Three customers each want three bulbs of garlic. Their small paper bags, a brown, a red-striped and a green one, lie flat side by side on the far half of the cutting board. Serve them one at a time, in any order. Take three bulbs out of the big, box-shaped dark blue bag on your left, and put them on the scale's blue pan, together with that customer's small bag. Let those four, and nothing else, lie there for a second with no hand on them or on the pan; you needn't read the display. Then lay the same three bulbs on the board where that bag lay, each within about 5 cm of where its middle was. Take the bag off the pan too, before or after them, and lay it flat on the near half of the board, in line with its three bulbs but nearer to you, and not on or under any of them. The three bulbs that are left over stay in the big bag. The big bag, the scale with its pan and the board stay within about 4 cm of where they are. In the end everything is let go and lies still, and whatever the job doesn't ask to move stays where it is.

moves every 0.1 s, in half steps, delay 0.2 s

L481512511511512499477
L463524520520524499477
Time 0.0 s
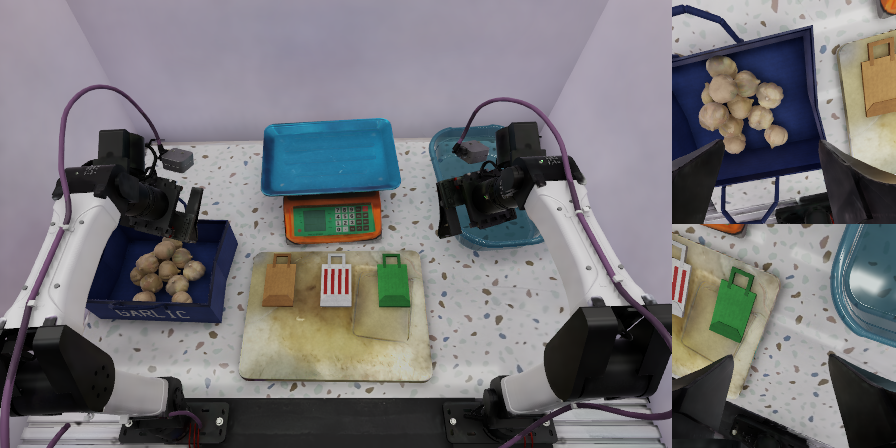C557 R558673360470587540592515537086 L416671356506589545597506476085

L442538535535540499484
L432534551550554498500
L434526566564564498500
L438518575569572500500
L455508573565568502500
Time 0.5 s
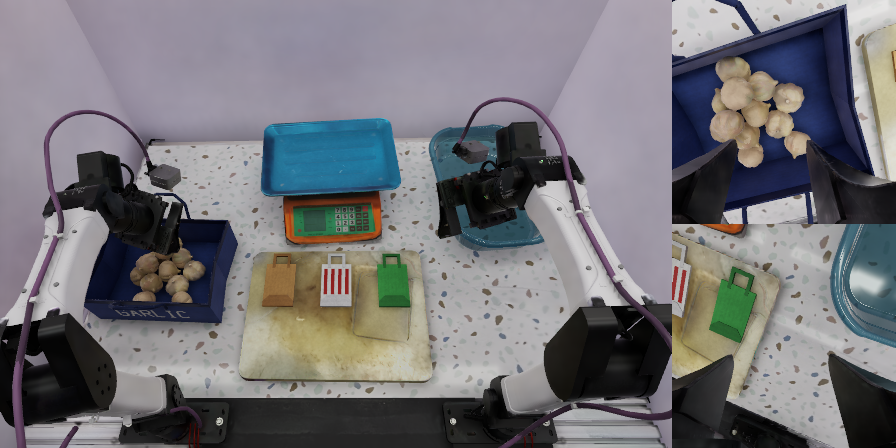C557 R558673360470587540592515537086 L405682357512586550594506467063

L469504569558562501500
L491496551542548500500
L506488535530534499500
L516482523521522498500
L514482515517516498500
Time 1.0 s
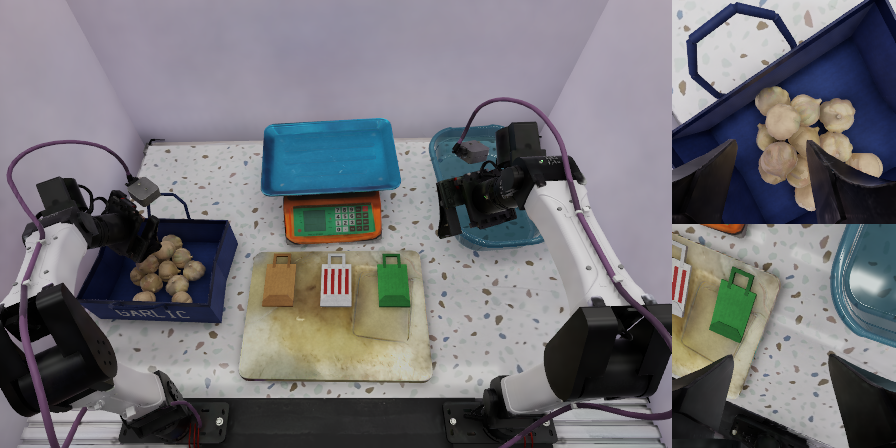C557 R558673360470587540592515537086 L394688365528572564583516446063

L512486512512512497500
L512488507510510497500
L510490506507508496500
L506494504505504497500
L503496501
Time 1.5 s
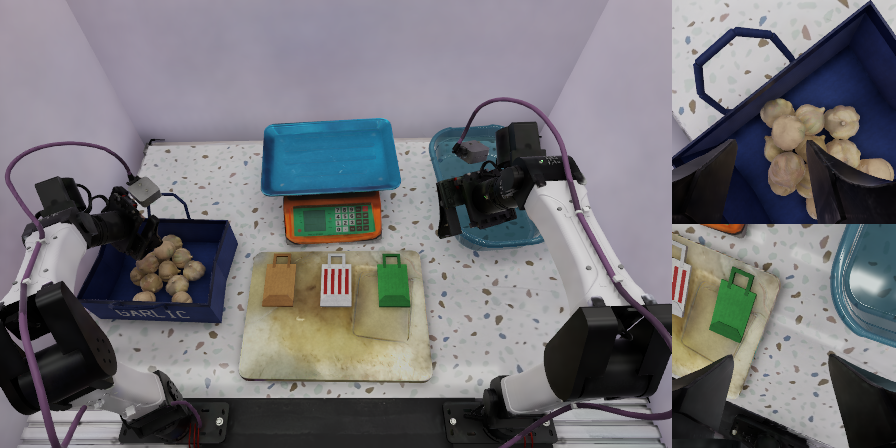C557 R558673360470587540592515537086 L395686367533566567578521441063

hold
hold
hold
hold
hold
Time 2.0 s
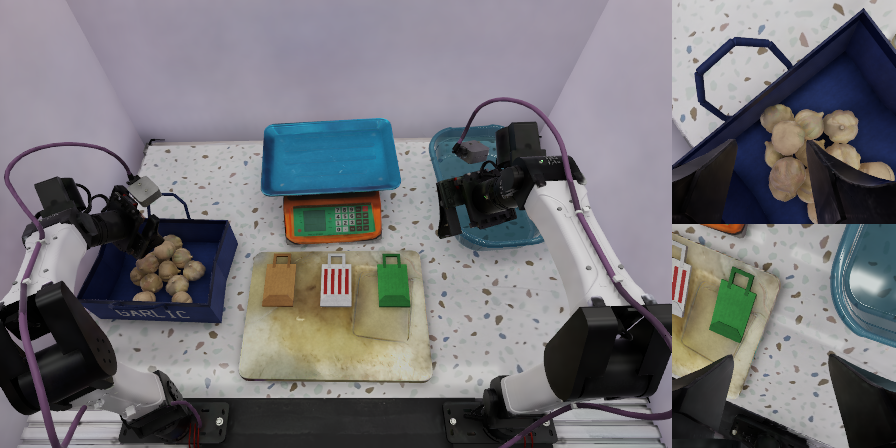C557 R558673360470587540592515537086 L396686368535565568577521440063

hold
L501526497492498497500
L501552497486498494500
L501578497479498488500
L502598499473498486500
L501590497473500486500
L502574499477500489500
L500558500482500491500
L499550503485498492500
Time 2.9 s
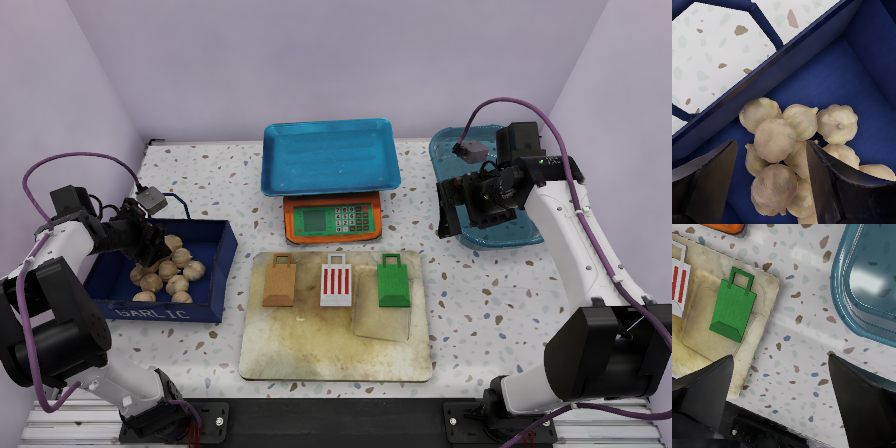C557 R558673360470587540592515537086 L397699367540570559578508438063

L498530505489500496500
L496516506495500498500
L495502507
L495498509
L495498509
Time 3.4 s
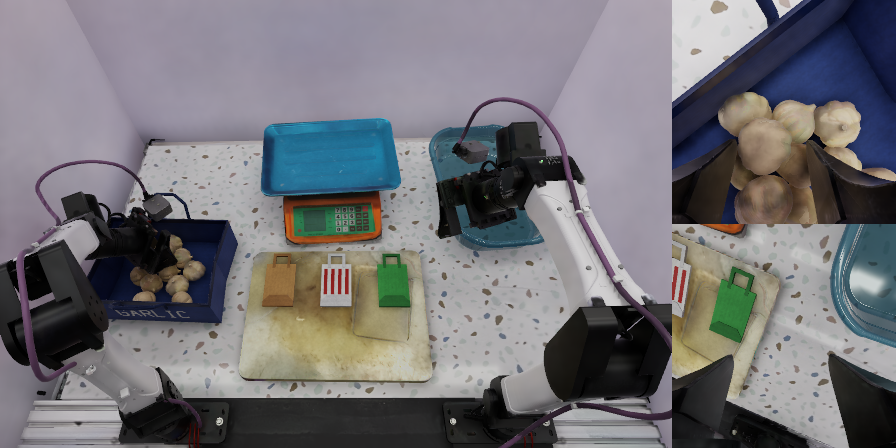C557 R558673360470587540592515537086 L397707366543573554578500438063

L495498509
L495498509
L496498506
L499498503498500501461
L500500500498498501461
L501502497497498499472
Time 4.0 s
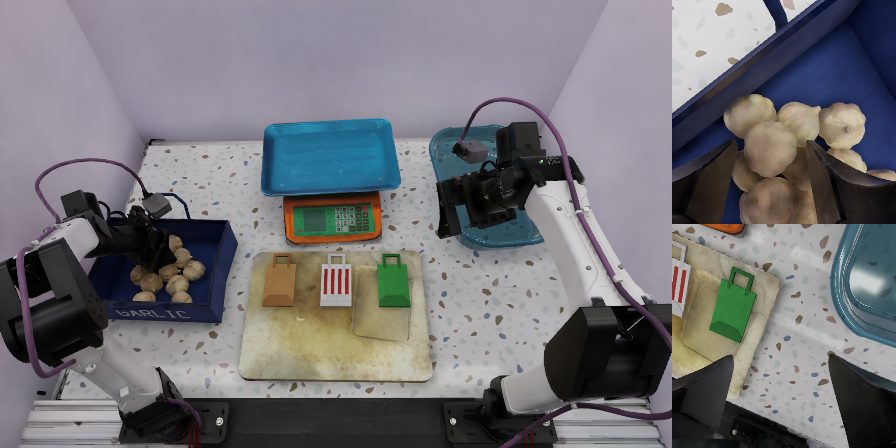C557 R558673360470587540592515537086 L396707367542573554578500438057

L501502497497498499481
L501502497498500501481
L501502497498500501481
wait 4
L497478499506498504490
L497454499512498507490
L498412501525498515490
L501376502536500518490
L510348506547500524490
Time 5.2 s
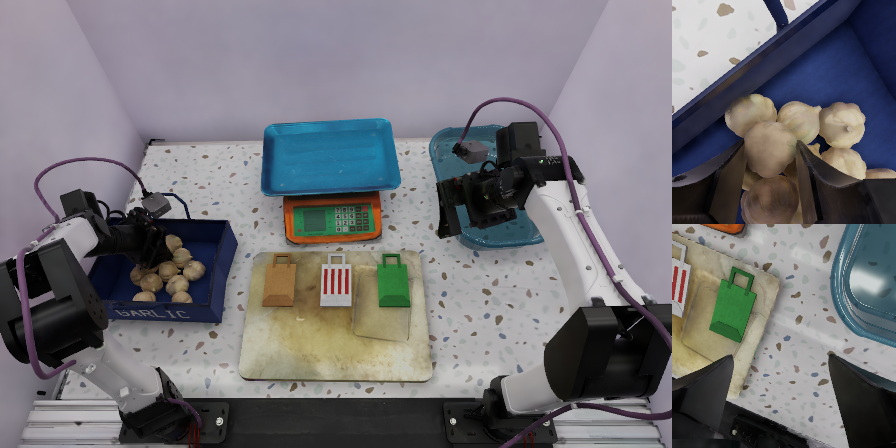C557 R558673360470587540592515537086 L396705367541573555578502438043

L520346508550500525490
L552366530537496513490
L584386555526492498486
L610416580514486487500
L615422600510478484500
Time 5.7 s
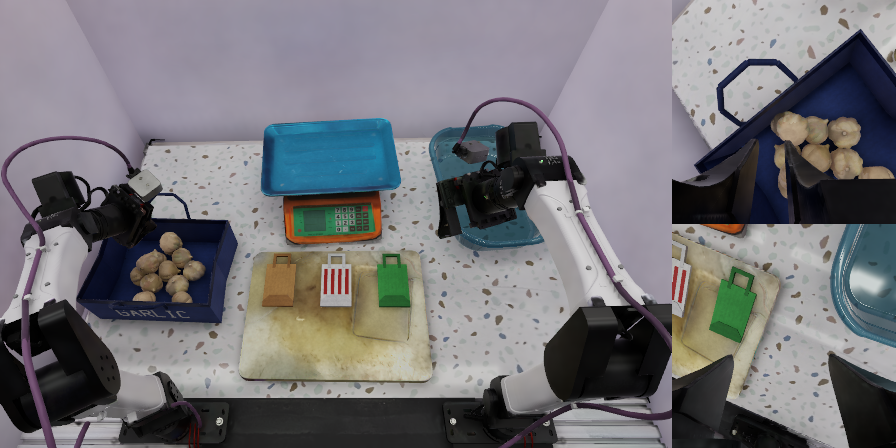C557 R558673360470587540592515537086 L400678370533561572576529442024

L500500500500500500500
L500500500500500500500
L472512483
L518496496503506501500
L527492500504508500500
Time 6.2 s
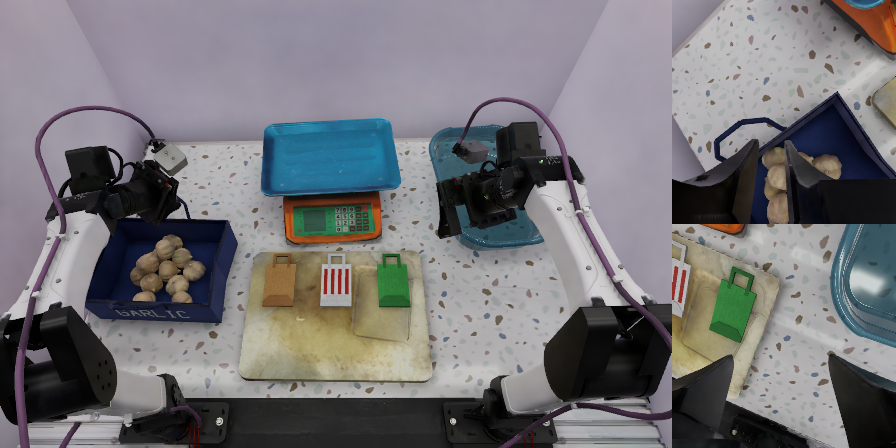C557 R558673360470587540592515537086 L411672377533560573578526444023

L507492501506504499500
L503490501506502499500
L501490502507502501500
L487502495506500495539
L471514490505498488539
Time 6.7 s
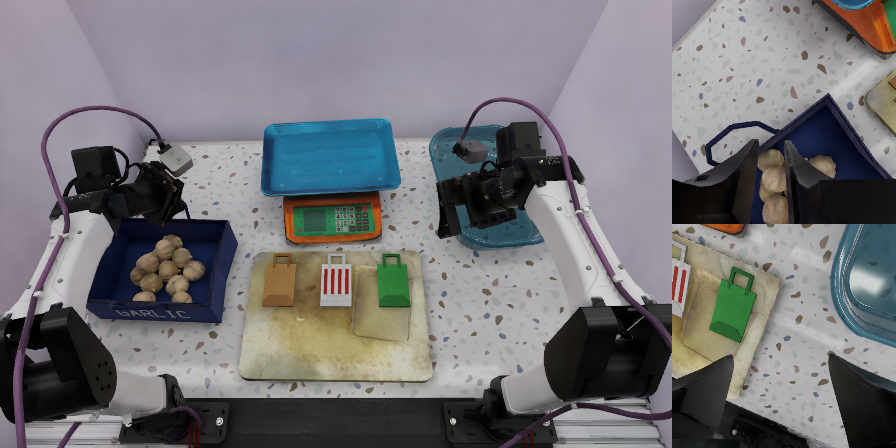C557 R558673360470587540592515537086 L414672376535561571577525441023

L448534481504494480528
L437552475503494474500
L440556473504496471500
L447554477506500471500
L464546486506504475500
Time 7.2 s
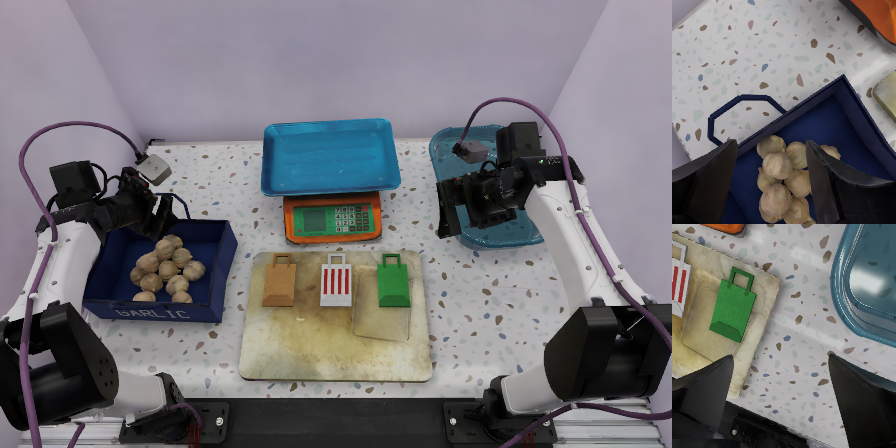C557 R558673360470587540592515537086 L404677372534558574583518447062

L476540492505506478500
L496526495506508484500
L506516499506508490500
L511512499504508494500
L511512499502508495500
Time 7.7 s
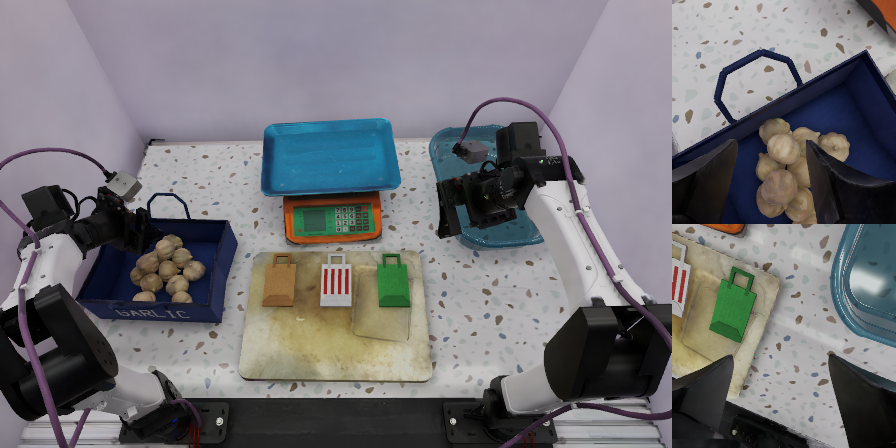C557 R558673360470587540592515537086 L396683369538552576587508451062

L509512500502506495500
L508512498500506496500
L506514499
L504512498
L501508497
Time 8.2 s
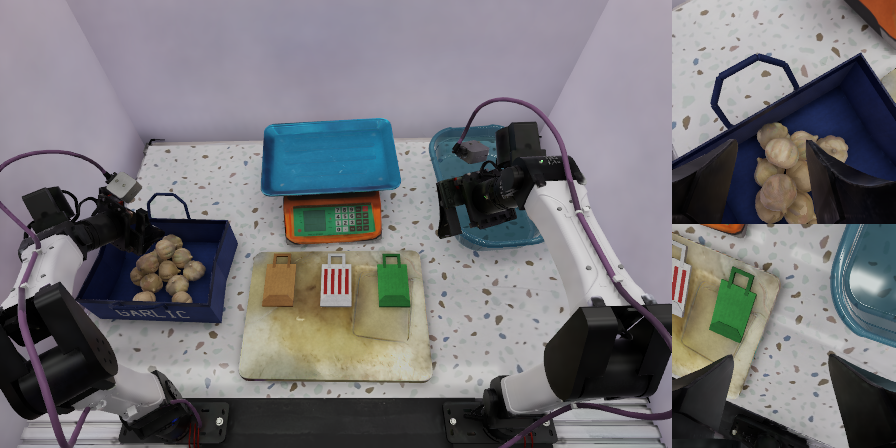C557 R558673360470587540592515537086 L397684370541550576586508449062

hold
hold
hold
hold
hold
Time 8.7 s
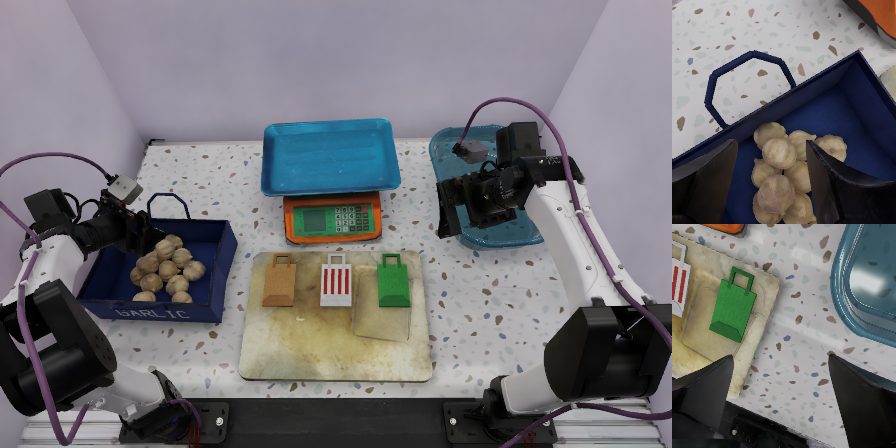C557 R558673360470587540592515537086 L397685370542550575585506448062

L500522500494500496500
L499542498488498493500
L501568497480498490500
L501584497476498487500
L499578498477498489500
L499568498480498490500
L500554500483498493500
L498544501486498494500
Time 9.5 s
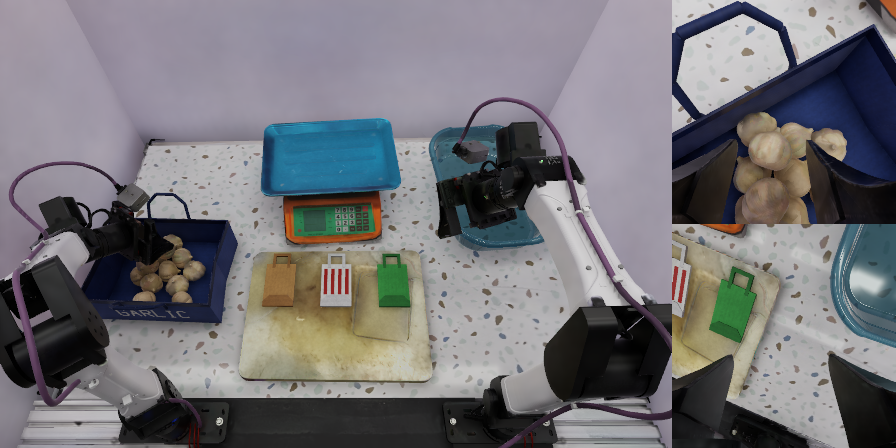C557 R558673360470587540592515537086 L397698369547556568585493448062

L497538504487498495500
L495536504489498496500
L495520507493498499500
L494504510
L489504510498498505500
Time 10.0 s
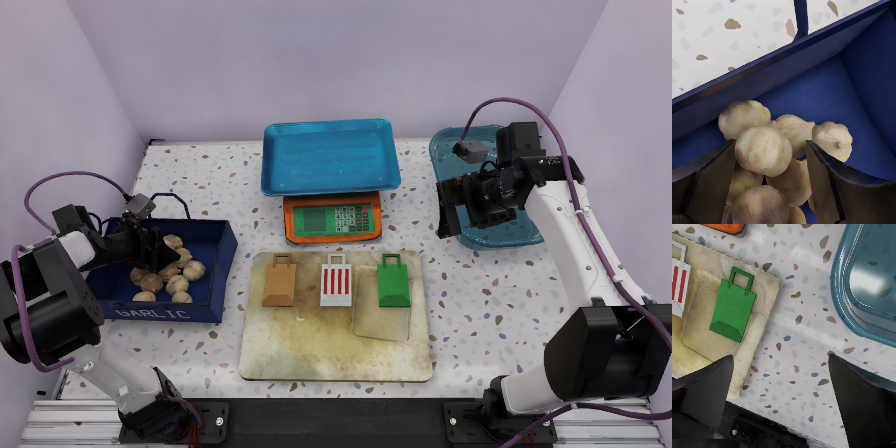C557 R558673360470587540592515537086 L398707368551559563584483449062

L489502510498498505500
L489502510498498505500
L489502510498498505500
L489502510498498505500
L488502508498498505500
L490502507498498505461
L489502505499498507461
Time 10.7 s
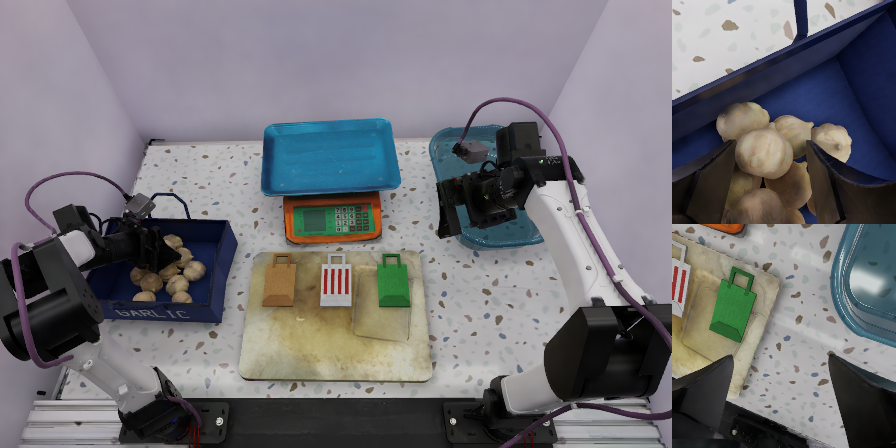C557 R558673360470587540592515537086 L399707368552558563584481449062

L491504504501498506471
L498506496499500503480
L503504496500500500480
L505504496500500500480
L505504496
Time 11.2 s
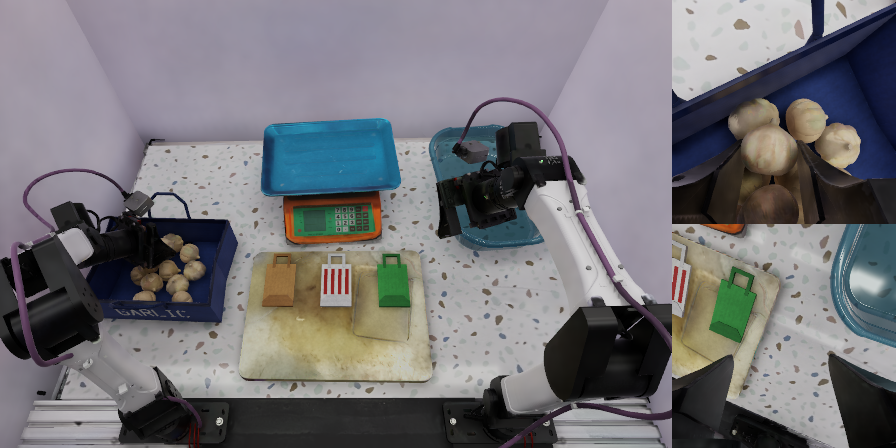C557 R558673360470587540592515537086 L396707369549560563585483450045

L503502496
L505502496
L505502496
L505502496
L505502496
L505502496
L505502496
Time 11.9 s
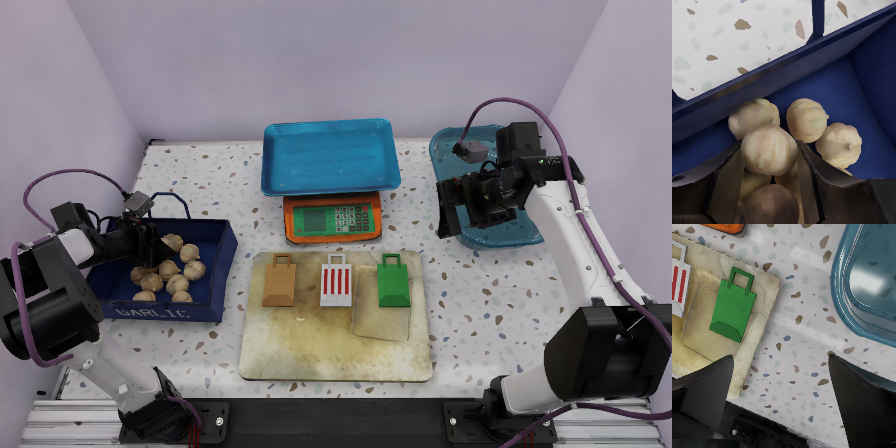C557 R558673360470587540592515537086 L396707369548560564585484450045

L505502496
L505502496
L505502496
L505502496
L505502496
L505478496505500502490
L503454496512500507490
L503412496522500514490
L504370498534502519490
L508332503545502525490
L517318503550504525490
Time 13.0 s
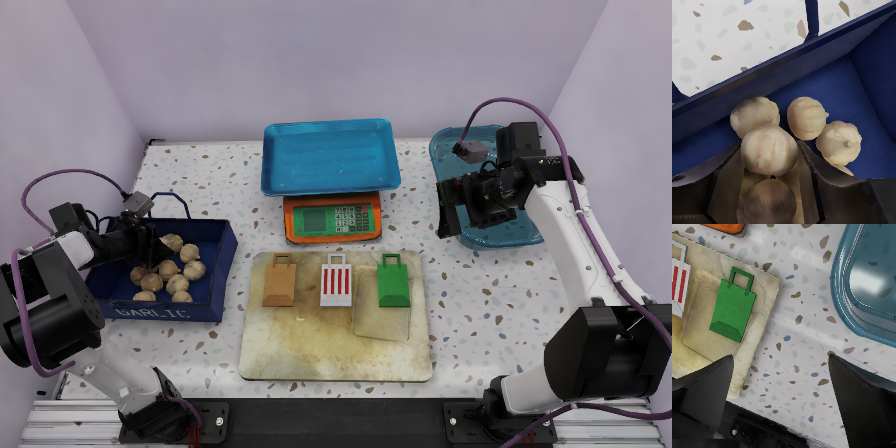C557 R558673360470587540592515537086 L396704369545560567586491451045

L545334516543502519490
L572352534533500513490
L608388563516496501490
L625408584505490491490
L630416603501482488490
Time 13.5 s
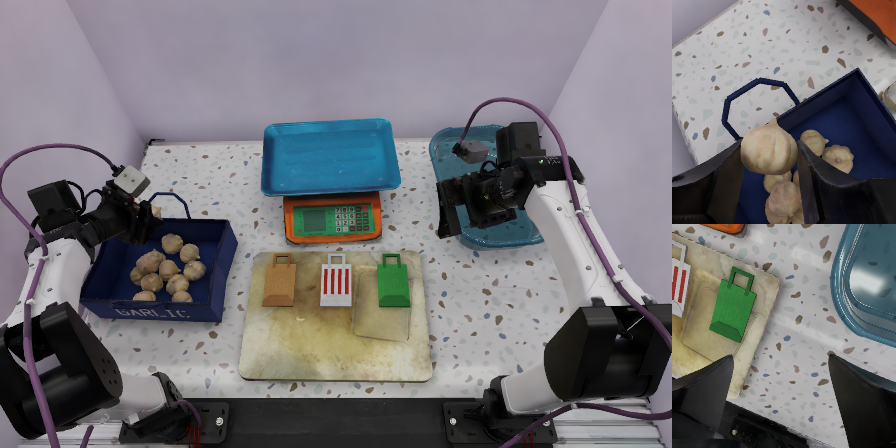C557 R558673360470587540592515537086 L402676373537547580584520450045

L626424612500476487490
L622438614497472486490
L620446613497470484490
L620448615495470485490
L624450613492472484490
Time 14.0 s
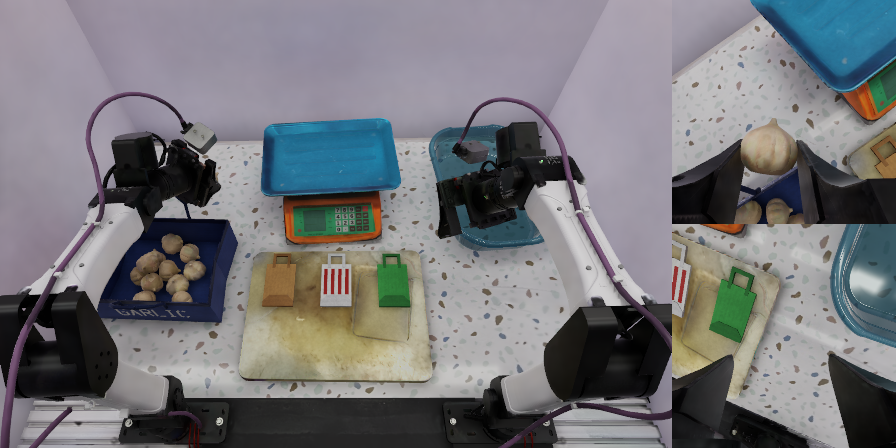C557 R558673360470587540592515537086 L429669388537550578584517449045

L627456610489472483490
L628468602485474483490
L619486589483474484490
L609500578481476485490
L576526552478480491490
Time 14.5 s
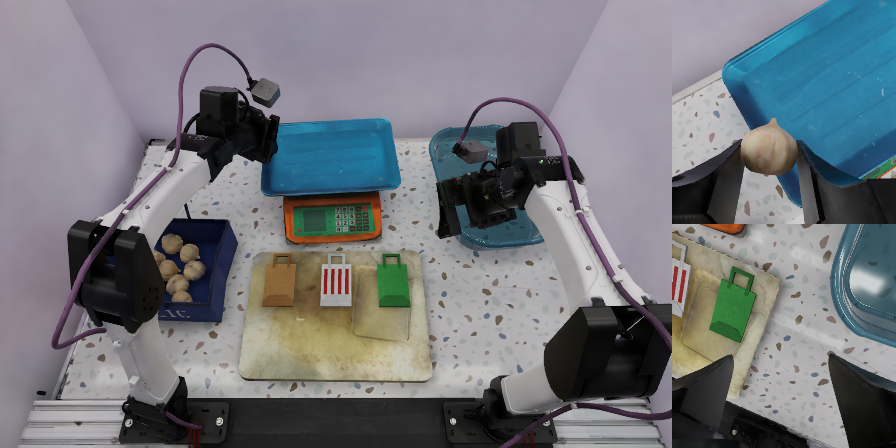C557 R558673360470587540592515537086 L460667414532553579590510457045

L552544533475484494490
L520550510475486499490
L506546499478490500490
L496532493484492499490
L497518495489494496490
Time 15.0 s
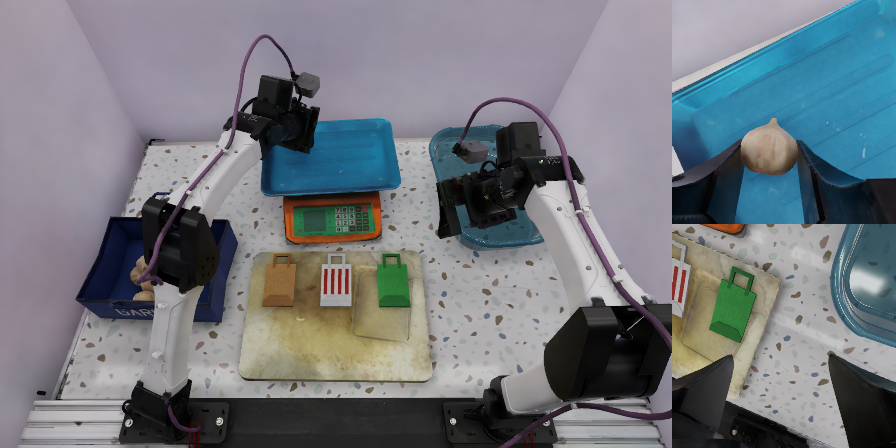C557 R558673360470587540592515537086 L476679424526563573593505463045

L501504497496496495490
L502502499496496495490
L502498499496496495490
L502496499497496495490
L502492499497496495490
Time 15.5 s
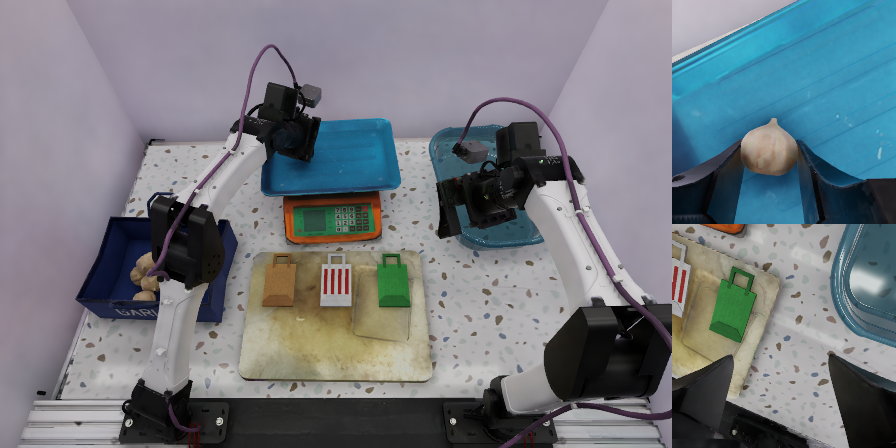C557 R558673360470587540592515537086 L475685423524568569593504464045

L502492499497496495490
L502492499497496495490
L500492500497496495490
L502492499497498495519
L502492499498498496519
L502492499498500496517
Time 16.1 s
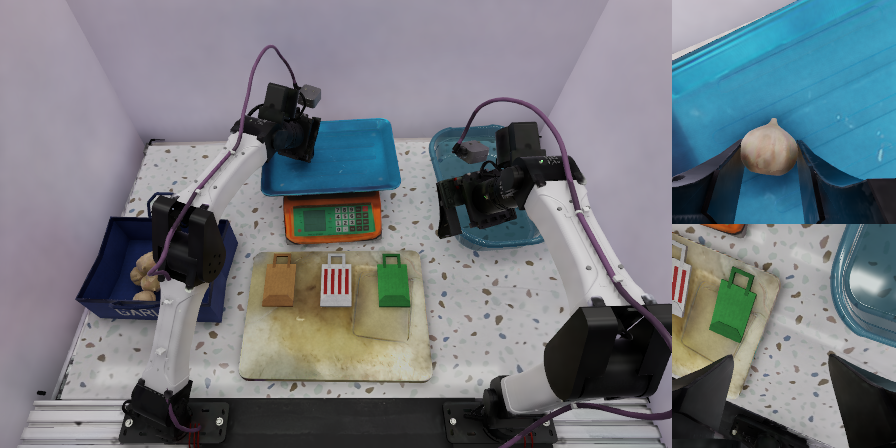C557 R558673360470587540592515537086 L475686423523568569594504465045

L502490499
L500488500
L500490500
L500492500
L500492500
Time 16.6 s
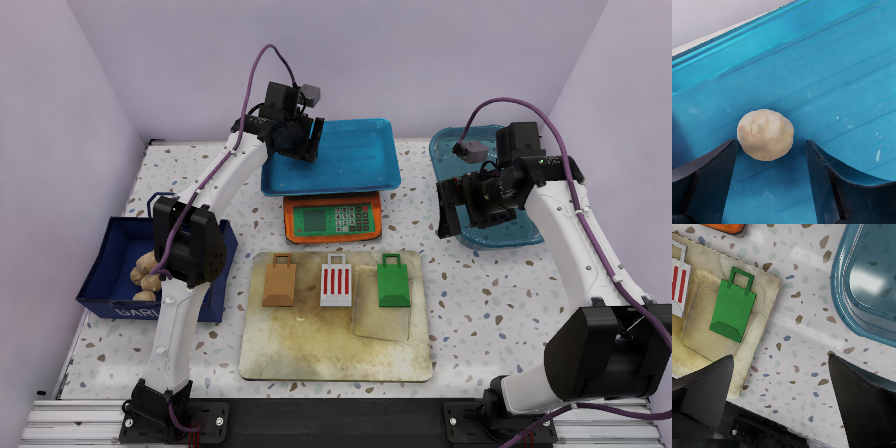C557 R558673360470587540592515537086 L475686423523569569594502466062

L500492500
L500492500
L500492500
L498492501
L498494501
L498492501
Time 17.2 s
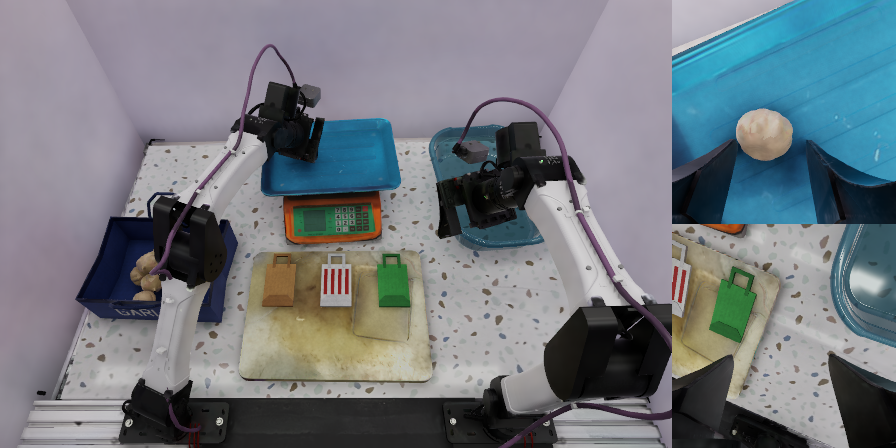C557 R558673360470587540592515537086 L476686423523569568594502466062

L498492501
L500494500
L500494500
L500494500
L500494500
L500494500
L500468500508500498500
L500442500512500497500
L496400497521500492500
L492368493529500490500
L455368466527504496500
L420382441521506506500
L381426416510510515500
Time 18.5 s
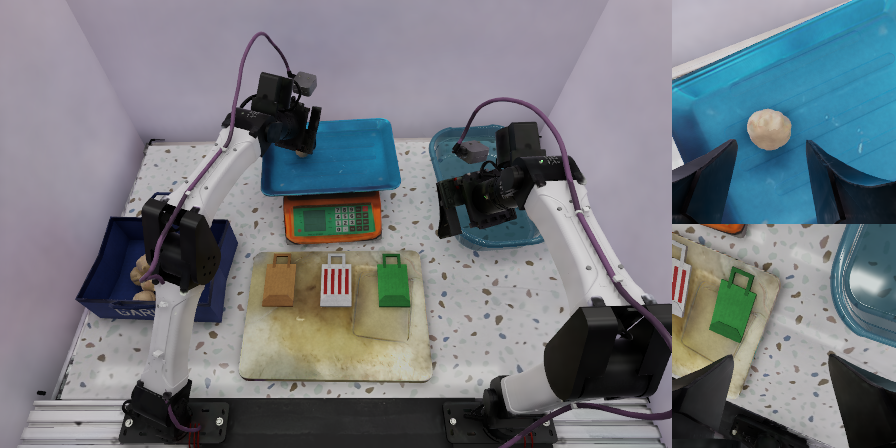C557 R558673360470587540592515537086 L475674422526563574594501466062

L362458409506512522500
L358496400500514527500
L361518398498518528500
L368534398493520528500
L370544397492522529500
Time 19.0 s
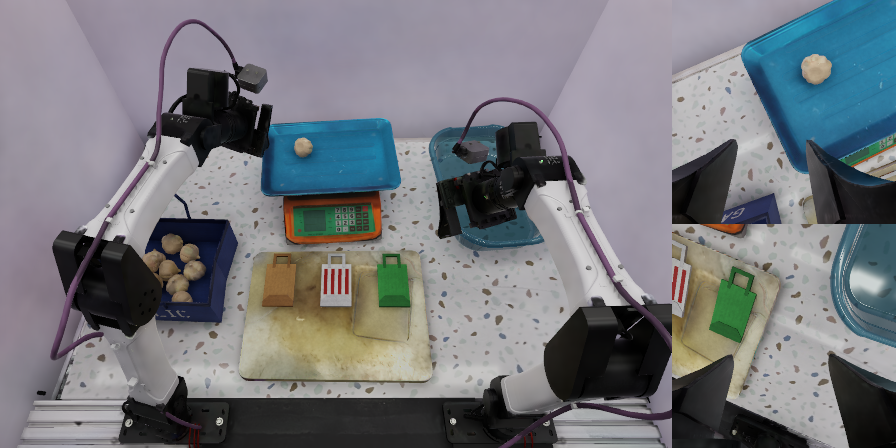C557 R558673360470587540592515537086 L449658404522560577593510465062

L371556396483522528500
L374572392474522528500
L378592391464524526500
L380610385459524526500
L386622384456524524500
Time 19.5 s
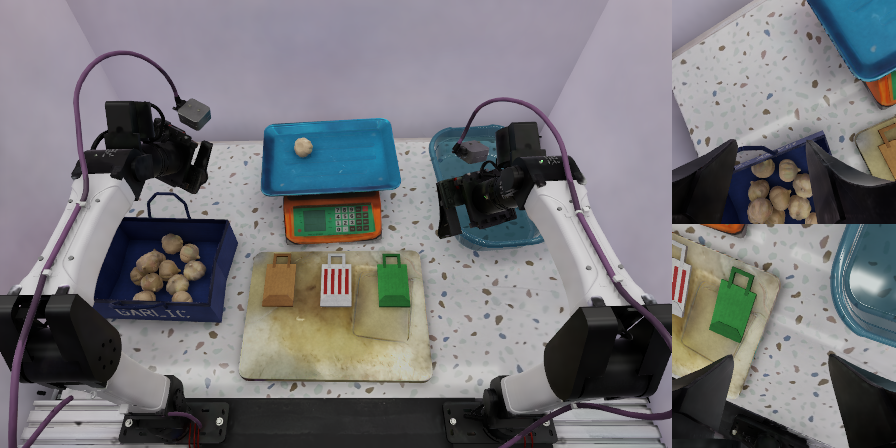C557 R558673360470587540592515537086 L420660385516566574589523460062

L393624385458524523500
L413608400462524518500
L428598411467524514500
L451576431474522510500
L467564445478520506500
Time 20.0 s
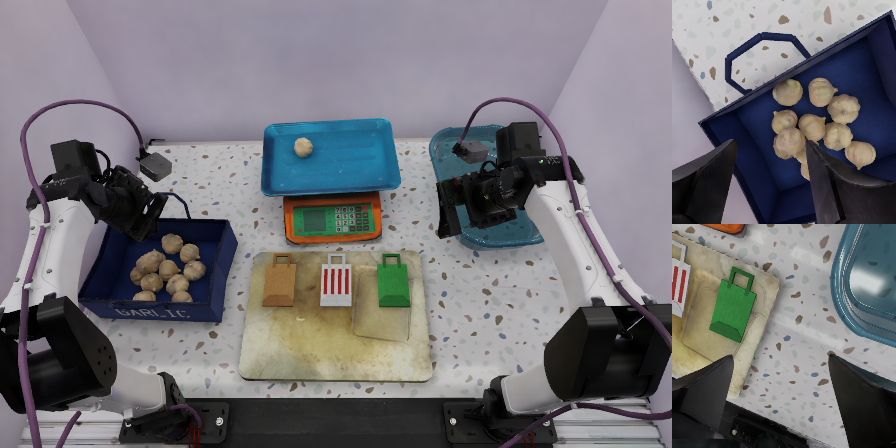C557 R558673360470587540592515537086 L394677366508581558583527451062

L491548462483518502500
L506538475486514498500
L515532480487510495500
L517532480488508493500
L517532480487506491500
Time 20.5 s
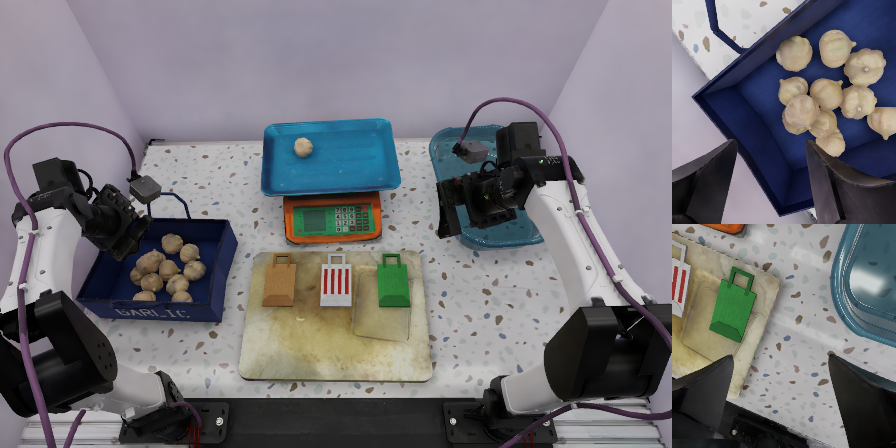C557 R558673360470587540592515537086 L386682360506585553578530444062

L517532480487506491500
L516530483488504493500
L510524488490502494500
L506518495494502496500
L503512501
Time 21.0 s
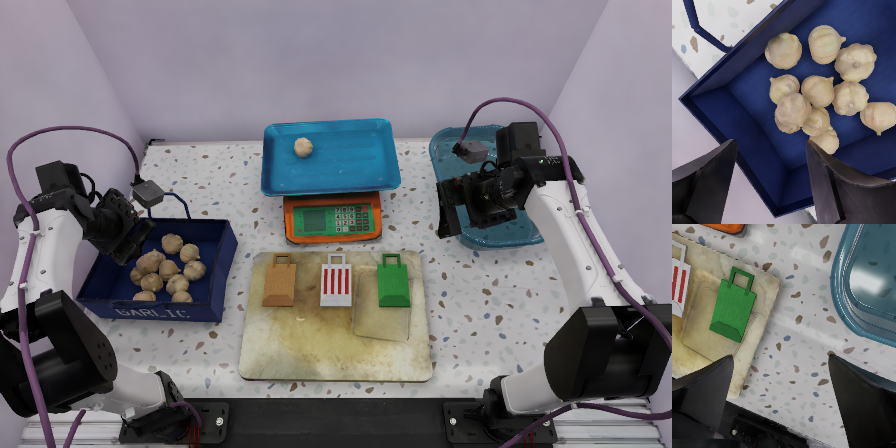C557 R558673360470587540592515537086 L388684358508586550577526442062

L501506502
hold
hold
hold
hold
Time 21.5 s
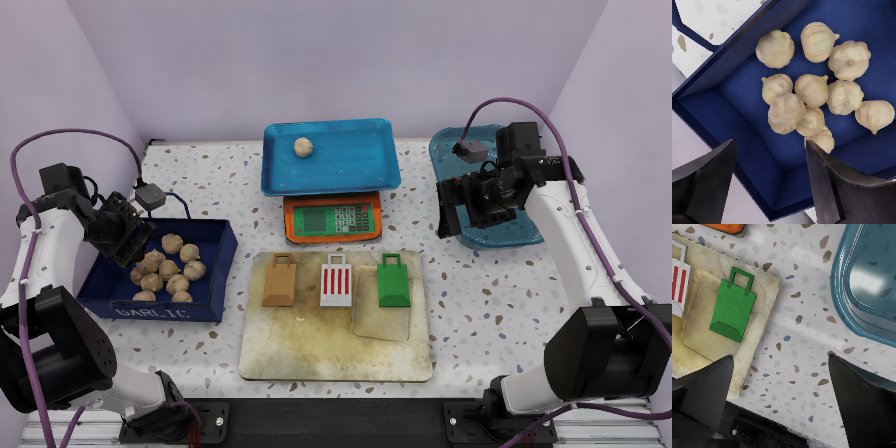C557 R558673360470587540592515537086 L388686357510587548577524440062

L499524503491500495500
L497550504483500493500
L497574504475500490500
L495578504472500489500
L495562504479500493500
L494546505484500494500
L494530510489500496500
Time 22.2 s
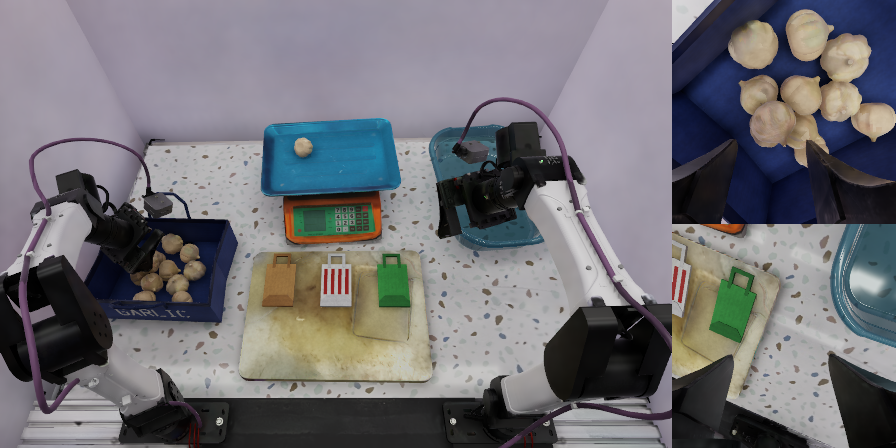C557 R558673360470587540592515537086 L389699357516592534578509438062

L491524513492500497500
L490510516
L488500517
L485496514503500505500
L482494513502498508500
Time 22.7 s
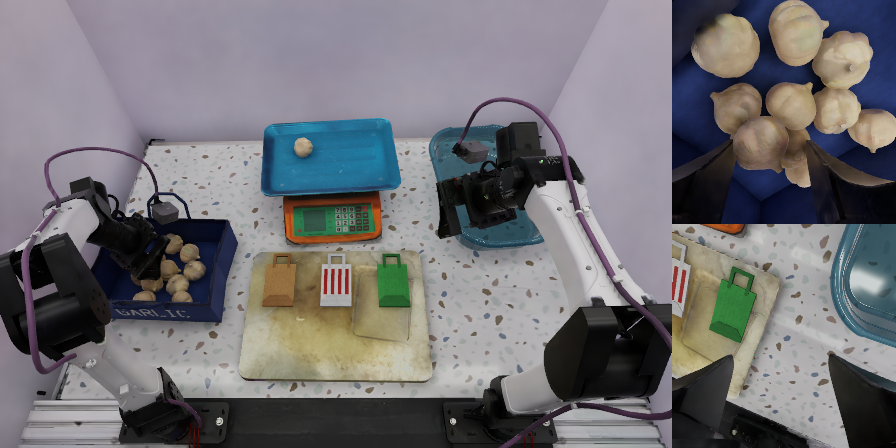C557 R558673360470587540592515537086 L390707356523594525578498437062

L483494515502498508500
L483494515504498507500
L482494513504498507500
L484494512504498509500
L486494511504498507461
L487494511504500507461
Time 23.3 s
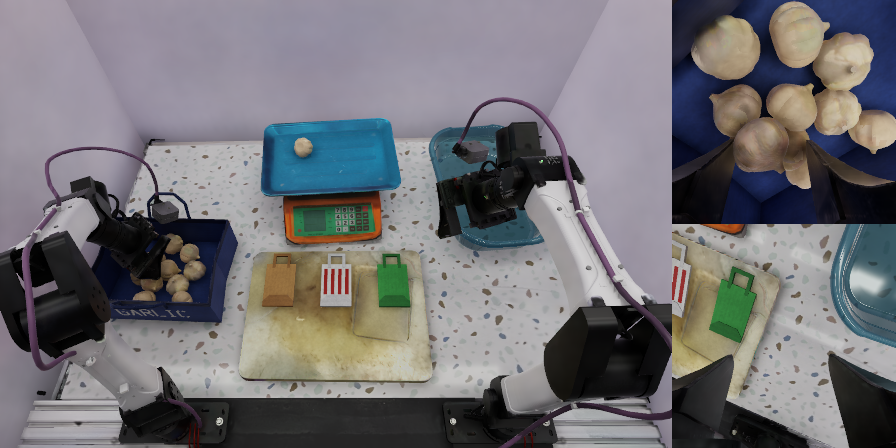C557 R558673360470587540592515537086 L390707356523594525578498437062

L490496507503500505472
L499500498500500500480
L505500496499500498480
L506500495498502496480
L506500495
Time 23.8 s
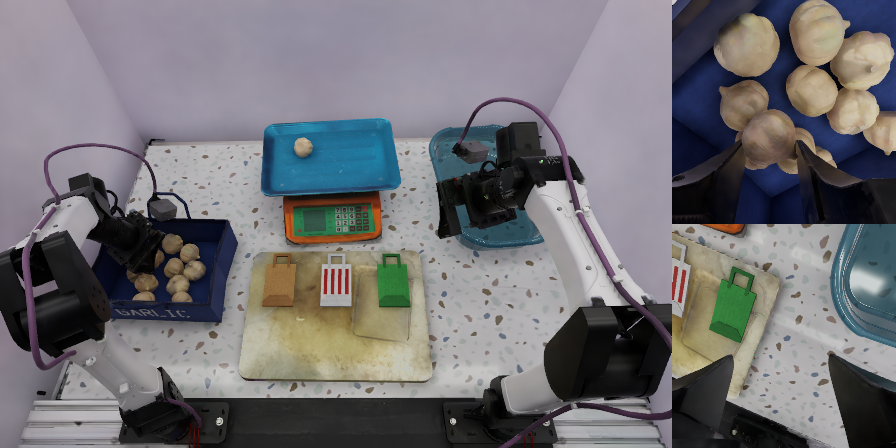C557 R558673360470587540592515537086 L387706358518595527578502438044

L506500495
L506500495
L506500495
L506500495
L505500497
L505500497
L504500500
L504500500
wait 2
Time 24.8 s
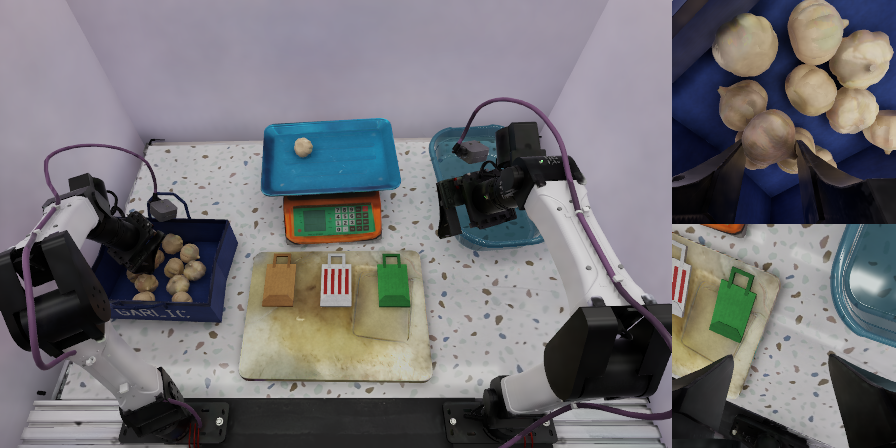C557 R558673360470587540592515537086 L387706358519595526578502437044

hold
hold
hold
hold
L498498501501498502519
L498498501501498502519
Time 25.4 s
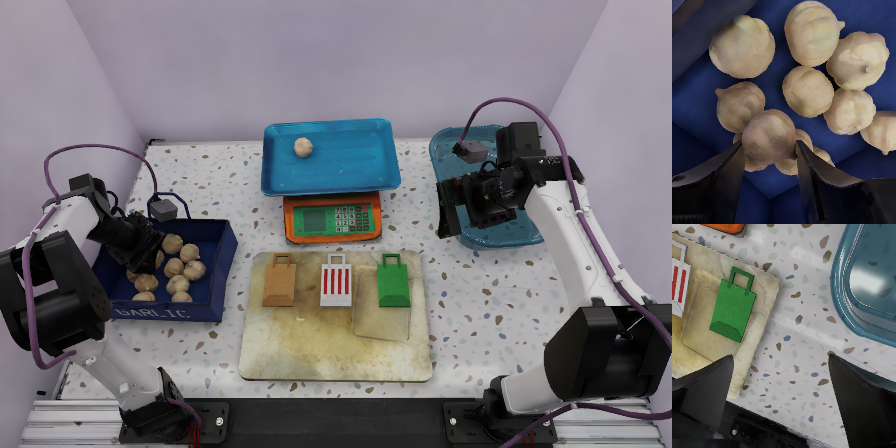C557 R558673360470587540592515537086 L388706358520594526578501437044

L498498501501498502517
hold
hold
hold
hold
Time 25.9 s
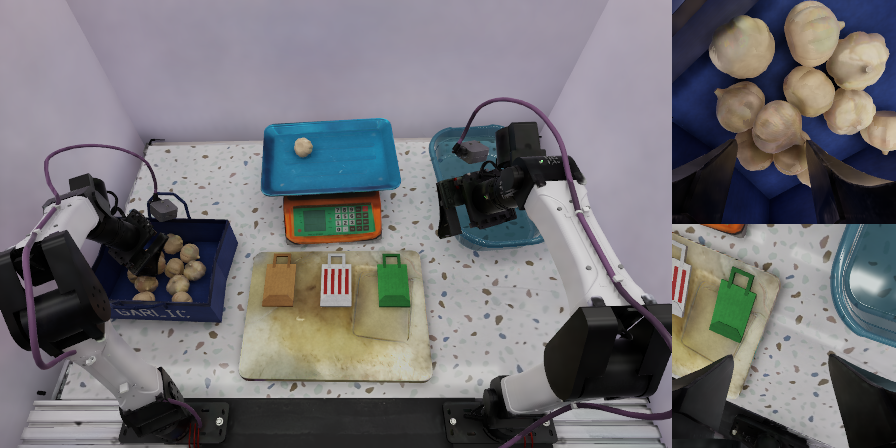C557 R558673360470587540592515537086 L388706358520594526578501437062

L499474498509500505500
L500450500515500508500
L500420500526500512500
L499400498532500516500
L502412495527500514500
L502436490520500510500
L503476488507500505500
L505500487
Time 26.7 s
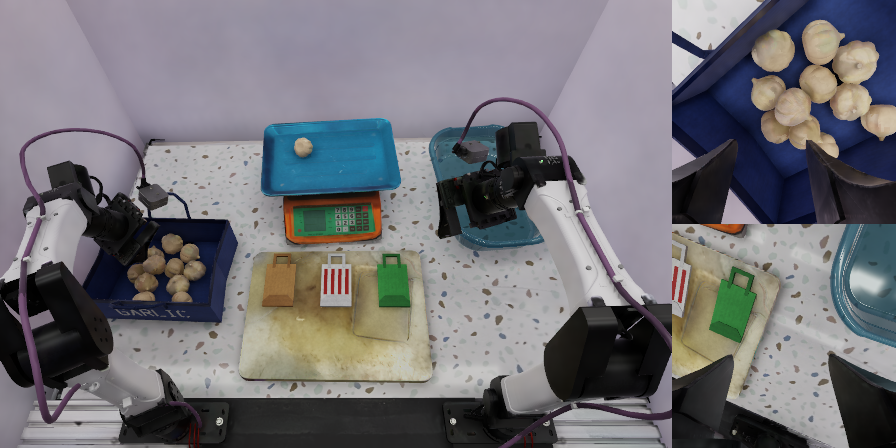C557 R558673360470587540592515537086 L387691360513590542577518439062

L503510488
L503510488
L503510488
L503510488
L504510489
L502508490
L500502496
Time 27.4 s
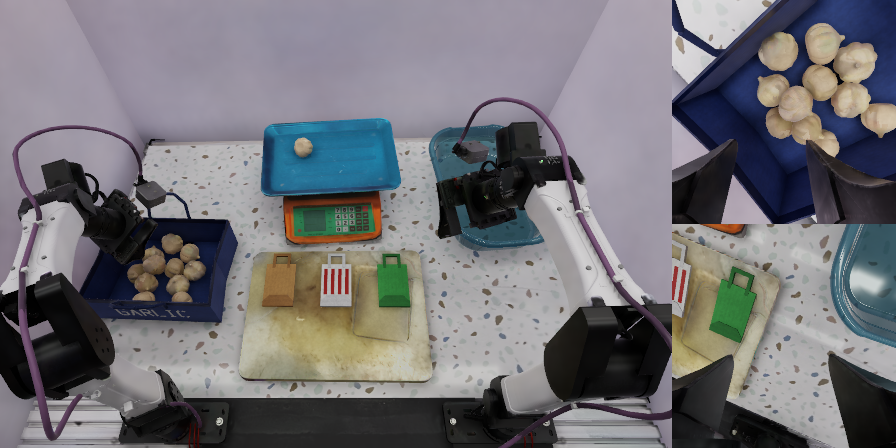C557 R558673360470587540592515537086 L387687359511588546577522440062

hold
hold
hold
hold
hold
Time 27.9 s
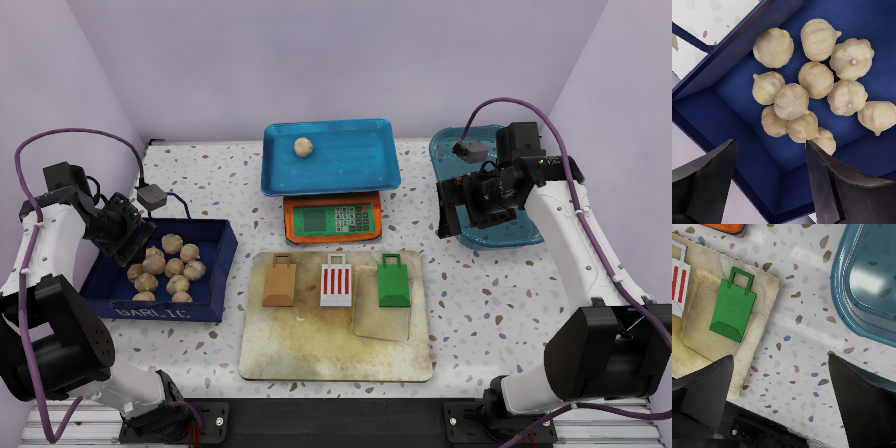C557 R558673360470587540592515537086 L388688358511589545577521439062

L516496492510484497500
L532494484519466493500
L546488475530450492500
L549476487539442490500
L545474496544436490500
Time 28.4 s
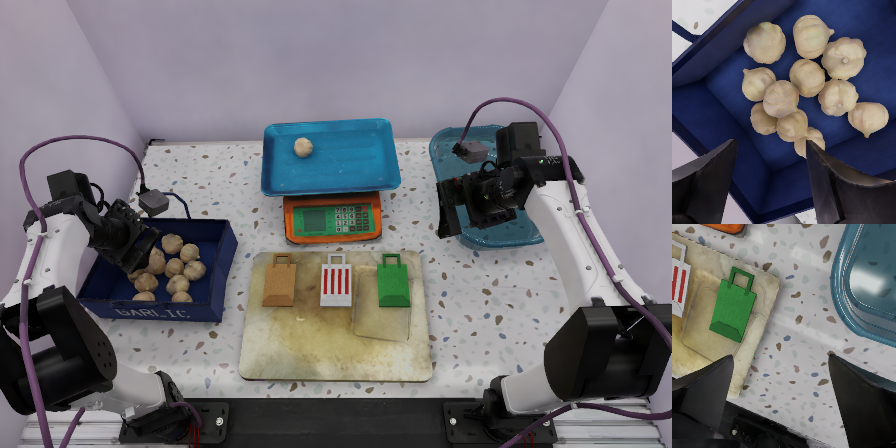C557 R558673360470587540592515537086 L391690354508588547581521446062

L542478500543432488500
L535482503539434488500
L529482506537436489500
L509484514529450490500
L495486518520464495500
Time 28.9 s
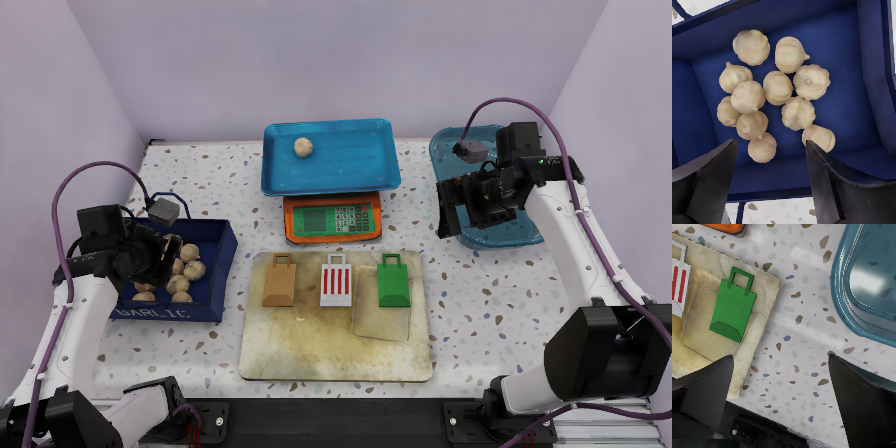C557 R558673360470587540592515537086 L403688347494576564594526478062

L484488521513476496500
L485492520510484497500
L489494519508490498500
L491494518507494501500
L494496514504496500500
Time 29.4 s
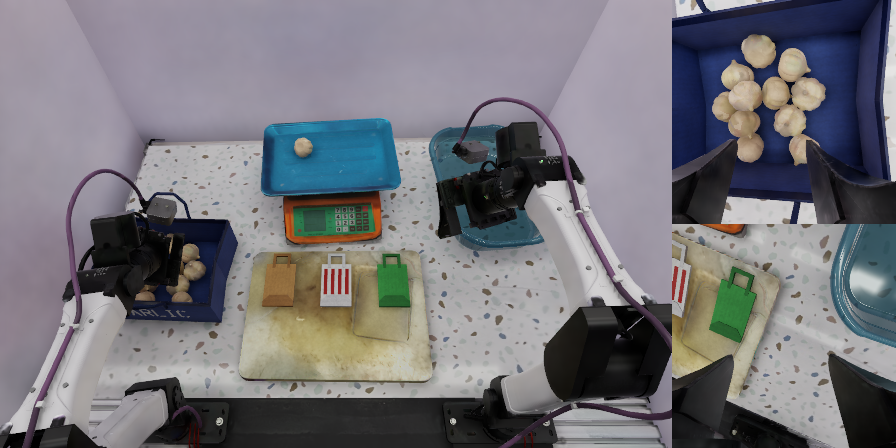C557 R558673360470587540592515537086 L405686347486571569597524495062

L495500509
L498500505
L496500502
L498500501
hold
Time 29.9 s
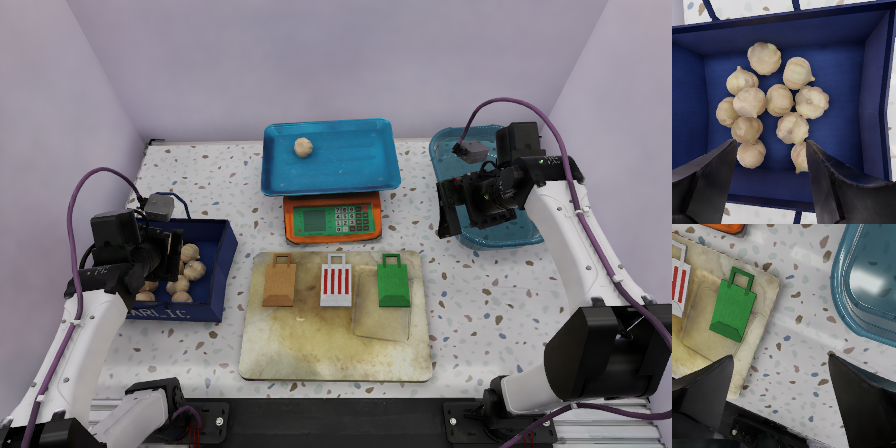C557 R558673360470587540592515537086 L404686349485570570597524498062

hold
hold
L504526498488502499500
L505552497477502498500
L507582496464502495500
L507596496457502494500
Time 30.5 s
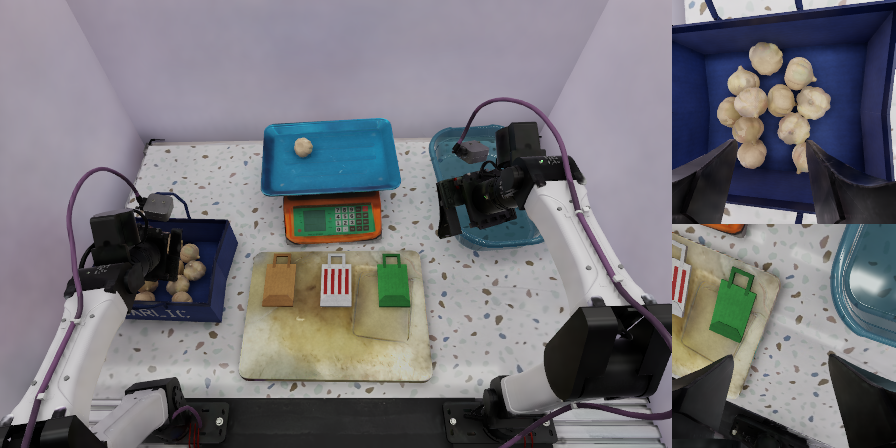C557 R558673360470587540592515537086 L404687349484571569597523498062

L505594496460500495500
L504580498462500496500
L504558505472500498500
L503542510479500497500
L503526516486500498500
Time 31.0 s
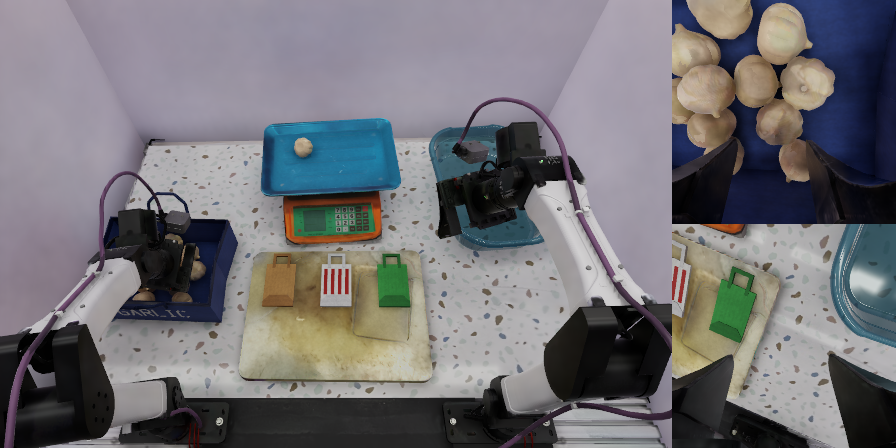C557 R558673360470587540592515537086 L404708346488589545598518492062

L502520519488500499500
L501508520493500499500
L502496517
L502492513
L503492510
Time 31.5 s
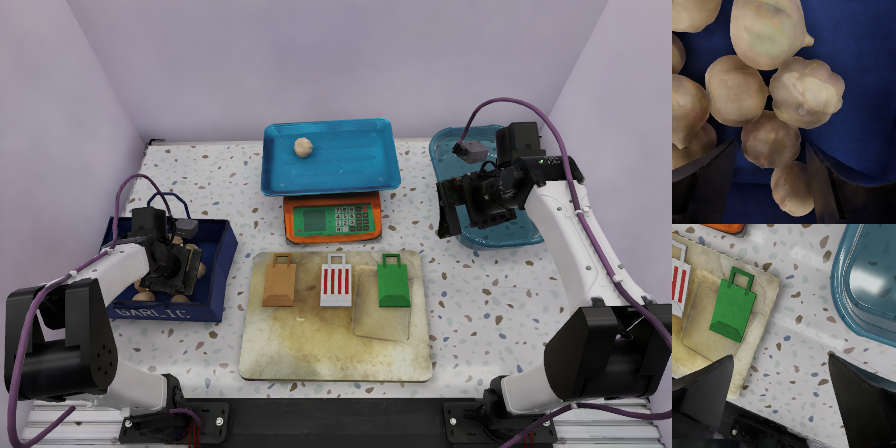C557 R558673360470587540592515537086 L404715346489594534598515490062

L503492510
L503492510
L502492508
L503492505
L501494502500502500461
L501496497500500500461
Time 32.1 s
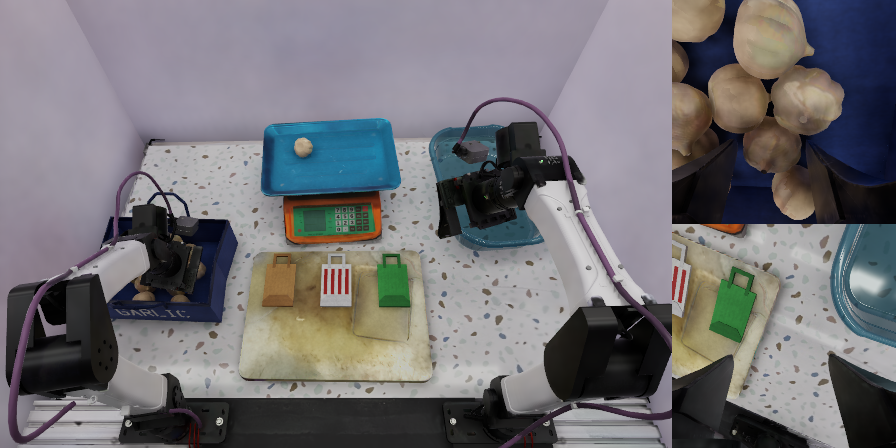C557 R558673360470587540592515537086 L404715348489593534598515490062

L502500495500500500473
L500498496500500500477
L500498496500500500477
L501498497500500500477
hold
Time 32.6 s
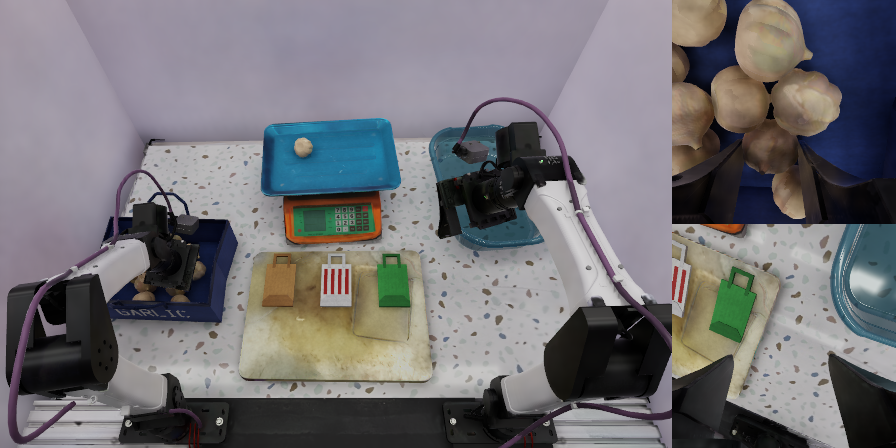C557 R558673360470587540592515537086 L405715348489593534598515490047

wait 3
L500472500512500501490
L500448500522500505490
L498406501541500507490
L501384497550500507490
L508374498557500508490
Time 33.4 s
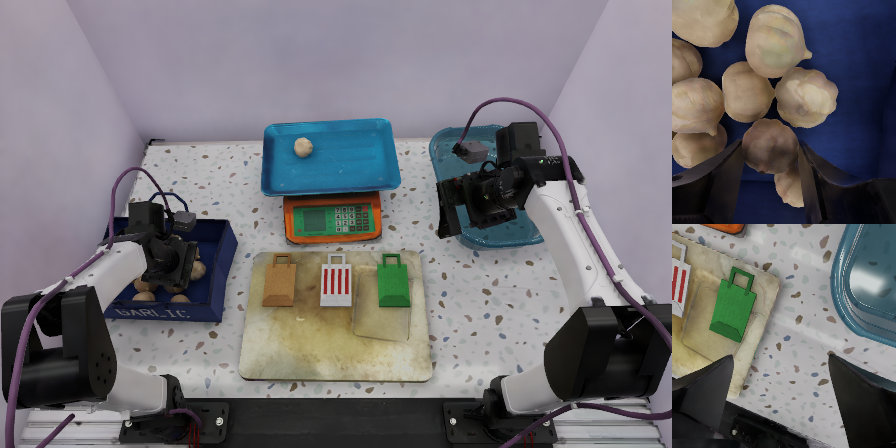C557 R558673360470587540592515537086 L404709349488590541598517491047

L513374505560500509490
L544396525544506503490
L566412548530510497490
L598432583515516490490
L617432608512516488490
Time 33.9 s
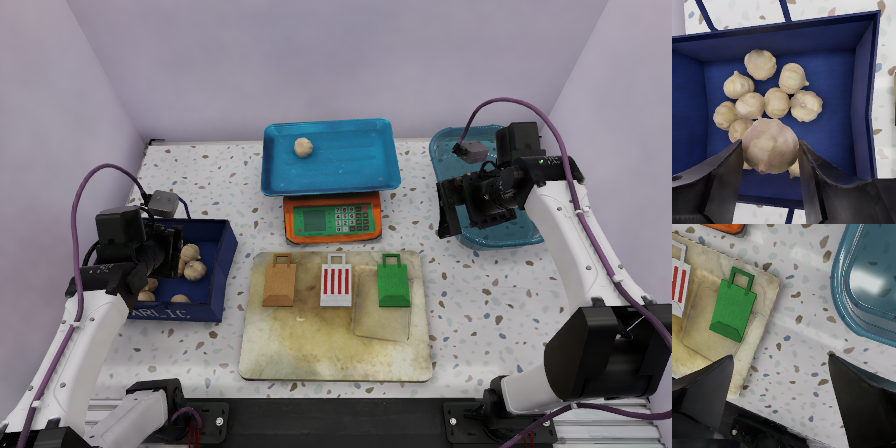C557 R558673360470587540592515537086 L409682350486567573597524496047

L631440619508516485490
L637448618508514485490
L637446620512514483490
L640448623512514483490
L642458627507516483490
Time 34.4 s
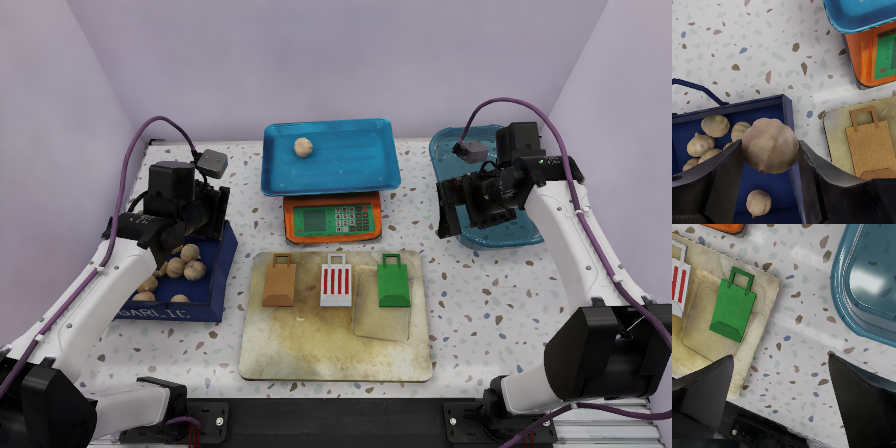C557 R558673360470587540592515537086 L434672368503566575597518481047

L647464629505518482490
L650472625501520484490
L652482620498522483490
L651496609495524485490
L645508601493526486490
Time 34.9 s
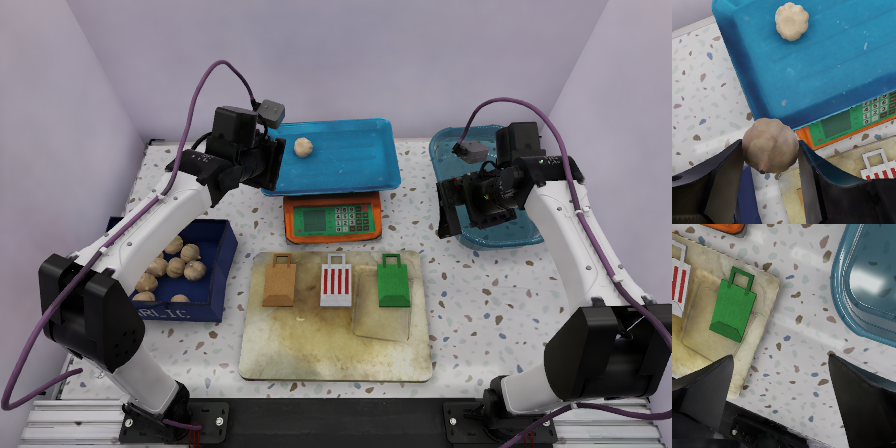C557 R558673360470587540592515537086 L462665392517563576595511470047

L616540575487522491490
L592566555482518495490
L554586525478512500490
L532590511478508504490
L516582501479506503490
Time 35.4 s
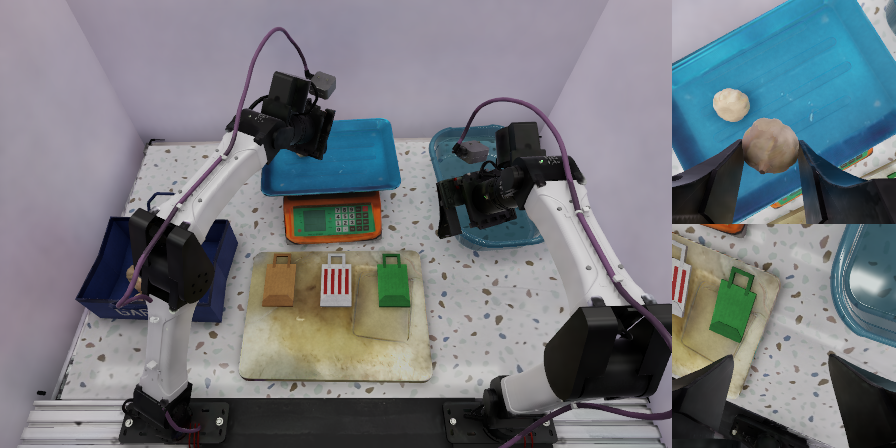C557 R558673360470587540592515537086 L484666409528563572591505460047

L512564503486504503490
L514550506491504500490
L512542507495504498490
L513530509
L513524509
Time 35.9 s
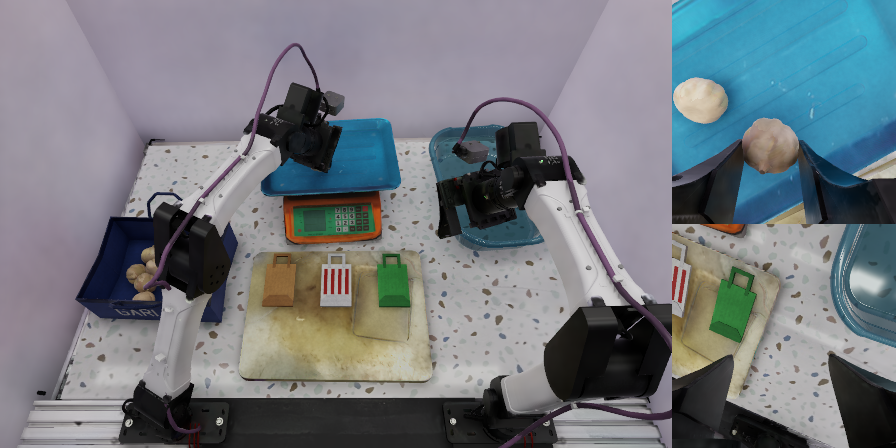C557 R558673360470587540592515537086 L486681410526573563590504458047

L513522509
L513522509
L513522509
L513520509
L509514509501502497516
L505504506501500497516
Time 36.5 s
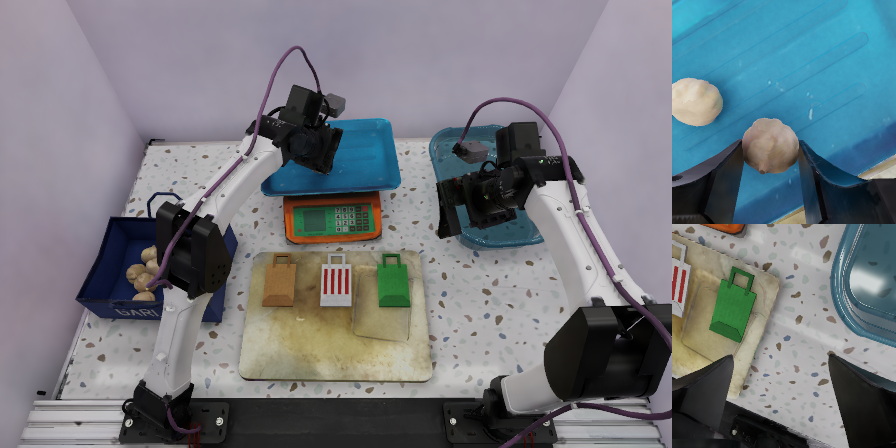C557 R558673360470587540592515537086 L487683410527574561590503457047

L503496505502500499515
L501496502
hold
hold
L498496501
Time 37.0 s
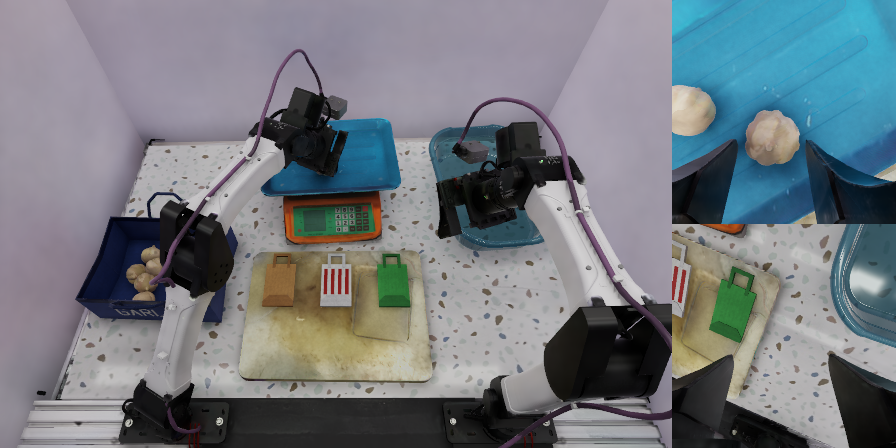C557 R558673360470587540592515537086 L488684411528574561590502456061

L497496499
L496498497
L496500497
L496502495
L496500497
L496502497
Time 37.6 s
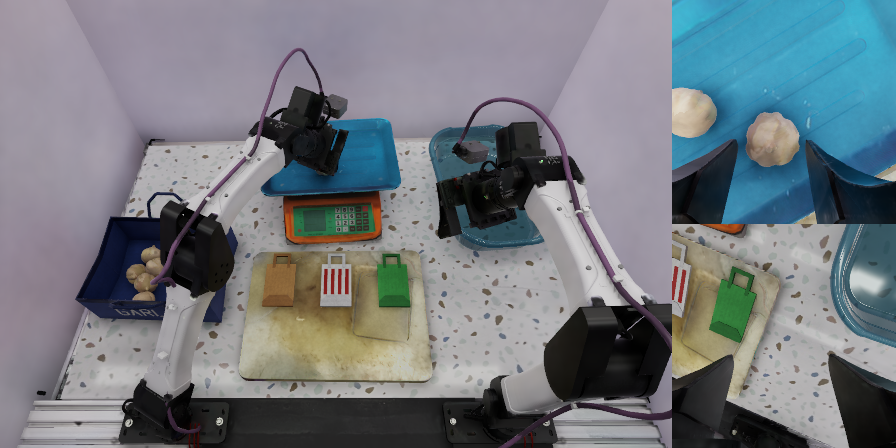C557 R558673360470587540592515537086 L488684411528573562590502456061

L497502499
hold
hold
hold
hold
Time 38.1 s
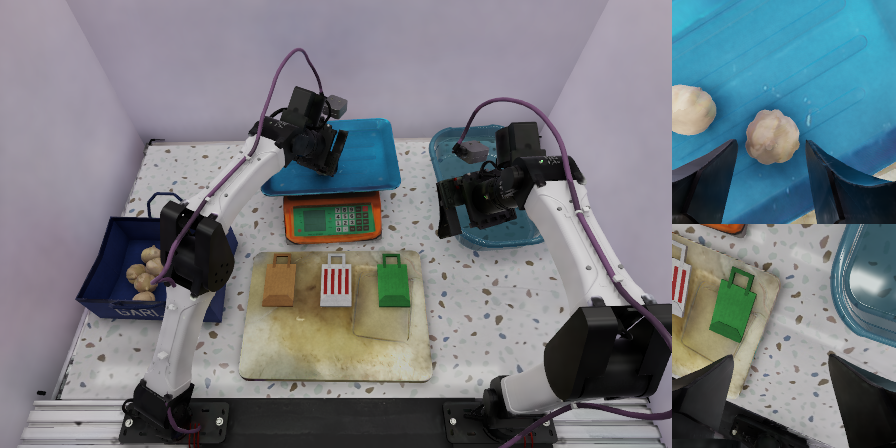C557 R558673360470587540592515537086 L488684410528574561590502456061

L500476500505500497500
L501452502511500495500
L497414499517500489500
L492376497526500485500
R476504496503504501500 L456358473531510491500
R454510493504506500500 L420352450533518499500
R416518488509512500500 L382386426530528512500
R395518485513518500500 L359420426529534519500
R370516488521526501500 L353466422526538525500
R357516494525534501500 L359496420520542528500
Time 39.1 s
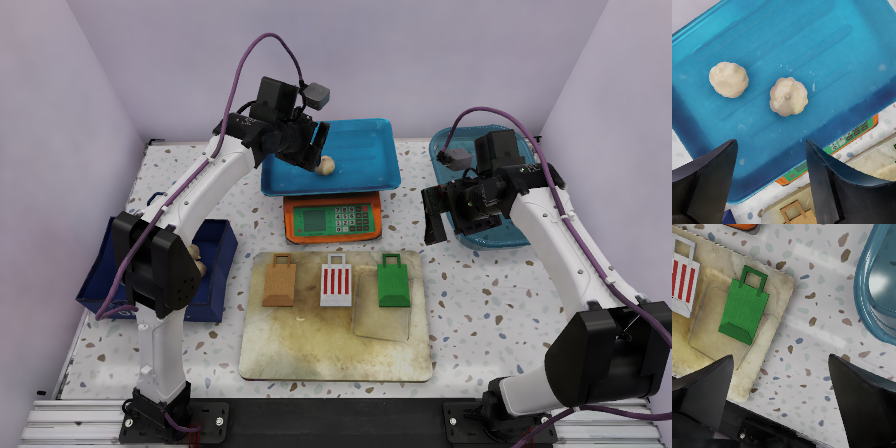C557 R549677357470587538591515538086 L476667402531568567587508451061

R349520500526540503500 L367510418518546529500
R349524505529546504500 L370514416517548530500
R350530511529550504500 L371520414512548530500
R350544513526550503500 L375528412508548530500
R350548513526550503500 L377546407501548530500
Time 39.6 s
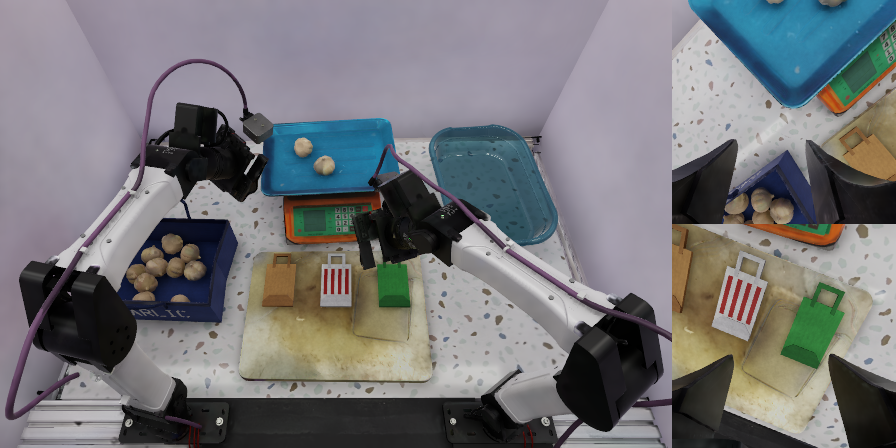C557 R517682349472583548593512534086 L445668386531569565575524438061

R346532517530550507500 L379566399493548532500
R343516521534550510500 L388578399491548531500
R347512519535548512500 L398580401490548529500
R371512518531544509500 L418572409492546524500
R398516514528538507500 L434562419494542519500
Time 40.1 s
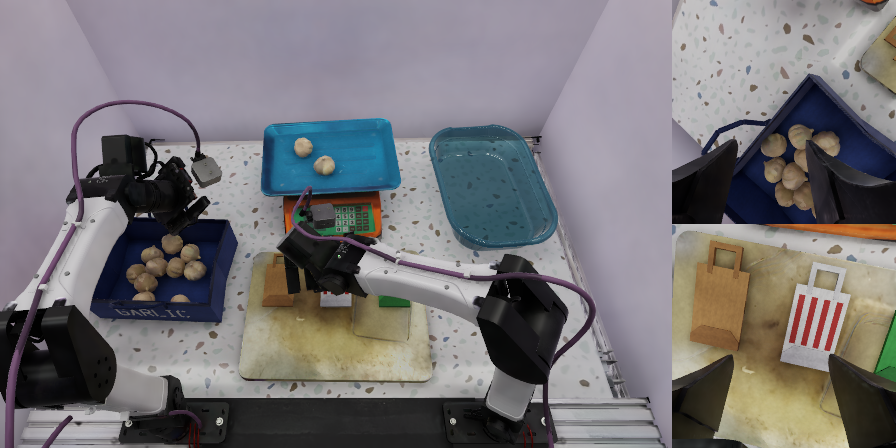C557 R485695344484579559598507518086 L416675372528576559557536426061

R435510514523534502500 L458548436495538513500
R458504514520528499500 L474538446497532508500
R482496513516522497500 L496528460497526504500
R501492515512516497500 L511520468497518499500
R513492514511512495500 L521516474497514495500
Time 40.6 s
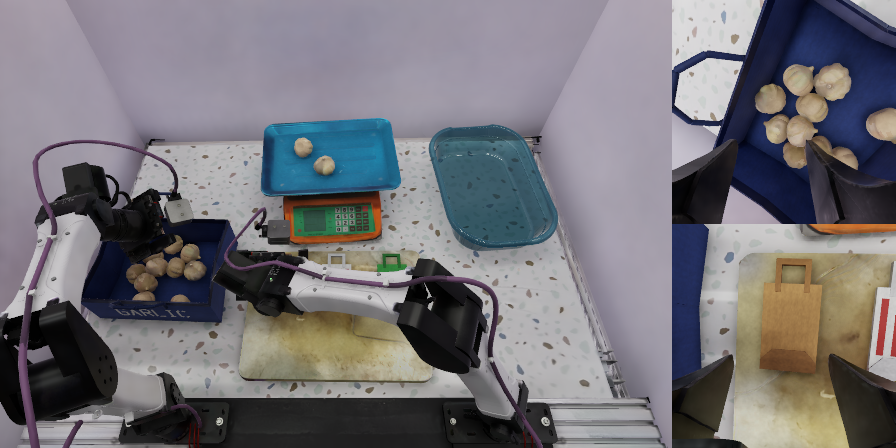C557 R464700344489572568599510505086 L400683362526582551539540417061

R513492514509510496500 L522514476496510493500
R511490514509510496500 L522514476496508493500
R511490513509508496500 L522514476496508491500
R508492512509506496500 L518512478496506493500
R506498508507504496500 L512506488499504494500
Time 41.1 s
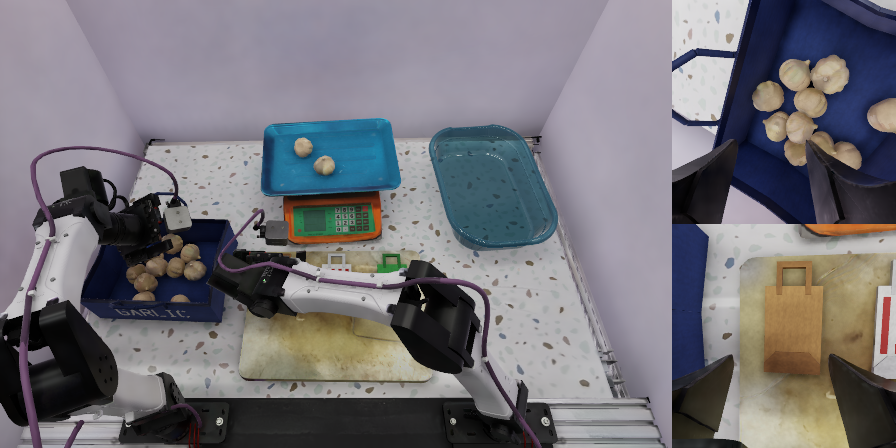C557 R463699344492571570600510501086 L400685361528582550534540415061

R504502503 L505502493
hold
hold
R498502496
R498502496
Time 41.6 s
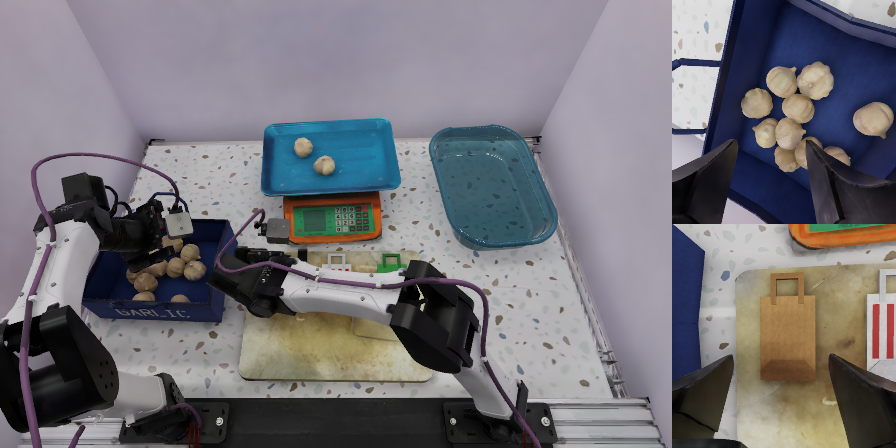C557 R465698346495568573600508499086 L402686358532581549533538414061

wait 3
L500518509496504487500
L501536515493510472500
R501524502496500495500 L501564515484508468500
R504548503493502490500 L505578515478508473500
R504564503494502487500 L509574518477506480500
R502566504494502487500 L509570518479506484500
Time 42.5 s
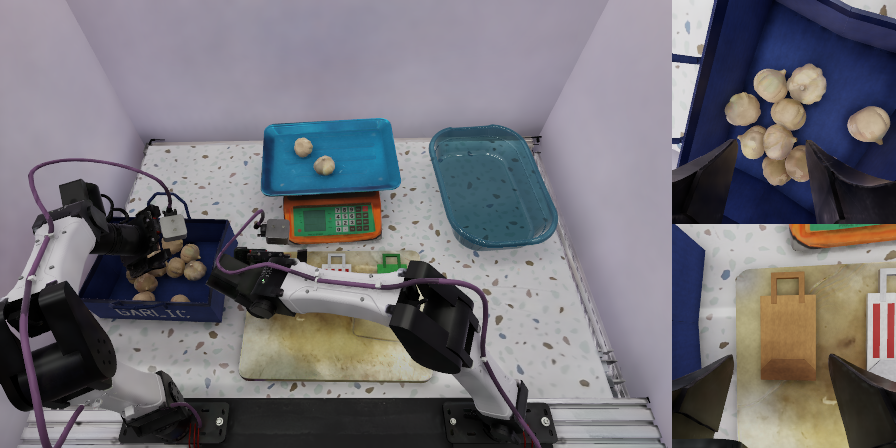C557 R464699345496568573600507499086 L401694358541581542537528411061

R502548504494502492500 L503562521480504487500
R498530505496502495500 L502556521483504488500
R496518506 L500544522488504490500
R495516507497502499500 L500536522492504493500
R498510505 L500534518492502493500
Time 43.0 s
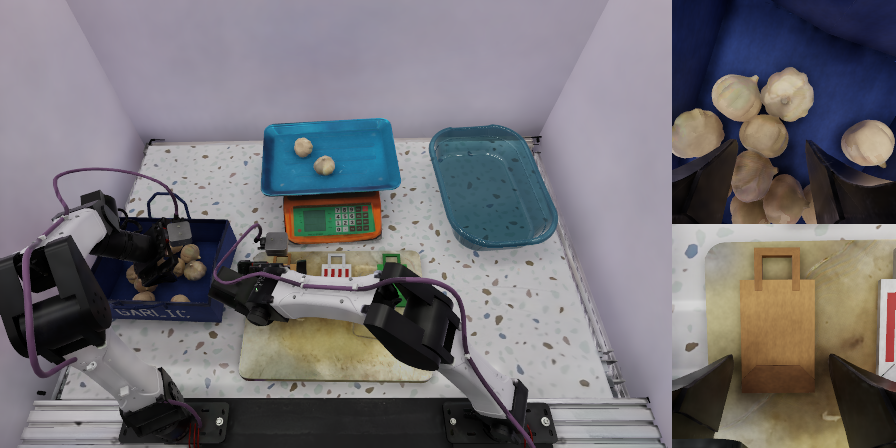C557 R465711345502571570600498499086 L402709358550582528538508408061

R498508505 L500532518490502494500
R502508504 L500522518496502495500
R502508504 L498514514
R502508504 L499508507
R501508502 L499506507
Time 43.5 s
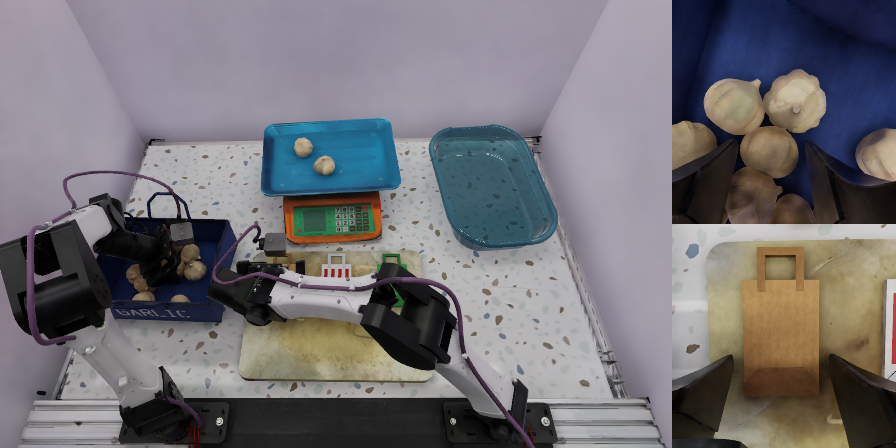C557 R465712345502571571600498498086 L403715360553581524537502407061

R502506499 L499506507
R504506498 L499506507
R503506496 L499504507
R504506498 L499500507
R504506498496498497471 L497500504498500501462
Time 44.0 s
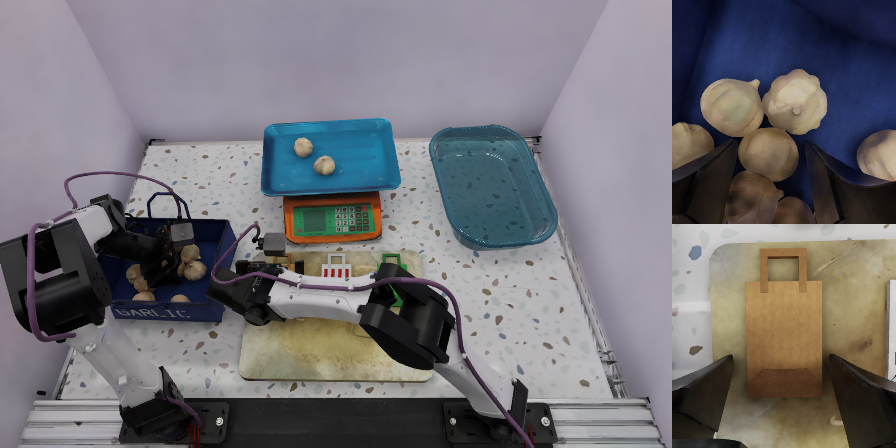C557 R464712345502571571600499498086 L403716360554581523537501407061

R503506496496498497471 L499500503498500501462
R505506497498498496480 L498500501498500501472
R505506497498498496491 L501500497498500501479
R505506497498498496491 L499500498498500501479
R505506497498498496491 L499500498498500501479
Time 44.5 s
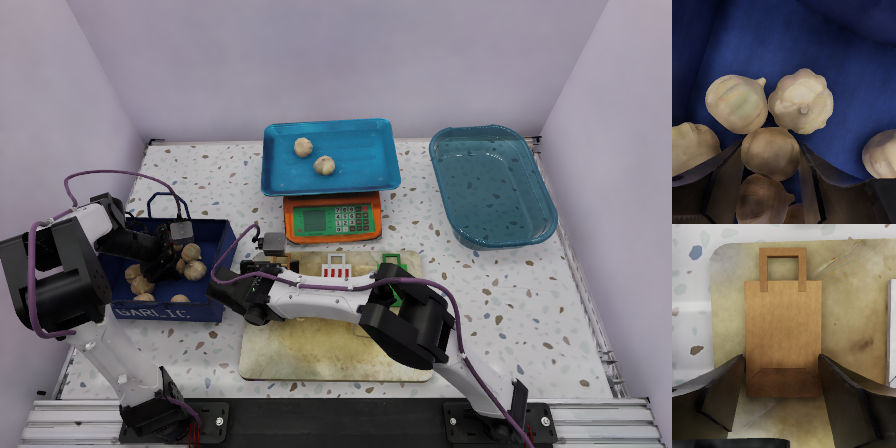C557 R464712345502571571600499498067 L402716361554581523537501407046

R505506497
R505506497
R504506498
R504506498
R504506498
R504504498
R504504498
R504506498
R504504498
R504504498
R504504498
R504504498
R504506498
R502480499500500504490
R502456499503500510490
R502416499507500519490
R500374500510500529490
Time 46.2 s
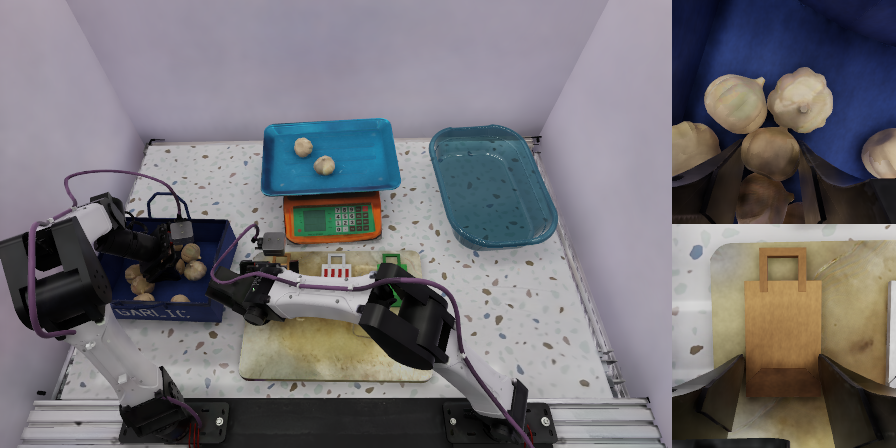C557 R464712346502571571600499498067 L402716360554581522537501407046

R495326503515502540490 L500476500508500503490
R483282511523504551490 L500452500517500507490
R479256521527506560490 L500410500528500513490
R486254522528506562490 L500372500542500517490
R501266538528506558490 L507348501551500522490
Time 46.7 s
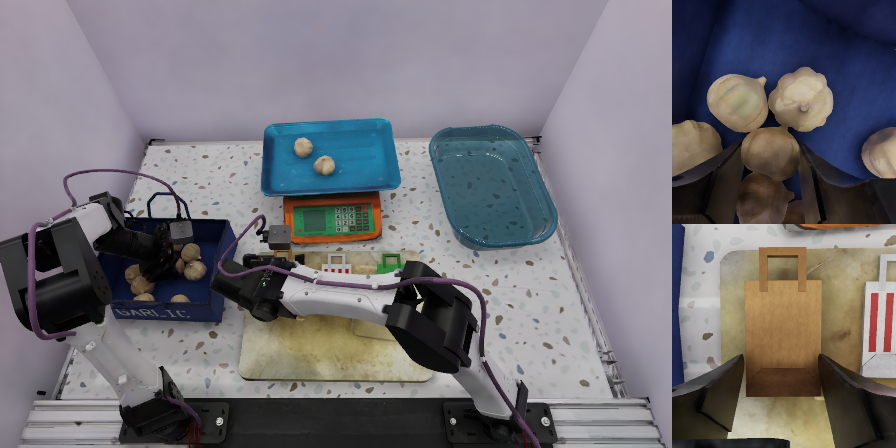C557 R466699343495571571600507500067 L402714361553582524537504407046

R515274553528506553490 L513346500555500522490
R538288586527504542490 L542364513542490513490
R554292611529502532490 L564380531528478502490
R569310633531498527490 L599410561509464487490
R580328641534496524490 L614422589503450479490
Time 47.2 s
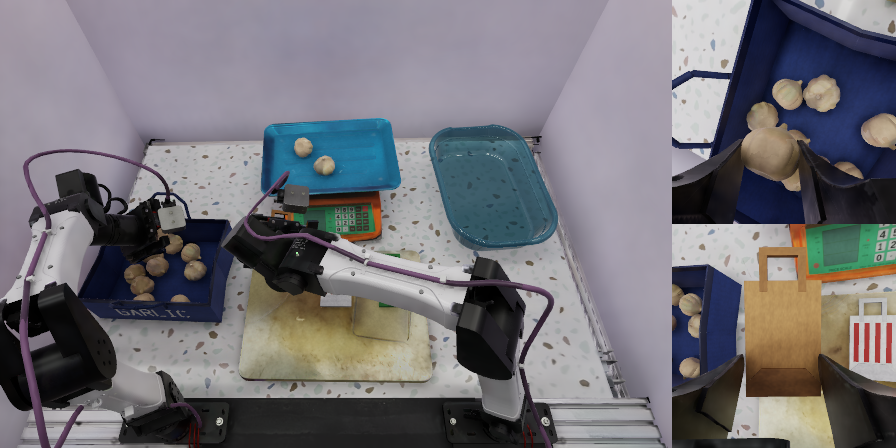C557 R471673351484563576597524501067 L405684362542577549534537413046

R587360642531492518490 L621426610503440474490
R587382642532490516490 L621434621501432470490
R584412639524488504490 L620446624498426468490
R578432638517486494490 L620448628496424469490
R571460637511486486490 L625452628495422467490
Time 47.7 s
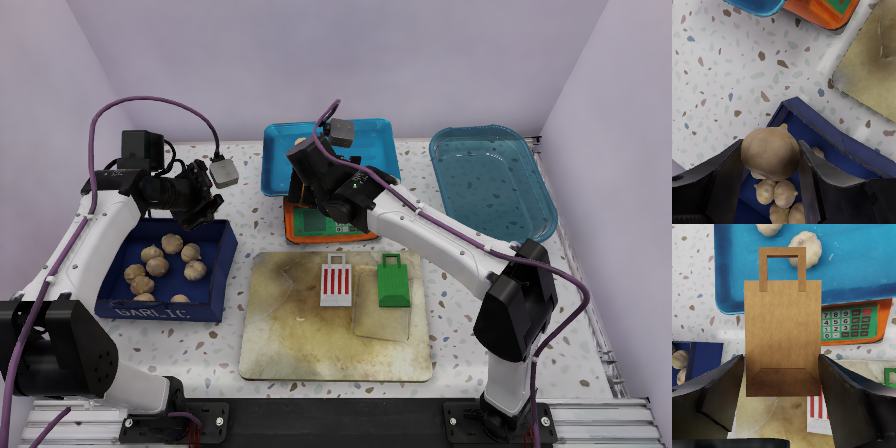C557 R491663379485560579597523501067 L432673375539575553553529420046

R567490637506486481490 L627454627493422468490
R564520618503488479490 L619468616490426467490
R559528603503488479490 L612482601487428469490
R539520579504490485490 L581518574482440477490
R522510563506492490490 L552546552480452487490
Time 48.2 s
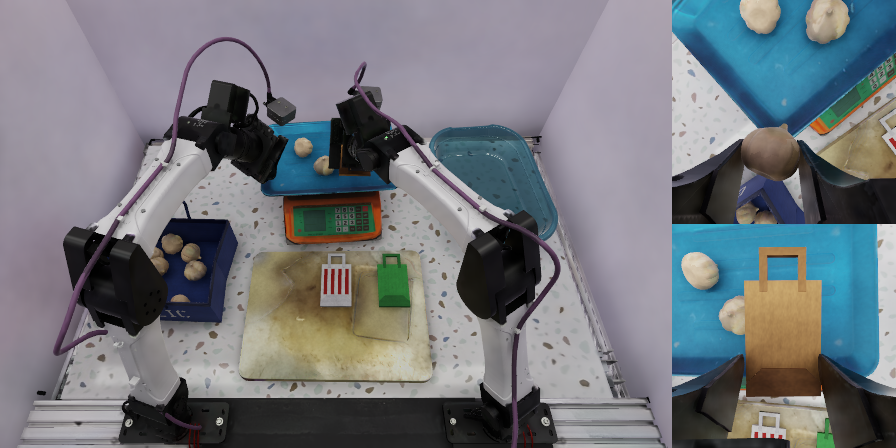C557 R509671403490567574600508505067 L461668397530575559581513443046

R504498545507496496490 L520562528480466496490
R494490534509498500490 L502562517485478501490
R490480529511500504490 L494546514492484502490
R491478527513502505490 L494530516498490501490
R492484524512504505490 L496520520503492501490
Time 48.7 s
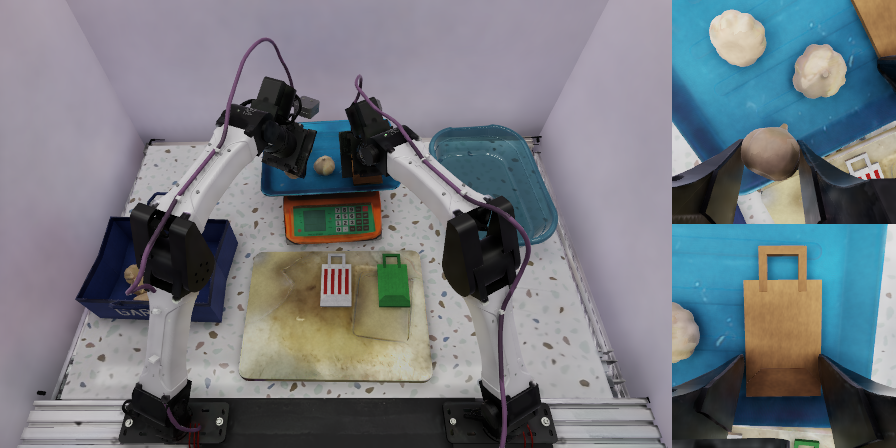C557 R514687410495575566599498511067 L472681402521583551591502460046

R492494524509504505490 L496520520503494501490
R493492521509504505490 L496514520504494500490
R494490521509504505490 L496506520504494500490
R494490521509504505490 L497498521508494498490
R494490521509504505490 L497494521508494498490
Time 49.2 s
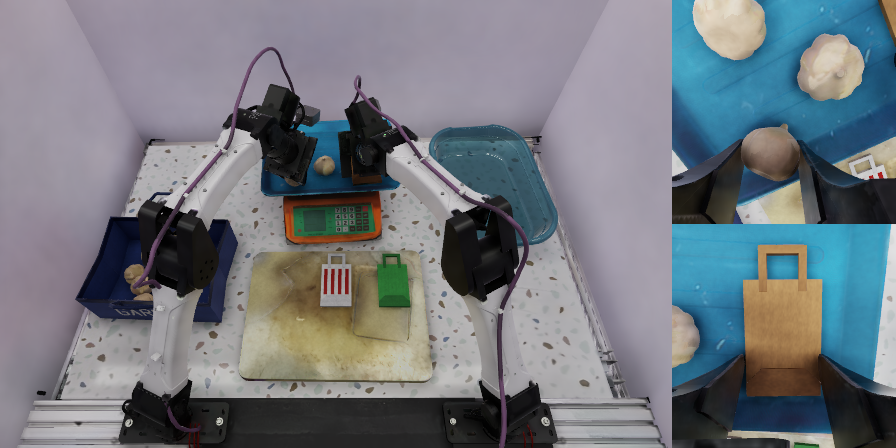C557 R514687410494575566599498511067 L471686402519586547592501461046

R494490521509504505490 L498490523510496497490
R494490521509504505490 L498490523510496497490
R494490519508504503490 L500490522510496497490
R494490516506504504490 L499490521510496497490
R497490512505504502520 L499492516508496498518
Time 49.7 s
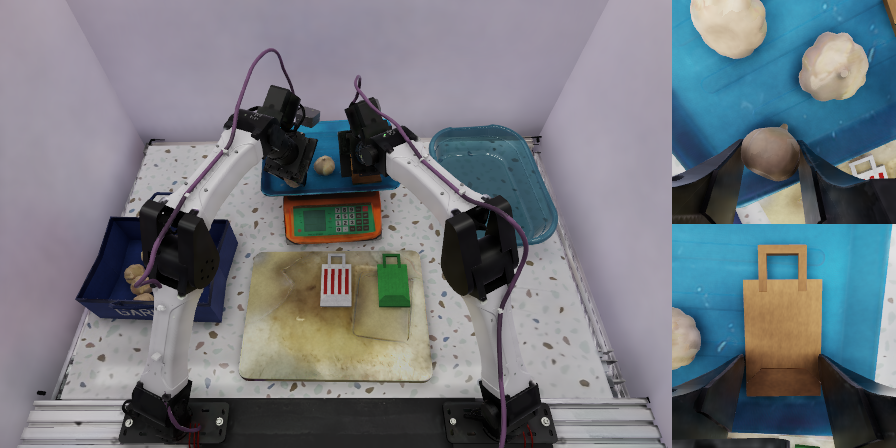C557 R514687411494574567599498511067 L471687402518586547592501462046

R501492506504504503520 L499494512504498500518
R502490504503504501517 L495498504502500499516
R502492499
R501492497
R503492496 L500502496
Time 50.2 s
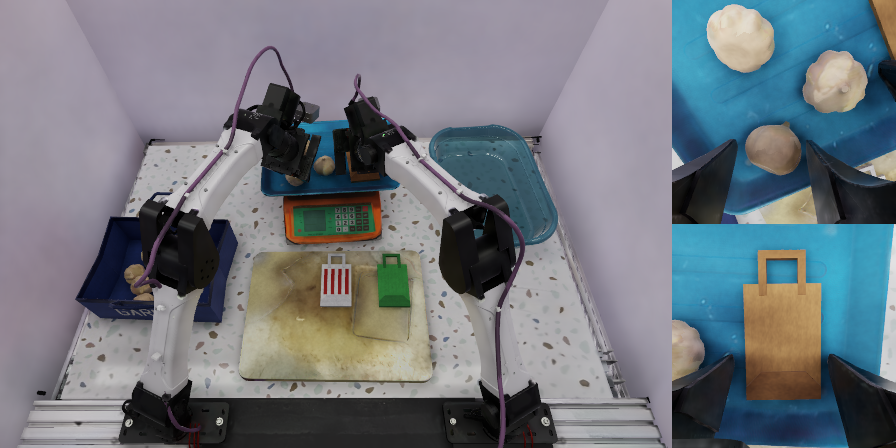C557 R513687413493573569599499511085 L471685405518584551593502463062

R503492496 L504502494
R504492498 L504502494
R501492497 L504502494
R502472499504500500500 L504480494502502499500
R502454499508500503500 L502458495507500496500
R499430498513500505500 L502430495513500496500
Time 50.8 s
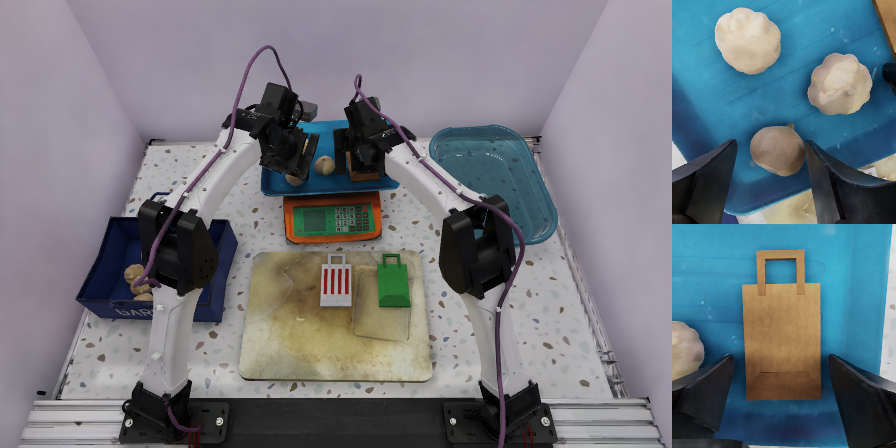C557 R513687413494573569600499510085 L471685405518584552593502464062

R500408500517498507500 L502402495519500493500
R500396500520498508500 L503388496522500491500
R498384501522498509500 L503382496524500490500
R496386502523498511500 L503402496521502492500
R495390504523498511500 L502428495514502493500
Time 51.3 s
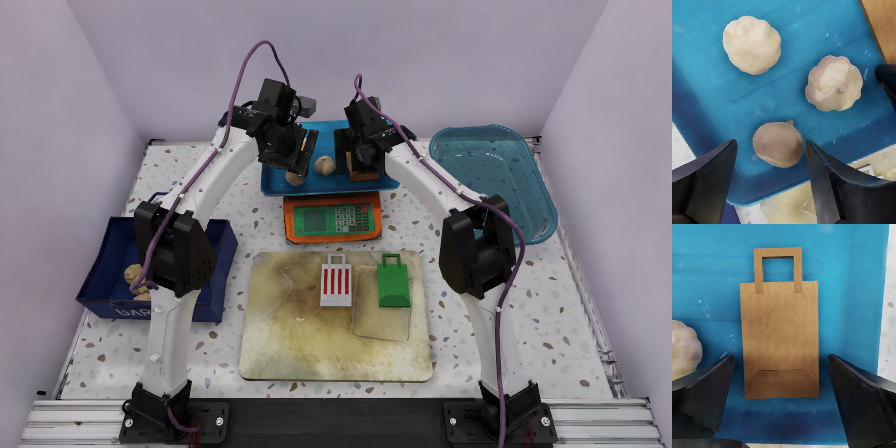C557 R514687413495573568600499509085 L471680405519582555593502464062

R495398503520498510500 L501448497509500496500
R495408503520498508500 L503458496507500496500
R495412503518498509500 L503458496507500496500
R495416503518498509500 L503466496505502497500
R495420503518498509500 L500470496
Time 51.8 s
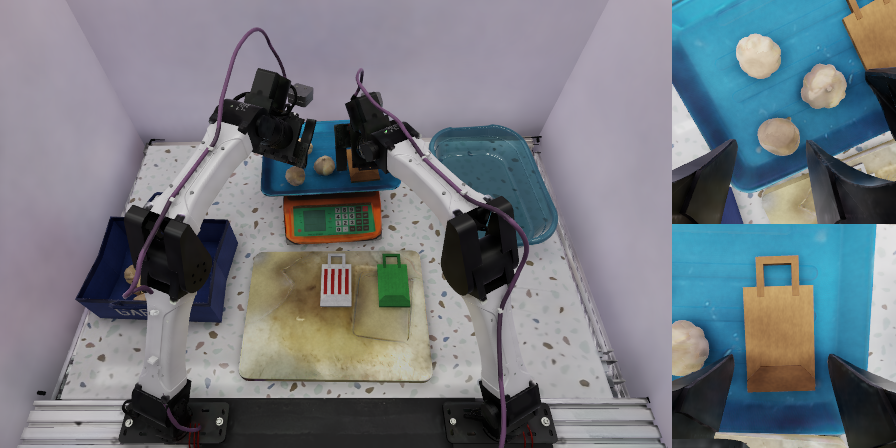C557 R514683413494571570600499509085 L471674406521578559593502464062

R495432503515498508500 L500472496
R495458503509498505500 L500478496
R494488505 L500486496
R494516505 L501494497
R496528502
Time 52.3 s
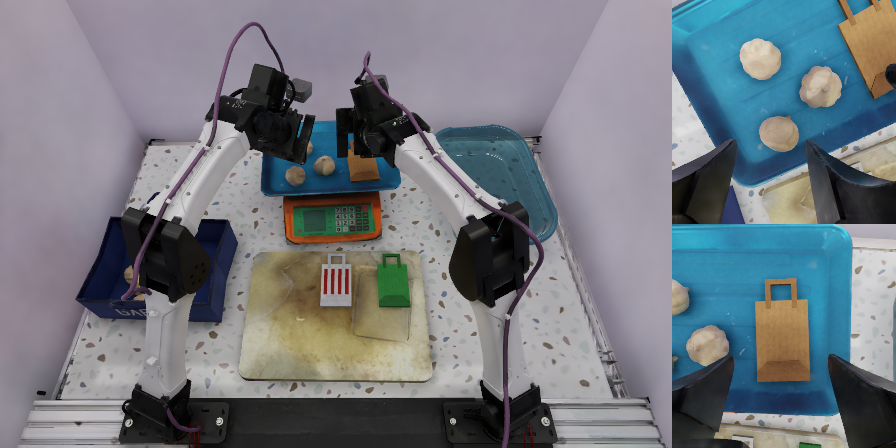C557 R514670413491565576600503509085 L471670405521577560593502464062

R498528501 L503504501
R498528501 L501504502
R498528501 L501504502
R496526502 L501504502
R498526501 L503506501
R498524501 L503506501
R500514500 L501506502
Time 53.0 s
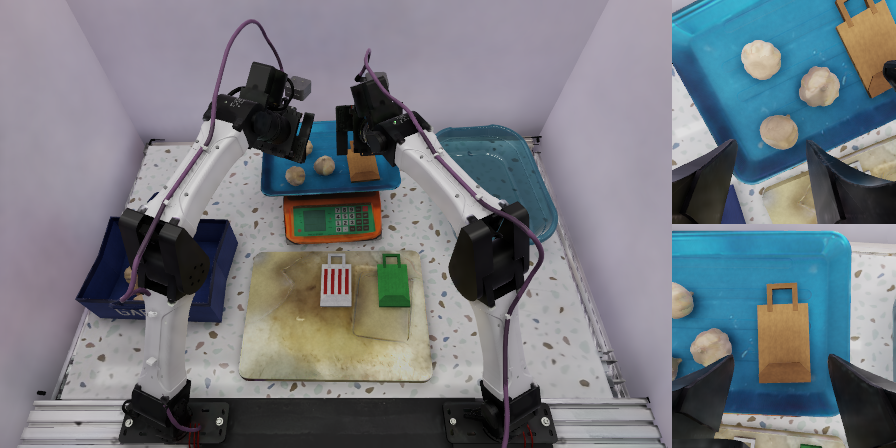C557 R514670413491564576600503509085 L470669405522577561593502464062

R499504498 L501506502
L501506502
L501506502
L501506502
L501504502
L500504500
L501504502
L500504500
R501524497497498499500 L504524494496488502500
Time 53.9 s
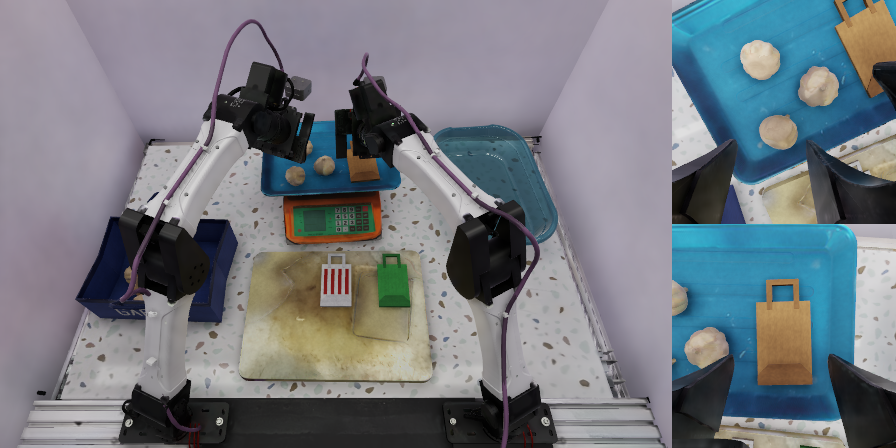C557 R513673414491566575600503509085 L471669405522577560593502464062

R502548495494498496500 L505544488494478501500
R502562495491498495500 L503566488488478503500
R500552500491498495500 L501580488485482505500
R496540506 L496560497489486505500
R497542508494500496500 L493562504489488505500
R500540504494500496500 L490574503487488506500
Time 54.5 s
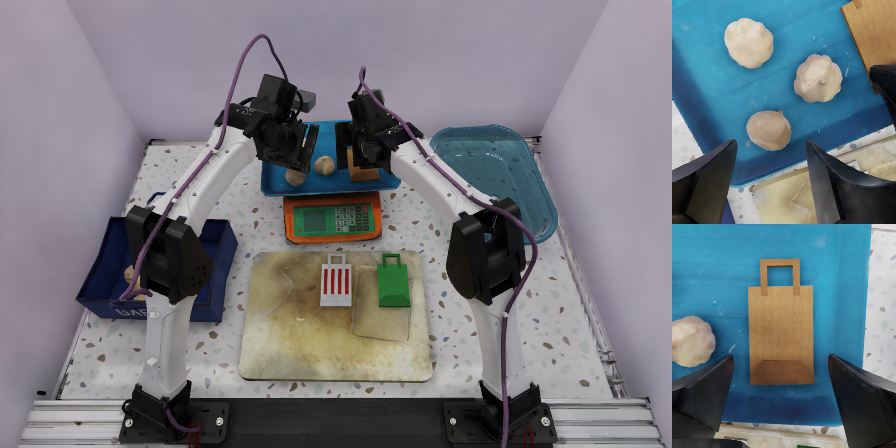C557 R514681412492570571599500510085 L472676403519580557595501468062

R500536504494500496500 L492584502484490508500
R499522503 L491572500486490509500
R501512502 L491556500490490507500
R501506502 L490538498494490505500
R501506502 L490528498495492504500
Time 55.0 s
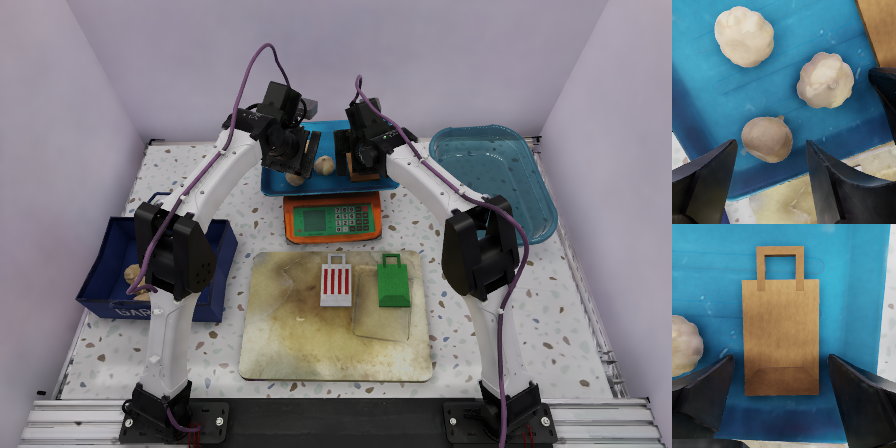C557 R514687412493572569599499511085 L472682403517583554595501469062

R501506502 L490528498495492504500
R501506502 L490528498495492504500
R501506502 L490528498495492504500
R501506502 L493522499496494502500
R501506502 L496514502
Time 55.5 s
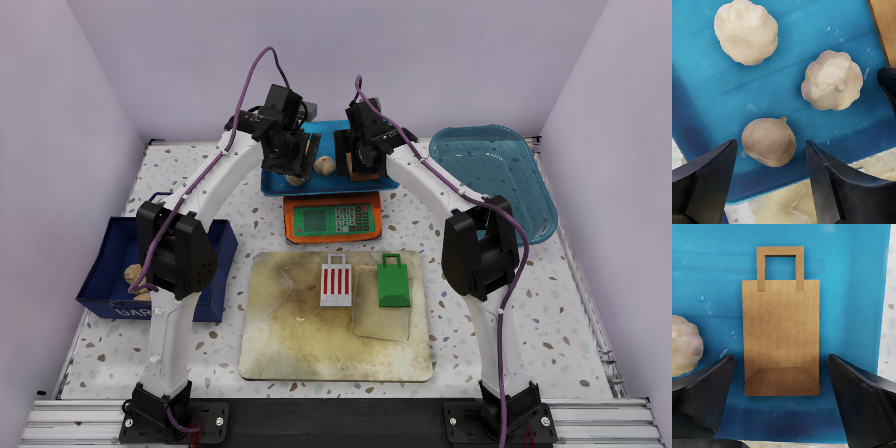C557 R514687412493572569599499511085 L472684403515584553596502471062

R501504502 L499508503
R501504502500500500472 L501504502500500500461
R502504499500500500472 L502502499500502500461
R502504499500500500480 L500500500500502500472
R504504498497500499491 L499500498500502500479
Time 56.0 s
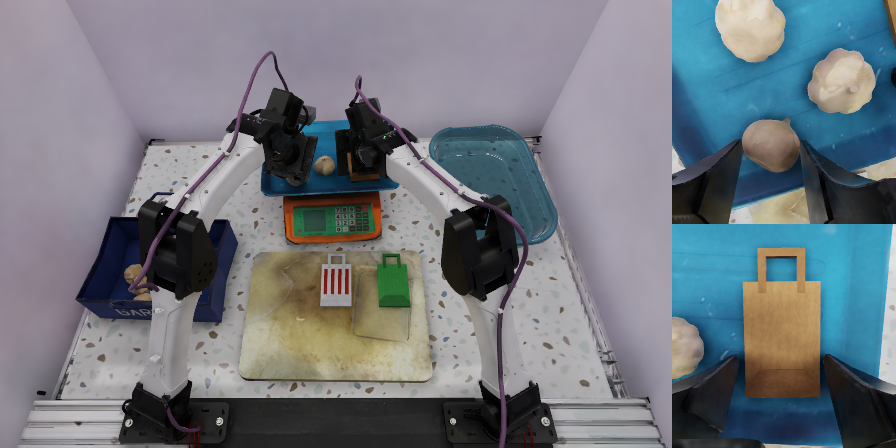C557 R513687413493572569599499511072 L471686403513584552596502473049

R503502496497502499491 L499500498500502500479
R503502496497502499491 L502500499500502500479
R503502496
R503504496
R503502496
R503502496
R503502496
R503502496
R503502496
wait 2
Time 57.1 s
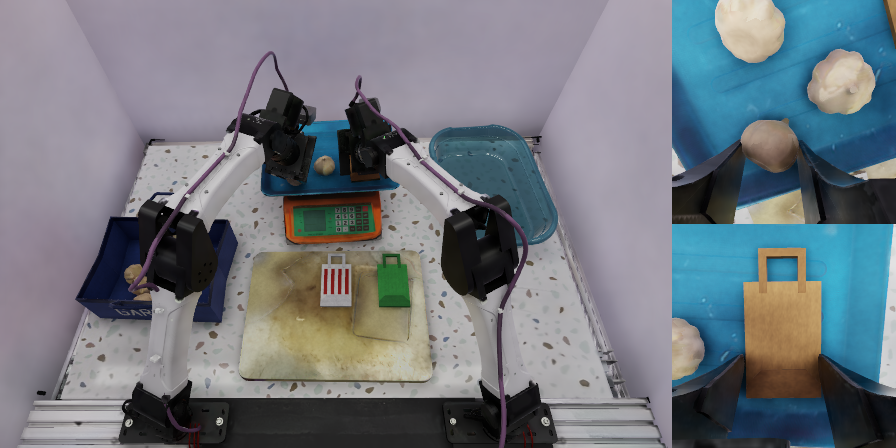C557 R513687413493572569599499511067 L471687403513584552596502473045

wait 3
R502478499505500502490 L499482498503500501490
R503454501509500505490 L499466498506500499490
R502412499517500507490 L500448500512500497490
R501370497526500512490 L500430500514500493490
R499340461531502518490 L500412500518500491490
R496310428538502524490 L500396500520500490490
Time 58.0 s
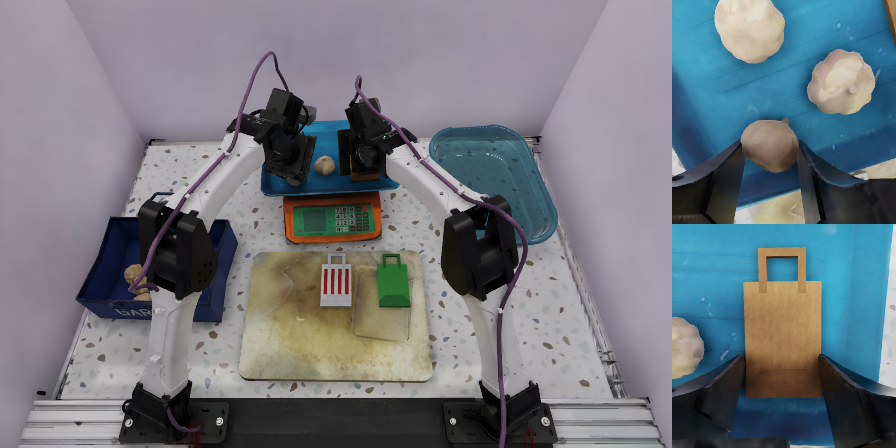C557 R513687412493572569599499511067 L471687403513584553596502473045

R491322382538504528490 L501382502523500489490
R480344358539504530490 L501376502526500490490
R466386343535504530490 L501376502526500490490
R460422344530506530490 L502376504526498490490
R453448349527510532490 L502390504523498489490
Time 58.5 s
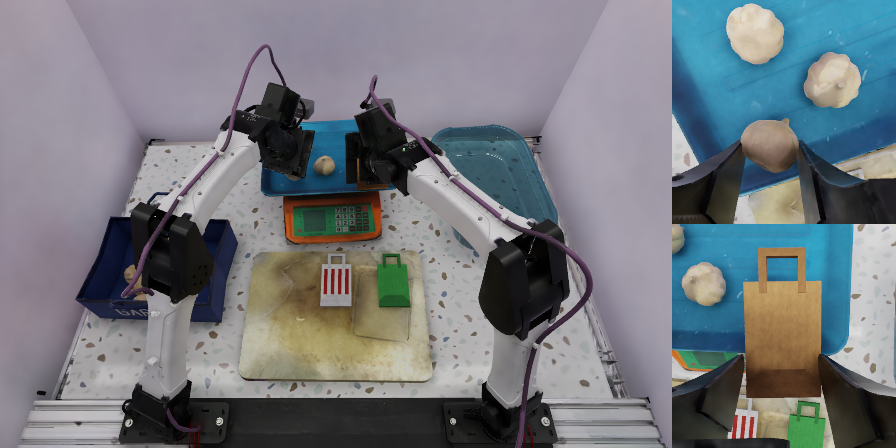C557 R515671391490568573599504510067 L471681403514581556596502473045

R449460354525512532490 L502404504520500490490
R436470360520514528490 L501416502516500492490
R430478365516516523490 L501422502516500492490
R421496374509518518490 L501422502516498492490
R423520375501520511490 L501426502514498493490
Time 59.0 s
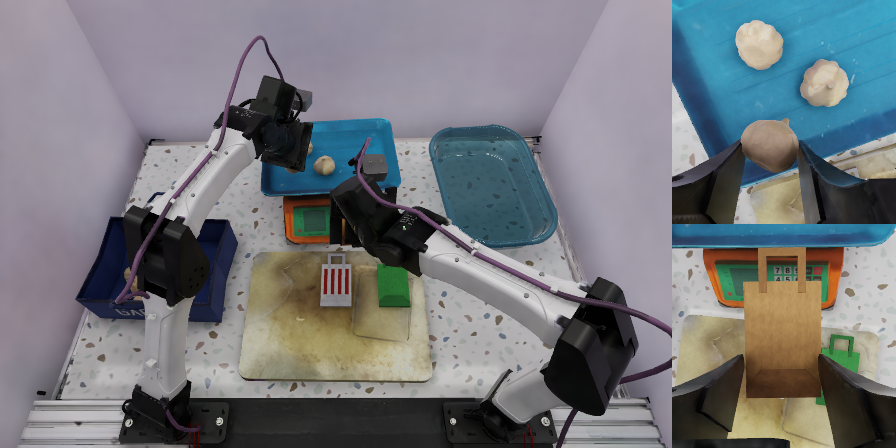C557 R505670357484563576599511511067 L471675403516579559596501473045

R420542386496520506490 L500430500514498493490
R409554395495520503490 L500444500511500495490
R399552402496520506490 L500474496
R395546404497520508490
R400542409498518510490 L500522500
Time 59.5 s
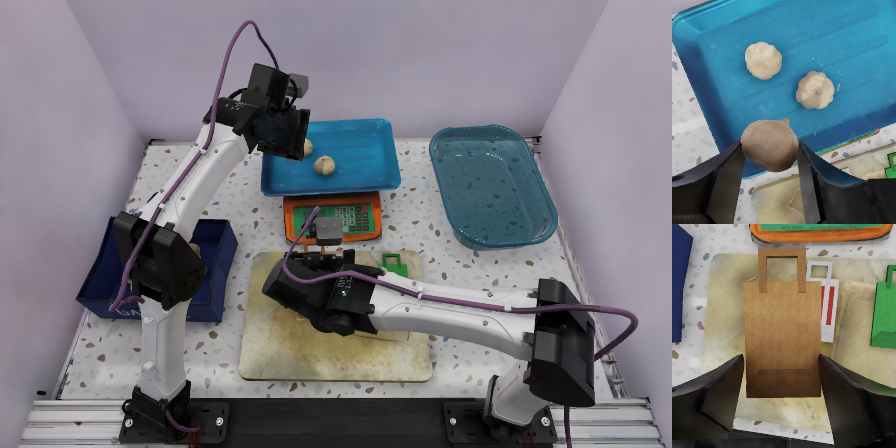C557 R488679333486567573599510509067 L471666404518574565596500473045

R407542414497518508490 L500526500494500501490
R430548434500516504490 L503524501
R448552452500514500490 L501524502
R473552477503510496490 L501522502
R485546492505508496490 L501522502
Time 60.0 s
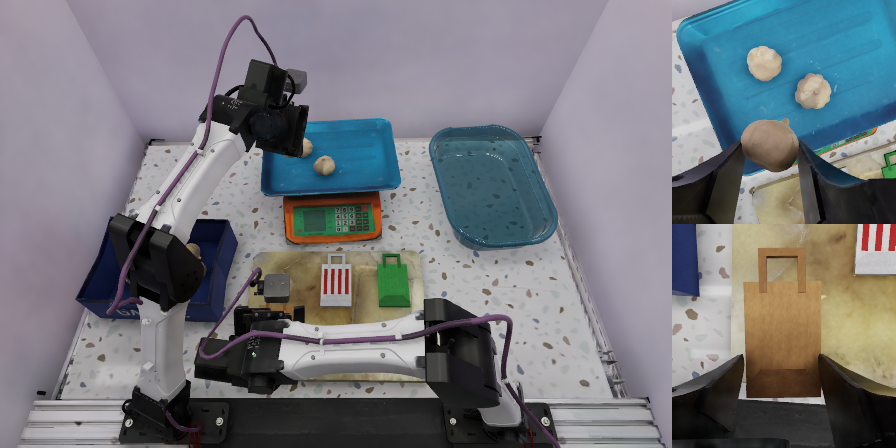C557 R467694313492572569600508503067 L471663403519573566596500473045

R491536500505504497490 L501522502
R489526501505502497490 L501522502
R487508502507500501490 L501520502
R485492501507500505490 L502514504
R486482503506498508490 L502504504
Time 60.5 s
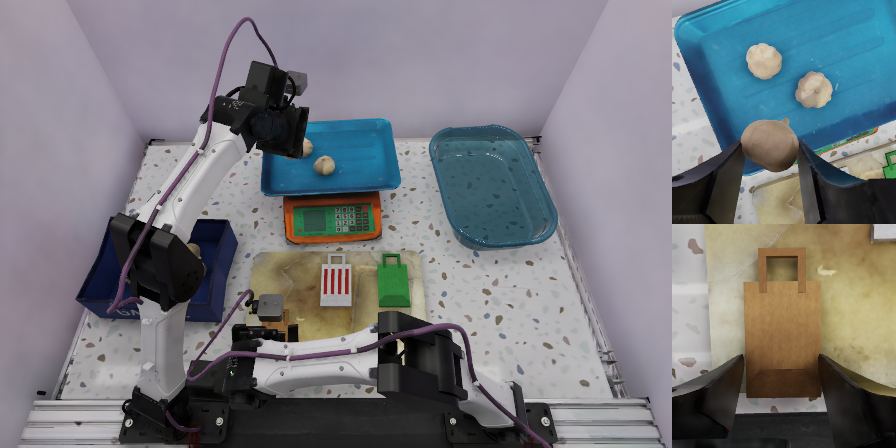C557 R466708309502573568600499498067 L471665403518574565596500473045

R486476503507498510490 L502496504
R486476503507498510490 L502492504
R485476501507498510490 L502492504
R486484503508498507490 L501494502
R487492502504498505490 L501494502
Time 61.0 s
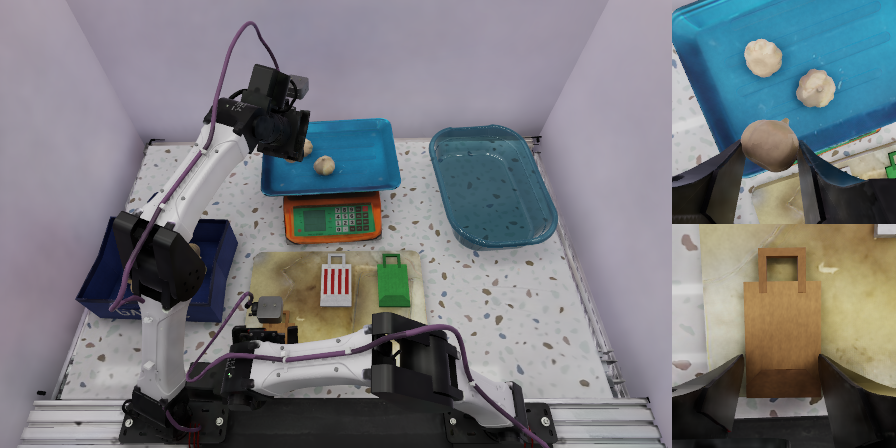C557 R466710309503573568600498498067 L471667403518575564596500473045

R492500502 L496488478508502498490
R495508503502500499490 L491482453513504496490
R495512503 L479478410525510492490
R497516504 L477442389543516483490
R497516504 L480442376547520482490
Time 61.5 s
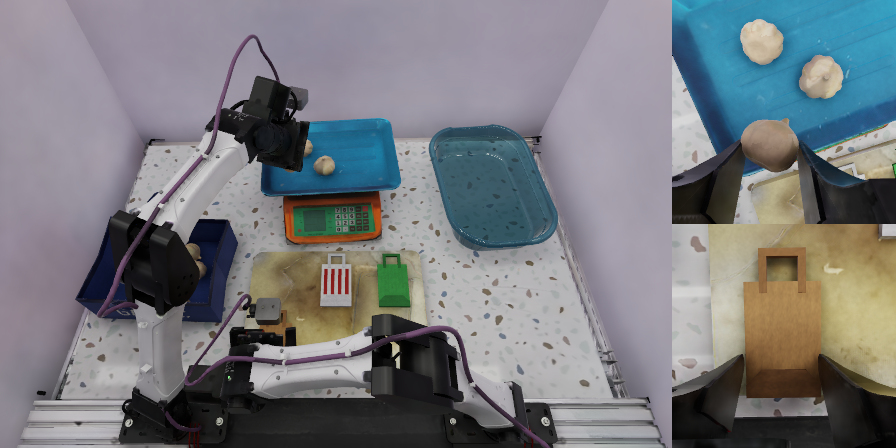C557 R465709309502572569600499499067 L469674399517577561596501472045

R496512502 L485460378546524484490
R499510503501500497520 L491516391528524493490
R499510503501500497520 L490574393508524503490
R499510503501500497517 L493602417499520507490
R496508502 L494608432497518508490
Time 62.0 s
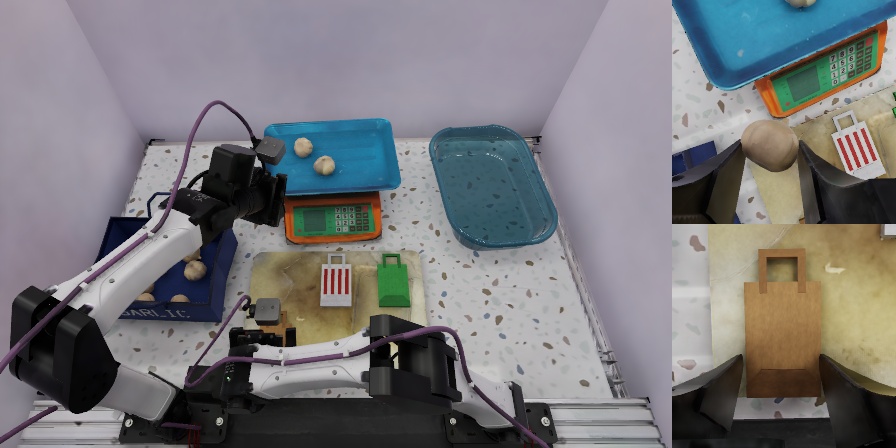C557 R464710309502572570600499499076 L462676370527567569593500464045

R496506502 L497594457493514508490
L502578477489512510490
R498474501501500506500 L508562498486508509490
R498450501502500513500 L507568501483508511490
R513414505503500521500 L505566497483506511490
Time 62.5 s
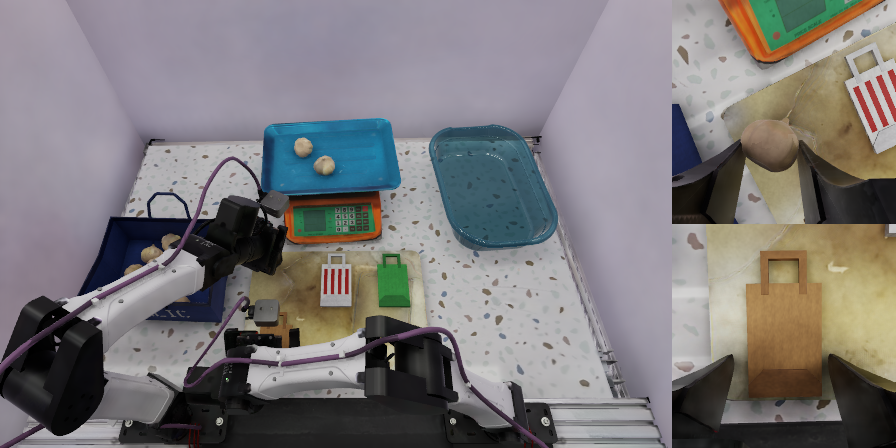C557 R464711309502572570600498499085 L460698358527575560591501458045

R527378509502498528500 L506550499486506509490
R578372524504496522500 L506534504492506506490
R619386540507496514500 L507526505494506505490
R658424550508494503500 L508510507497506504490
R670450562508494494500 L509498509501506502490
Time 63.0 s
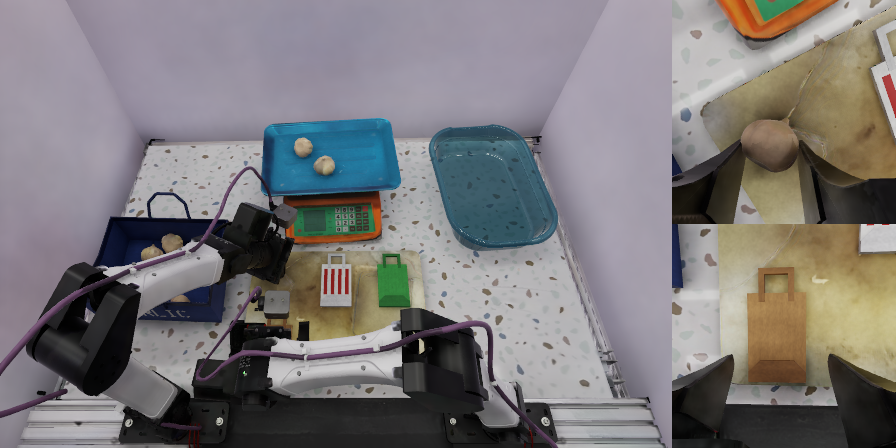C557 R470699310495571571600507500085 L459711356522584550591502458045

R669464560509492491500 L507498505499506503490
R663464556510490493500 L507498505499506503490
R657466553510490493500 L507498505499506503490
R654470552510488493500 L506498504499506503490
R633478544507488492500 L506498504499506503490
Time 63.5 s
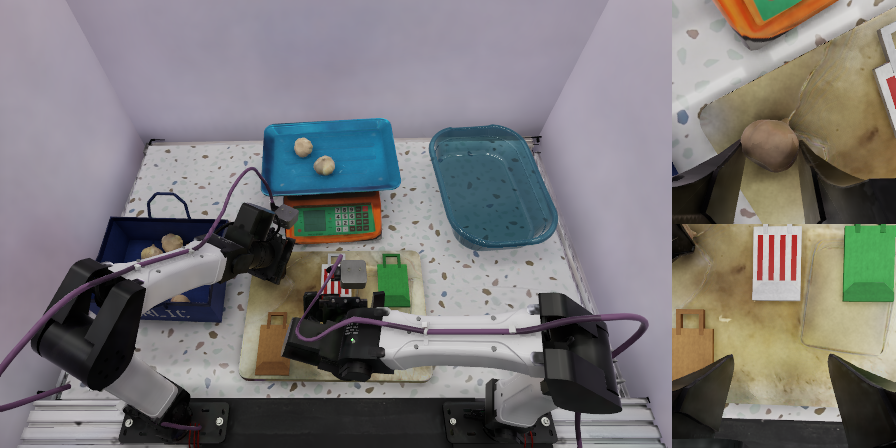C557 R503689320497567574600504501085 L460712357522584550591502457045

R617488534505486491500 L505498502
R579498521500484491500 L503498501498504501514
R557508512496484493500 L501498497498502501514
R525512501493484495500 L500498496498502501513
R507516496493486499500 L498498496
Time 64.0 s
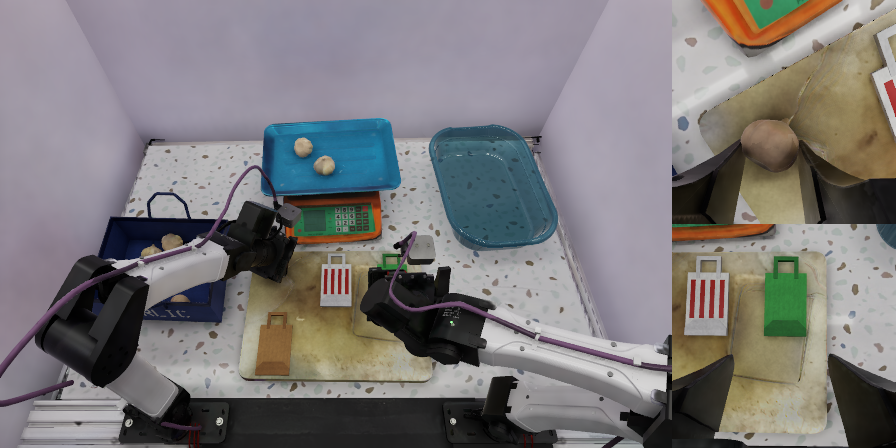C557 R528683329499562579600501501085 L460712358522584550590503456046

R494514492494486501500
R494516492495490503500
R494514492494492505500 L501496502
R494514492494494505500 L501496502
R495510494495494504500 L501496502
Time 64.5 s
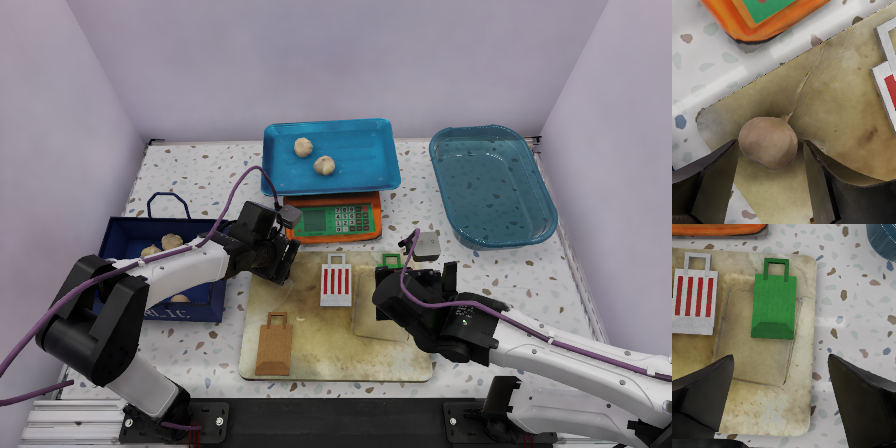C557 R532683330499562578600496505085 L460712357522585548589503455058

R495504498497496504500
R497502499
hold
hold
hold
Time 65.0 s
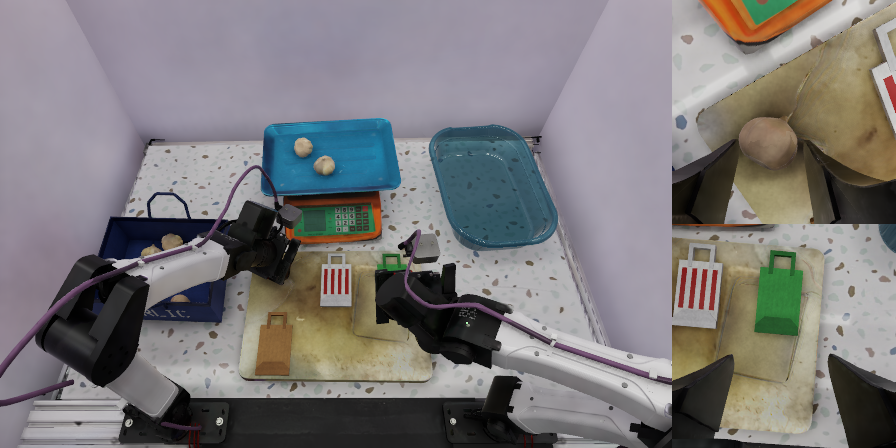C557 R531685329495564577600498508085 L460712357522585548589503455058

hold
L501472502509498496500
L501446502515500490500
L504404507530500483500
L504378509537498480500
L516372532535498481506
L527378556528498484506
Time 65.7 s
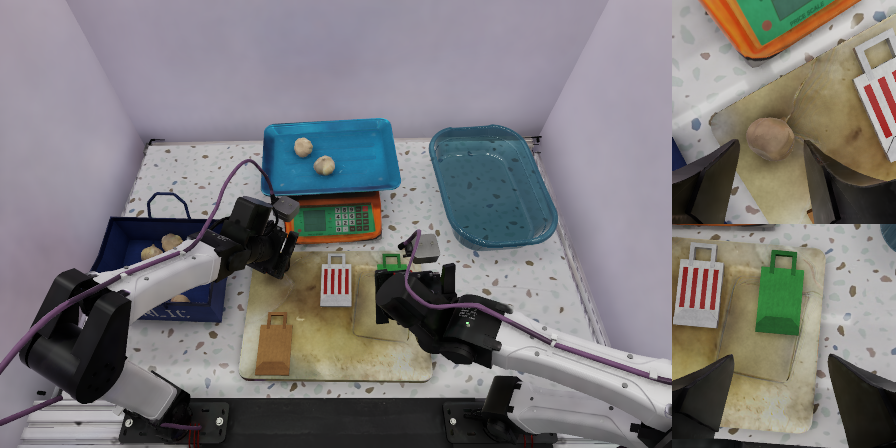C557 R531685329495564577600499508085 L461702359527578557589502455058

L547390593521498488505
L561390620521498488500
L568416634515498490500
L569440638512498492500
L571466641502498499500
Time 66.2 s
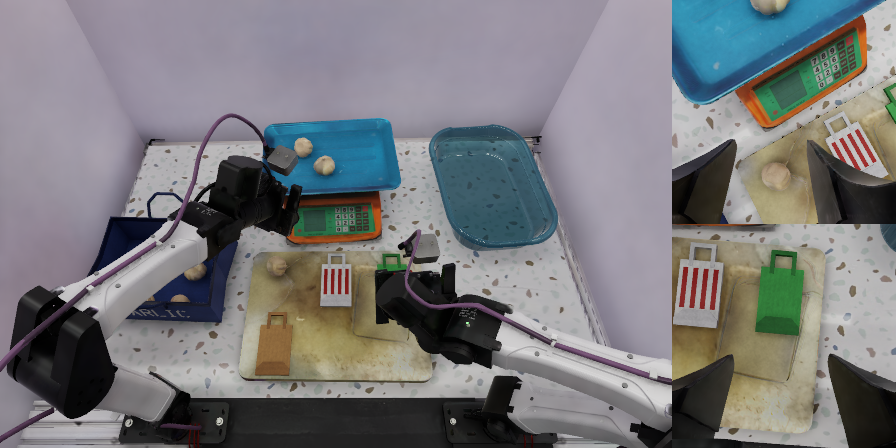C557 R531685329495564577600499508085 L470674375535559572590502455064

L571480641495498503500
L563498625489498505500
L552518606486498507500
L532536571482498509500
L522540549482498509500
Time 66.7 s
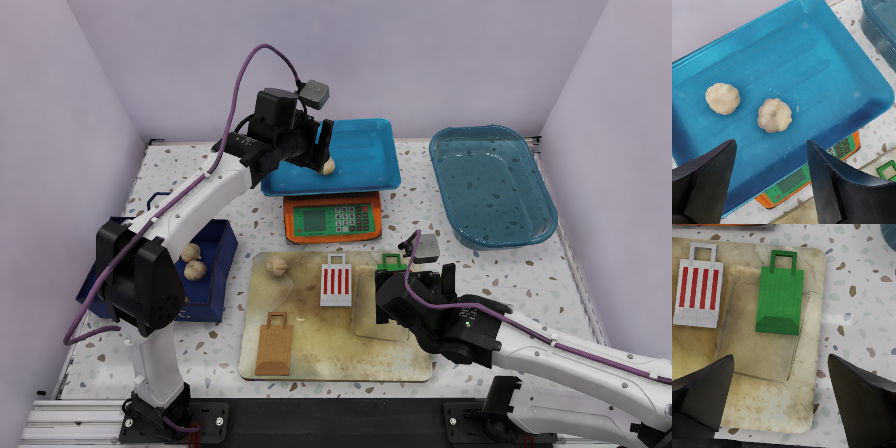C557 R531685329495564577600499508085 L485663405536554576590502456064

L508542521484498508500
L498536505487498506500
L494530496491498504500
L496522500495498503500
L497518504
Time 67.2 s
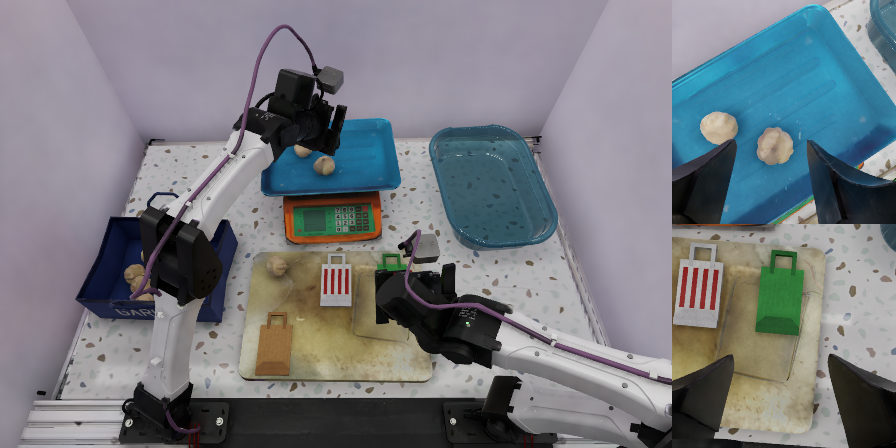C557 R531685329495564577600499508085 L489666413535559573590502456064

L497518504
L497516504
L499516503
L499516503
L499514503
L499510503
L499506503
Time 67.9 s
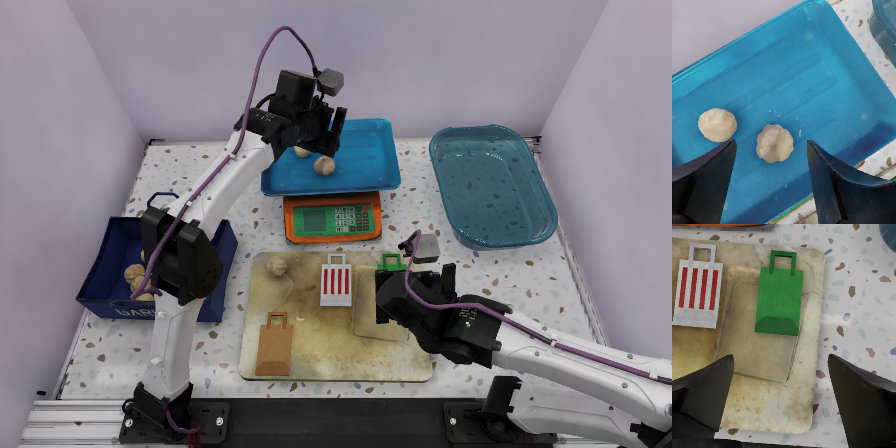C557 R531685329495564577600498508085 L489667413534561572590502456064

hold
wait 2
L500524500496500500500
L499546498490500503500
L499570498487500506500
L499584498484500508500
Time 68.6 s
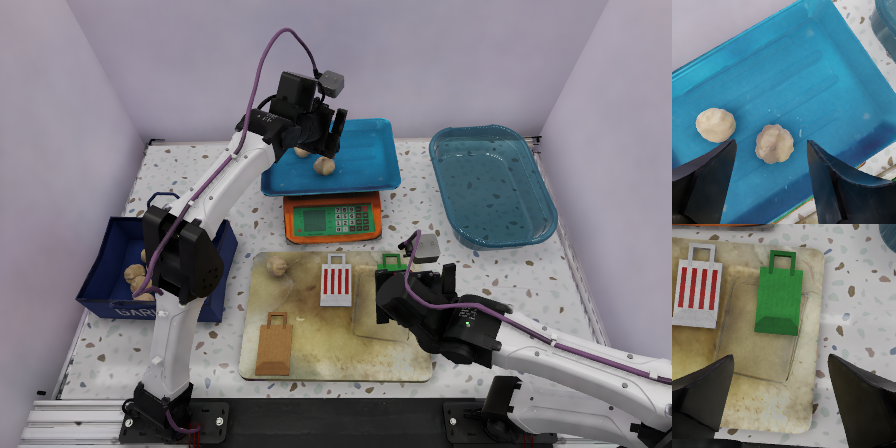C557 R531685329495564577600498508085 L489669413534562571590502456064

L499580498486500507500
L499566498487500506500
L499552498491500504500
L500542500493500504500
L500530500
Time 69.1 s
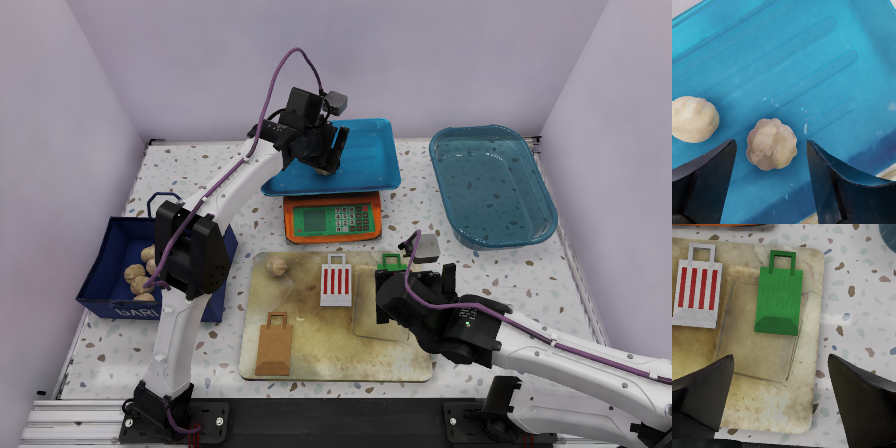C557 R531685329495564577600498508085 L489682412531569565590502455064

L500518500
L500510500
hold
hold
hold
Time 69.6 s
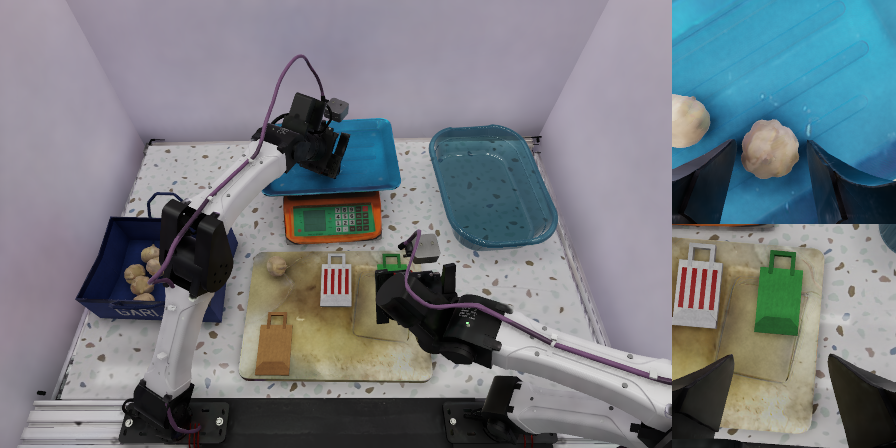C557 R531685329495564577600498508085 L489687412530572563589502455064

hold
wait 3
L500498500500500500460
L502498499500500500460
L502498499500500500471
L500498500500500500477
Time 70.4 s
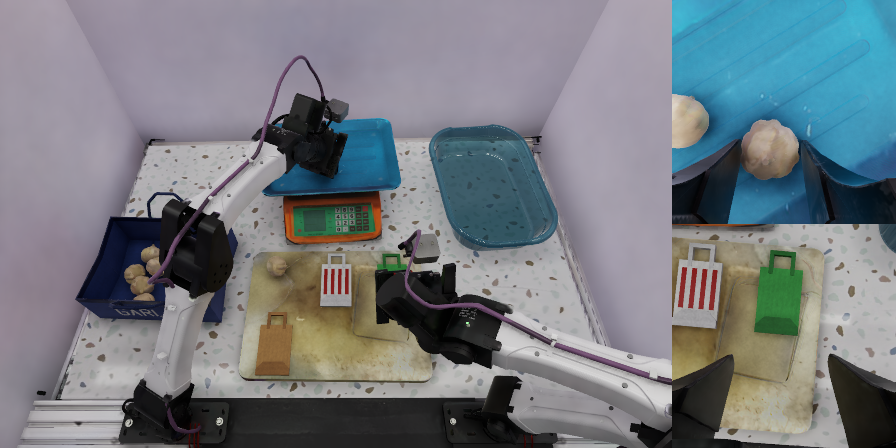C557 R531685329495564577600498508085 L489687412530572563589502455053

L498498501500500500477
L500498500500500500477
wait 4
L500472500505500497490
L500448500511500495490
L499406498518500491490
L498364496526500485490
L486332462533490477490
L477308429541482469490
L463338382540470463490
L461366365543462457490
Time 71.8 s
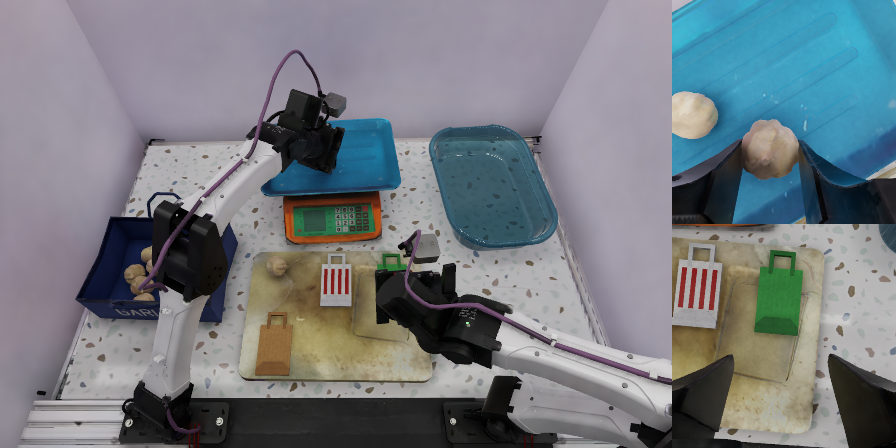C557 R531685329495564577600498508085 L488680409531568566590501457047

L459428357537456457490
L456474364530452461490
L455514380516450470490
L452538388506448479490
L451558395499450485490
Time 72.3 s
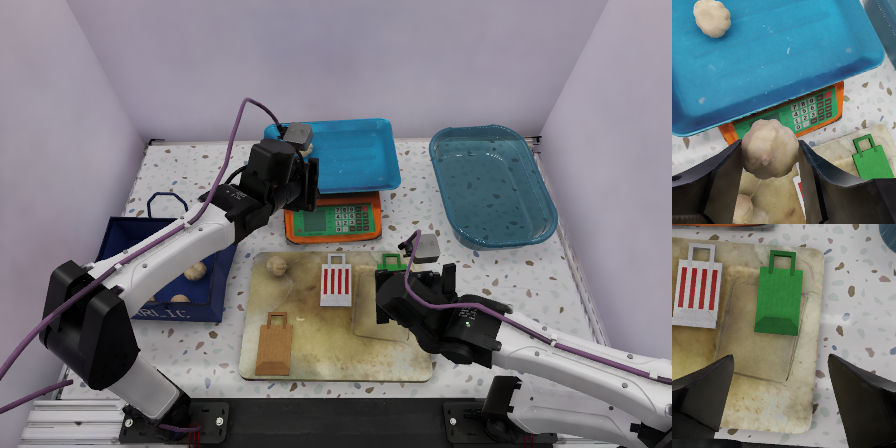C557 R531685329495564577600498508085 L479671377527555579596490474047

L447578397494452487490
L449588414493456490490
L453588432496458491490
L465584459494468501490
L474580475490476512490
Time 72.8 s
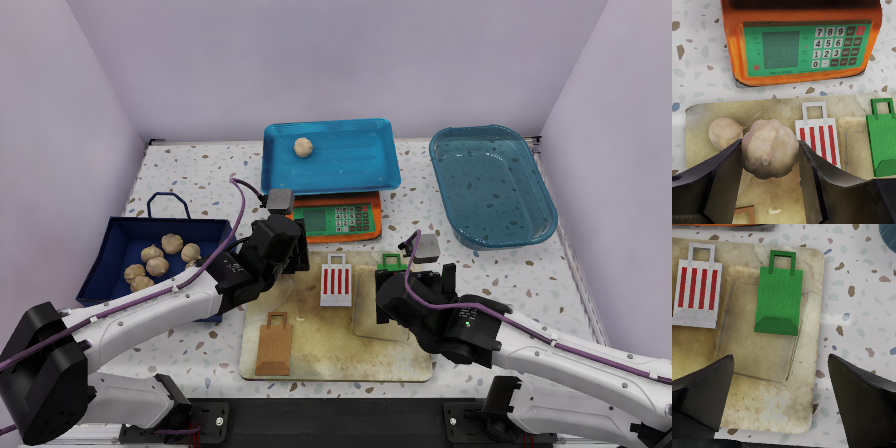C557 R531685329495564577600498508085 L473689353511560579599486496047

L482570495491484518490
L487570500488488521490
L487556502492492520490
L489542505494494516490
L493526508498494514490
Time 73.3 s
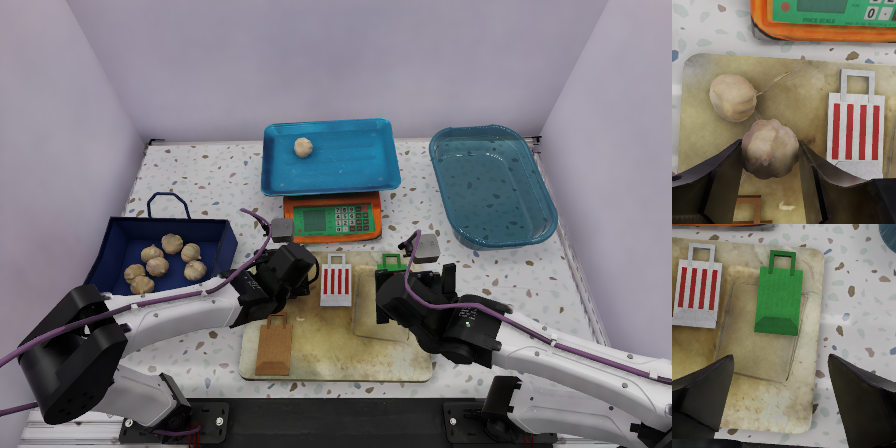C557 R531685329495564577600498508085 L470706347499569572600495507047

L496518511501496511490
L500502513504496507490
L497496512504496505490
L498496510504496505490
L498496510504496505490
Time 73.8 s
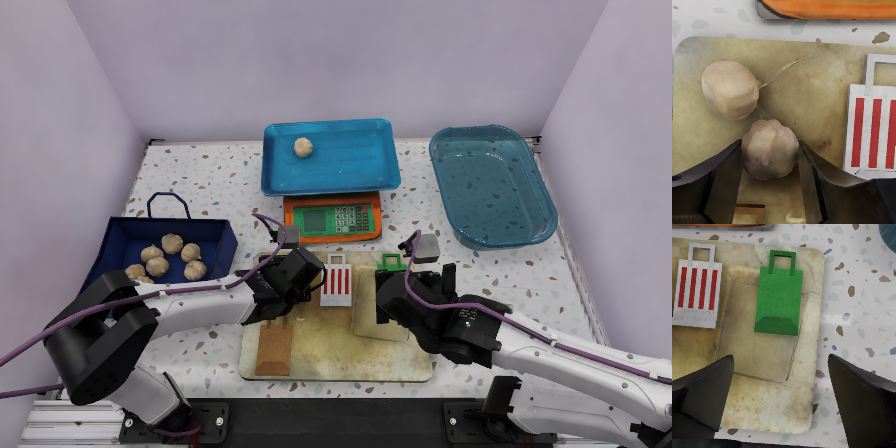C557 R531685329495564577600498508085 L469712347494572569600501508047

L498496510504496503490
L496496511504496503490
L497498508
L498496505
L498496505502498504514
L495496504502498504514
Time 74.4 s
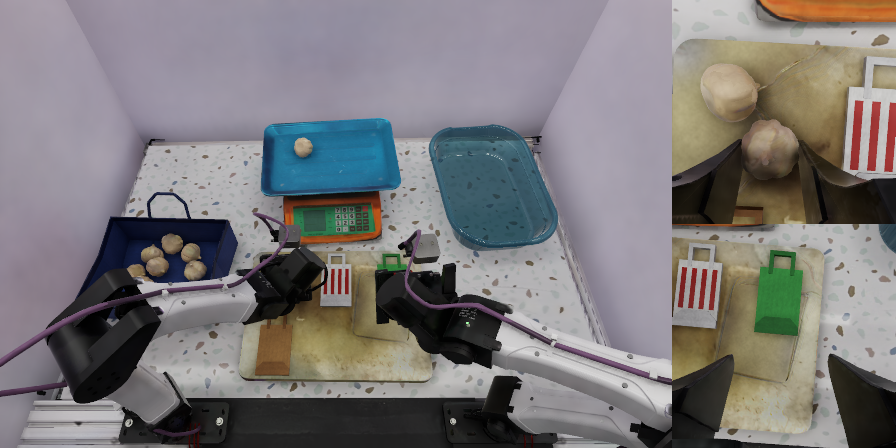C557 R531685329495564577600498508085 L469712347493571570600502508047

L495498504501498502513
L496494502
L498494501
L500494500
L500496500
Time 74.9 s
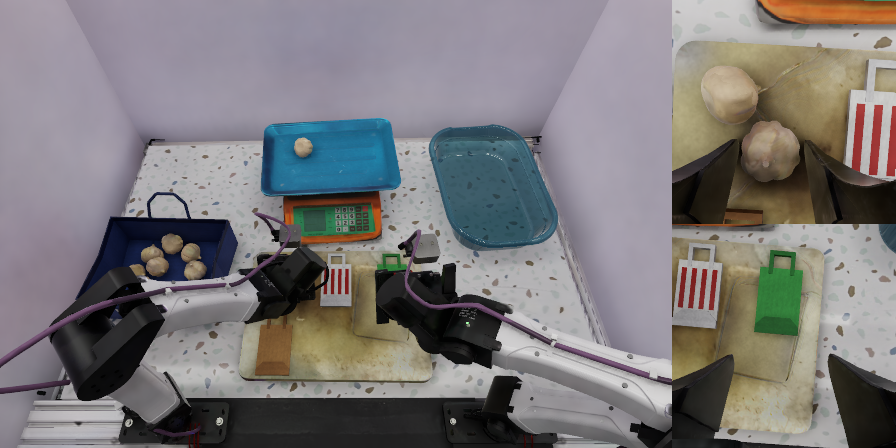C557 R531685329495564577600498508085 L469713348492571570600503509059

L500496500
hold
hold
hold
hold
hold
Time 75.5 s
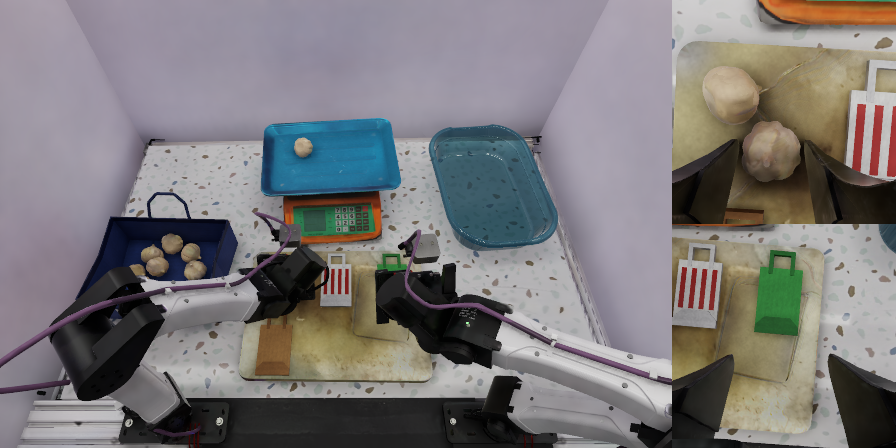C557 R531685329495564577600498508085 L469712348491571570600504509059

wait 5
L500474500507500492500
L501450502512500488500
L502414504522500476500
L497398504526500472500
L494388525526504476505
L493392546524510486505
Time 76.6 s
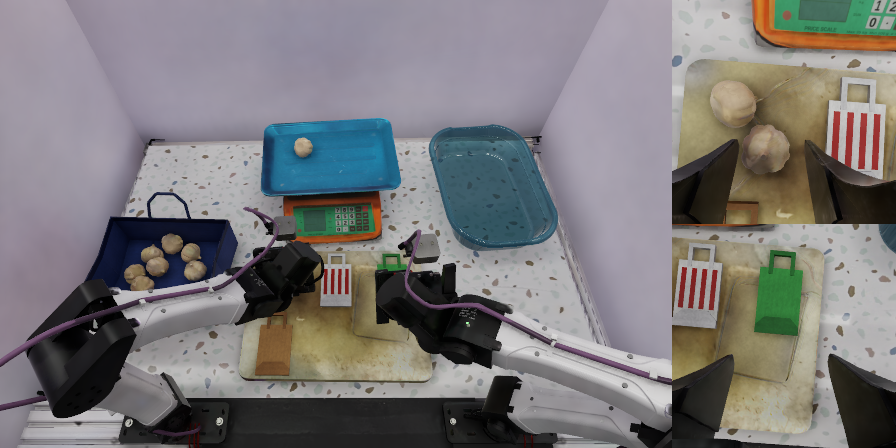C557 R531685329495564577600498508085 L471701349498565576599493509059

L497400581521514498500
L513392609521522503500
L528388631524530504500
L534402639525534506500
L537428649526538507500
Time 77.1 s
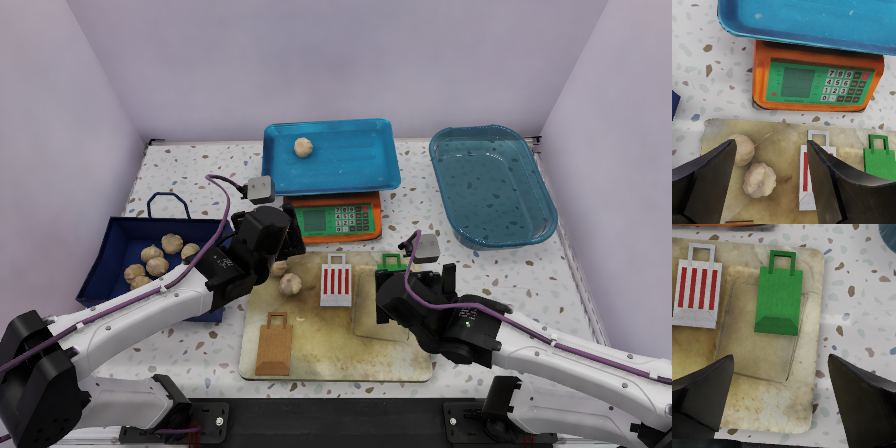C557 R531685329495564577600498508085 L468676362504550586598480507064

L540442654526540507500
L543462666516544514500
L546472671506546522500
L547494669498546528500
L541526653489546532500
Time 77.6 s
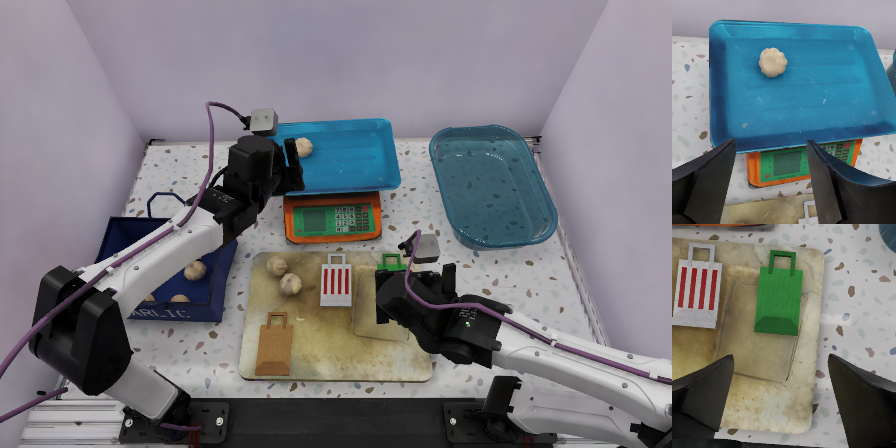C557 R531685329495564577600498508085 L469663389512540591598483495064

L533558622482542531500
L528578598479538530500
L522580567481534525500
L519570548485528519500
L516554523488524512500
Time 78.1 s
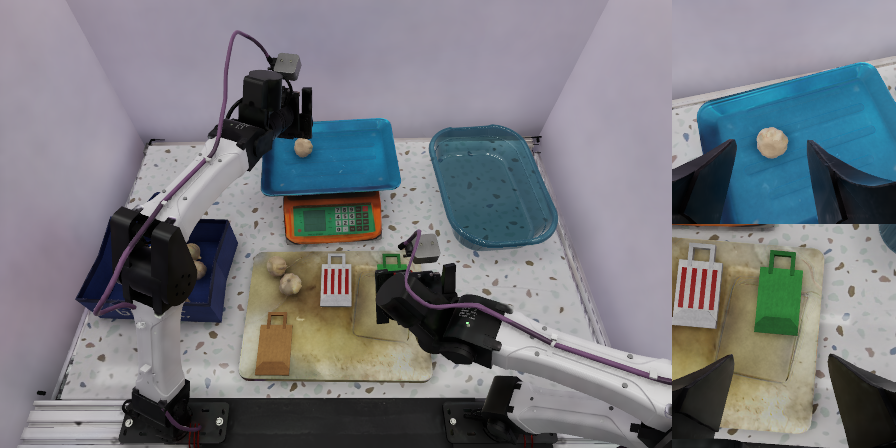C557 R531685329495564577600498508085 L474660423522543588597496478064

L512540510491518509500
L510532502494516505500
L511526504497514504500
L510526506498512501500
L510526506498512501500
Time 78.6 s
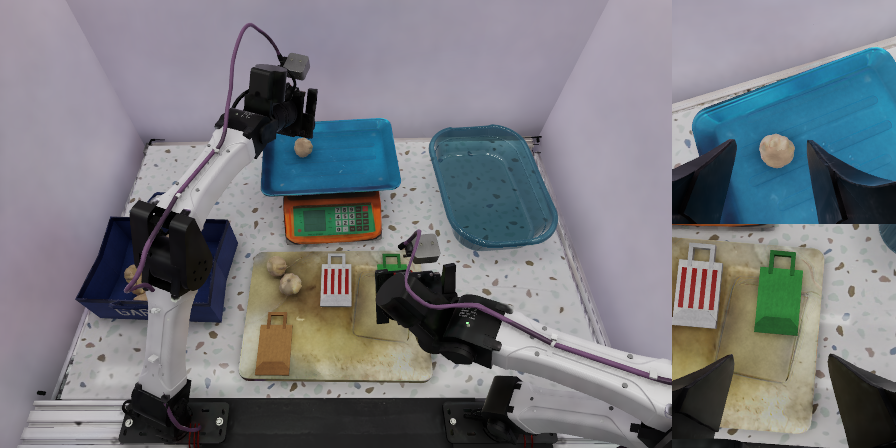C557 R531685329495564577600498508085 L475665427524549584596501472064

L508526507498510501500
L508522507498506501500
L505514506
L504500505
L502488504
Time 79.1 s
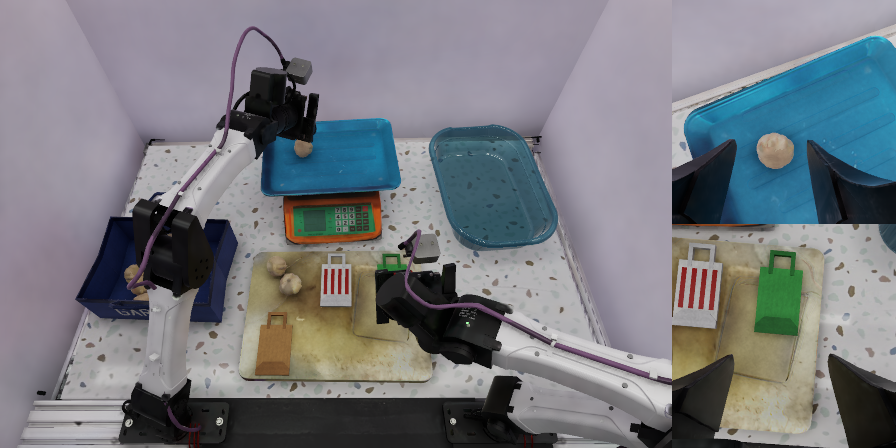C557 R531685329495564577600498508085 L475668427527551581595501467064

L501486502
L501488502
L500490500
L499492498
L499492498
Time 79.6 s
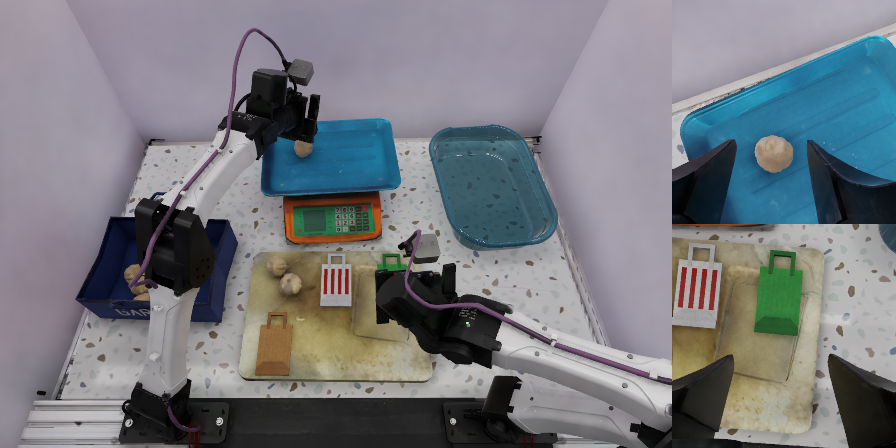C557 R531685329495564577600498508085 L476669428528551581594501466064

L499492498
L499492498
L499494498
L499516498495500503500
L499542498487500504500
L497564499481500507500
L496590497476500510500
L495608494474498510500
L493608490474498510500
L493594490478498509500
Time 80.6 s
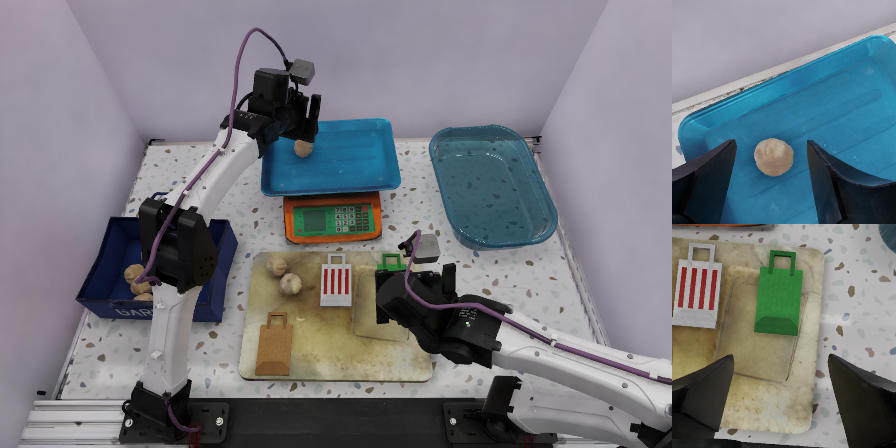C557 R531685329495564577600498508085 L476672429528553580594501466064

L495584489479500508500
L495574489483500506500
L495564489483500506500
L495554489485500505500
L495552489487500504500
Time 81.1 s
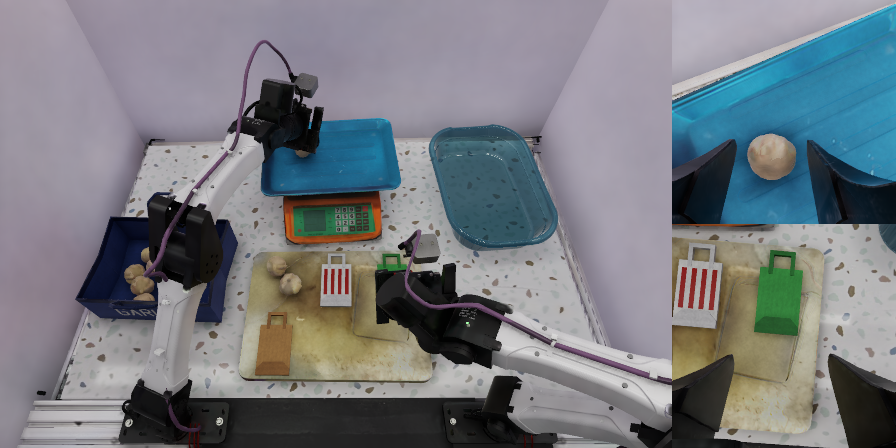C557 R531685329495564577600498508085 L476680428527558577594501466064

L493550490487500504500
L494546492487498504500
L494544492488498503500
L494538492491498504500
L496516495
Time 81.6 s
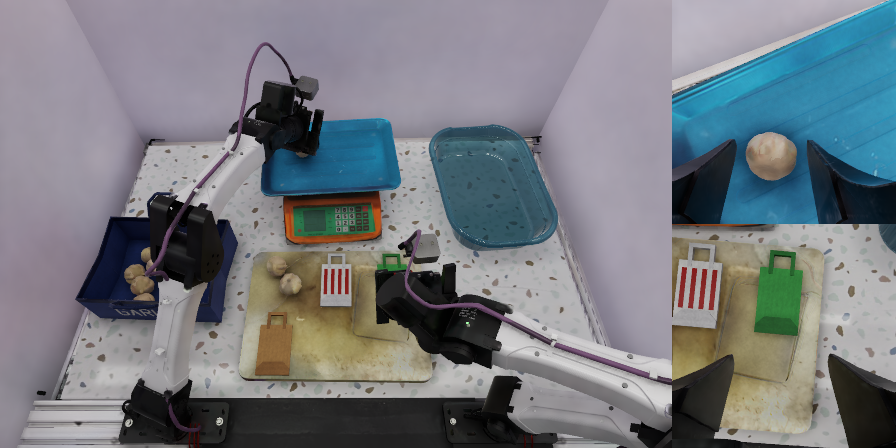C557 R531685329495564577600498508085 L476683428526561575594501466064

L496502497
L499498498500500500460
L499496498500500500460
L499494498500500500471
L497494499500500500481
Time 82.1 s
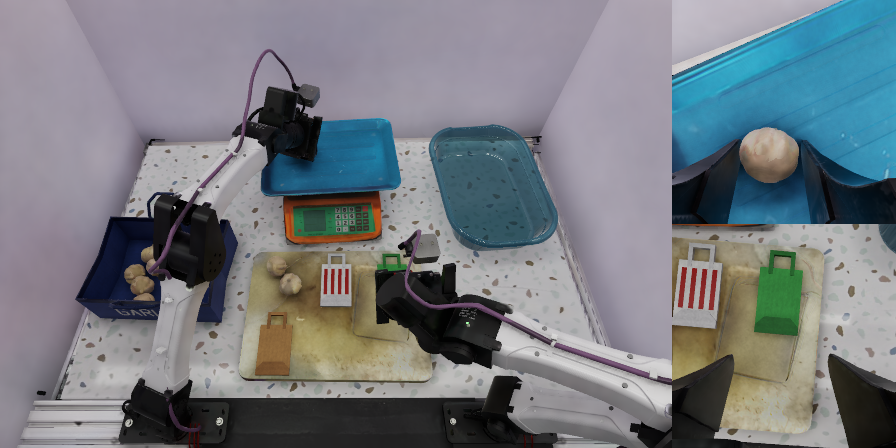C557 R531685329495564577600498508085 L476687427525564573594501466048

L497494499500500500481
L499494498500500500481
L499496498
L499496498
L499496498
L499496498
L499496498
L499496498
L499496498
L499496498
L499496498
L500496500
L499496498
L500496500
L499496498
L500470500505500497490
L500446500509500496490
L499404498519500493490
L502360499530500488490
L496334469541506484490
L490326434548512485490
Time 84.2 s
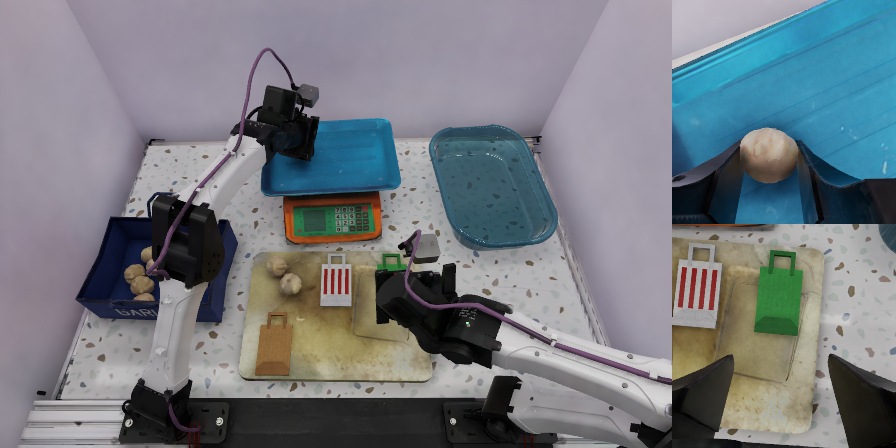C557 R531685329495564577600498508085 L475685425525565572594501466044

L481364389551520486490
L485386374557526485490
L491428367562532485490
L495452367562536485490
L499480374550536489490
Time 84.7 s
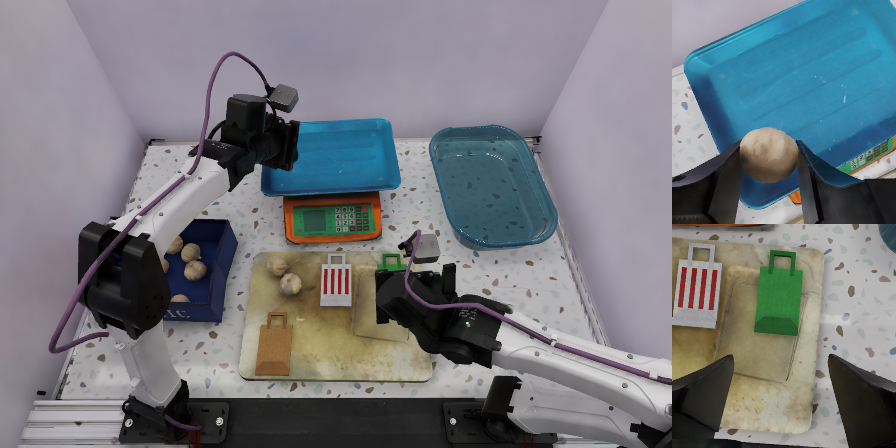C557 R531685329495564577600498508085 L468668402531552579592503462044

L500494373541536493490
L500510377531534496490
L498534377522534500490
L497560379515534504490
L499578383511532504490
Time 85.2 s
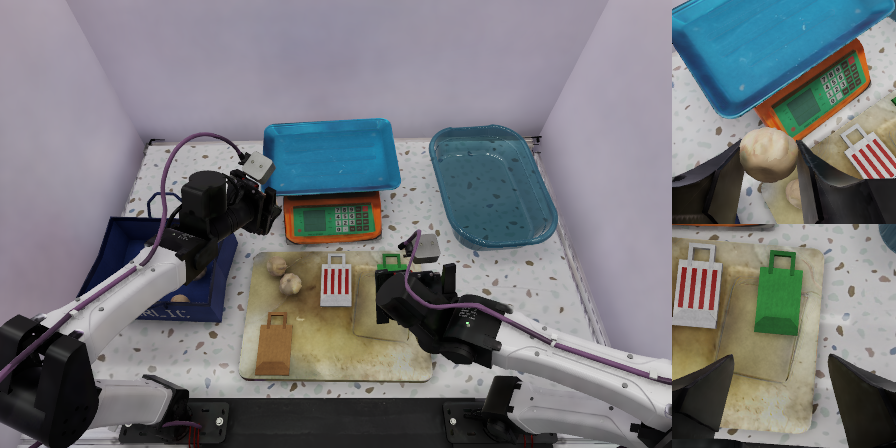C557 R531685329495564577600498508085 L461674371546540579585507448044

L500588400509530505490
L504586416510528502490
L510580448498522505490
L515576471487518506490
L517562494484514508490
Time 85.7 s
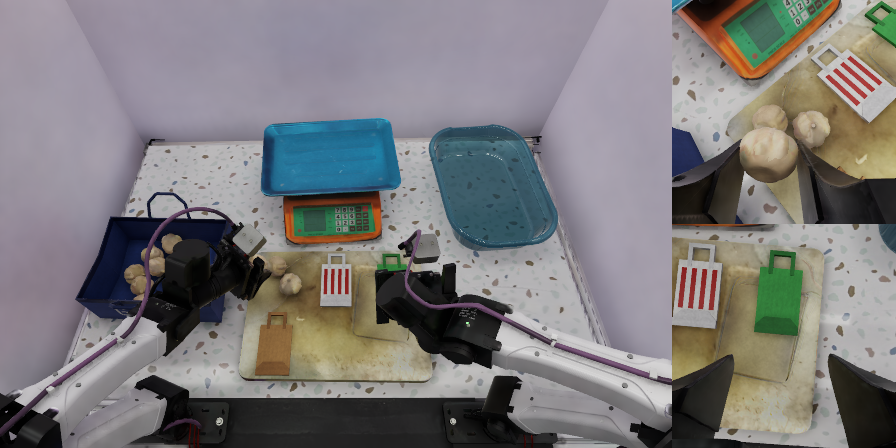C557 R531685329495564577600498508085 L456694347554546571577509436044

L517564498479512508490
L517554503483510506490
L520542508487510504490
L521526512492508502490
L522514518497508499490
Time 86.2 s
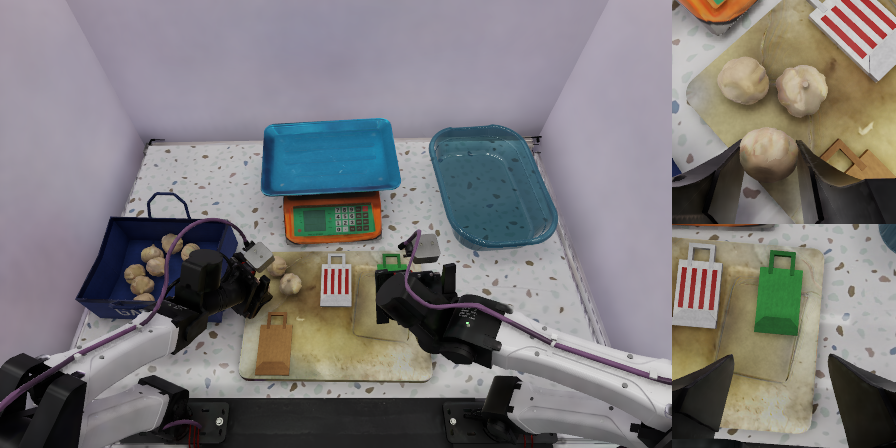C557 R531685329495564577600498508085 L455709342552561560574503433044

L524498522503508496490
L520496519503508496490
L518496514504508498490
L519496511504508498490
L518496509504508498490
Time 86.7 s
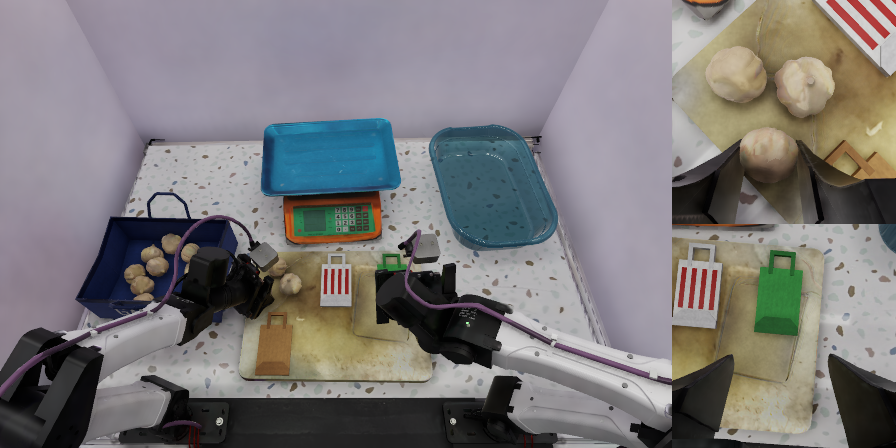C557 R531685329495564577600498508085 L455713343551565557574501433044

L518496509504508498490
L513496509503506496490
L512496505503506496490
L508496503504504498514
L505496502504502498514
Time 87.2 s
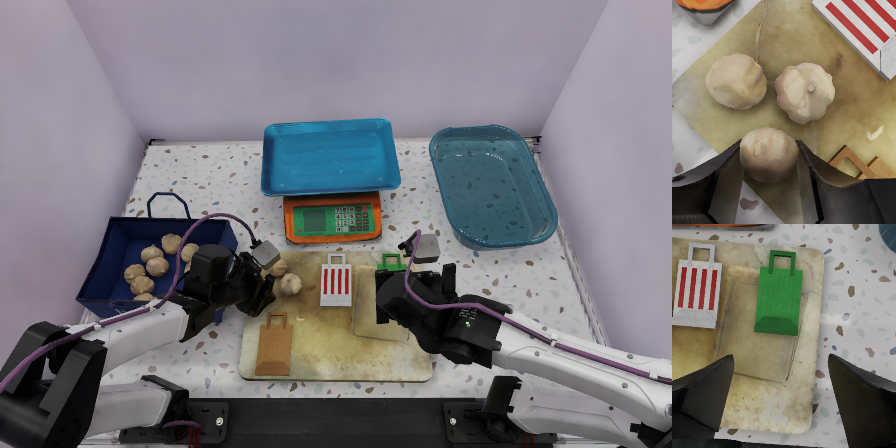C557 R531685329495564577600498508085 L456713344552565556573501432044

L505498502502502499513
hold
hold
hold
hold
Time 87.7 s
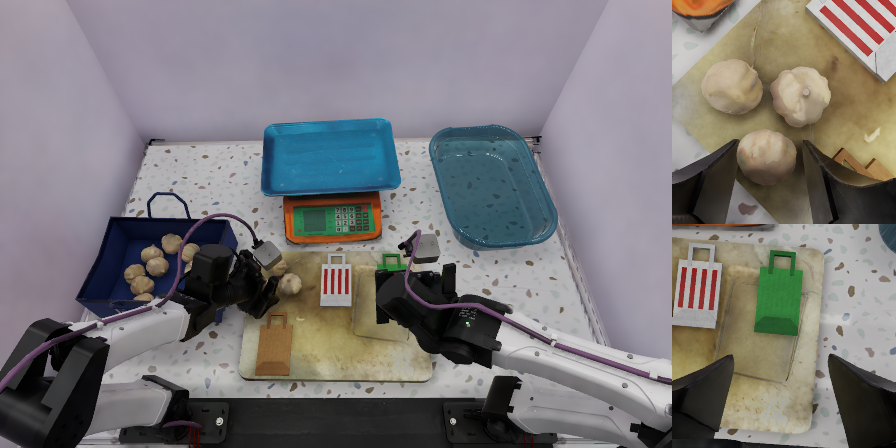C557 R531685329495564577600498508085 L457713344553564556572501430056

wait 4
L498474501509498496500
L499450503519498493500
L499412503533498486500
L498388496542500482500
L491384491548500481500
L485390487548500481500
L458408496533486486506
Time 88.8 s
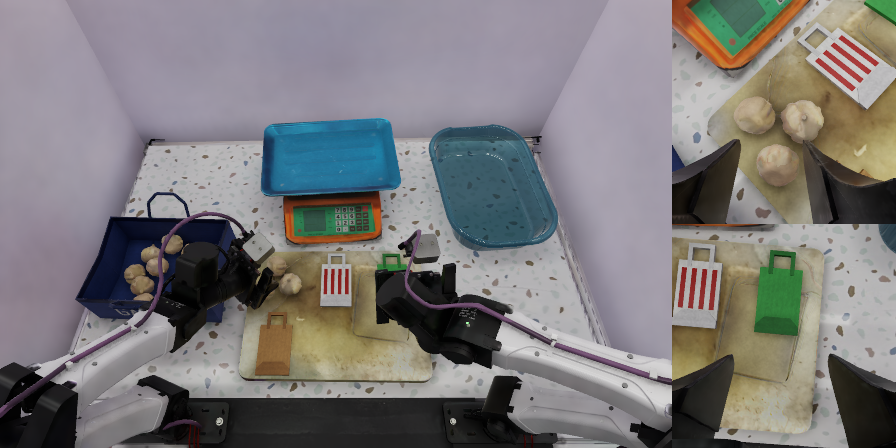C557 R531685329495564577600498508085 L459696347558546567572509431056

L436420507519474489506
L393446523505456491505
L369464533495446489500
L364490535484442490500
L376512529476446487500
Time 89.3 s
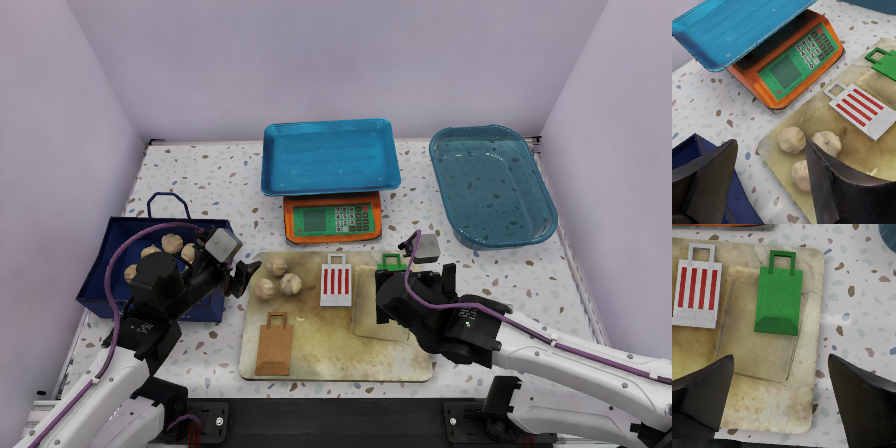C557 R531685329495564577600498508085 L449675349552521583581519444062

L393538523461452488500
L393552523450450489500
L399562520447450488500
L401568517448450490500
L417566507458458492500
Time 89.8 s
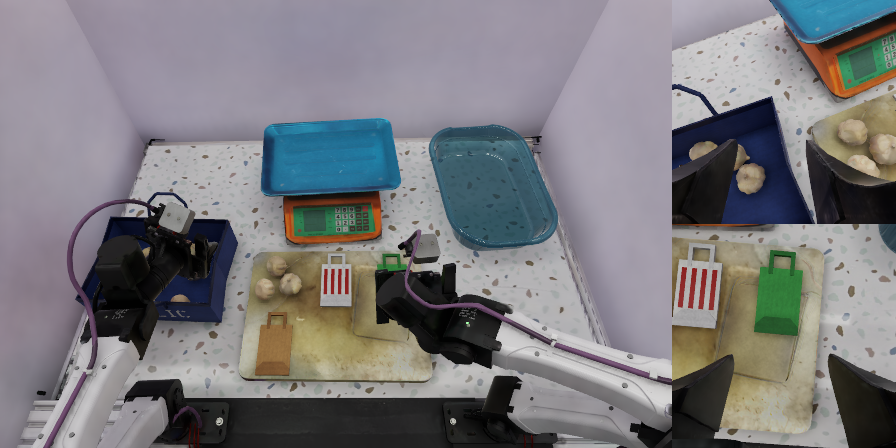C557 R531685329495564577600498508085 L427675356525531592595510471062

L429558501463464493500
L454532496479474494500
L471512496489482496500
L481504494494486496500
L484502494495488498500
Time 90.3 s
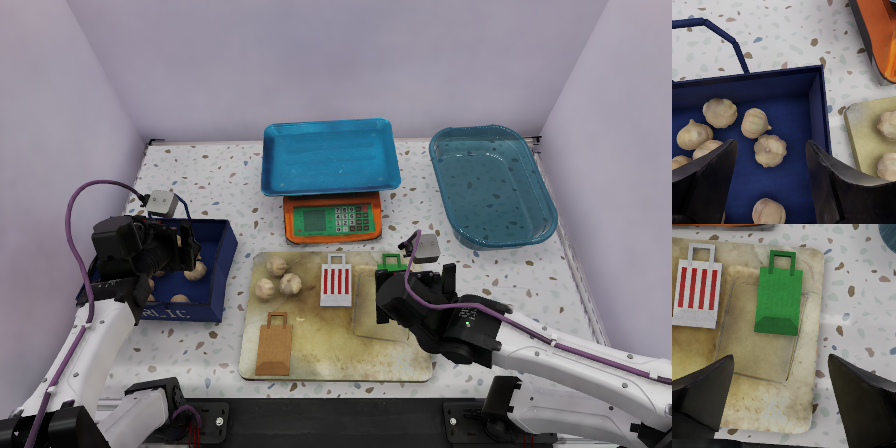C557 R531685329495564577600498508085 L415686359510551585599502487062

L484502494495488498500
L484502494495488498500
L487502495496490497500
L489502496497492499500
L495502498
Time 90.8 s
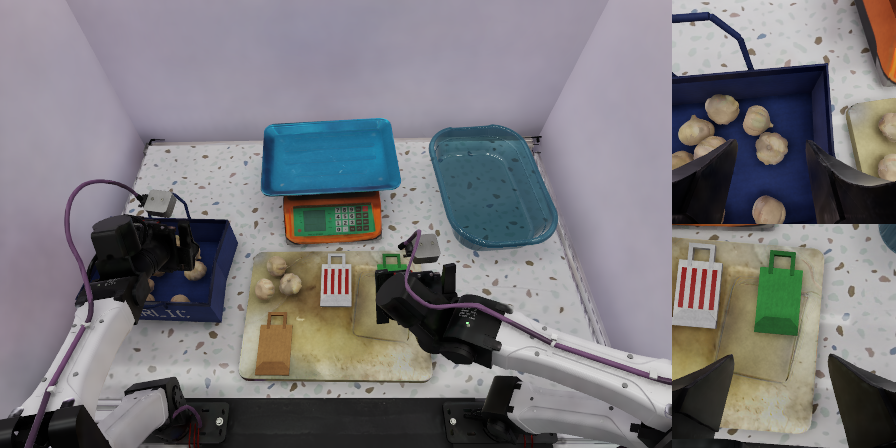C557 R531685329495564577600498508085 L414686358508553585600501490062

hold
hold
hold
hold
hold
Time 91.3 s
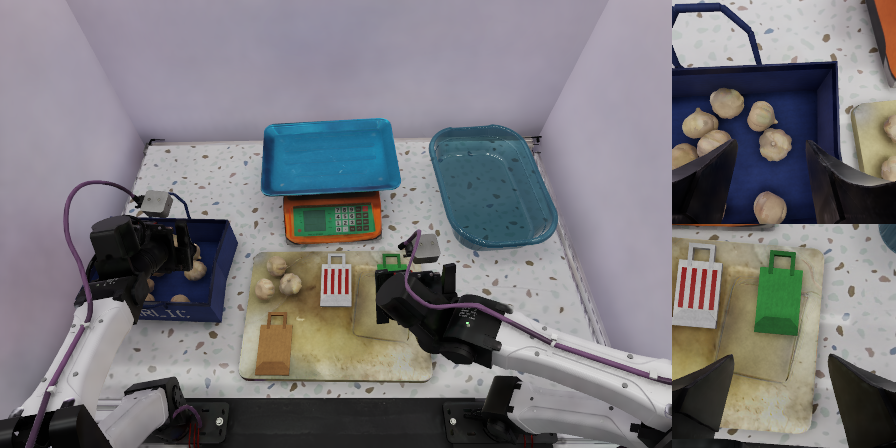C557 R531685329495564577600498508085 L413686358505554584600501494062

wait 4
L502518504493502499500
L501540506485502496500
L501568511473502495500
L501588511465502492500
L504592507465502492500
L504590503465502492500
L504576498472502493500
L504564498475502494500
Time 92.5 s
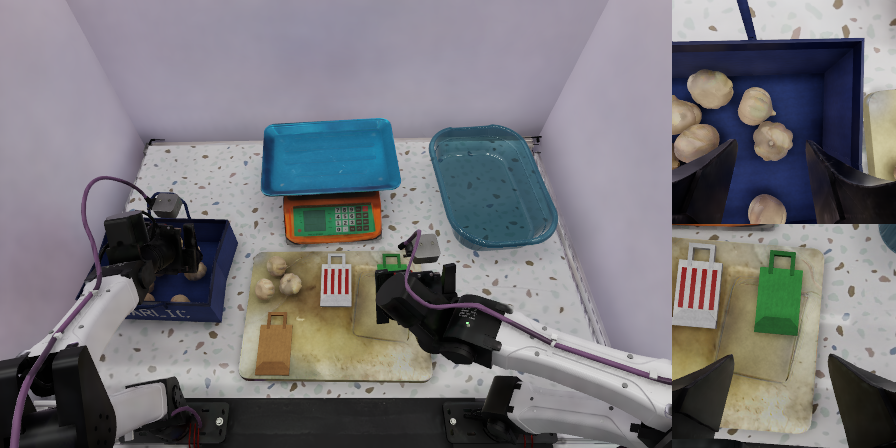C557 R531685329495564577600498508085 L413700359507568573600496494062

L504552498480502496500
L504546500482502495500
L504546498482502495500
L502546495482500495500
L504534494488502497500
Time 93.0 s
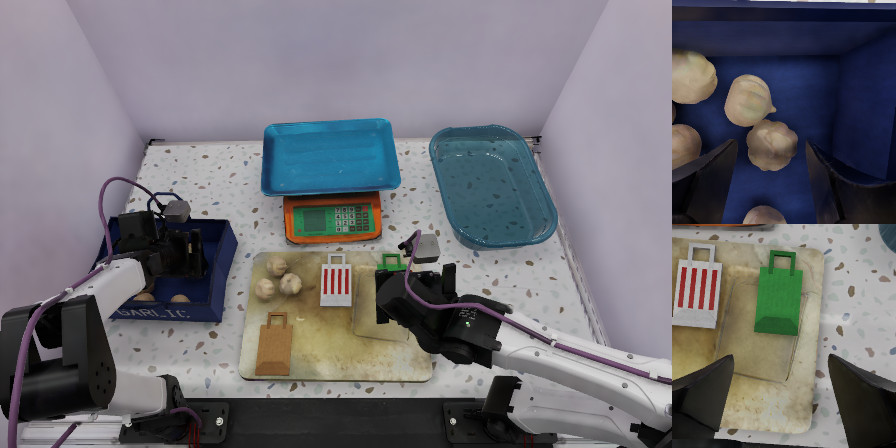C557 R531685329495564577600498508085 L413711359509578562600493495062

L504522494492502497500
L505510496
L505508496
L505508496
L505510496
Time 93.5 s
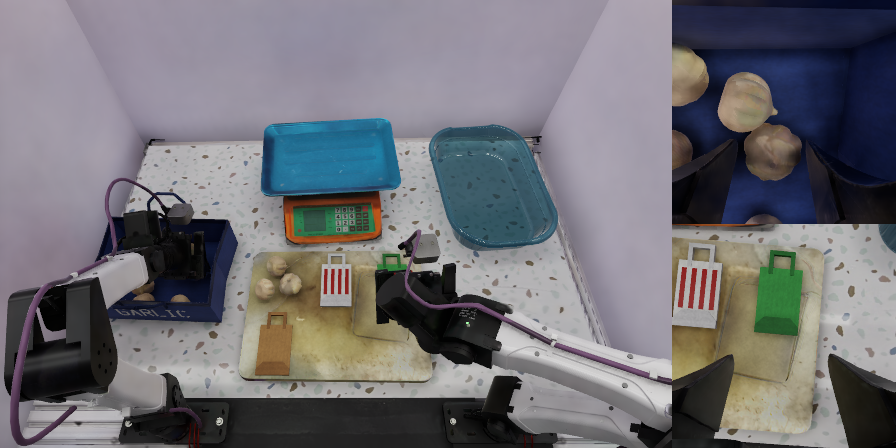C557 R531685329495564577600498508085 L413715359510581558600492495062

L504510494
L505508496
L503504496499500498461
L504502498499500498461
L504502498499500498472
L503502496499500498476
L501502497500500500476
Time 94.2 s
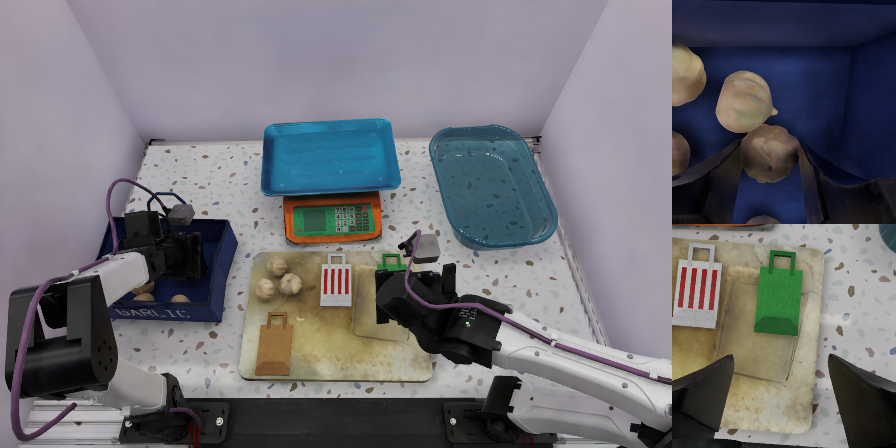C557 R531685329495564577600498508085 L413715359510582557600491495048

L501502497500500500476
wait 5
L501476497509500500490
L502448499519500502490
L502404499536500505490
L501368502548500508490
L505348506558500510490
L512346510561500510490
L539368534544504508490
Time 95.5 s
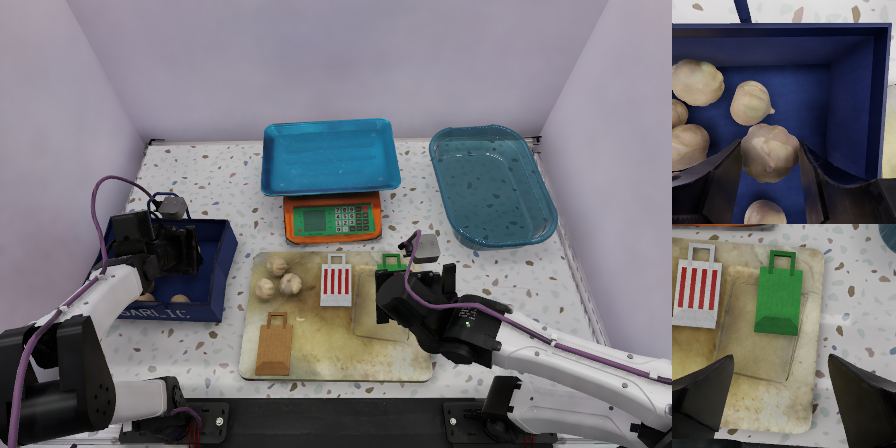C557 R531685329495564577600498508085 L413704360508573568600494494048

L563384561529508506490
L587406600515508504490
L595404627512504503490
L599424634506502504490
L601432635505500502490
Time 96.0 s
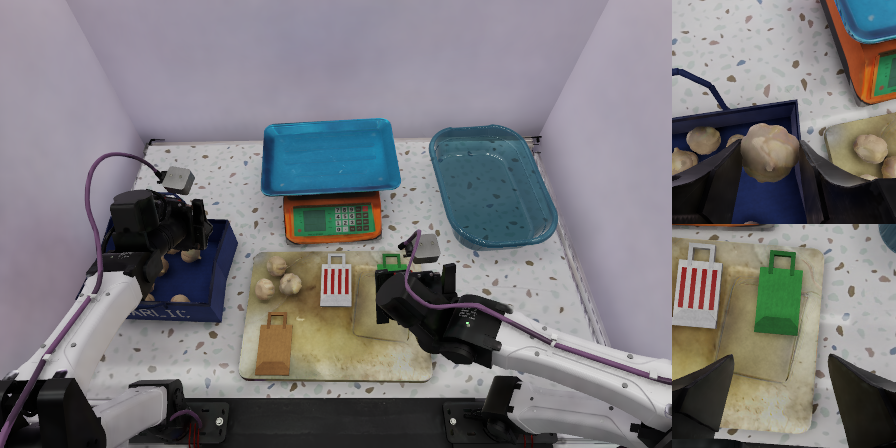C557 R531685329495564577600498508085 L426679369515552584598500482048

L600440636504500503490
L601448635499500503490
L605458633495502504490
L606464631493504504490
L603478621489504505490
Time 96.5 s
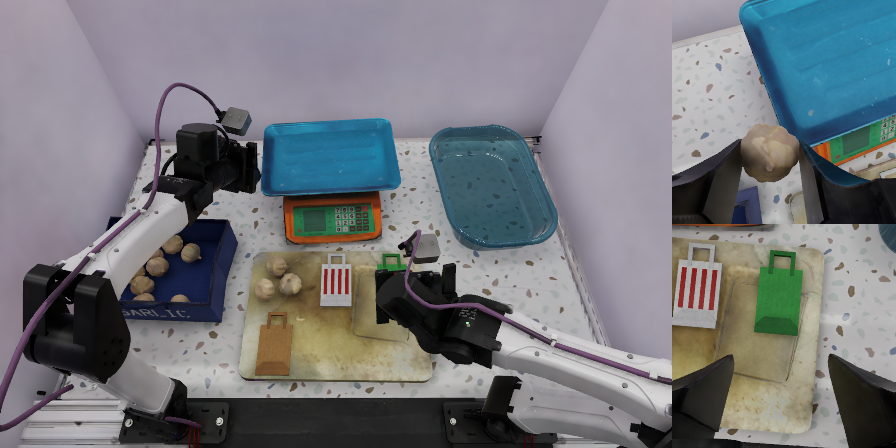C557 R531685329495564577600498508085 L450670397523552582596501473048

L597492613487506506490
L574526584482502509490
L553556559478500511490
L521578521475498512490
L502578504475496512490
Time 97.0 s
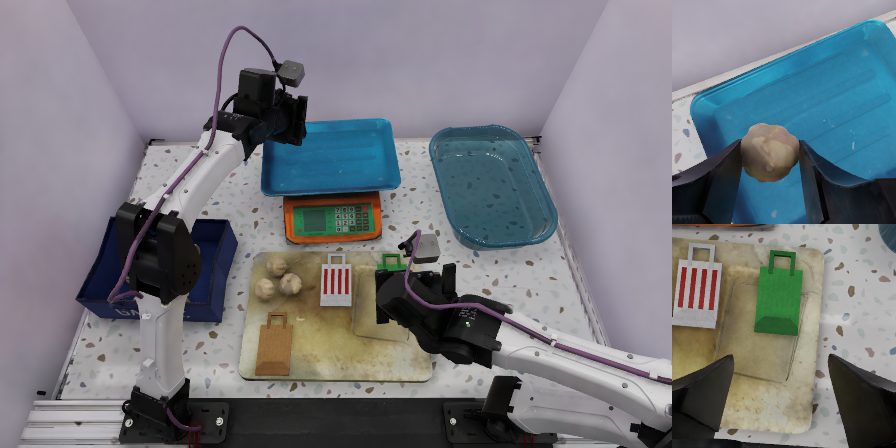C557 R531685329495564577600498508085 L473668423529555578594500465048

L490564494481494511490
L489542496488494508490
L492524502495494507490
L493518504498494505490
L494514505498494505490
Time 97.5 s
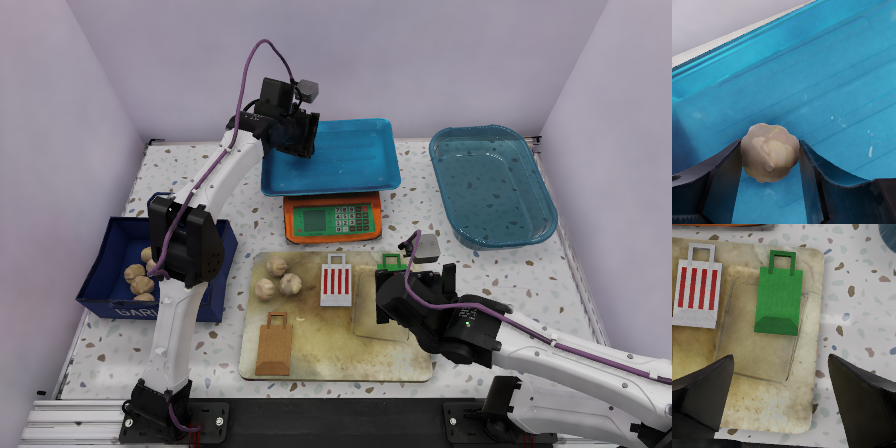C557 R531685329495564577600498508085 L475683423527568568593500464048

L492504506500494504490
L494500505502494504490
L494492505504494503490
L494492505504494503490
L492492506504494503490
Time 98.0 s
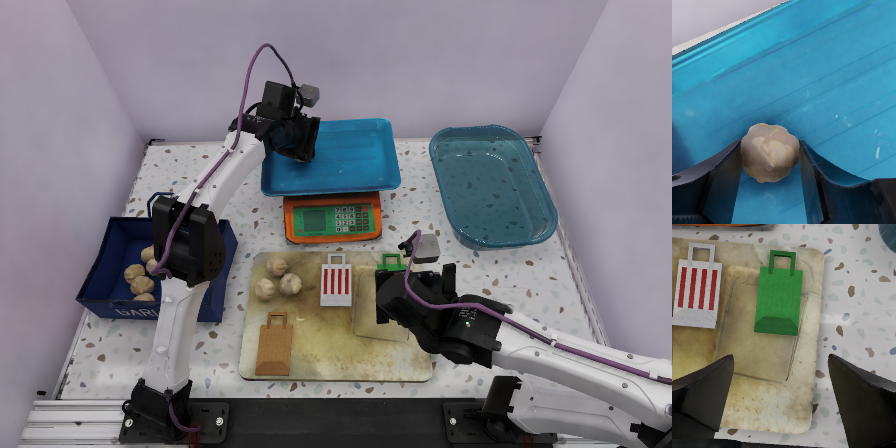C557 R531685329495564577600498508085 L475686423526570567593500464048

L494492505504496503515
L494492505504496503515
L494492505504496503514
L497492504
L502492504
L504492503
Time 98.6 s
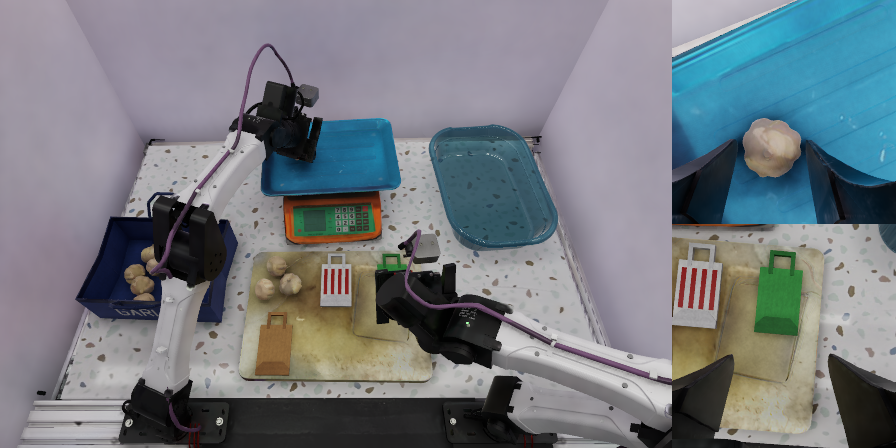C557 R531685329495564577600498508085 L474686423523570568594502466062

L504494503
L502500499
L503504496
L503504496
L503506496
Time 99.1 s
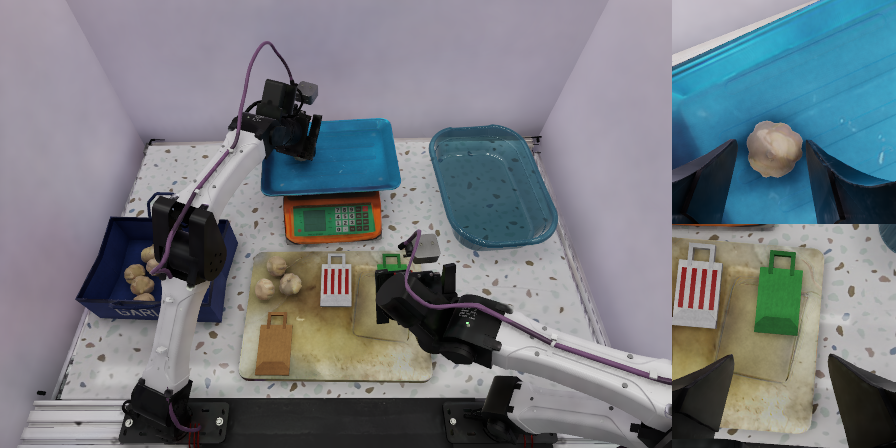C557 R531685329495564577600498508085 L474685424523568569594502467062

L503506496
L501504497
L501504497
L501504497
L499506498
L499504498
L499504498
L499504498
L499504498
L500480500504500498500
L500454500507500496500
L496412497516500492500
L493372495526500490500
L460344468537490484500
L429324446548478479500
L391342422552464475500
L368356426561454470500
L349396431561446470500
L342434432559442471500
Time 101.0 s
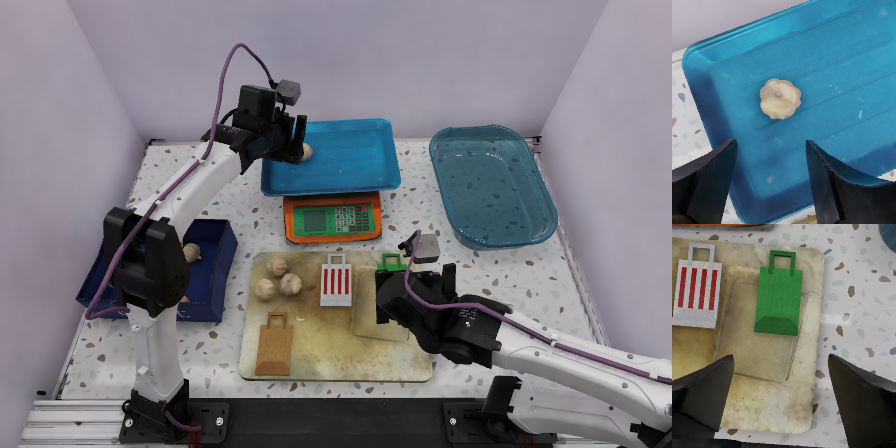C557 R531685329495564577600498508085 L466671410522559578596500473062

L349462431550444475500
L351472428543444479500
L353482427535446481500
L353496422530448483500
L359518422523450484500
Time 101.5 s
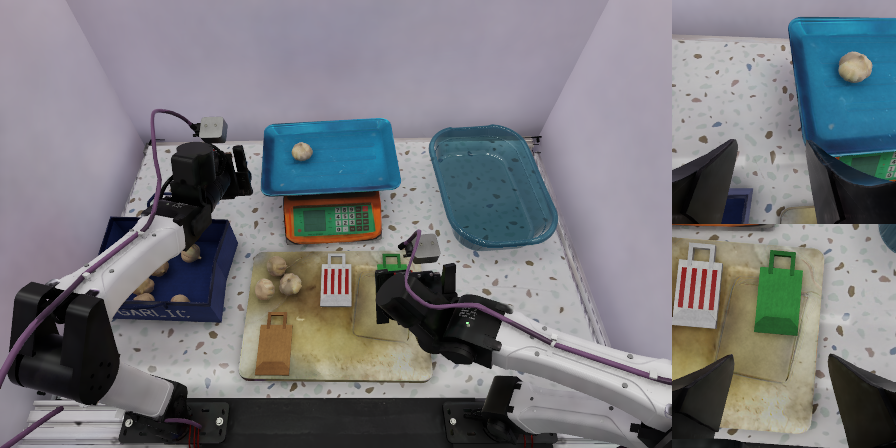C557 R531685329495564577600498508085 L438670390501540592600491503062

L367538423520452486500
L389546436514458489500
L408546449513464489500
L438532473507476492500
L457524485505484496500
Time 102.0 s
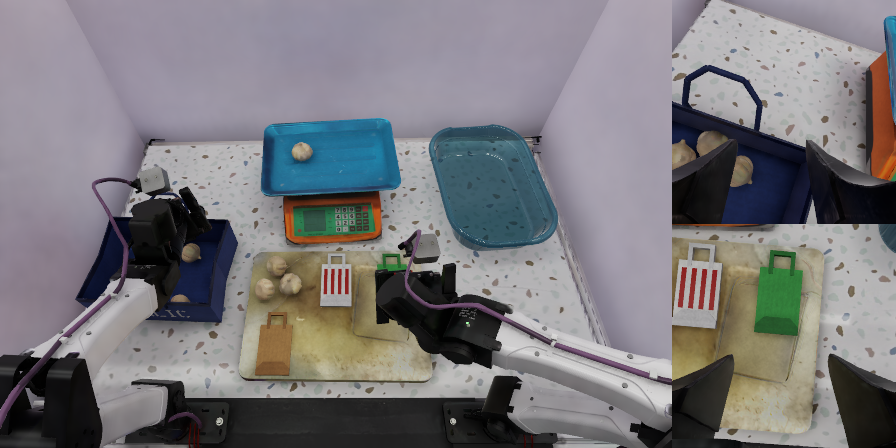C557 R531685329495564577600498508085 L414681373477535591594483530062

L475504499504492498500
L484496503504496500500
L488494503
L491496504
L491496504
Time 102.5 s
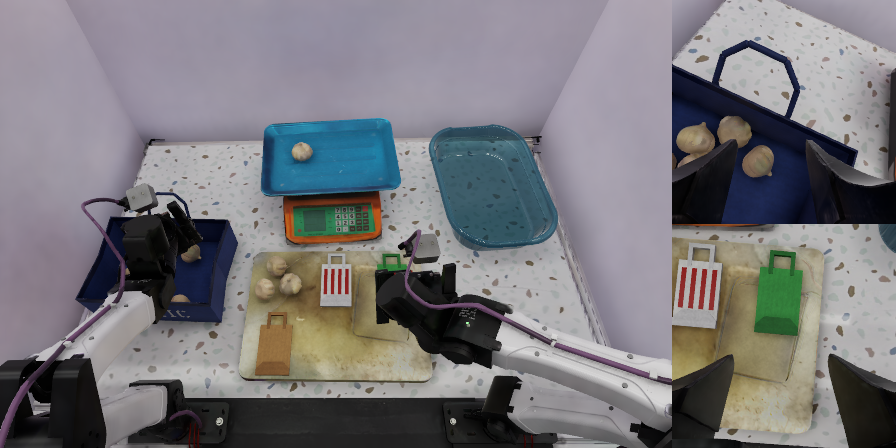C557 R531685329495564577600498508085 L409686369471536589591481537062

L491496504
L493498504
L496498502
hold
hold
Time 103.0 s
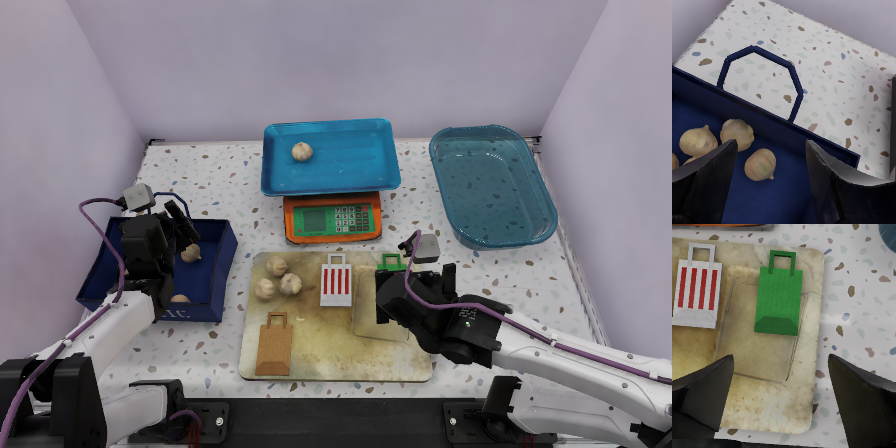C557 R531685329495564577600498508085 L408686370470535589590480538062

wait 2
L502514504493514512500
L504526507487528524500
L504546509479536530500
L509560509475538530500
L512578505469532519500
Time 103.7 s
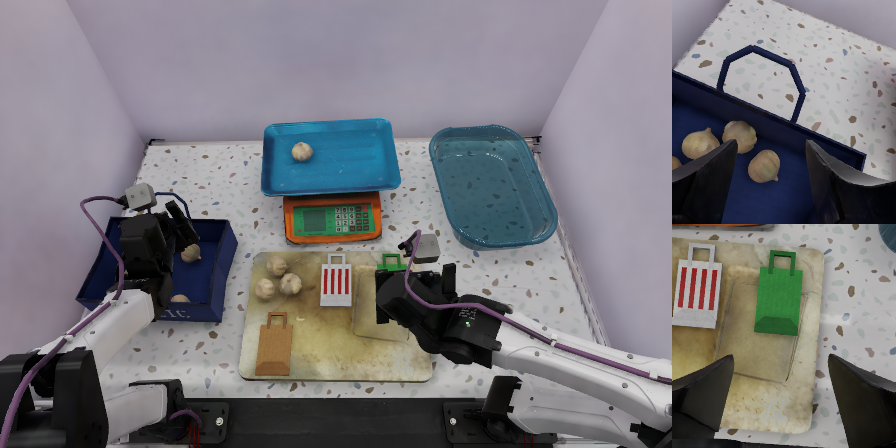C557 R531685329495564577600498508085 L407687370471535589592483536062

L511590504468522511500
L509586505470514506500
L507574505475510503500
L505550511483508502500
L503534516487506502500
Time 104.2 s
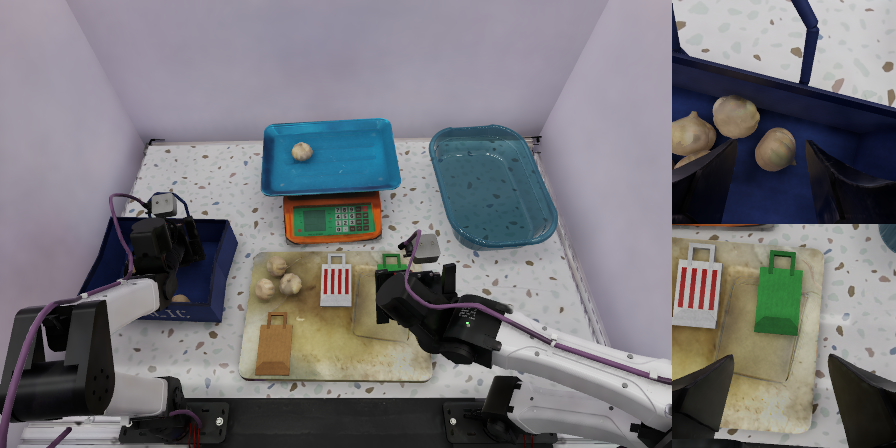C557 R531685329495564577600498508085 L407706369481554582597499524062

L502522521492506502500
L502518526494504501500
L501504524
L502502517
L504502507
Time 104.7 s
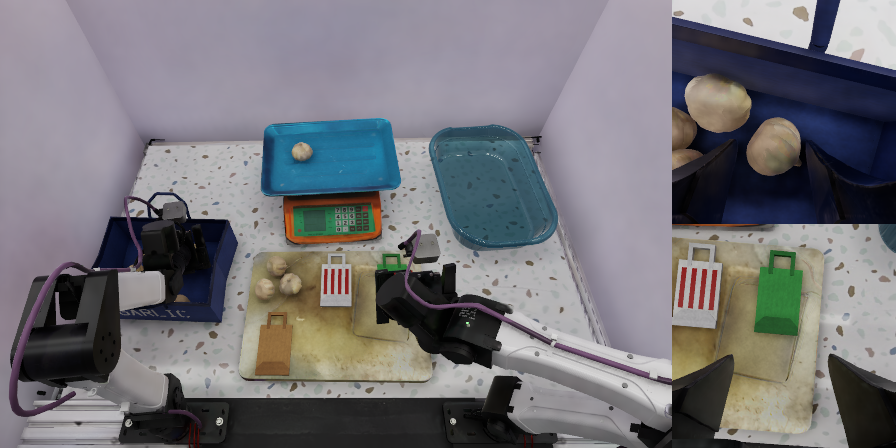C557 R531685329495564577600498508085 L407716369482562576597501522062

L503502505496504502500
L503502505496504502500
L503502505496504502500
L504502503496504500500
hold
L504502498496502500461
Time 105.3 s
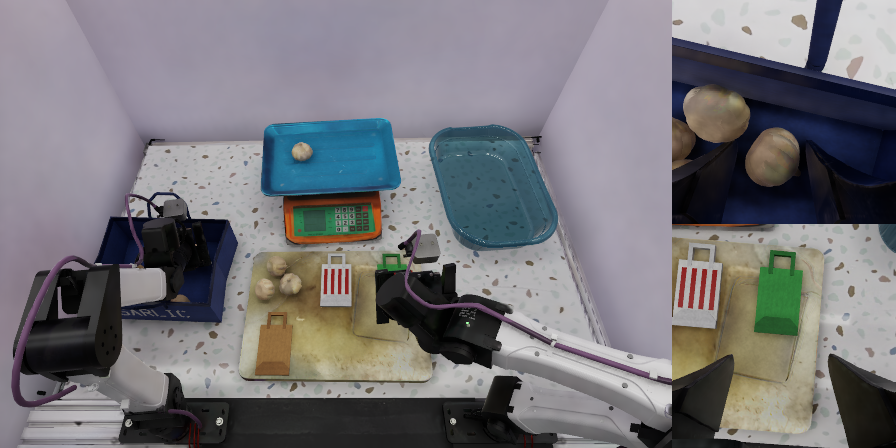C557 R531685329495564577600498508085 L407716371482562577598501522062

L504502498496502502461
L501502497498502501472
L499502498498500501483
L498502496498500501483
L501502497500500500482
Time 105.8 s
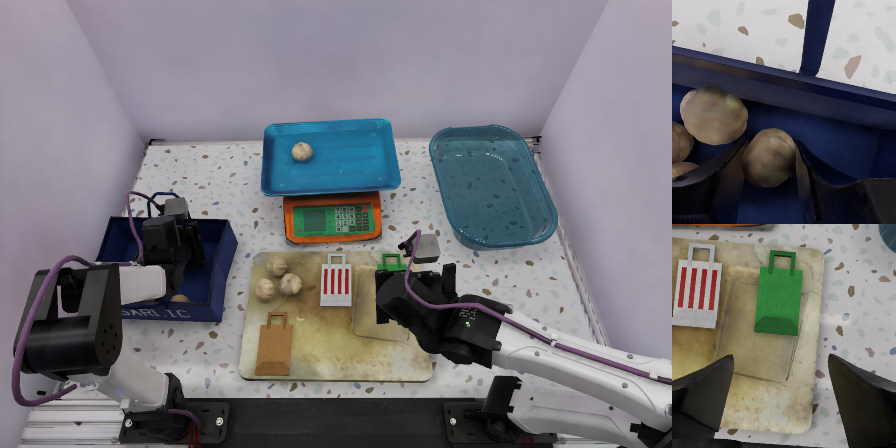C557 R531685329495564577600498508085 L408716371483563576598501521042

L501502497
L501502497
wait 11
L499476498507498501490
L499452498514498502490
L499412498526500503490
L498372505539500503490
L502336517554500505490
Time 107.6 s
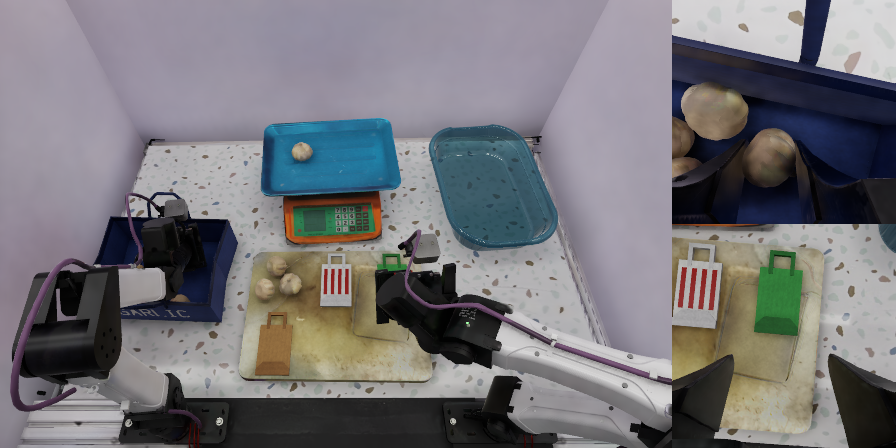C557 R531685329495564577600498508085 L408715369483562576598501520042

L506322522558500505490
L533332531548506503490
L558340541539512503490
L596360560521520503490
L618364578512526503490
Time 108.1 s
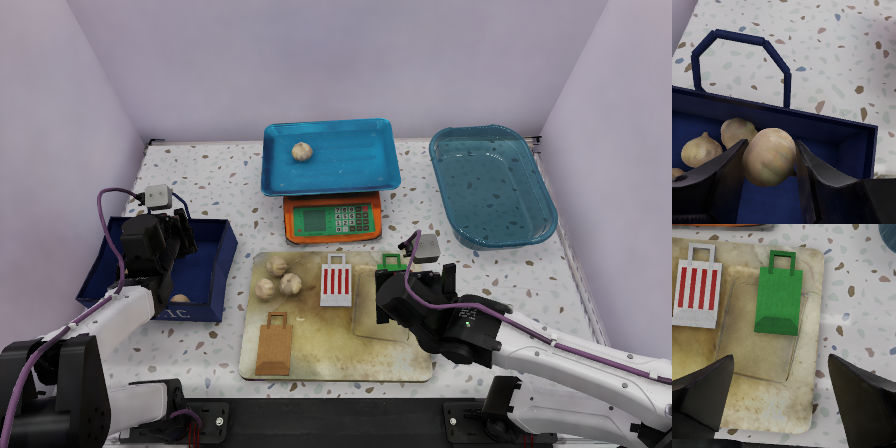C557 R531685329495564577600498508085 L410690371484539591598498518042

L631378587504528503490
L635408585495526504490
L636436578489526505490
L640444577487528506490
L642448577483530506490
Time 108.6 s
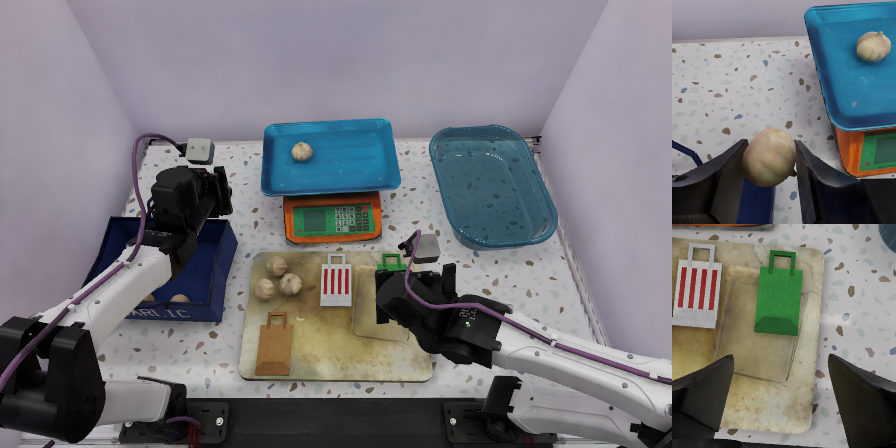C557 R531685329495564577600498508085 L433672384502535594600499498042

L646450580479530508490
L649462578475534508490
L652478570471536510490
L639500557469538510490
L627516547468536511490
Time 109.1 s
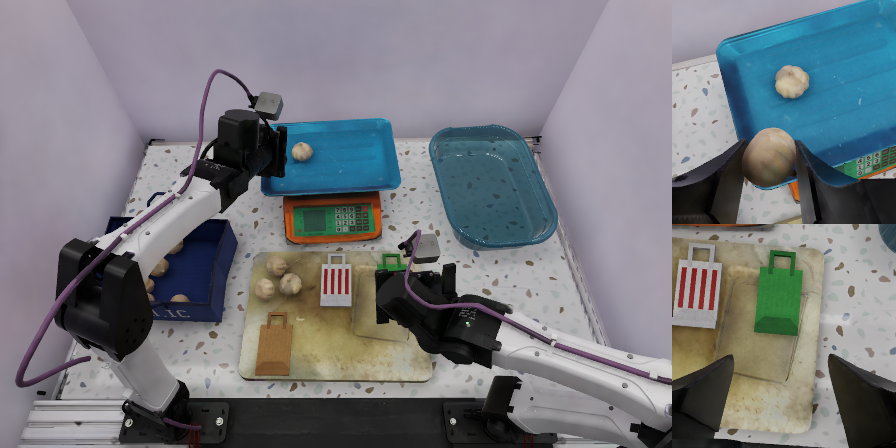C557 R531685329495564577600498508085 L466666403520549585597503476042

L592540524468528511490
L564556509469520510490
L531562490474512510490
L514552487479508508490
L507530492488504503490
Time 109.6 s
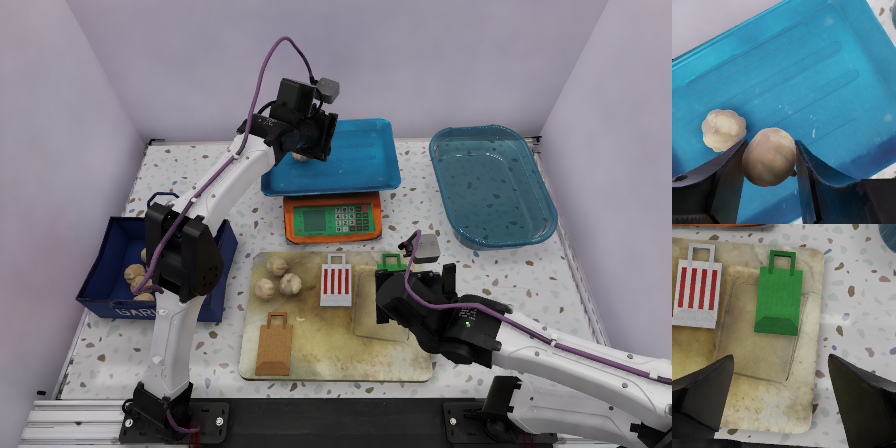C557 R531685329495564577600498508085 L487676414529566569591503459042

L509512500496504500490
L512498505499502498490
L512492507
L512486507
L512486505
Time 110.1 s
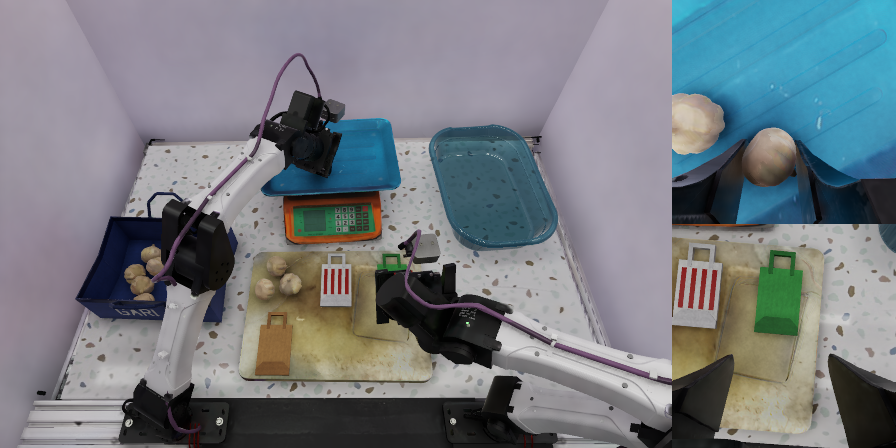C557 R531685329495564577600498508085 L486688411526575561590503457042

L510486506
L510486506
L512486505
L510484506
L510486506503502496521
L510486506503502496521
L509486505503502496519
L503490501
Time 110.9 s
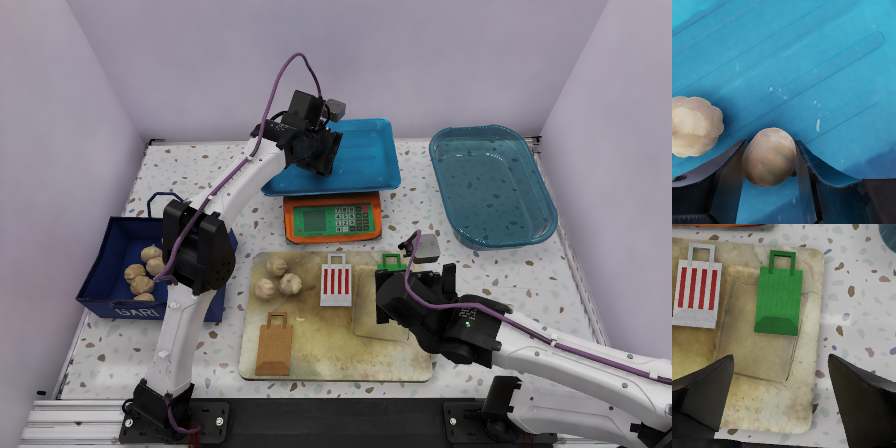C557 R531685329495564577600498508085 L487688412527575561590503457042

L499494498
L497494499
L497494499
L497496499
L497496499
L497496499
L497496499
L497496499
hold
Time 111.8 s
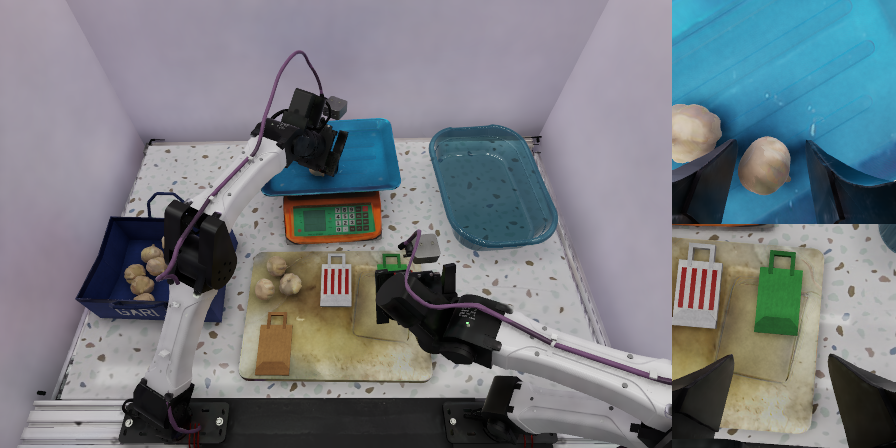C557 R531685329495564577600498508085 L488686413529574561590501456061

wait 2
L498474501506500499500
L498448501511500495500
L495408498520500490500
L492366497527500487500
L451354473531492490500
L416364450528484493500
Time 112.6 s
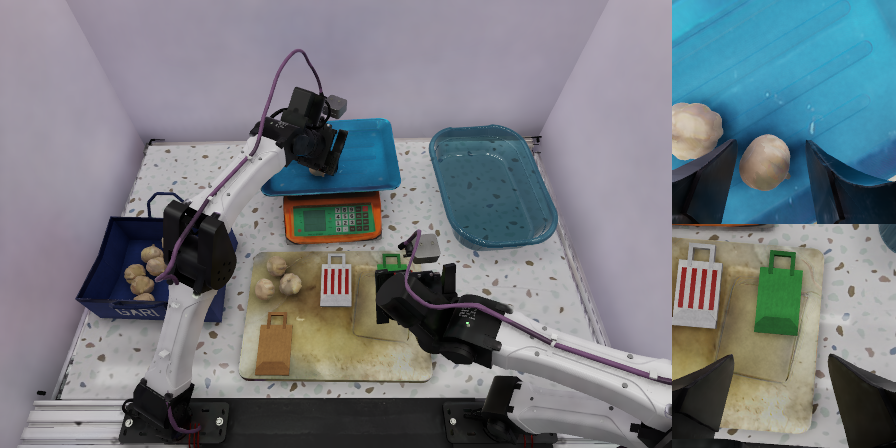C557 R531685329495564577600498508085 L488684412529573562590501456061

L375416425519478502500
L349452427514470506500
L333488430512466510500
L330512429508464512500
L334520425506466513500
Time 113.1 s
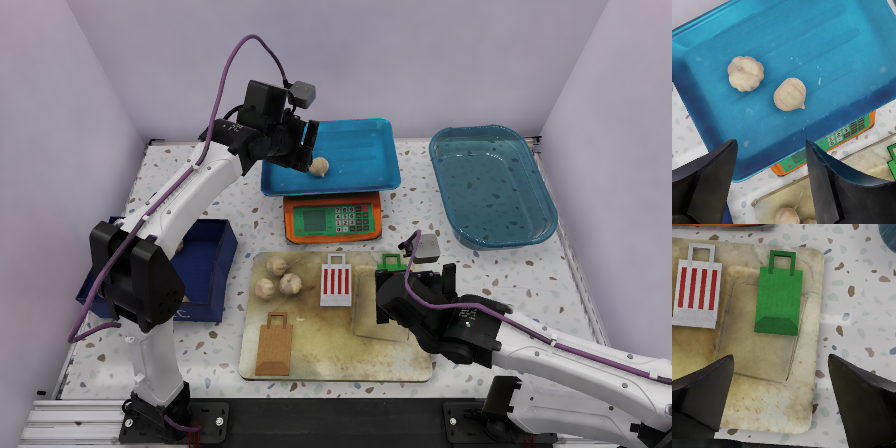C557 R531685329495564577600498508085 L472665398526566571593503463061

L336518424509466514500
L338520423507468514500
L337526421505468515500
R478506511499502503500 L339536421500470518500
R458514518498502505500 L339546416496470520500
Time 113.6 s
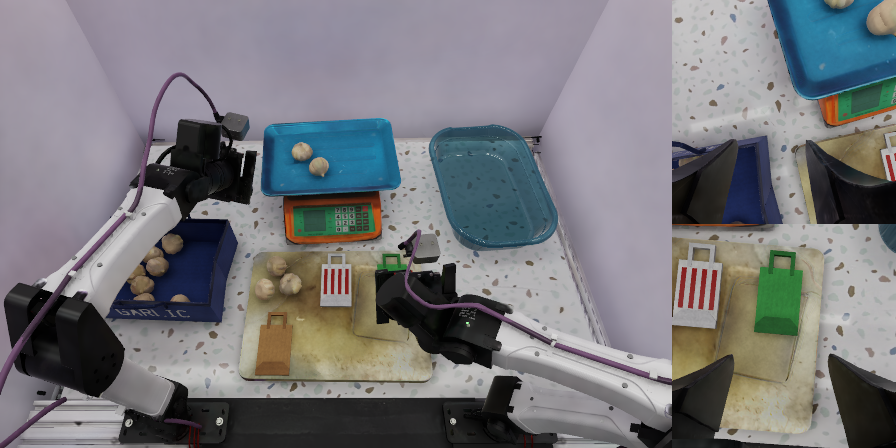C557 R531685329495564577600498508085 L441668380507567574598510483061

R424524535498504510500 L342556413494472519500
R396522546499506516500 L343564410491474518500
R368520558502508526500 L350568411491476518500
R351522564503510530500 L361566416490480516500
R357522558503510530500 L385562429491486513500
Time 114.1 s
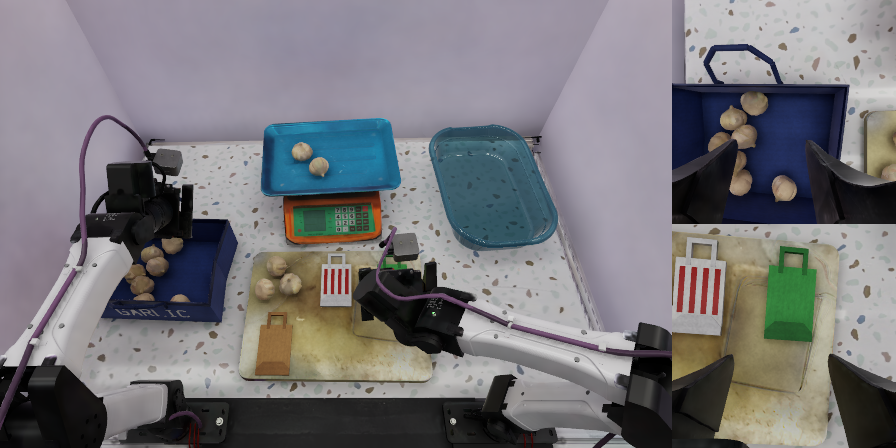C557 R524691333499567574600495506085 L409675362484569571598519504061

R367520551503508530500 L401554439493490512500
R394510538502506528500 L430546456495496509500
R414504529503504525500 L448538467497498508500
R441496516502502519500 L472528485
R459494507501500515500 L488520495
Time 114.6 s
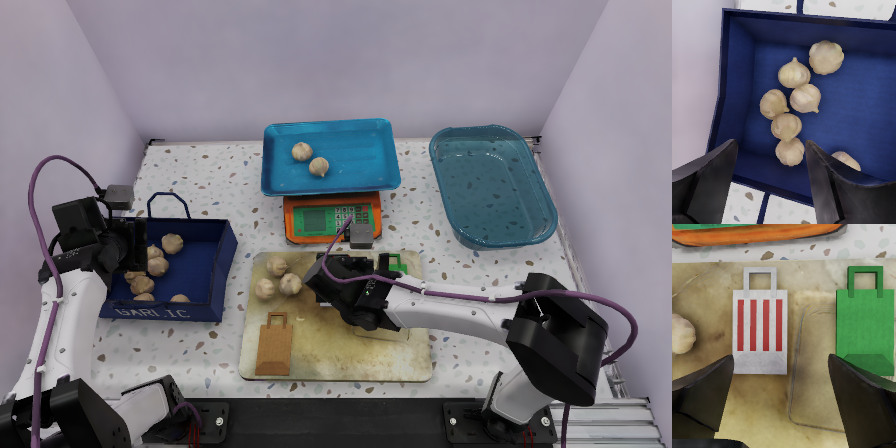C557 R503699343497567575600504500085 L387683348470571563595526516061

R471492501501498511500 L497518499
R475492499500498509500 L499518498
R477492498500498509500 L500520496
R477492498499498507500 L500520496
R481494498499498507500 L500518496
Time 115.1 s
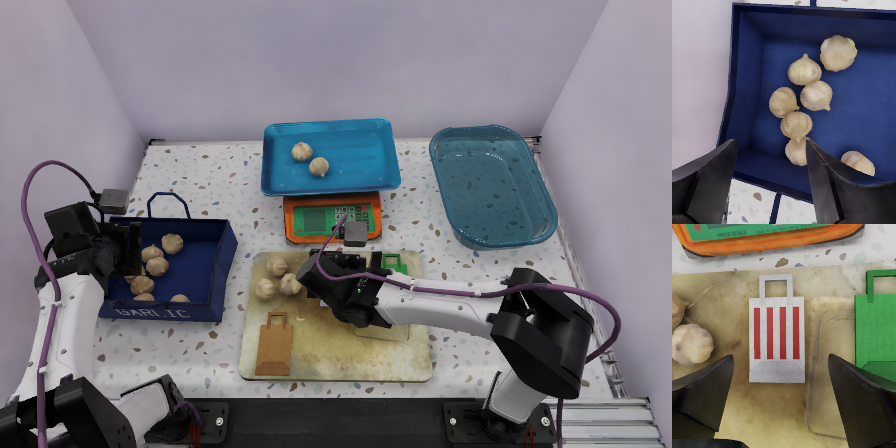C557 R500699345496566575600509498085 L385683348469570564595528516061

R488498497 L499508498
R495502498
hold
hold
hold
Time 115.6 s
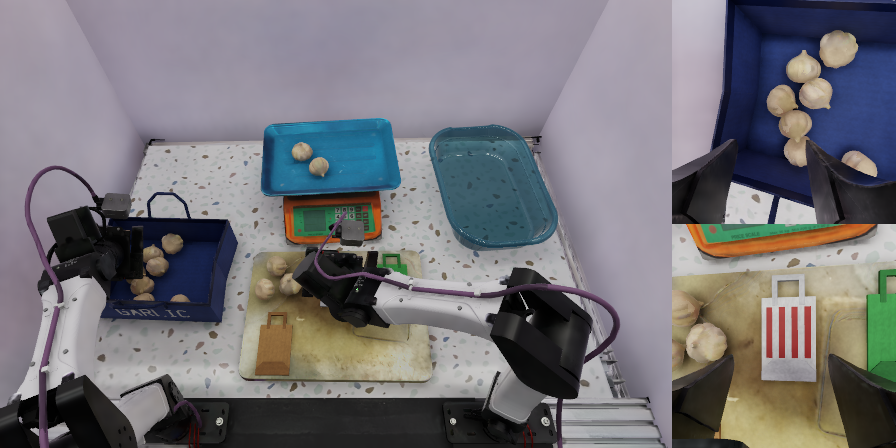C557 R497698345493566575599512499085 L385686347469570564595528515061

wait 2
L499522503491500495500
L500544504483500493500
R501522502496500493500 L499572507472500487500
R499546503493500486500 L497588508466500485500
R499562503491500482500 L497588508466500485500
R504566500490500480500 L498578510469500486500
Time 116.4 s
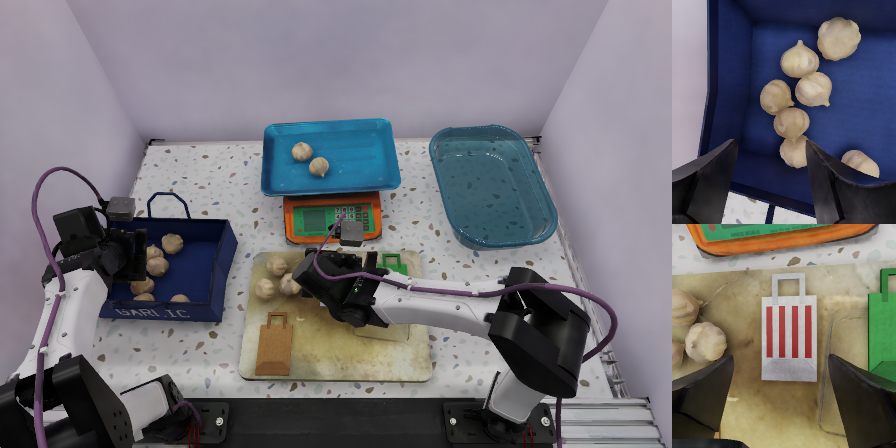C557 R496699345493566575599511499085 L385693347472577557596525513061

R506550499492500484500 L495558513477500489500
R504536500495500489500 L494542519482500491500
R504528500496500491500 L494530519486500494500
R506526499496500491500 L494526519488500495500
R506518499496500493500 L493526517488500495500
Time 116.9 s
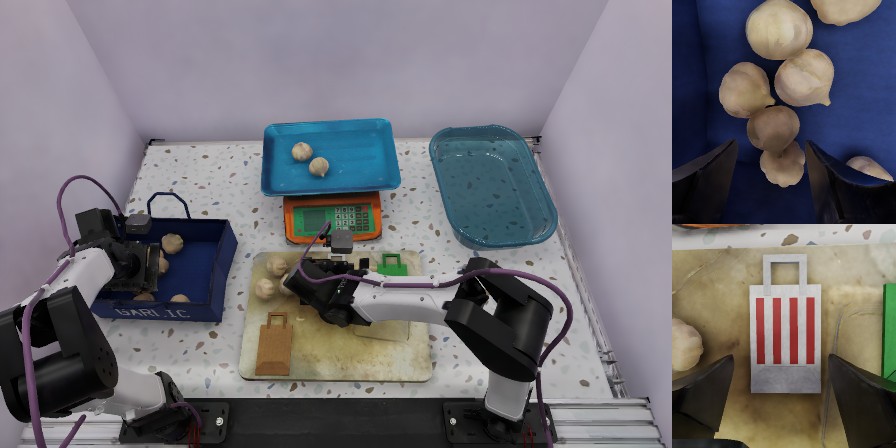C557 R496710345500571571600502499085 L385710346480590539598518508061

R504510500 L494526516488500495500
R506504499 L494514516492500497500
R508504498 L494502516
R508504498 L496498511
R508504498 L496498511
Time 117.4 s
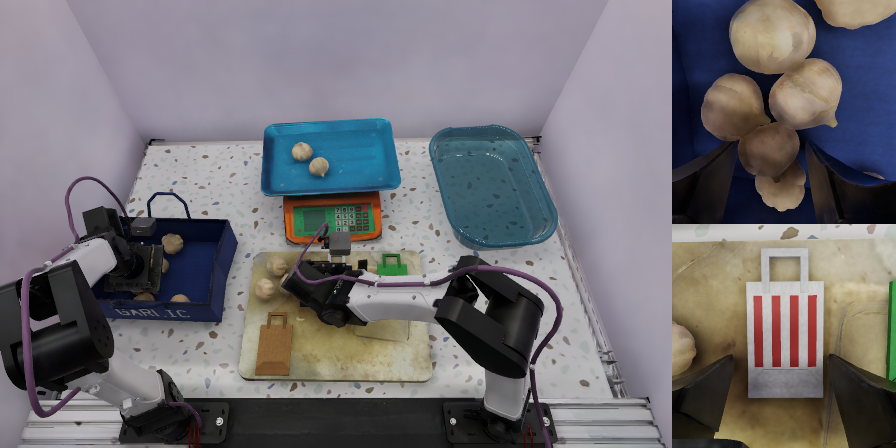C557 R496712345501571570600500499085 L385715346483593532599515507061

R508504498 L496498511
R508504498 L497498508
R506504499
R506504499
R506504499499500498472 L502500499500500500462
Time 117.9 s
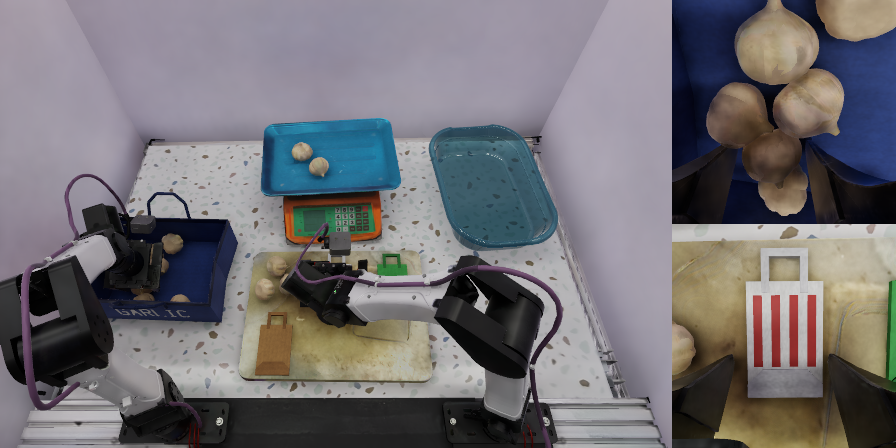C557 R496712345501571570600499499085 L384715348483593532599515507061

R506504499499500498472 L501500497500500500462
R505504497499500498479 L501500497500498500472
R505504497499500498491 L501500497500498500477
R504504498499500498491 L501500497500500500476
R504504498499500498491 L499500498500500500476
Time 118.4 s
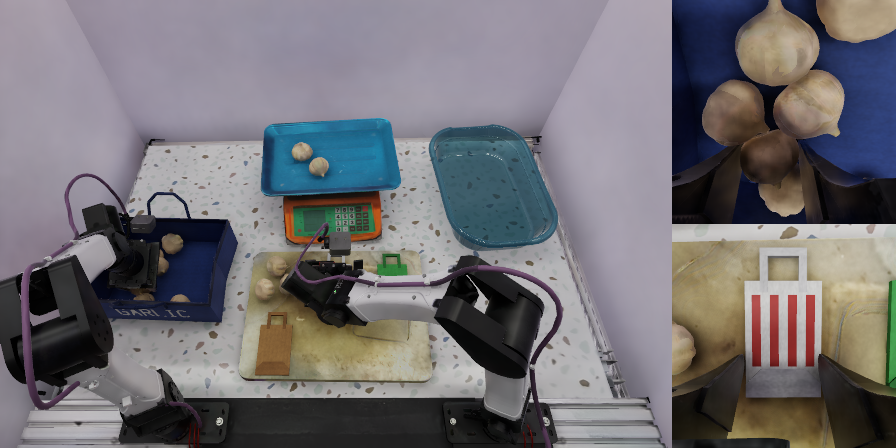C557 R496712345501571570600499499067 L384715348483593532599515507048

R504504498
R504504498
R504504498
R504504498
R504504498
R504504498
R503504496
R503504496
R504504498
R504504498
R504504498
R504504498
R504502498
R504504498 L502474499509500505490
R504504498 L500448500517500507490
R504478498503500505490 L500406500531500514490
R502452499508500512490 L500376500543498519490
R502406499513500522490 L510360502551500522490
R496362502519500535490 L516356506556500524490
R483314511528500549490 L545378525543506515490
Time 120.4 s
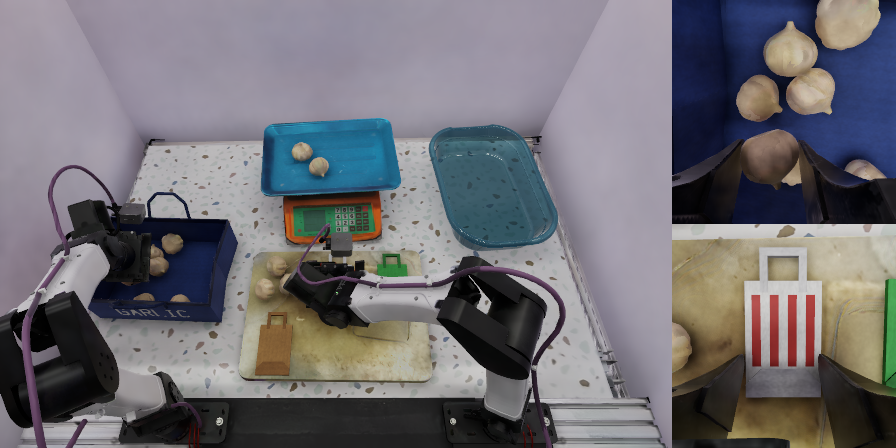C557 R498712344502571570600499499067 L384700349476585548597521510048

R474286515533500558490 L576400545527510505490
R478286519533500559490 L609434574510516493490
R487294524533502559490 L625444593501516488490
R494302552530500548490 L634452602500514487490
R499300580528498540490 L638460600497512486490
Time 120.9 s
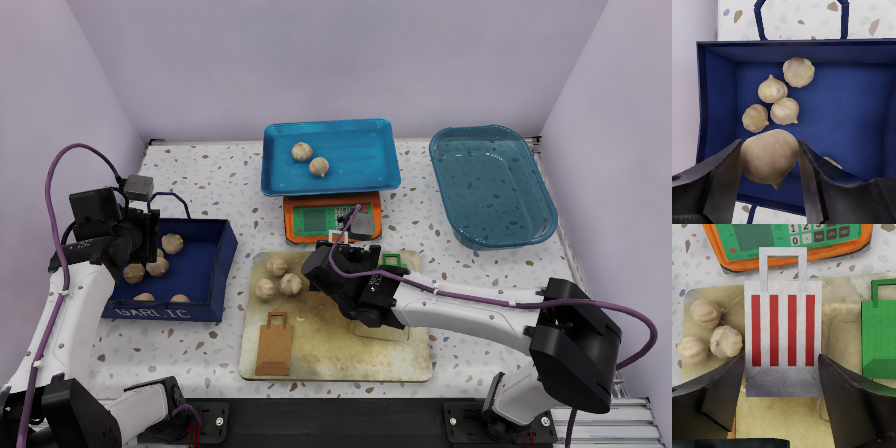C557 R498686344486561578598522500067 L398679356479570568597526503048

R509326633524496522490 L637462598497512484490
R521356661519492506490 L638462600497512484490
R528410676512488492490 L639462602499512485490
R527454678506484481490 L642466600497514486490
R526486672498480474490 L646470598497516484490
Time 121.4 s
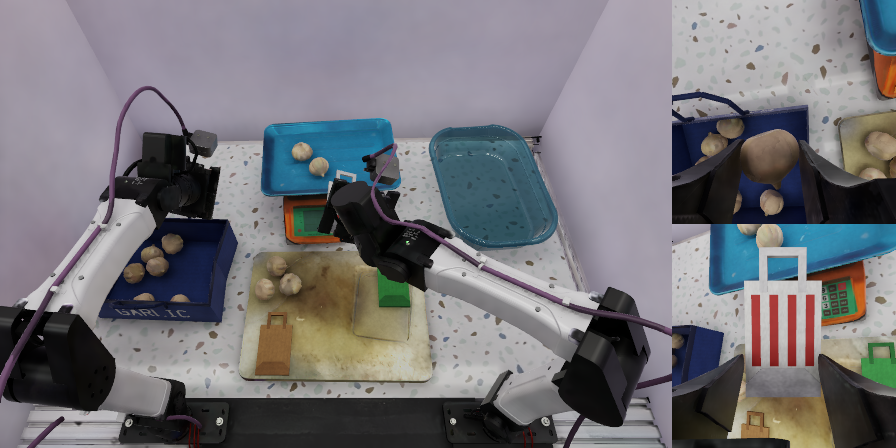C557 R503662364482550585594534500067 L428672376498574567597517485048

R525490670496478469490 L647472600497516484490
R524492664494478470490 L644480594496518482490
R524500655494480470490 L640488587494520483490
R521520616494482474490 L616520564487518486490
R517534585491486478490 L592546547482514491490
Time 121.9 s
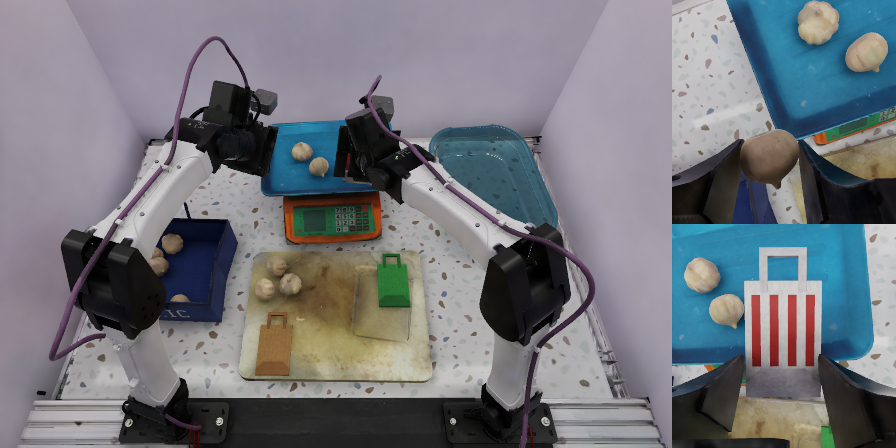C557 R510669399490561578599514502067 L456667397512574566595509472048

R508536545492488484490 L553570518477506498490
R501522529496492491490 L529576506477502502490
R497506521500494500490 L514566497481500502490
R496494524504496503490 L511550499487500500490
R494486525507498505490 L511536504492498497490
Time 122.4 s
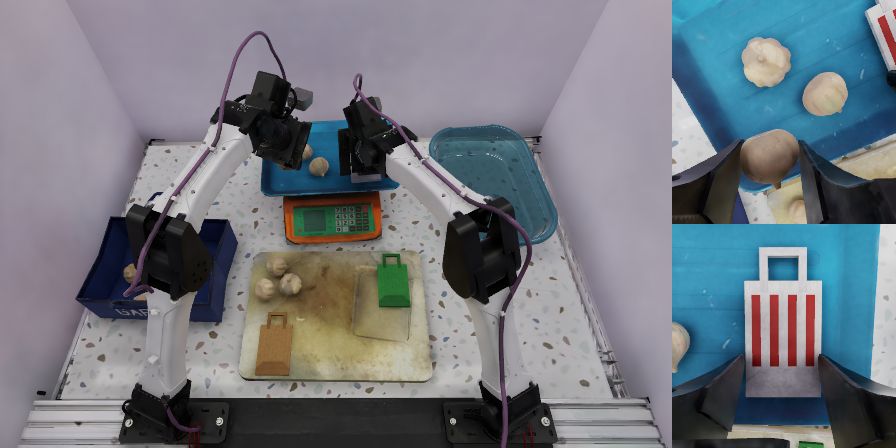C557 R514686410496573568600498508067 L469678405518581556593505464048

R496494524506498504490 L512532505495498498490
R497492521506500504490 L512524505
R497490521506500504490 L510518506
R497490521507500505490 L509512505
R497490521507500505490 L509508505
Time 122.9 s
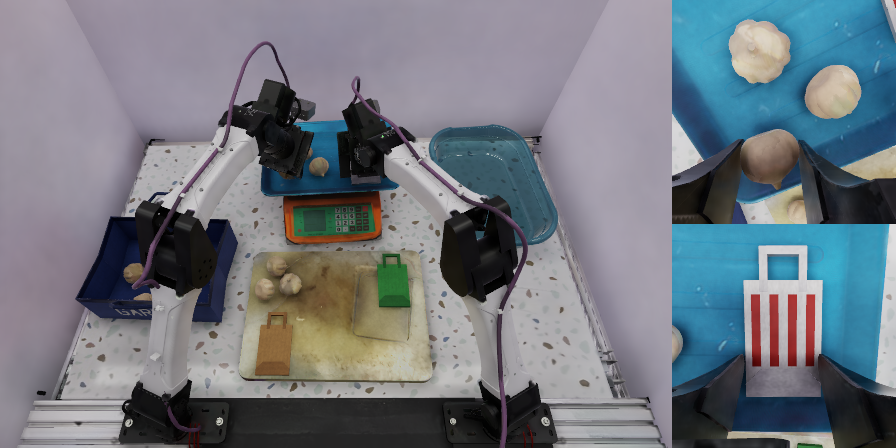C557 R514687410496574567600497509067 L469683405516584551593504464048

R497490521507500505490 L509508505
R497490521506500504490 L509508505
R496490520504500505490 L509508505
R497490517 L509506505
R500490509504500503520 L507502505501500497515
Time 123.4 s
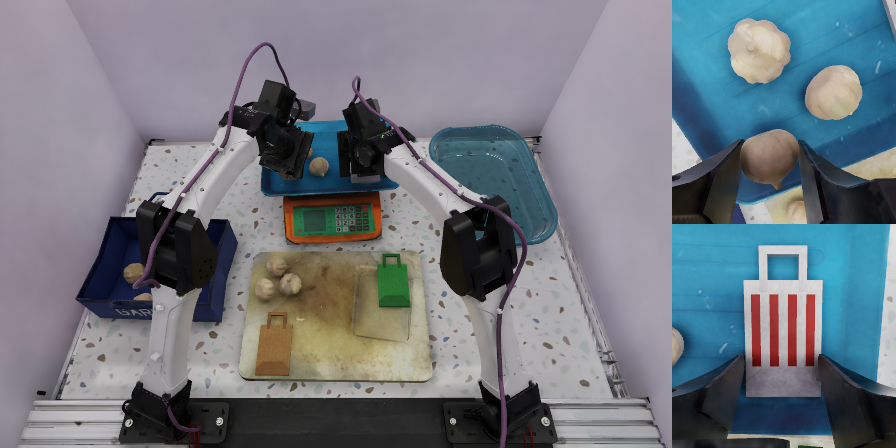C557 R513687411495573568600498509067 L469684405516585551593504464048

R500490504503500501520 L505496506501500497515
R501492502503500501517 L504492507504500498514
R497492499 L503492505
R497492499 L501494502
R497492499 L500496500
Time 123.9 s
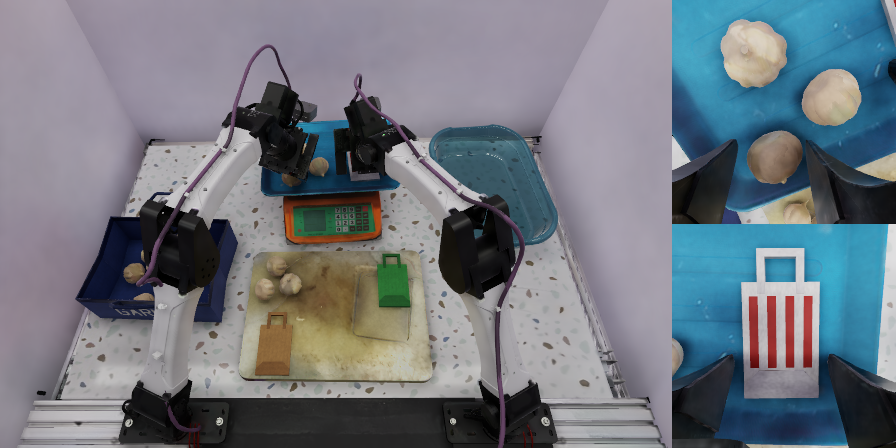C557 R514687413495573568600499509085 L470685405517585550593503465061

R497492499
R497492499
R497492499
R497474499505500502500 L499476498504502498500
R497454499509500505500 L499456498509502496500
R497432499514500506500 L499428498514500493500
R497410499518500509500 L500402500521500492500
R497398499520500510500 L498390501522500491500
R497390499520500510500 L498390501522500491500
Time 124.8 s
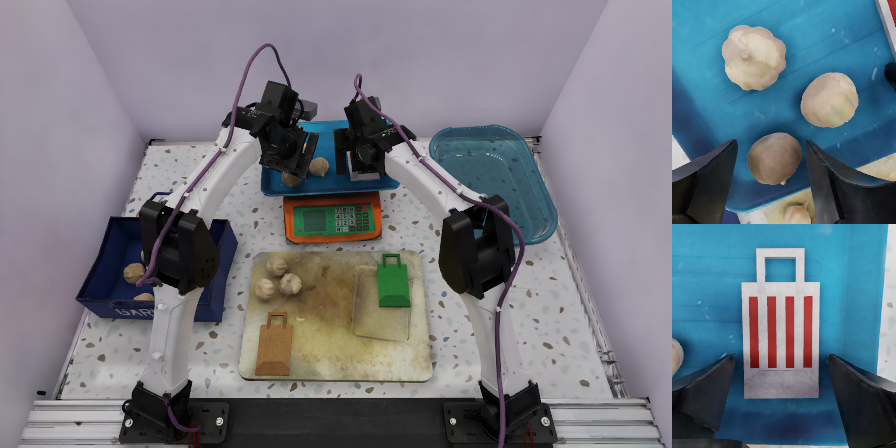C557 R514687413495573568600499509085 L470684405517584552593503464061

R497402499518500509500 L497412499519500493500
R496420502515500508500 L497438495511500495500
R496432502514500506500 L496458493507500496500
R496434500512500507500 L497468495
R496434500512500507500 L497468495
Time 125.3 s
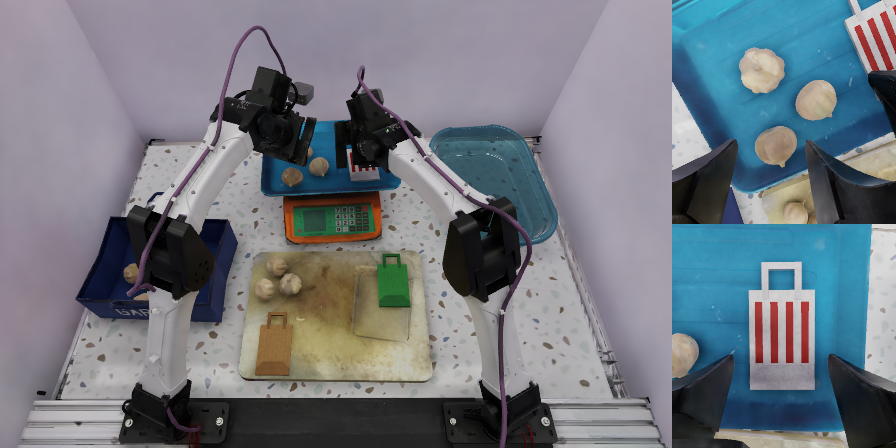C557 R514681413493570571600500509085 L471673406520578559594502465061

R497434499512500507500 L497470495
R496436500512500505500 L497470495
R497448499512500505500 L497472495
R498470501506500504500 L497482495
L499494498
R500522500 L499506498
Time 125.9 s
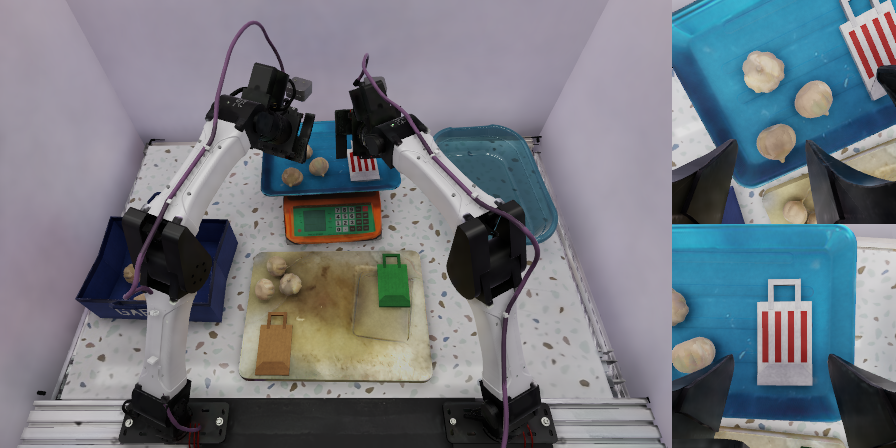C557 R514671414491565576600503509085 L471669406521577561594502465061

R498528501494500496500 L500510500
R498528501494500496500 L498510501
R501528502495500498500 L498510501
R501526502 L499510503
R501526502 L499508503
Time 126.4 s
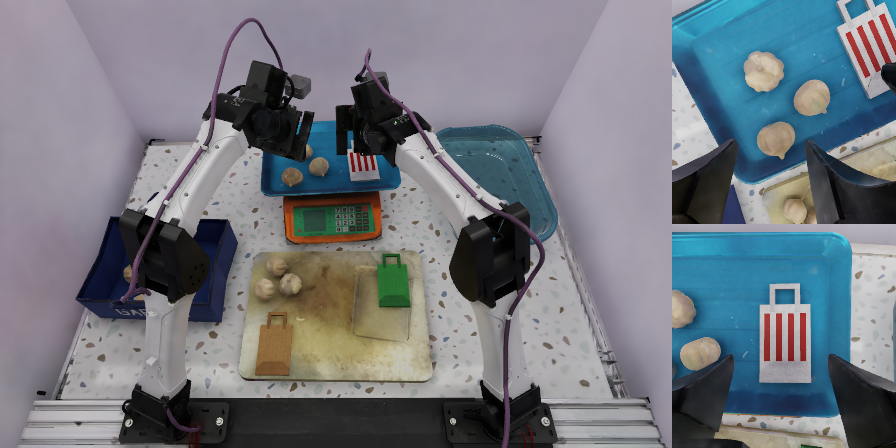C557 R514669413491564577600504509085 L471668405521576561594502465061

R498526501 L501508502
R498524501 L499508503
R499516498 L501508502
R499506498 L499508503
L501508502
L501508502
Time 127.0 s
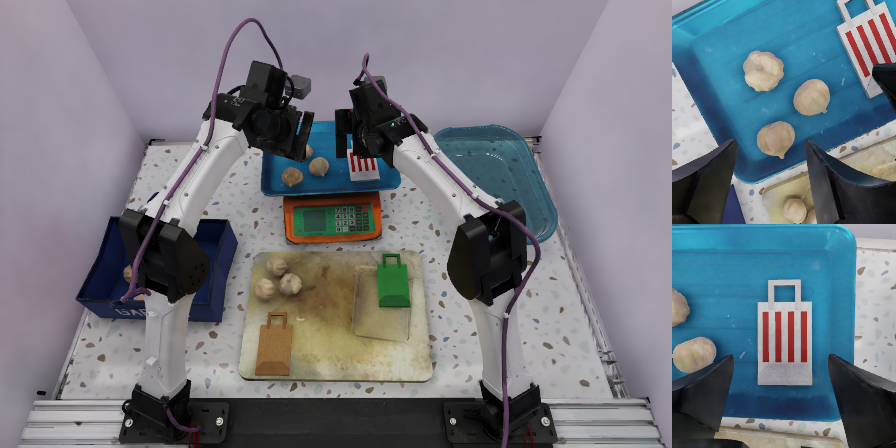C557 R513672414491565575600503509085 L471668405521576561593502465061

L501508502
L501508502
L501508502
L501506502
L501506502
L499504503
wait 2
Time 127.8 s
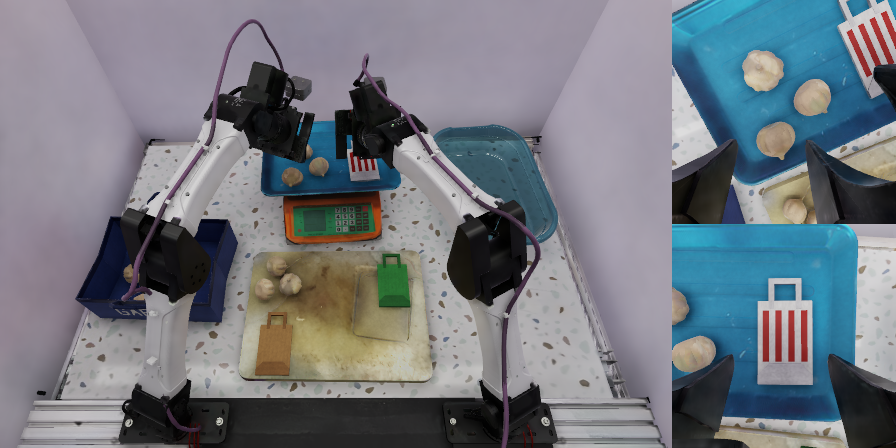C557 R513673413491566575600503509085 L471669405521577560593502465061

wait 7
R502522499496502497500 L498520492496502502500
R503544496493502495500 L497540486493502504500
R504560498490502494500 L498564483489502505500
R504564503490502494500 L497576479486502507500
R502558508493502495500 L497558488491500504500
R500560509493502495500 L499544494493500504500
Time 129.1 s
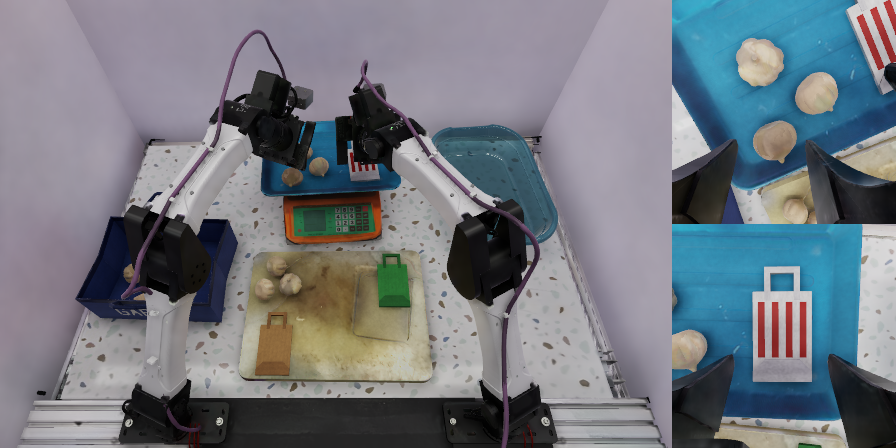C557 R514677412492568572600501509085 L470676404520580556593502464061

R499556507493502495500 L500544496493500504500
R500550509494502496500 L500550496491500504500
R500538509 L499550494491502504500
R500530509 L498546492491502504500
R497524508 L498536492493500504500
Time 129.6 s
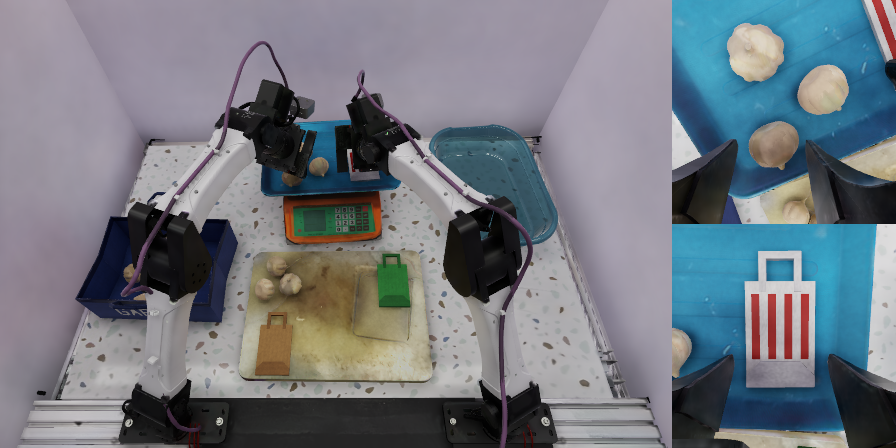C557 R514684412494572569600500509085 L470681404519582554593502464061

R497522508 L498528492495500503500
R498522510 L498526492495500503500
R500522509 L498526492495502503500
R499520507 L498524492495502503500
R500510504 L500514496
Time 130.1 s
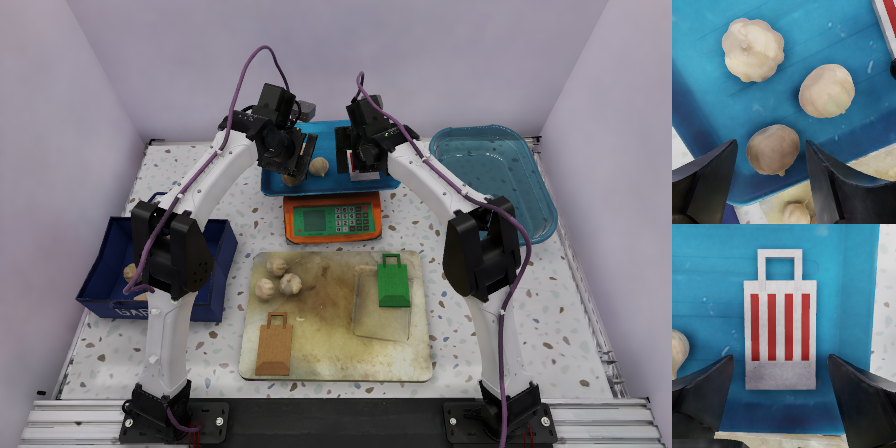C557 R514685412494572569600499509085 L470684404518583553593502464061

L499508498
hold
R501500502500502500472 L500502500500500500462
R501500502500502500472 L500500500500500500462
R503500501499502498480 L500498500500500500472
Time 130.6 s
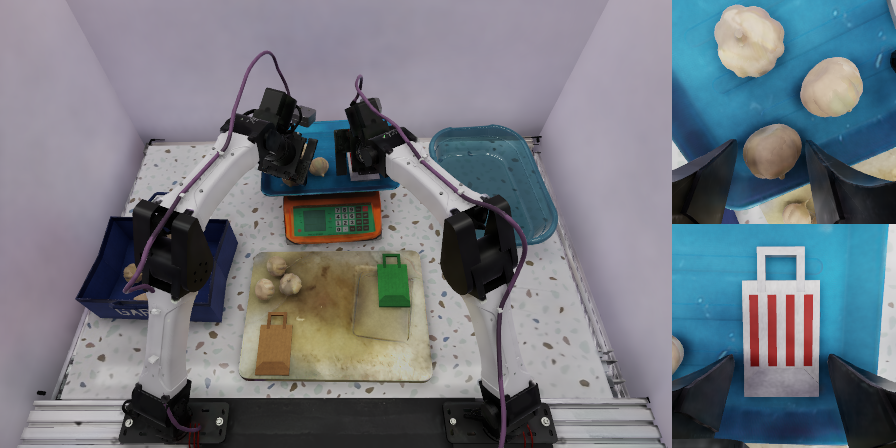C557 R514687413494572569600499509085 L470687403518584551593502464062

R502500499499502498491 L500498500500500500477
R503498501499502498491 L500498500500500500477
R502500499499502498491 L500498500500500500477
hold
R503500496
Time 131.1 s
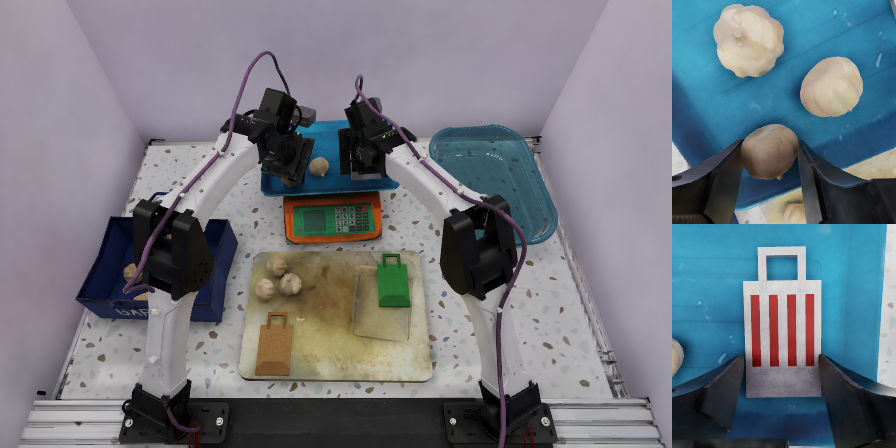C557 R514687413495572569600499508067 L470687403518584551593502464047

R503500496
R503500496
hold
hold
hold
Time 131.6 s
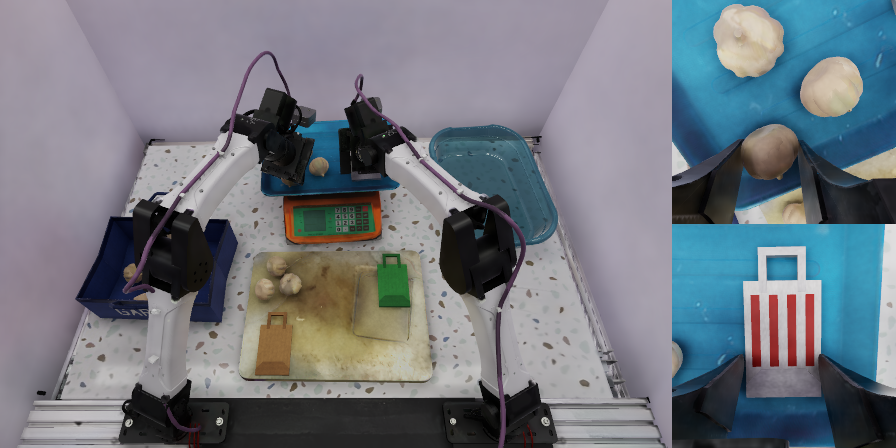C557 R514687413496572569600499507067 L470687403518584551593502464047

R502474499505498502490 L500480500504500500490
R502450499509498505490 L501464502508500498490
R501408497518498509490 L501446502512500497490
R497366495527498514490 L501428502515500495490
R497336457532500520490 L501410502519500493490
R495314422536500525490 L501394502522500491490
R496340373533502526490 L501376502526500490490
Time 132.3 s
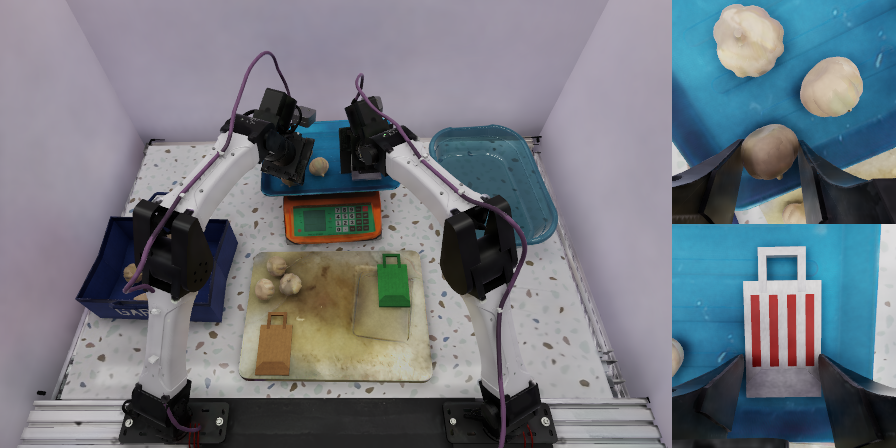C557 R514685413495571570600500507067 L470687403518584551593502464047

R485372347532502529490 L501364502528500489490
R477422333526504530490 L501368502528500489490
R477456333521506530490 L500378500526500490490
R474478341518508529490 L497404495521500492490
R475488343517510530490 L499422494517500494490
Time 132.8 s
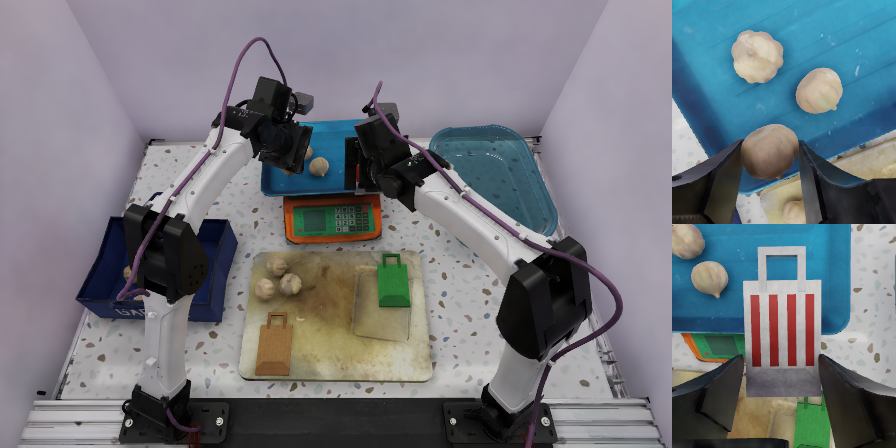C557 R515667384489563576599508508067 L470677404520580557593502464047

R472500347512510525490 L499432494513500496490
R470512348505512520490 L500436496513500496490
R468530353497514512490 L498436496513500496490
R473554353492516506490 L498438496513500496490
R480578354487518502490 L496440497513500496490
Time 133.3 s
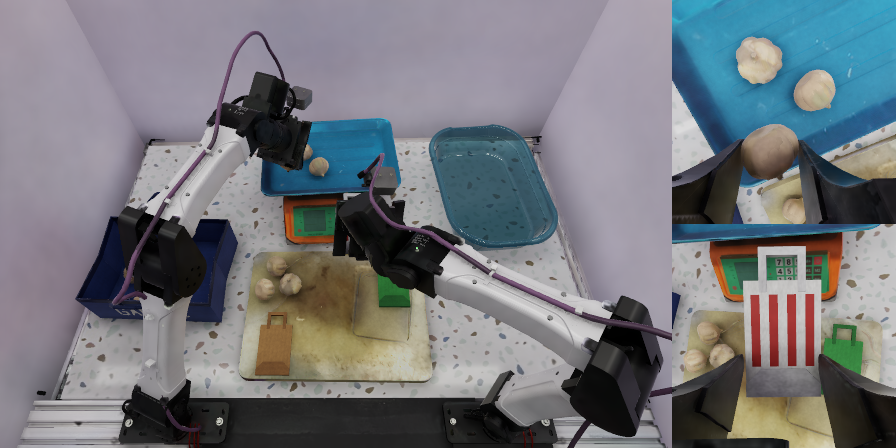C557 R507670351482560578598516510067 L470674404521578559593502464047

R484590357487520500490 L497450499512500497490
R485594369488520499490 L498472501508500498490
R485600383488520497490
R496604411491520491490 L500518504
R504598436494518487490 L502522504
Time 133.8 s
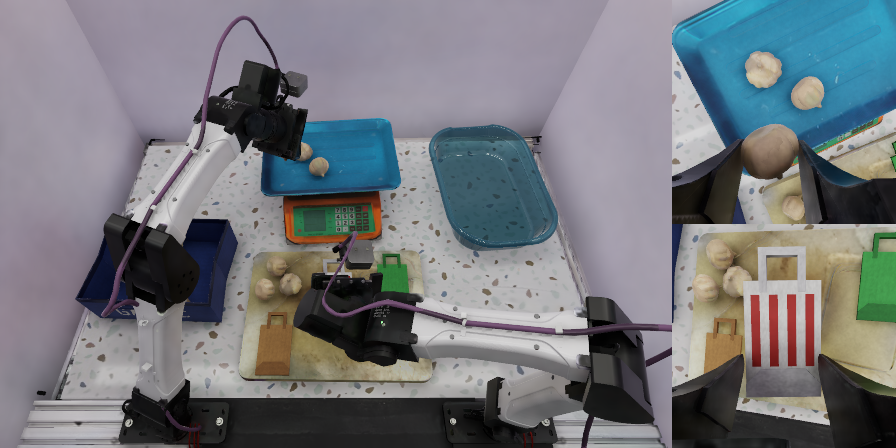C557 R497683321483567572598516508067 L470664403523573564593502464047

R513588467497516486490 L502522504
R515578486501512484490 L502522504
R516564497502508486490 L502522504
R518558500505506487490 L502520504
R516538501505504491490 L502520504
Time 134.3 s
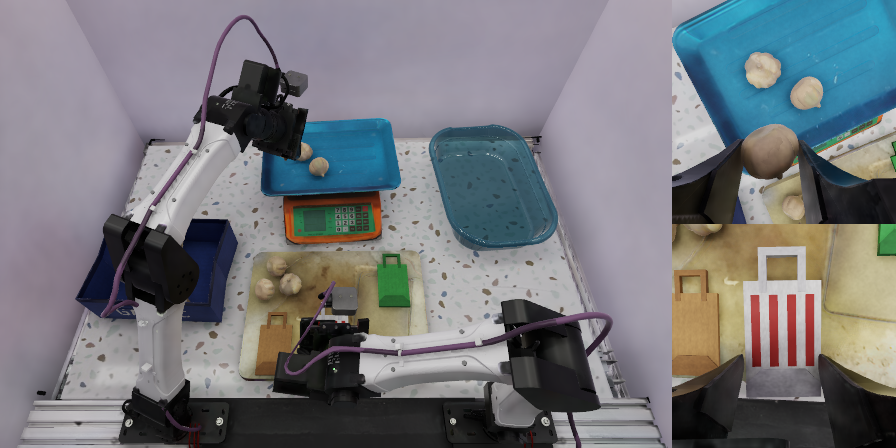C557 R495701309495572569600507500067 L470663403524573565593502464047

R514522502505502496490 L501520502
R511508504 L501520502
R511504504 L500516500
R512504503 L500508500
R514504502
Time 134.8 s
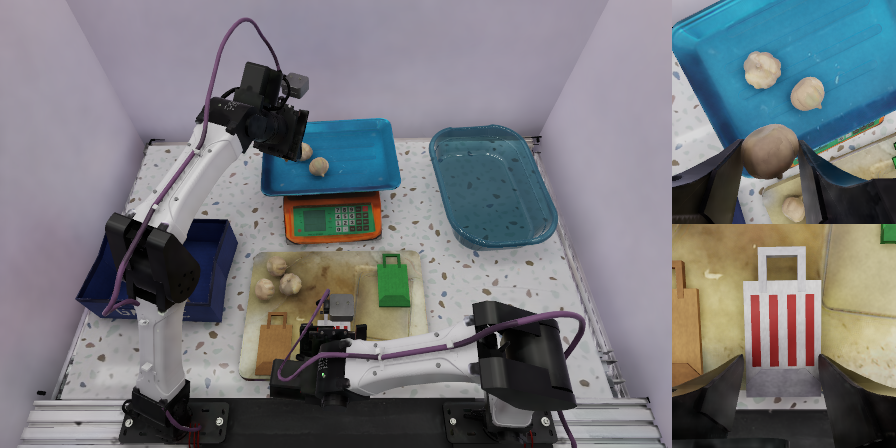C557 R495706309499573569600503499067 L470665403523573564593502464047

R512510503 L511490481504504498490
R507512501503500496490 L524484462509510496490
R501514502 L541480429515518490490
R498518501502500495490 L556448406526524485490
R498520501 L572432392537528480490
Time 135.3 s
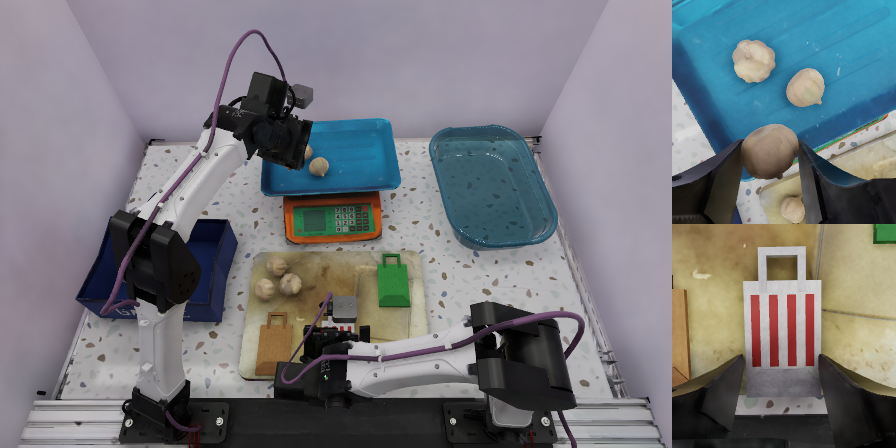C557 R497708309500572570600501498067 L472673400523577560592502462047

R500522500501500493490 L586434389541534475490
R497512499 L589482390527534482490
R497504499 L585524396512530492490
R497500499500500500519 L575560412499526498490
R497498499500500500519 L563584416495522503490
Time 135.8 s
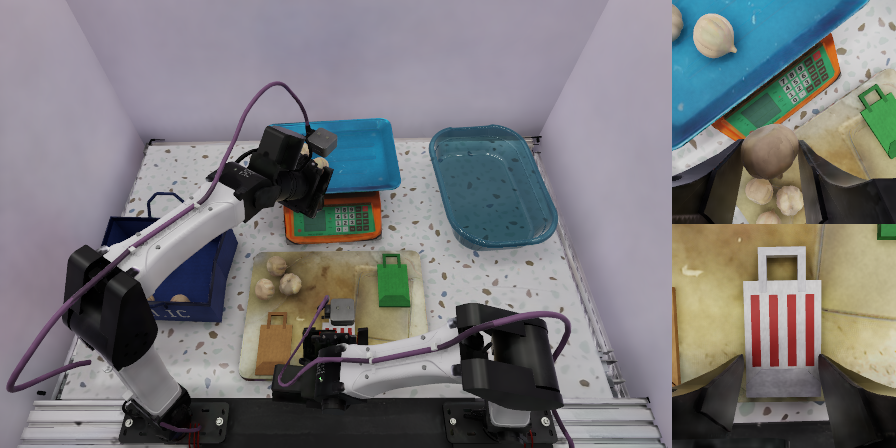C557 R497711309503571570600498498067 L485674375538570561583503444047

R497498499500500500517 L544584436495516503490
L534580455495512503490
R496498500 L525574479493506504490
R496498500 L518580491488502508490
R496474500501500511500 L509576500486498509490
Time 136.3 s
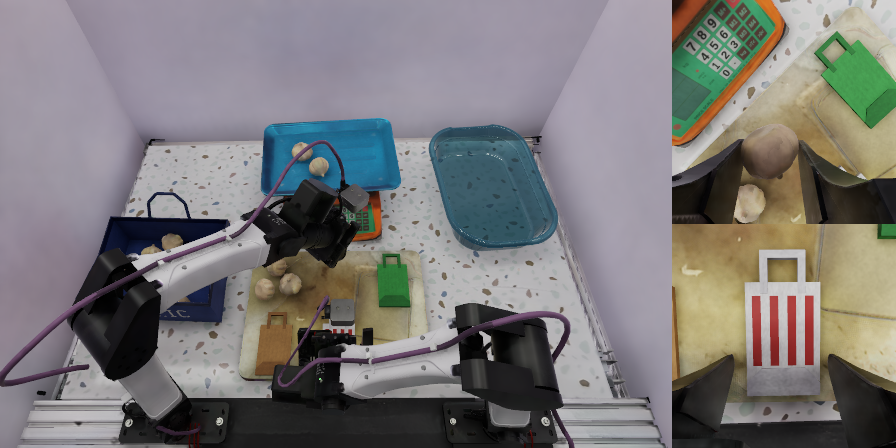C557 R497711309503571570600498498085 L495693359543575549573503432047

R494450501502500519500 L504566498487498511490
R503416505502500532500 L503550501490496507490
R515386508504500545500 L504536503491496504490
R565394524504500531500 L504526505495496503490
R605418538503500512500 L505520506495496503490
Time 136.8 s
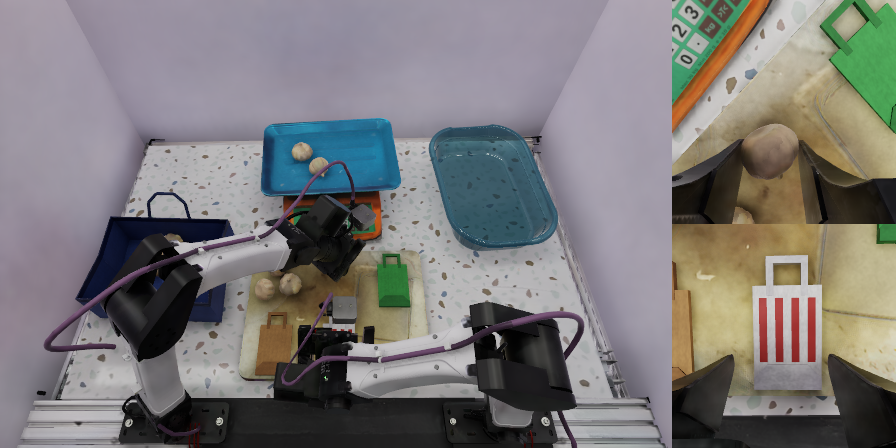C557 R497706309497571570600505498085 L496708357537583542572503431047

R643452552502500490500 L508504507
R667472559500500478500 L506500508
R676480555496496473500 L506500508
R674482546494492474500 L506500508
R663488538491488473500 L506498508
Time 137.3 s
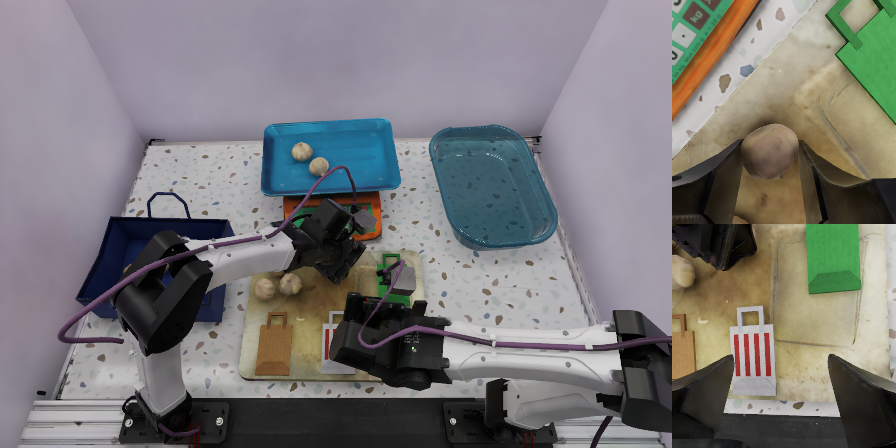C557 R518690318494567574598517494085 L495712357536584540572503431047

R652496533489484472500 L506500508
R626504525487480473500 L505500506
R601508520487476478500
R562510512488470484500 L500500500498498501514
R537506511491470491500 L497500499500498500514
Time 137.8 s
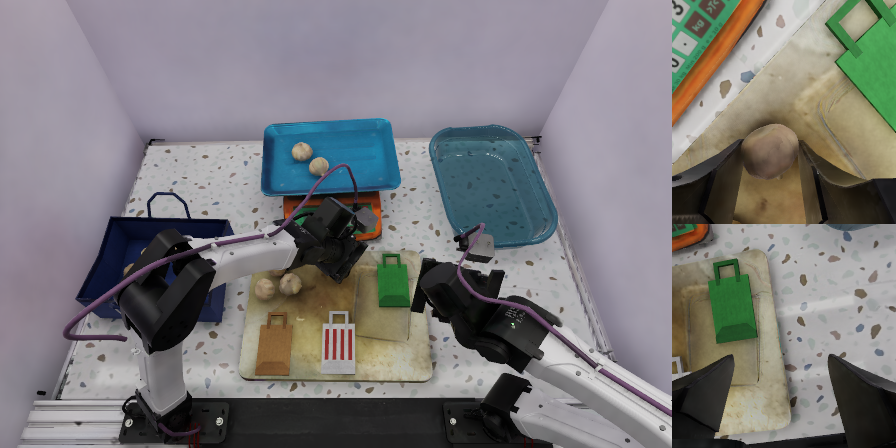C557 R549684329507566575598507484085 L496712358536584540572503431047

R504504509496470495500 L497500499500500500513
R487504506498474501500 L497494499
R478504504500478504500 L497492499
R478504506501484506500 L497492499
R480502505502486508500 L497492499
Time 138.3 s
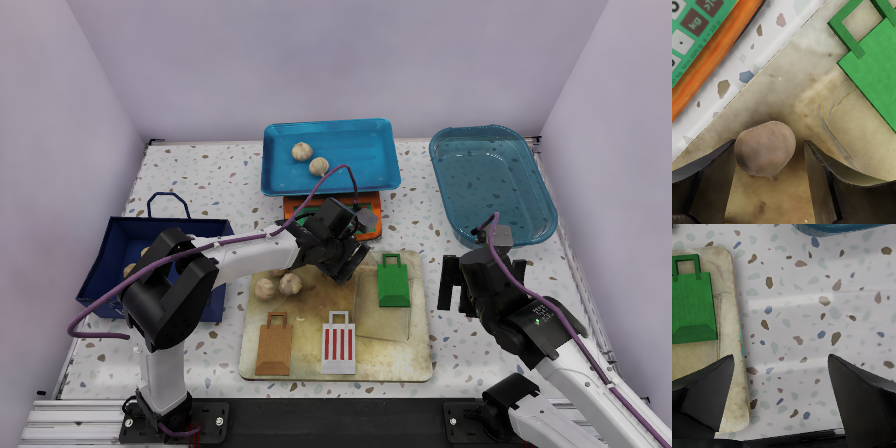C557 R561684330510570570599496490085 L497713358535585540573502432060

R483502506504488507500 L497492499
R485500505504492507500 L497492499
R489498505503494505500 L499492498
R493498504 L499492498
L499492498
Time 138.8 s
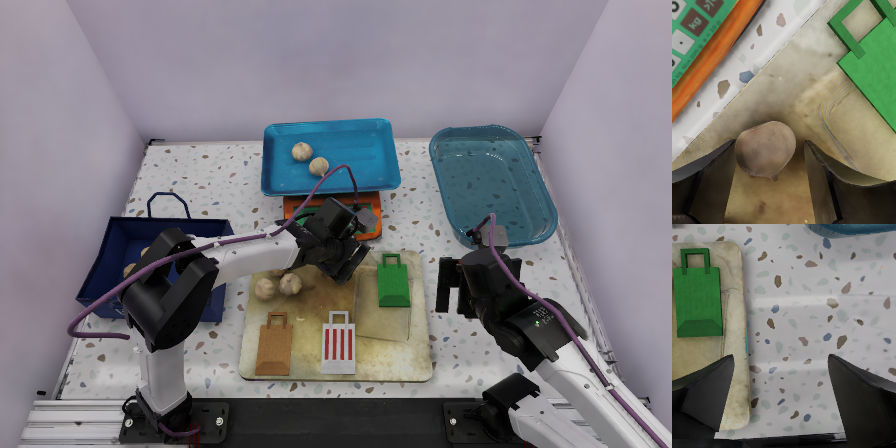C557 R559685331505570571600497495085 L497713358535585540573502432060

L497496499
hold
L496504497
L499504498
hold
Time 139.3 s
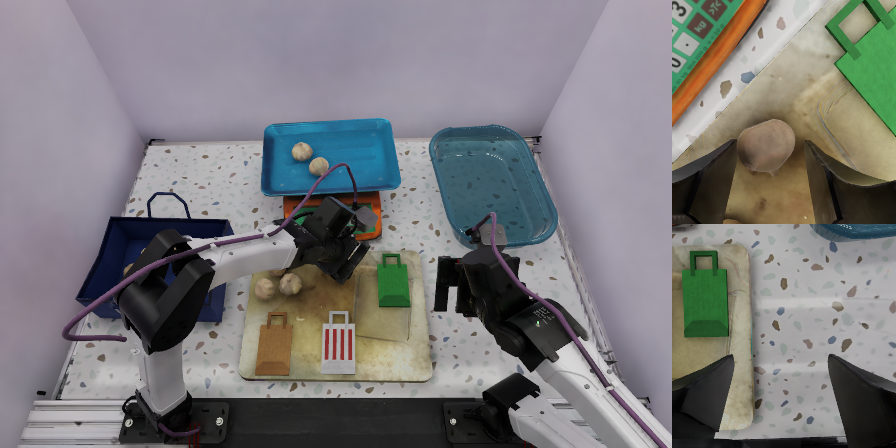C557 R558685331502570572600499497085 L497711358536584541573502432060

hold
L500478500503500496500
L500454500507500492500
L500414504515500486500
L502382508523500478500
L497360530524492477505
L491354551524484477505
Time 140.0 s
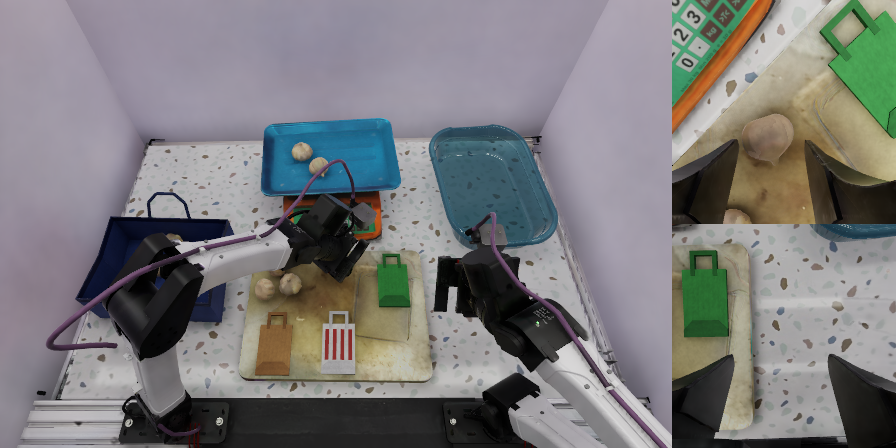C557 R558685331502570572600499497085 L497705358539581544573502432060

L483362588523472478500
L476360621524460477500
L470370644525452474500
L467386656524448473500
L466428663510444484500
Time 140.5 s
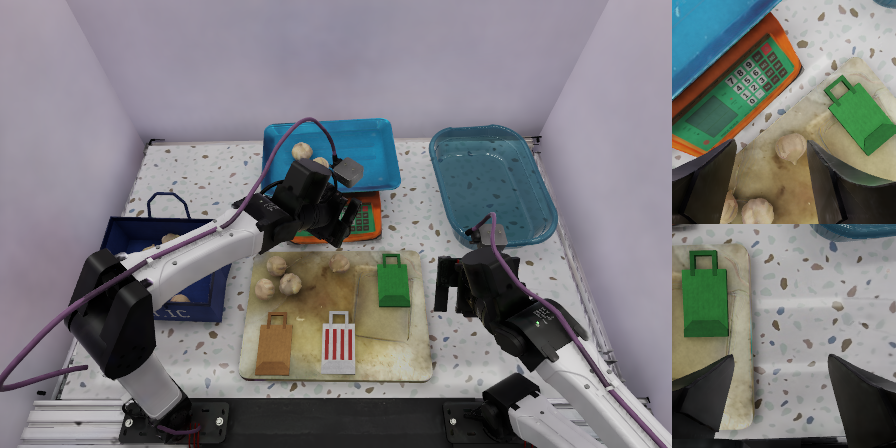C557 R558685331502570572600499497085 L495681367545567559579502438064

L468466671496440493500
L471498654488444499500
L467524628483448502500
L463542585479458503500
L467540565482466504500
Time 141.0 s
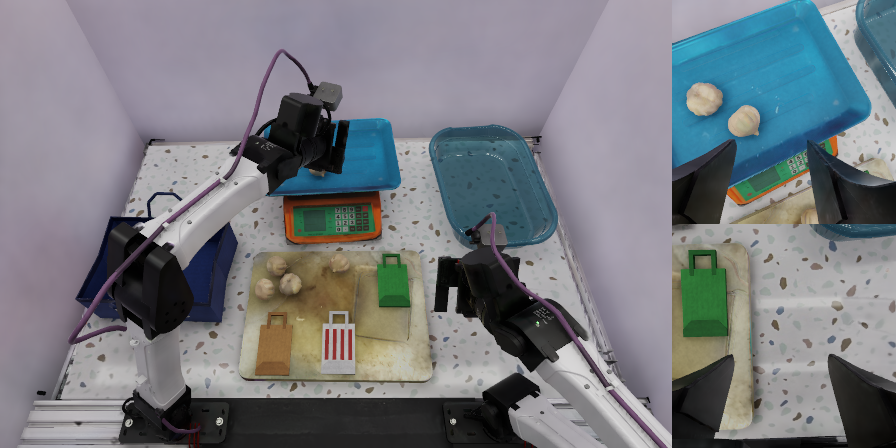C557 R558685331503570571600499497085 L491662398530554579594497466064

L475534536487476504500
L480526519490484503500
L486520507494490501500
L491514509497492499500
L492510511499492498500
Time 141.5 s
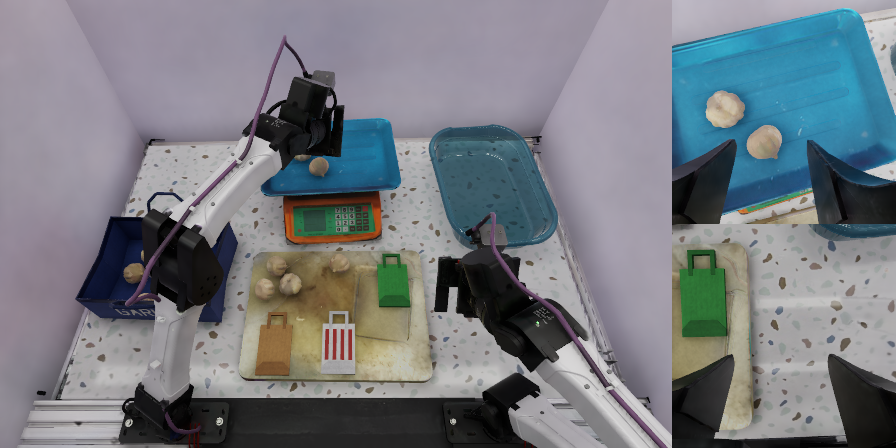C557 R559685331503570571600499497085 L488666410515561578598497483064

L493510512500492500500
L492510511498494501500
L495510509
L499508507
L502504504
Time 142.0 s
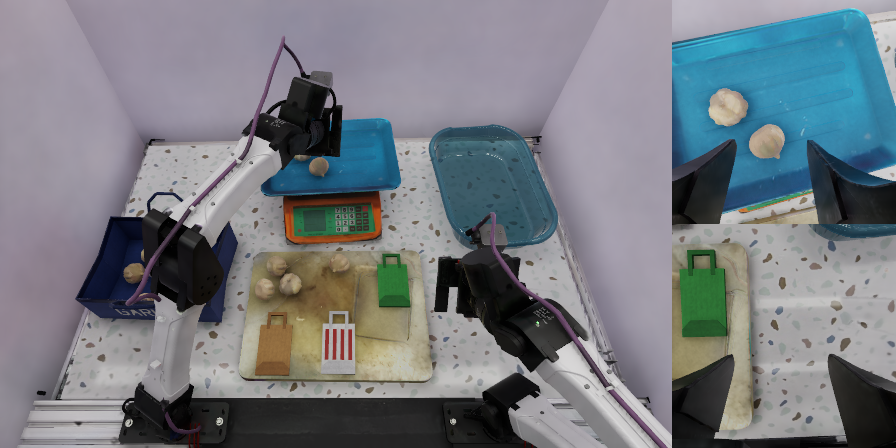C557 R559685331503570571600499497085 L487667410513561578599497486064

L503496501
L502494499
L502494499
hold
hold
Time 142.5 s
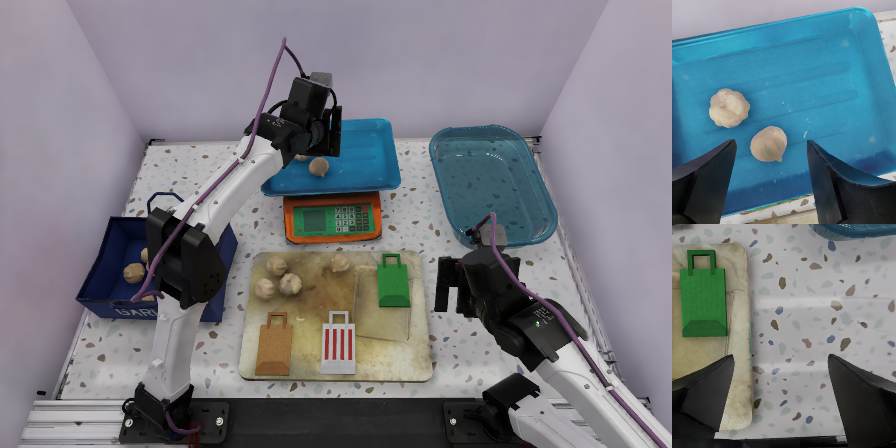C557 R559685331503570571600499497085 L486668411512562577599497487064

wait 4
L500520500496500502500
L497544499493500504500
L497568499487500506500
L496592497485500510500
L497600499483500511500
L496600497483500511500
L497586499485500510500
L497576499486500507500
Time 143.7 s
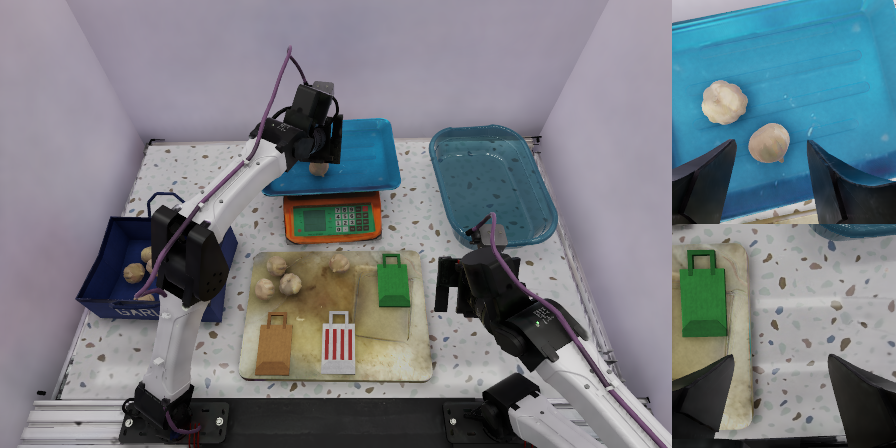C557 R559685331503570571600499497085 L486676411510566574599500487064

L495560498489500505500
L495546498493500504500
L495532498495500503500
L495528498
L495526498
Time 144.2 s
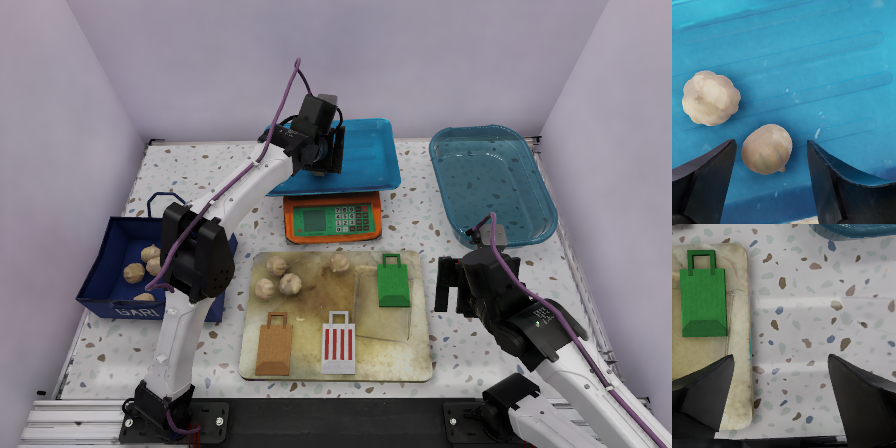C557 R559685331503570571600499497085 L486683411508570571599502486064

L496524497
L496522497
L497516499
L498510501
L501506502
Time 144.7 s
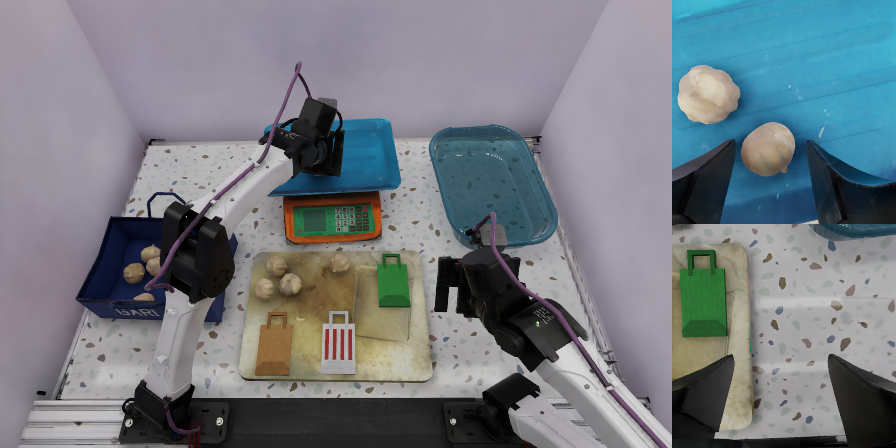C557 R559685331503570571600499497085 L486686410508571570599502487064

L503502501500500500460
L503502501500500500460
L503500501500500500470
L504500500500500500479
L503500501500500500479
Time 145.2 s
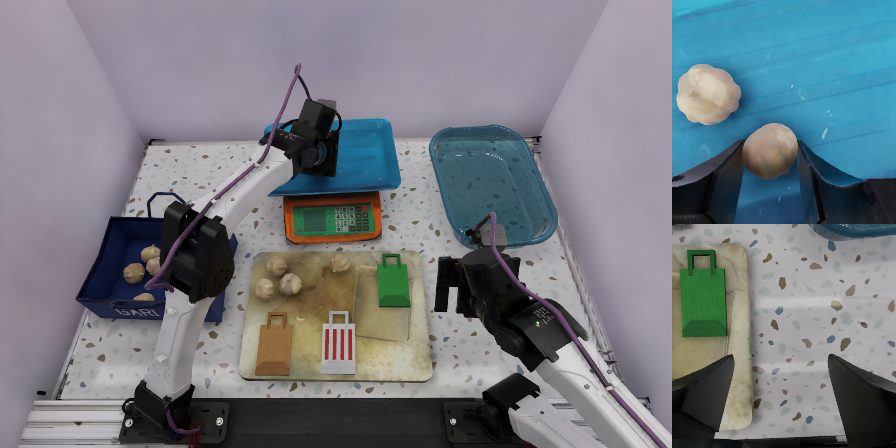C557 R559685331503570571600499497085 L485687410507571570599503487045

L502500499500500500479
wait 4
L503474501505500497490
L503450501509500496490
L504410498517500489490
L504368498526500485490
L511340463532504480490
L519312430538506473490
L531338380539510470490
L547376350538514468490
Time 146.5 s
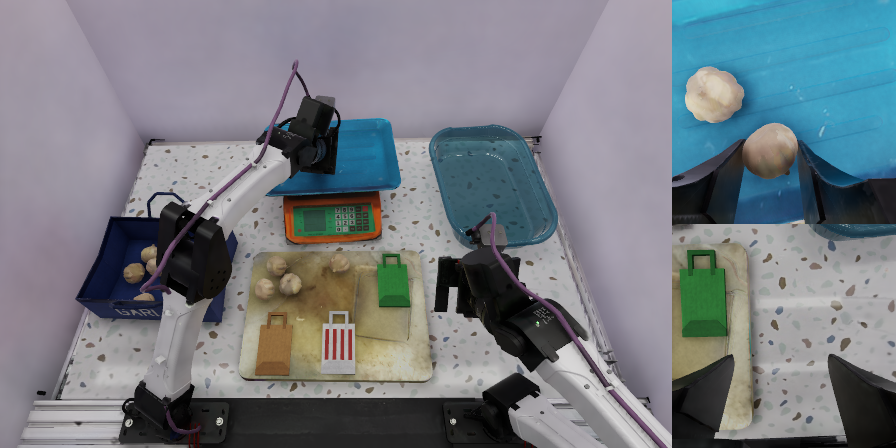C557 R559685331503570571600499497085 L485682409509569572599501487045

L551442340531516472490
L550486347525514474490
L544518363516510483490
L540532372510506488490
L537540380506506490490
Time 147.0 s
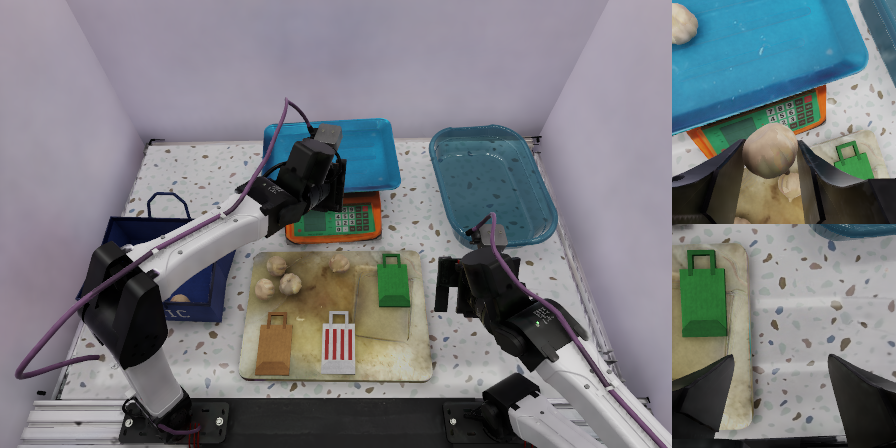C557 R559685331503570571600499497085 L493674377525559577596493474045

L532550382503504492490
L520558404501502493490
L515558426501500493490
L508558458499496498490
L505560478498494505490
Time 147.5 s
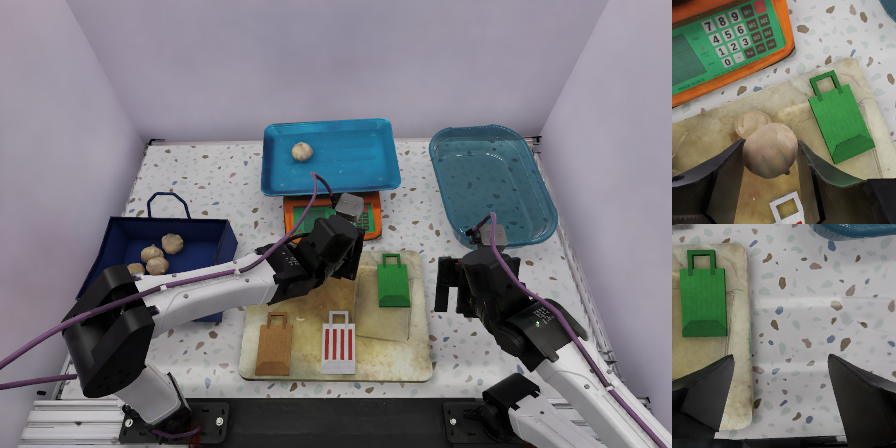C557 R559685331503570571600499497085 L500692351531563571593494465045

L502560495498492510490
L496564497495494513490
L495552498496494511490
L496538500497496508490
L497524504501496506490
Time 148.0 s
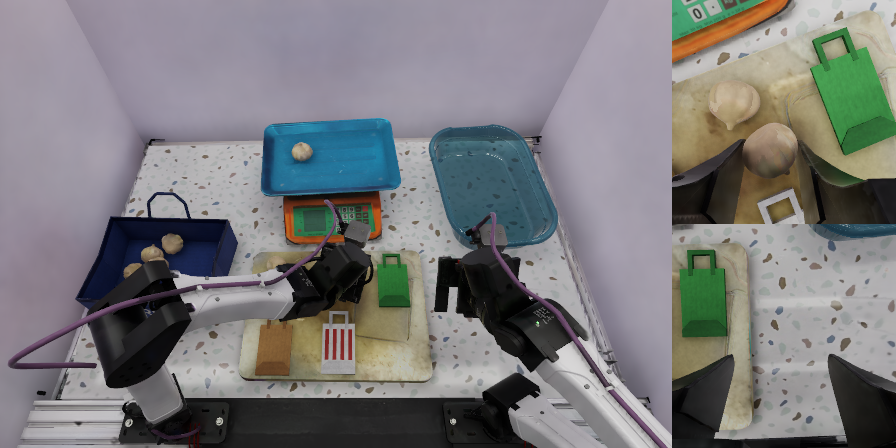C557 R559685331503570571600499497085 L501705346526568568594498466045

L500516504502496504490
L503502505
L502500504
L499500503
hold
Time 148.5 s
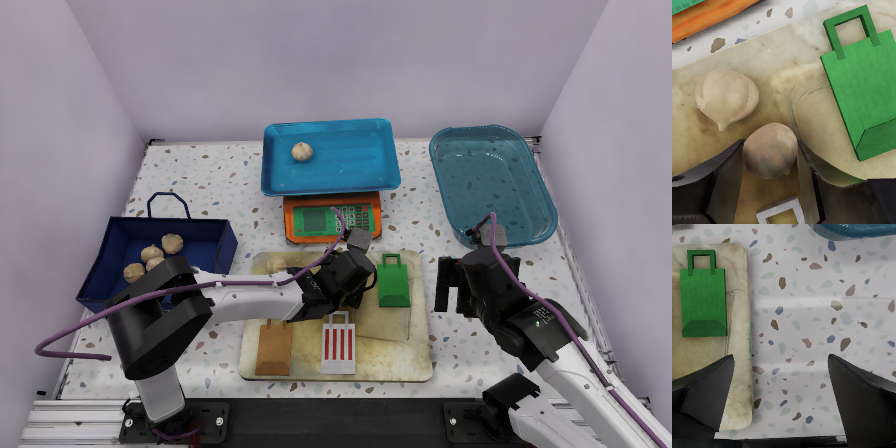C557 R559685331503570571600499497085 L501712346522571567594502466045

hold
hold
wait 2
L498500501501500502514
L498500501499500503514
L498500501499500503513
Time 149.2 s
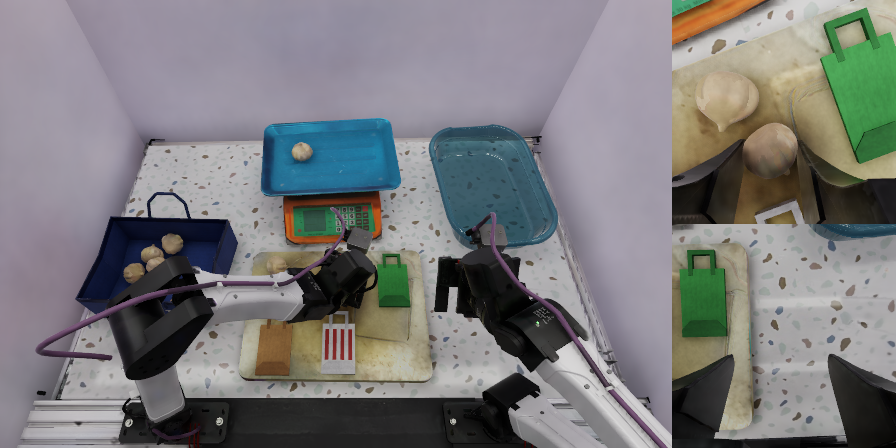C557 R559685331503570571600499497085 L501712346522571567594502467045

L499494503
L498494501
L500494500
L500494500
L500494500
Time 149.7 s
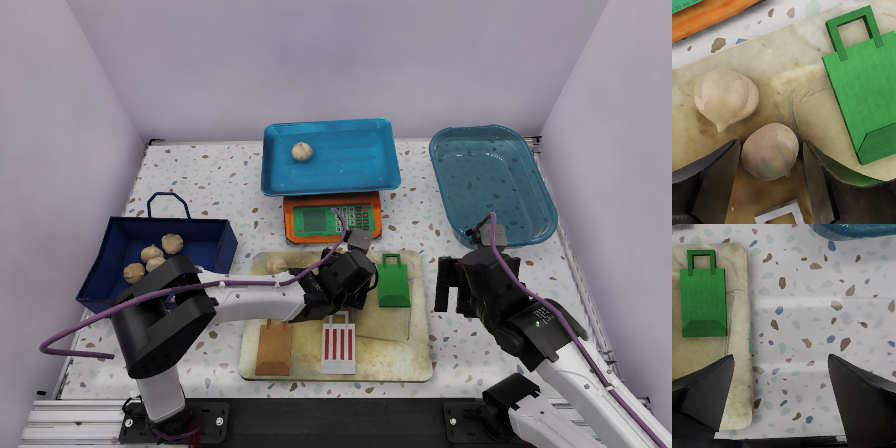C557 R559685331503570571600499497085 L501713346521571567594503467057

L501494502
L503494501
L503494501
L503494501
L503496501
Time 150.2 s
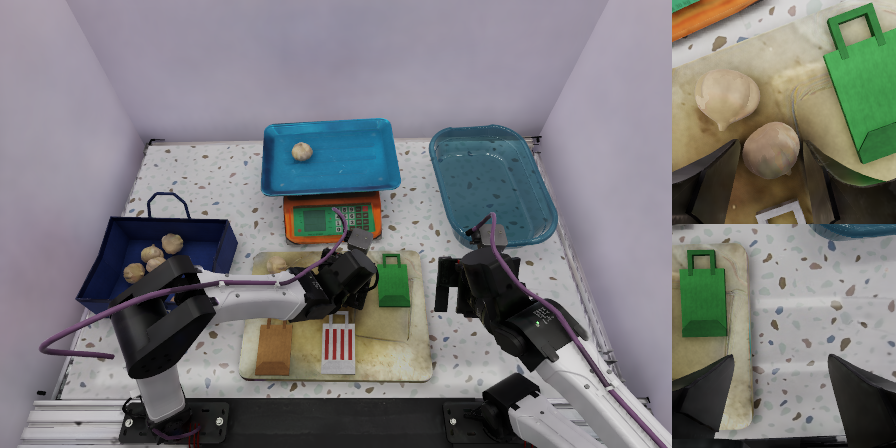C557 R559685331503570571600499497085 L500713346520572567594504467057

L503496501
L503496501
L501496502
L501496502
L503496501
L503496501
L503496501
L501472502505500493500
L503450501507500488500
L503412505514500478500
L499386507517500472500
L484376532519500475507
L473382553518502482507
L457402590514502493505
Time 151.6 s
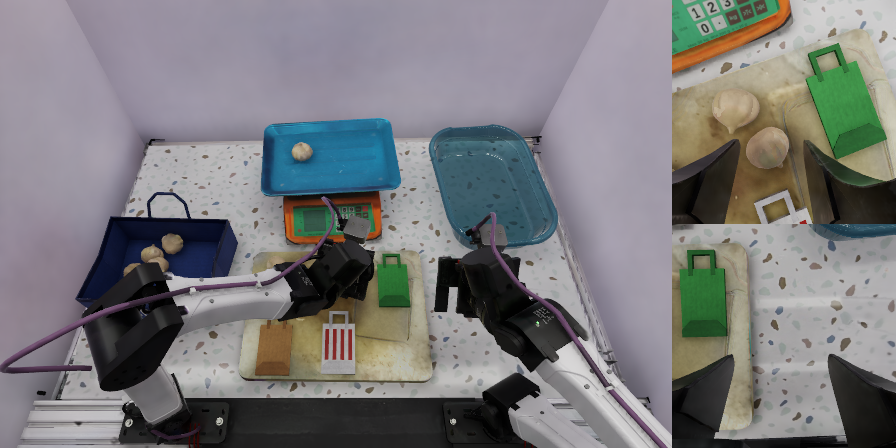C557 R559685331503570571600499497085 L502698348528564572594495467058

L458408614513504498500
L459414627513508500500
L460424628512512501500
L462452632509516505500
L464474636504516509500
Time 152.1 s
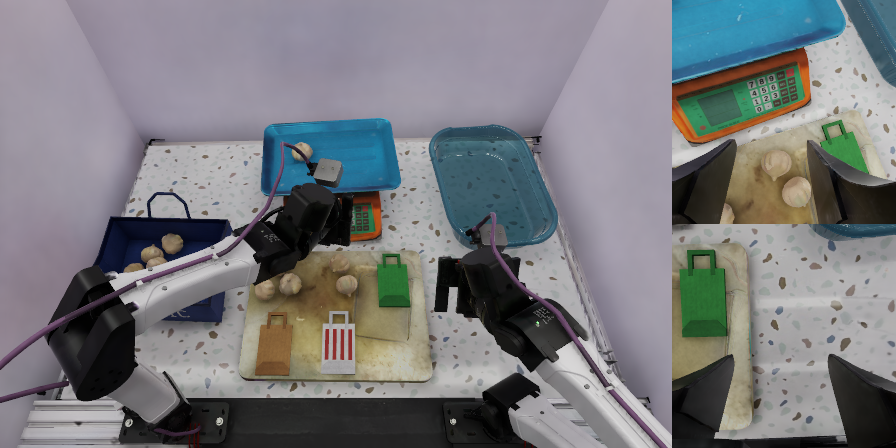C557 R559685331503570571600499497085 L493674369529550582596489473064

L464494640496516515500
L465500639491518518500
L466510637487518520500
L465524628485518520500
L469542604483516520500
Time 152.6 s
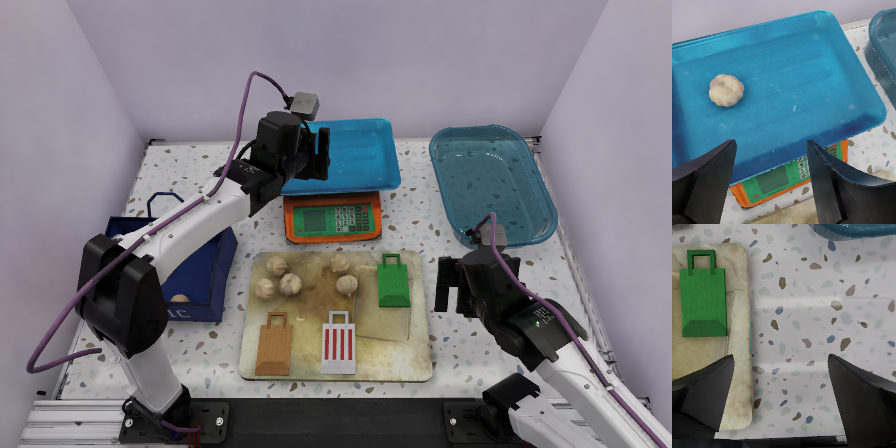C557 R559685331503570571600499497085 L483663400527545585596494473064

L475554586480516519500
L484556559480516514500
L490550543483514511500
L497546517484512508500
L503538501487512506500
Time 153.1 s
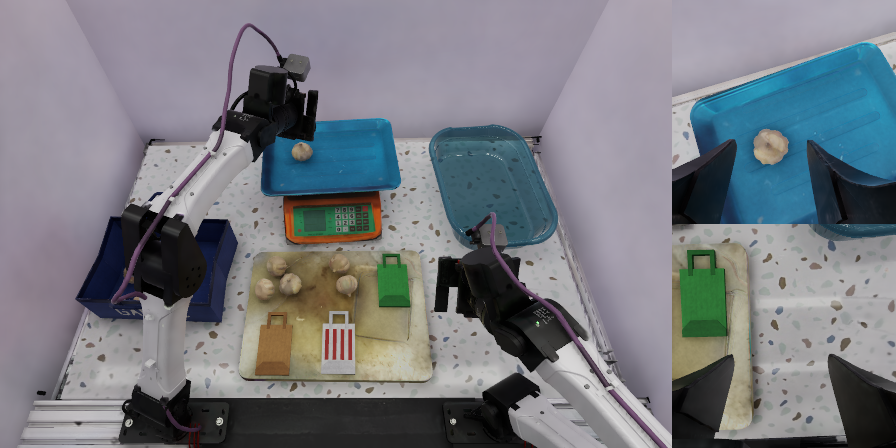C557 R559685331503570571600499497085 L476662422524550583596500472064

L506534495490510503500
L507532496492510502500
L508528498494510501500
L508528498494510501500
L506526499494508501500
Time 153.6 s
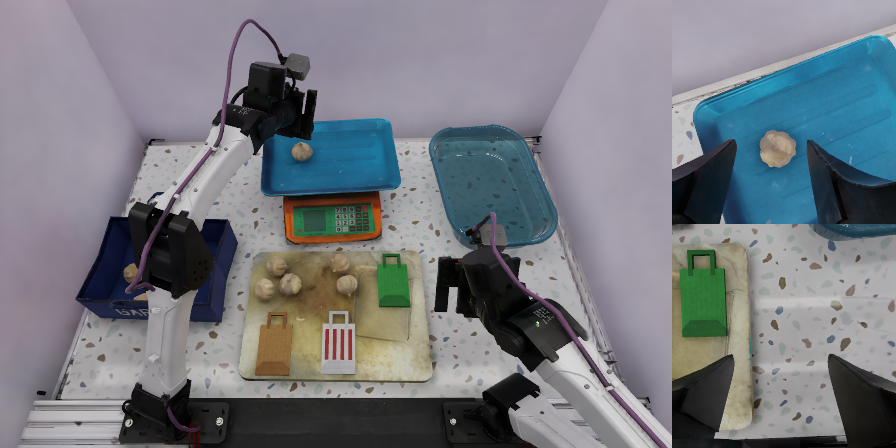C557 R559685331503570571600499497085 L474665424524554581595502470064

L503524501494504501500
L500520500
L498508501
L498494501
L500490500
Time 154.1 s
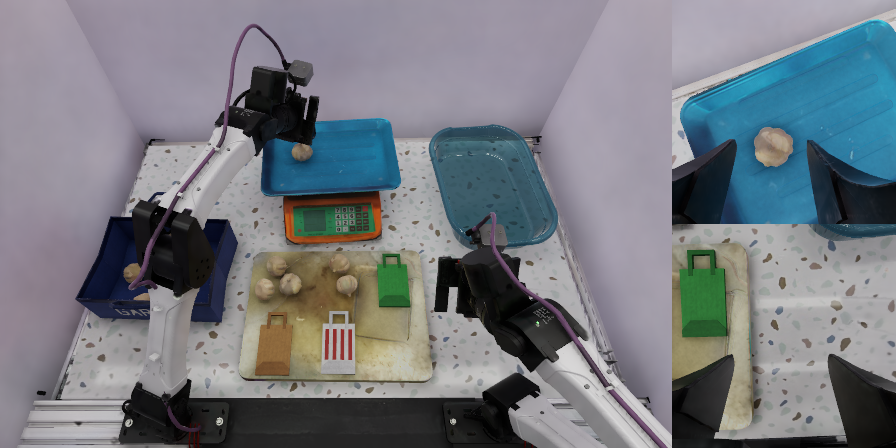C557 R559685331503570571600499497085 L475669424527557578594501466064

L498490501
L500490500
L498490501
L500490500
L498490501
L500490500
L500490500
L498514501498500501500
L496538502495498503500
L496562500489498505500
L494584501486498507500
L496600500481500507500
L496608500481500507500
L496608500481500507500
L496600497482500509500
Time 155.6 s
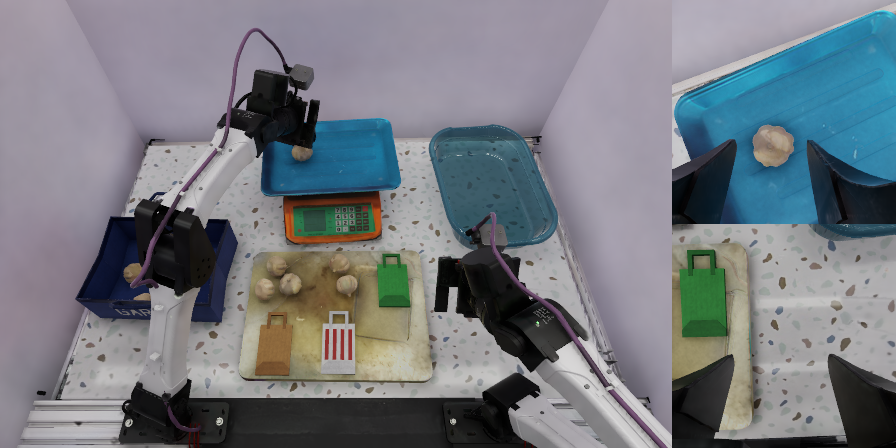C557 R559685331503570571600499497085 L475673424526559576594501466064

L497576499487500506500
L499560498489500505500
L499548498493500504500
L497544499493500504500
L497544499493500504500
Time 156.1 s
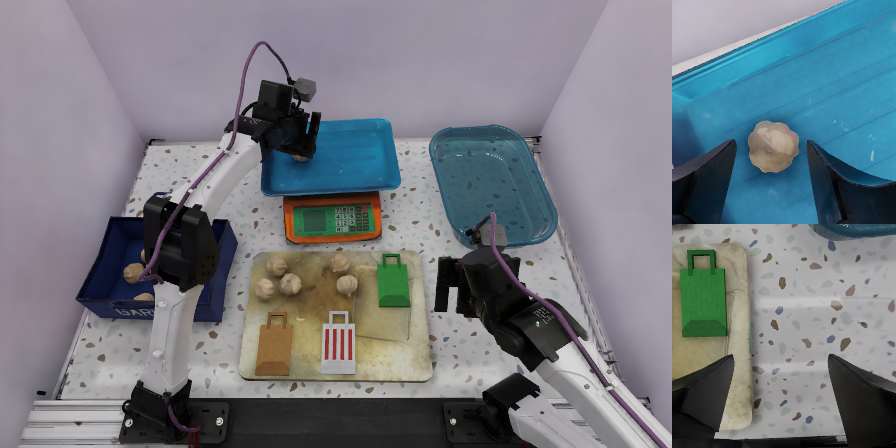C557 R559685331503570571600499497085 L475681424525564573594501467064

L496544497493500504500
L498542496493500504500
L498534496495500503500
L498518501
L498500501
L499492503502500499460
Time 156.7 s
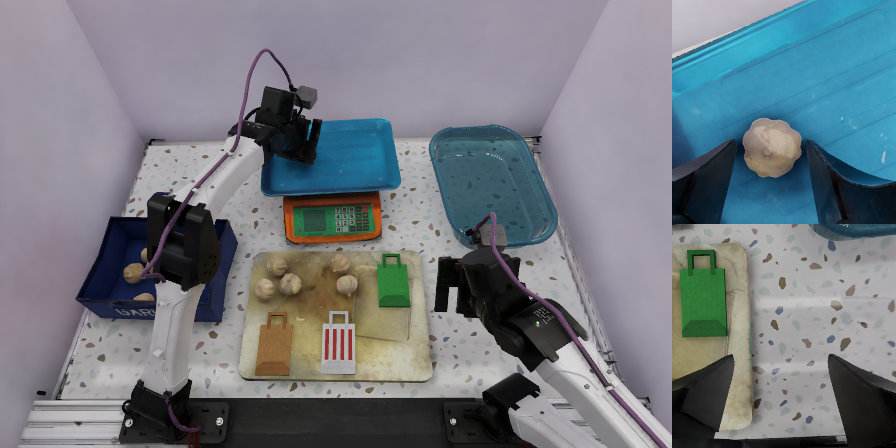C557 R559685331503570571600499497085 L474687423524567571594501467064

L500494500500500500460
L500496500500500500471
L500496500500500500477
L500496500500500500477
L500496500500500500477
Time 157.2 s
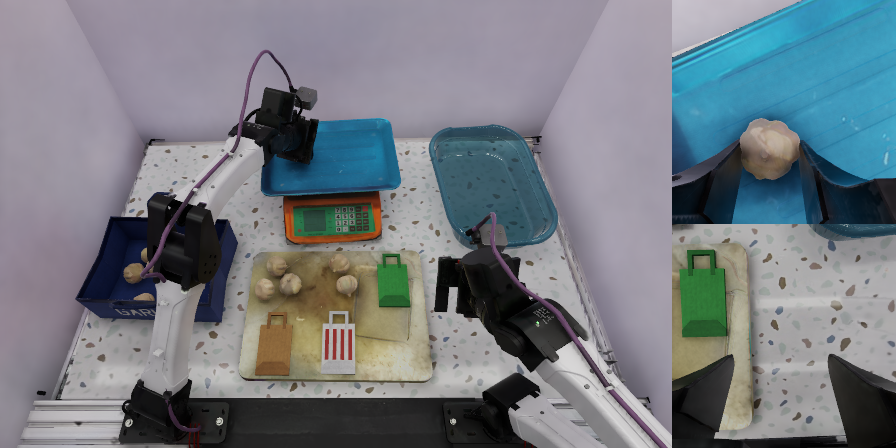C557 R559685331503570571600499497085 L474687424524566571594501466048

L500496500
L500496500
L500496500
L500496500
L500494500
L500494500
L500494500
L500494500
L501494502
L501494502
L501496502
hold
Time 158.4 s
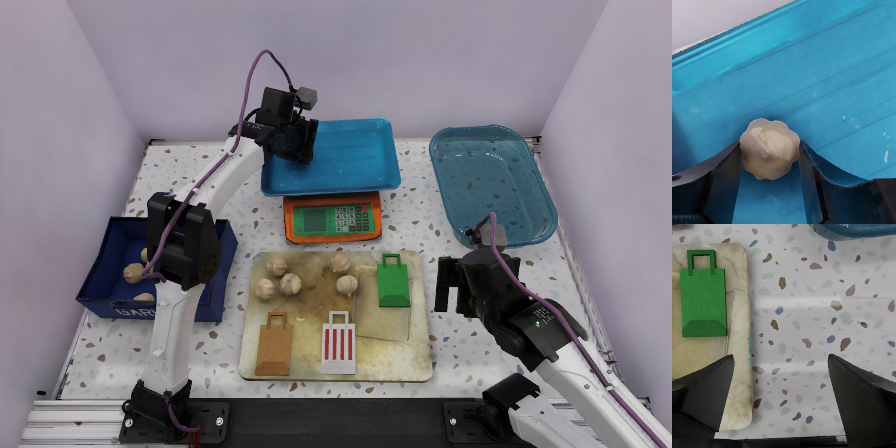C557 R559685331503570571600499497085 L474687423524567570594501466048

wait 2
L501476502505500497490
L501450502510500497490
L503410501519500493490
L504370498526500490490
L510336466536510487490
L519308433546522484490
L532332382548538485490
L546368353549552487490
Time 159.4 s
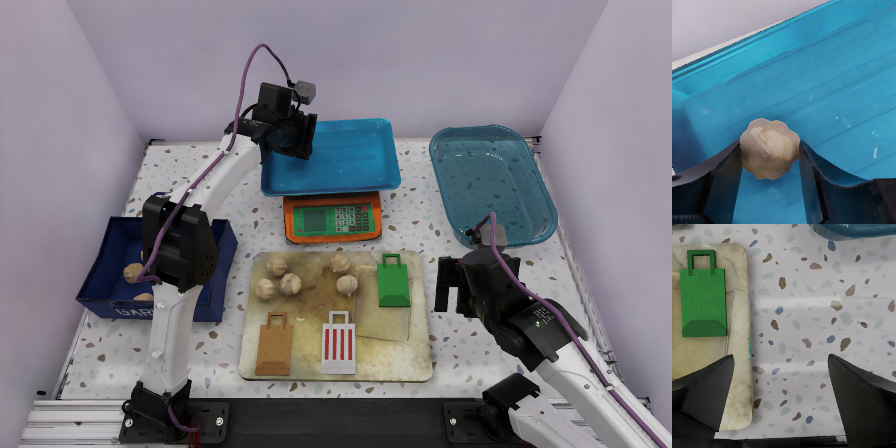C557 R559685331503570571600499497085 L474680422525563573594502466048

L562426336546562489490
L574472333543568492490
L571508339531568496490
L565524341522566500490
L561538348514562502490
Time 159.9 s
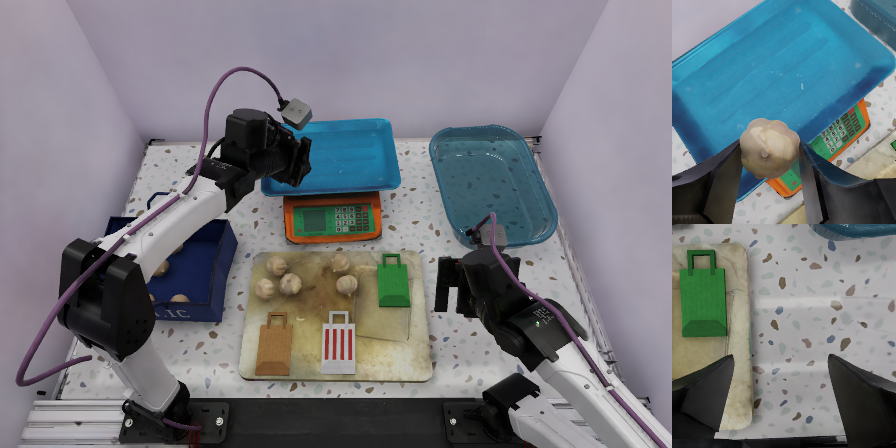C557 R559685331503570571600499497085 L477667393549547574581507442048

L556554346507560505490
L550576351503556505490
L545592356499554507490
L537598380498548505490
L531594400498544505490
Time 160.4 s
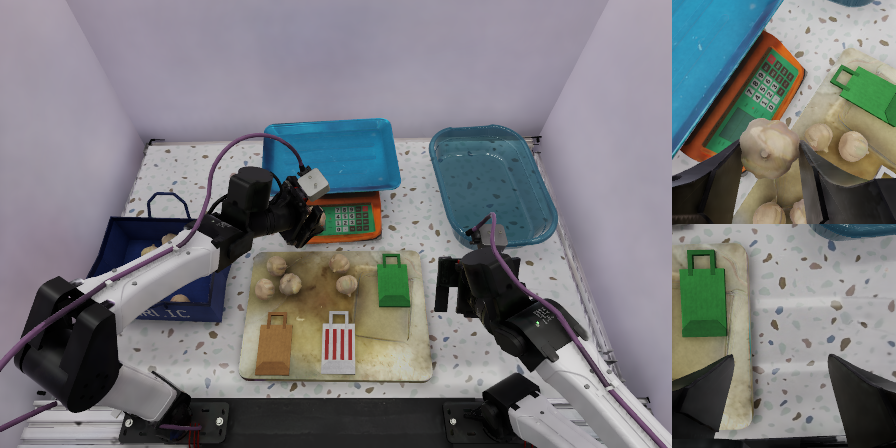C557 R559685331503570571600499497085 L485680365568549554557511418048

L524584430494530505490
L521586452486520509490
L516588465482514509490
L510588471478510511490
L506572475482508509490
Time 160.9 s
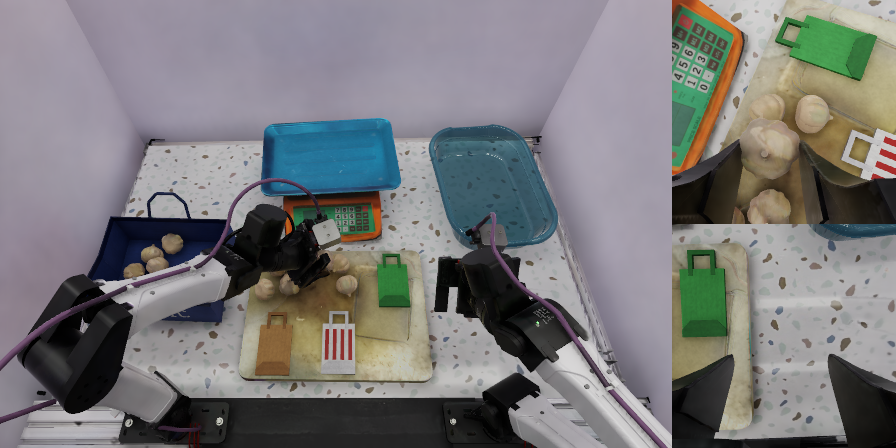C557 R559685331503570571600499497085 L489697352573557538540509409048

L506558477485508505490
L508544480488506503490
L509536482490506503490
L512520483493506499490
L513508485496506497490
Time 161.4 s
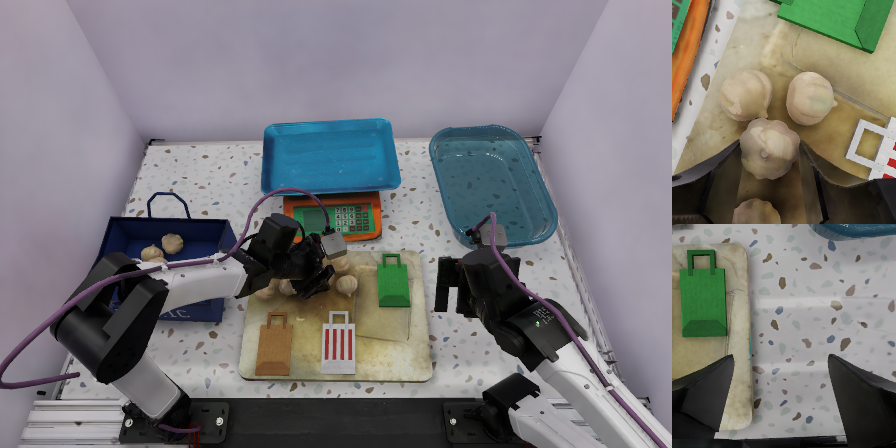C557 R559685331503570571600499497085 L488710350568566531539503408048

L514500487498506496490
L514498489500506496490
L512498488500506496490
L512498488500506496490
L512500488498506496490
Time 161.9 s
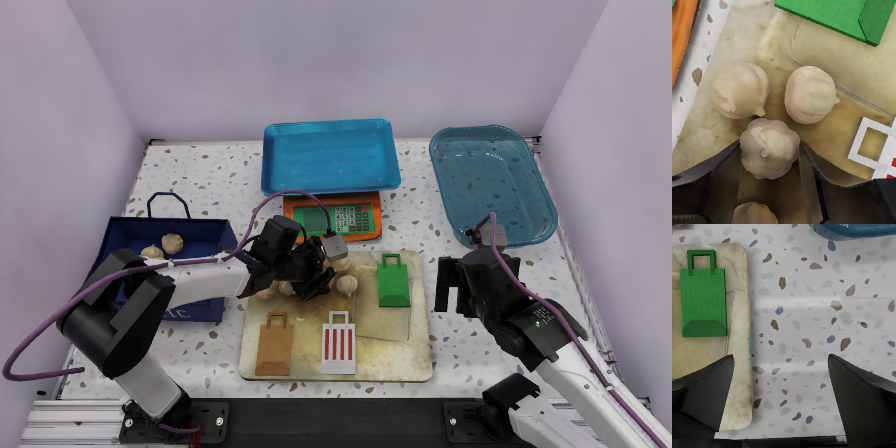C557 R559685331503570571600499497085 L488712350567567530539502408048

L507502488496504497490
L502502490496504497514
L499504494497502499514
L497504495497500499513
L496506495
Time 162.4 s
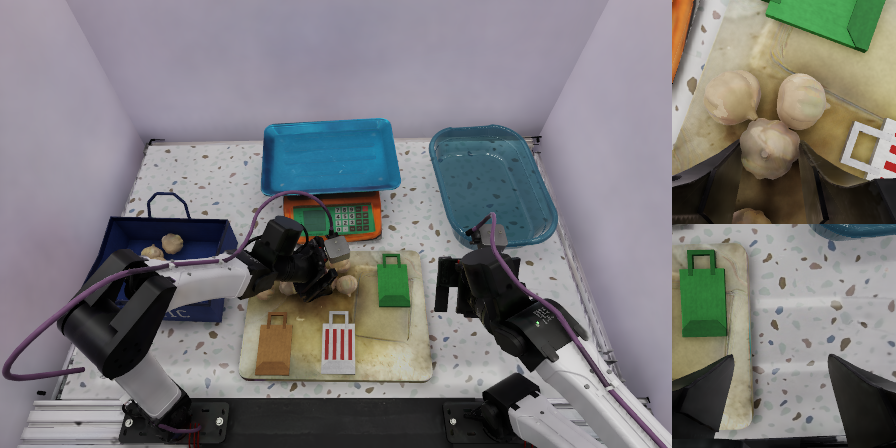C557 R559685331503570571600499497085 L490711349570566528537501407053

L494508496
L494508496
L494508496
L494508496
L496506495
L496504497
hold
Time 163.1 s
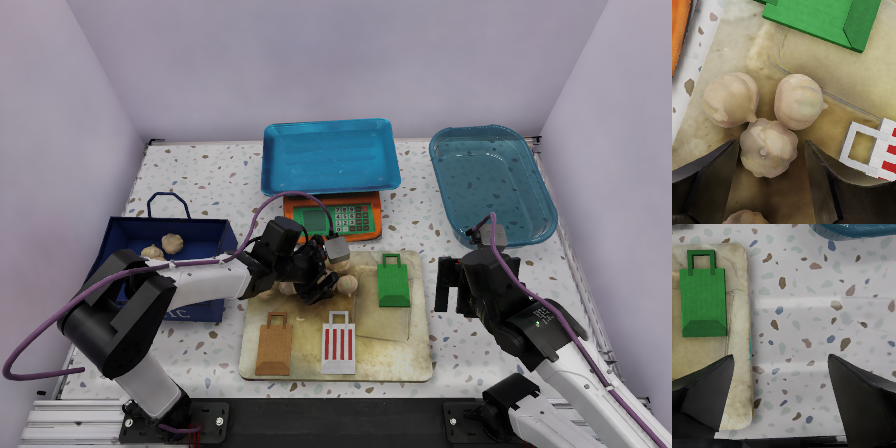C557 R559685331503570571600499497085 L490711348570566528536501407060

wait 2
L500474500505500497500
L500448500512500492500
L492404502523500484500
L482364504534500474500
L440354509537494493500
L398364514534488515500
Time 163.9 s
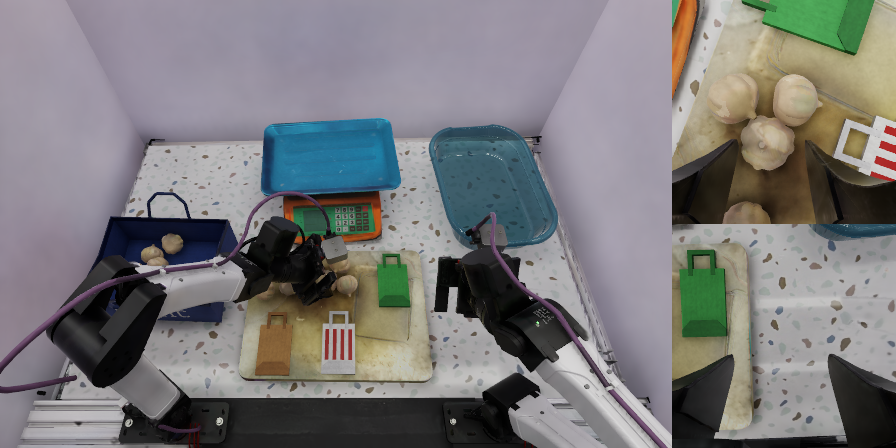C557 R559685331503570571600499497085 L490706347572562531536504407060

L354392516526484536500
L328414517524480549500
L312428516523478556500
L302442510521478561500
L298456505520480564500
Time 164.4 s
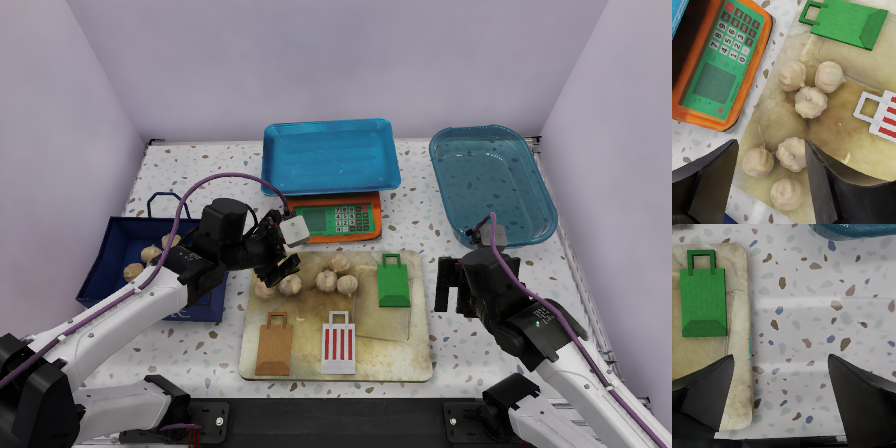C557 R559685331503570571600499497085 L470681351566557549544524413060

L296464506520480564500
L295478504506482566500
L297488503492484571500
L300500506481486571500
L301518503474488570500
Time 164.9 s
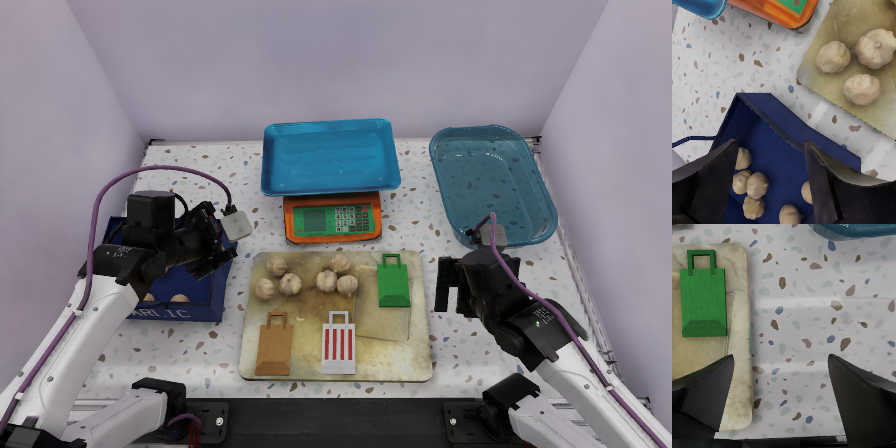C557 R559685331503570571600499497085 L436675353538567563547545424060

L308536498469488569500
L312540498471490568500
L334528503476492561500
L350518507481494556500
L379502512490496547500
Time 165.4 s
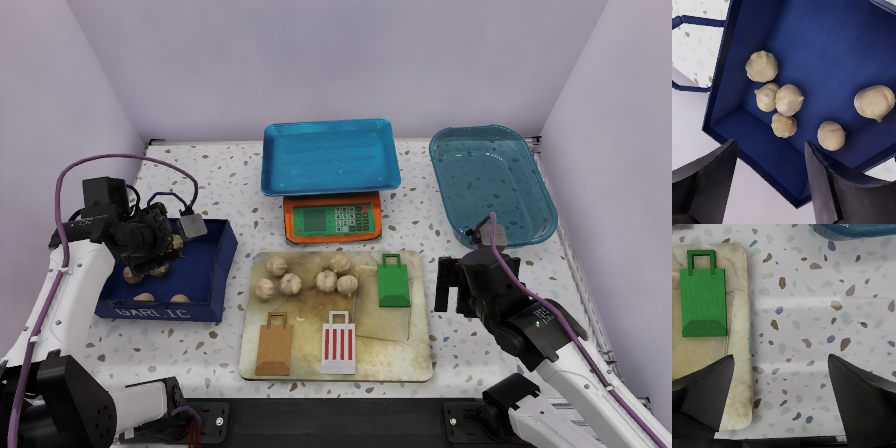C557 R559685331503570571600499497085 L398683354500586551540547421060

L401492515493496541500
L432482515500498531500
L455478513502500521500
L469476510503500516500
L477476507502500513500
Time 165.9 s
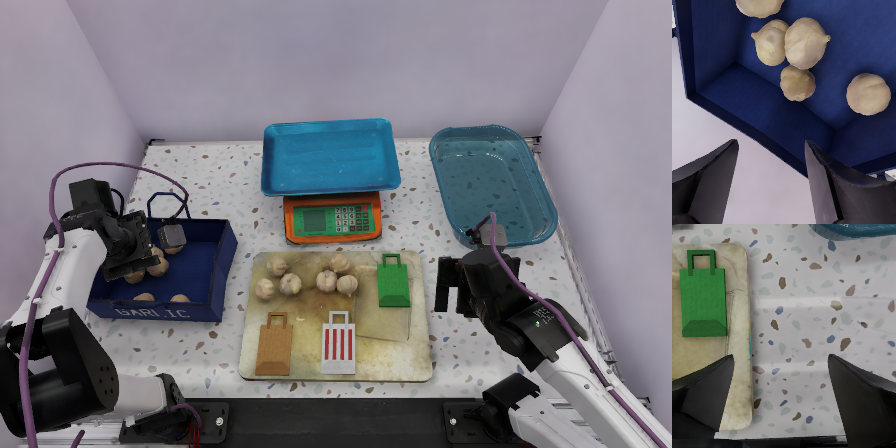C557 R559685331503570571600499497085 L381688354482588543533547418060

L478478506501500511500
L480480505501500511500
L482480504502498508500
L488484503
L495490503
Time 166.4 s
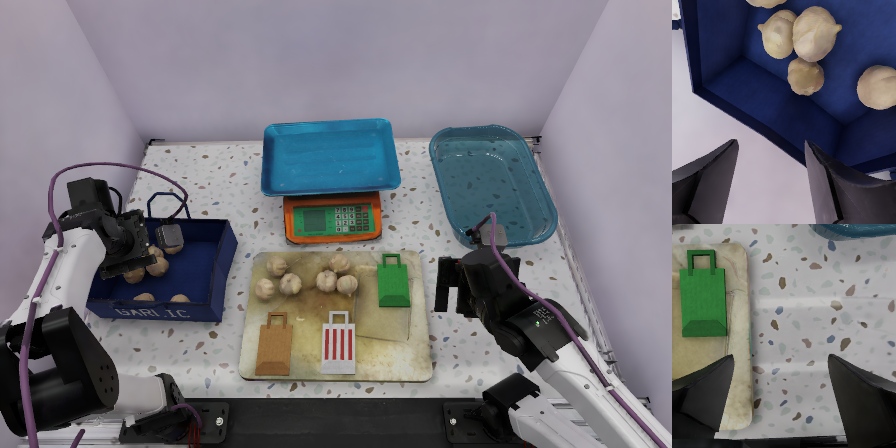C557 R559685331503570571600499497085 L379687355478587544530548418060

hold
hold
hold
hold
L501524502491500495500
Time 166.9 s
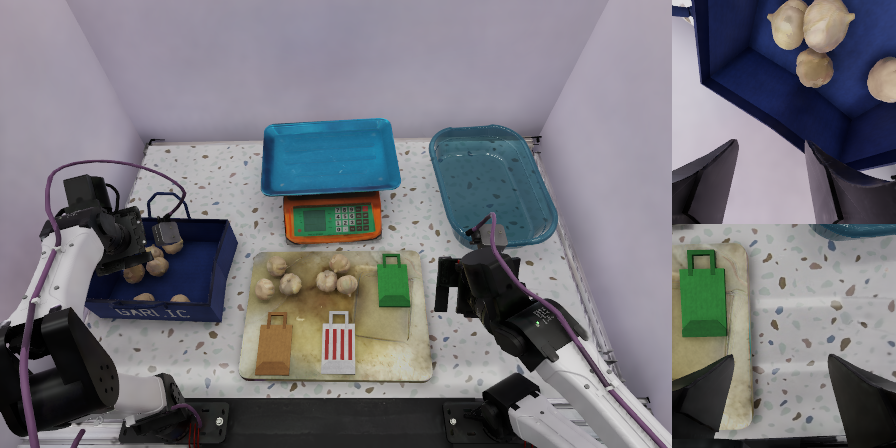C557 R559685331503570571600499497085 L378685355476586544530550419060

L500544504484500494500
L499572507475500490500
L500588504470500488500
L500590500470500488500
L503588496470500488500
L504576494475500490500
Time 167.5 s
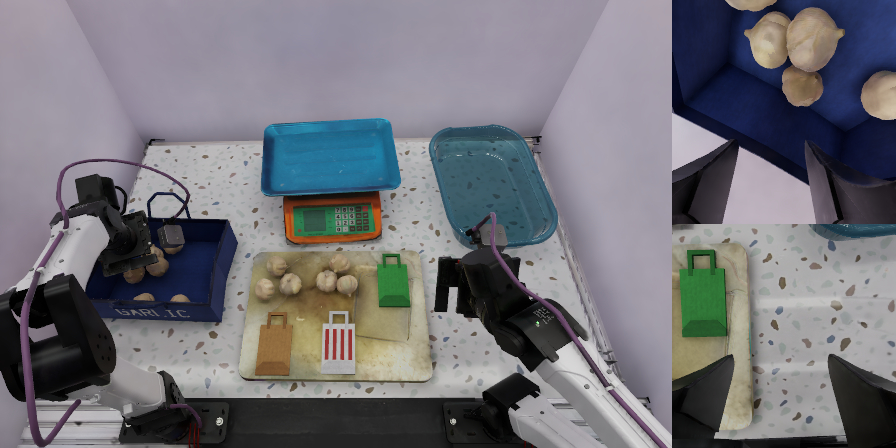C557 R559685331503570571600499497085 L377694357479591535531540414060

L504564494478500491500
L505552491483500493500
L504544494486500494500
L505540491486500494500
L504540494486500494500
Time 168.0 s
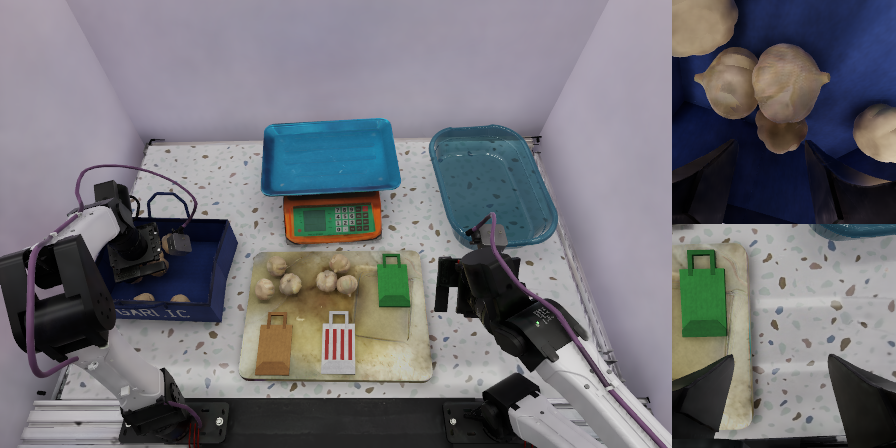C557 R559685331503570571600499497085 L377710357485597518533523408060

L504528494488500495500
L503518492494500496500
L505506491
L505502491
L505502491
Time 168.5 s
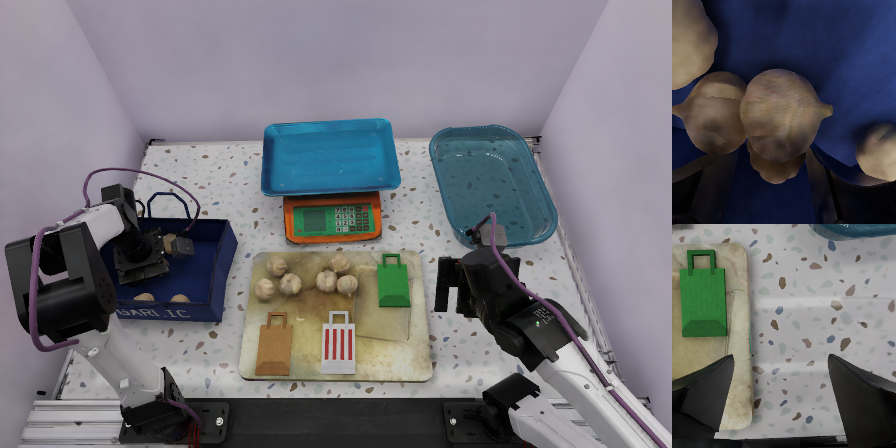C557 R559685331503570571600499497085 L377715358487598513534517407060

L505502491
L505502491
L505502491
L503502492497500499463
L503502492497500499463
L501502493497500499473
L503502492497500499478
L501502493497500499478
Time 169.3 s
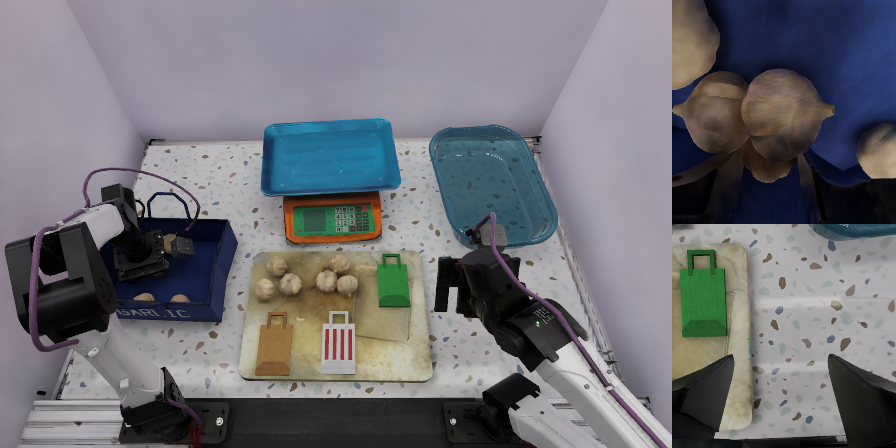C557 R559685331503570571600499497085 L377715358487598513534517407046

L501502493497500499478
L502502495
L502502495
L502502495
L502502495
L502502495
L502502495
L502502495
L502502495
L502502495
L502502495
L502500495
L502502495
L501502497
L501502497
hold
L501476497508500503490
L502450499516500506490
L501406502529500510490
L493364521545500516490
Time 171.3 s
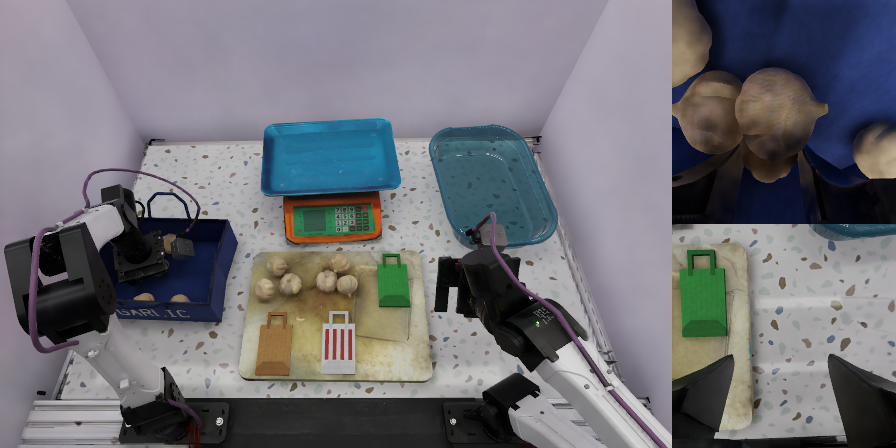C557 R559685331503570571600499497085 L377715356487598512534516407046

L496334538559500520490
L502326541564500522490
L537344558558494505490
L571360577552488488490
L609384605542482468490
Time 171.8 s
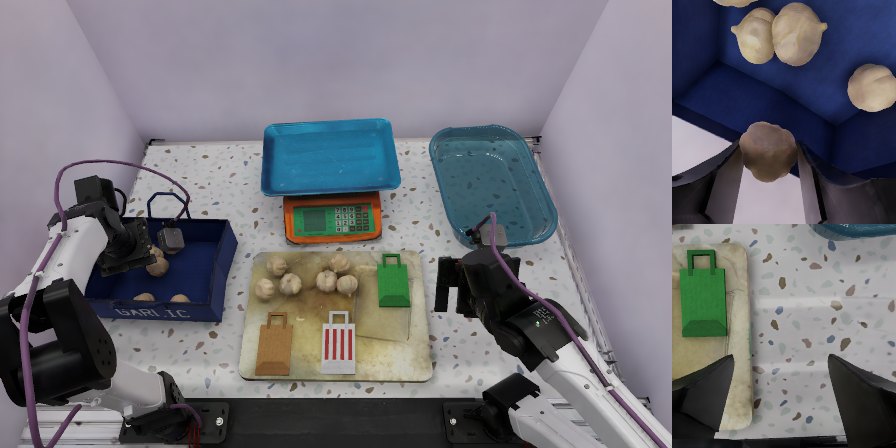C557 R559685331503570571600499497085 L378690354479591535531541414046

L631390627543476457490
L646406636541472447490
L655424631538470441490
L660434631536468438490
L663432634540466436490
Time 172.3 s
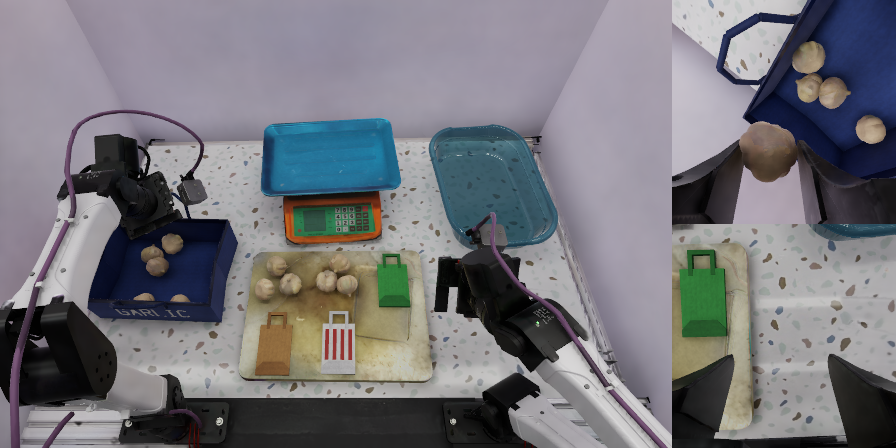C557 R559685331503570571600499497085 L399673369489585551544550426046

L668436639539466434490
L671436646538466432490
L675440653536466431490
L679442657535466430490
L681450657533468431490
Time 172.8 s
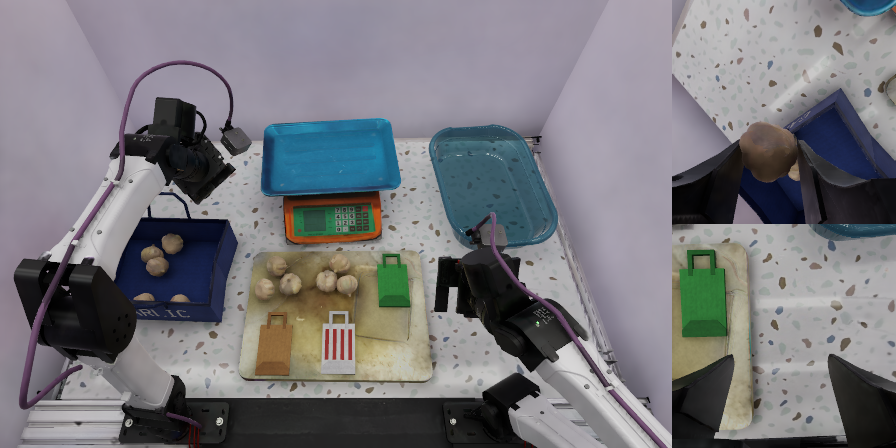C557 R559685331503570571600499497085 L427669387505581559569540439046

L684456653533468431490
L677462645533470431490
L672464639533472431490
L640482619527476442490
L615496604522480454490
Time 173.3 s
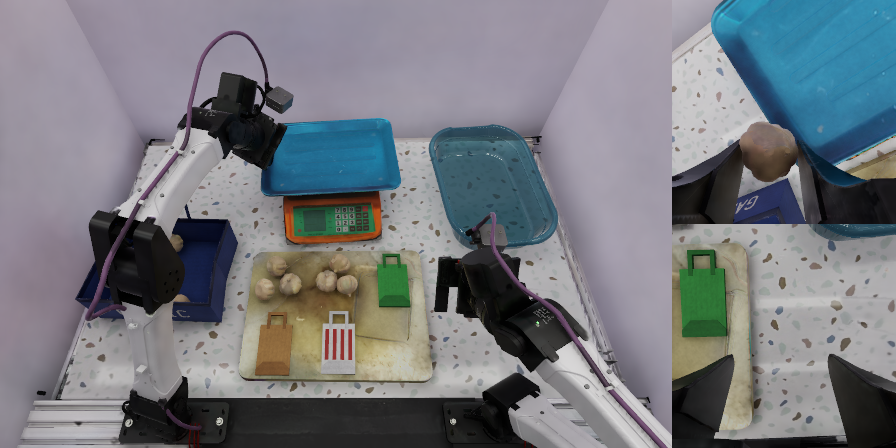C557 R559685331503570571600499497085 L457673408517574565587519455046

L581506579516486468490
L559510562514490478490
L544504550512494483490
L539496543515496486490
L536486542516498488490
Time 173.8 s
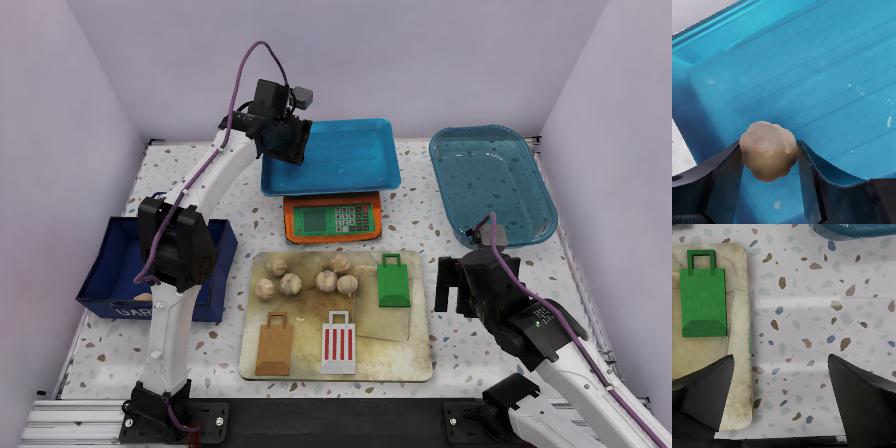C557 R559685331503570571600499497085 L470685418520574564593505465046

L534486539516498488490
L534486539517498489490
L534486539517500489490
L534486539517500489490
L534484539517500489490
L534486539517500489490
L534486539517500489490
L533486535517500489517
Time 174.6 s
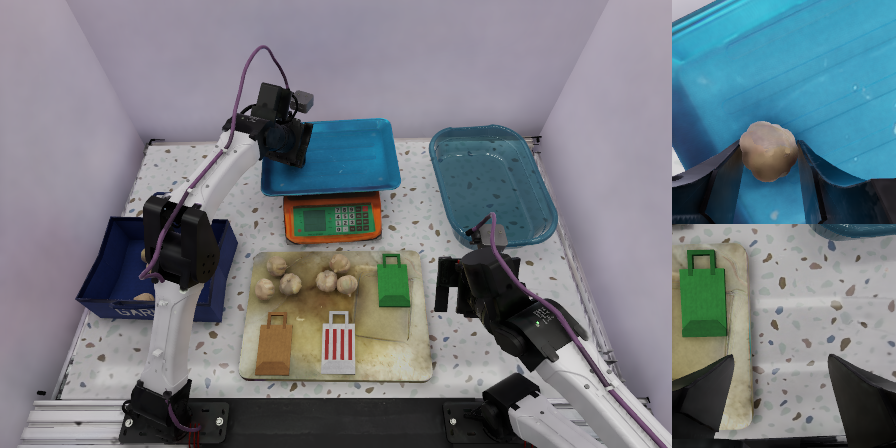C557 R559685331503570571600499497085 L470687418520575563594504466046

L525486528514500491517
L516486519510500493516
L508484512507500496500
L504484507
L503484505
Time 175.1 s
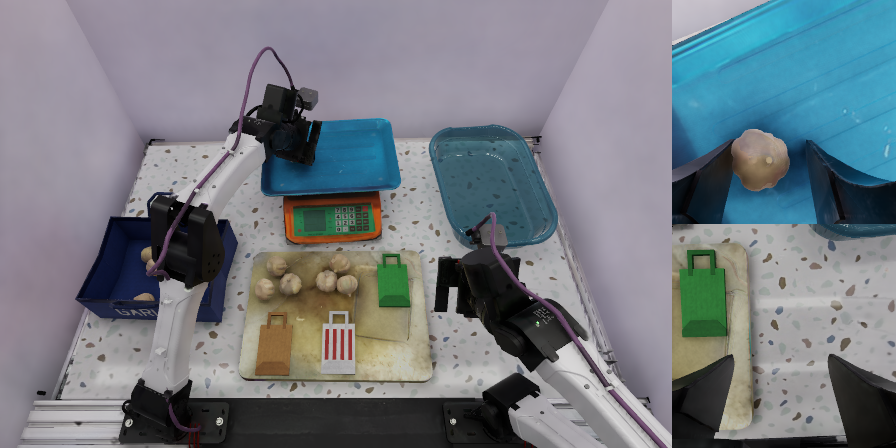C557 R559685331503570571600499497085 L474688422522571567594502466062

L502484504
L502484504
L502484504
L501486502
L498490501
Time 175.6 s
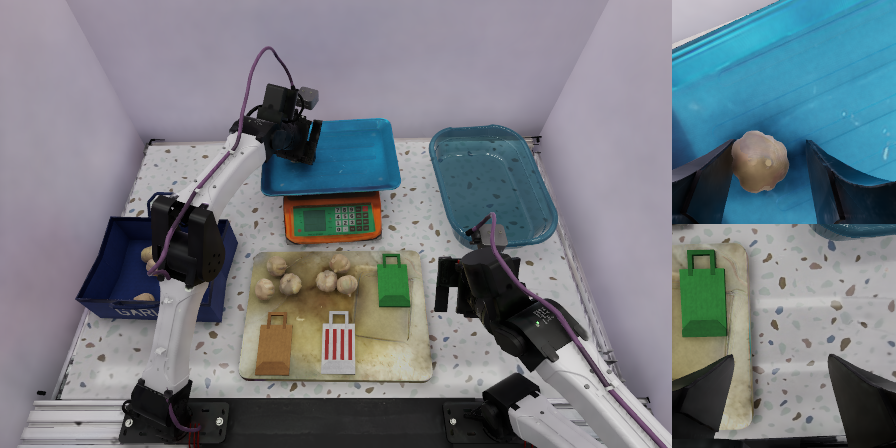C557 R559685331503570571600499497085 L474687423523570568594502466062

L497496499
L497496499
L499496498
L499496498
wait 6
L499472498505500497500
L497448499509500496500
L494408496519500493500
L492368493526500490500
L457354467530490488500
L422364445531480490500
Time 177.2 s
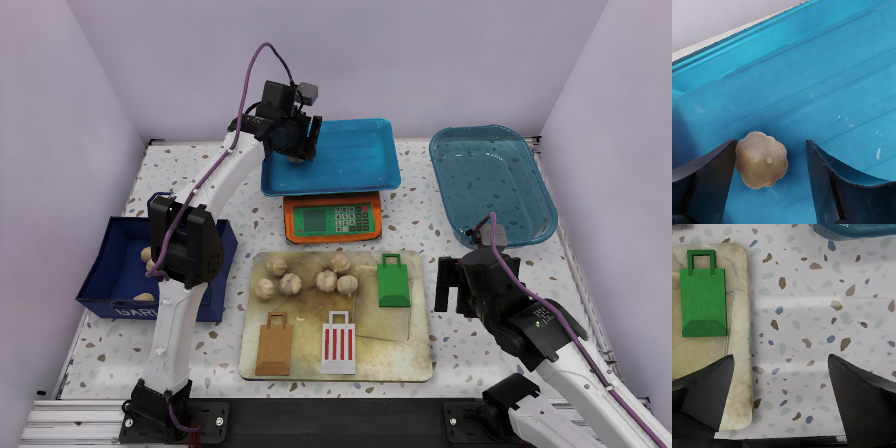C557 R559685331503570571600499497085 L474682423524567570594502467062

L384414417522470491500
L356448414521462492500
L339480421519454493500
L337502421517452494500
L343514419517454494500
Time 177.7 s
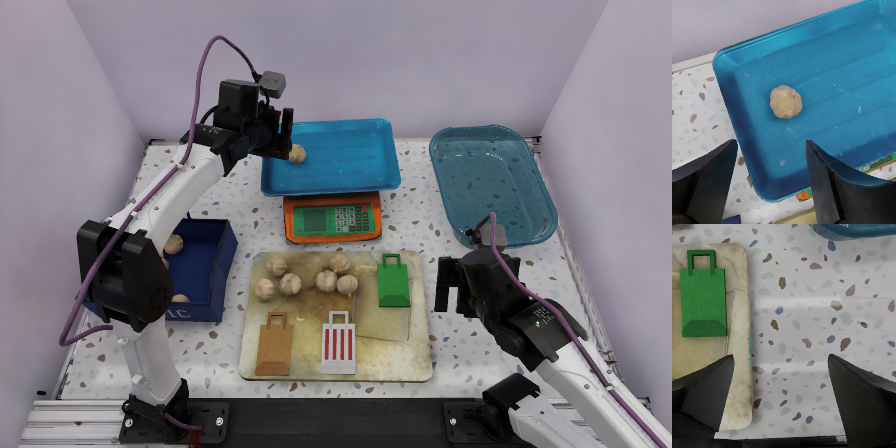C557 R559685331503570571600499497085 L463664409522557579596501473062

L345520415515454495500
L347526414512456497500
L347532414505456497500
L351546413499458498500
L353562409495458498500
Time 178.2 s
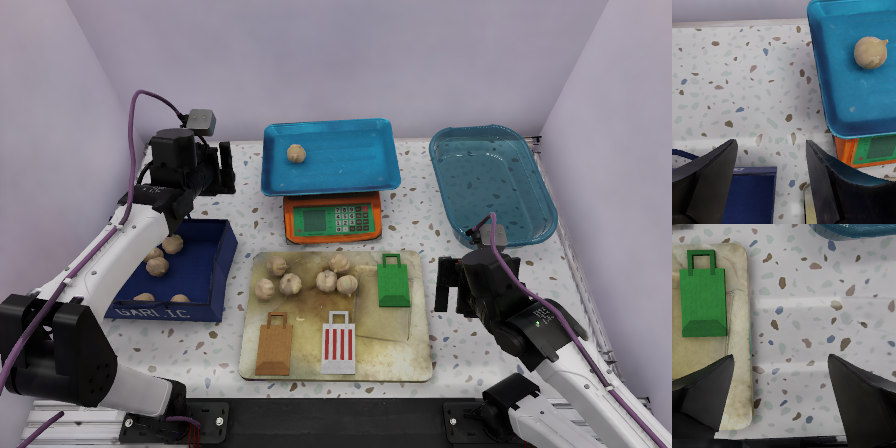C557 R559685331503570571600499497085 L431667387500551586600500501062

L361576407491462500500
L371584409491464500500
L391578422491472500500
L408570434493478499500
L432552453496486500500
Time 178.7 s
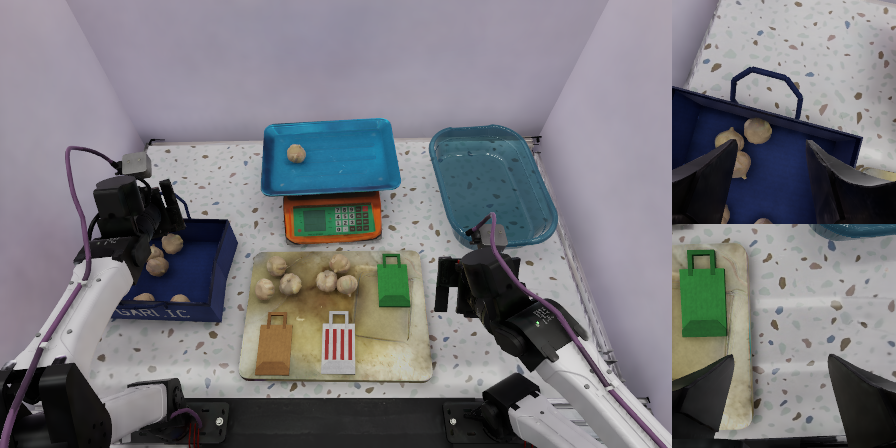C557 R559685331503570571600499497085 L403677368476552582596500528062

L449542465496492500500
L474530479
L488522490
L497520495
L499520494
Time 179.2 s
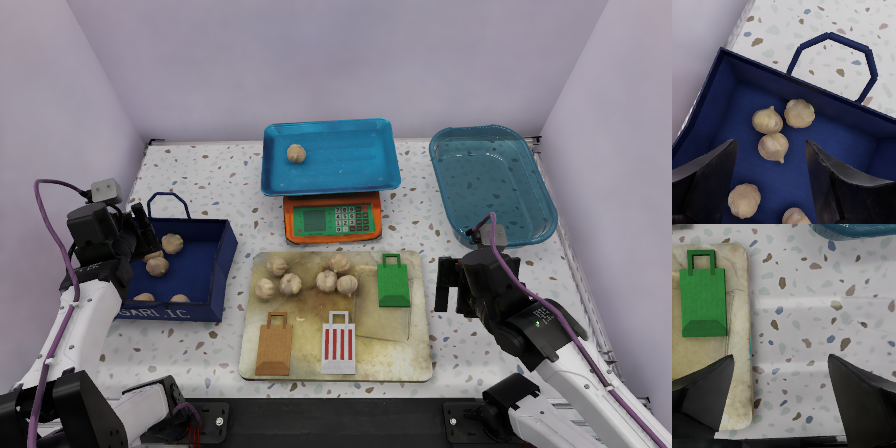C557 R559685331503570571600499497085 L391683360468554578592499538062

L496522493
L496522493
L496520493
L498512496
L499508498
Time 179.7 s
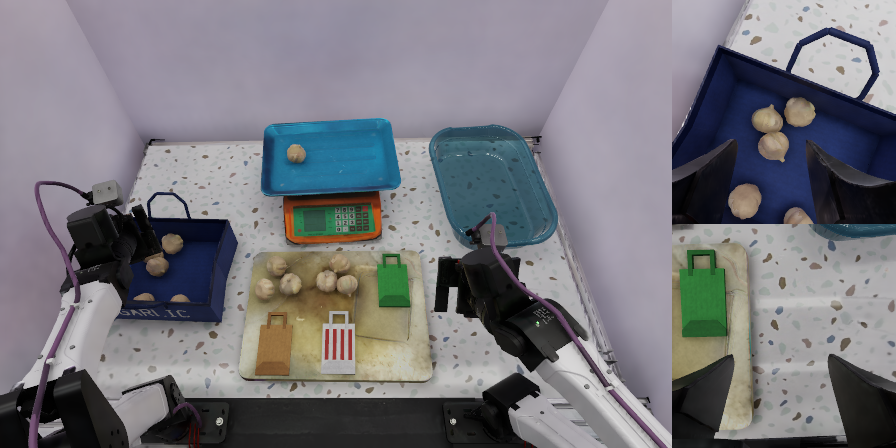C557 R559685331503570571600499497085 L391685360469554578593499537062

L500506500
L500504500
L500504500
hold
hold
hold
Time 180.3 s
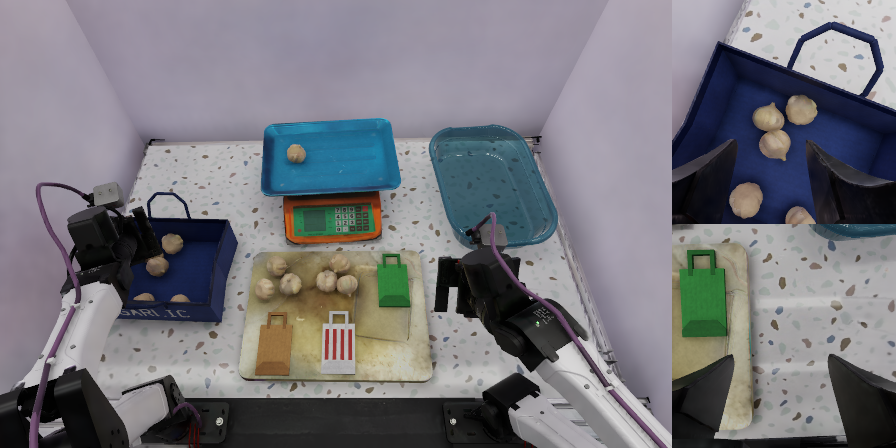C557 R559685331503570571600499497085 L391685359469555578593500537062

hold
hold
L499522503492498497500
L498542505484498494500
L499570507476498492500
L498578510473498491500
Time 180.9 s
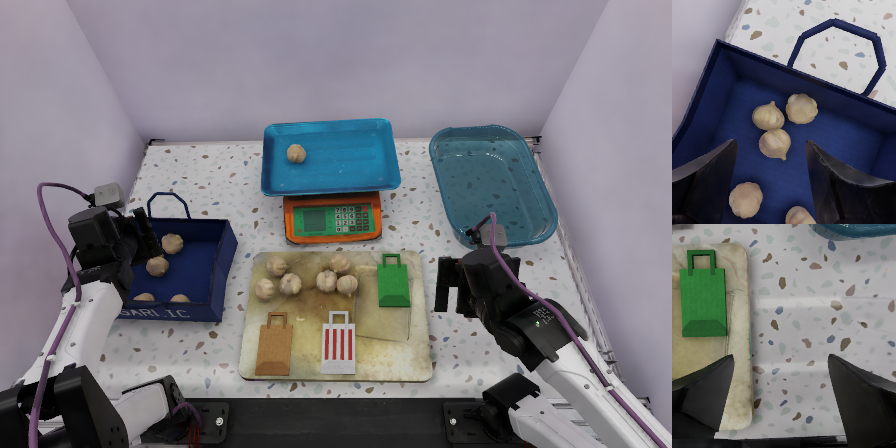C557 R559685331503570571600499497085 L391687359470557576593500537062

L498576510473498491500
L497570512476498492500
L496550515481498494500
L494532521487498495500
L494518523492498497500
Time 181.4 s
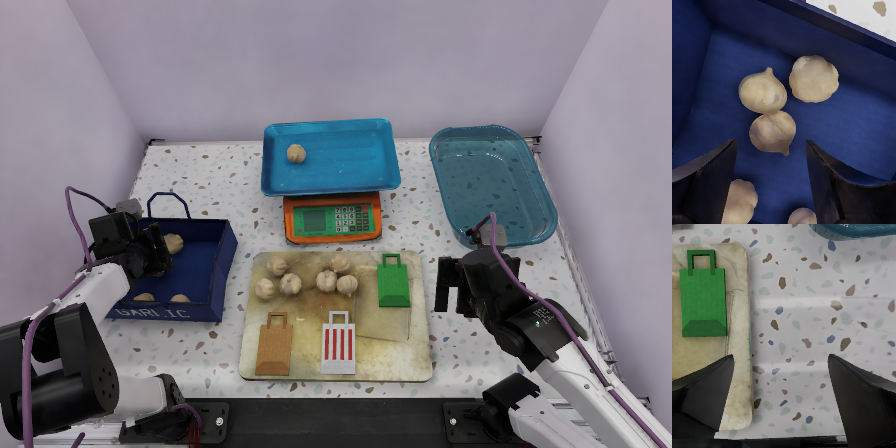C557 R559685331503570571600499497085 L391707358475575561593502537062

L495516522495498498500
L495518518493498499500
L495518518493498499500
L494504521
L495498518
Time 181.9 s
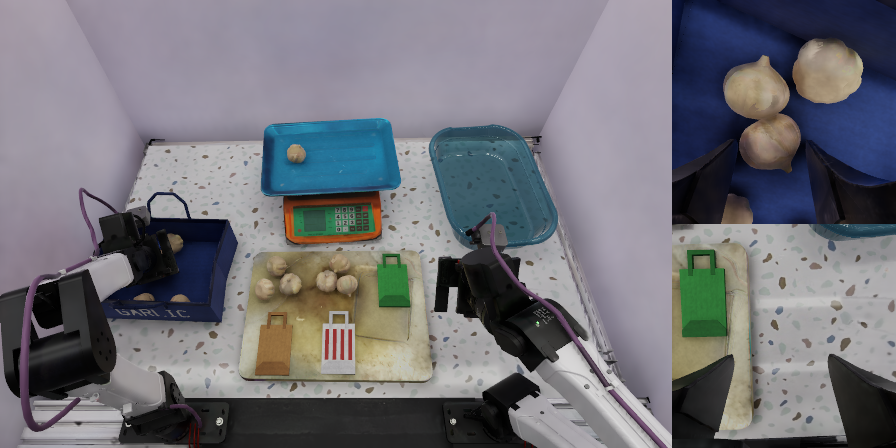C557 R559685331503570571600499497085 L391716358477582553593502536062

L499498507
L500498504
L500498504
L498498505
L498498505
L498498501
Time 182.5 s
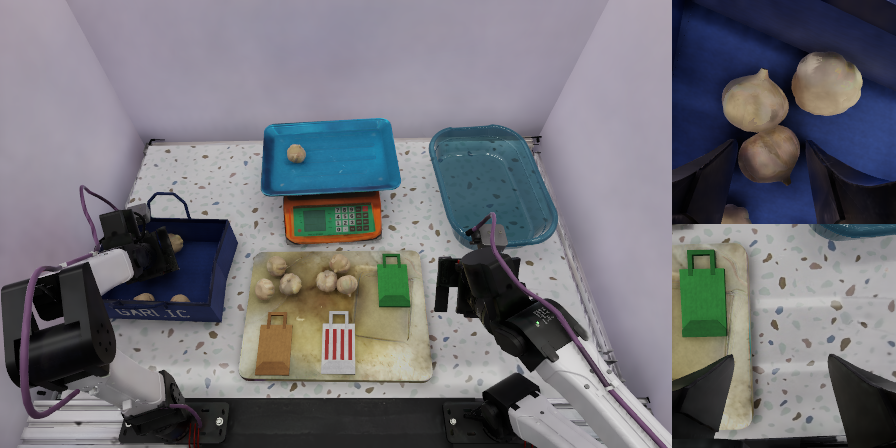C557 R559685331503570571600499497085 L391716360478582553593502536062

L499498498497498499461
L500498496497498499461
L500498496498500501472
L499498498500500500479
L500498500500500500479
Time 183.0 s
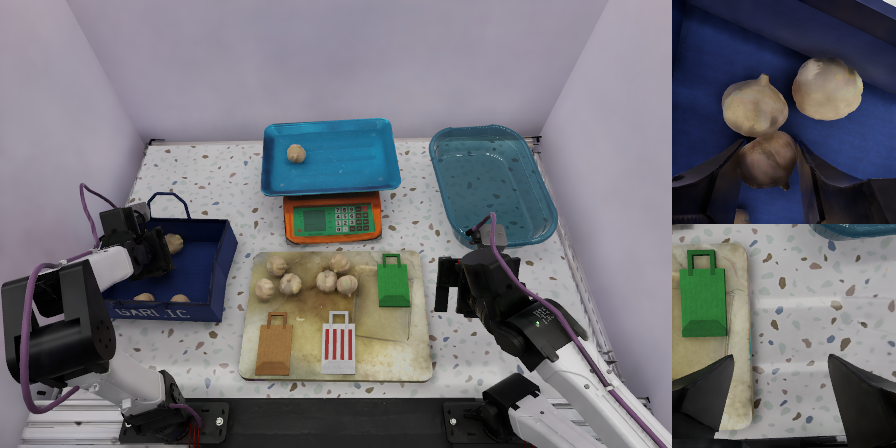C557 R559685331503570571600499497085 L390716360478582552593502537045

L499498498500500500480
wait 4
L500474500508500503490
L500450500516500506490
L501408502531500509490
L500376504543500515490
L506360504550500516490
L511356504553500517490
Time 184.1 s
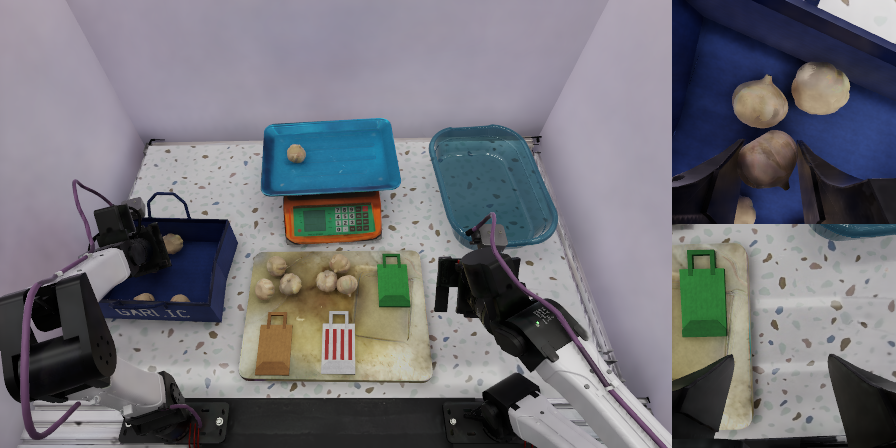C557 R559685331503570571600499497085 L390708361475577558593502537045

L545372518544510512490
L574386533534518510490
L612416557518528505490
L632426574510532502490
L640430587507532501490
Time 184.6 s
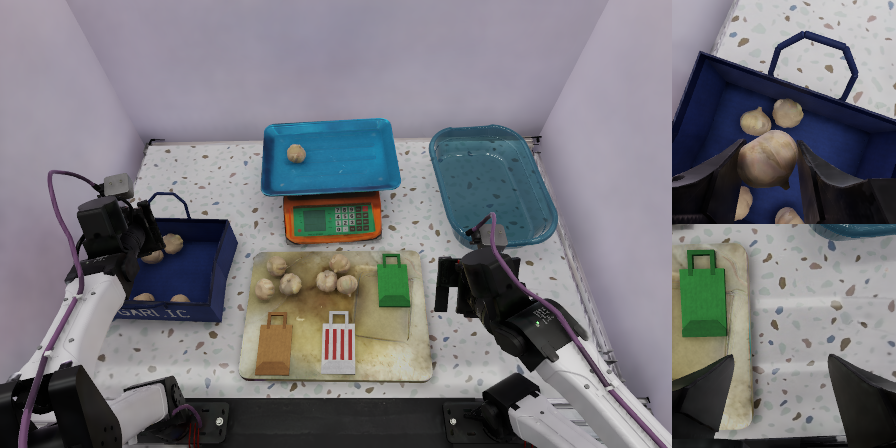C557 R559685331503570571600499497085 L397682363473555579595501531045

L645444587504532500490
L643456584502530499490
L645460583502530499490
L647462586502532499490
L651464587499534498490
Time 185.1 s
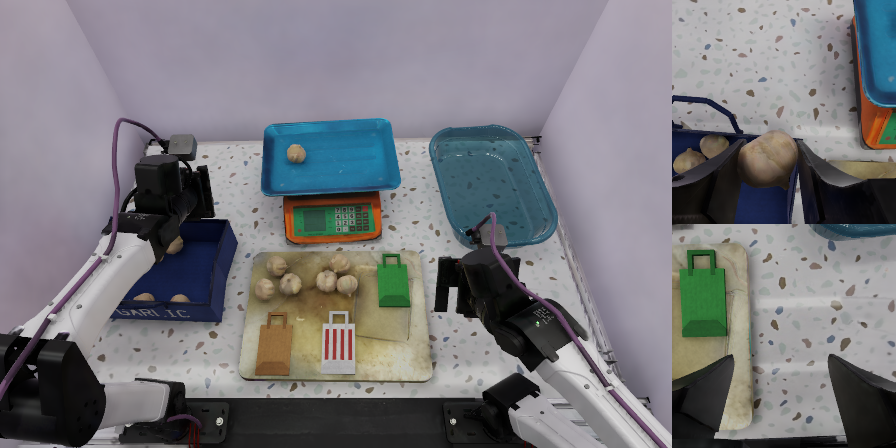C557 R559685331503570571600499497085 L427672379494555583600502505045

L654470587497536499490
L657476584494538501490
L660486582491540500490
L665494578489542501490
L654506570489544501490
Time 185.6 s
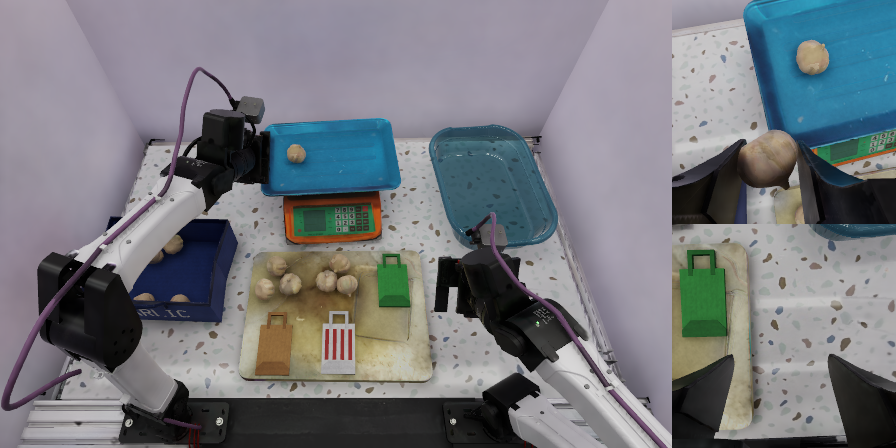C557 R559685331503570571600499497085 L456667396511558581599503484045

L644516559490544503490
L611544540485536505490
L584564526481530507490
L550576507479520508490
L529576499481514507490
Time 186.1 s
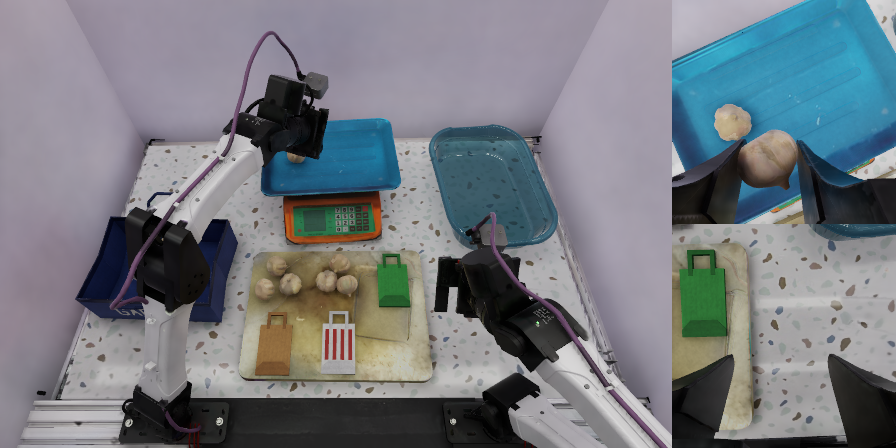C557 R559685331503570571600499497085 L483669411527563573593502464045

L515564495486510507490
L515544499492510502490
L518530505497510499490
L519524506499510498490
L519516506501508497490
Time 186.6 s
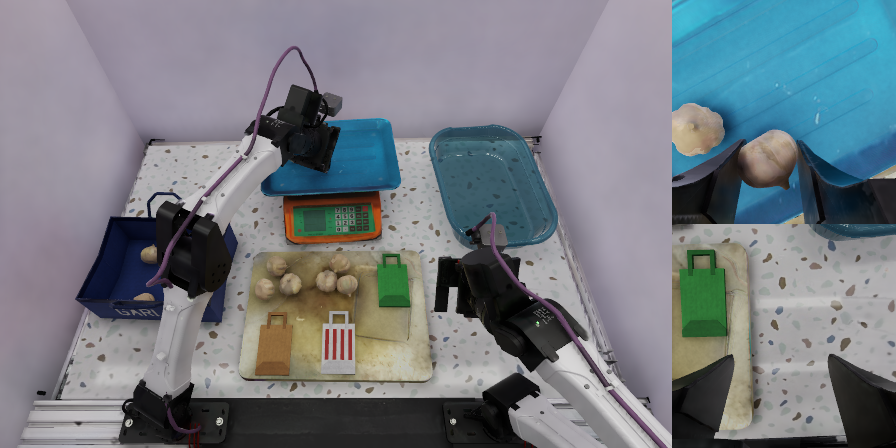C557 R559685331503570571600499497085 L485683411525574562592503460045

L519512506501508497490
L519506506503508496490
L519502506503508496490
L519498506505508496490
L519498506505508496490
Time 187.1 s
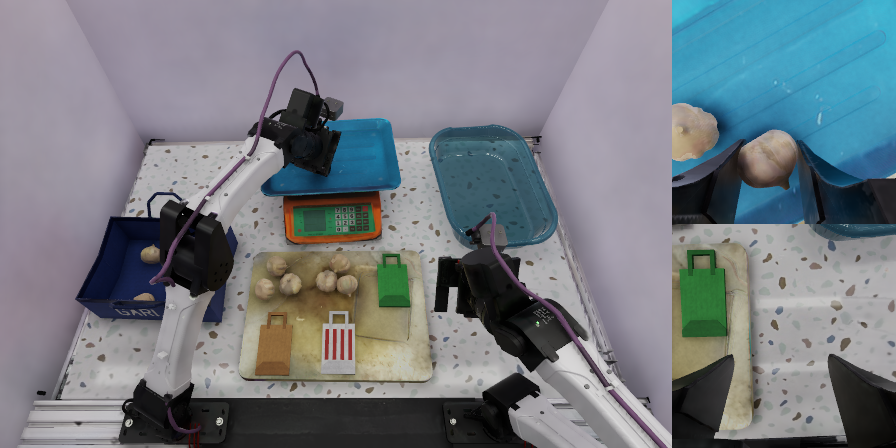C557 R559685331503570571600499497085 L485686411524575561591503460045

L517498507505508496519
L515498508505506496519
L511498508505504497517
L505498506
hold
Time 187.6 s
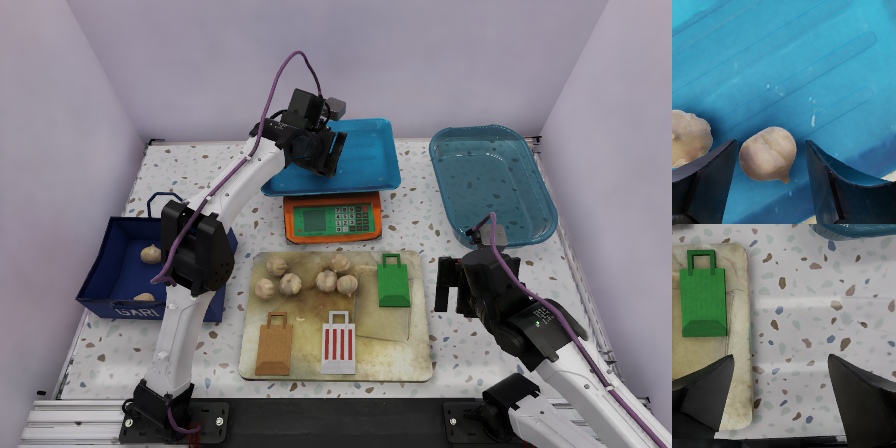C557 R559685331503570571600499497085 L487686411527575561590502457062

hold
L496504497
L496506495
L496506495
L496506495
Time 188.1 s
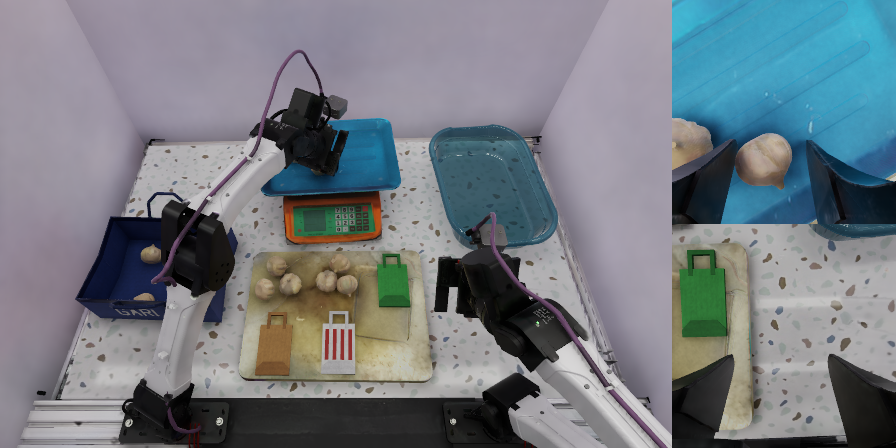C557 R559685331503570571600499497085 L488685412529573562590502456062

L496506495
L496506495
L496504497
hold
L497496499
hold
hold
L497496499
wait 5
L500474500503500496500
L500450500508500494500
L497410499515500490500
L495370498524500486500
L457350481530506494500
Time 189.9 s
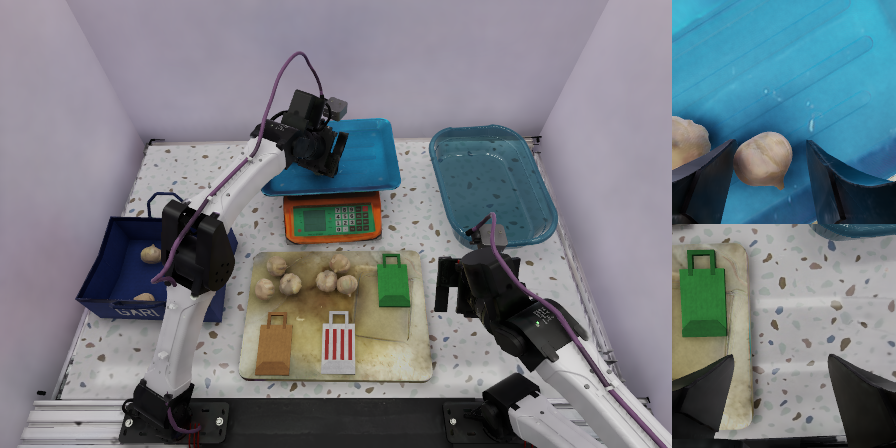C557 R559685331503570571600499497085 L488686411528574562590502456062

L422348467532514502500
L380390450530522516500
L352424452528528526500
L340464451525532532500
L347482450523536538500
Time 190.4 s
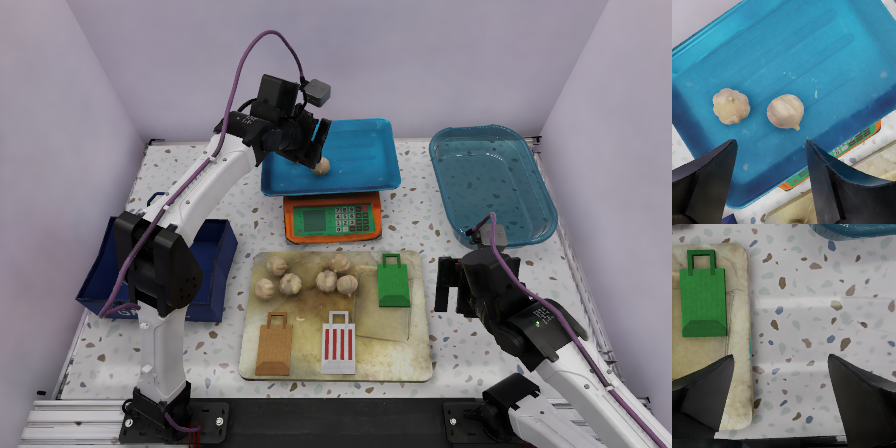C557 R559685331503570571600499497085 L476666404530566568587510452062

L353492449523540538500
L357492448523542538500
L357494448523542538500
L357496448521544539500
R482506509502500504500 L360506446517544539500
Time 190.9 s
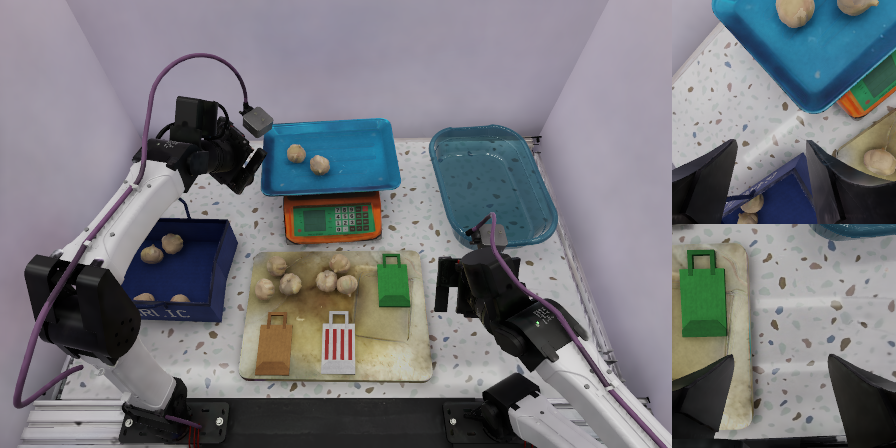C557 R559685331503570571600499497085 L442666391526568568574532441062

R463512516505500506500 L361516443513546540500
R435524532509500509500 L363530438509546540500
R417534540511502513500 L366540434504546540500
R405546551514504515500 L375548436504548540500
R396542560519508520500 L385554438503548538500
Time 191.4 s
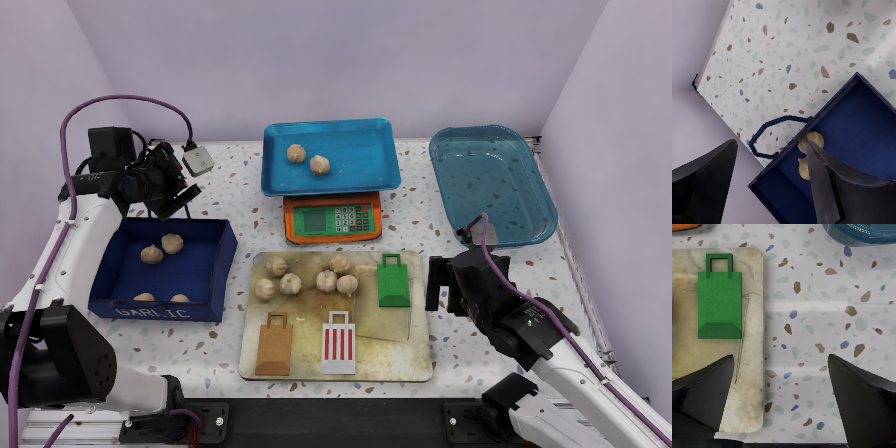C557 R552686333499569573600502500085 L409668379520569570553552433062

R401534562522508523500 L416566450497544526500
R407520561526510525500 L441572462491538513500
R430508552525510524500 L478568482487530500500
R445504542520508519500 L498574492482524491500
R468496529516508514500 L513558494485516487500
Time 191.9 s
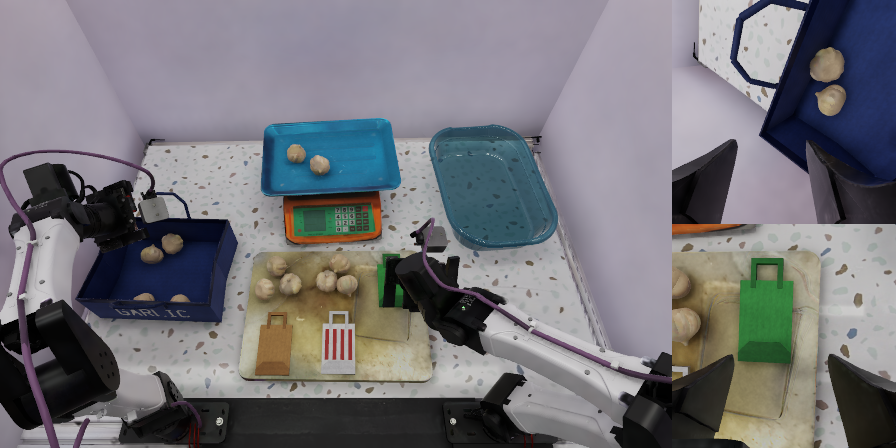C557 R534698340493567574600507503085 L385677368517573566529560426062

R485494519512508510500 L514536493489512487500
R496494511509506505500 L514520493494506487500
R501498506505506502500 L513516494494504487500
R504502503 L513516494496504487500
R504504500 L513516494497504488500
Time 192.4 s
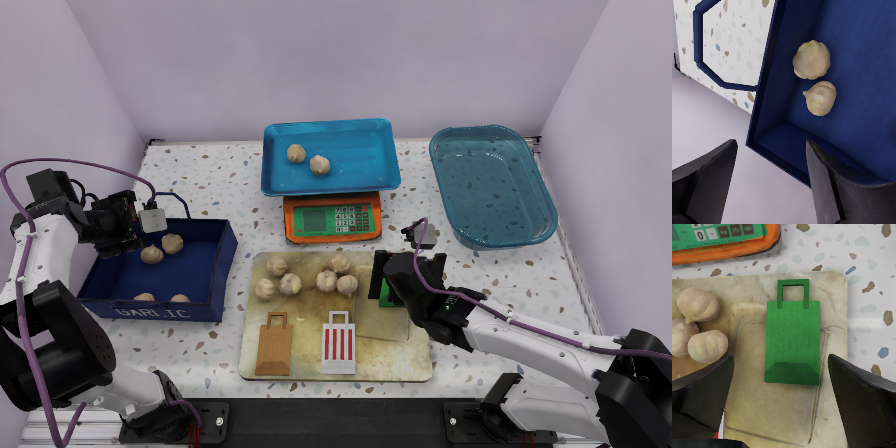C557 R528698344490561579599514501085 L385683368521577560524556421062

R504506500 L510514497496504491500
R504506498 L508512498496502493500
R504504498 L505508497
hold
hold
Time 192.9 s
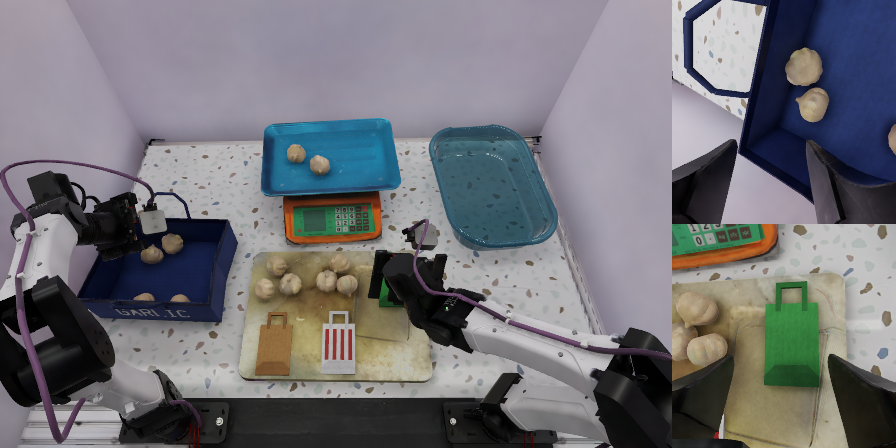C557 R529698345492560580599514500085 L386685368526577558526553419062

L498496501
L498496501
L498496501
L498496501
L498496501
L498496501
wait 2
R500520500496500495500 L500512504493516504500
R501540502488500490500 L502528508487534504500
R501558502484500486500 L501552511480534501500
R499562503483502484500 L503568510478528495500
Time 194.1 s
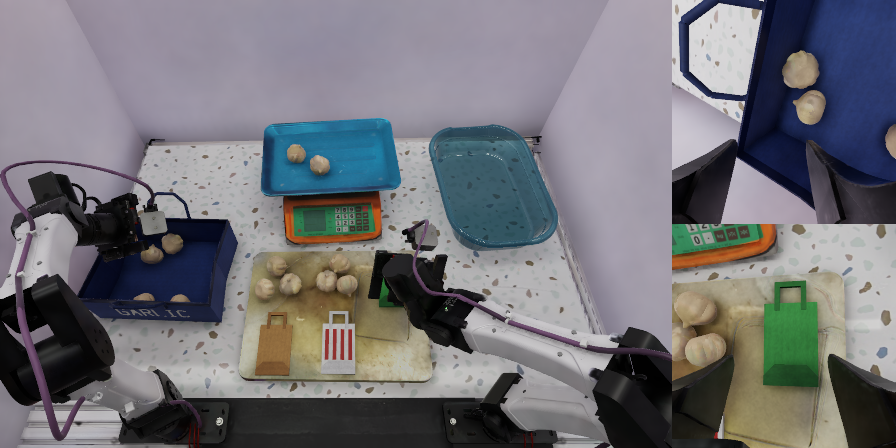C557 R529699345492560579599513499085 L386686367528578556524552418062

R495548504487500486500 L506580499475518490500
R492534506491500491500 L506582499476510487500
R490518512494500496500 L504572503480506487500
R487508515496502497500 L502562504483504488500
R488510512496500495500 L501548506487504491500
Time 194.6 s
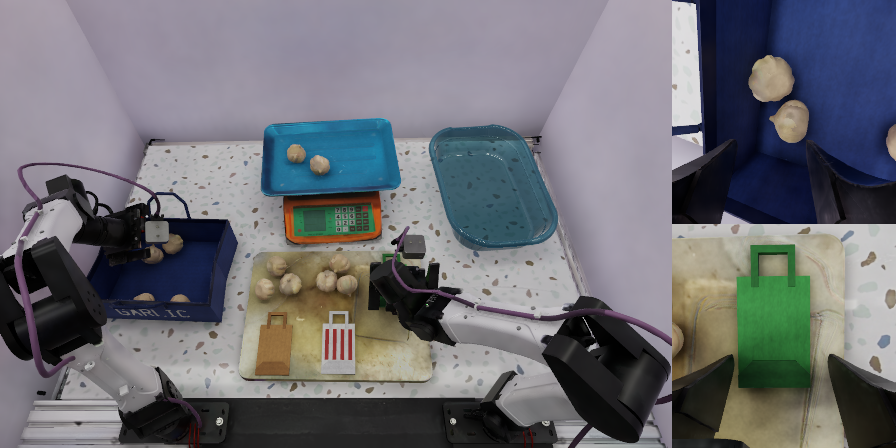C557 R531711343500570572600501498085 L386699369537583541514539409062

R491516509493500495500 L500540509489504492500
R495510507496500495500 L501536506490502494500
R495508503 L502538504489502492500
R497508499 L504526503493502495500
R498508501495500498500 L503512505496502495500
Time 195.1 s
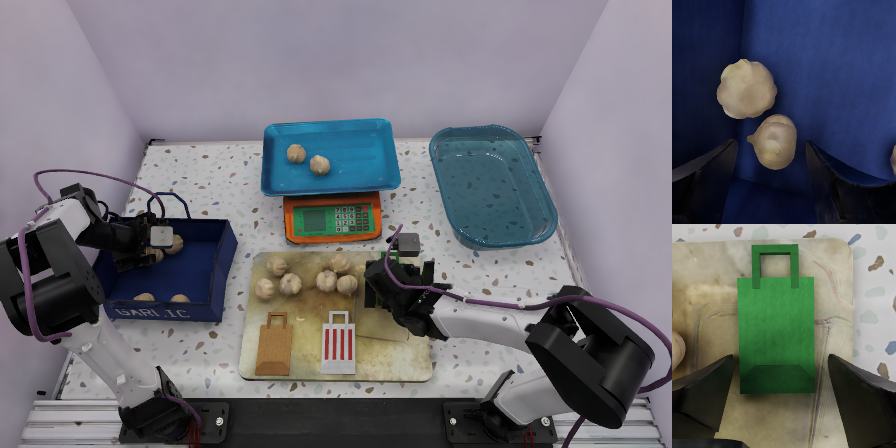C557 R529712345502570571600499498085 L386711368542585532516528405062

R500508500495500498500 L503502505
R500508500495500498500 L501498506
R499510498495498498500 L503500505
R498508496495498498500 L502500504
R501508493495498498500
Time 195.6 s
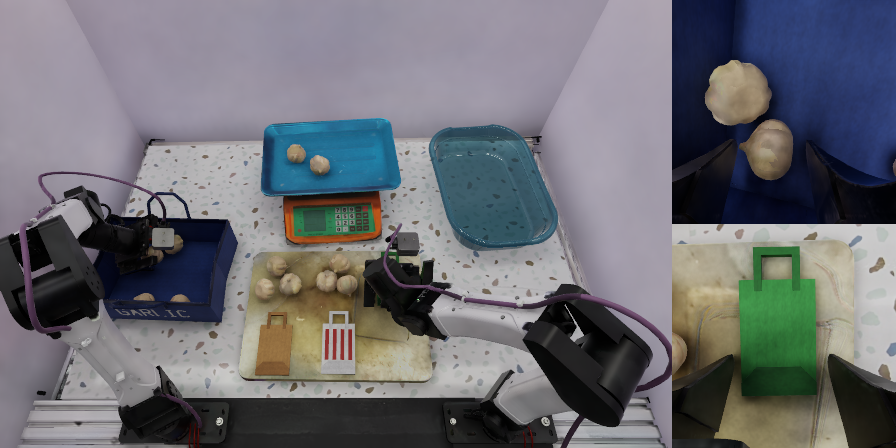C557 R529712345502570571600499498085 L386714368543585530516526405062

R501508493495498498500 L504502500
R501508493495498498472 L504502498499502498461
R503508492495498498472 L504500498499502498461
R503508492495498498479 L502500499500500500472
R505508491495498498491 L502500499500500500480
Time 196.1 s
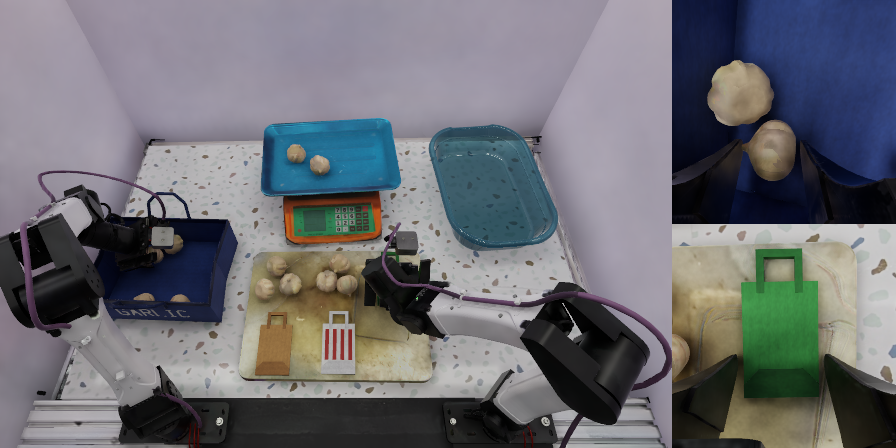C557 R528712345502570571600499498078 L386714369544585529515525404052

R505508491495498498491 L501498502502500499480
R505508491495500498491 L501498502500500500480
R505506493
R504506494
R504506494
R504506494
R503504496
R502506495
R502506495
R503504496
R503504496
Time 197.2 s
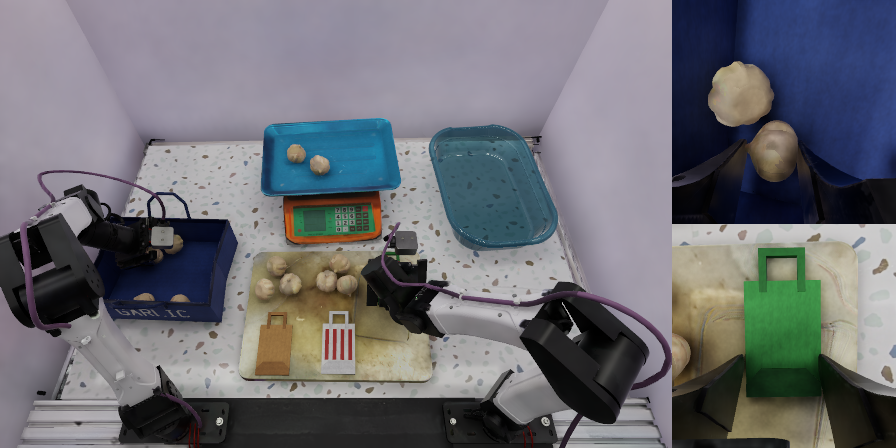C557 R528712345502570571600499498067 L387714369544585529515525404044

R503504496
R503504496
R503504496
R503504496
R503480496505498506490 L498476501506500504490
R503456496512498512490 L498450501515500508490
R502412499522500523490 L498408501527500514490
R499372507536502533490 L498368501536500520490
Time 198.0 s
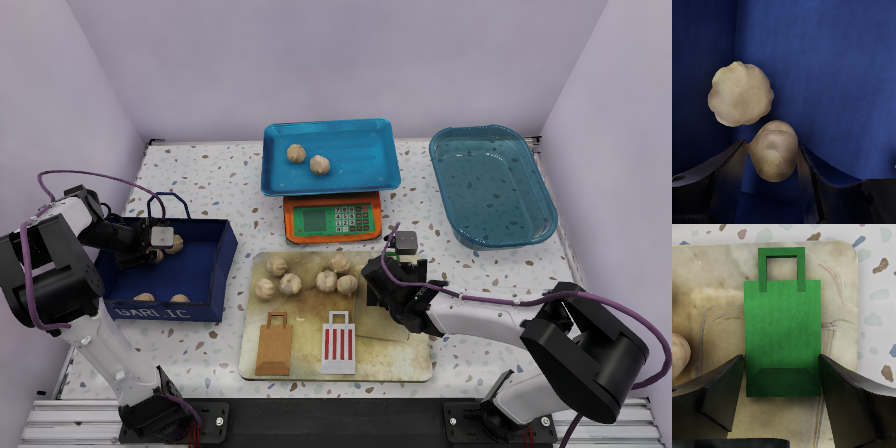C557 R528712345502571570600500498067 L387714369544585529515525404044

R488324526551504546490 L507342501545500525490
R481294538565506555490 L516340501546500526490
R479284544569508560490 L549356509534488510490
R483284546570508562490 L576370523523476493490
R482296558566508557490 L609388540512464474490
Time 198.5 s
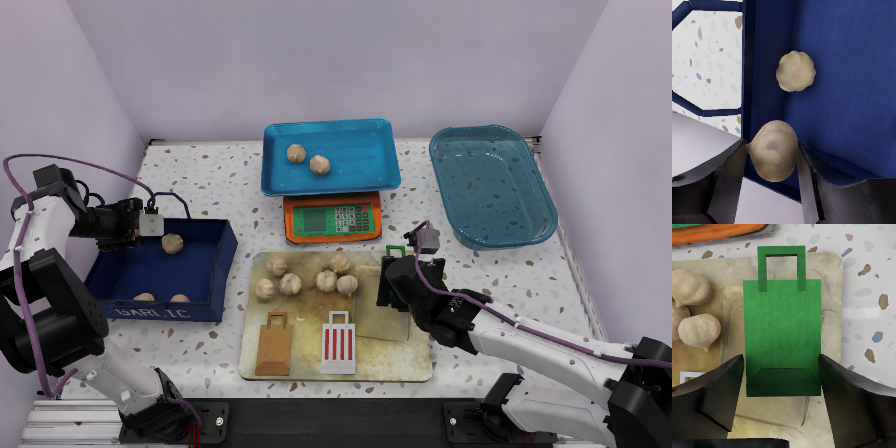C557 R530696341489563577599516502067 L387686371533580550510550414044

R478298573562508554490 L619390558510452466490
R471316614547506533490 L626394567508442463490
R463322647535502516490 L627396574512436461490
R453344683527498500490 L627410578511430459490
R450380694519494489490 L624420586510424457490
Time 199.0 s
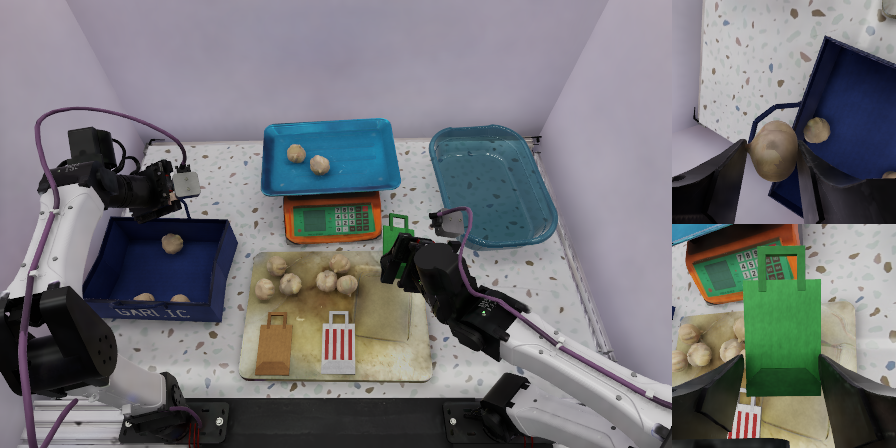C557 R528677348480547586594534503067 L413669378537573558529550418044

R455414691513490480490 L623442592498422459490
R458410692514490478490 L622464599486420458490
R460410697515490475490 L620488600477418458490
R462418696513490472490 L621510588471418459490
R470438677510492471490 L613530572469422459490
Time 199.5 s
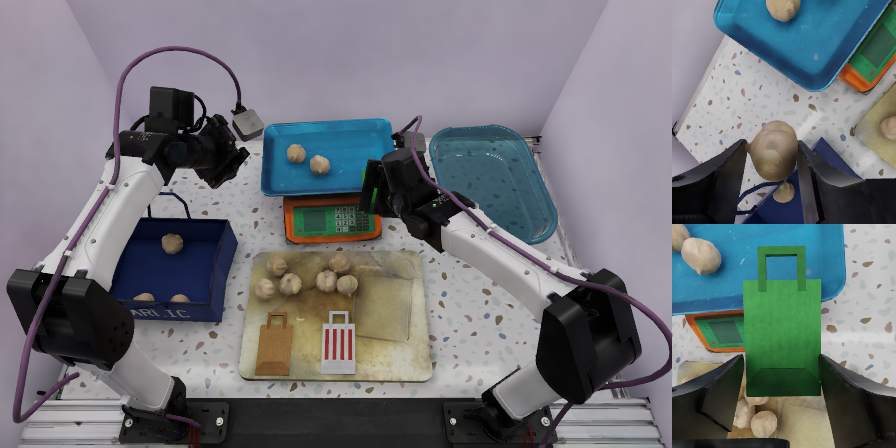C557 R519672382483559579597522504067 L444659391534569565563535430044

R479460657507492470490 L607542564470426461490
R494490603506496475490 L575558548472438474490
R506508562504498480490 L548568539474450484490
R513510531506500486490 L519568524480464496490
R508492534514502491490 L501564515486474503490
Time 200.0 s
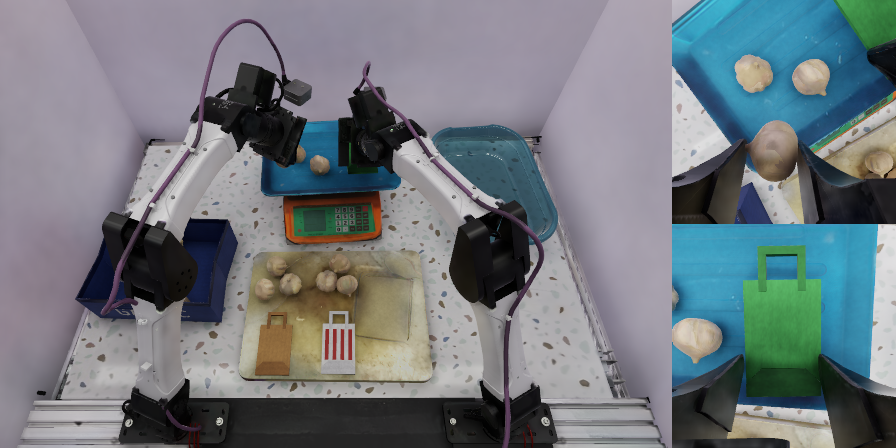C557 R512676409488569571599508509067 L468667402528576559586507450044

R502472546523502498490 L492548515492482506490
R500480547521502497490 L490536520499486507490
R502490546521502497490 L491528522503488505490
R502498546518502496490 L491524522504490507490
R502496541518504496490 L491512522507490505490
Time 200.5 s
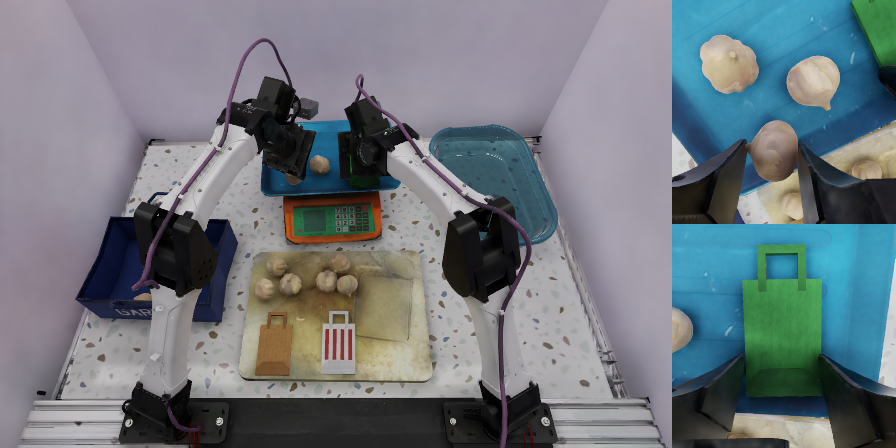C557 R513686407492577563599502510067 L472681402522585548591499460044

R505492538517504494490 L491508522507492505490
R506492535515502495490 L491500522509492505490
R505492533515502495490 L491496522511492504490
R505490533515502495490 L491494522511492504490
R507490532515502495490 L491494522511492504490
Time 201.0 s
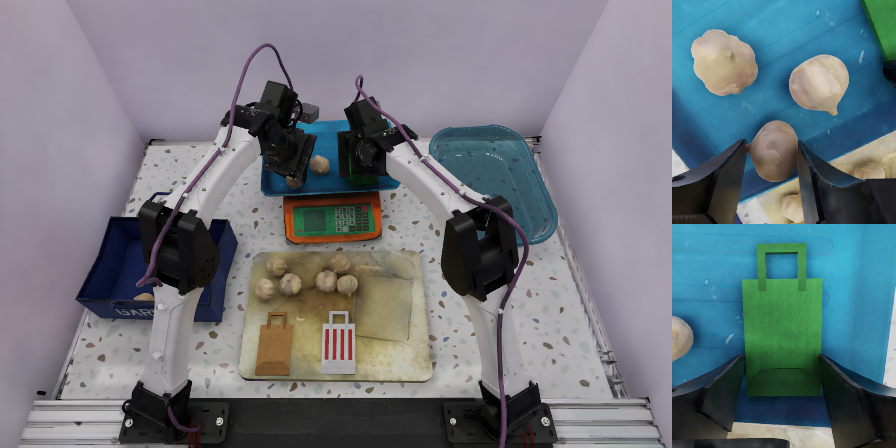C557 R513687409492576564599502510067 L472685402521586546592499460044

R506490530515504495490 L493494521511492504490
R505490529513504496490 L496496520510494502490
R504490527514506497519 L498496514507496501519
R502490523511504499519 L501500506503498501519
R502490519509504500517 L500502500500500500517
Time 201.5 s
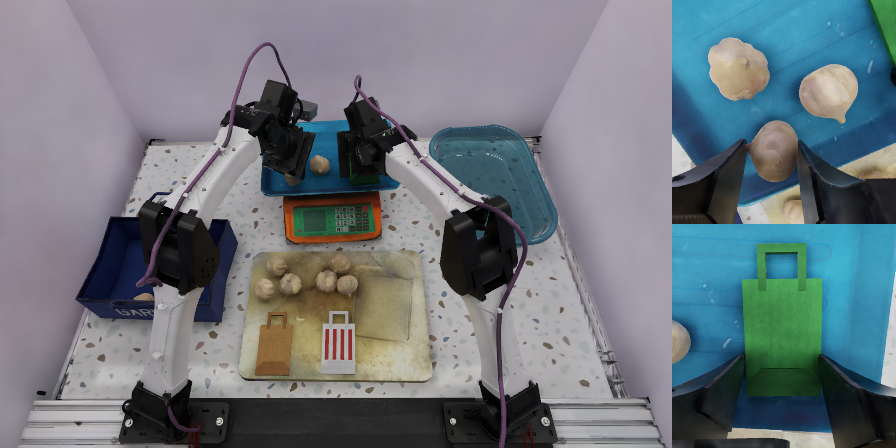C557 R513687410493575565599500511068 L471684405518585550593502463044

R504490513506504499500 L500504496
R503490510504504500500 L500504496
R502490508 L499506494
R504490507 L499506494
R504490505 L500504496
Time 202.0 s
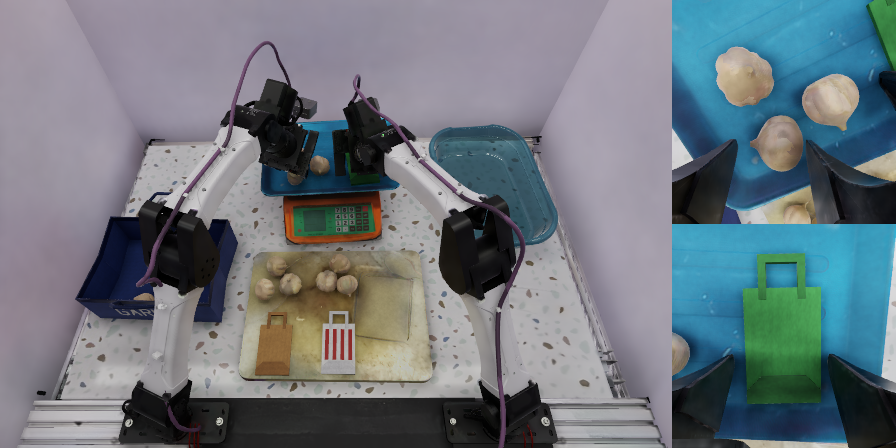C557 R513687412493573568599499510085 L471683406518584552593503464062

R504490503 L501498497
R504472503507502501500 L502474499504502498500
R502452504511502504500 L502454499509502496500
R502428504514502506500 L502426499514502493500
R499406503518500509500 L502400499520500490500
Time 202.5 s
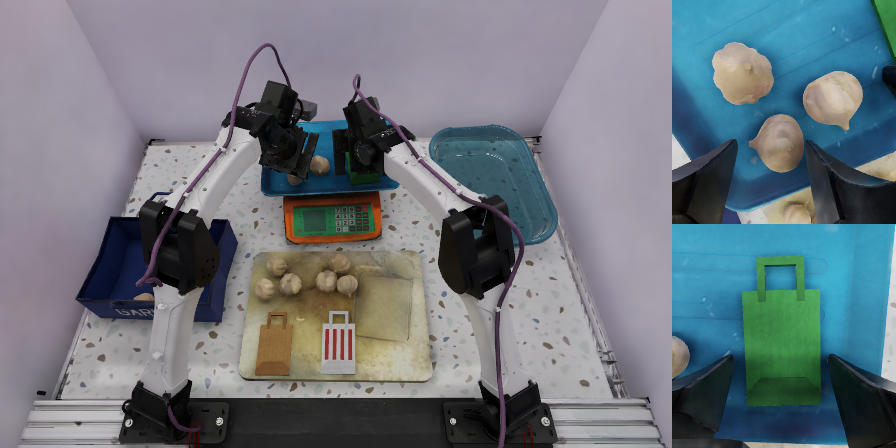C557 R513687413494573568600499510085 L470685405517584551593503464062

R498394501521500512500 L500388500522500491500
R496382502524498513500 L501382502524500490500
R496384502522498514500 L501400502521500492500
R495384503522498514500 L501424497514502493500
R494384501522498514500 L500444496509502496500
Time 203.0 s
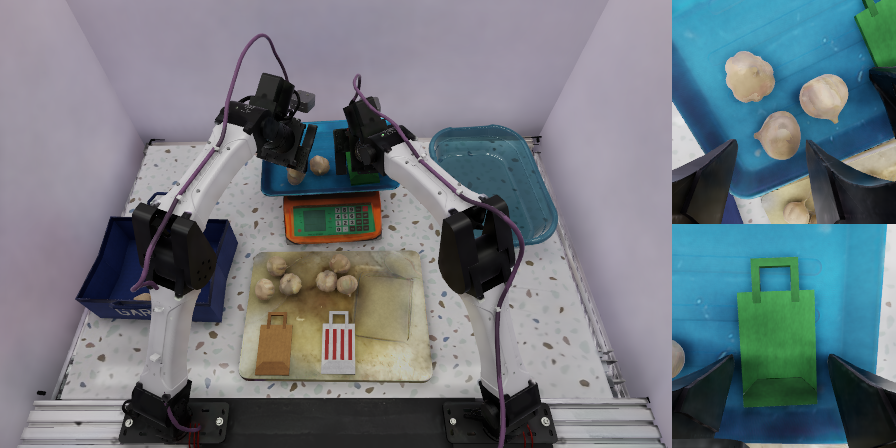C557 R514687413496573568600498508085 L471677406519581556593502465062

R492384502522498514500 L500452496509502496500
R490384503522498514500 L500452496509500496500
R489384501522496514500 L500454496509500496500
R491392500522496514500 L500456496507500496500
R492410497519496511500 L501464497507500496500
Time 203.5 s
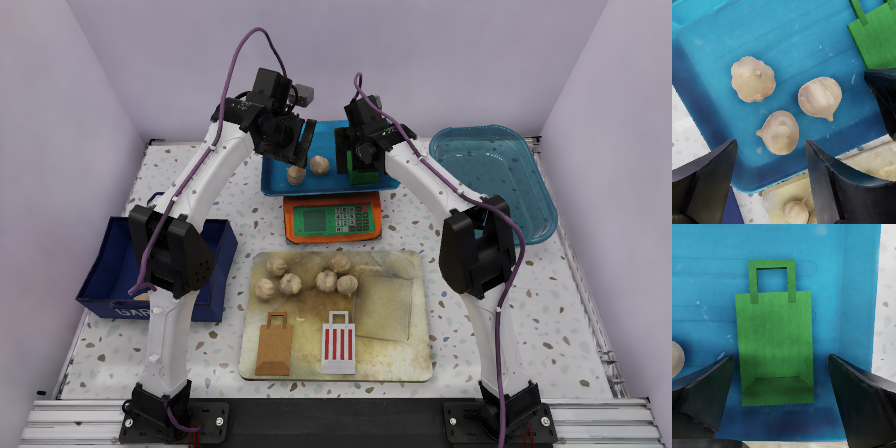C557 R514685413496572569600498508085 L471674406520579558593502465062

R493440499513496509500 L502478499
R492478502507496505500
R490510503 L502508499
R492526502 L503514501
R495528498495498498500 L503514501
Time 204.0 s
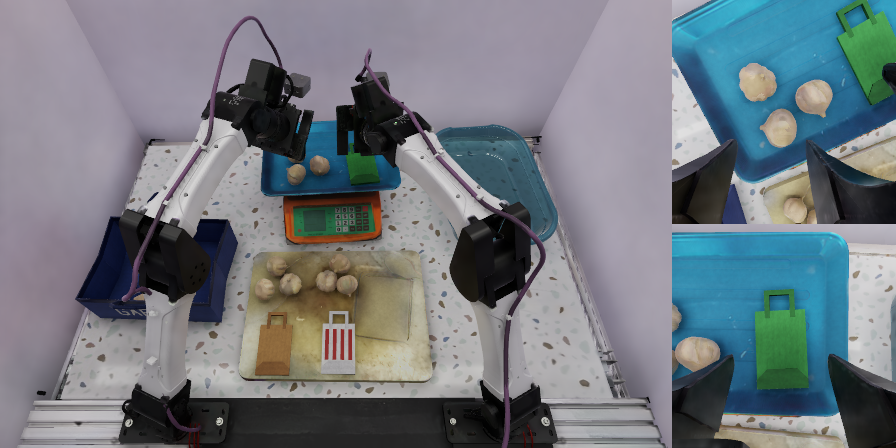C557 R514669413491563577600503508085 L470667406521576561594502465062

R496528497494498496500 L502514499
R499528498494500496500 L502514499
R497526499494500496500 L500514500
R499524498494500496500 L500514500
R499524498494500496500 L501512502
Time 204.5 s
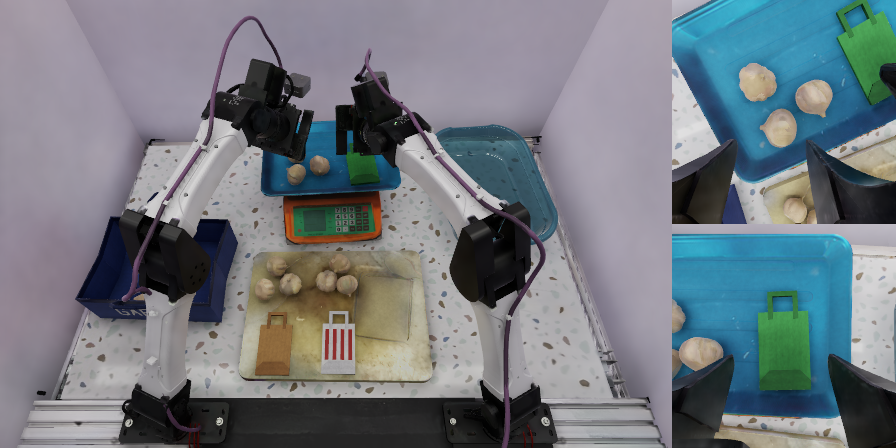C557 R513669413490563577599504509085 L470667405521576561594502465062

R499520498 L501510502
R499512498 L501506502
R501504497 L501506502
R501496497 L501506502
R500492500 L502504504
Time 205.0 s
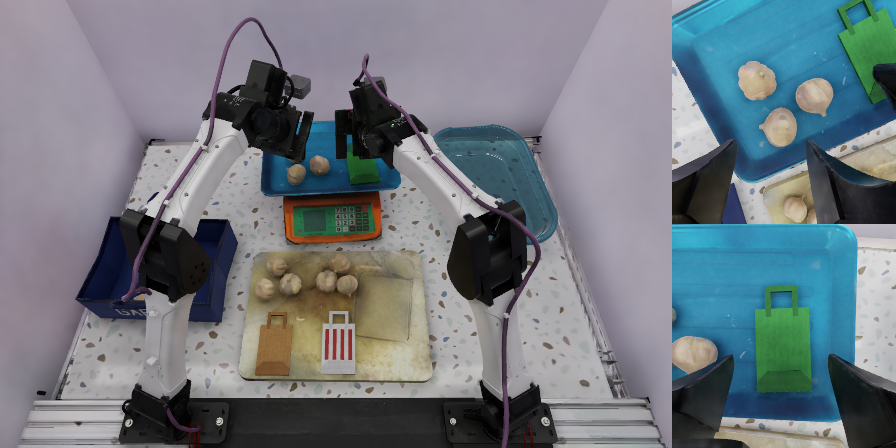C557 R513673413491566575600503509085 L470668405521577561594502465062

R500490500 L502504504
R501490502 L501504502
R501490502 L501504502
R501490502
R499490503
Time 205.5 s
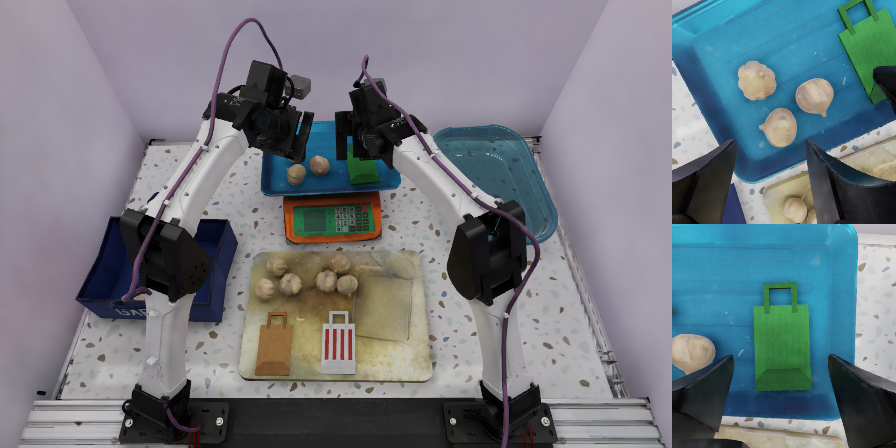C557 R514674413492566574600502509085 L470668405521577561594502465062

R499490503 L500504500
R499490503 L502504499
R501492502 L500504500
R501496502 L500504500
hold
hold
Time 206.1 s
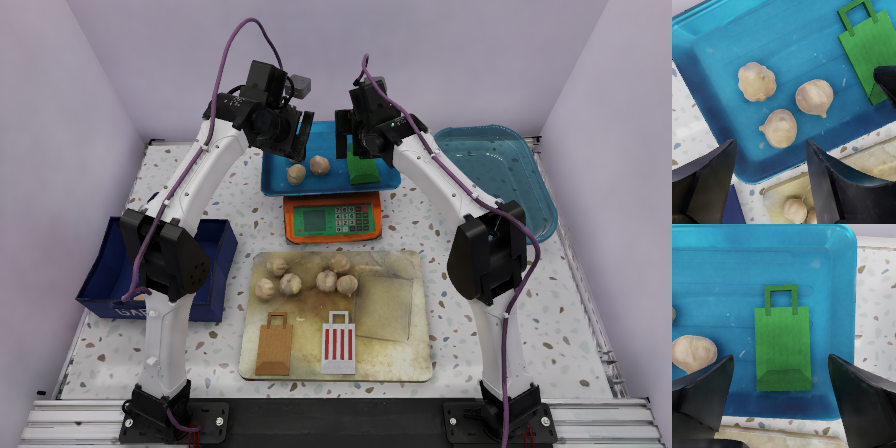C557 R513673413491566575600503509085 L470668406521576561594502465062

hold
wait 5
R501518493497498499500
R500536487496496497500
R500556482491496495500 L511516499503514501500
R499564480490494494500 L520534499504528503500
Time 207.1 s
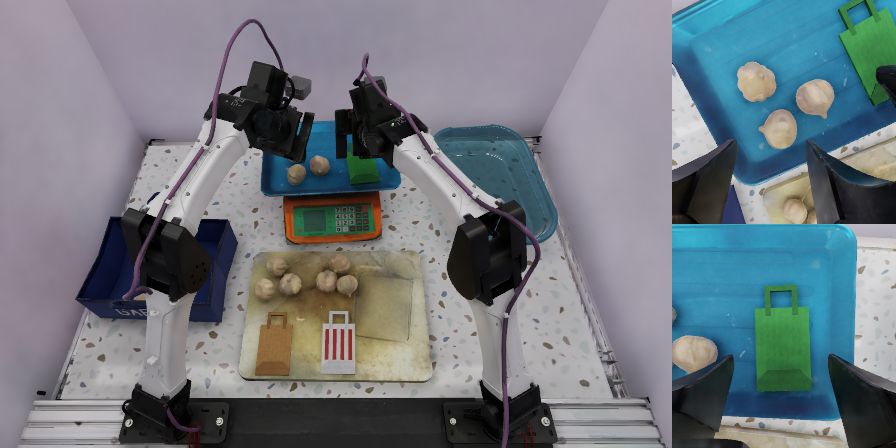C557 R513673413491566575600503509085 L470669406521577560594502465062

R498544487494496496500 L517558498500528504500
R496538493495496498500 L513556500498522505500
R496536495496498500500 L510538506499514503500
R496540495493498499500 L507534510499508503500
R496546493492498497500 L504544509495506504500
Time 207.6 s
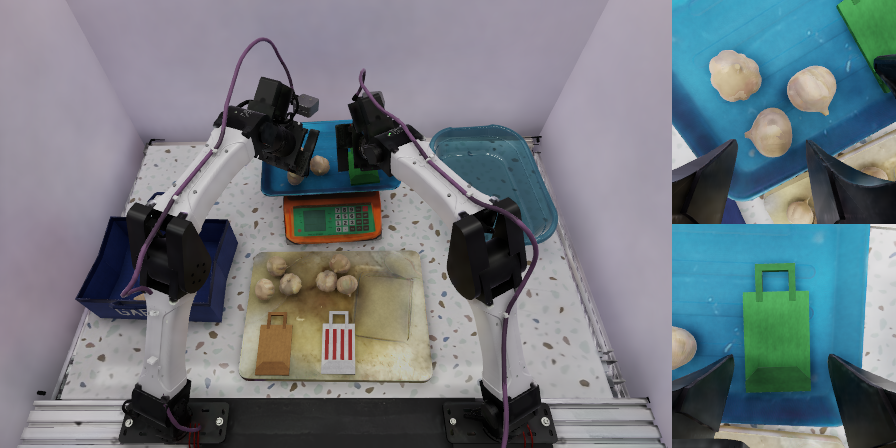C557 R514681412493570572599500510085 L472679404525580554590501457062

R496552493490498498500 L501550506494506505500
R496552493490498498500 L500536504497506504500
R496550493490498498500 L500516504502506504500
R496546493492498497500 L499504503504506503500
R496544493492498497500 L500500504504504503500
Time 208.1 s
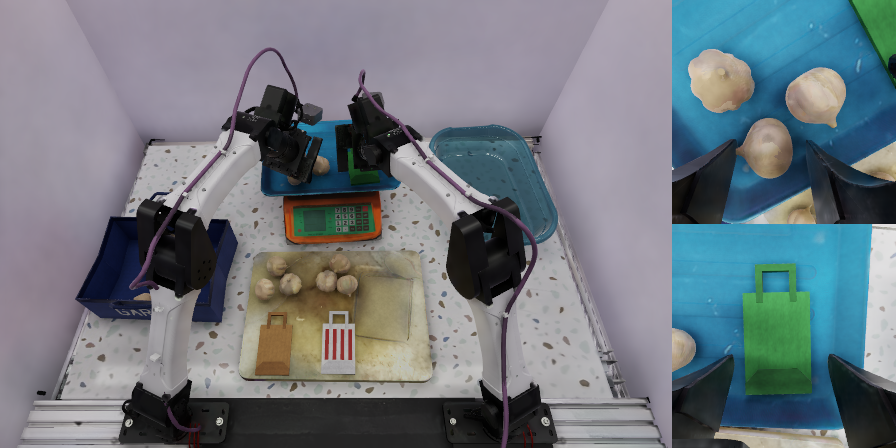C557 R514682412493570571599500510085 L473686405524583550589501455062

R496542493493498499500
R496542493493498499500
R496538493493498499500
R496524495
R495508498
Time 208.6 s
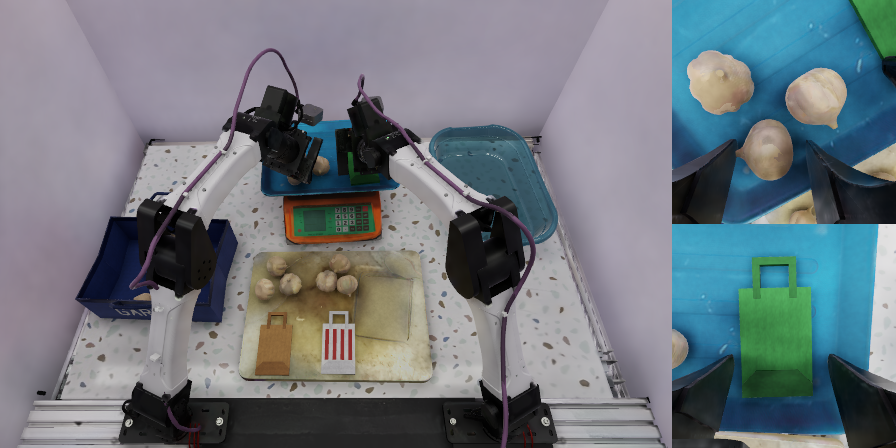C557 R515686411494571570599499510085 L473686405525583551589501454062

R496506495
R497506495497498499472 L499502498500500500461
R499506494497498499472 L499502498500500500461
R500506496497500499480 L497500499500500500473
R502506495497500499491 L496500497498500501479
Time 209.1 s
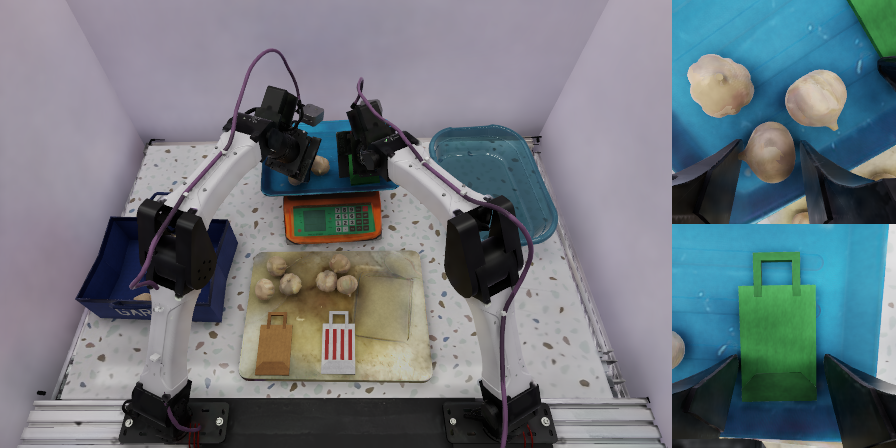C557 R514687412493571570599499511072 L473687405525582551588502453048

R502504495497500499491 L498500496498500501479
R502504495497500499491 L498500496498500501479
R502504495
R500504496
R502506495
R502504495
R500504496
R502504495
R502504495
R500504496
R502504495
R500504496
R500504496
R500504496
R503504496
R501480497503500501490 L499482498504500498490
R501456497506500504490 L499464498507500496490
R500414496515500508490 L500446500511500495490
R502374495523500511490 L500430500514500493490
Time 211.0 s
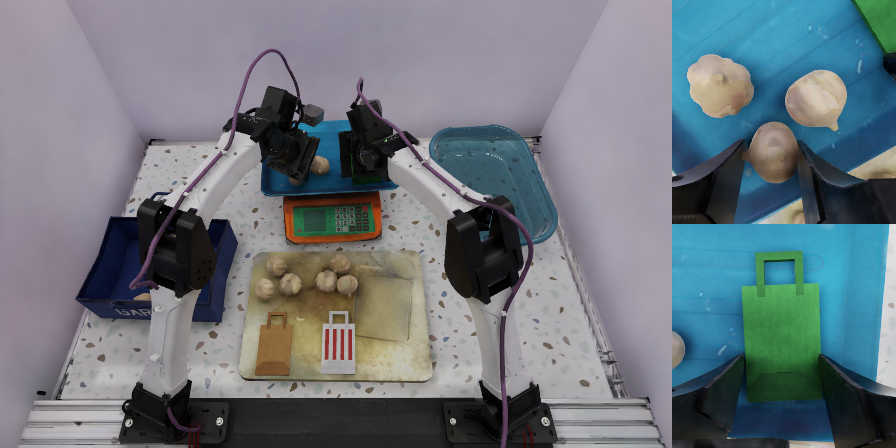C557 R514687412493571570599499511067 L473687405525582551588502453045

R505340464531500518490 L501412502518500491490
R509310440539502525490 L502394508524500490490
R512318401543504533490 L505380515530500488490
R510338379543508537490 L508370521535500485490
R509374369540510541490 L508372521535500485490
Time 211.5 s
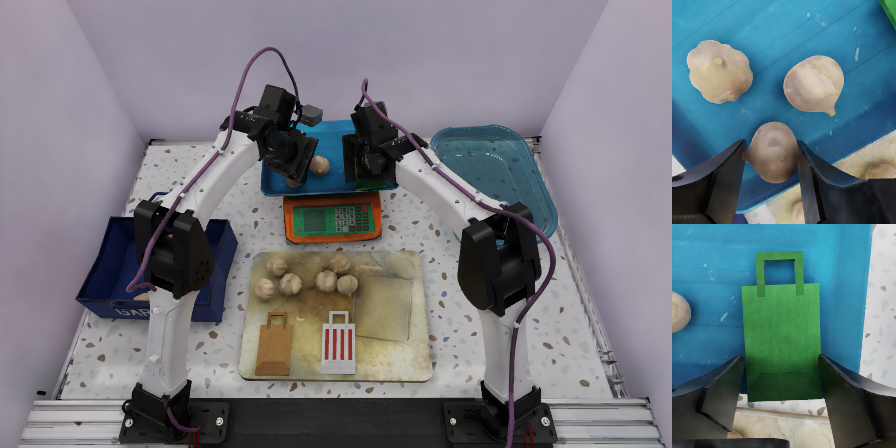C557 R516680401492572569599500512067 L472684403524583550588502453045

R510402370537512540490 L508380521533500486490
R513424376537516540490 L508398521530500488490
R515436379537518540490 L510416520525500488490
R516450381530520534490 L508430516522500489490
R517458385523522529490 L506432517522500489490
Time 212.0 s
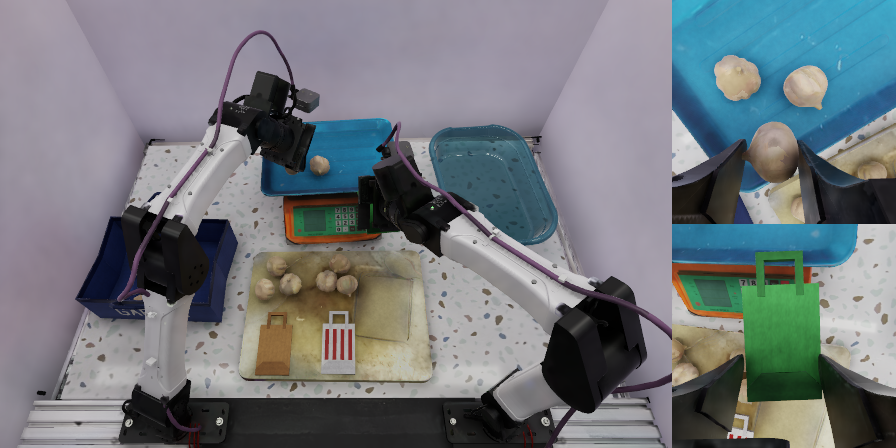C557 R520674369483567572599511513067 L472675404527579555588503453045

R519476388516524523490 L508432516522500489490
R525504383507524519490 L508432516522500489490
R531530380501524515490 L507436519520500490490
R533544381499526512490 L509450518518500491490
R533546395499528512490 L508470516513500494490
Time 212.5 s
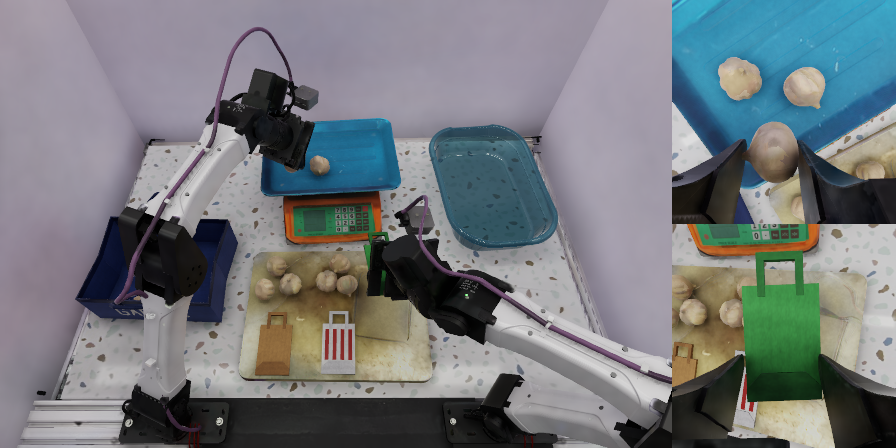C557 R522680335478565573597519512067 L472671403528577558588503453045

R530548405500530513490 L505496511
R527548438504532507490 L502510504
R521550461505530502490 L502516499
R511544495509528496490 L501518497
R501542511512524492490 L501518497
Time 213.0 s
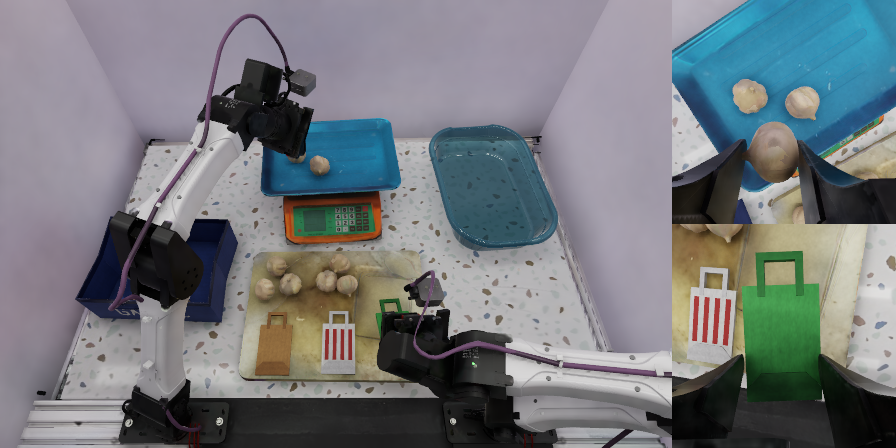C557 R528697309483573566598515510067 L473664406530570564589504454045

R491530522513518494490 L499518498
R481520525514512497490 L499518498
R471498527516508510490 L499518498
R468484527516508514490 L499518498
R468474527518506518490 L499518498
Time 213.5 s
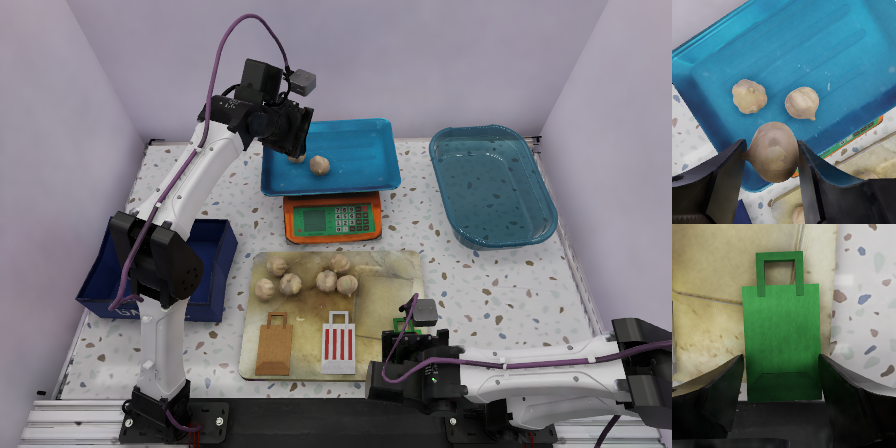C557 R533709306501576565600497502067 L473664406531570564589504454045

R468470527518506518490 L499516498
R470472526517506516490 L519506484500504500490
R472472525517506516490 L536498469502508499490
R474480524514504511490 L567488445506514495490
R479490517510504506490 L593458426517520489490
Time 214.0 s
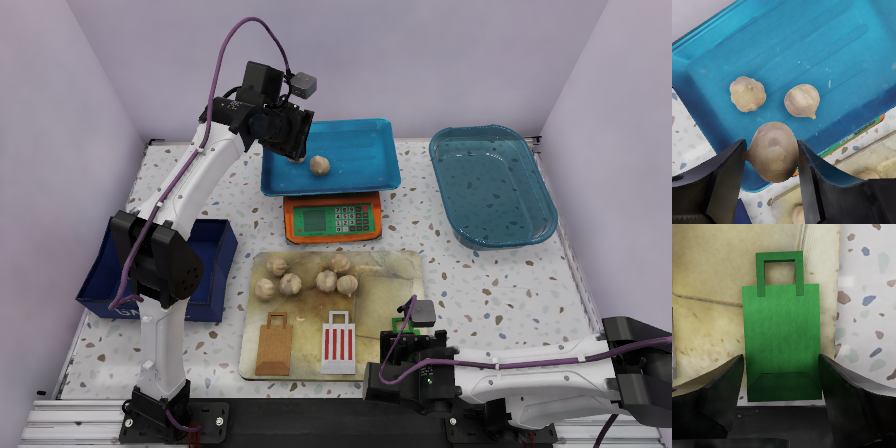C557 R532710306501575567600499500067 L474667405530572562588504453045

R484502512507502501490 L615438408527526482490
R488508508503502496490 L629428404533528477490
R490508507 L636450405528526480490
R489508505501500497490 L636478409519524484490
R489502505 L630516415508520494490
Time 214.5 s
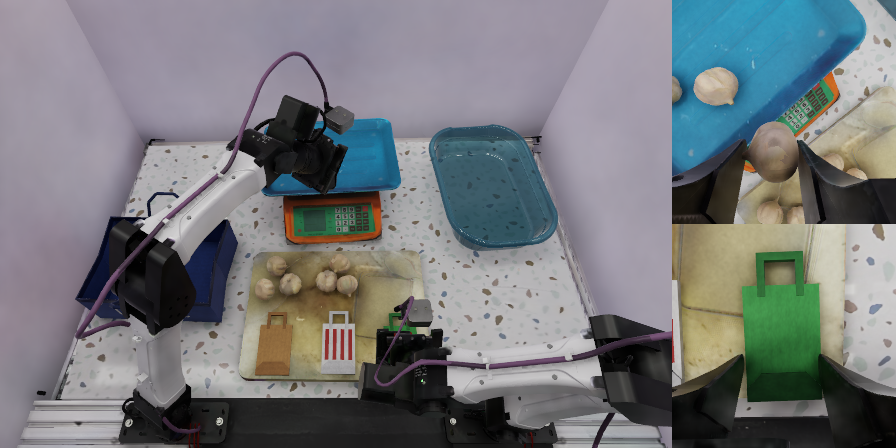C557 R530711308501572569600499499067 L493670387542570557578503438045

R493500504 L619544415500518500490
R495496504502500499519 L607568423496514506490
R495494503500500500519 L600598431494512510490
R495494504500500500517 L580620445489508514490
R495494504 L561624457489508514490
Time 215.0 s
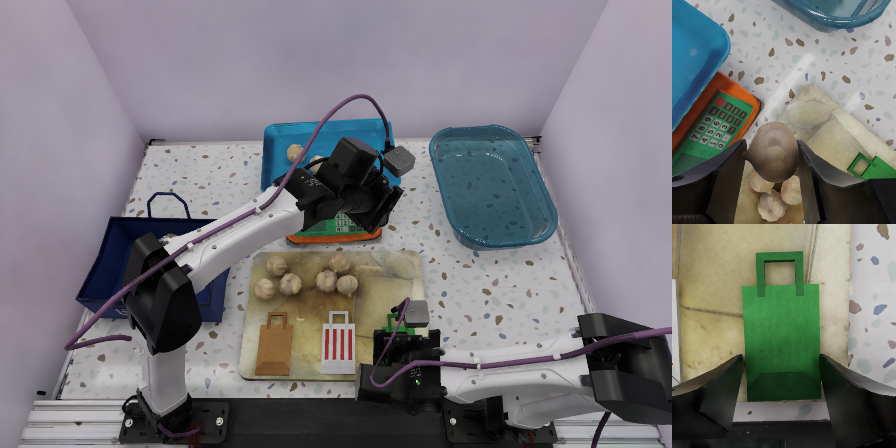C557 R529712308502572570600498499076 L519675366556568548564502423045

R495494503 L539610479491502513490
R495494503 L527598491493496512490
R495472503501500502500 L513584505495494512490
R498450501 L508576507495492512490
R514416506500502504500 L503558510496494511490
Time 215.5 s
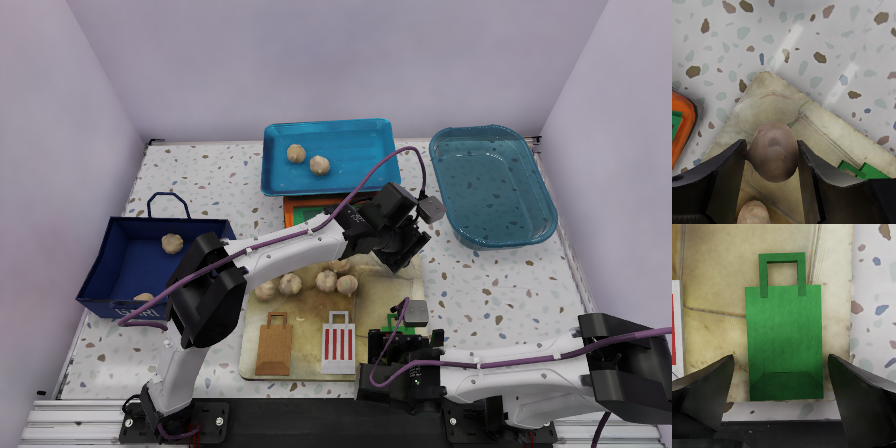C557 R529711309501572570600499499085 L529698356552578537557501418045

R532394511499504507500 L505546511499494507490
R588406530495512503500 L506530513501494506490
R634432546487518495500 L509522514502494504490
R670464553479522488500 L510510515504494503490
R674482546473516486500 L510498515504494500490
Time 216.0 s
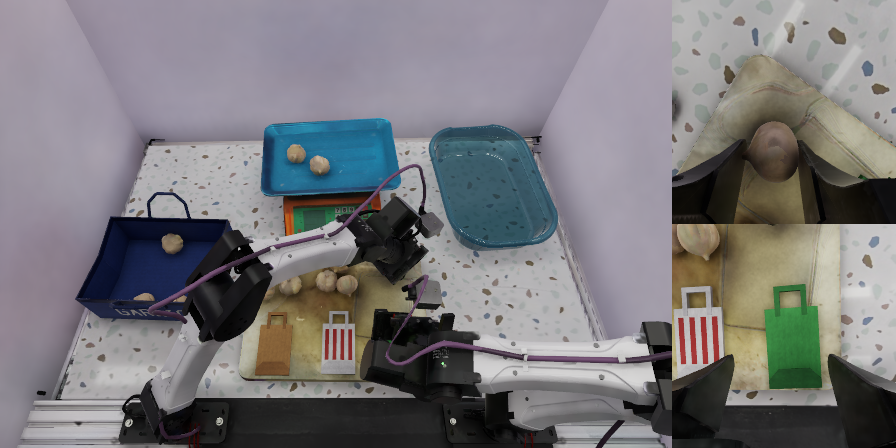C557 R531694313498570572599509493085 L528711356545583532558500418045

R662496539469506486500 L510498515504494500490
R645502538466496490500 L507498514504494500490
R622500545468490498500 L507498514504494500490
R600490558474484506500 L509500514504494500490
R574478569485478510500 L508498512504496500490
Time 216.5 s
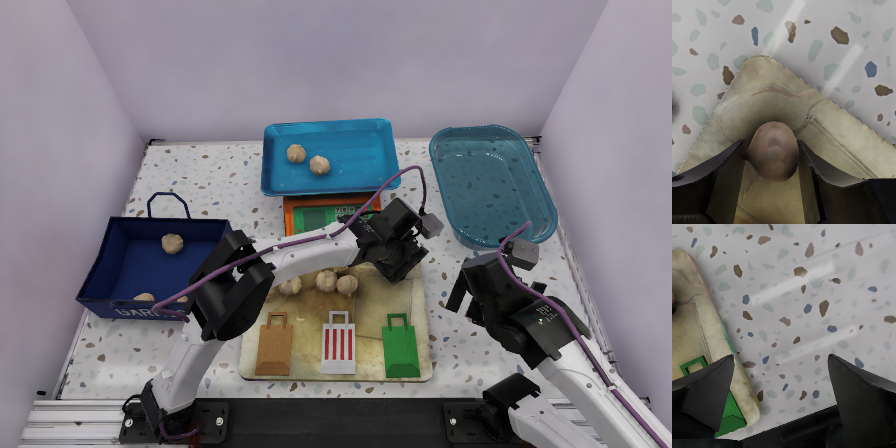C557 R567687324523576561592503462085 L529712356545583532558500419045

R563476574495478512500 L504498509
R542478564503480510500 L501500502503498501514
R533478553508484507500 L500500500500500500514
R511480541512484505500 L500500500500500500513
R498484532512486507500
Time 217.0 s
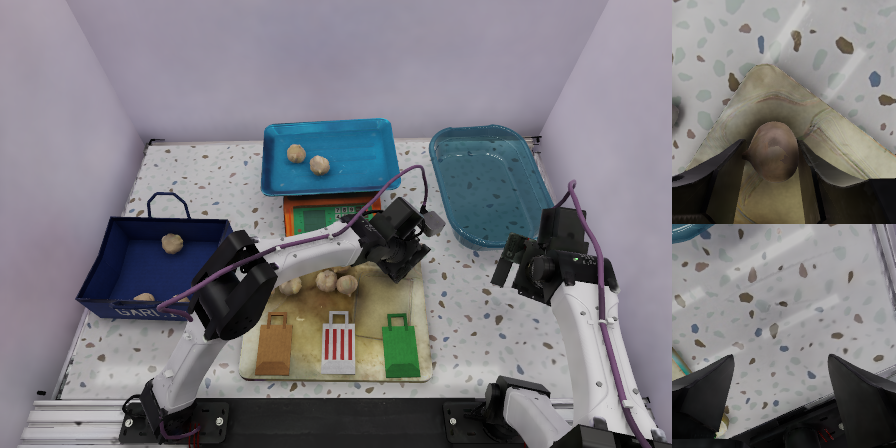C557 R590687332526587542590495456085 L530712357544582535560502420051

R488488526512488507500
R487488524512490507500
R489488523512492507500
R489488523512492507500
R490488520510494506500
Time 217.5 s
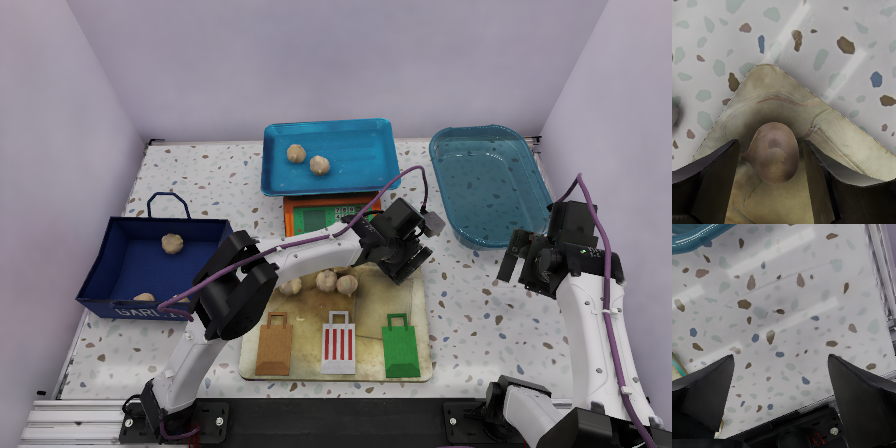C557 R591686334524587543591495459085 L530712357544583535560502420058

R494490514508496503500
R495494509
hold
hold
hold
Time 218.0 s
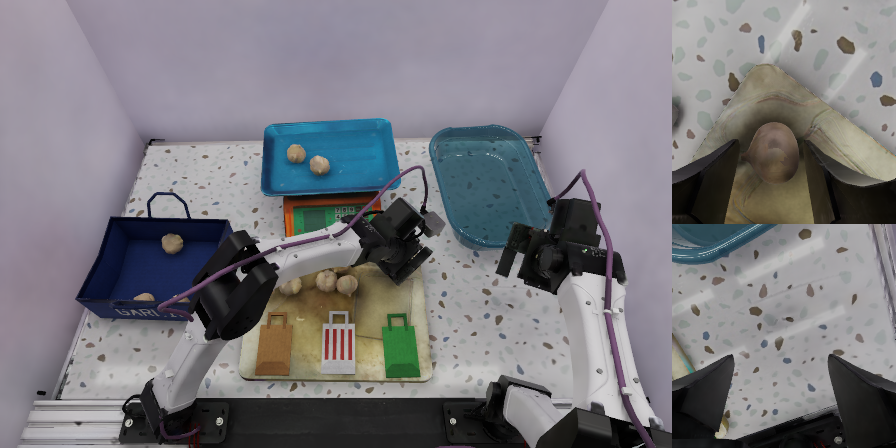C557 R591685337521585548592499461085 L530712357544583535560502420058

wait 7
L500474500503500496500
L500448500507500492500
L501408502513500485500
L501368502516500479500
L500330500522500472500
L496320497523500469500
R501504497 L485330505523500469506
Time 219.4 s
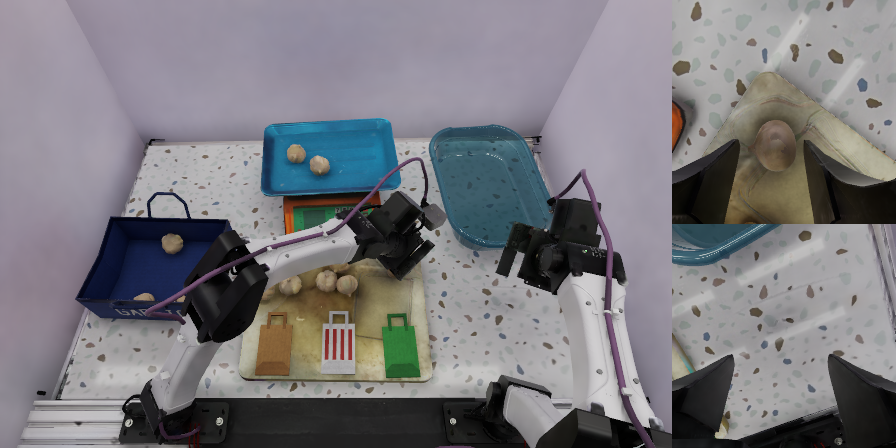C557 R591685337521585548592499461085 L531702358549578539560502420058

R501504497 L478344513523500469506
R501504497 L447384550515488480505
L418416587507476492500
L391456622500470500500
L380476637497468504500
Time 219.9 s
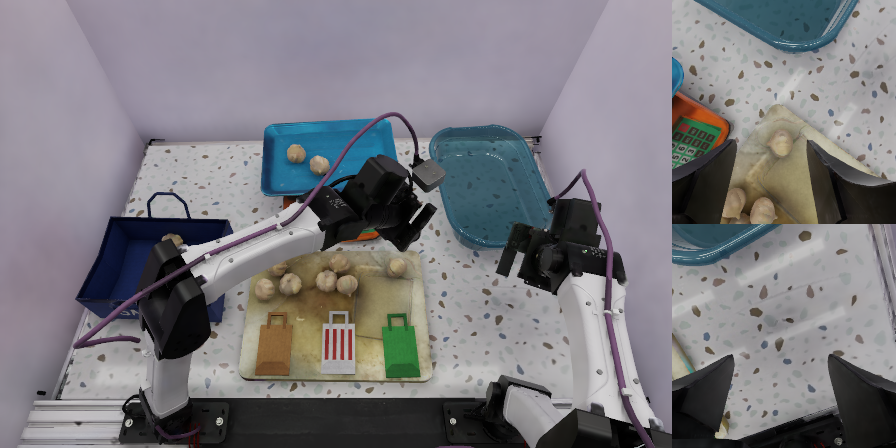C557 R591685337521585548592499461085 L530672360562561549561501421063

L381500634495468504500
L386526627491470509500
L394540621489472510500
L397538617488472508500
L409530600490476507500
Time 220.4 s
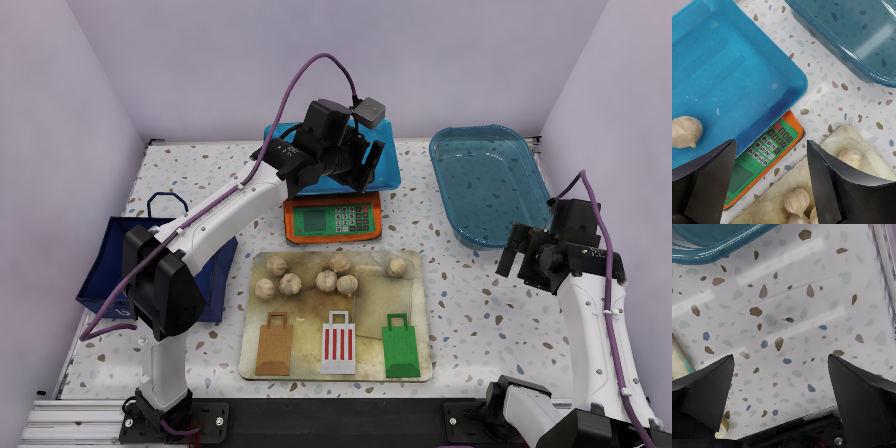C557 R590685337521585548592499461085 L506663390548558566580501441064

L420526586490478507500
L440524560492484506500
L455526544492488506500
L470528521491494504500
L482524509493496504500
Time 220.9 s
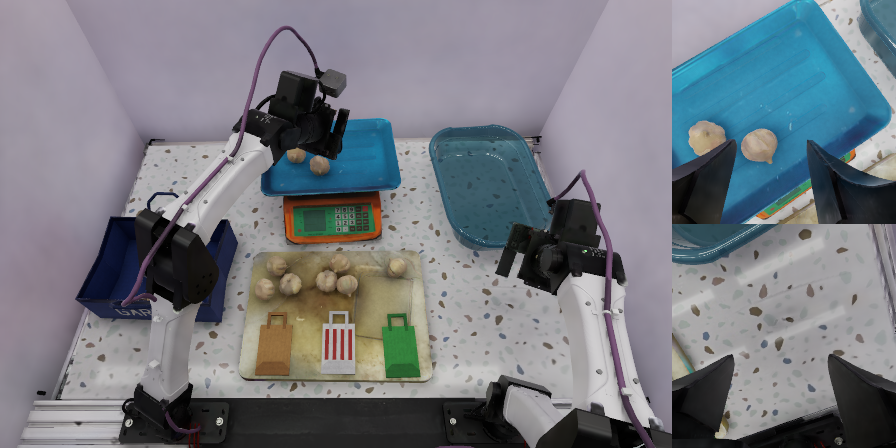C557 R590685337521585548592499461085 L491664409536560571589501454064

L489522501493498504500
L493518499495498503500
L494518501495500503500
L496516500
L496516502
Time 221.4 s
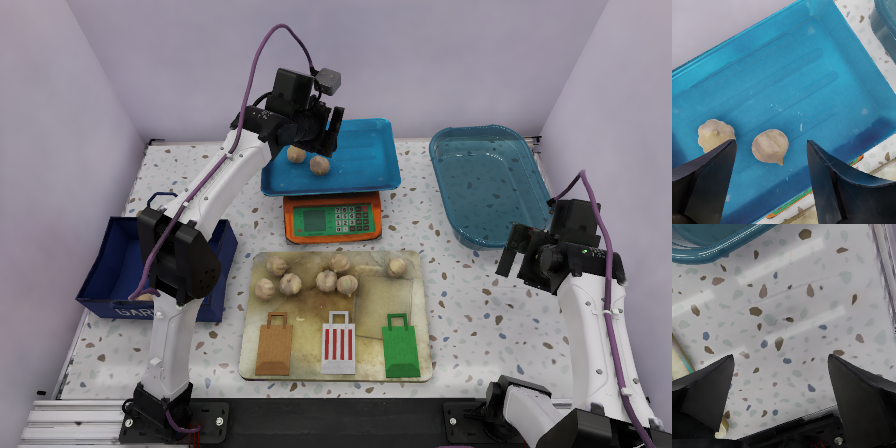C557 R590685337521585548592499461085 L488666411534562571590501456064

L496512502
L495508503
hold
L498496501
L502496499
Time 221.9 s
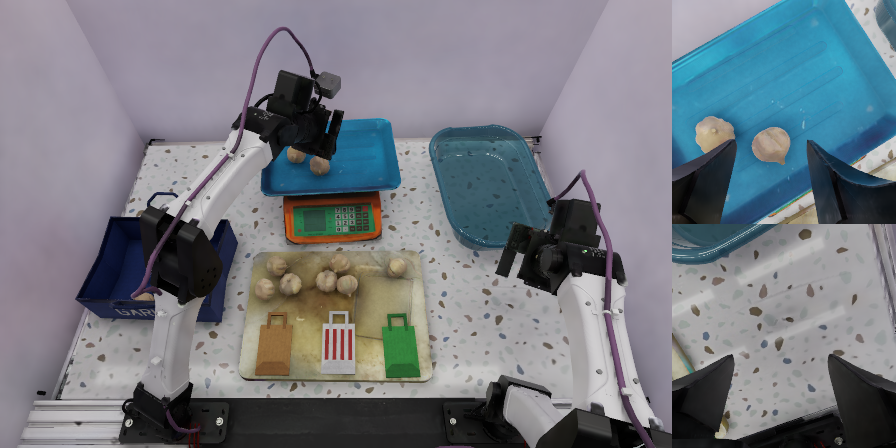C557 R590685337521585548592499461085 L487668411532564570590501457064

L504496498
L504496498
L504496498
L504496498
L502496499
L502496499
L502496499
L501520497496500502500
L498542496491500504500
L496566495487500506500
L496590495482500509500
L496604495480500510500
L496602497482500509500
L496592495484500508500
L496578497486500507500
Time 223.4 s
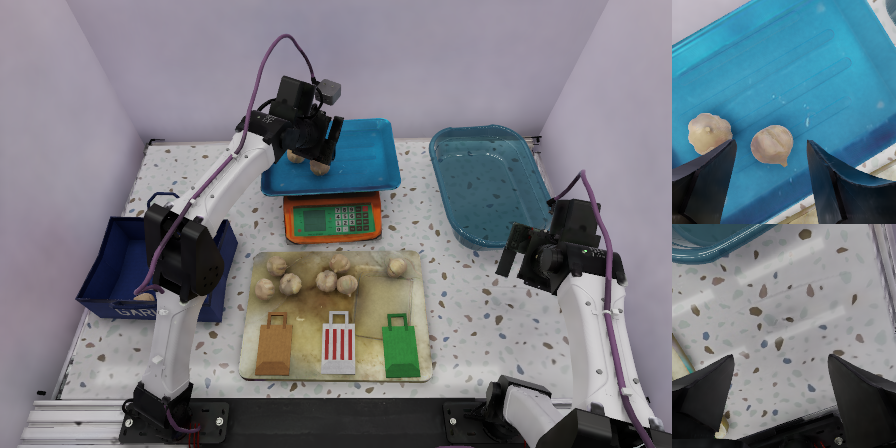C557 R590685337521585548592499461085 L487673411531567567590502457064

L498558501491500504500
L498546501493500504500
L498534501495500503500
L497530499
L497530499
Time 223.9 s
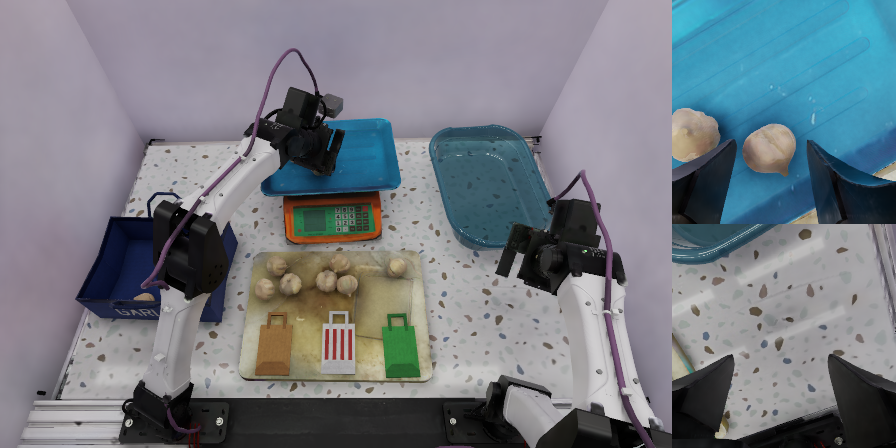C557 R590685337521585548592499461085 L486683411529572563590502457064

L497530499
L497528499
L497524499
L497516499
L497506499
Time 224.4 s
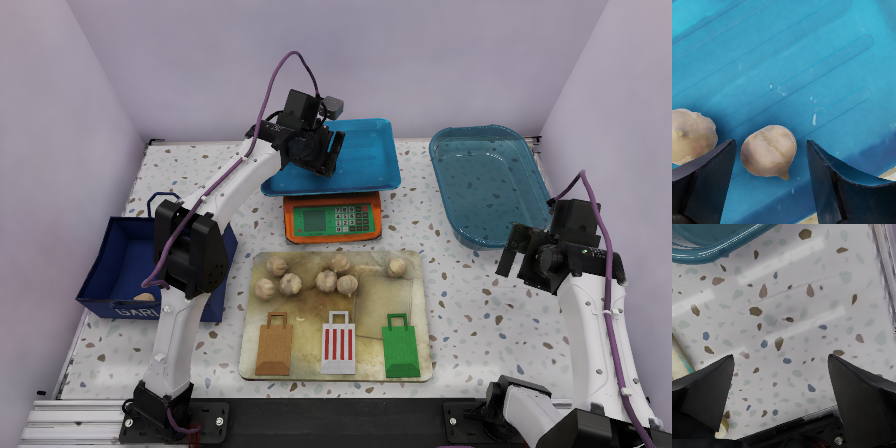C557 R590685337521585548592499461085 L486685411528573562590502457064

L497498499500498500460
L498494501502498499460
L498492501502500499471
L498492501502500499480
L498492501502500499480
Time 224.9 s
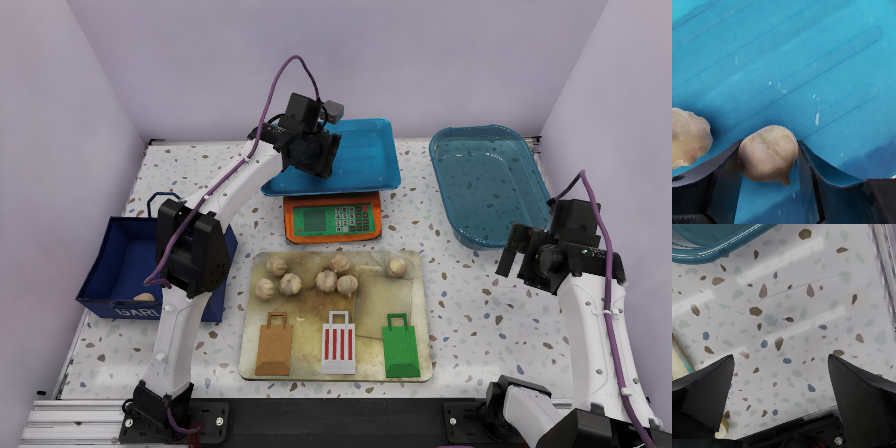C557 R590685337521585548592499461085 L486687410528574561590502457045

L498492501500500500480
L498492501
L498492501
L500492500
L500492500
L498492501
L498492501
L500492500
L503494501
L504496500
L503498501
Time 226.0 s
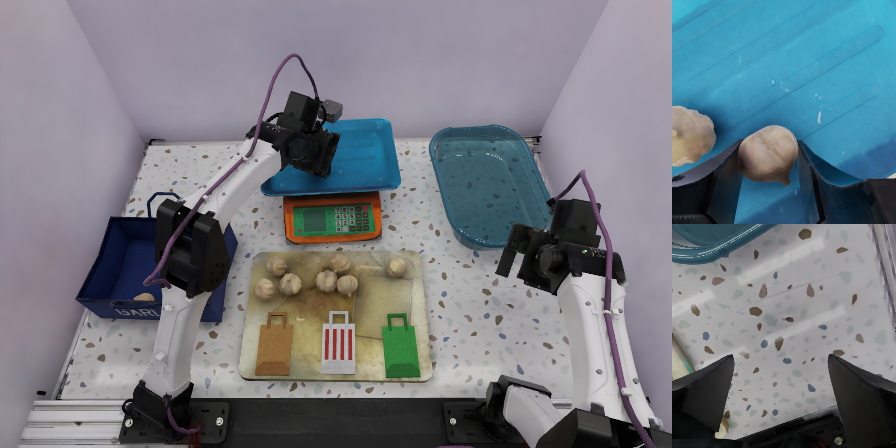C557 R590685337521585548592499461085 L485687410528575561590502457045

L503498501
L503498501
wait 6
L503476501506500499490
L503452501511500495490
L503412501518500491490
L503372501527498487490
L524342471533496482490
L542322444536496478490
L573358400530494474490
L593414372521490474490
L600482362511486477490
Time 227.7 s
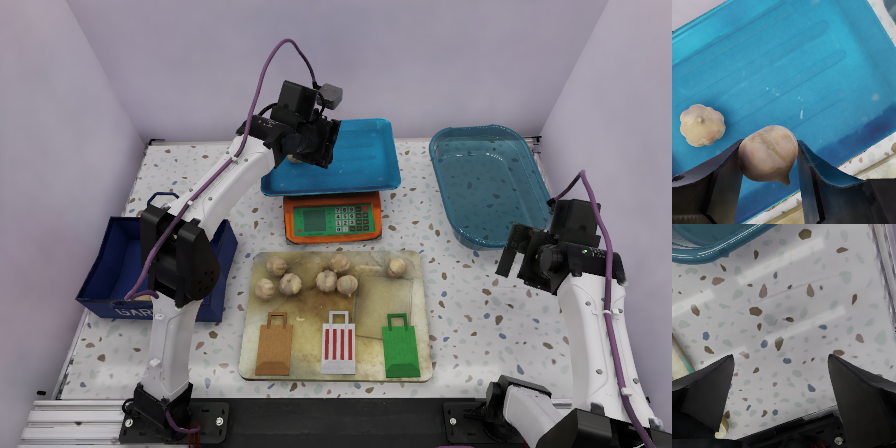C557 R590685337521585548592499461085 L489670406532565568590501456045

L595522367506482479490
L586540380501478484490
L578542386500476487490
L573542393497474490490
L567550392496474491490
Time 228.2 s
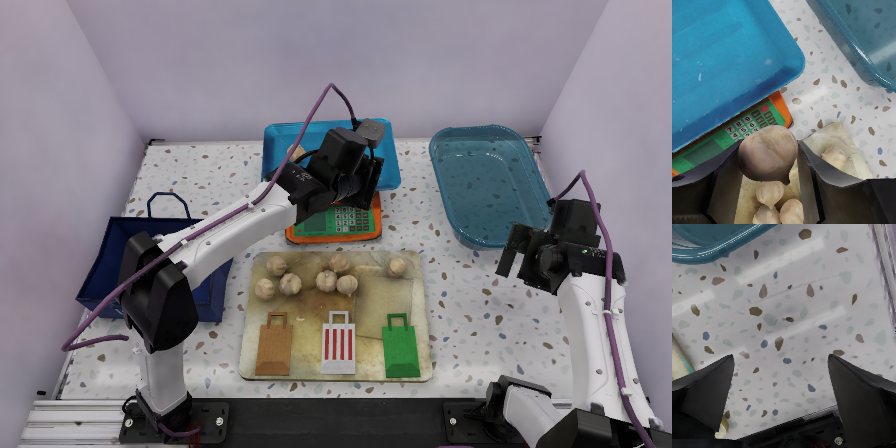C557 R590685337521585548592499461085 L511670377538561570589496455045

L561568397493474495490
L554596400488474499490
L542618422487476504490
L527634438486476509490
L508636463488478517490
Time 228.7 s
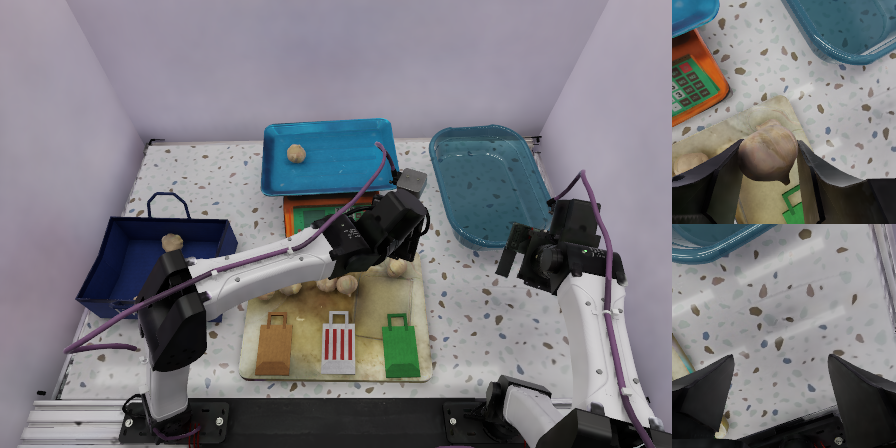C557 R590685337521585548592499461085 L527677355538561570591491459045

L496626478492482520490
L486608494494484521490
L481590502496486520490
L480570505499488516490
L481558507500490513490
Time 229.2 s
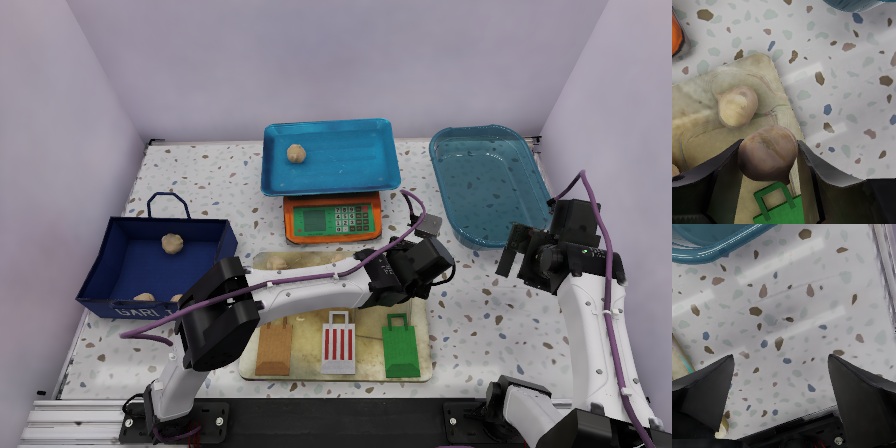C557 R590685337521585548592499461085 L534700345528571565593496464045

L484546508501490511490
L486540507501492511490
L486528509502492508490
L488518508503492505490
L488508508504492505490
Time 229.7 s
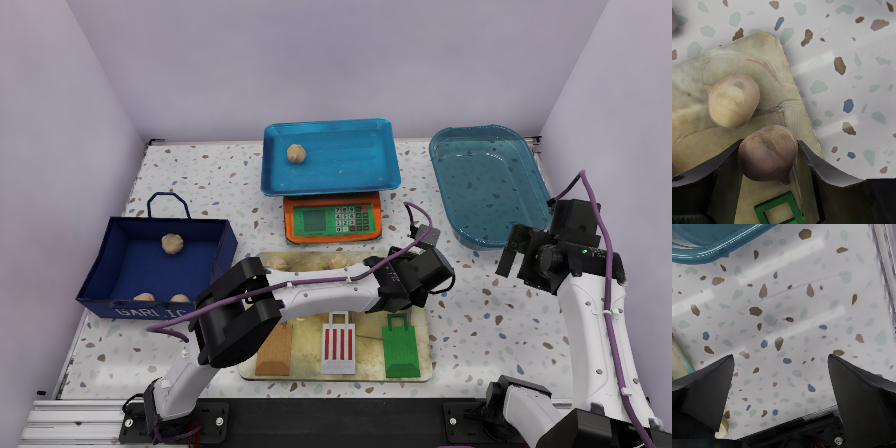C557 R590685337521585548592499461085 L533710344523574563594501465045

L490504507504492503490
L490504507504492503490
L488504508504492503490
L490504507504492503490
L492506506504494503490
L493506504502496504514
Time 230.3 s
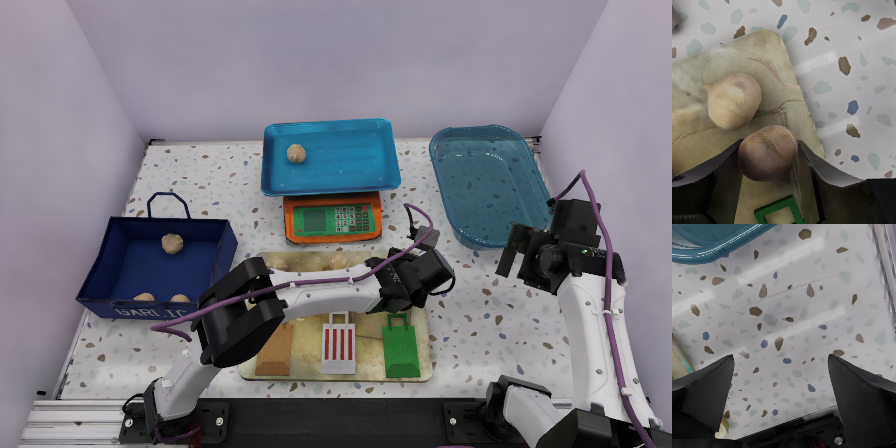C557 R590685337521585548592499461085 L532711345521574564594502467045

L494506501499498503514
L497502499499500503513
L496502497
L498502496
L496504497
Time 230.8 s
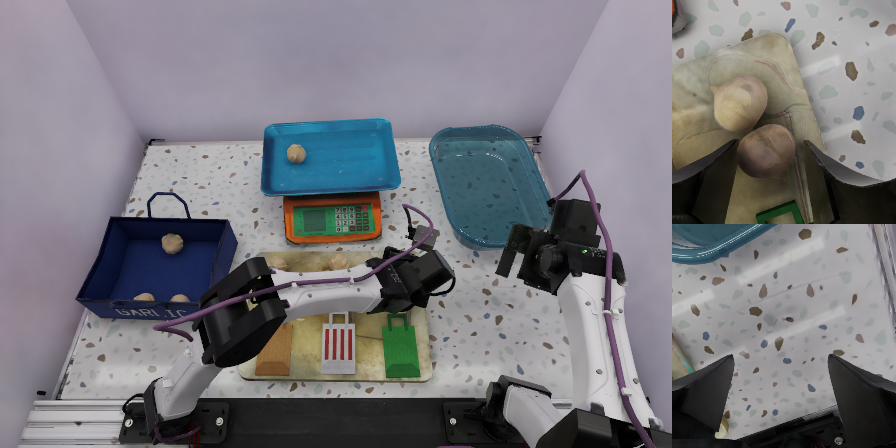C557 R590685337521585548592499461085 L532711346519573566595503469057

L496504497
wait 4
L501478497502502495500
L501452497504502489500
L497410504506500481500
L495370507511500472500
L476332532516502470507
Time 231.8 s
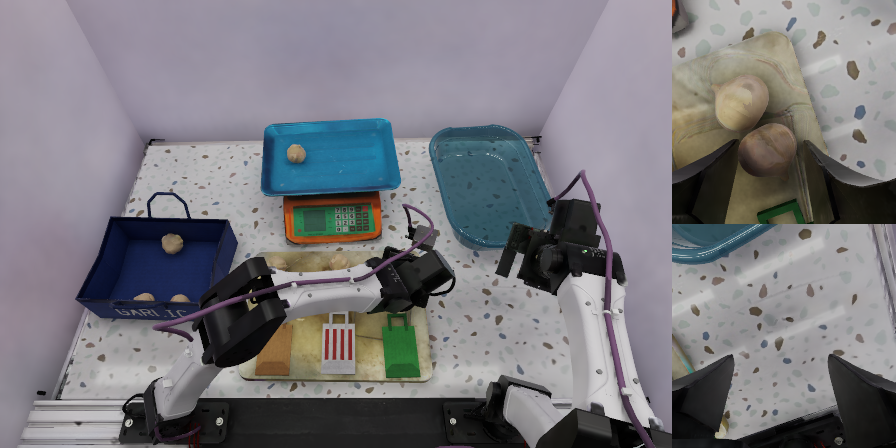C557 R590685337521585548592499461085 L531711346519573566595503469057

L457318554520502472507
L435328585523502478505
L420348601523502482500
L415366604522506487500
L416372601523510489500
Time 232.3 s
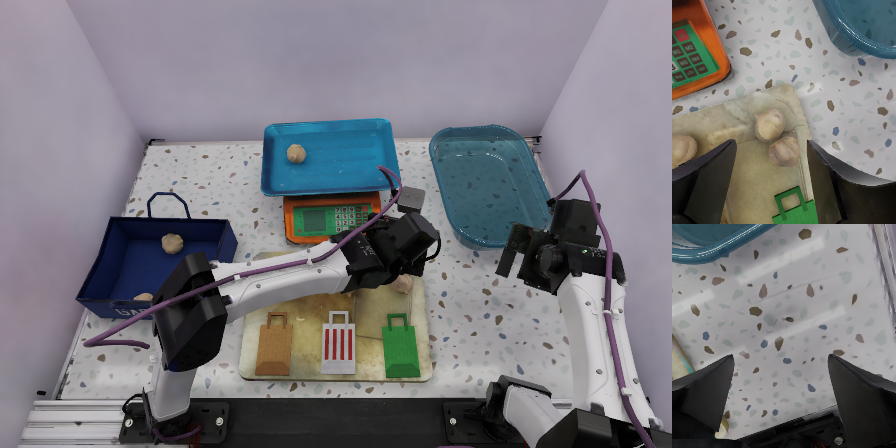C557 R590685337521585548592499461085 L526683355527562573596492472064

L415382604525512488500
L414386611526514485500
L410404622523514489500
L408418627519516493500
L412440630512518501500
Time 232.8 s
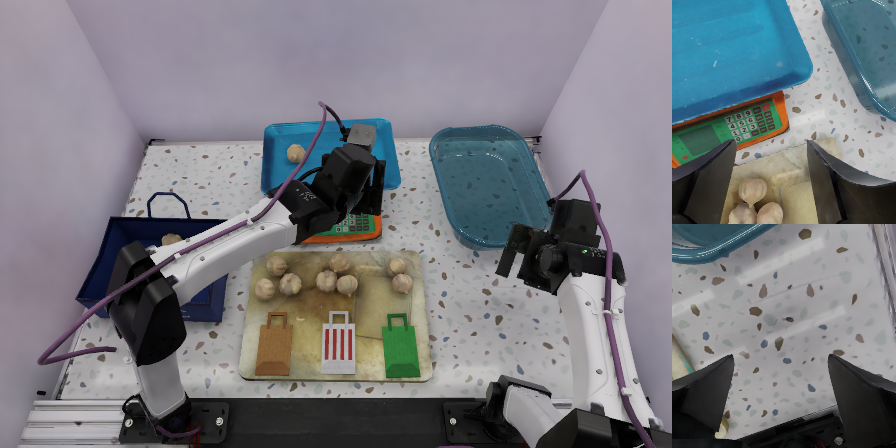C557 R590685337521585548592499461085 L506666378527553581596491474064

L418456633505518506500
L424504626496520515500
L424548613486520522500
L433566591484520521500
L443556575486518518500
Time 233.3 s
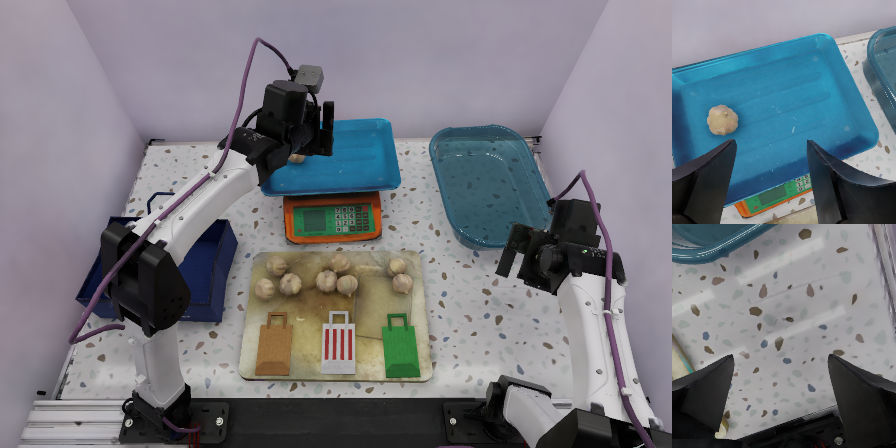C557 R590685337521585548592499461085 L484658407524549584597494476064

L463534552493518512500
L477512540497516508500
L494496521501516502500
L504488509502514499500
L507488501504512498500
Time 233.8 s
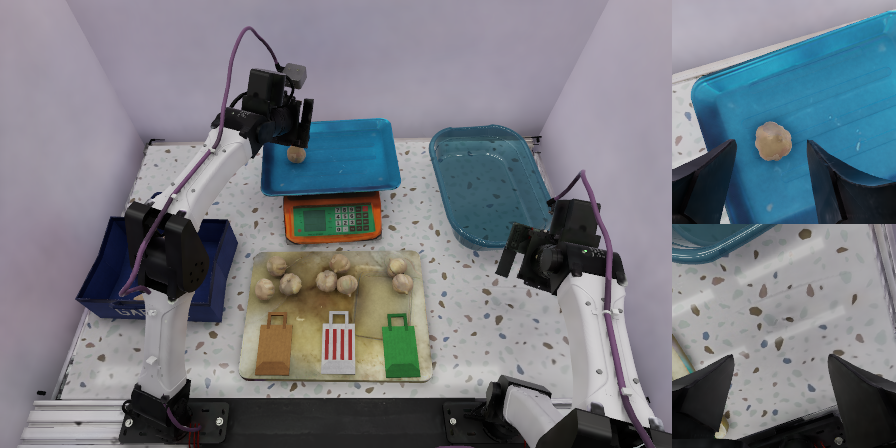C557 R590685337521585548592499461085 L471669421521560578596502473064

L509486500504510498500
L508484503505508497500
L508484503505508496500
L506484504505508496500
L504484505505506496500
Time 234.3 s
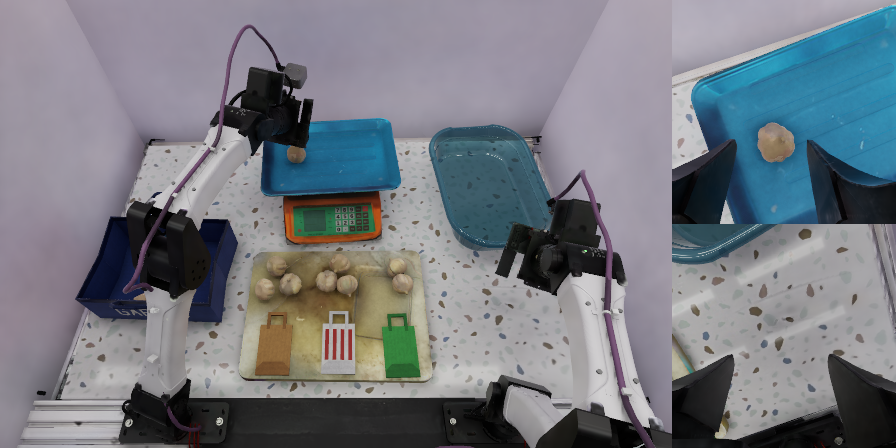C557 R590685337521585548592499461085 L471670421522561576596503470064

L503484505505502497500
L501484506
L503484505
L502486504
L502488504
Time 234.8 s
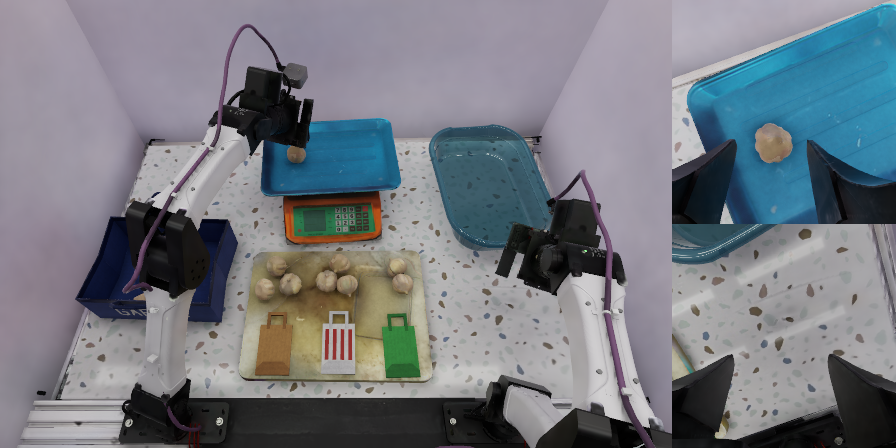C557 R590685337521585548592499461085 L472670421525560576595501468064

L501492502
L500494500
hold
hold
hold
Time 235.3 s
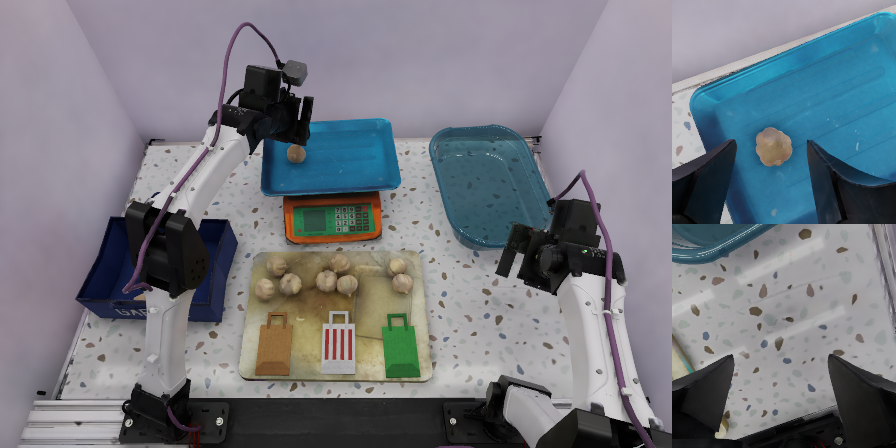C557 R590685337521585548592499461085 L472668422525559577595501468064

L499522498495500503500
L499546498490500503500
L499570498487500504500
L497592499481500507500
L497608499479500508500
L498620496476500510500
L497618495476500510500
L496608491478500509500
L495590489481500507500
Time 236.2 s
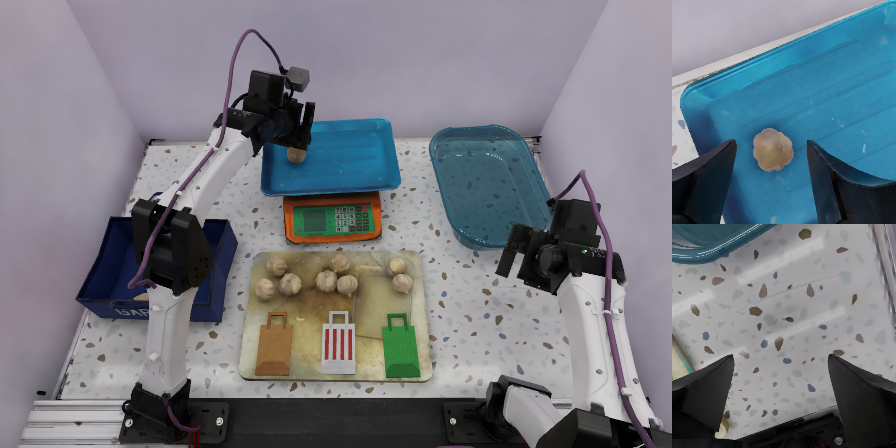C557 R590685337521585548592499461085 L472674423525561575595501468064

L495576489483500506500
L495568489485500505500
L496564491487500504500
L496564491487500504500
L494564492485500505500
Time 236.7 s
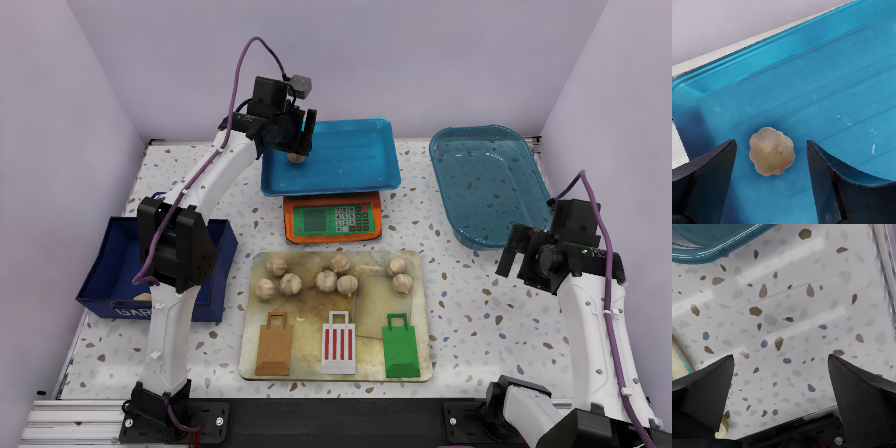C557 R590685337521585548592499461085 L472679423524564573595502468064

L496558491487500504500
L496542493491500504500
L496520491495500503500
L496498497
L497490499500500500460
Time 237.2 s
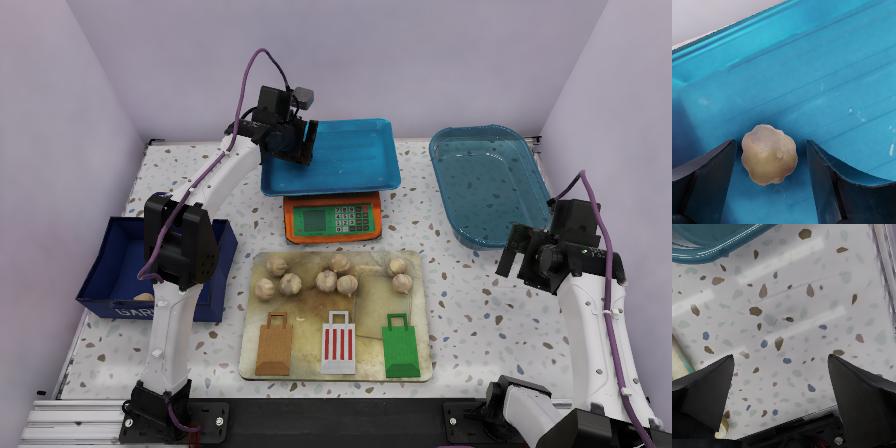C557 R590685337521585548592499461085 L472687422523569569595502467064

L497492499500500500460
L497492499500500500471
L499492498500500500480
L497492499500500500480
L497492499500500500480
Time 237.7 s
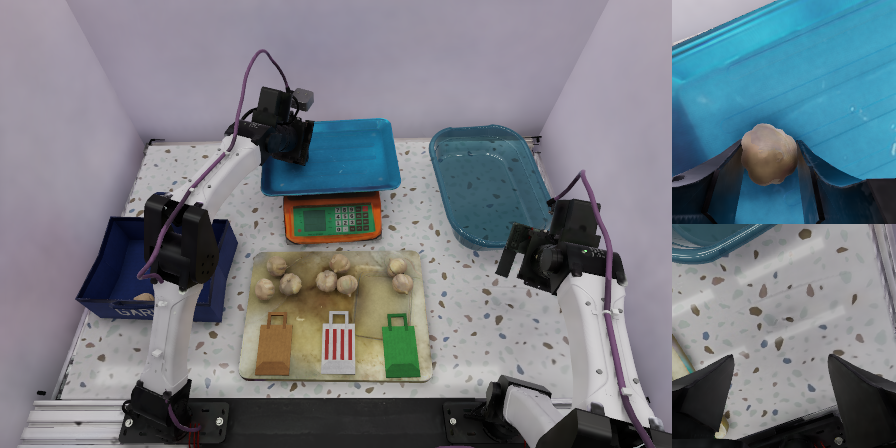C557 R590685337521585548592499461085 L472688422522569569595502467044

L499492498
L499492498
L499492498
L499492498
L500492500
L501492502
L501492502
L502492504
L503492505
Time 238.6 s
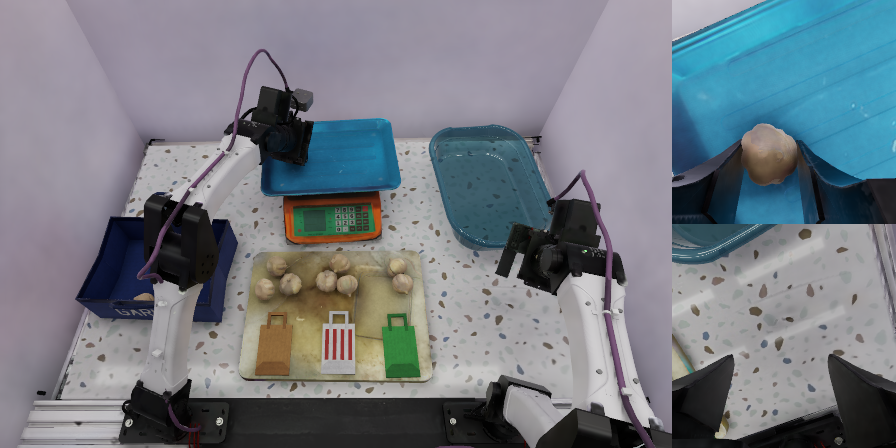C557 R590685337521585548592499461085 L471688421522570568595502467044

L503492505
L503492505
L503492505
L503492505
L503494505
L502494504
L502496504
L502496504
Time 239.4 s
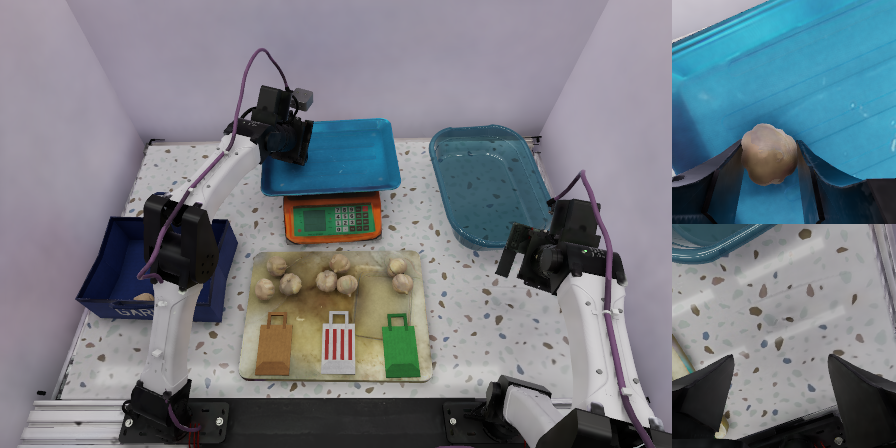C557 R590685337521585548592499461085 L471687421522570568595502467044

L502496504
L502470504507500496490
L502446504513500496490
L504402500521500492490
L506360495528500489490
L529340459534514488490
L554334425538528486490
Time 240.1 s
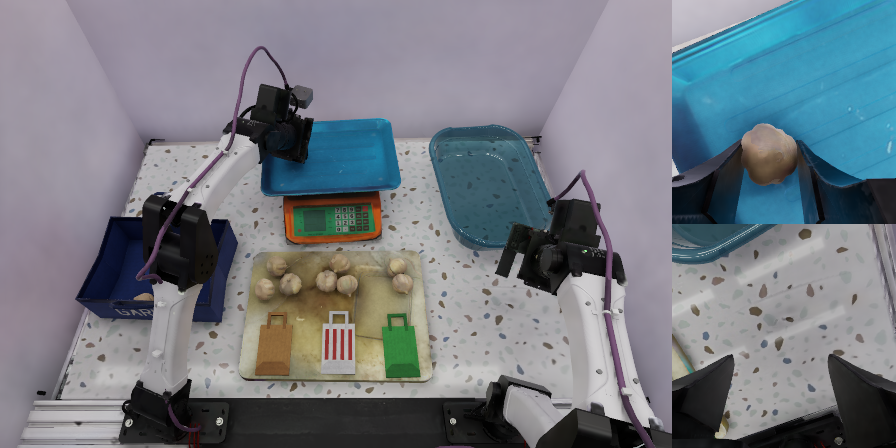C557 R590685337521585548592499461085 L472684422523568570595502468044

L584380381535544490490
L613430354530558492490
L630486343526566494490
L631520345524568495490
L620544350515564499490
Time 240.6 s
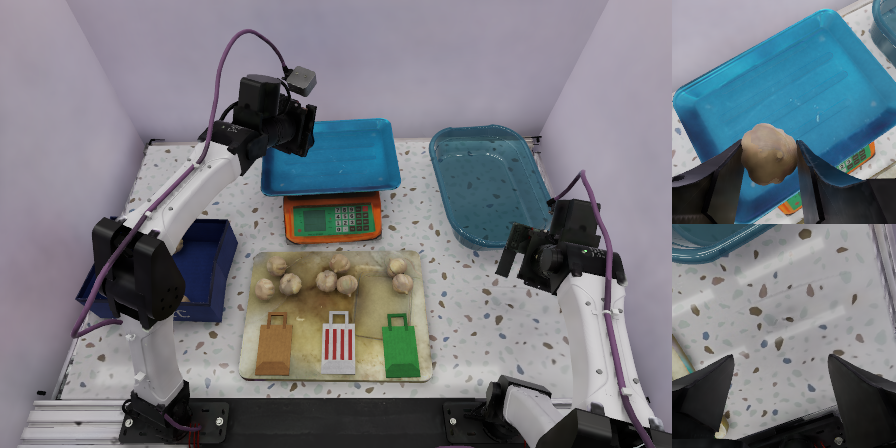C557 R590685337521585548592499461085 L478659408537551577589503455044

L616550354510562502490
L611560357505558506490
L605576355500556509490
L595602358495554512490
L586616362491552513490
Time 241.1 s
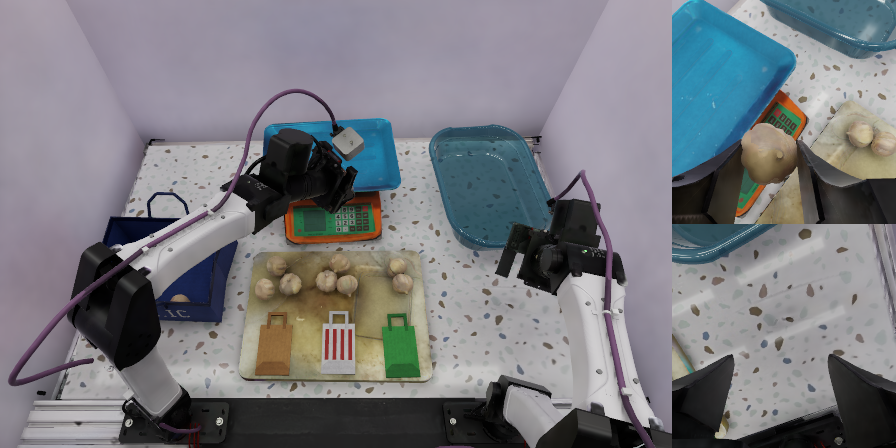C557 R590685337521585548592499461085 L503668377566548558562508422044

L573622380491548513490
L564630393491544513490
L546642422486532518490
L528650439482522522490
L513638458479512521490
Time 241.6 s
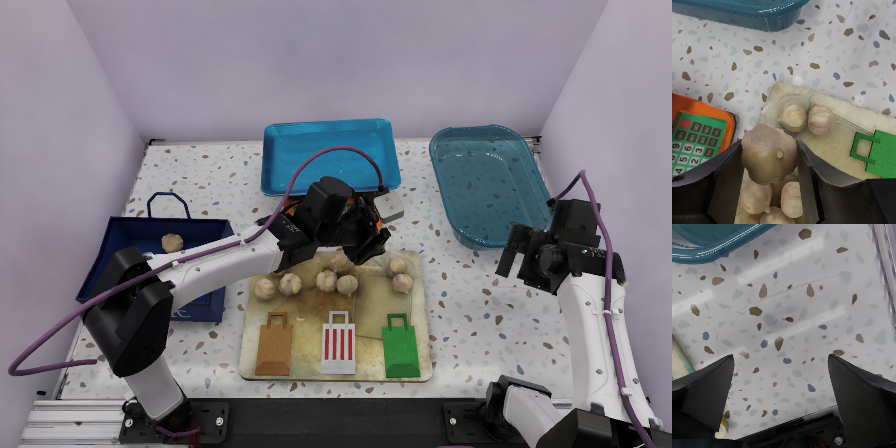C557 R590685337521585548592499461085 L518684355577553535536509407044

L502624468481508520490
L498606472482506518490
L497594475485504514490
L497580475486504513490
L499570476487504511490
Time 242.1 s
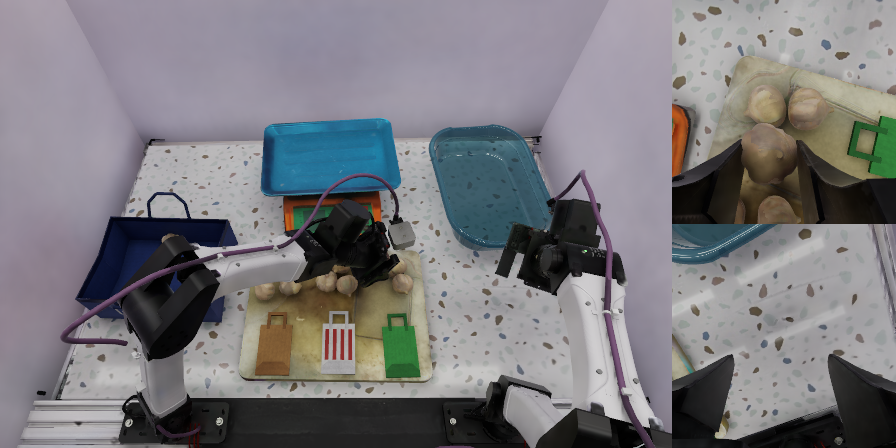C557 R590685337521585548592499461085 L521702352572564527531505405044

L498556477489504510490
L500546478490504507490
L500536478492504506490
L500530478494504505490
L500530478493504504490
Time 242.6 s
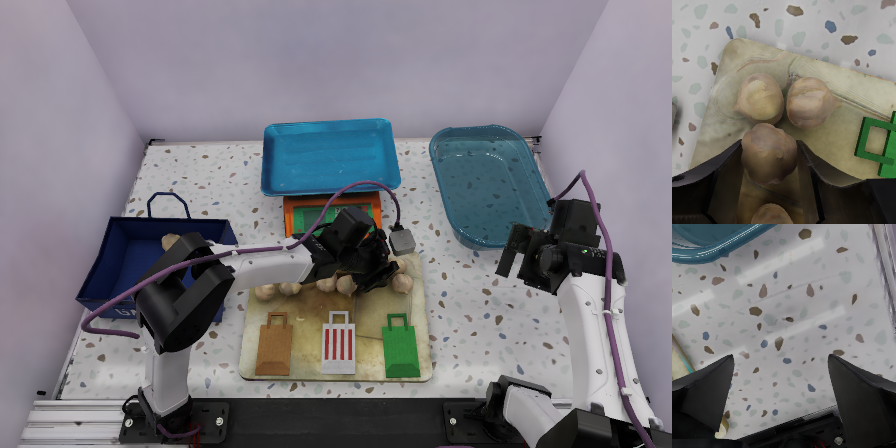C557 R590685337521585548592499461085 L520708351570567525530503405044

L500530478493504504490
L499530480493504504490
L496526482494502505490
L494520487495502504514
L493512490496500502514
L493508495496500502513
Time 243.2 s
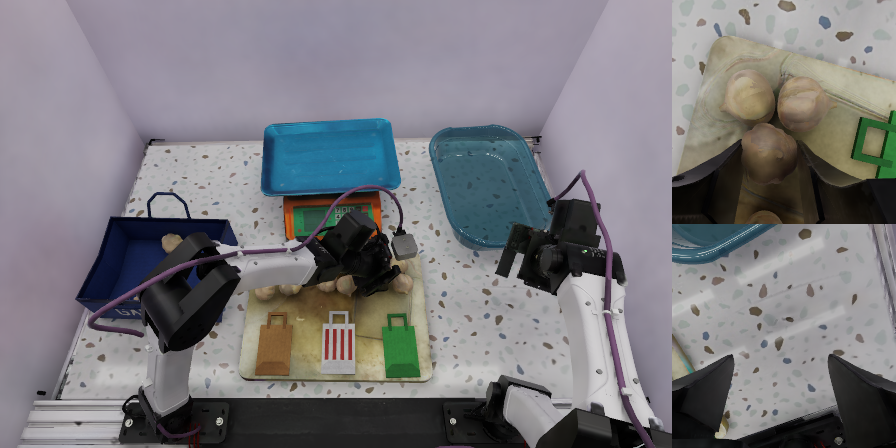C557 R590685337521585548592499461085 L521711350570568523529502404044

L494506496
L496502500
hold
hold
hold
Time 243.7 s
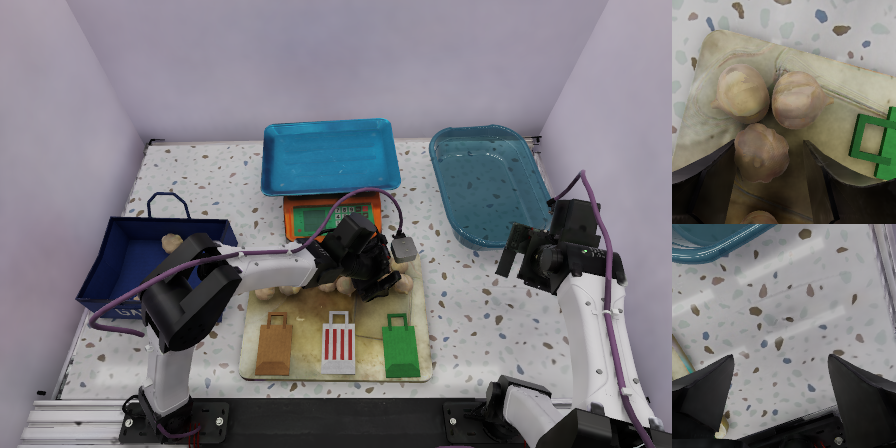C557 R590685337521585548592499461085 L521712349570568521528501404057

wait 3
L499476498503500496500
L499452498505500493500
L495410498513500485500
L492370502520500477500
L451348508518482478500
L415350517513464485500
L366384521501446497500
L332418531494432505500
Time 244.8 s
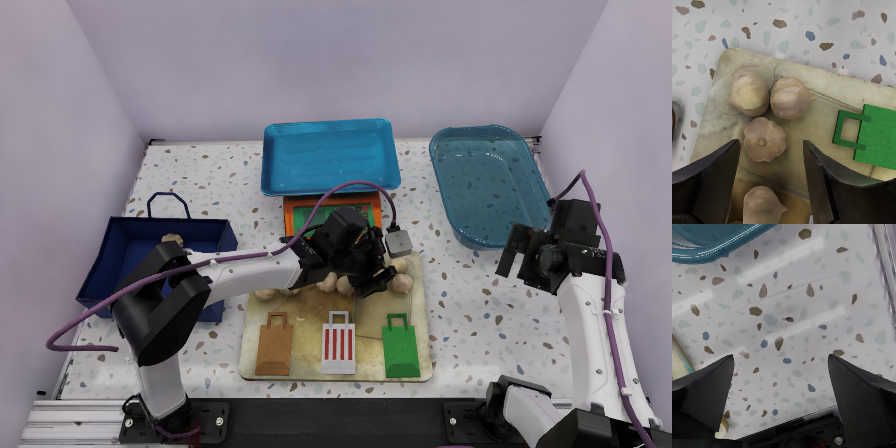C557 R590685337521585548592499461085 L519701347574563524528504404057

L315448528488426512500
L309464524483424515500
L312468520483424515500
L316468519483424515500
L332478511483430515500
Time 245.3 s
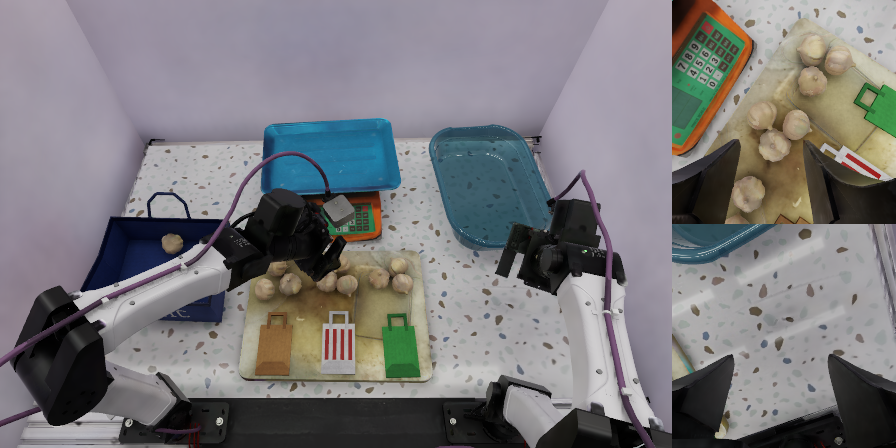C557 R590685337521585548592499461085 L490681350561563548561501421057

L350484507485438514500
L384488503488450512500
L409484504492460511500
L443480506497474508500
L464476509503482505500
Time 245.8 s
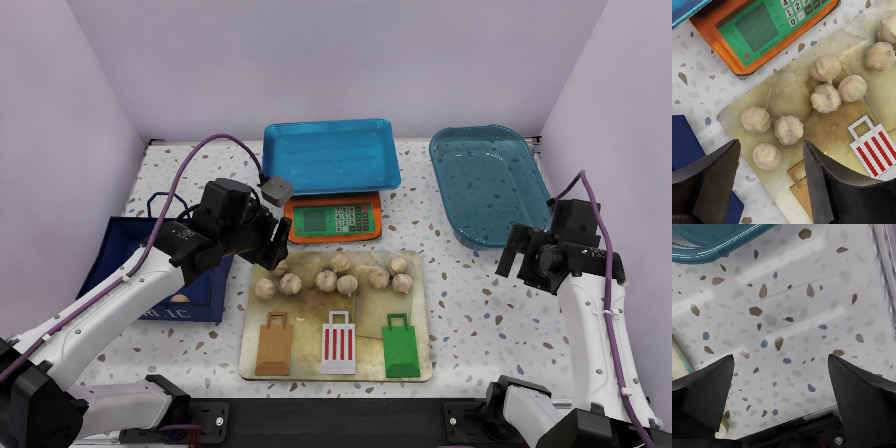C557 R590685337521585548592499461085 L463678351538572559585499447057

L479470512508488503500
L486464516512490501500
L487462520512490501500
L487462520512490501500
L489466519511492499500
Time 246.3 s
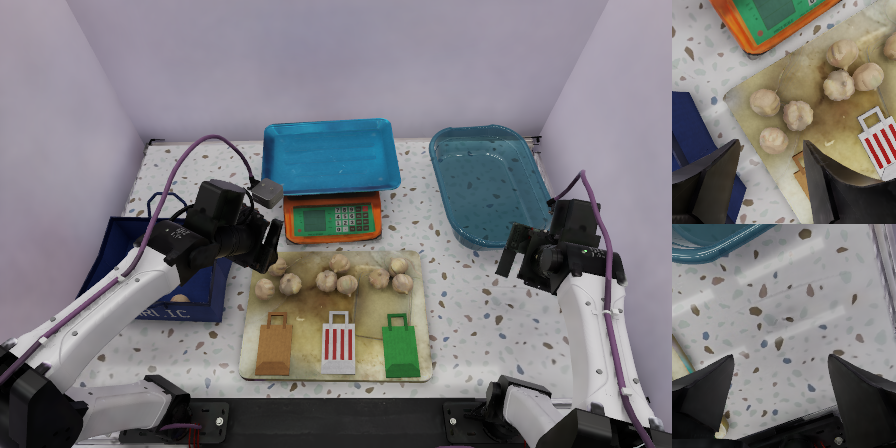C557 R590685337521585548592499461085 L459679350532576557587499451057

L491478513509494500500
L494492505
hold
hold
L503502501
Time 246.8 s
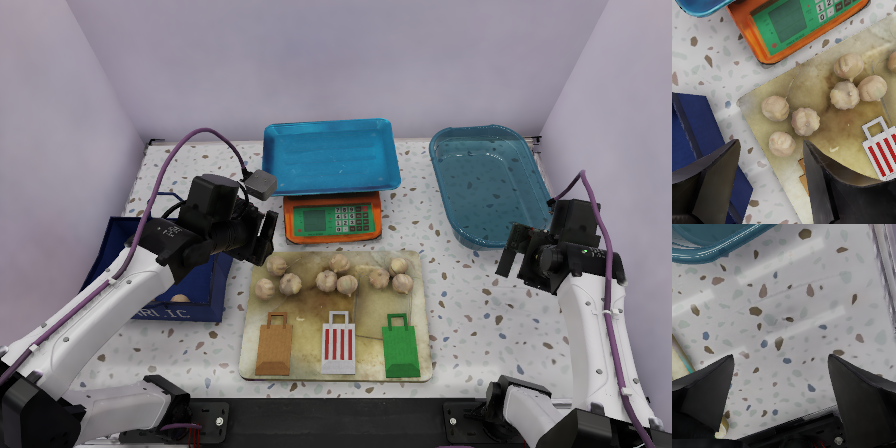C557 R590685337521585548592499461085 L457675352529572562589502455057

L504502500
L504502500
L504502500
L504502500
L504502500
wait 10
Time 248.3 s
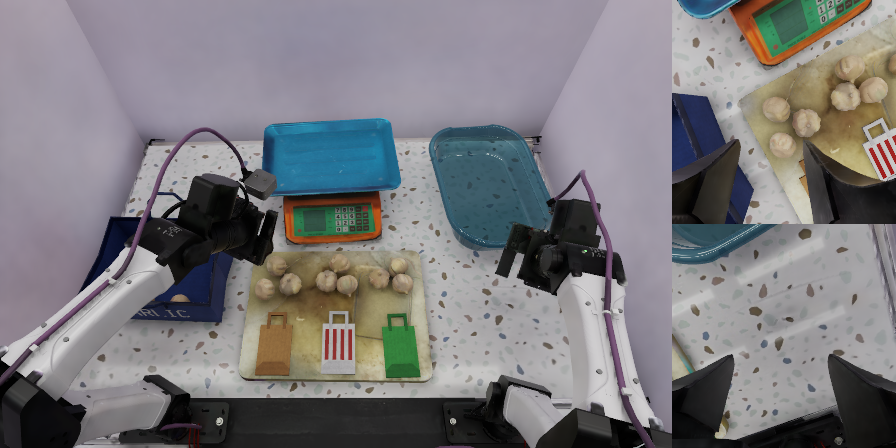C557 R590685337521585548592499461085 L457674353529572563590502456057

hold
hold
hold
hold
hold
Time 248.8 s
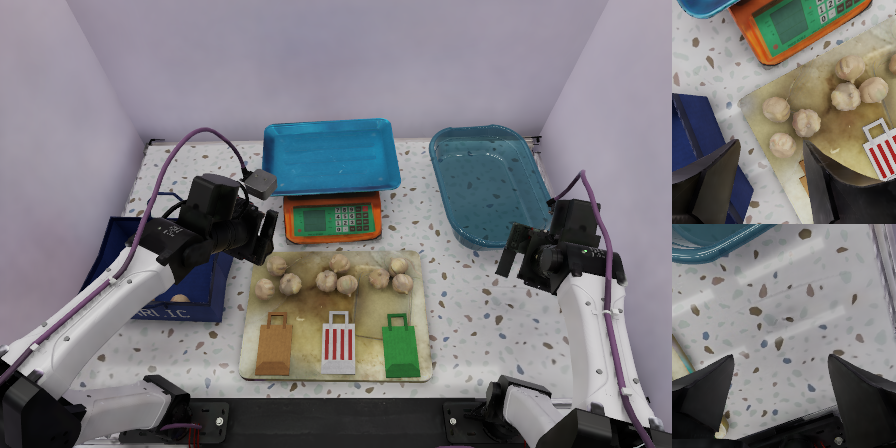C557 R590685337521585548592499461085 L457675353529572563590502456057

done
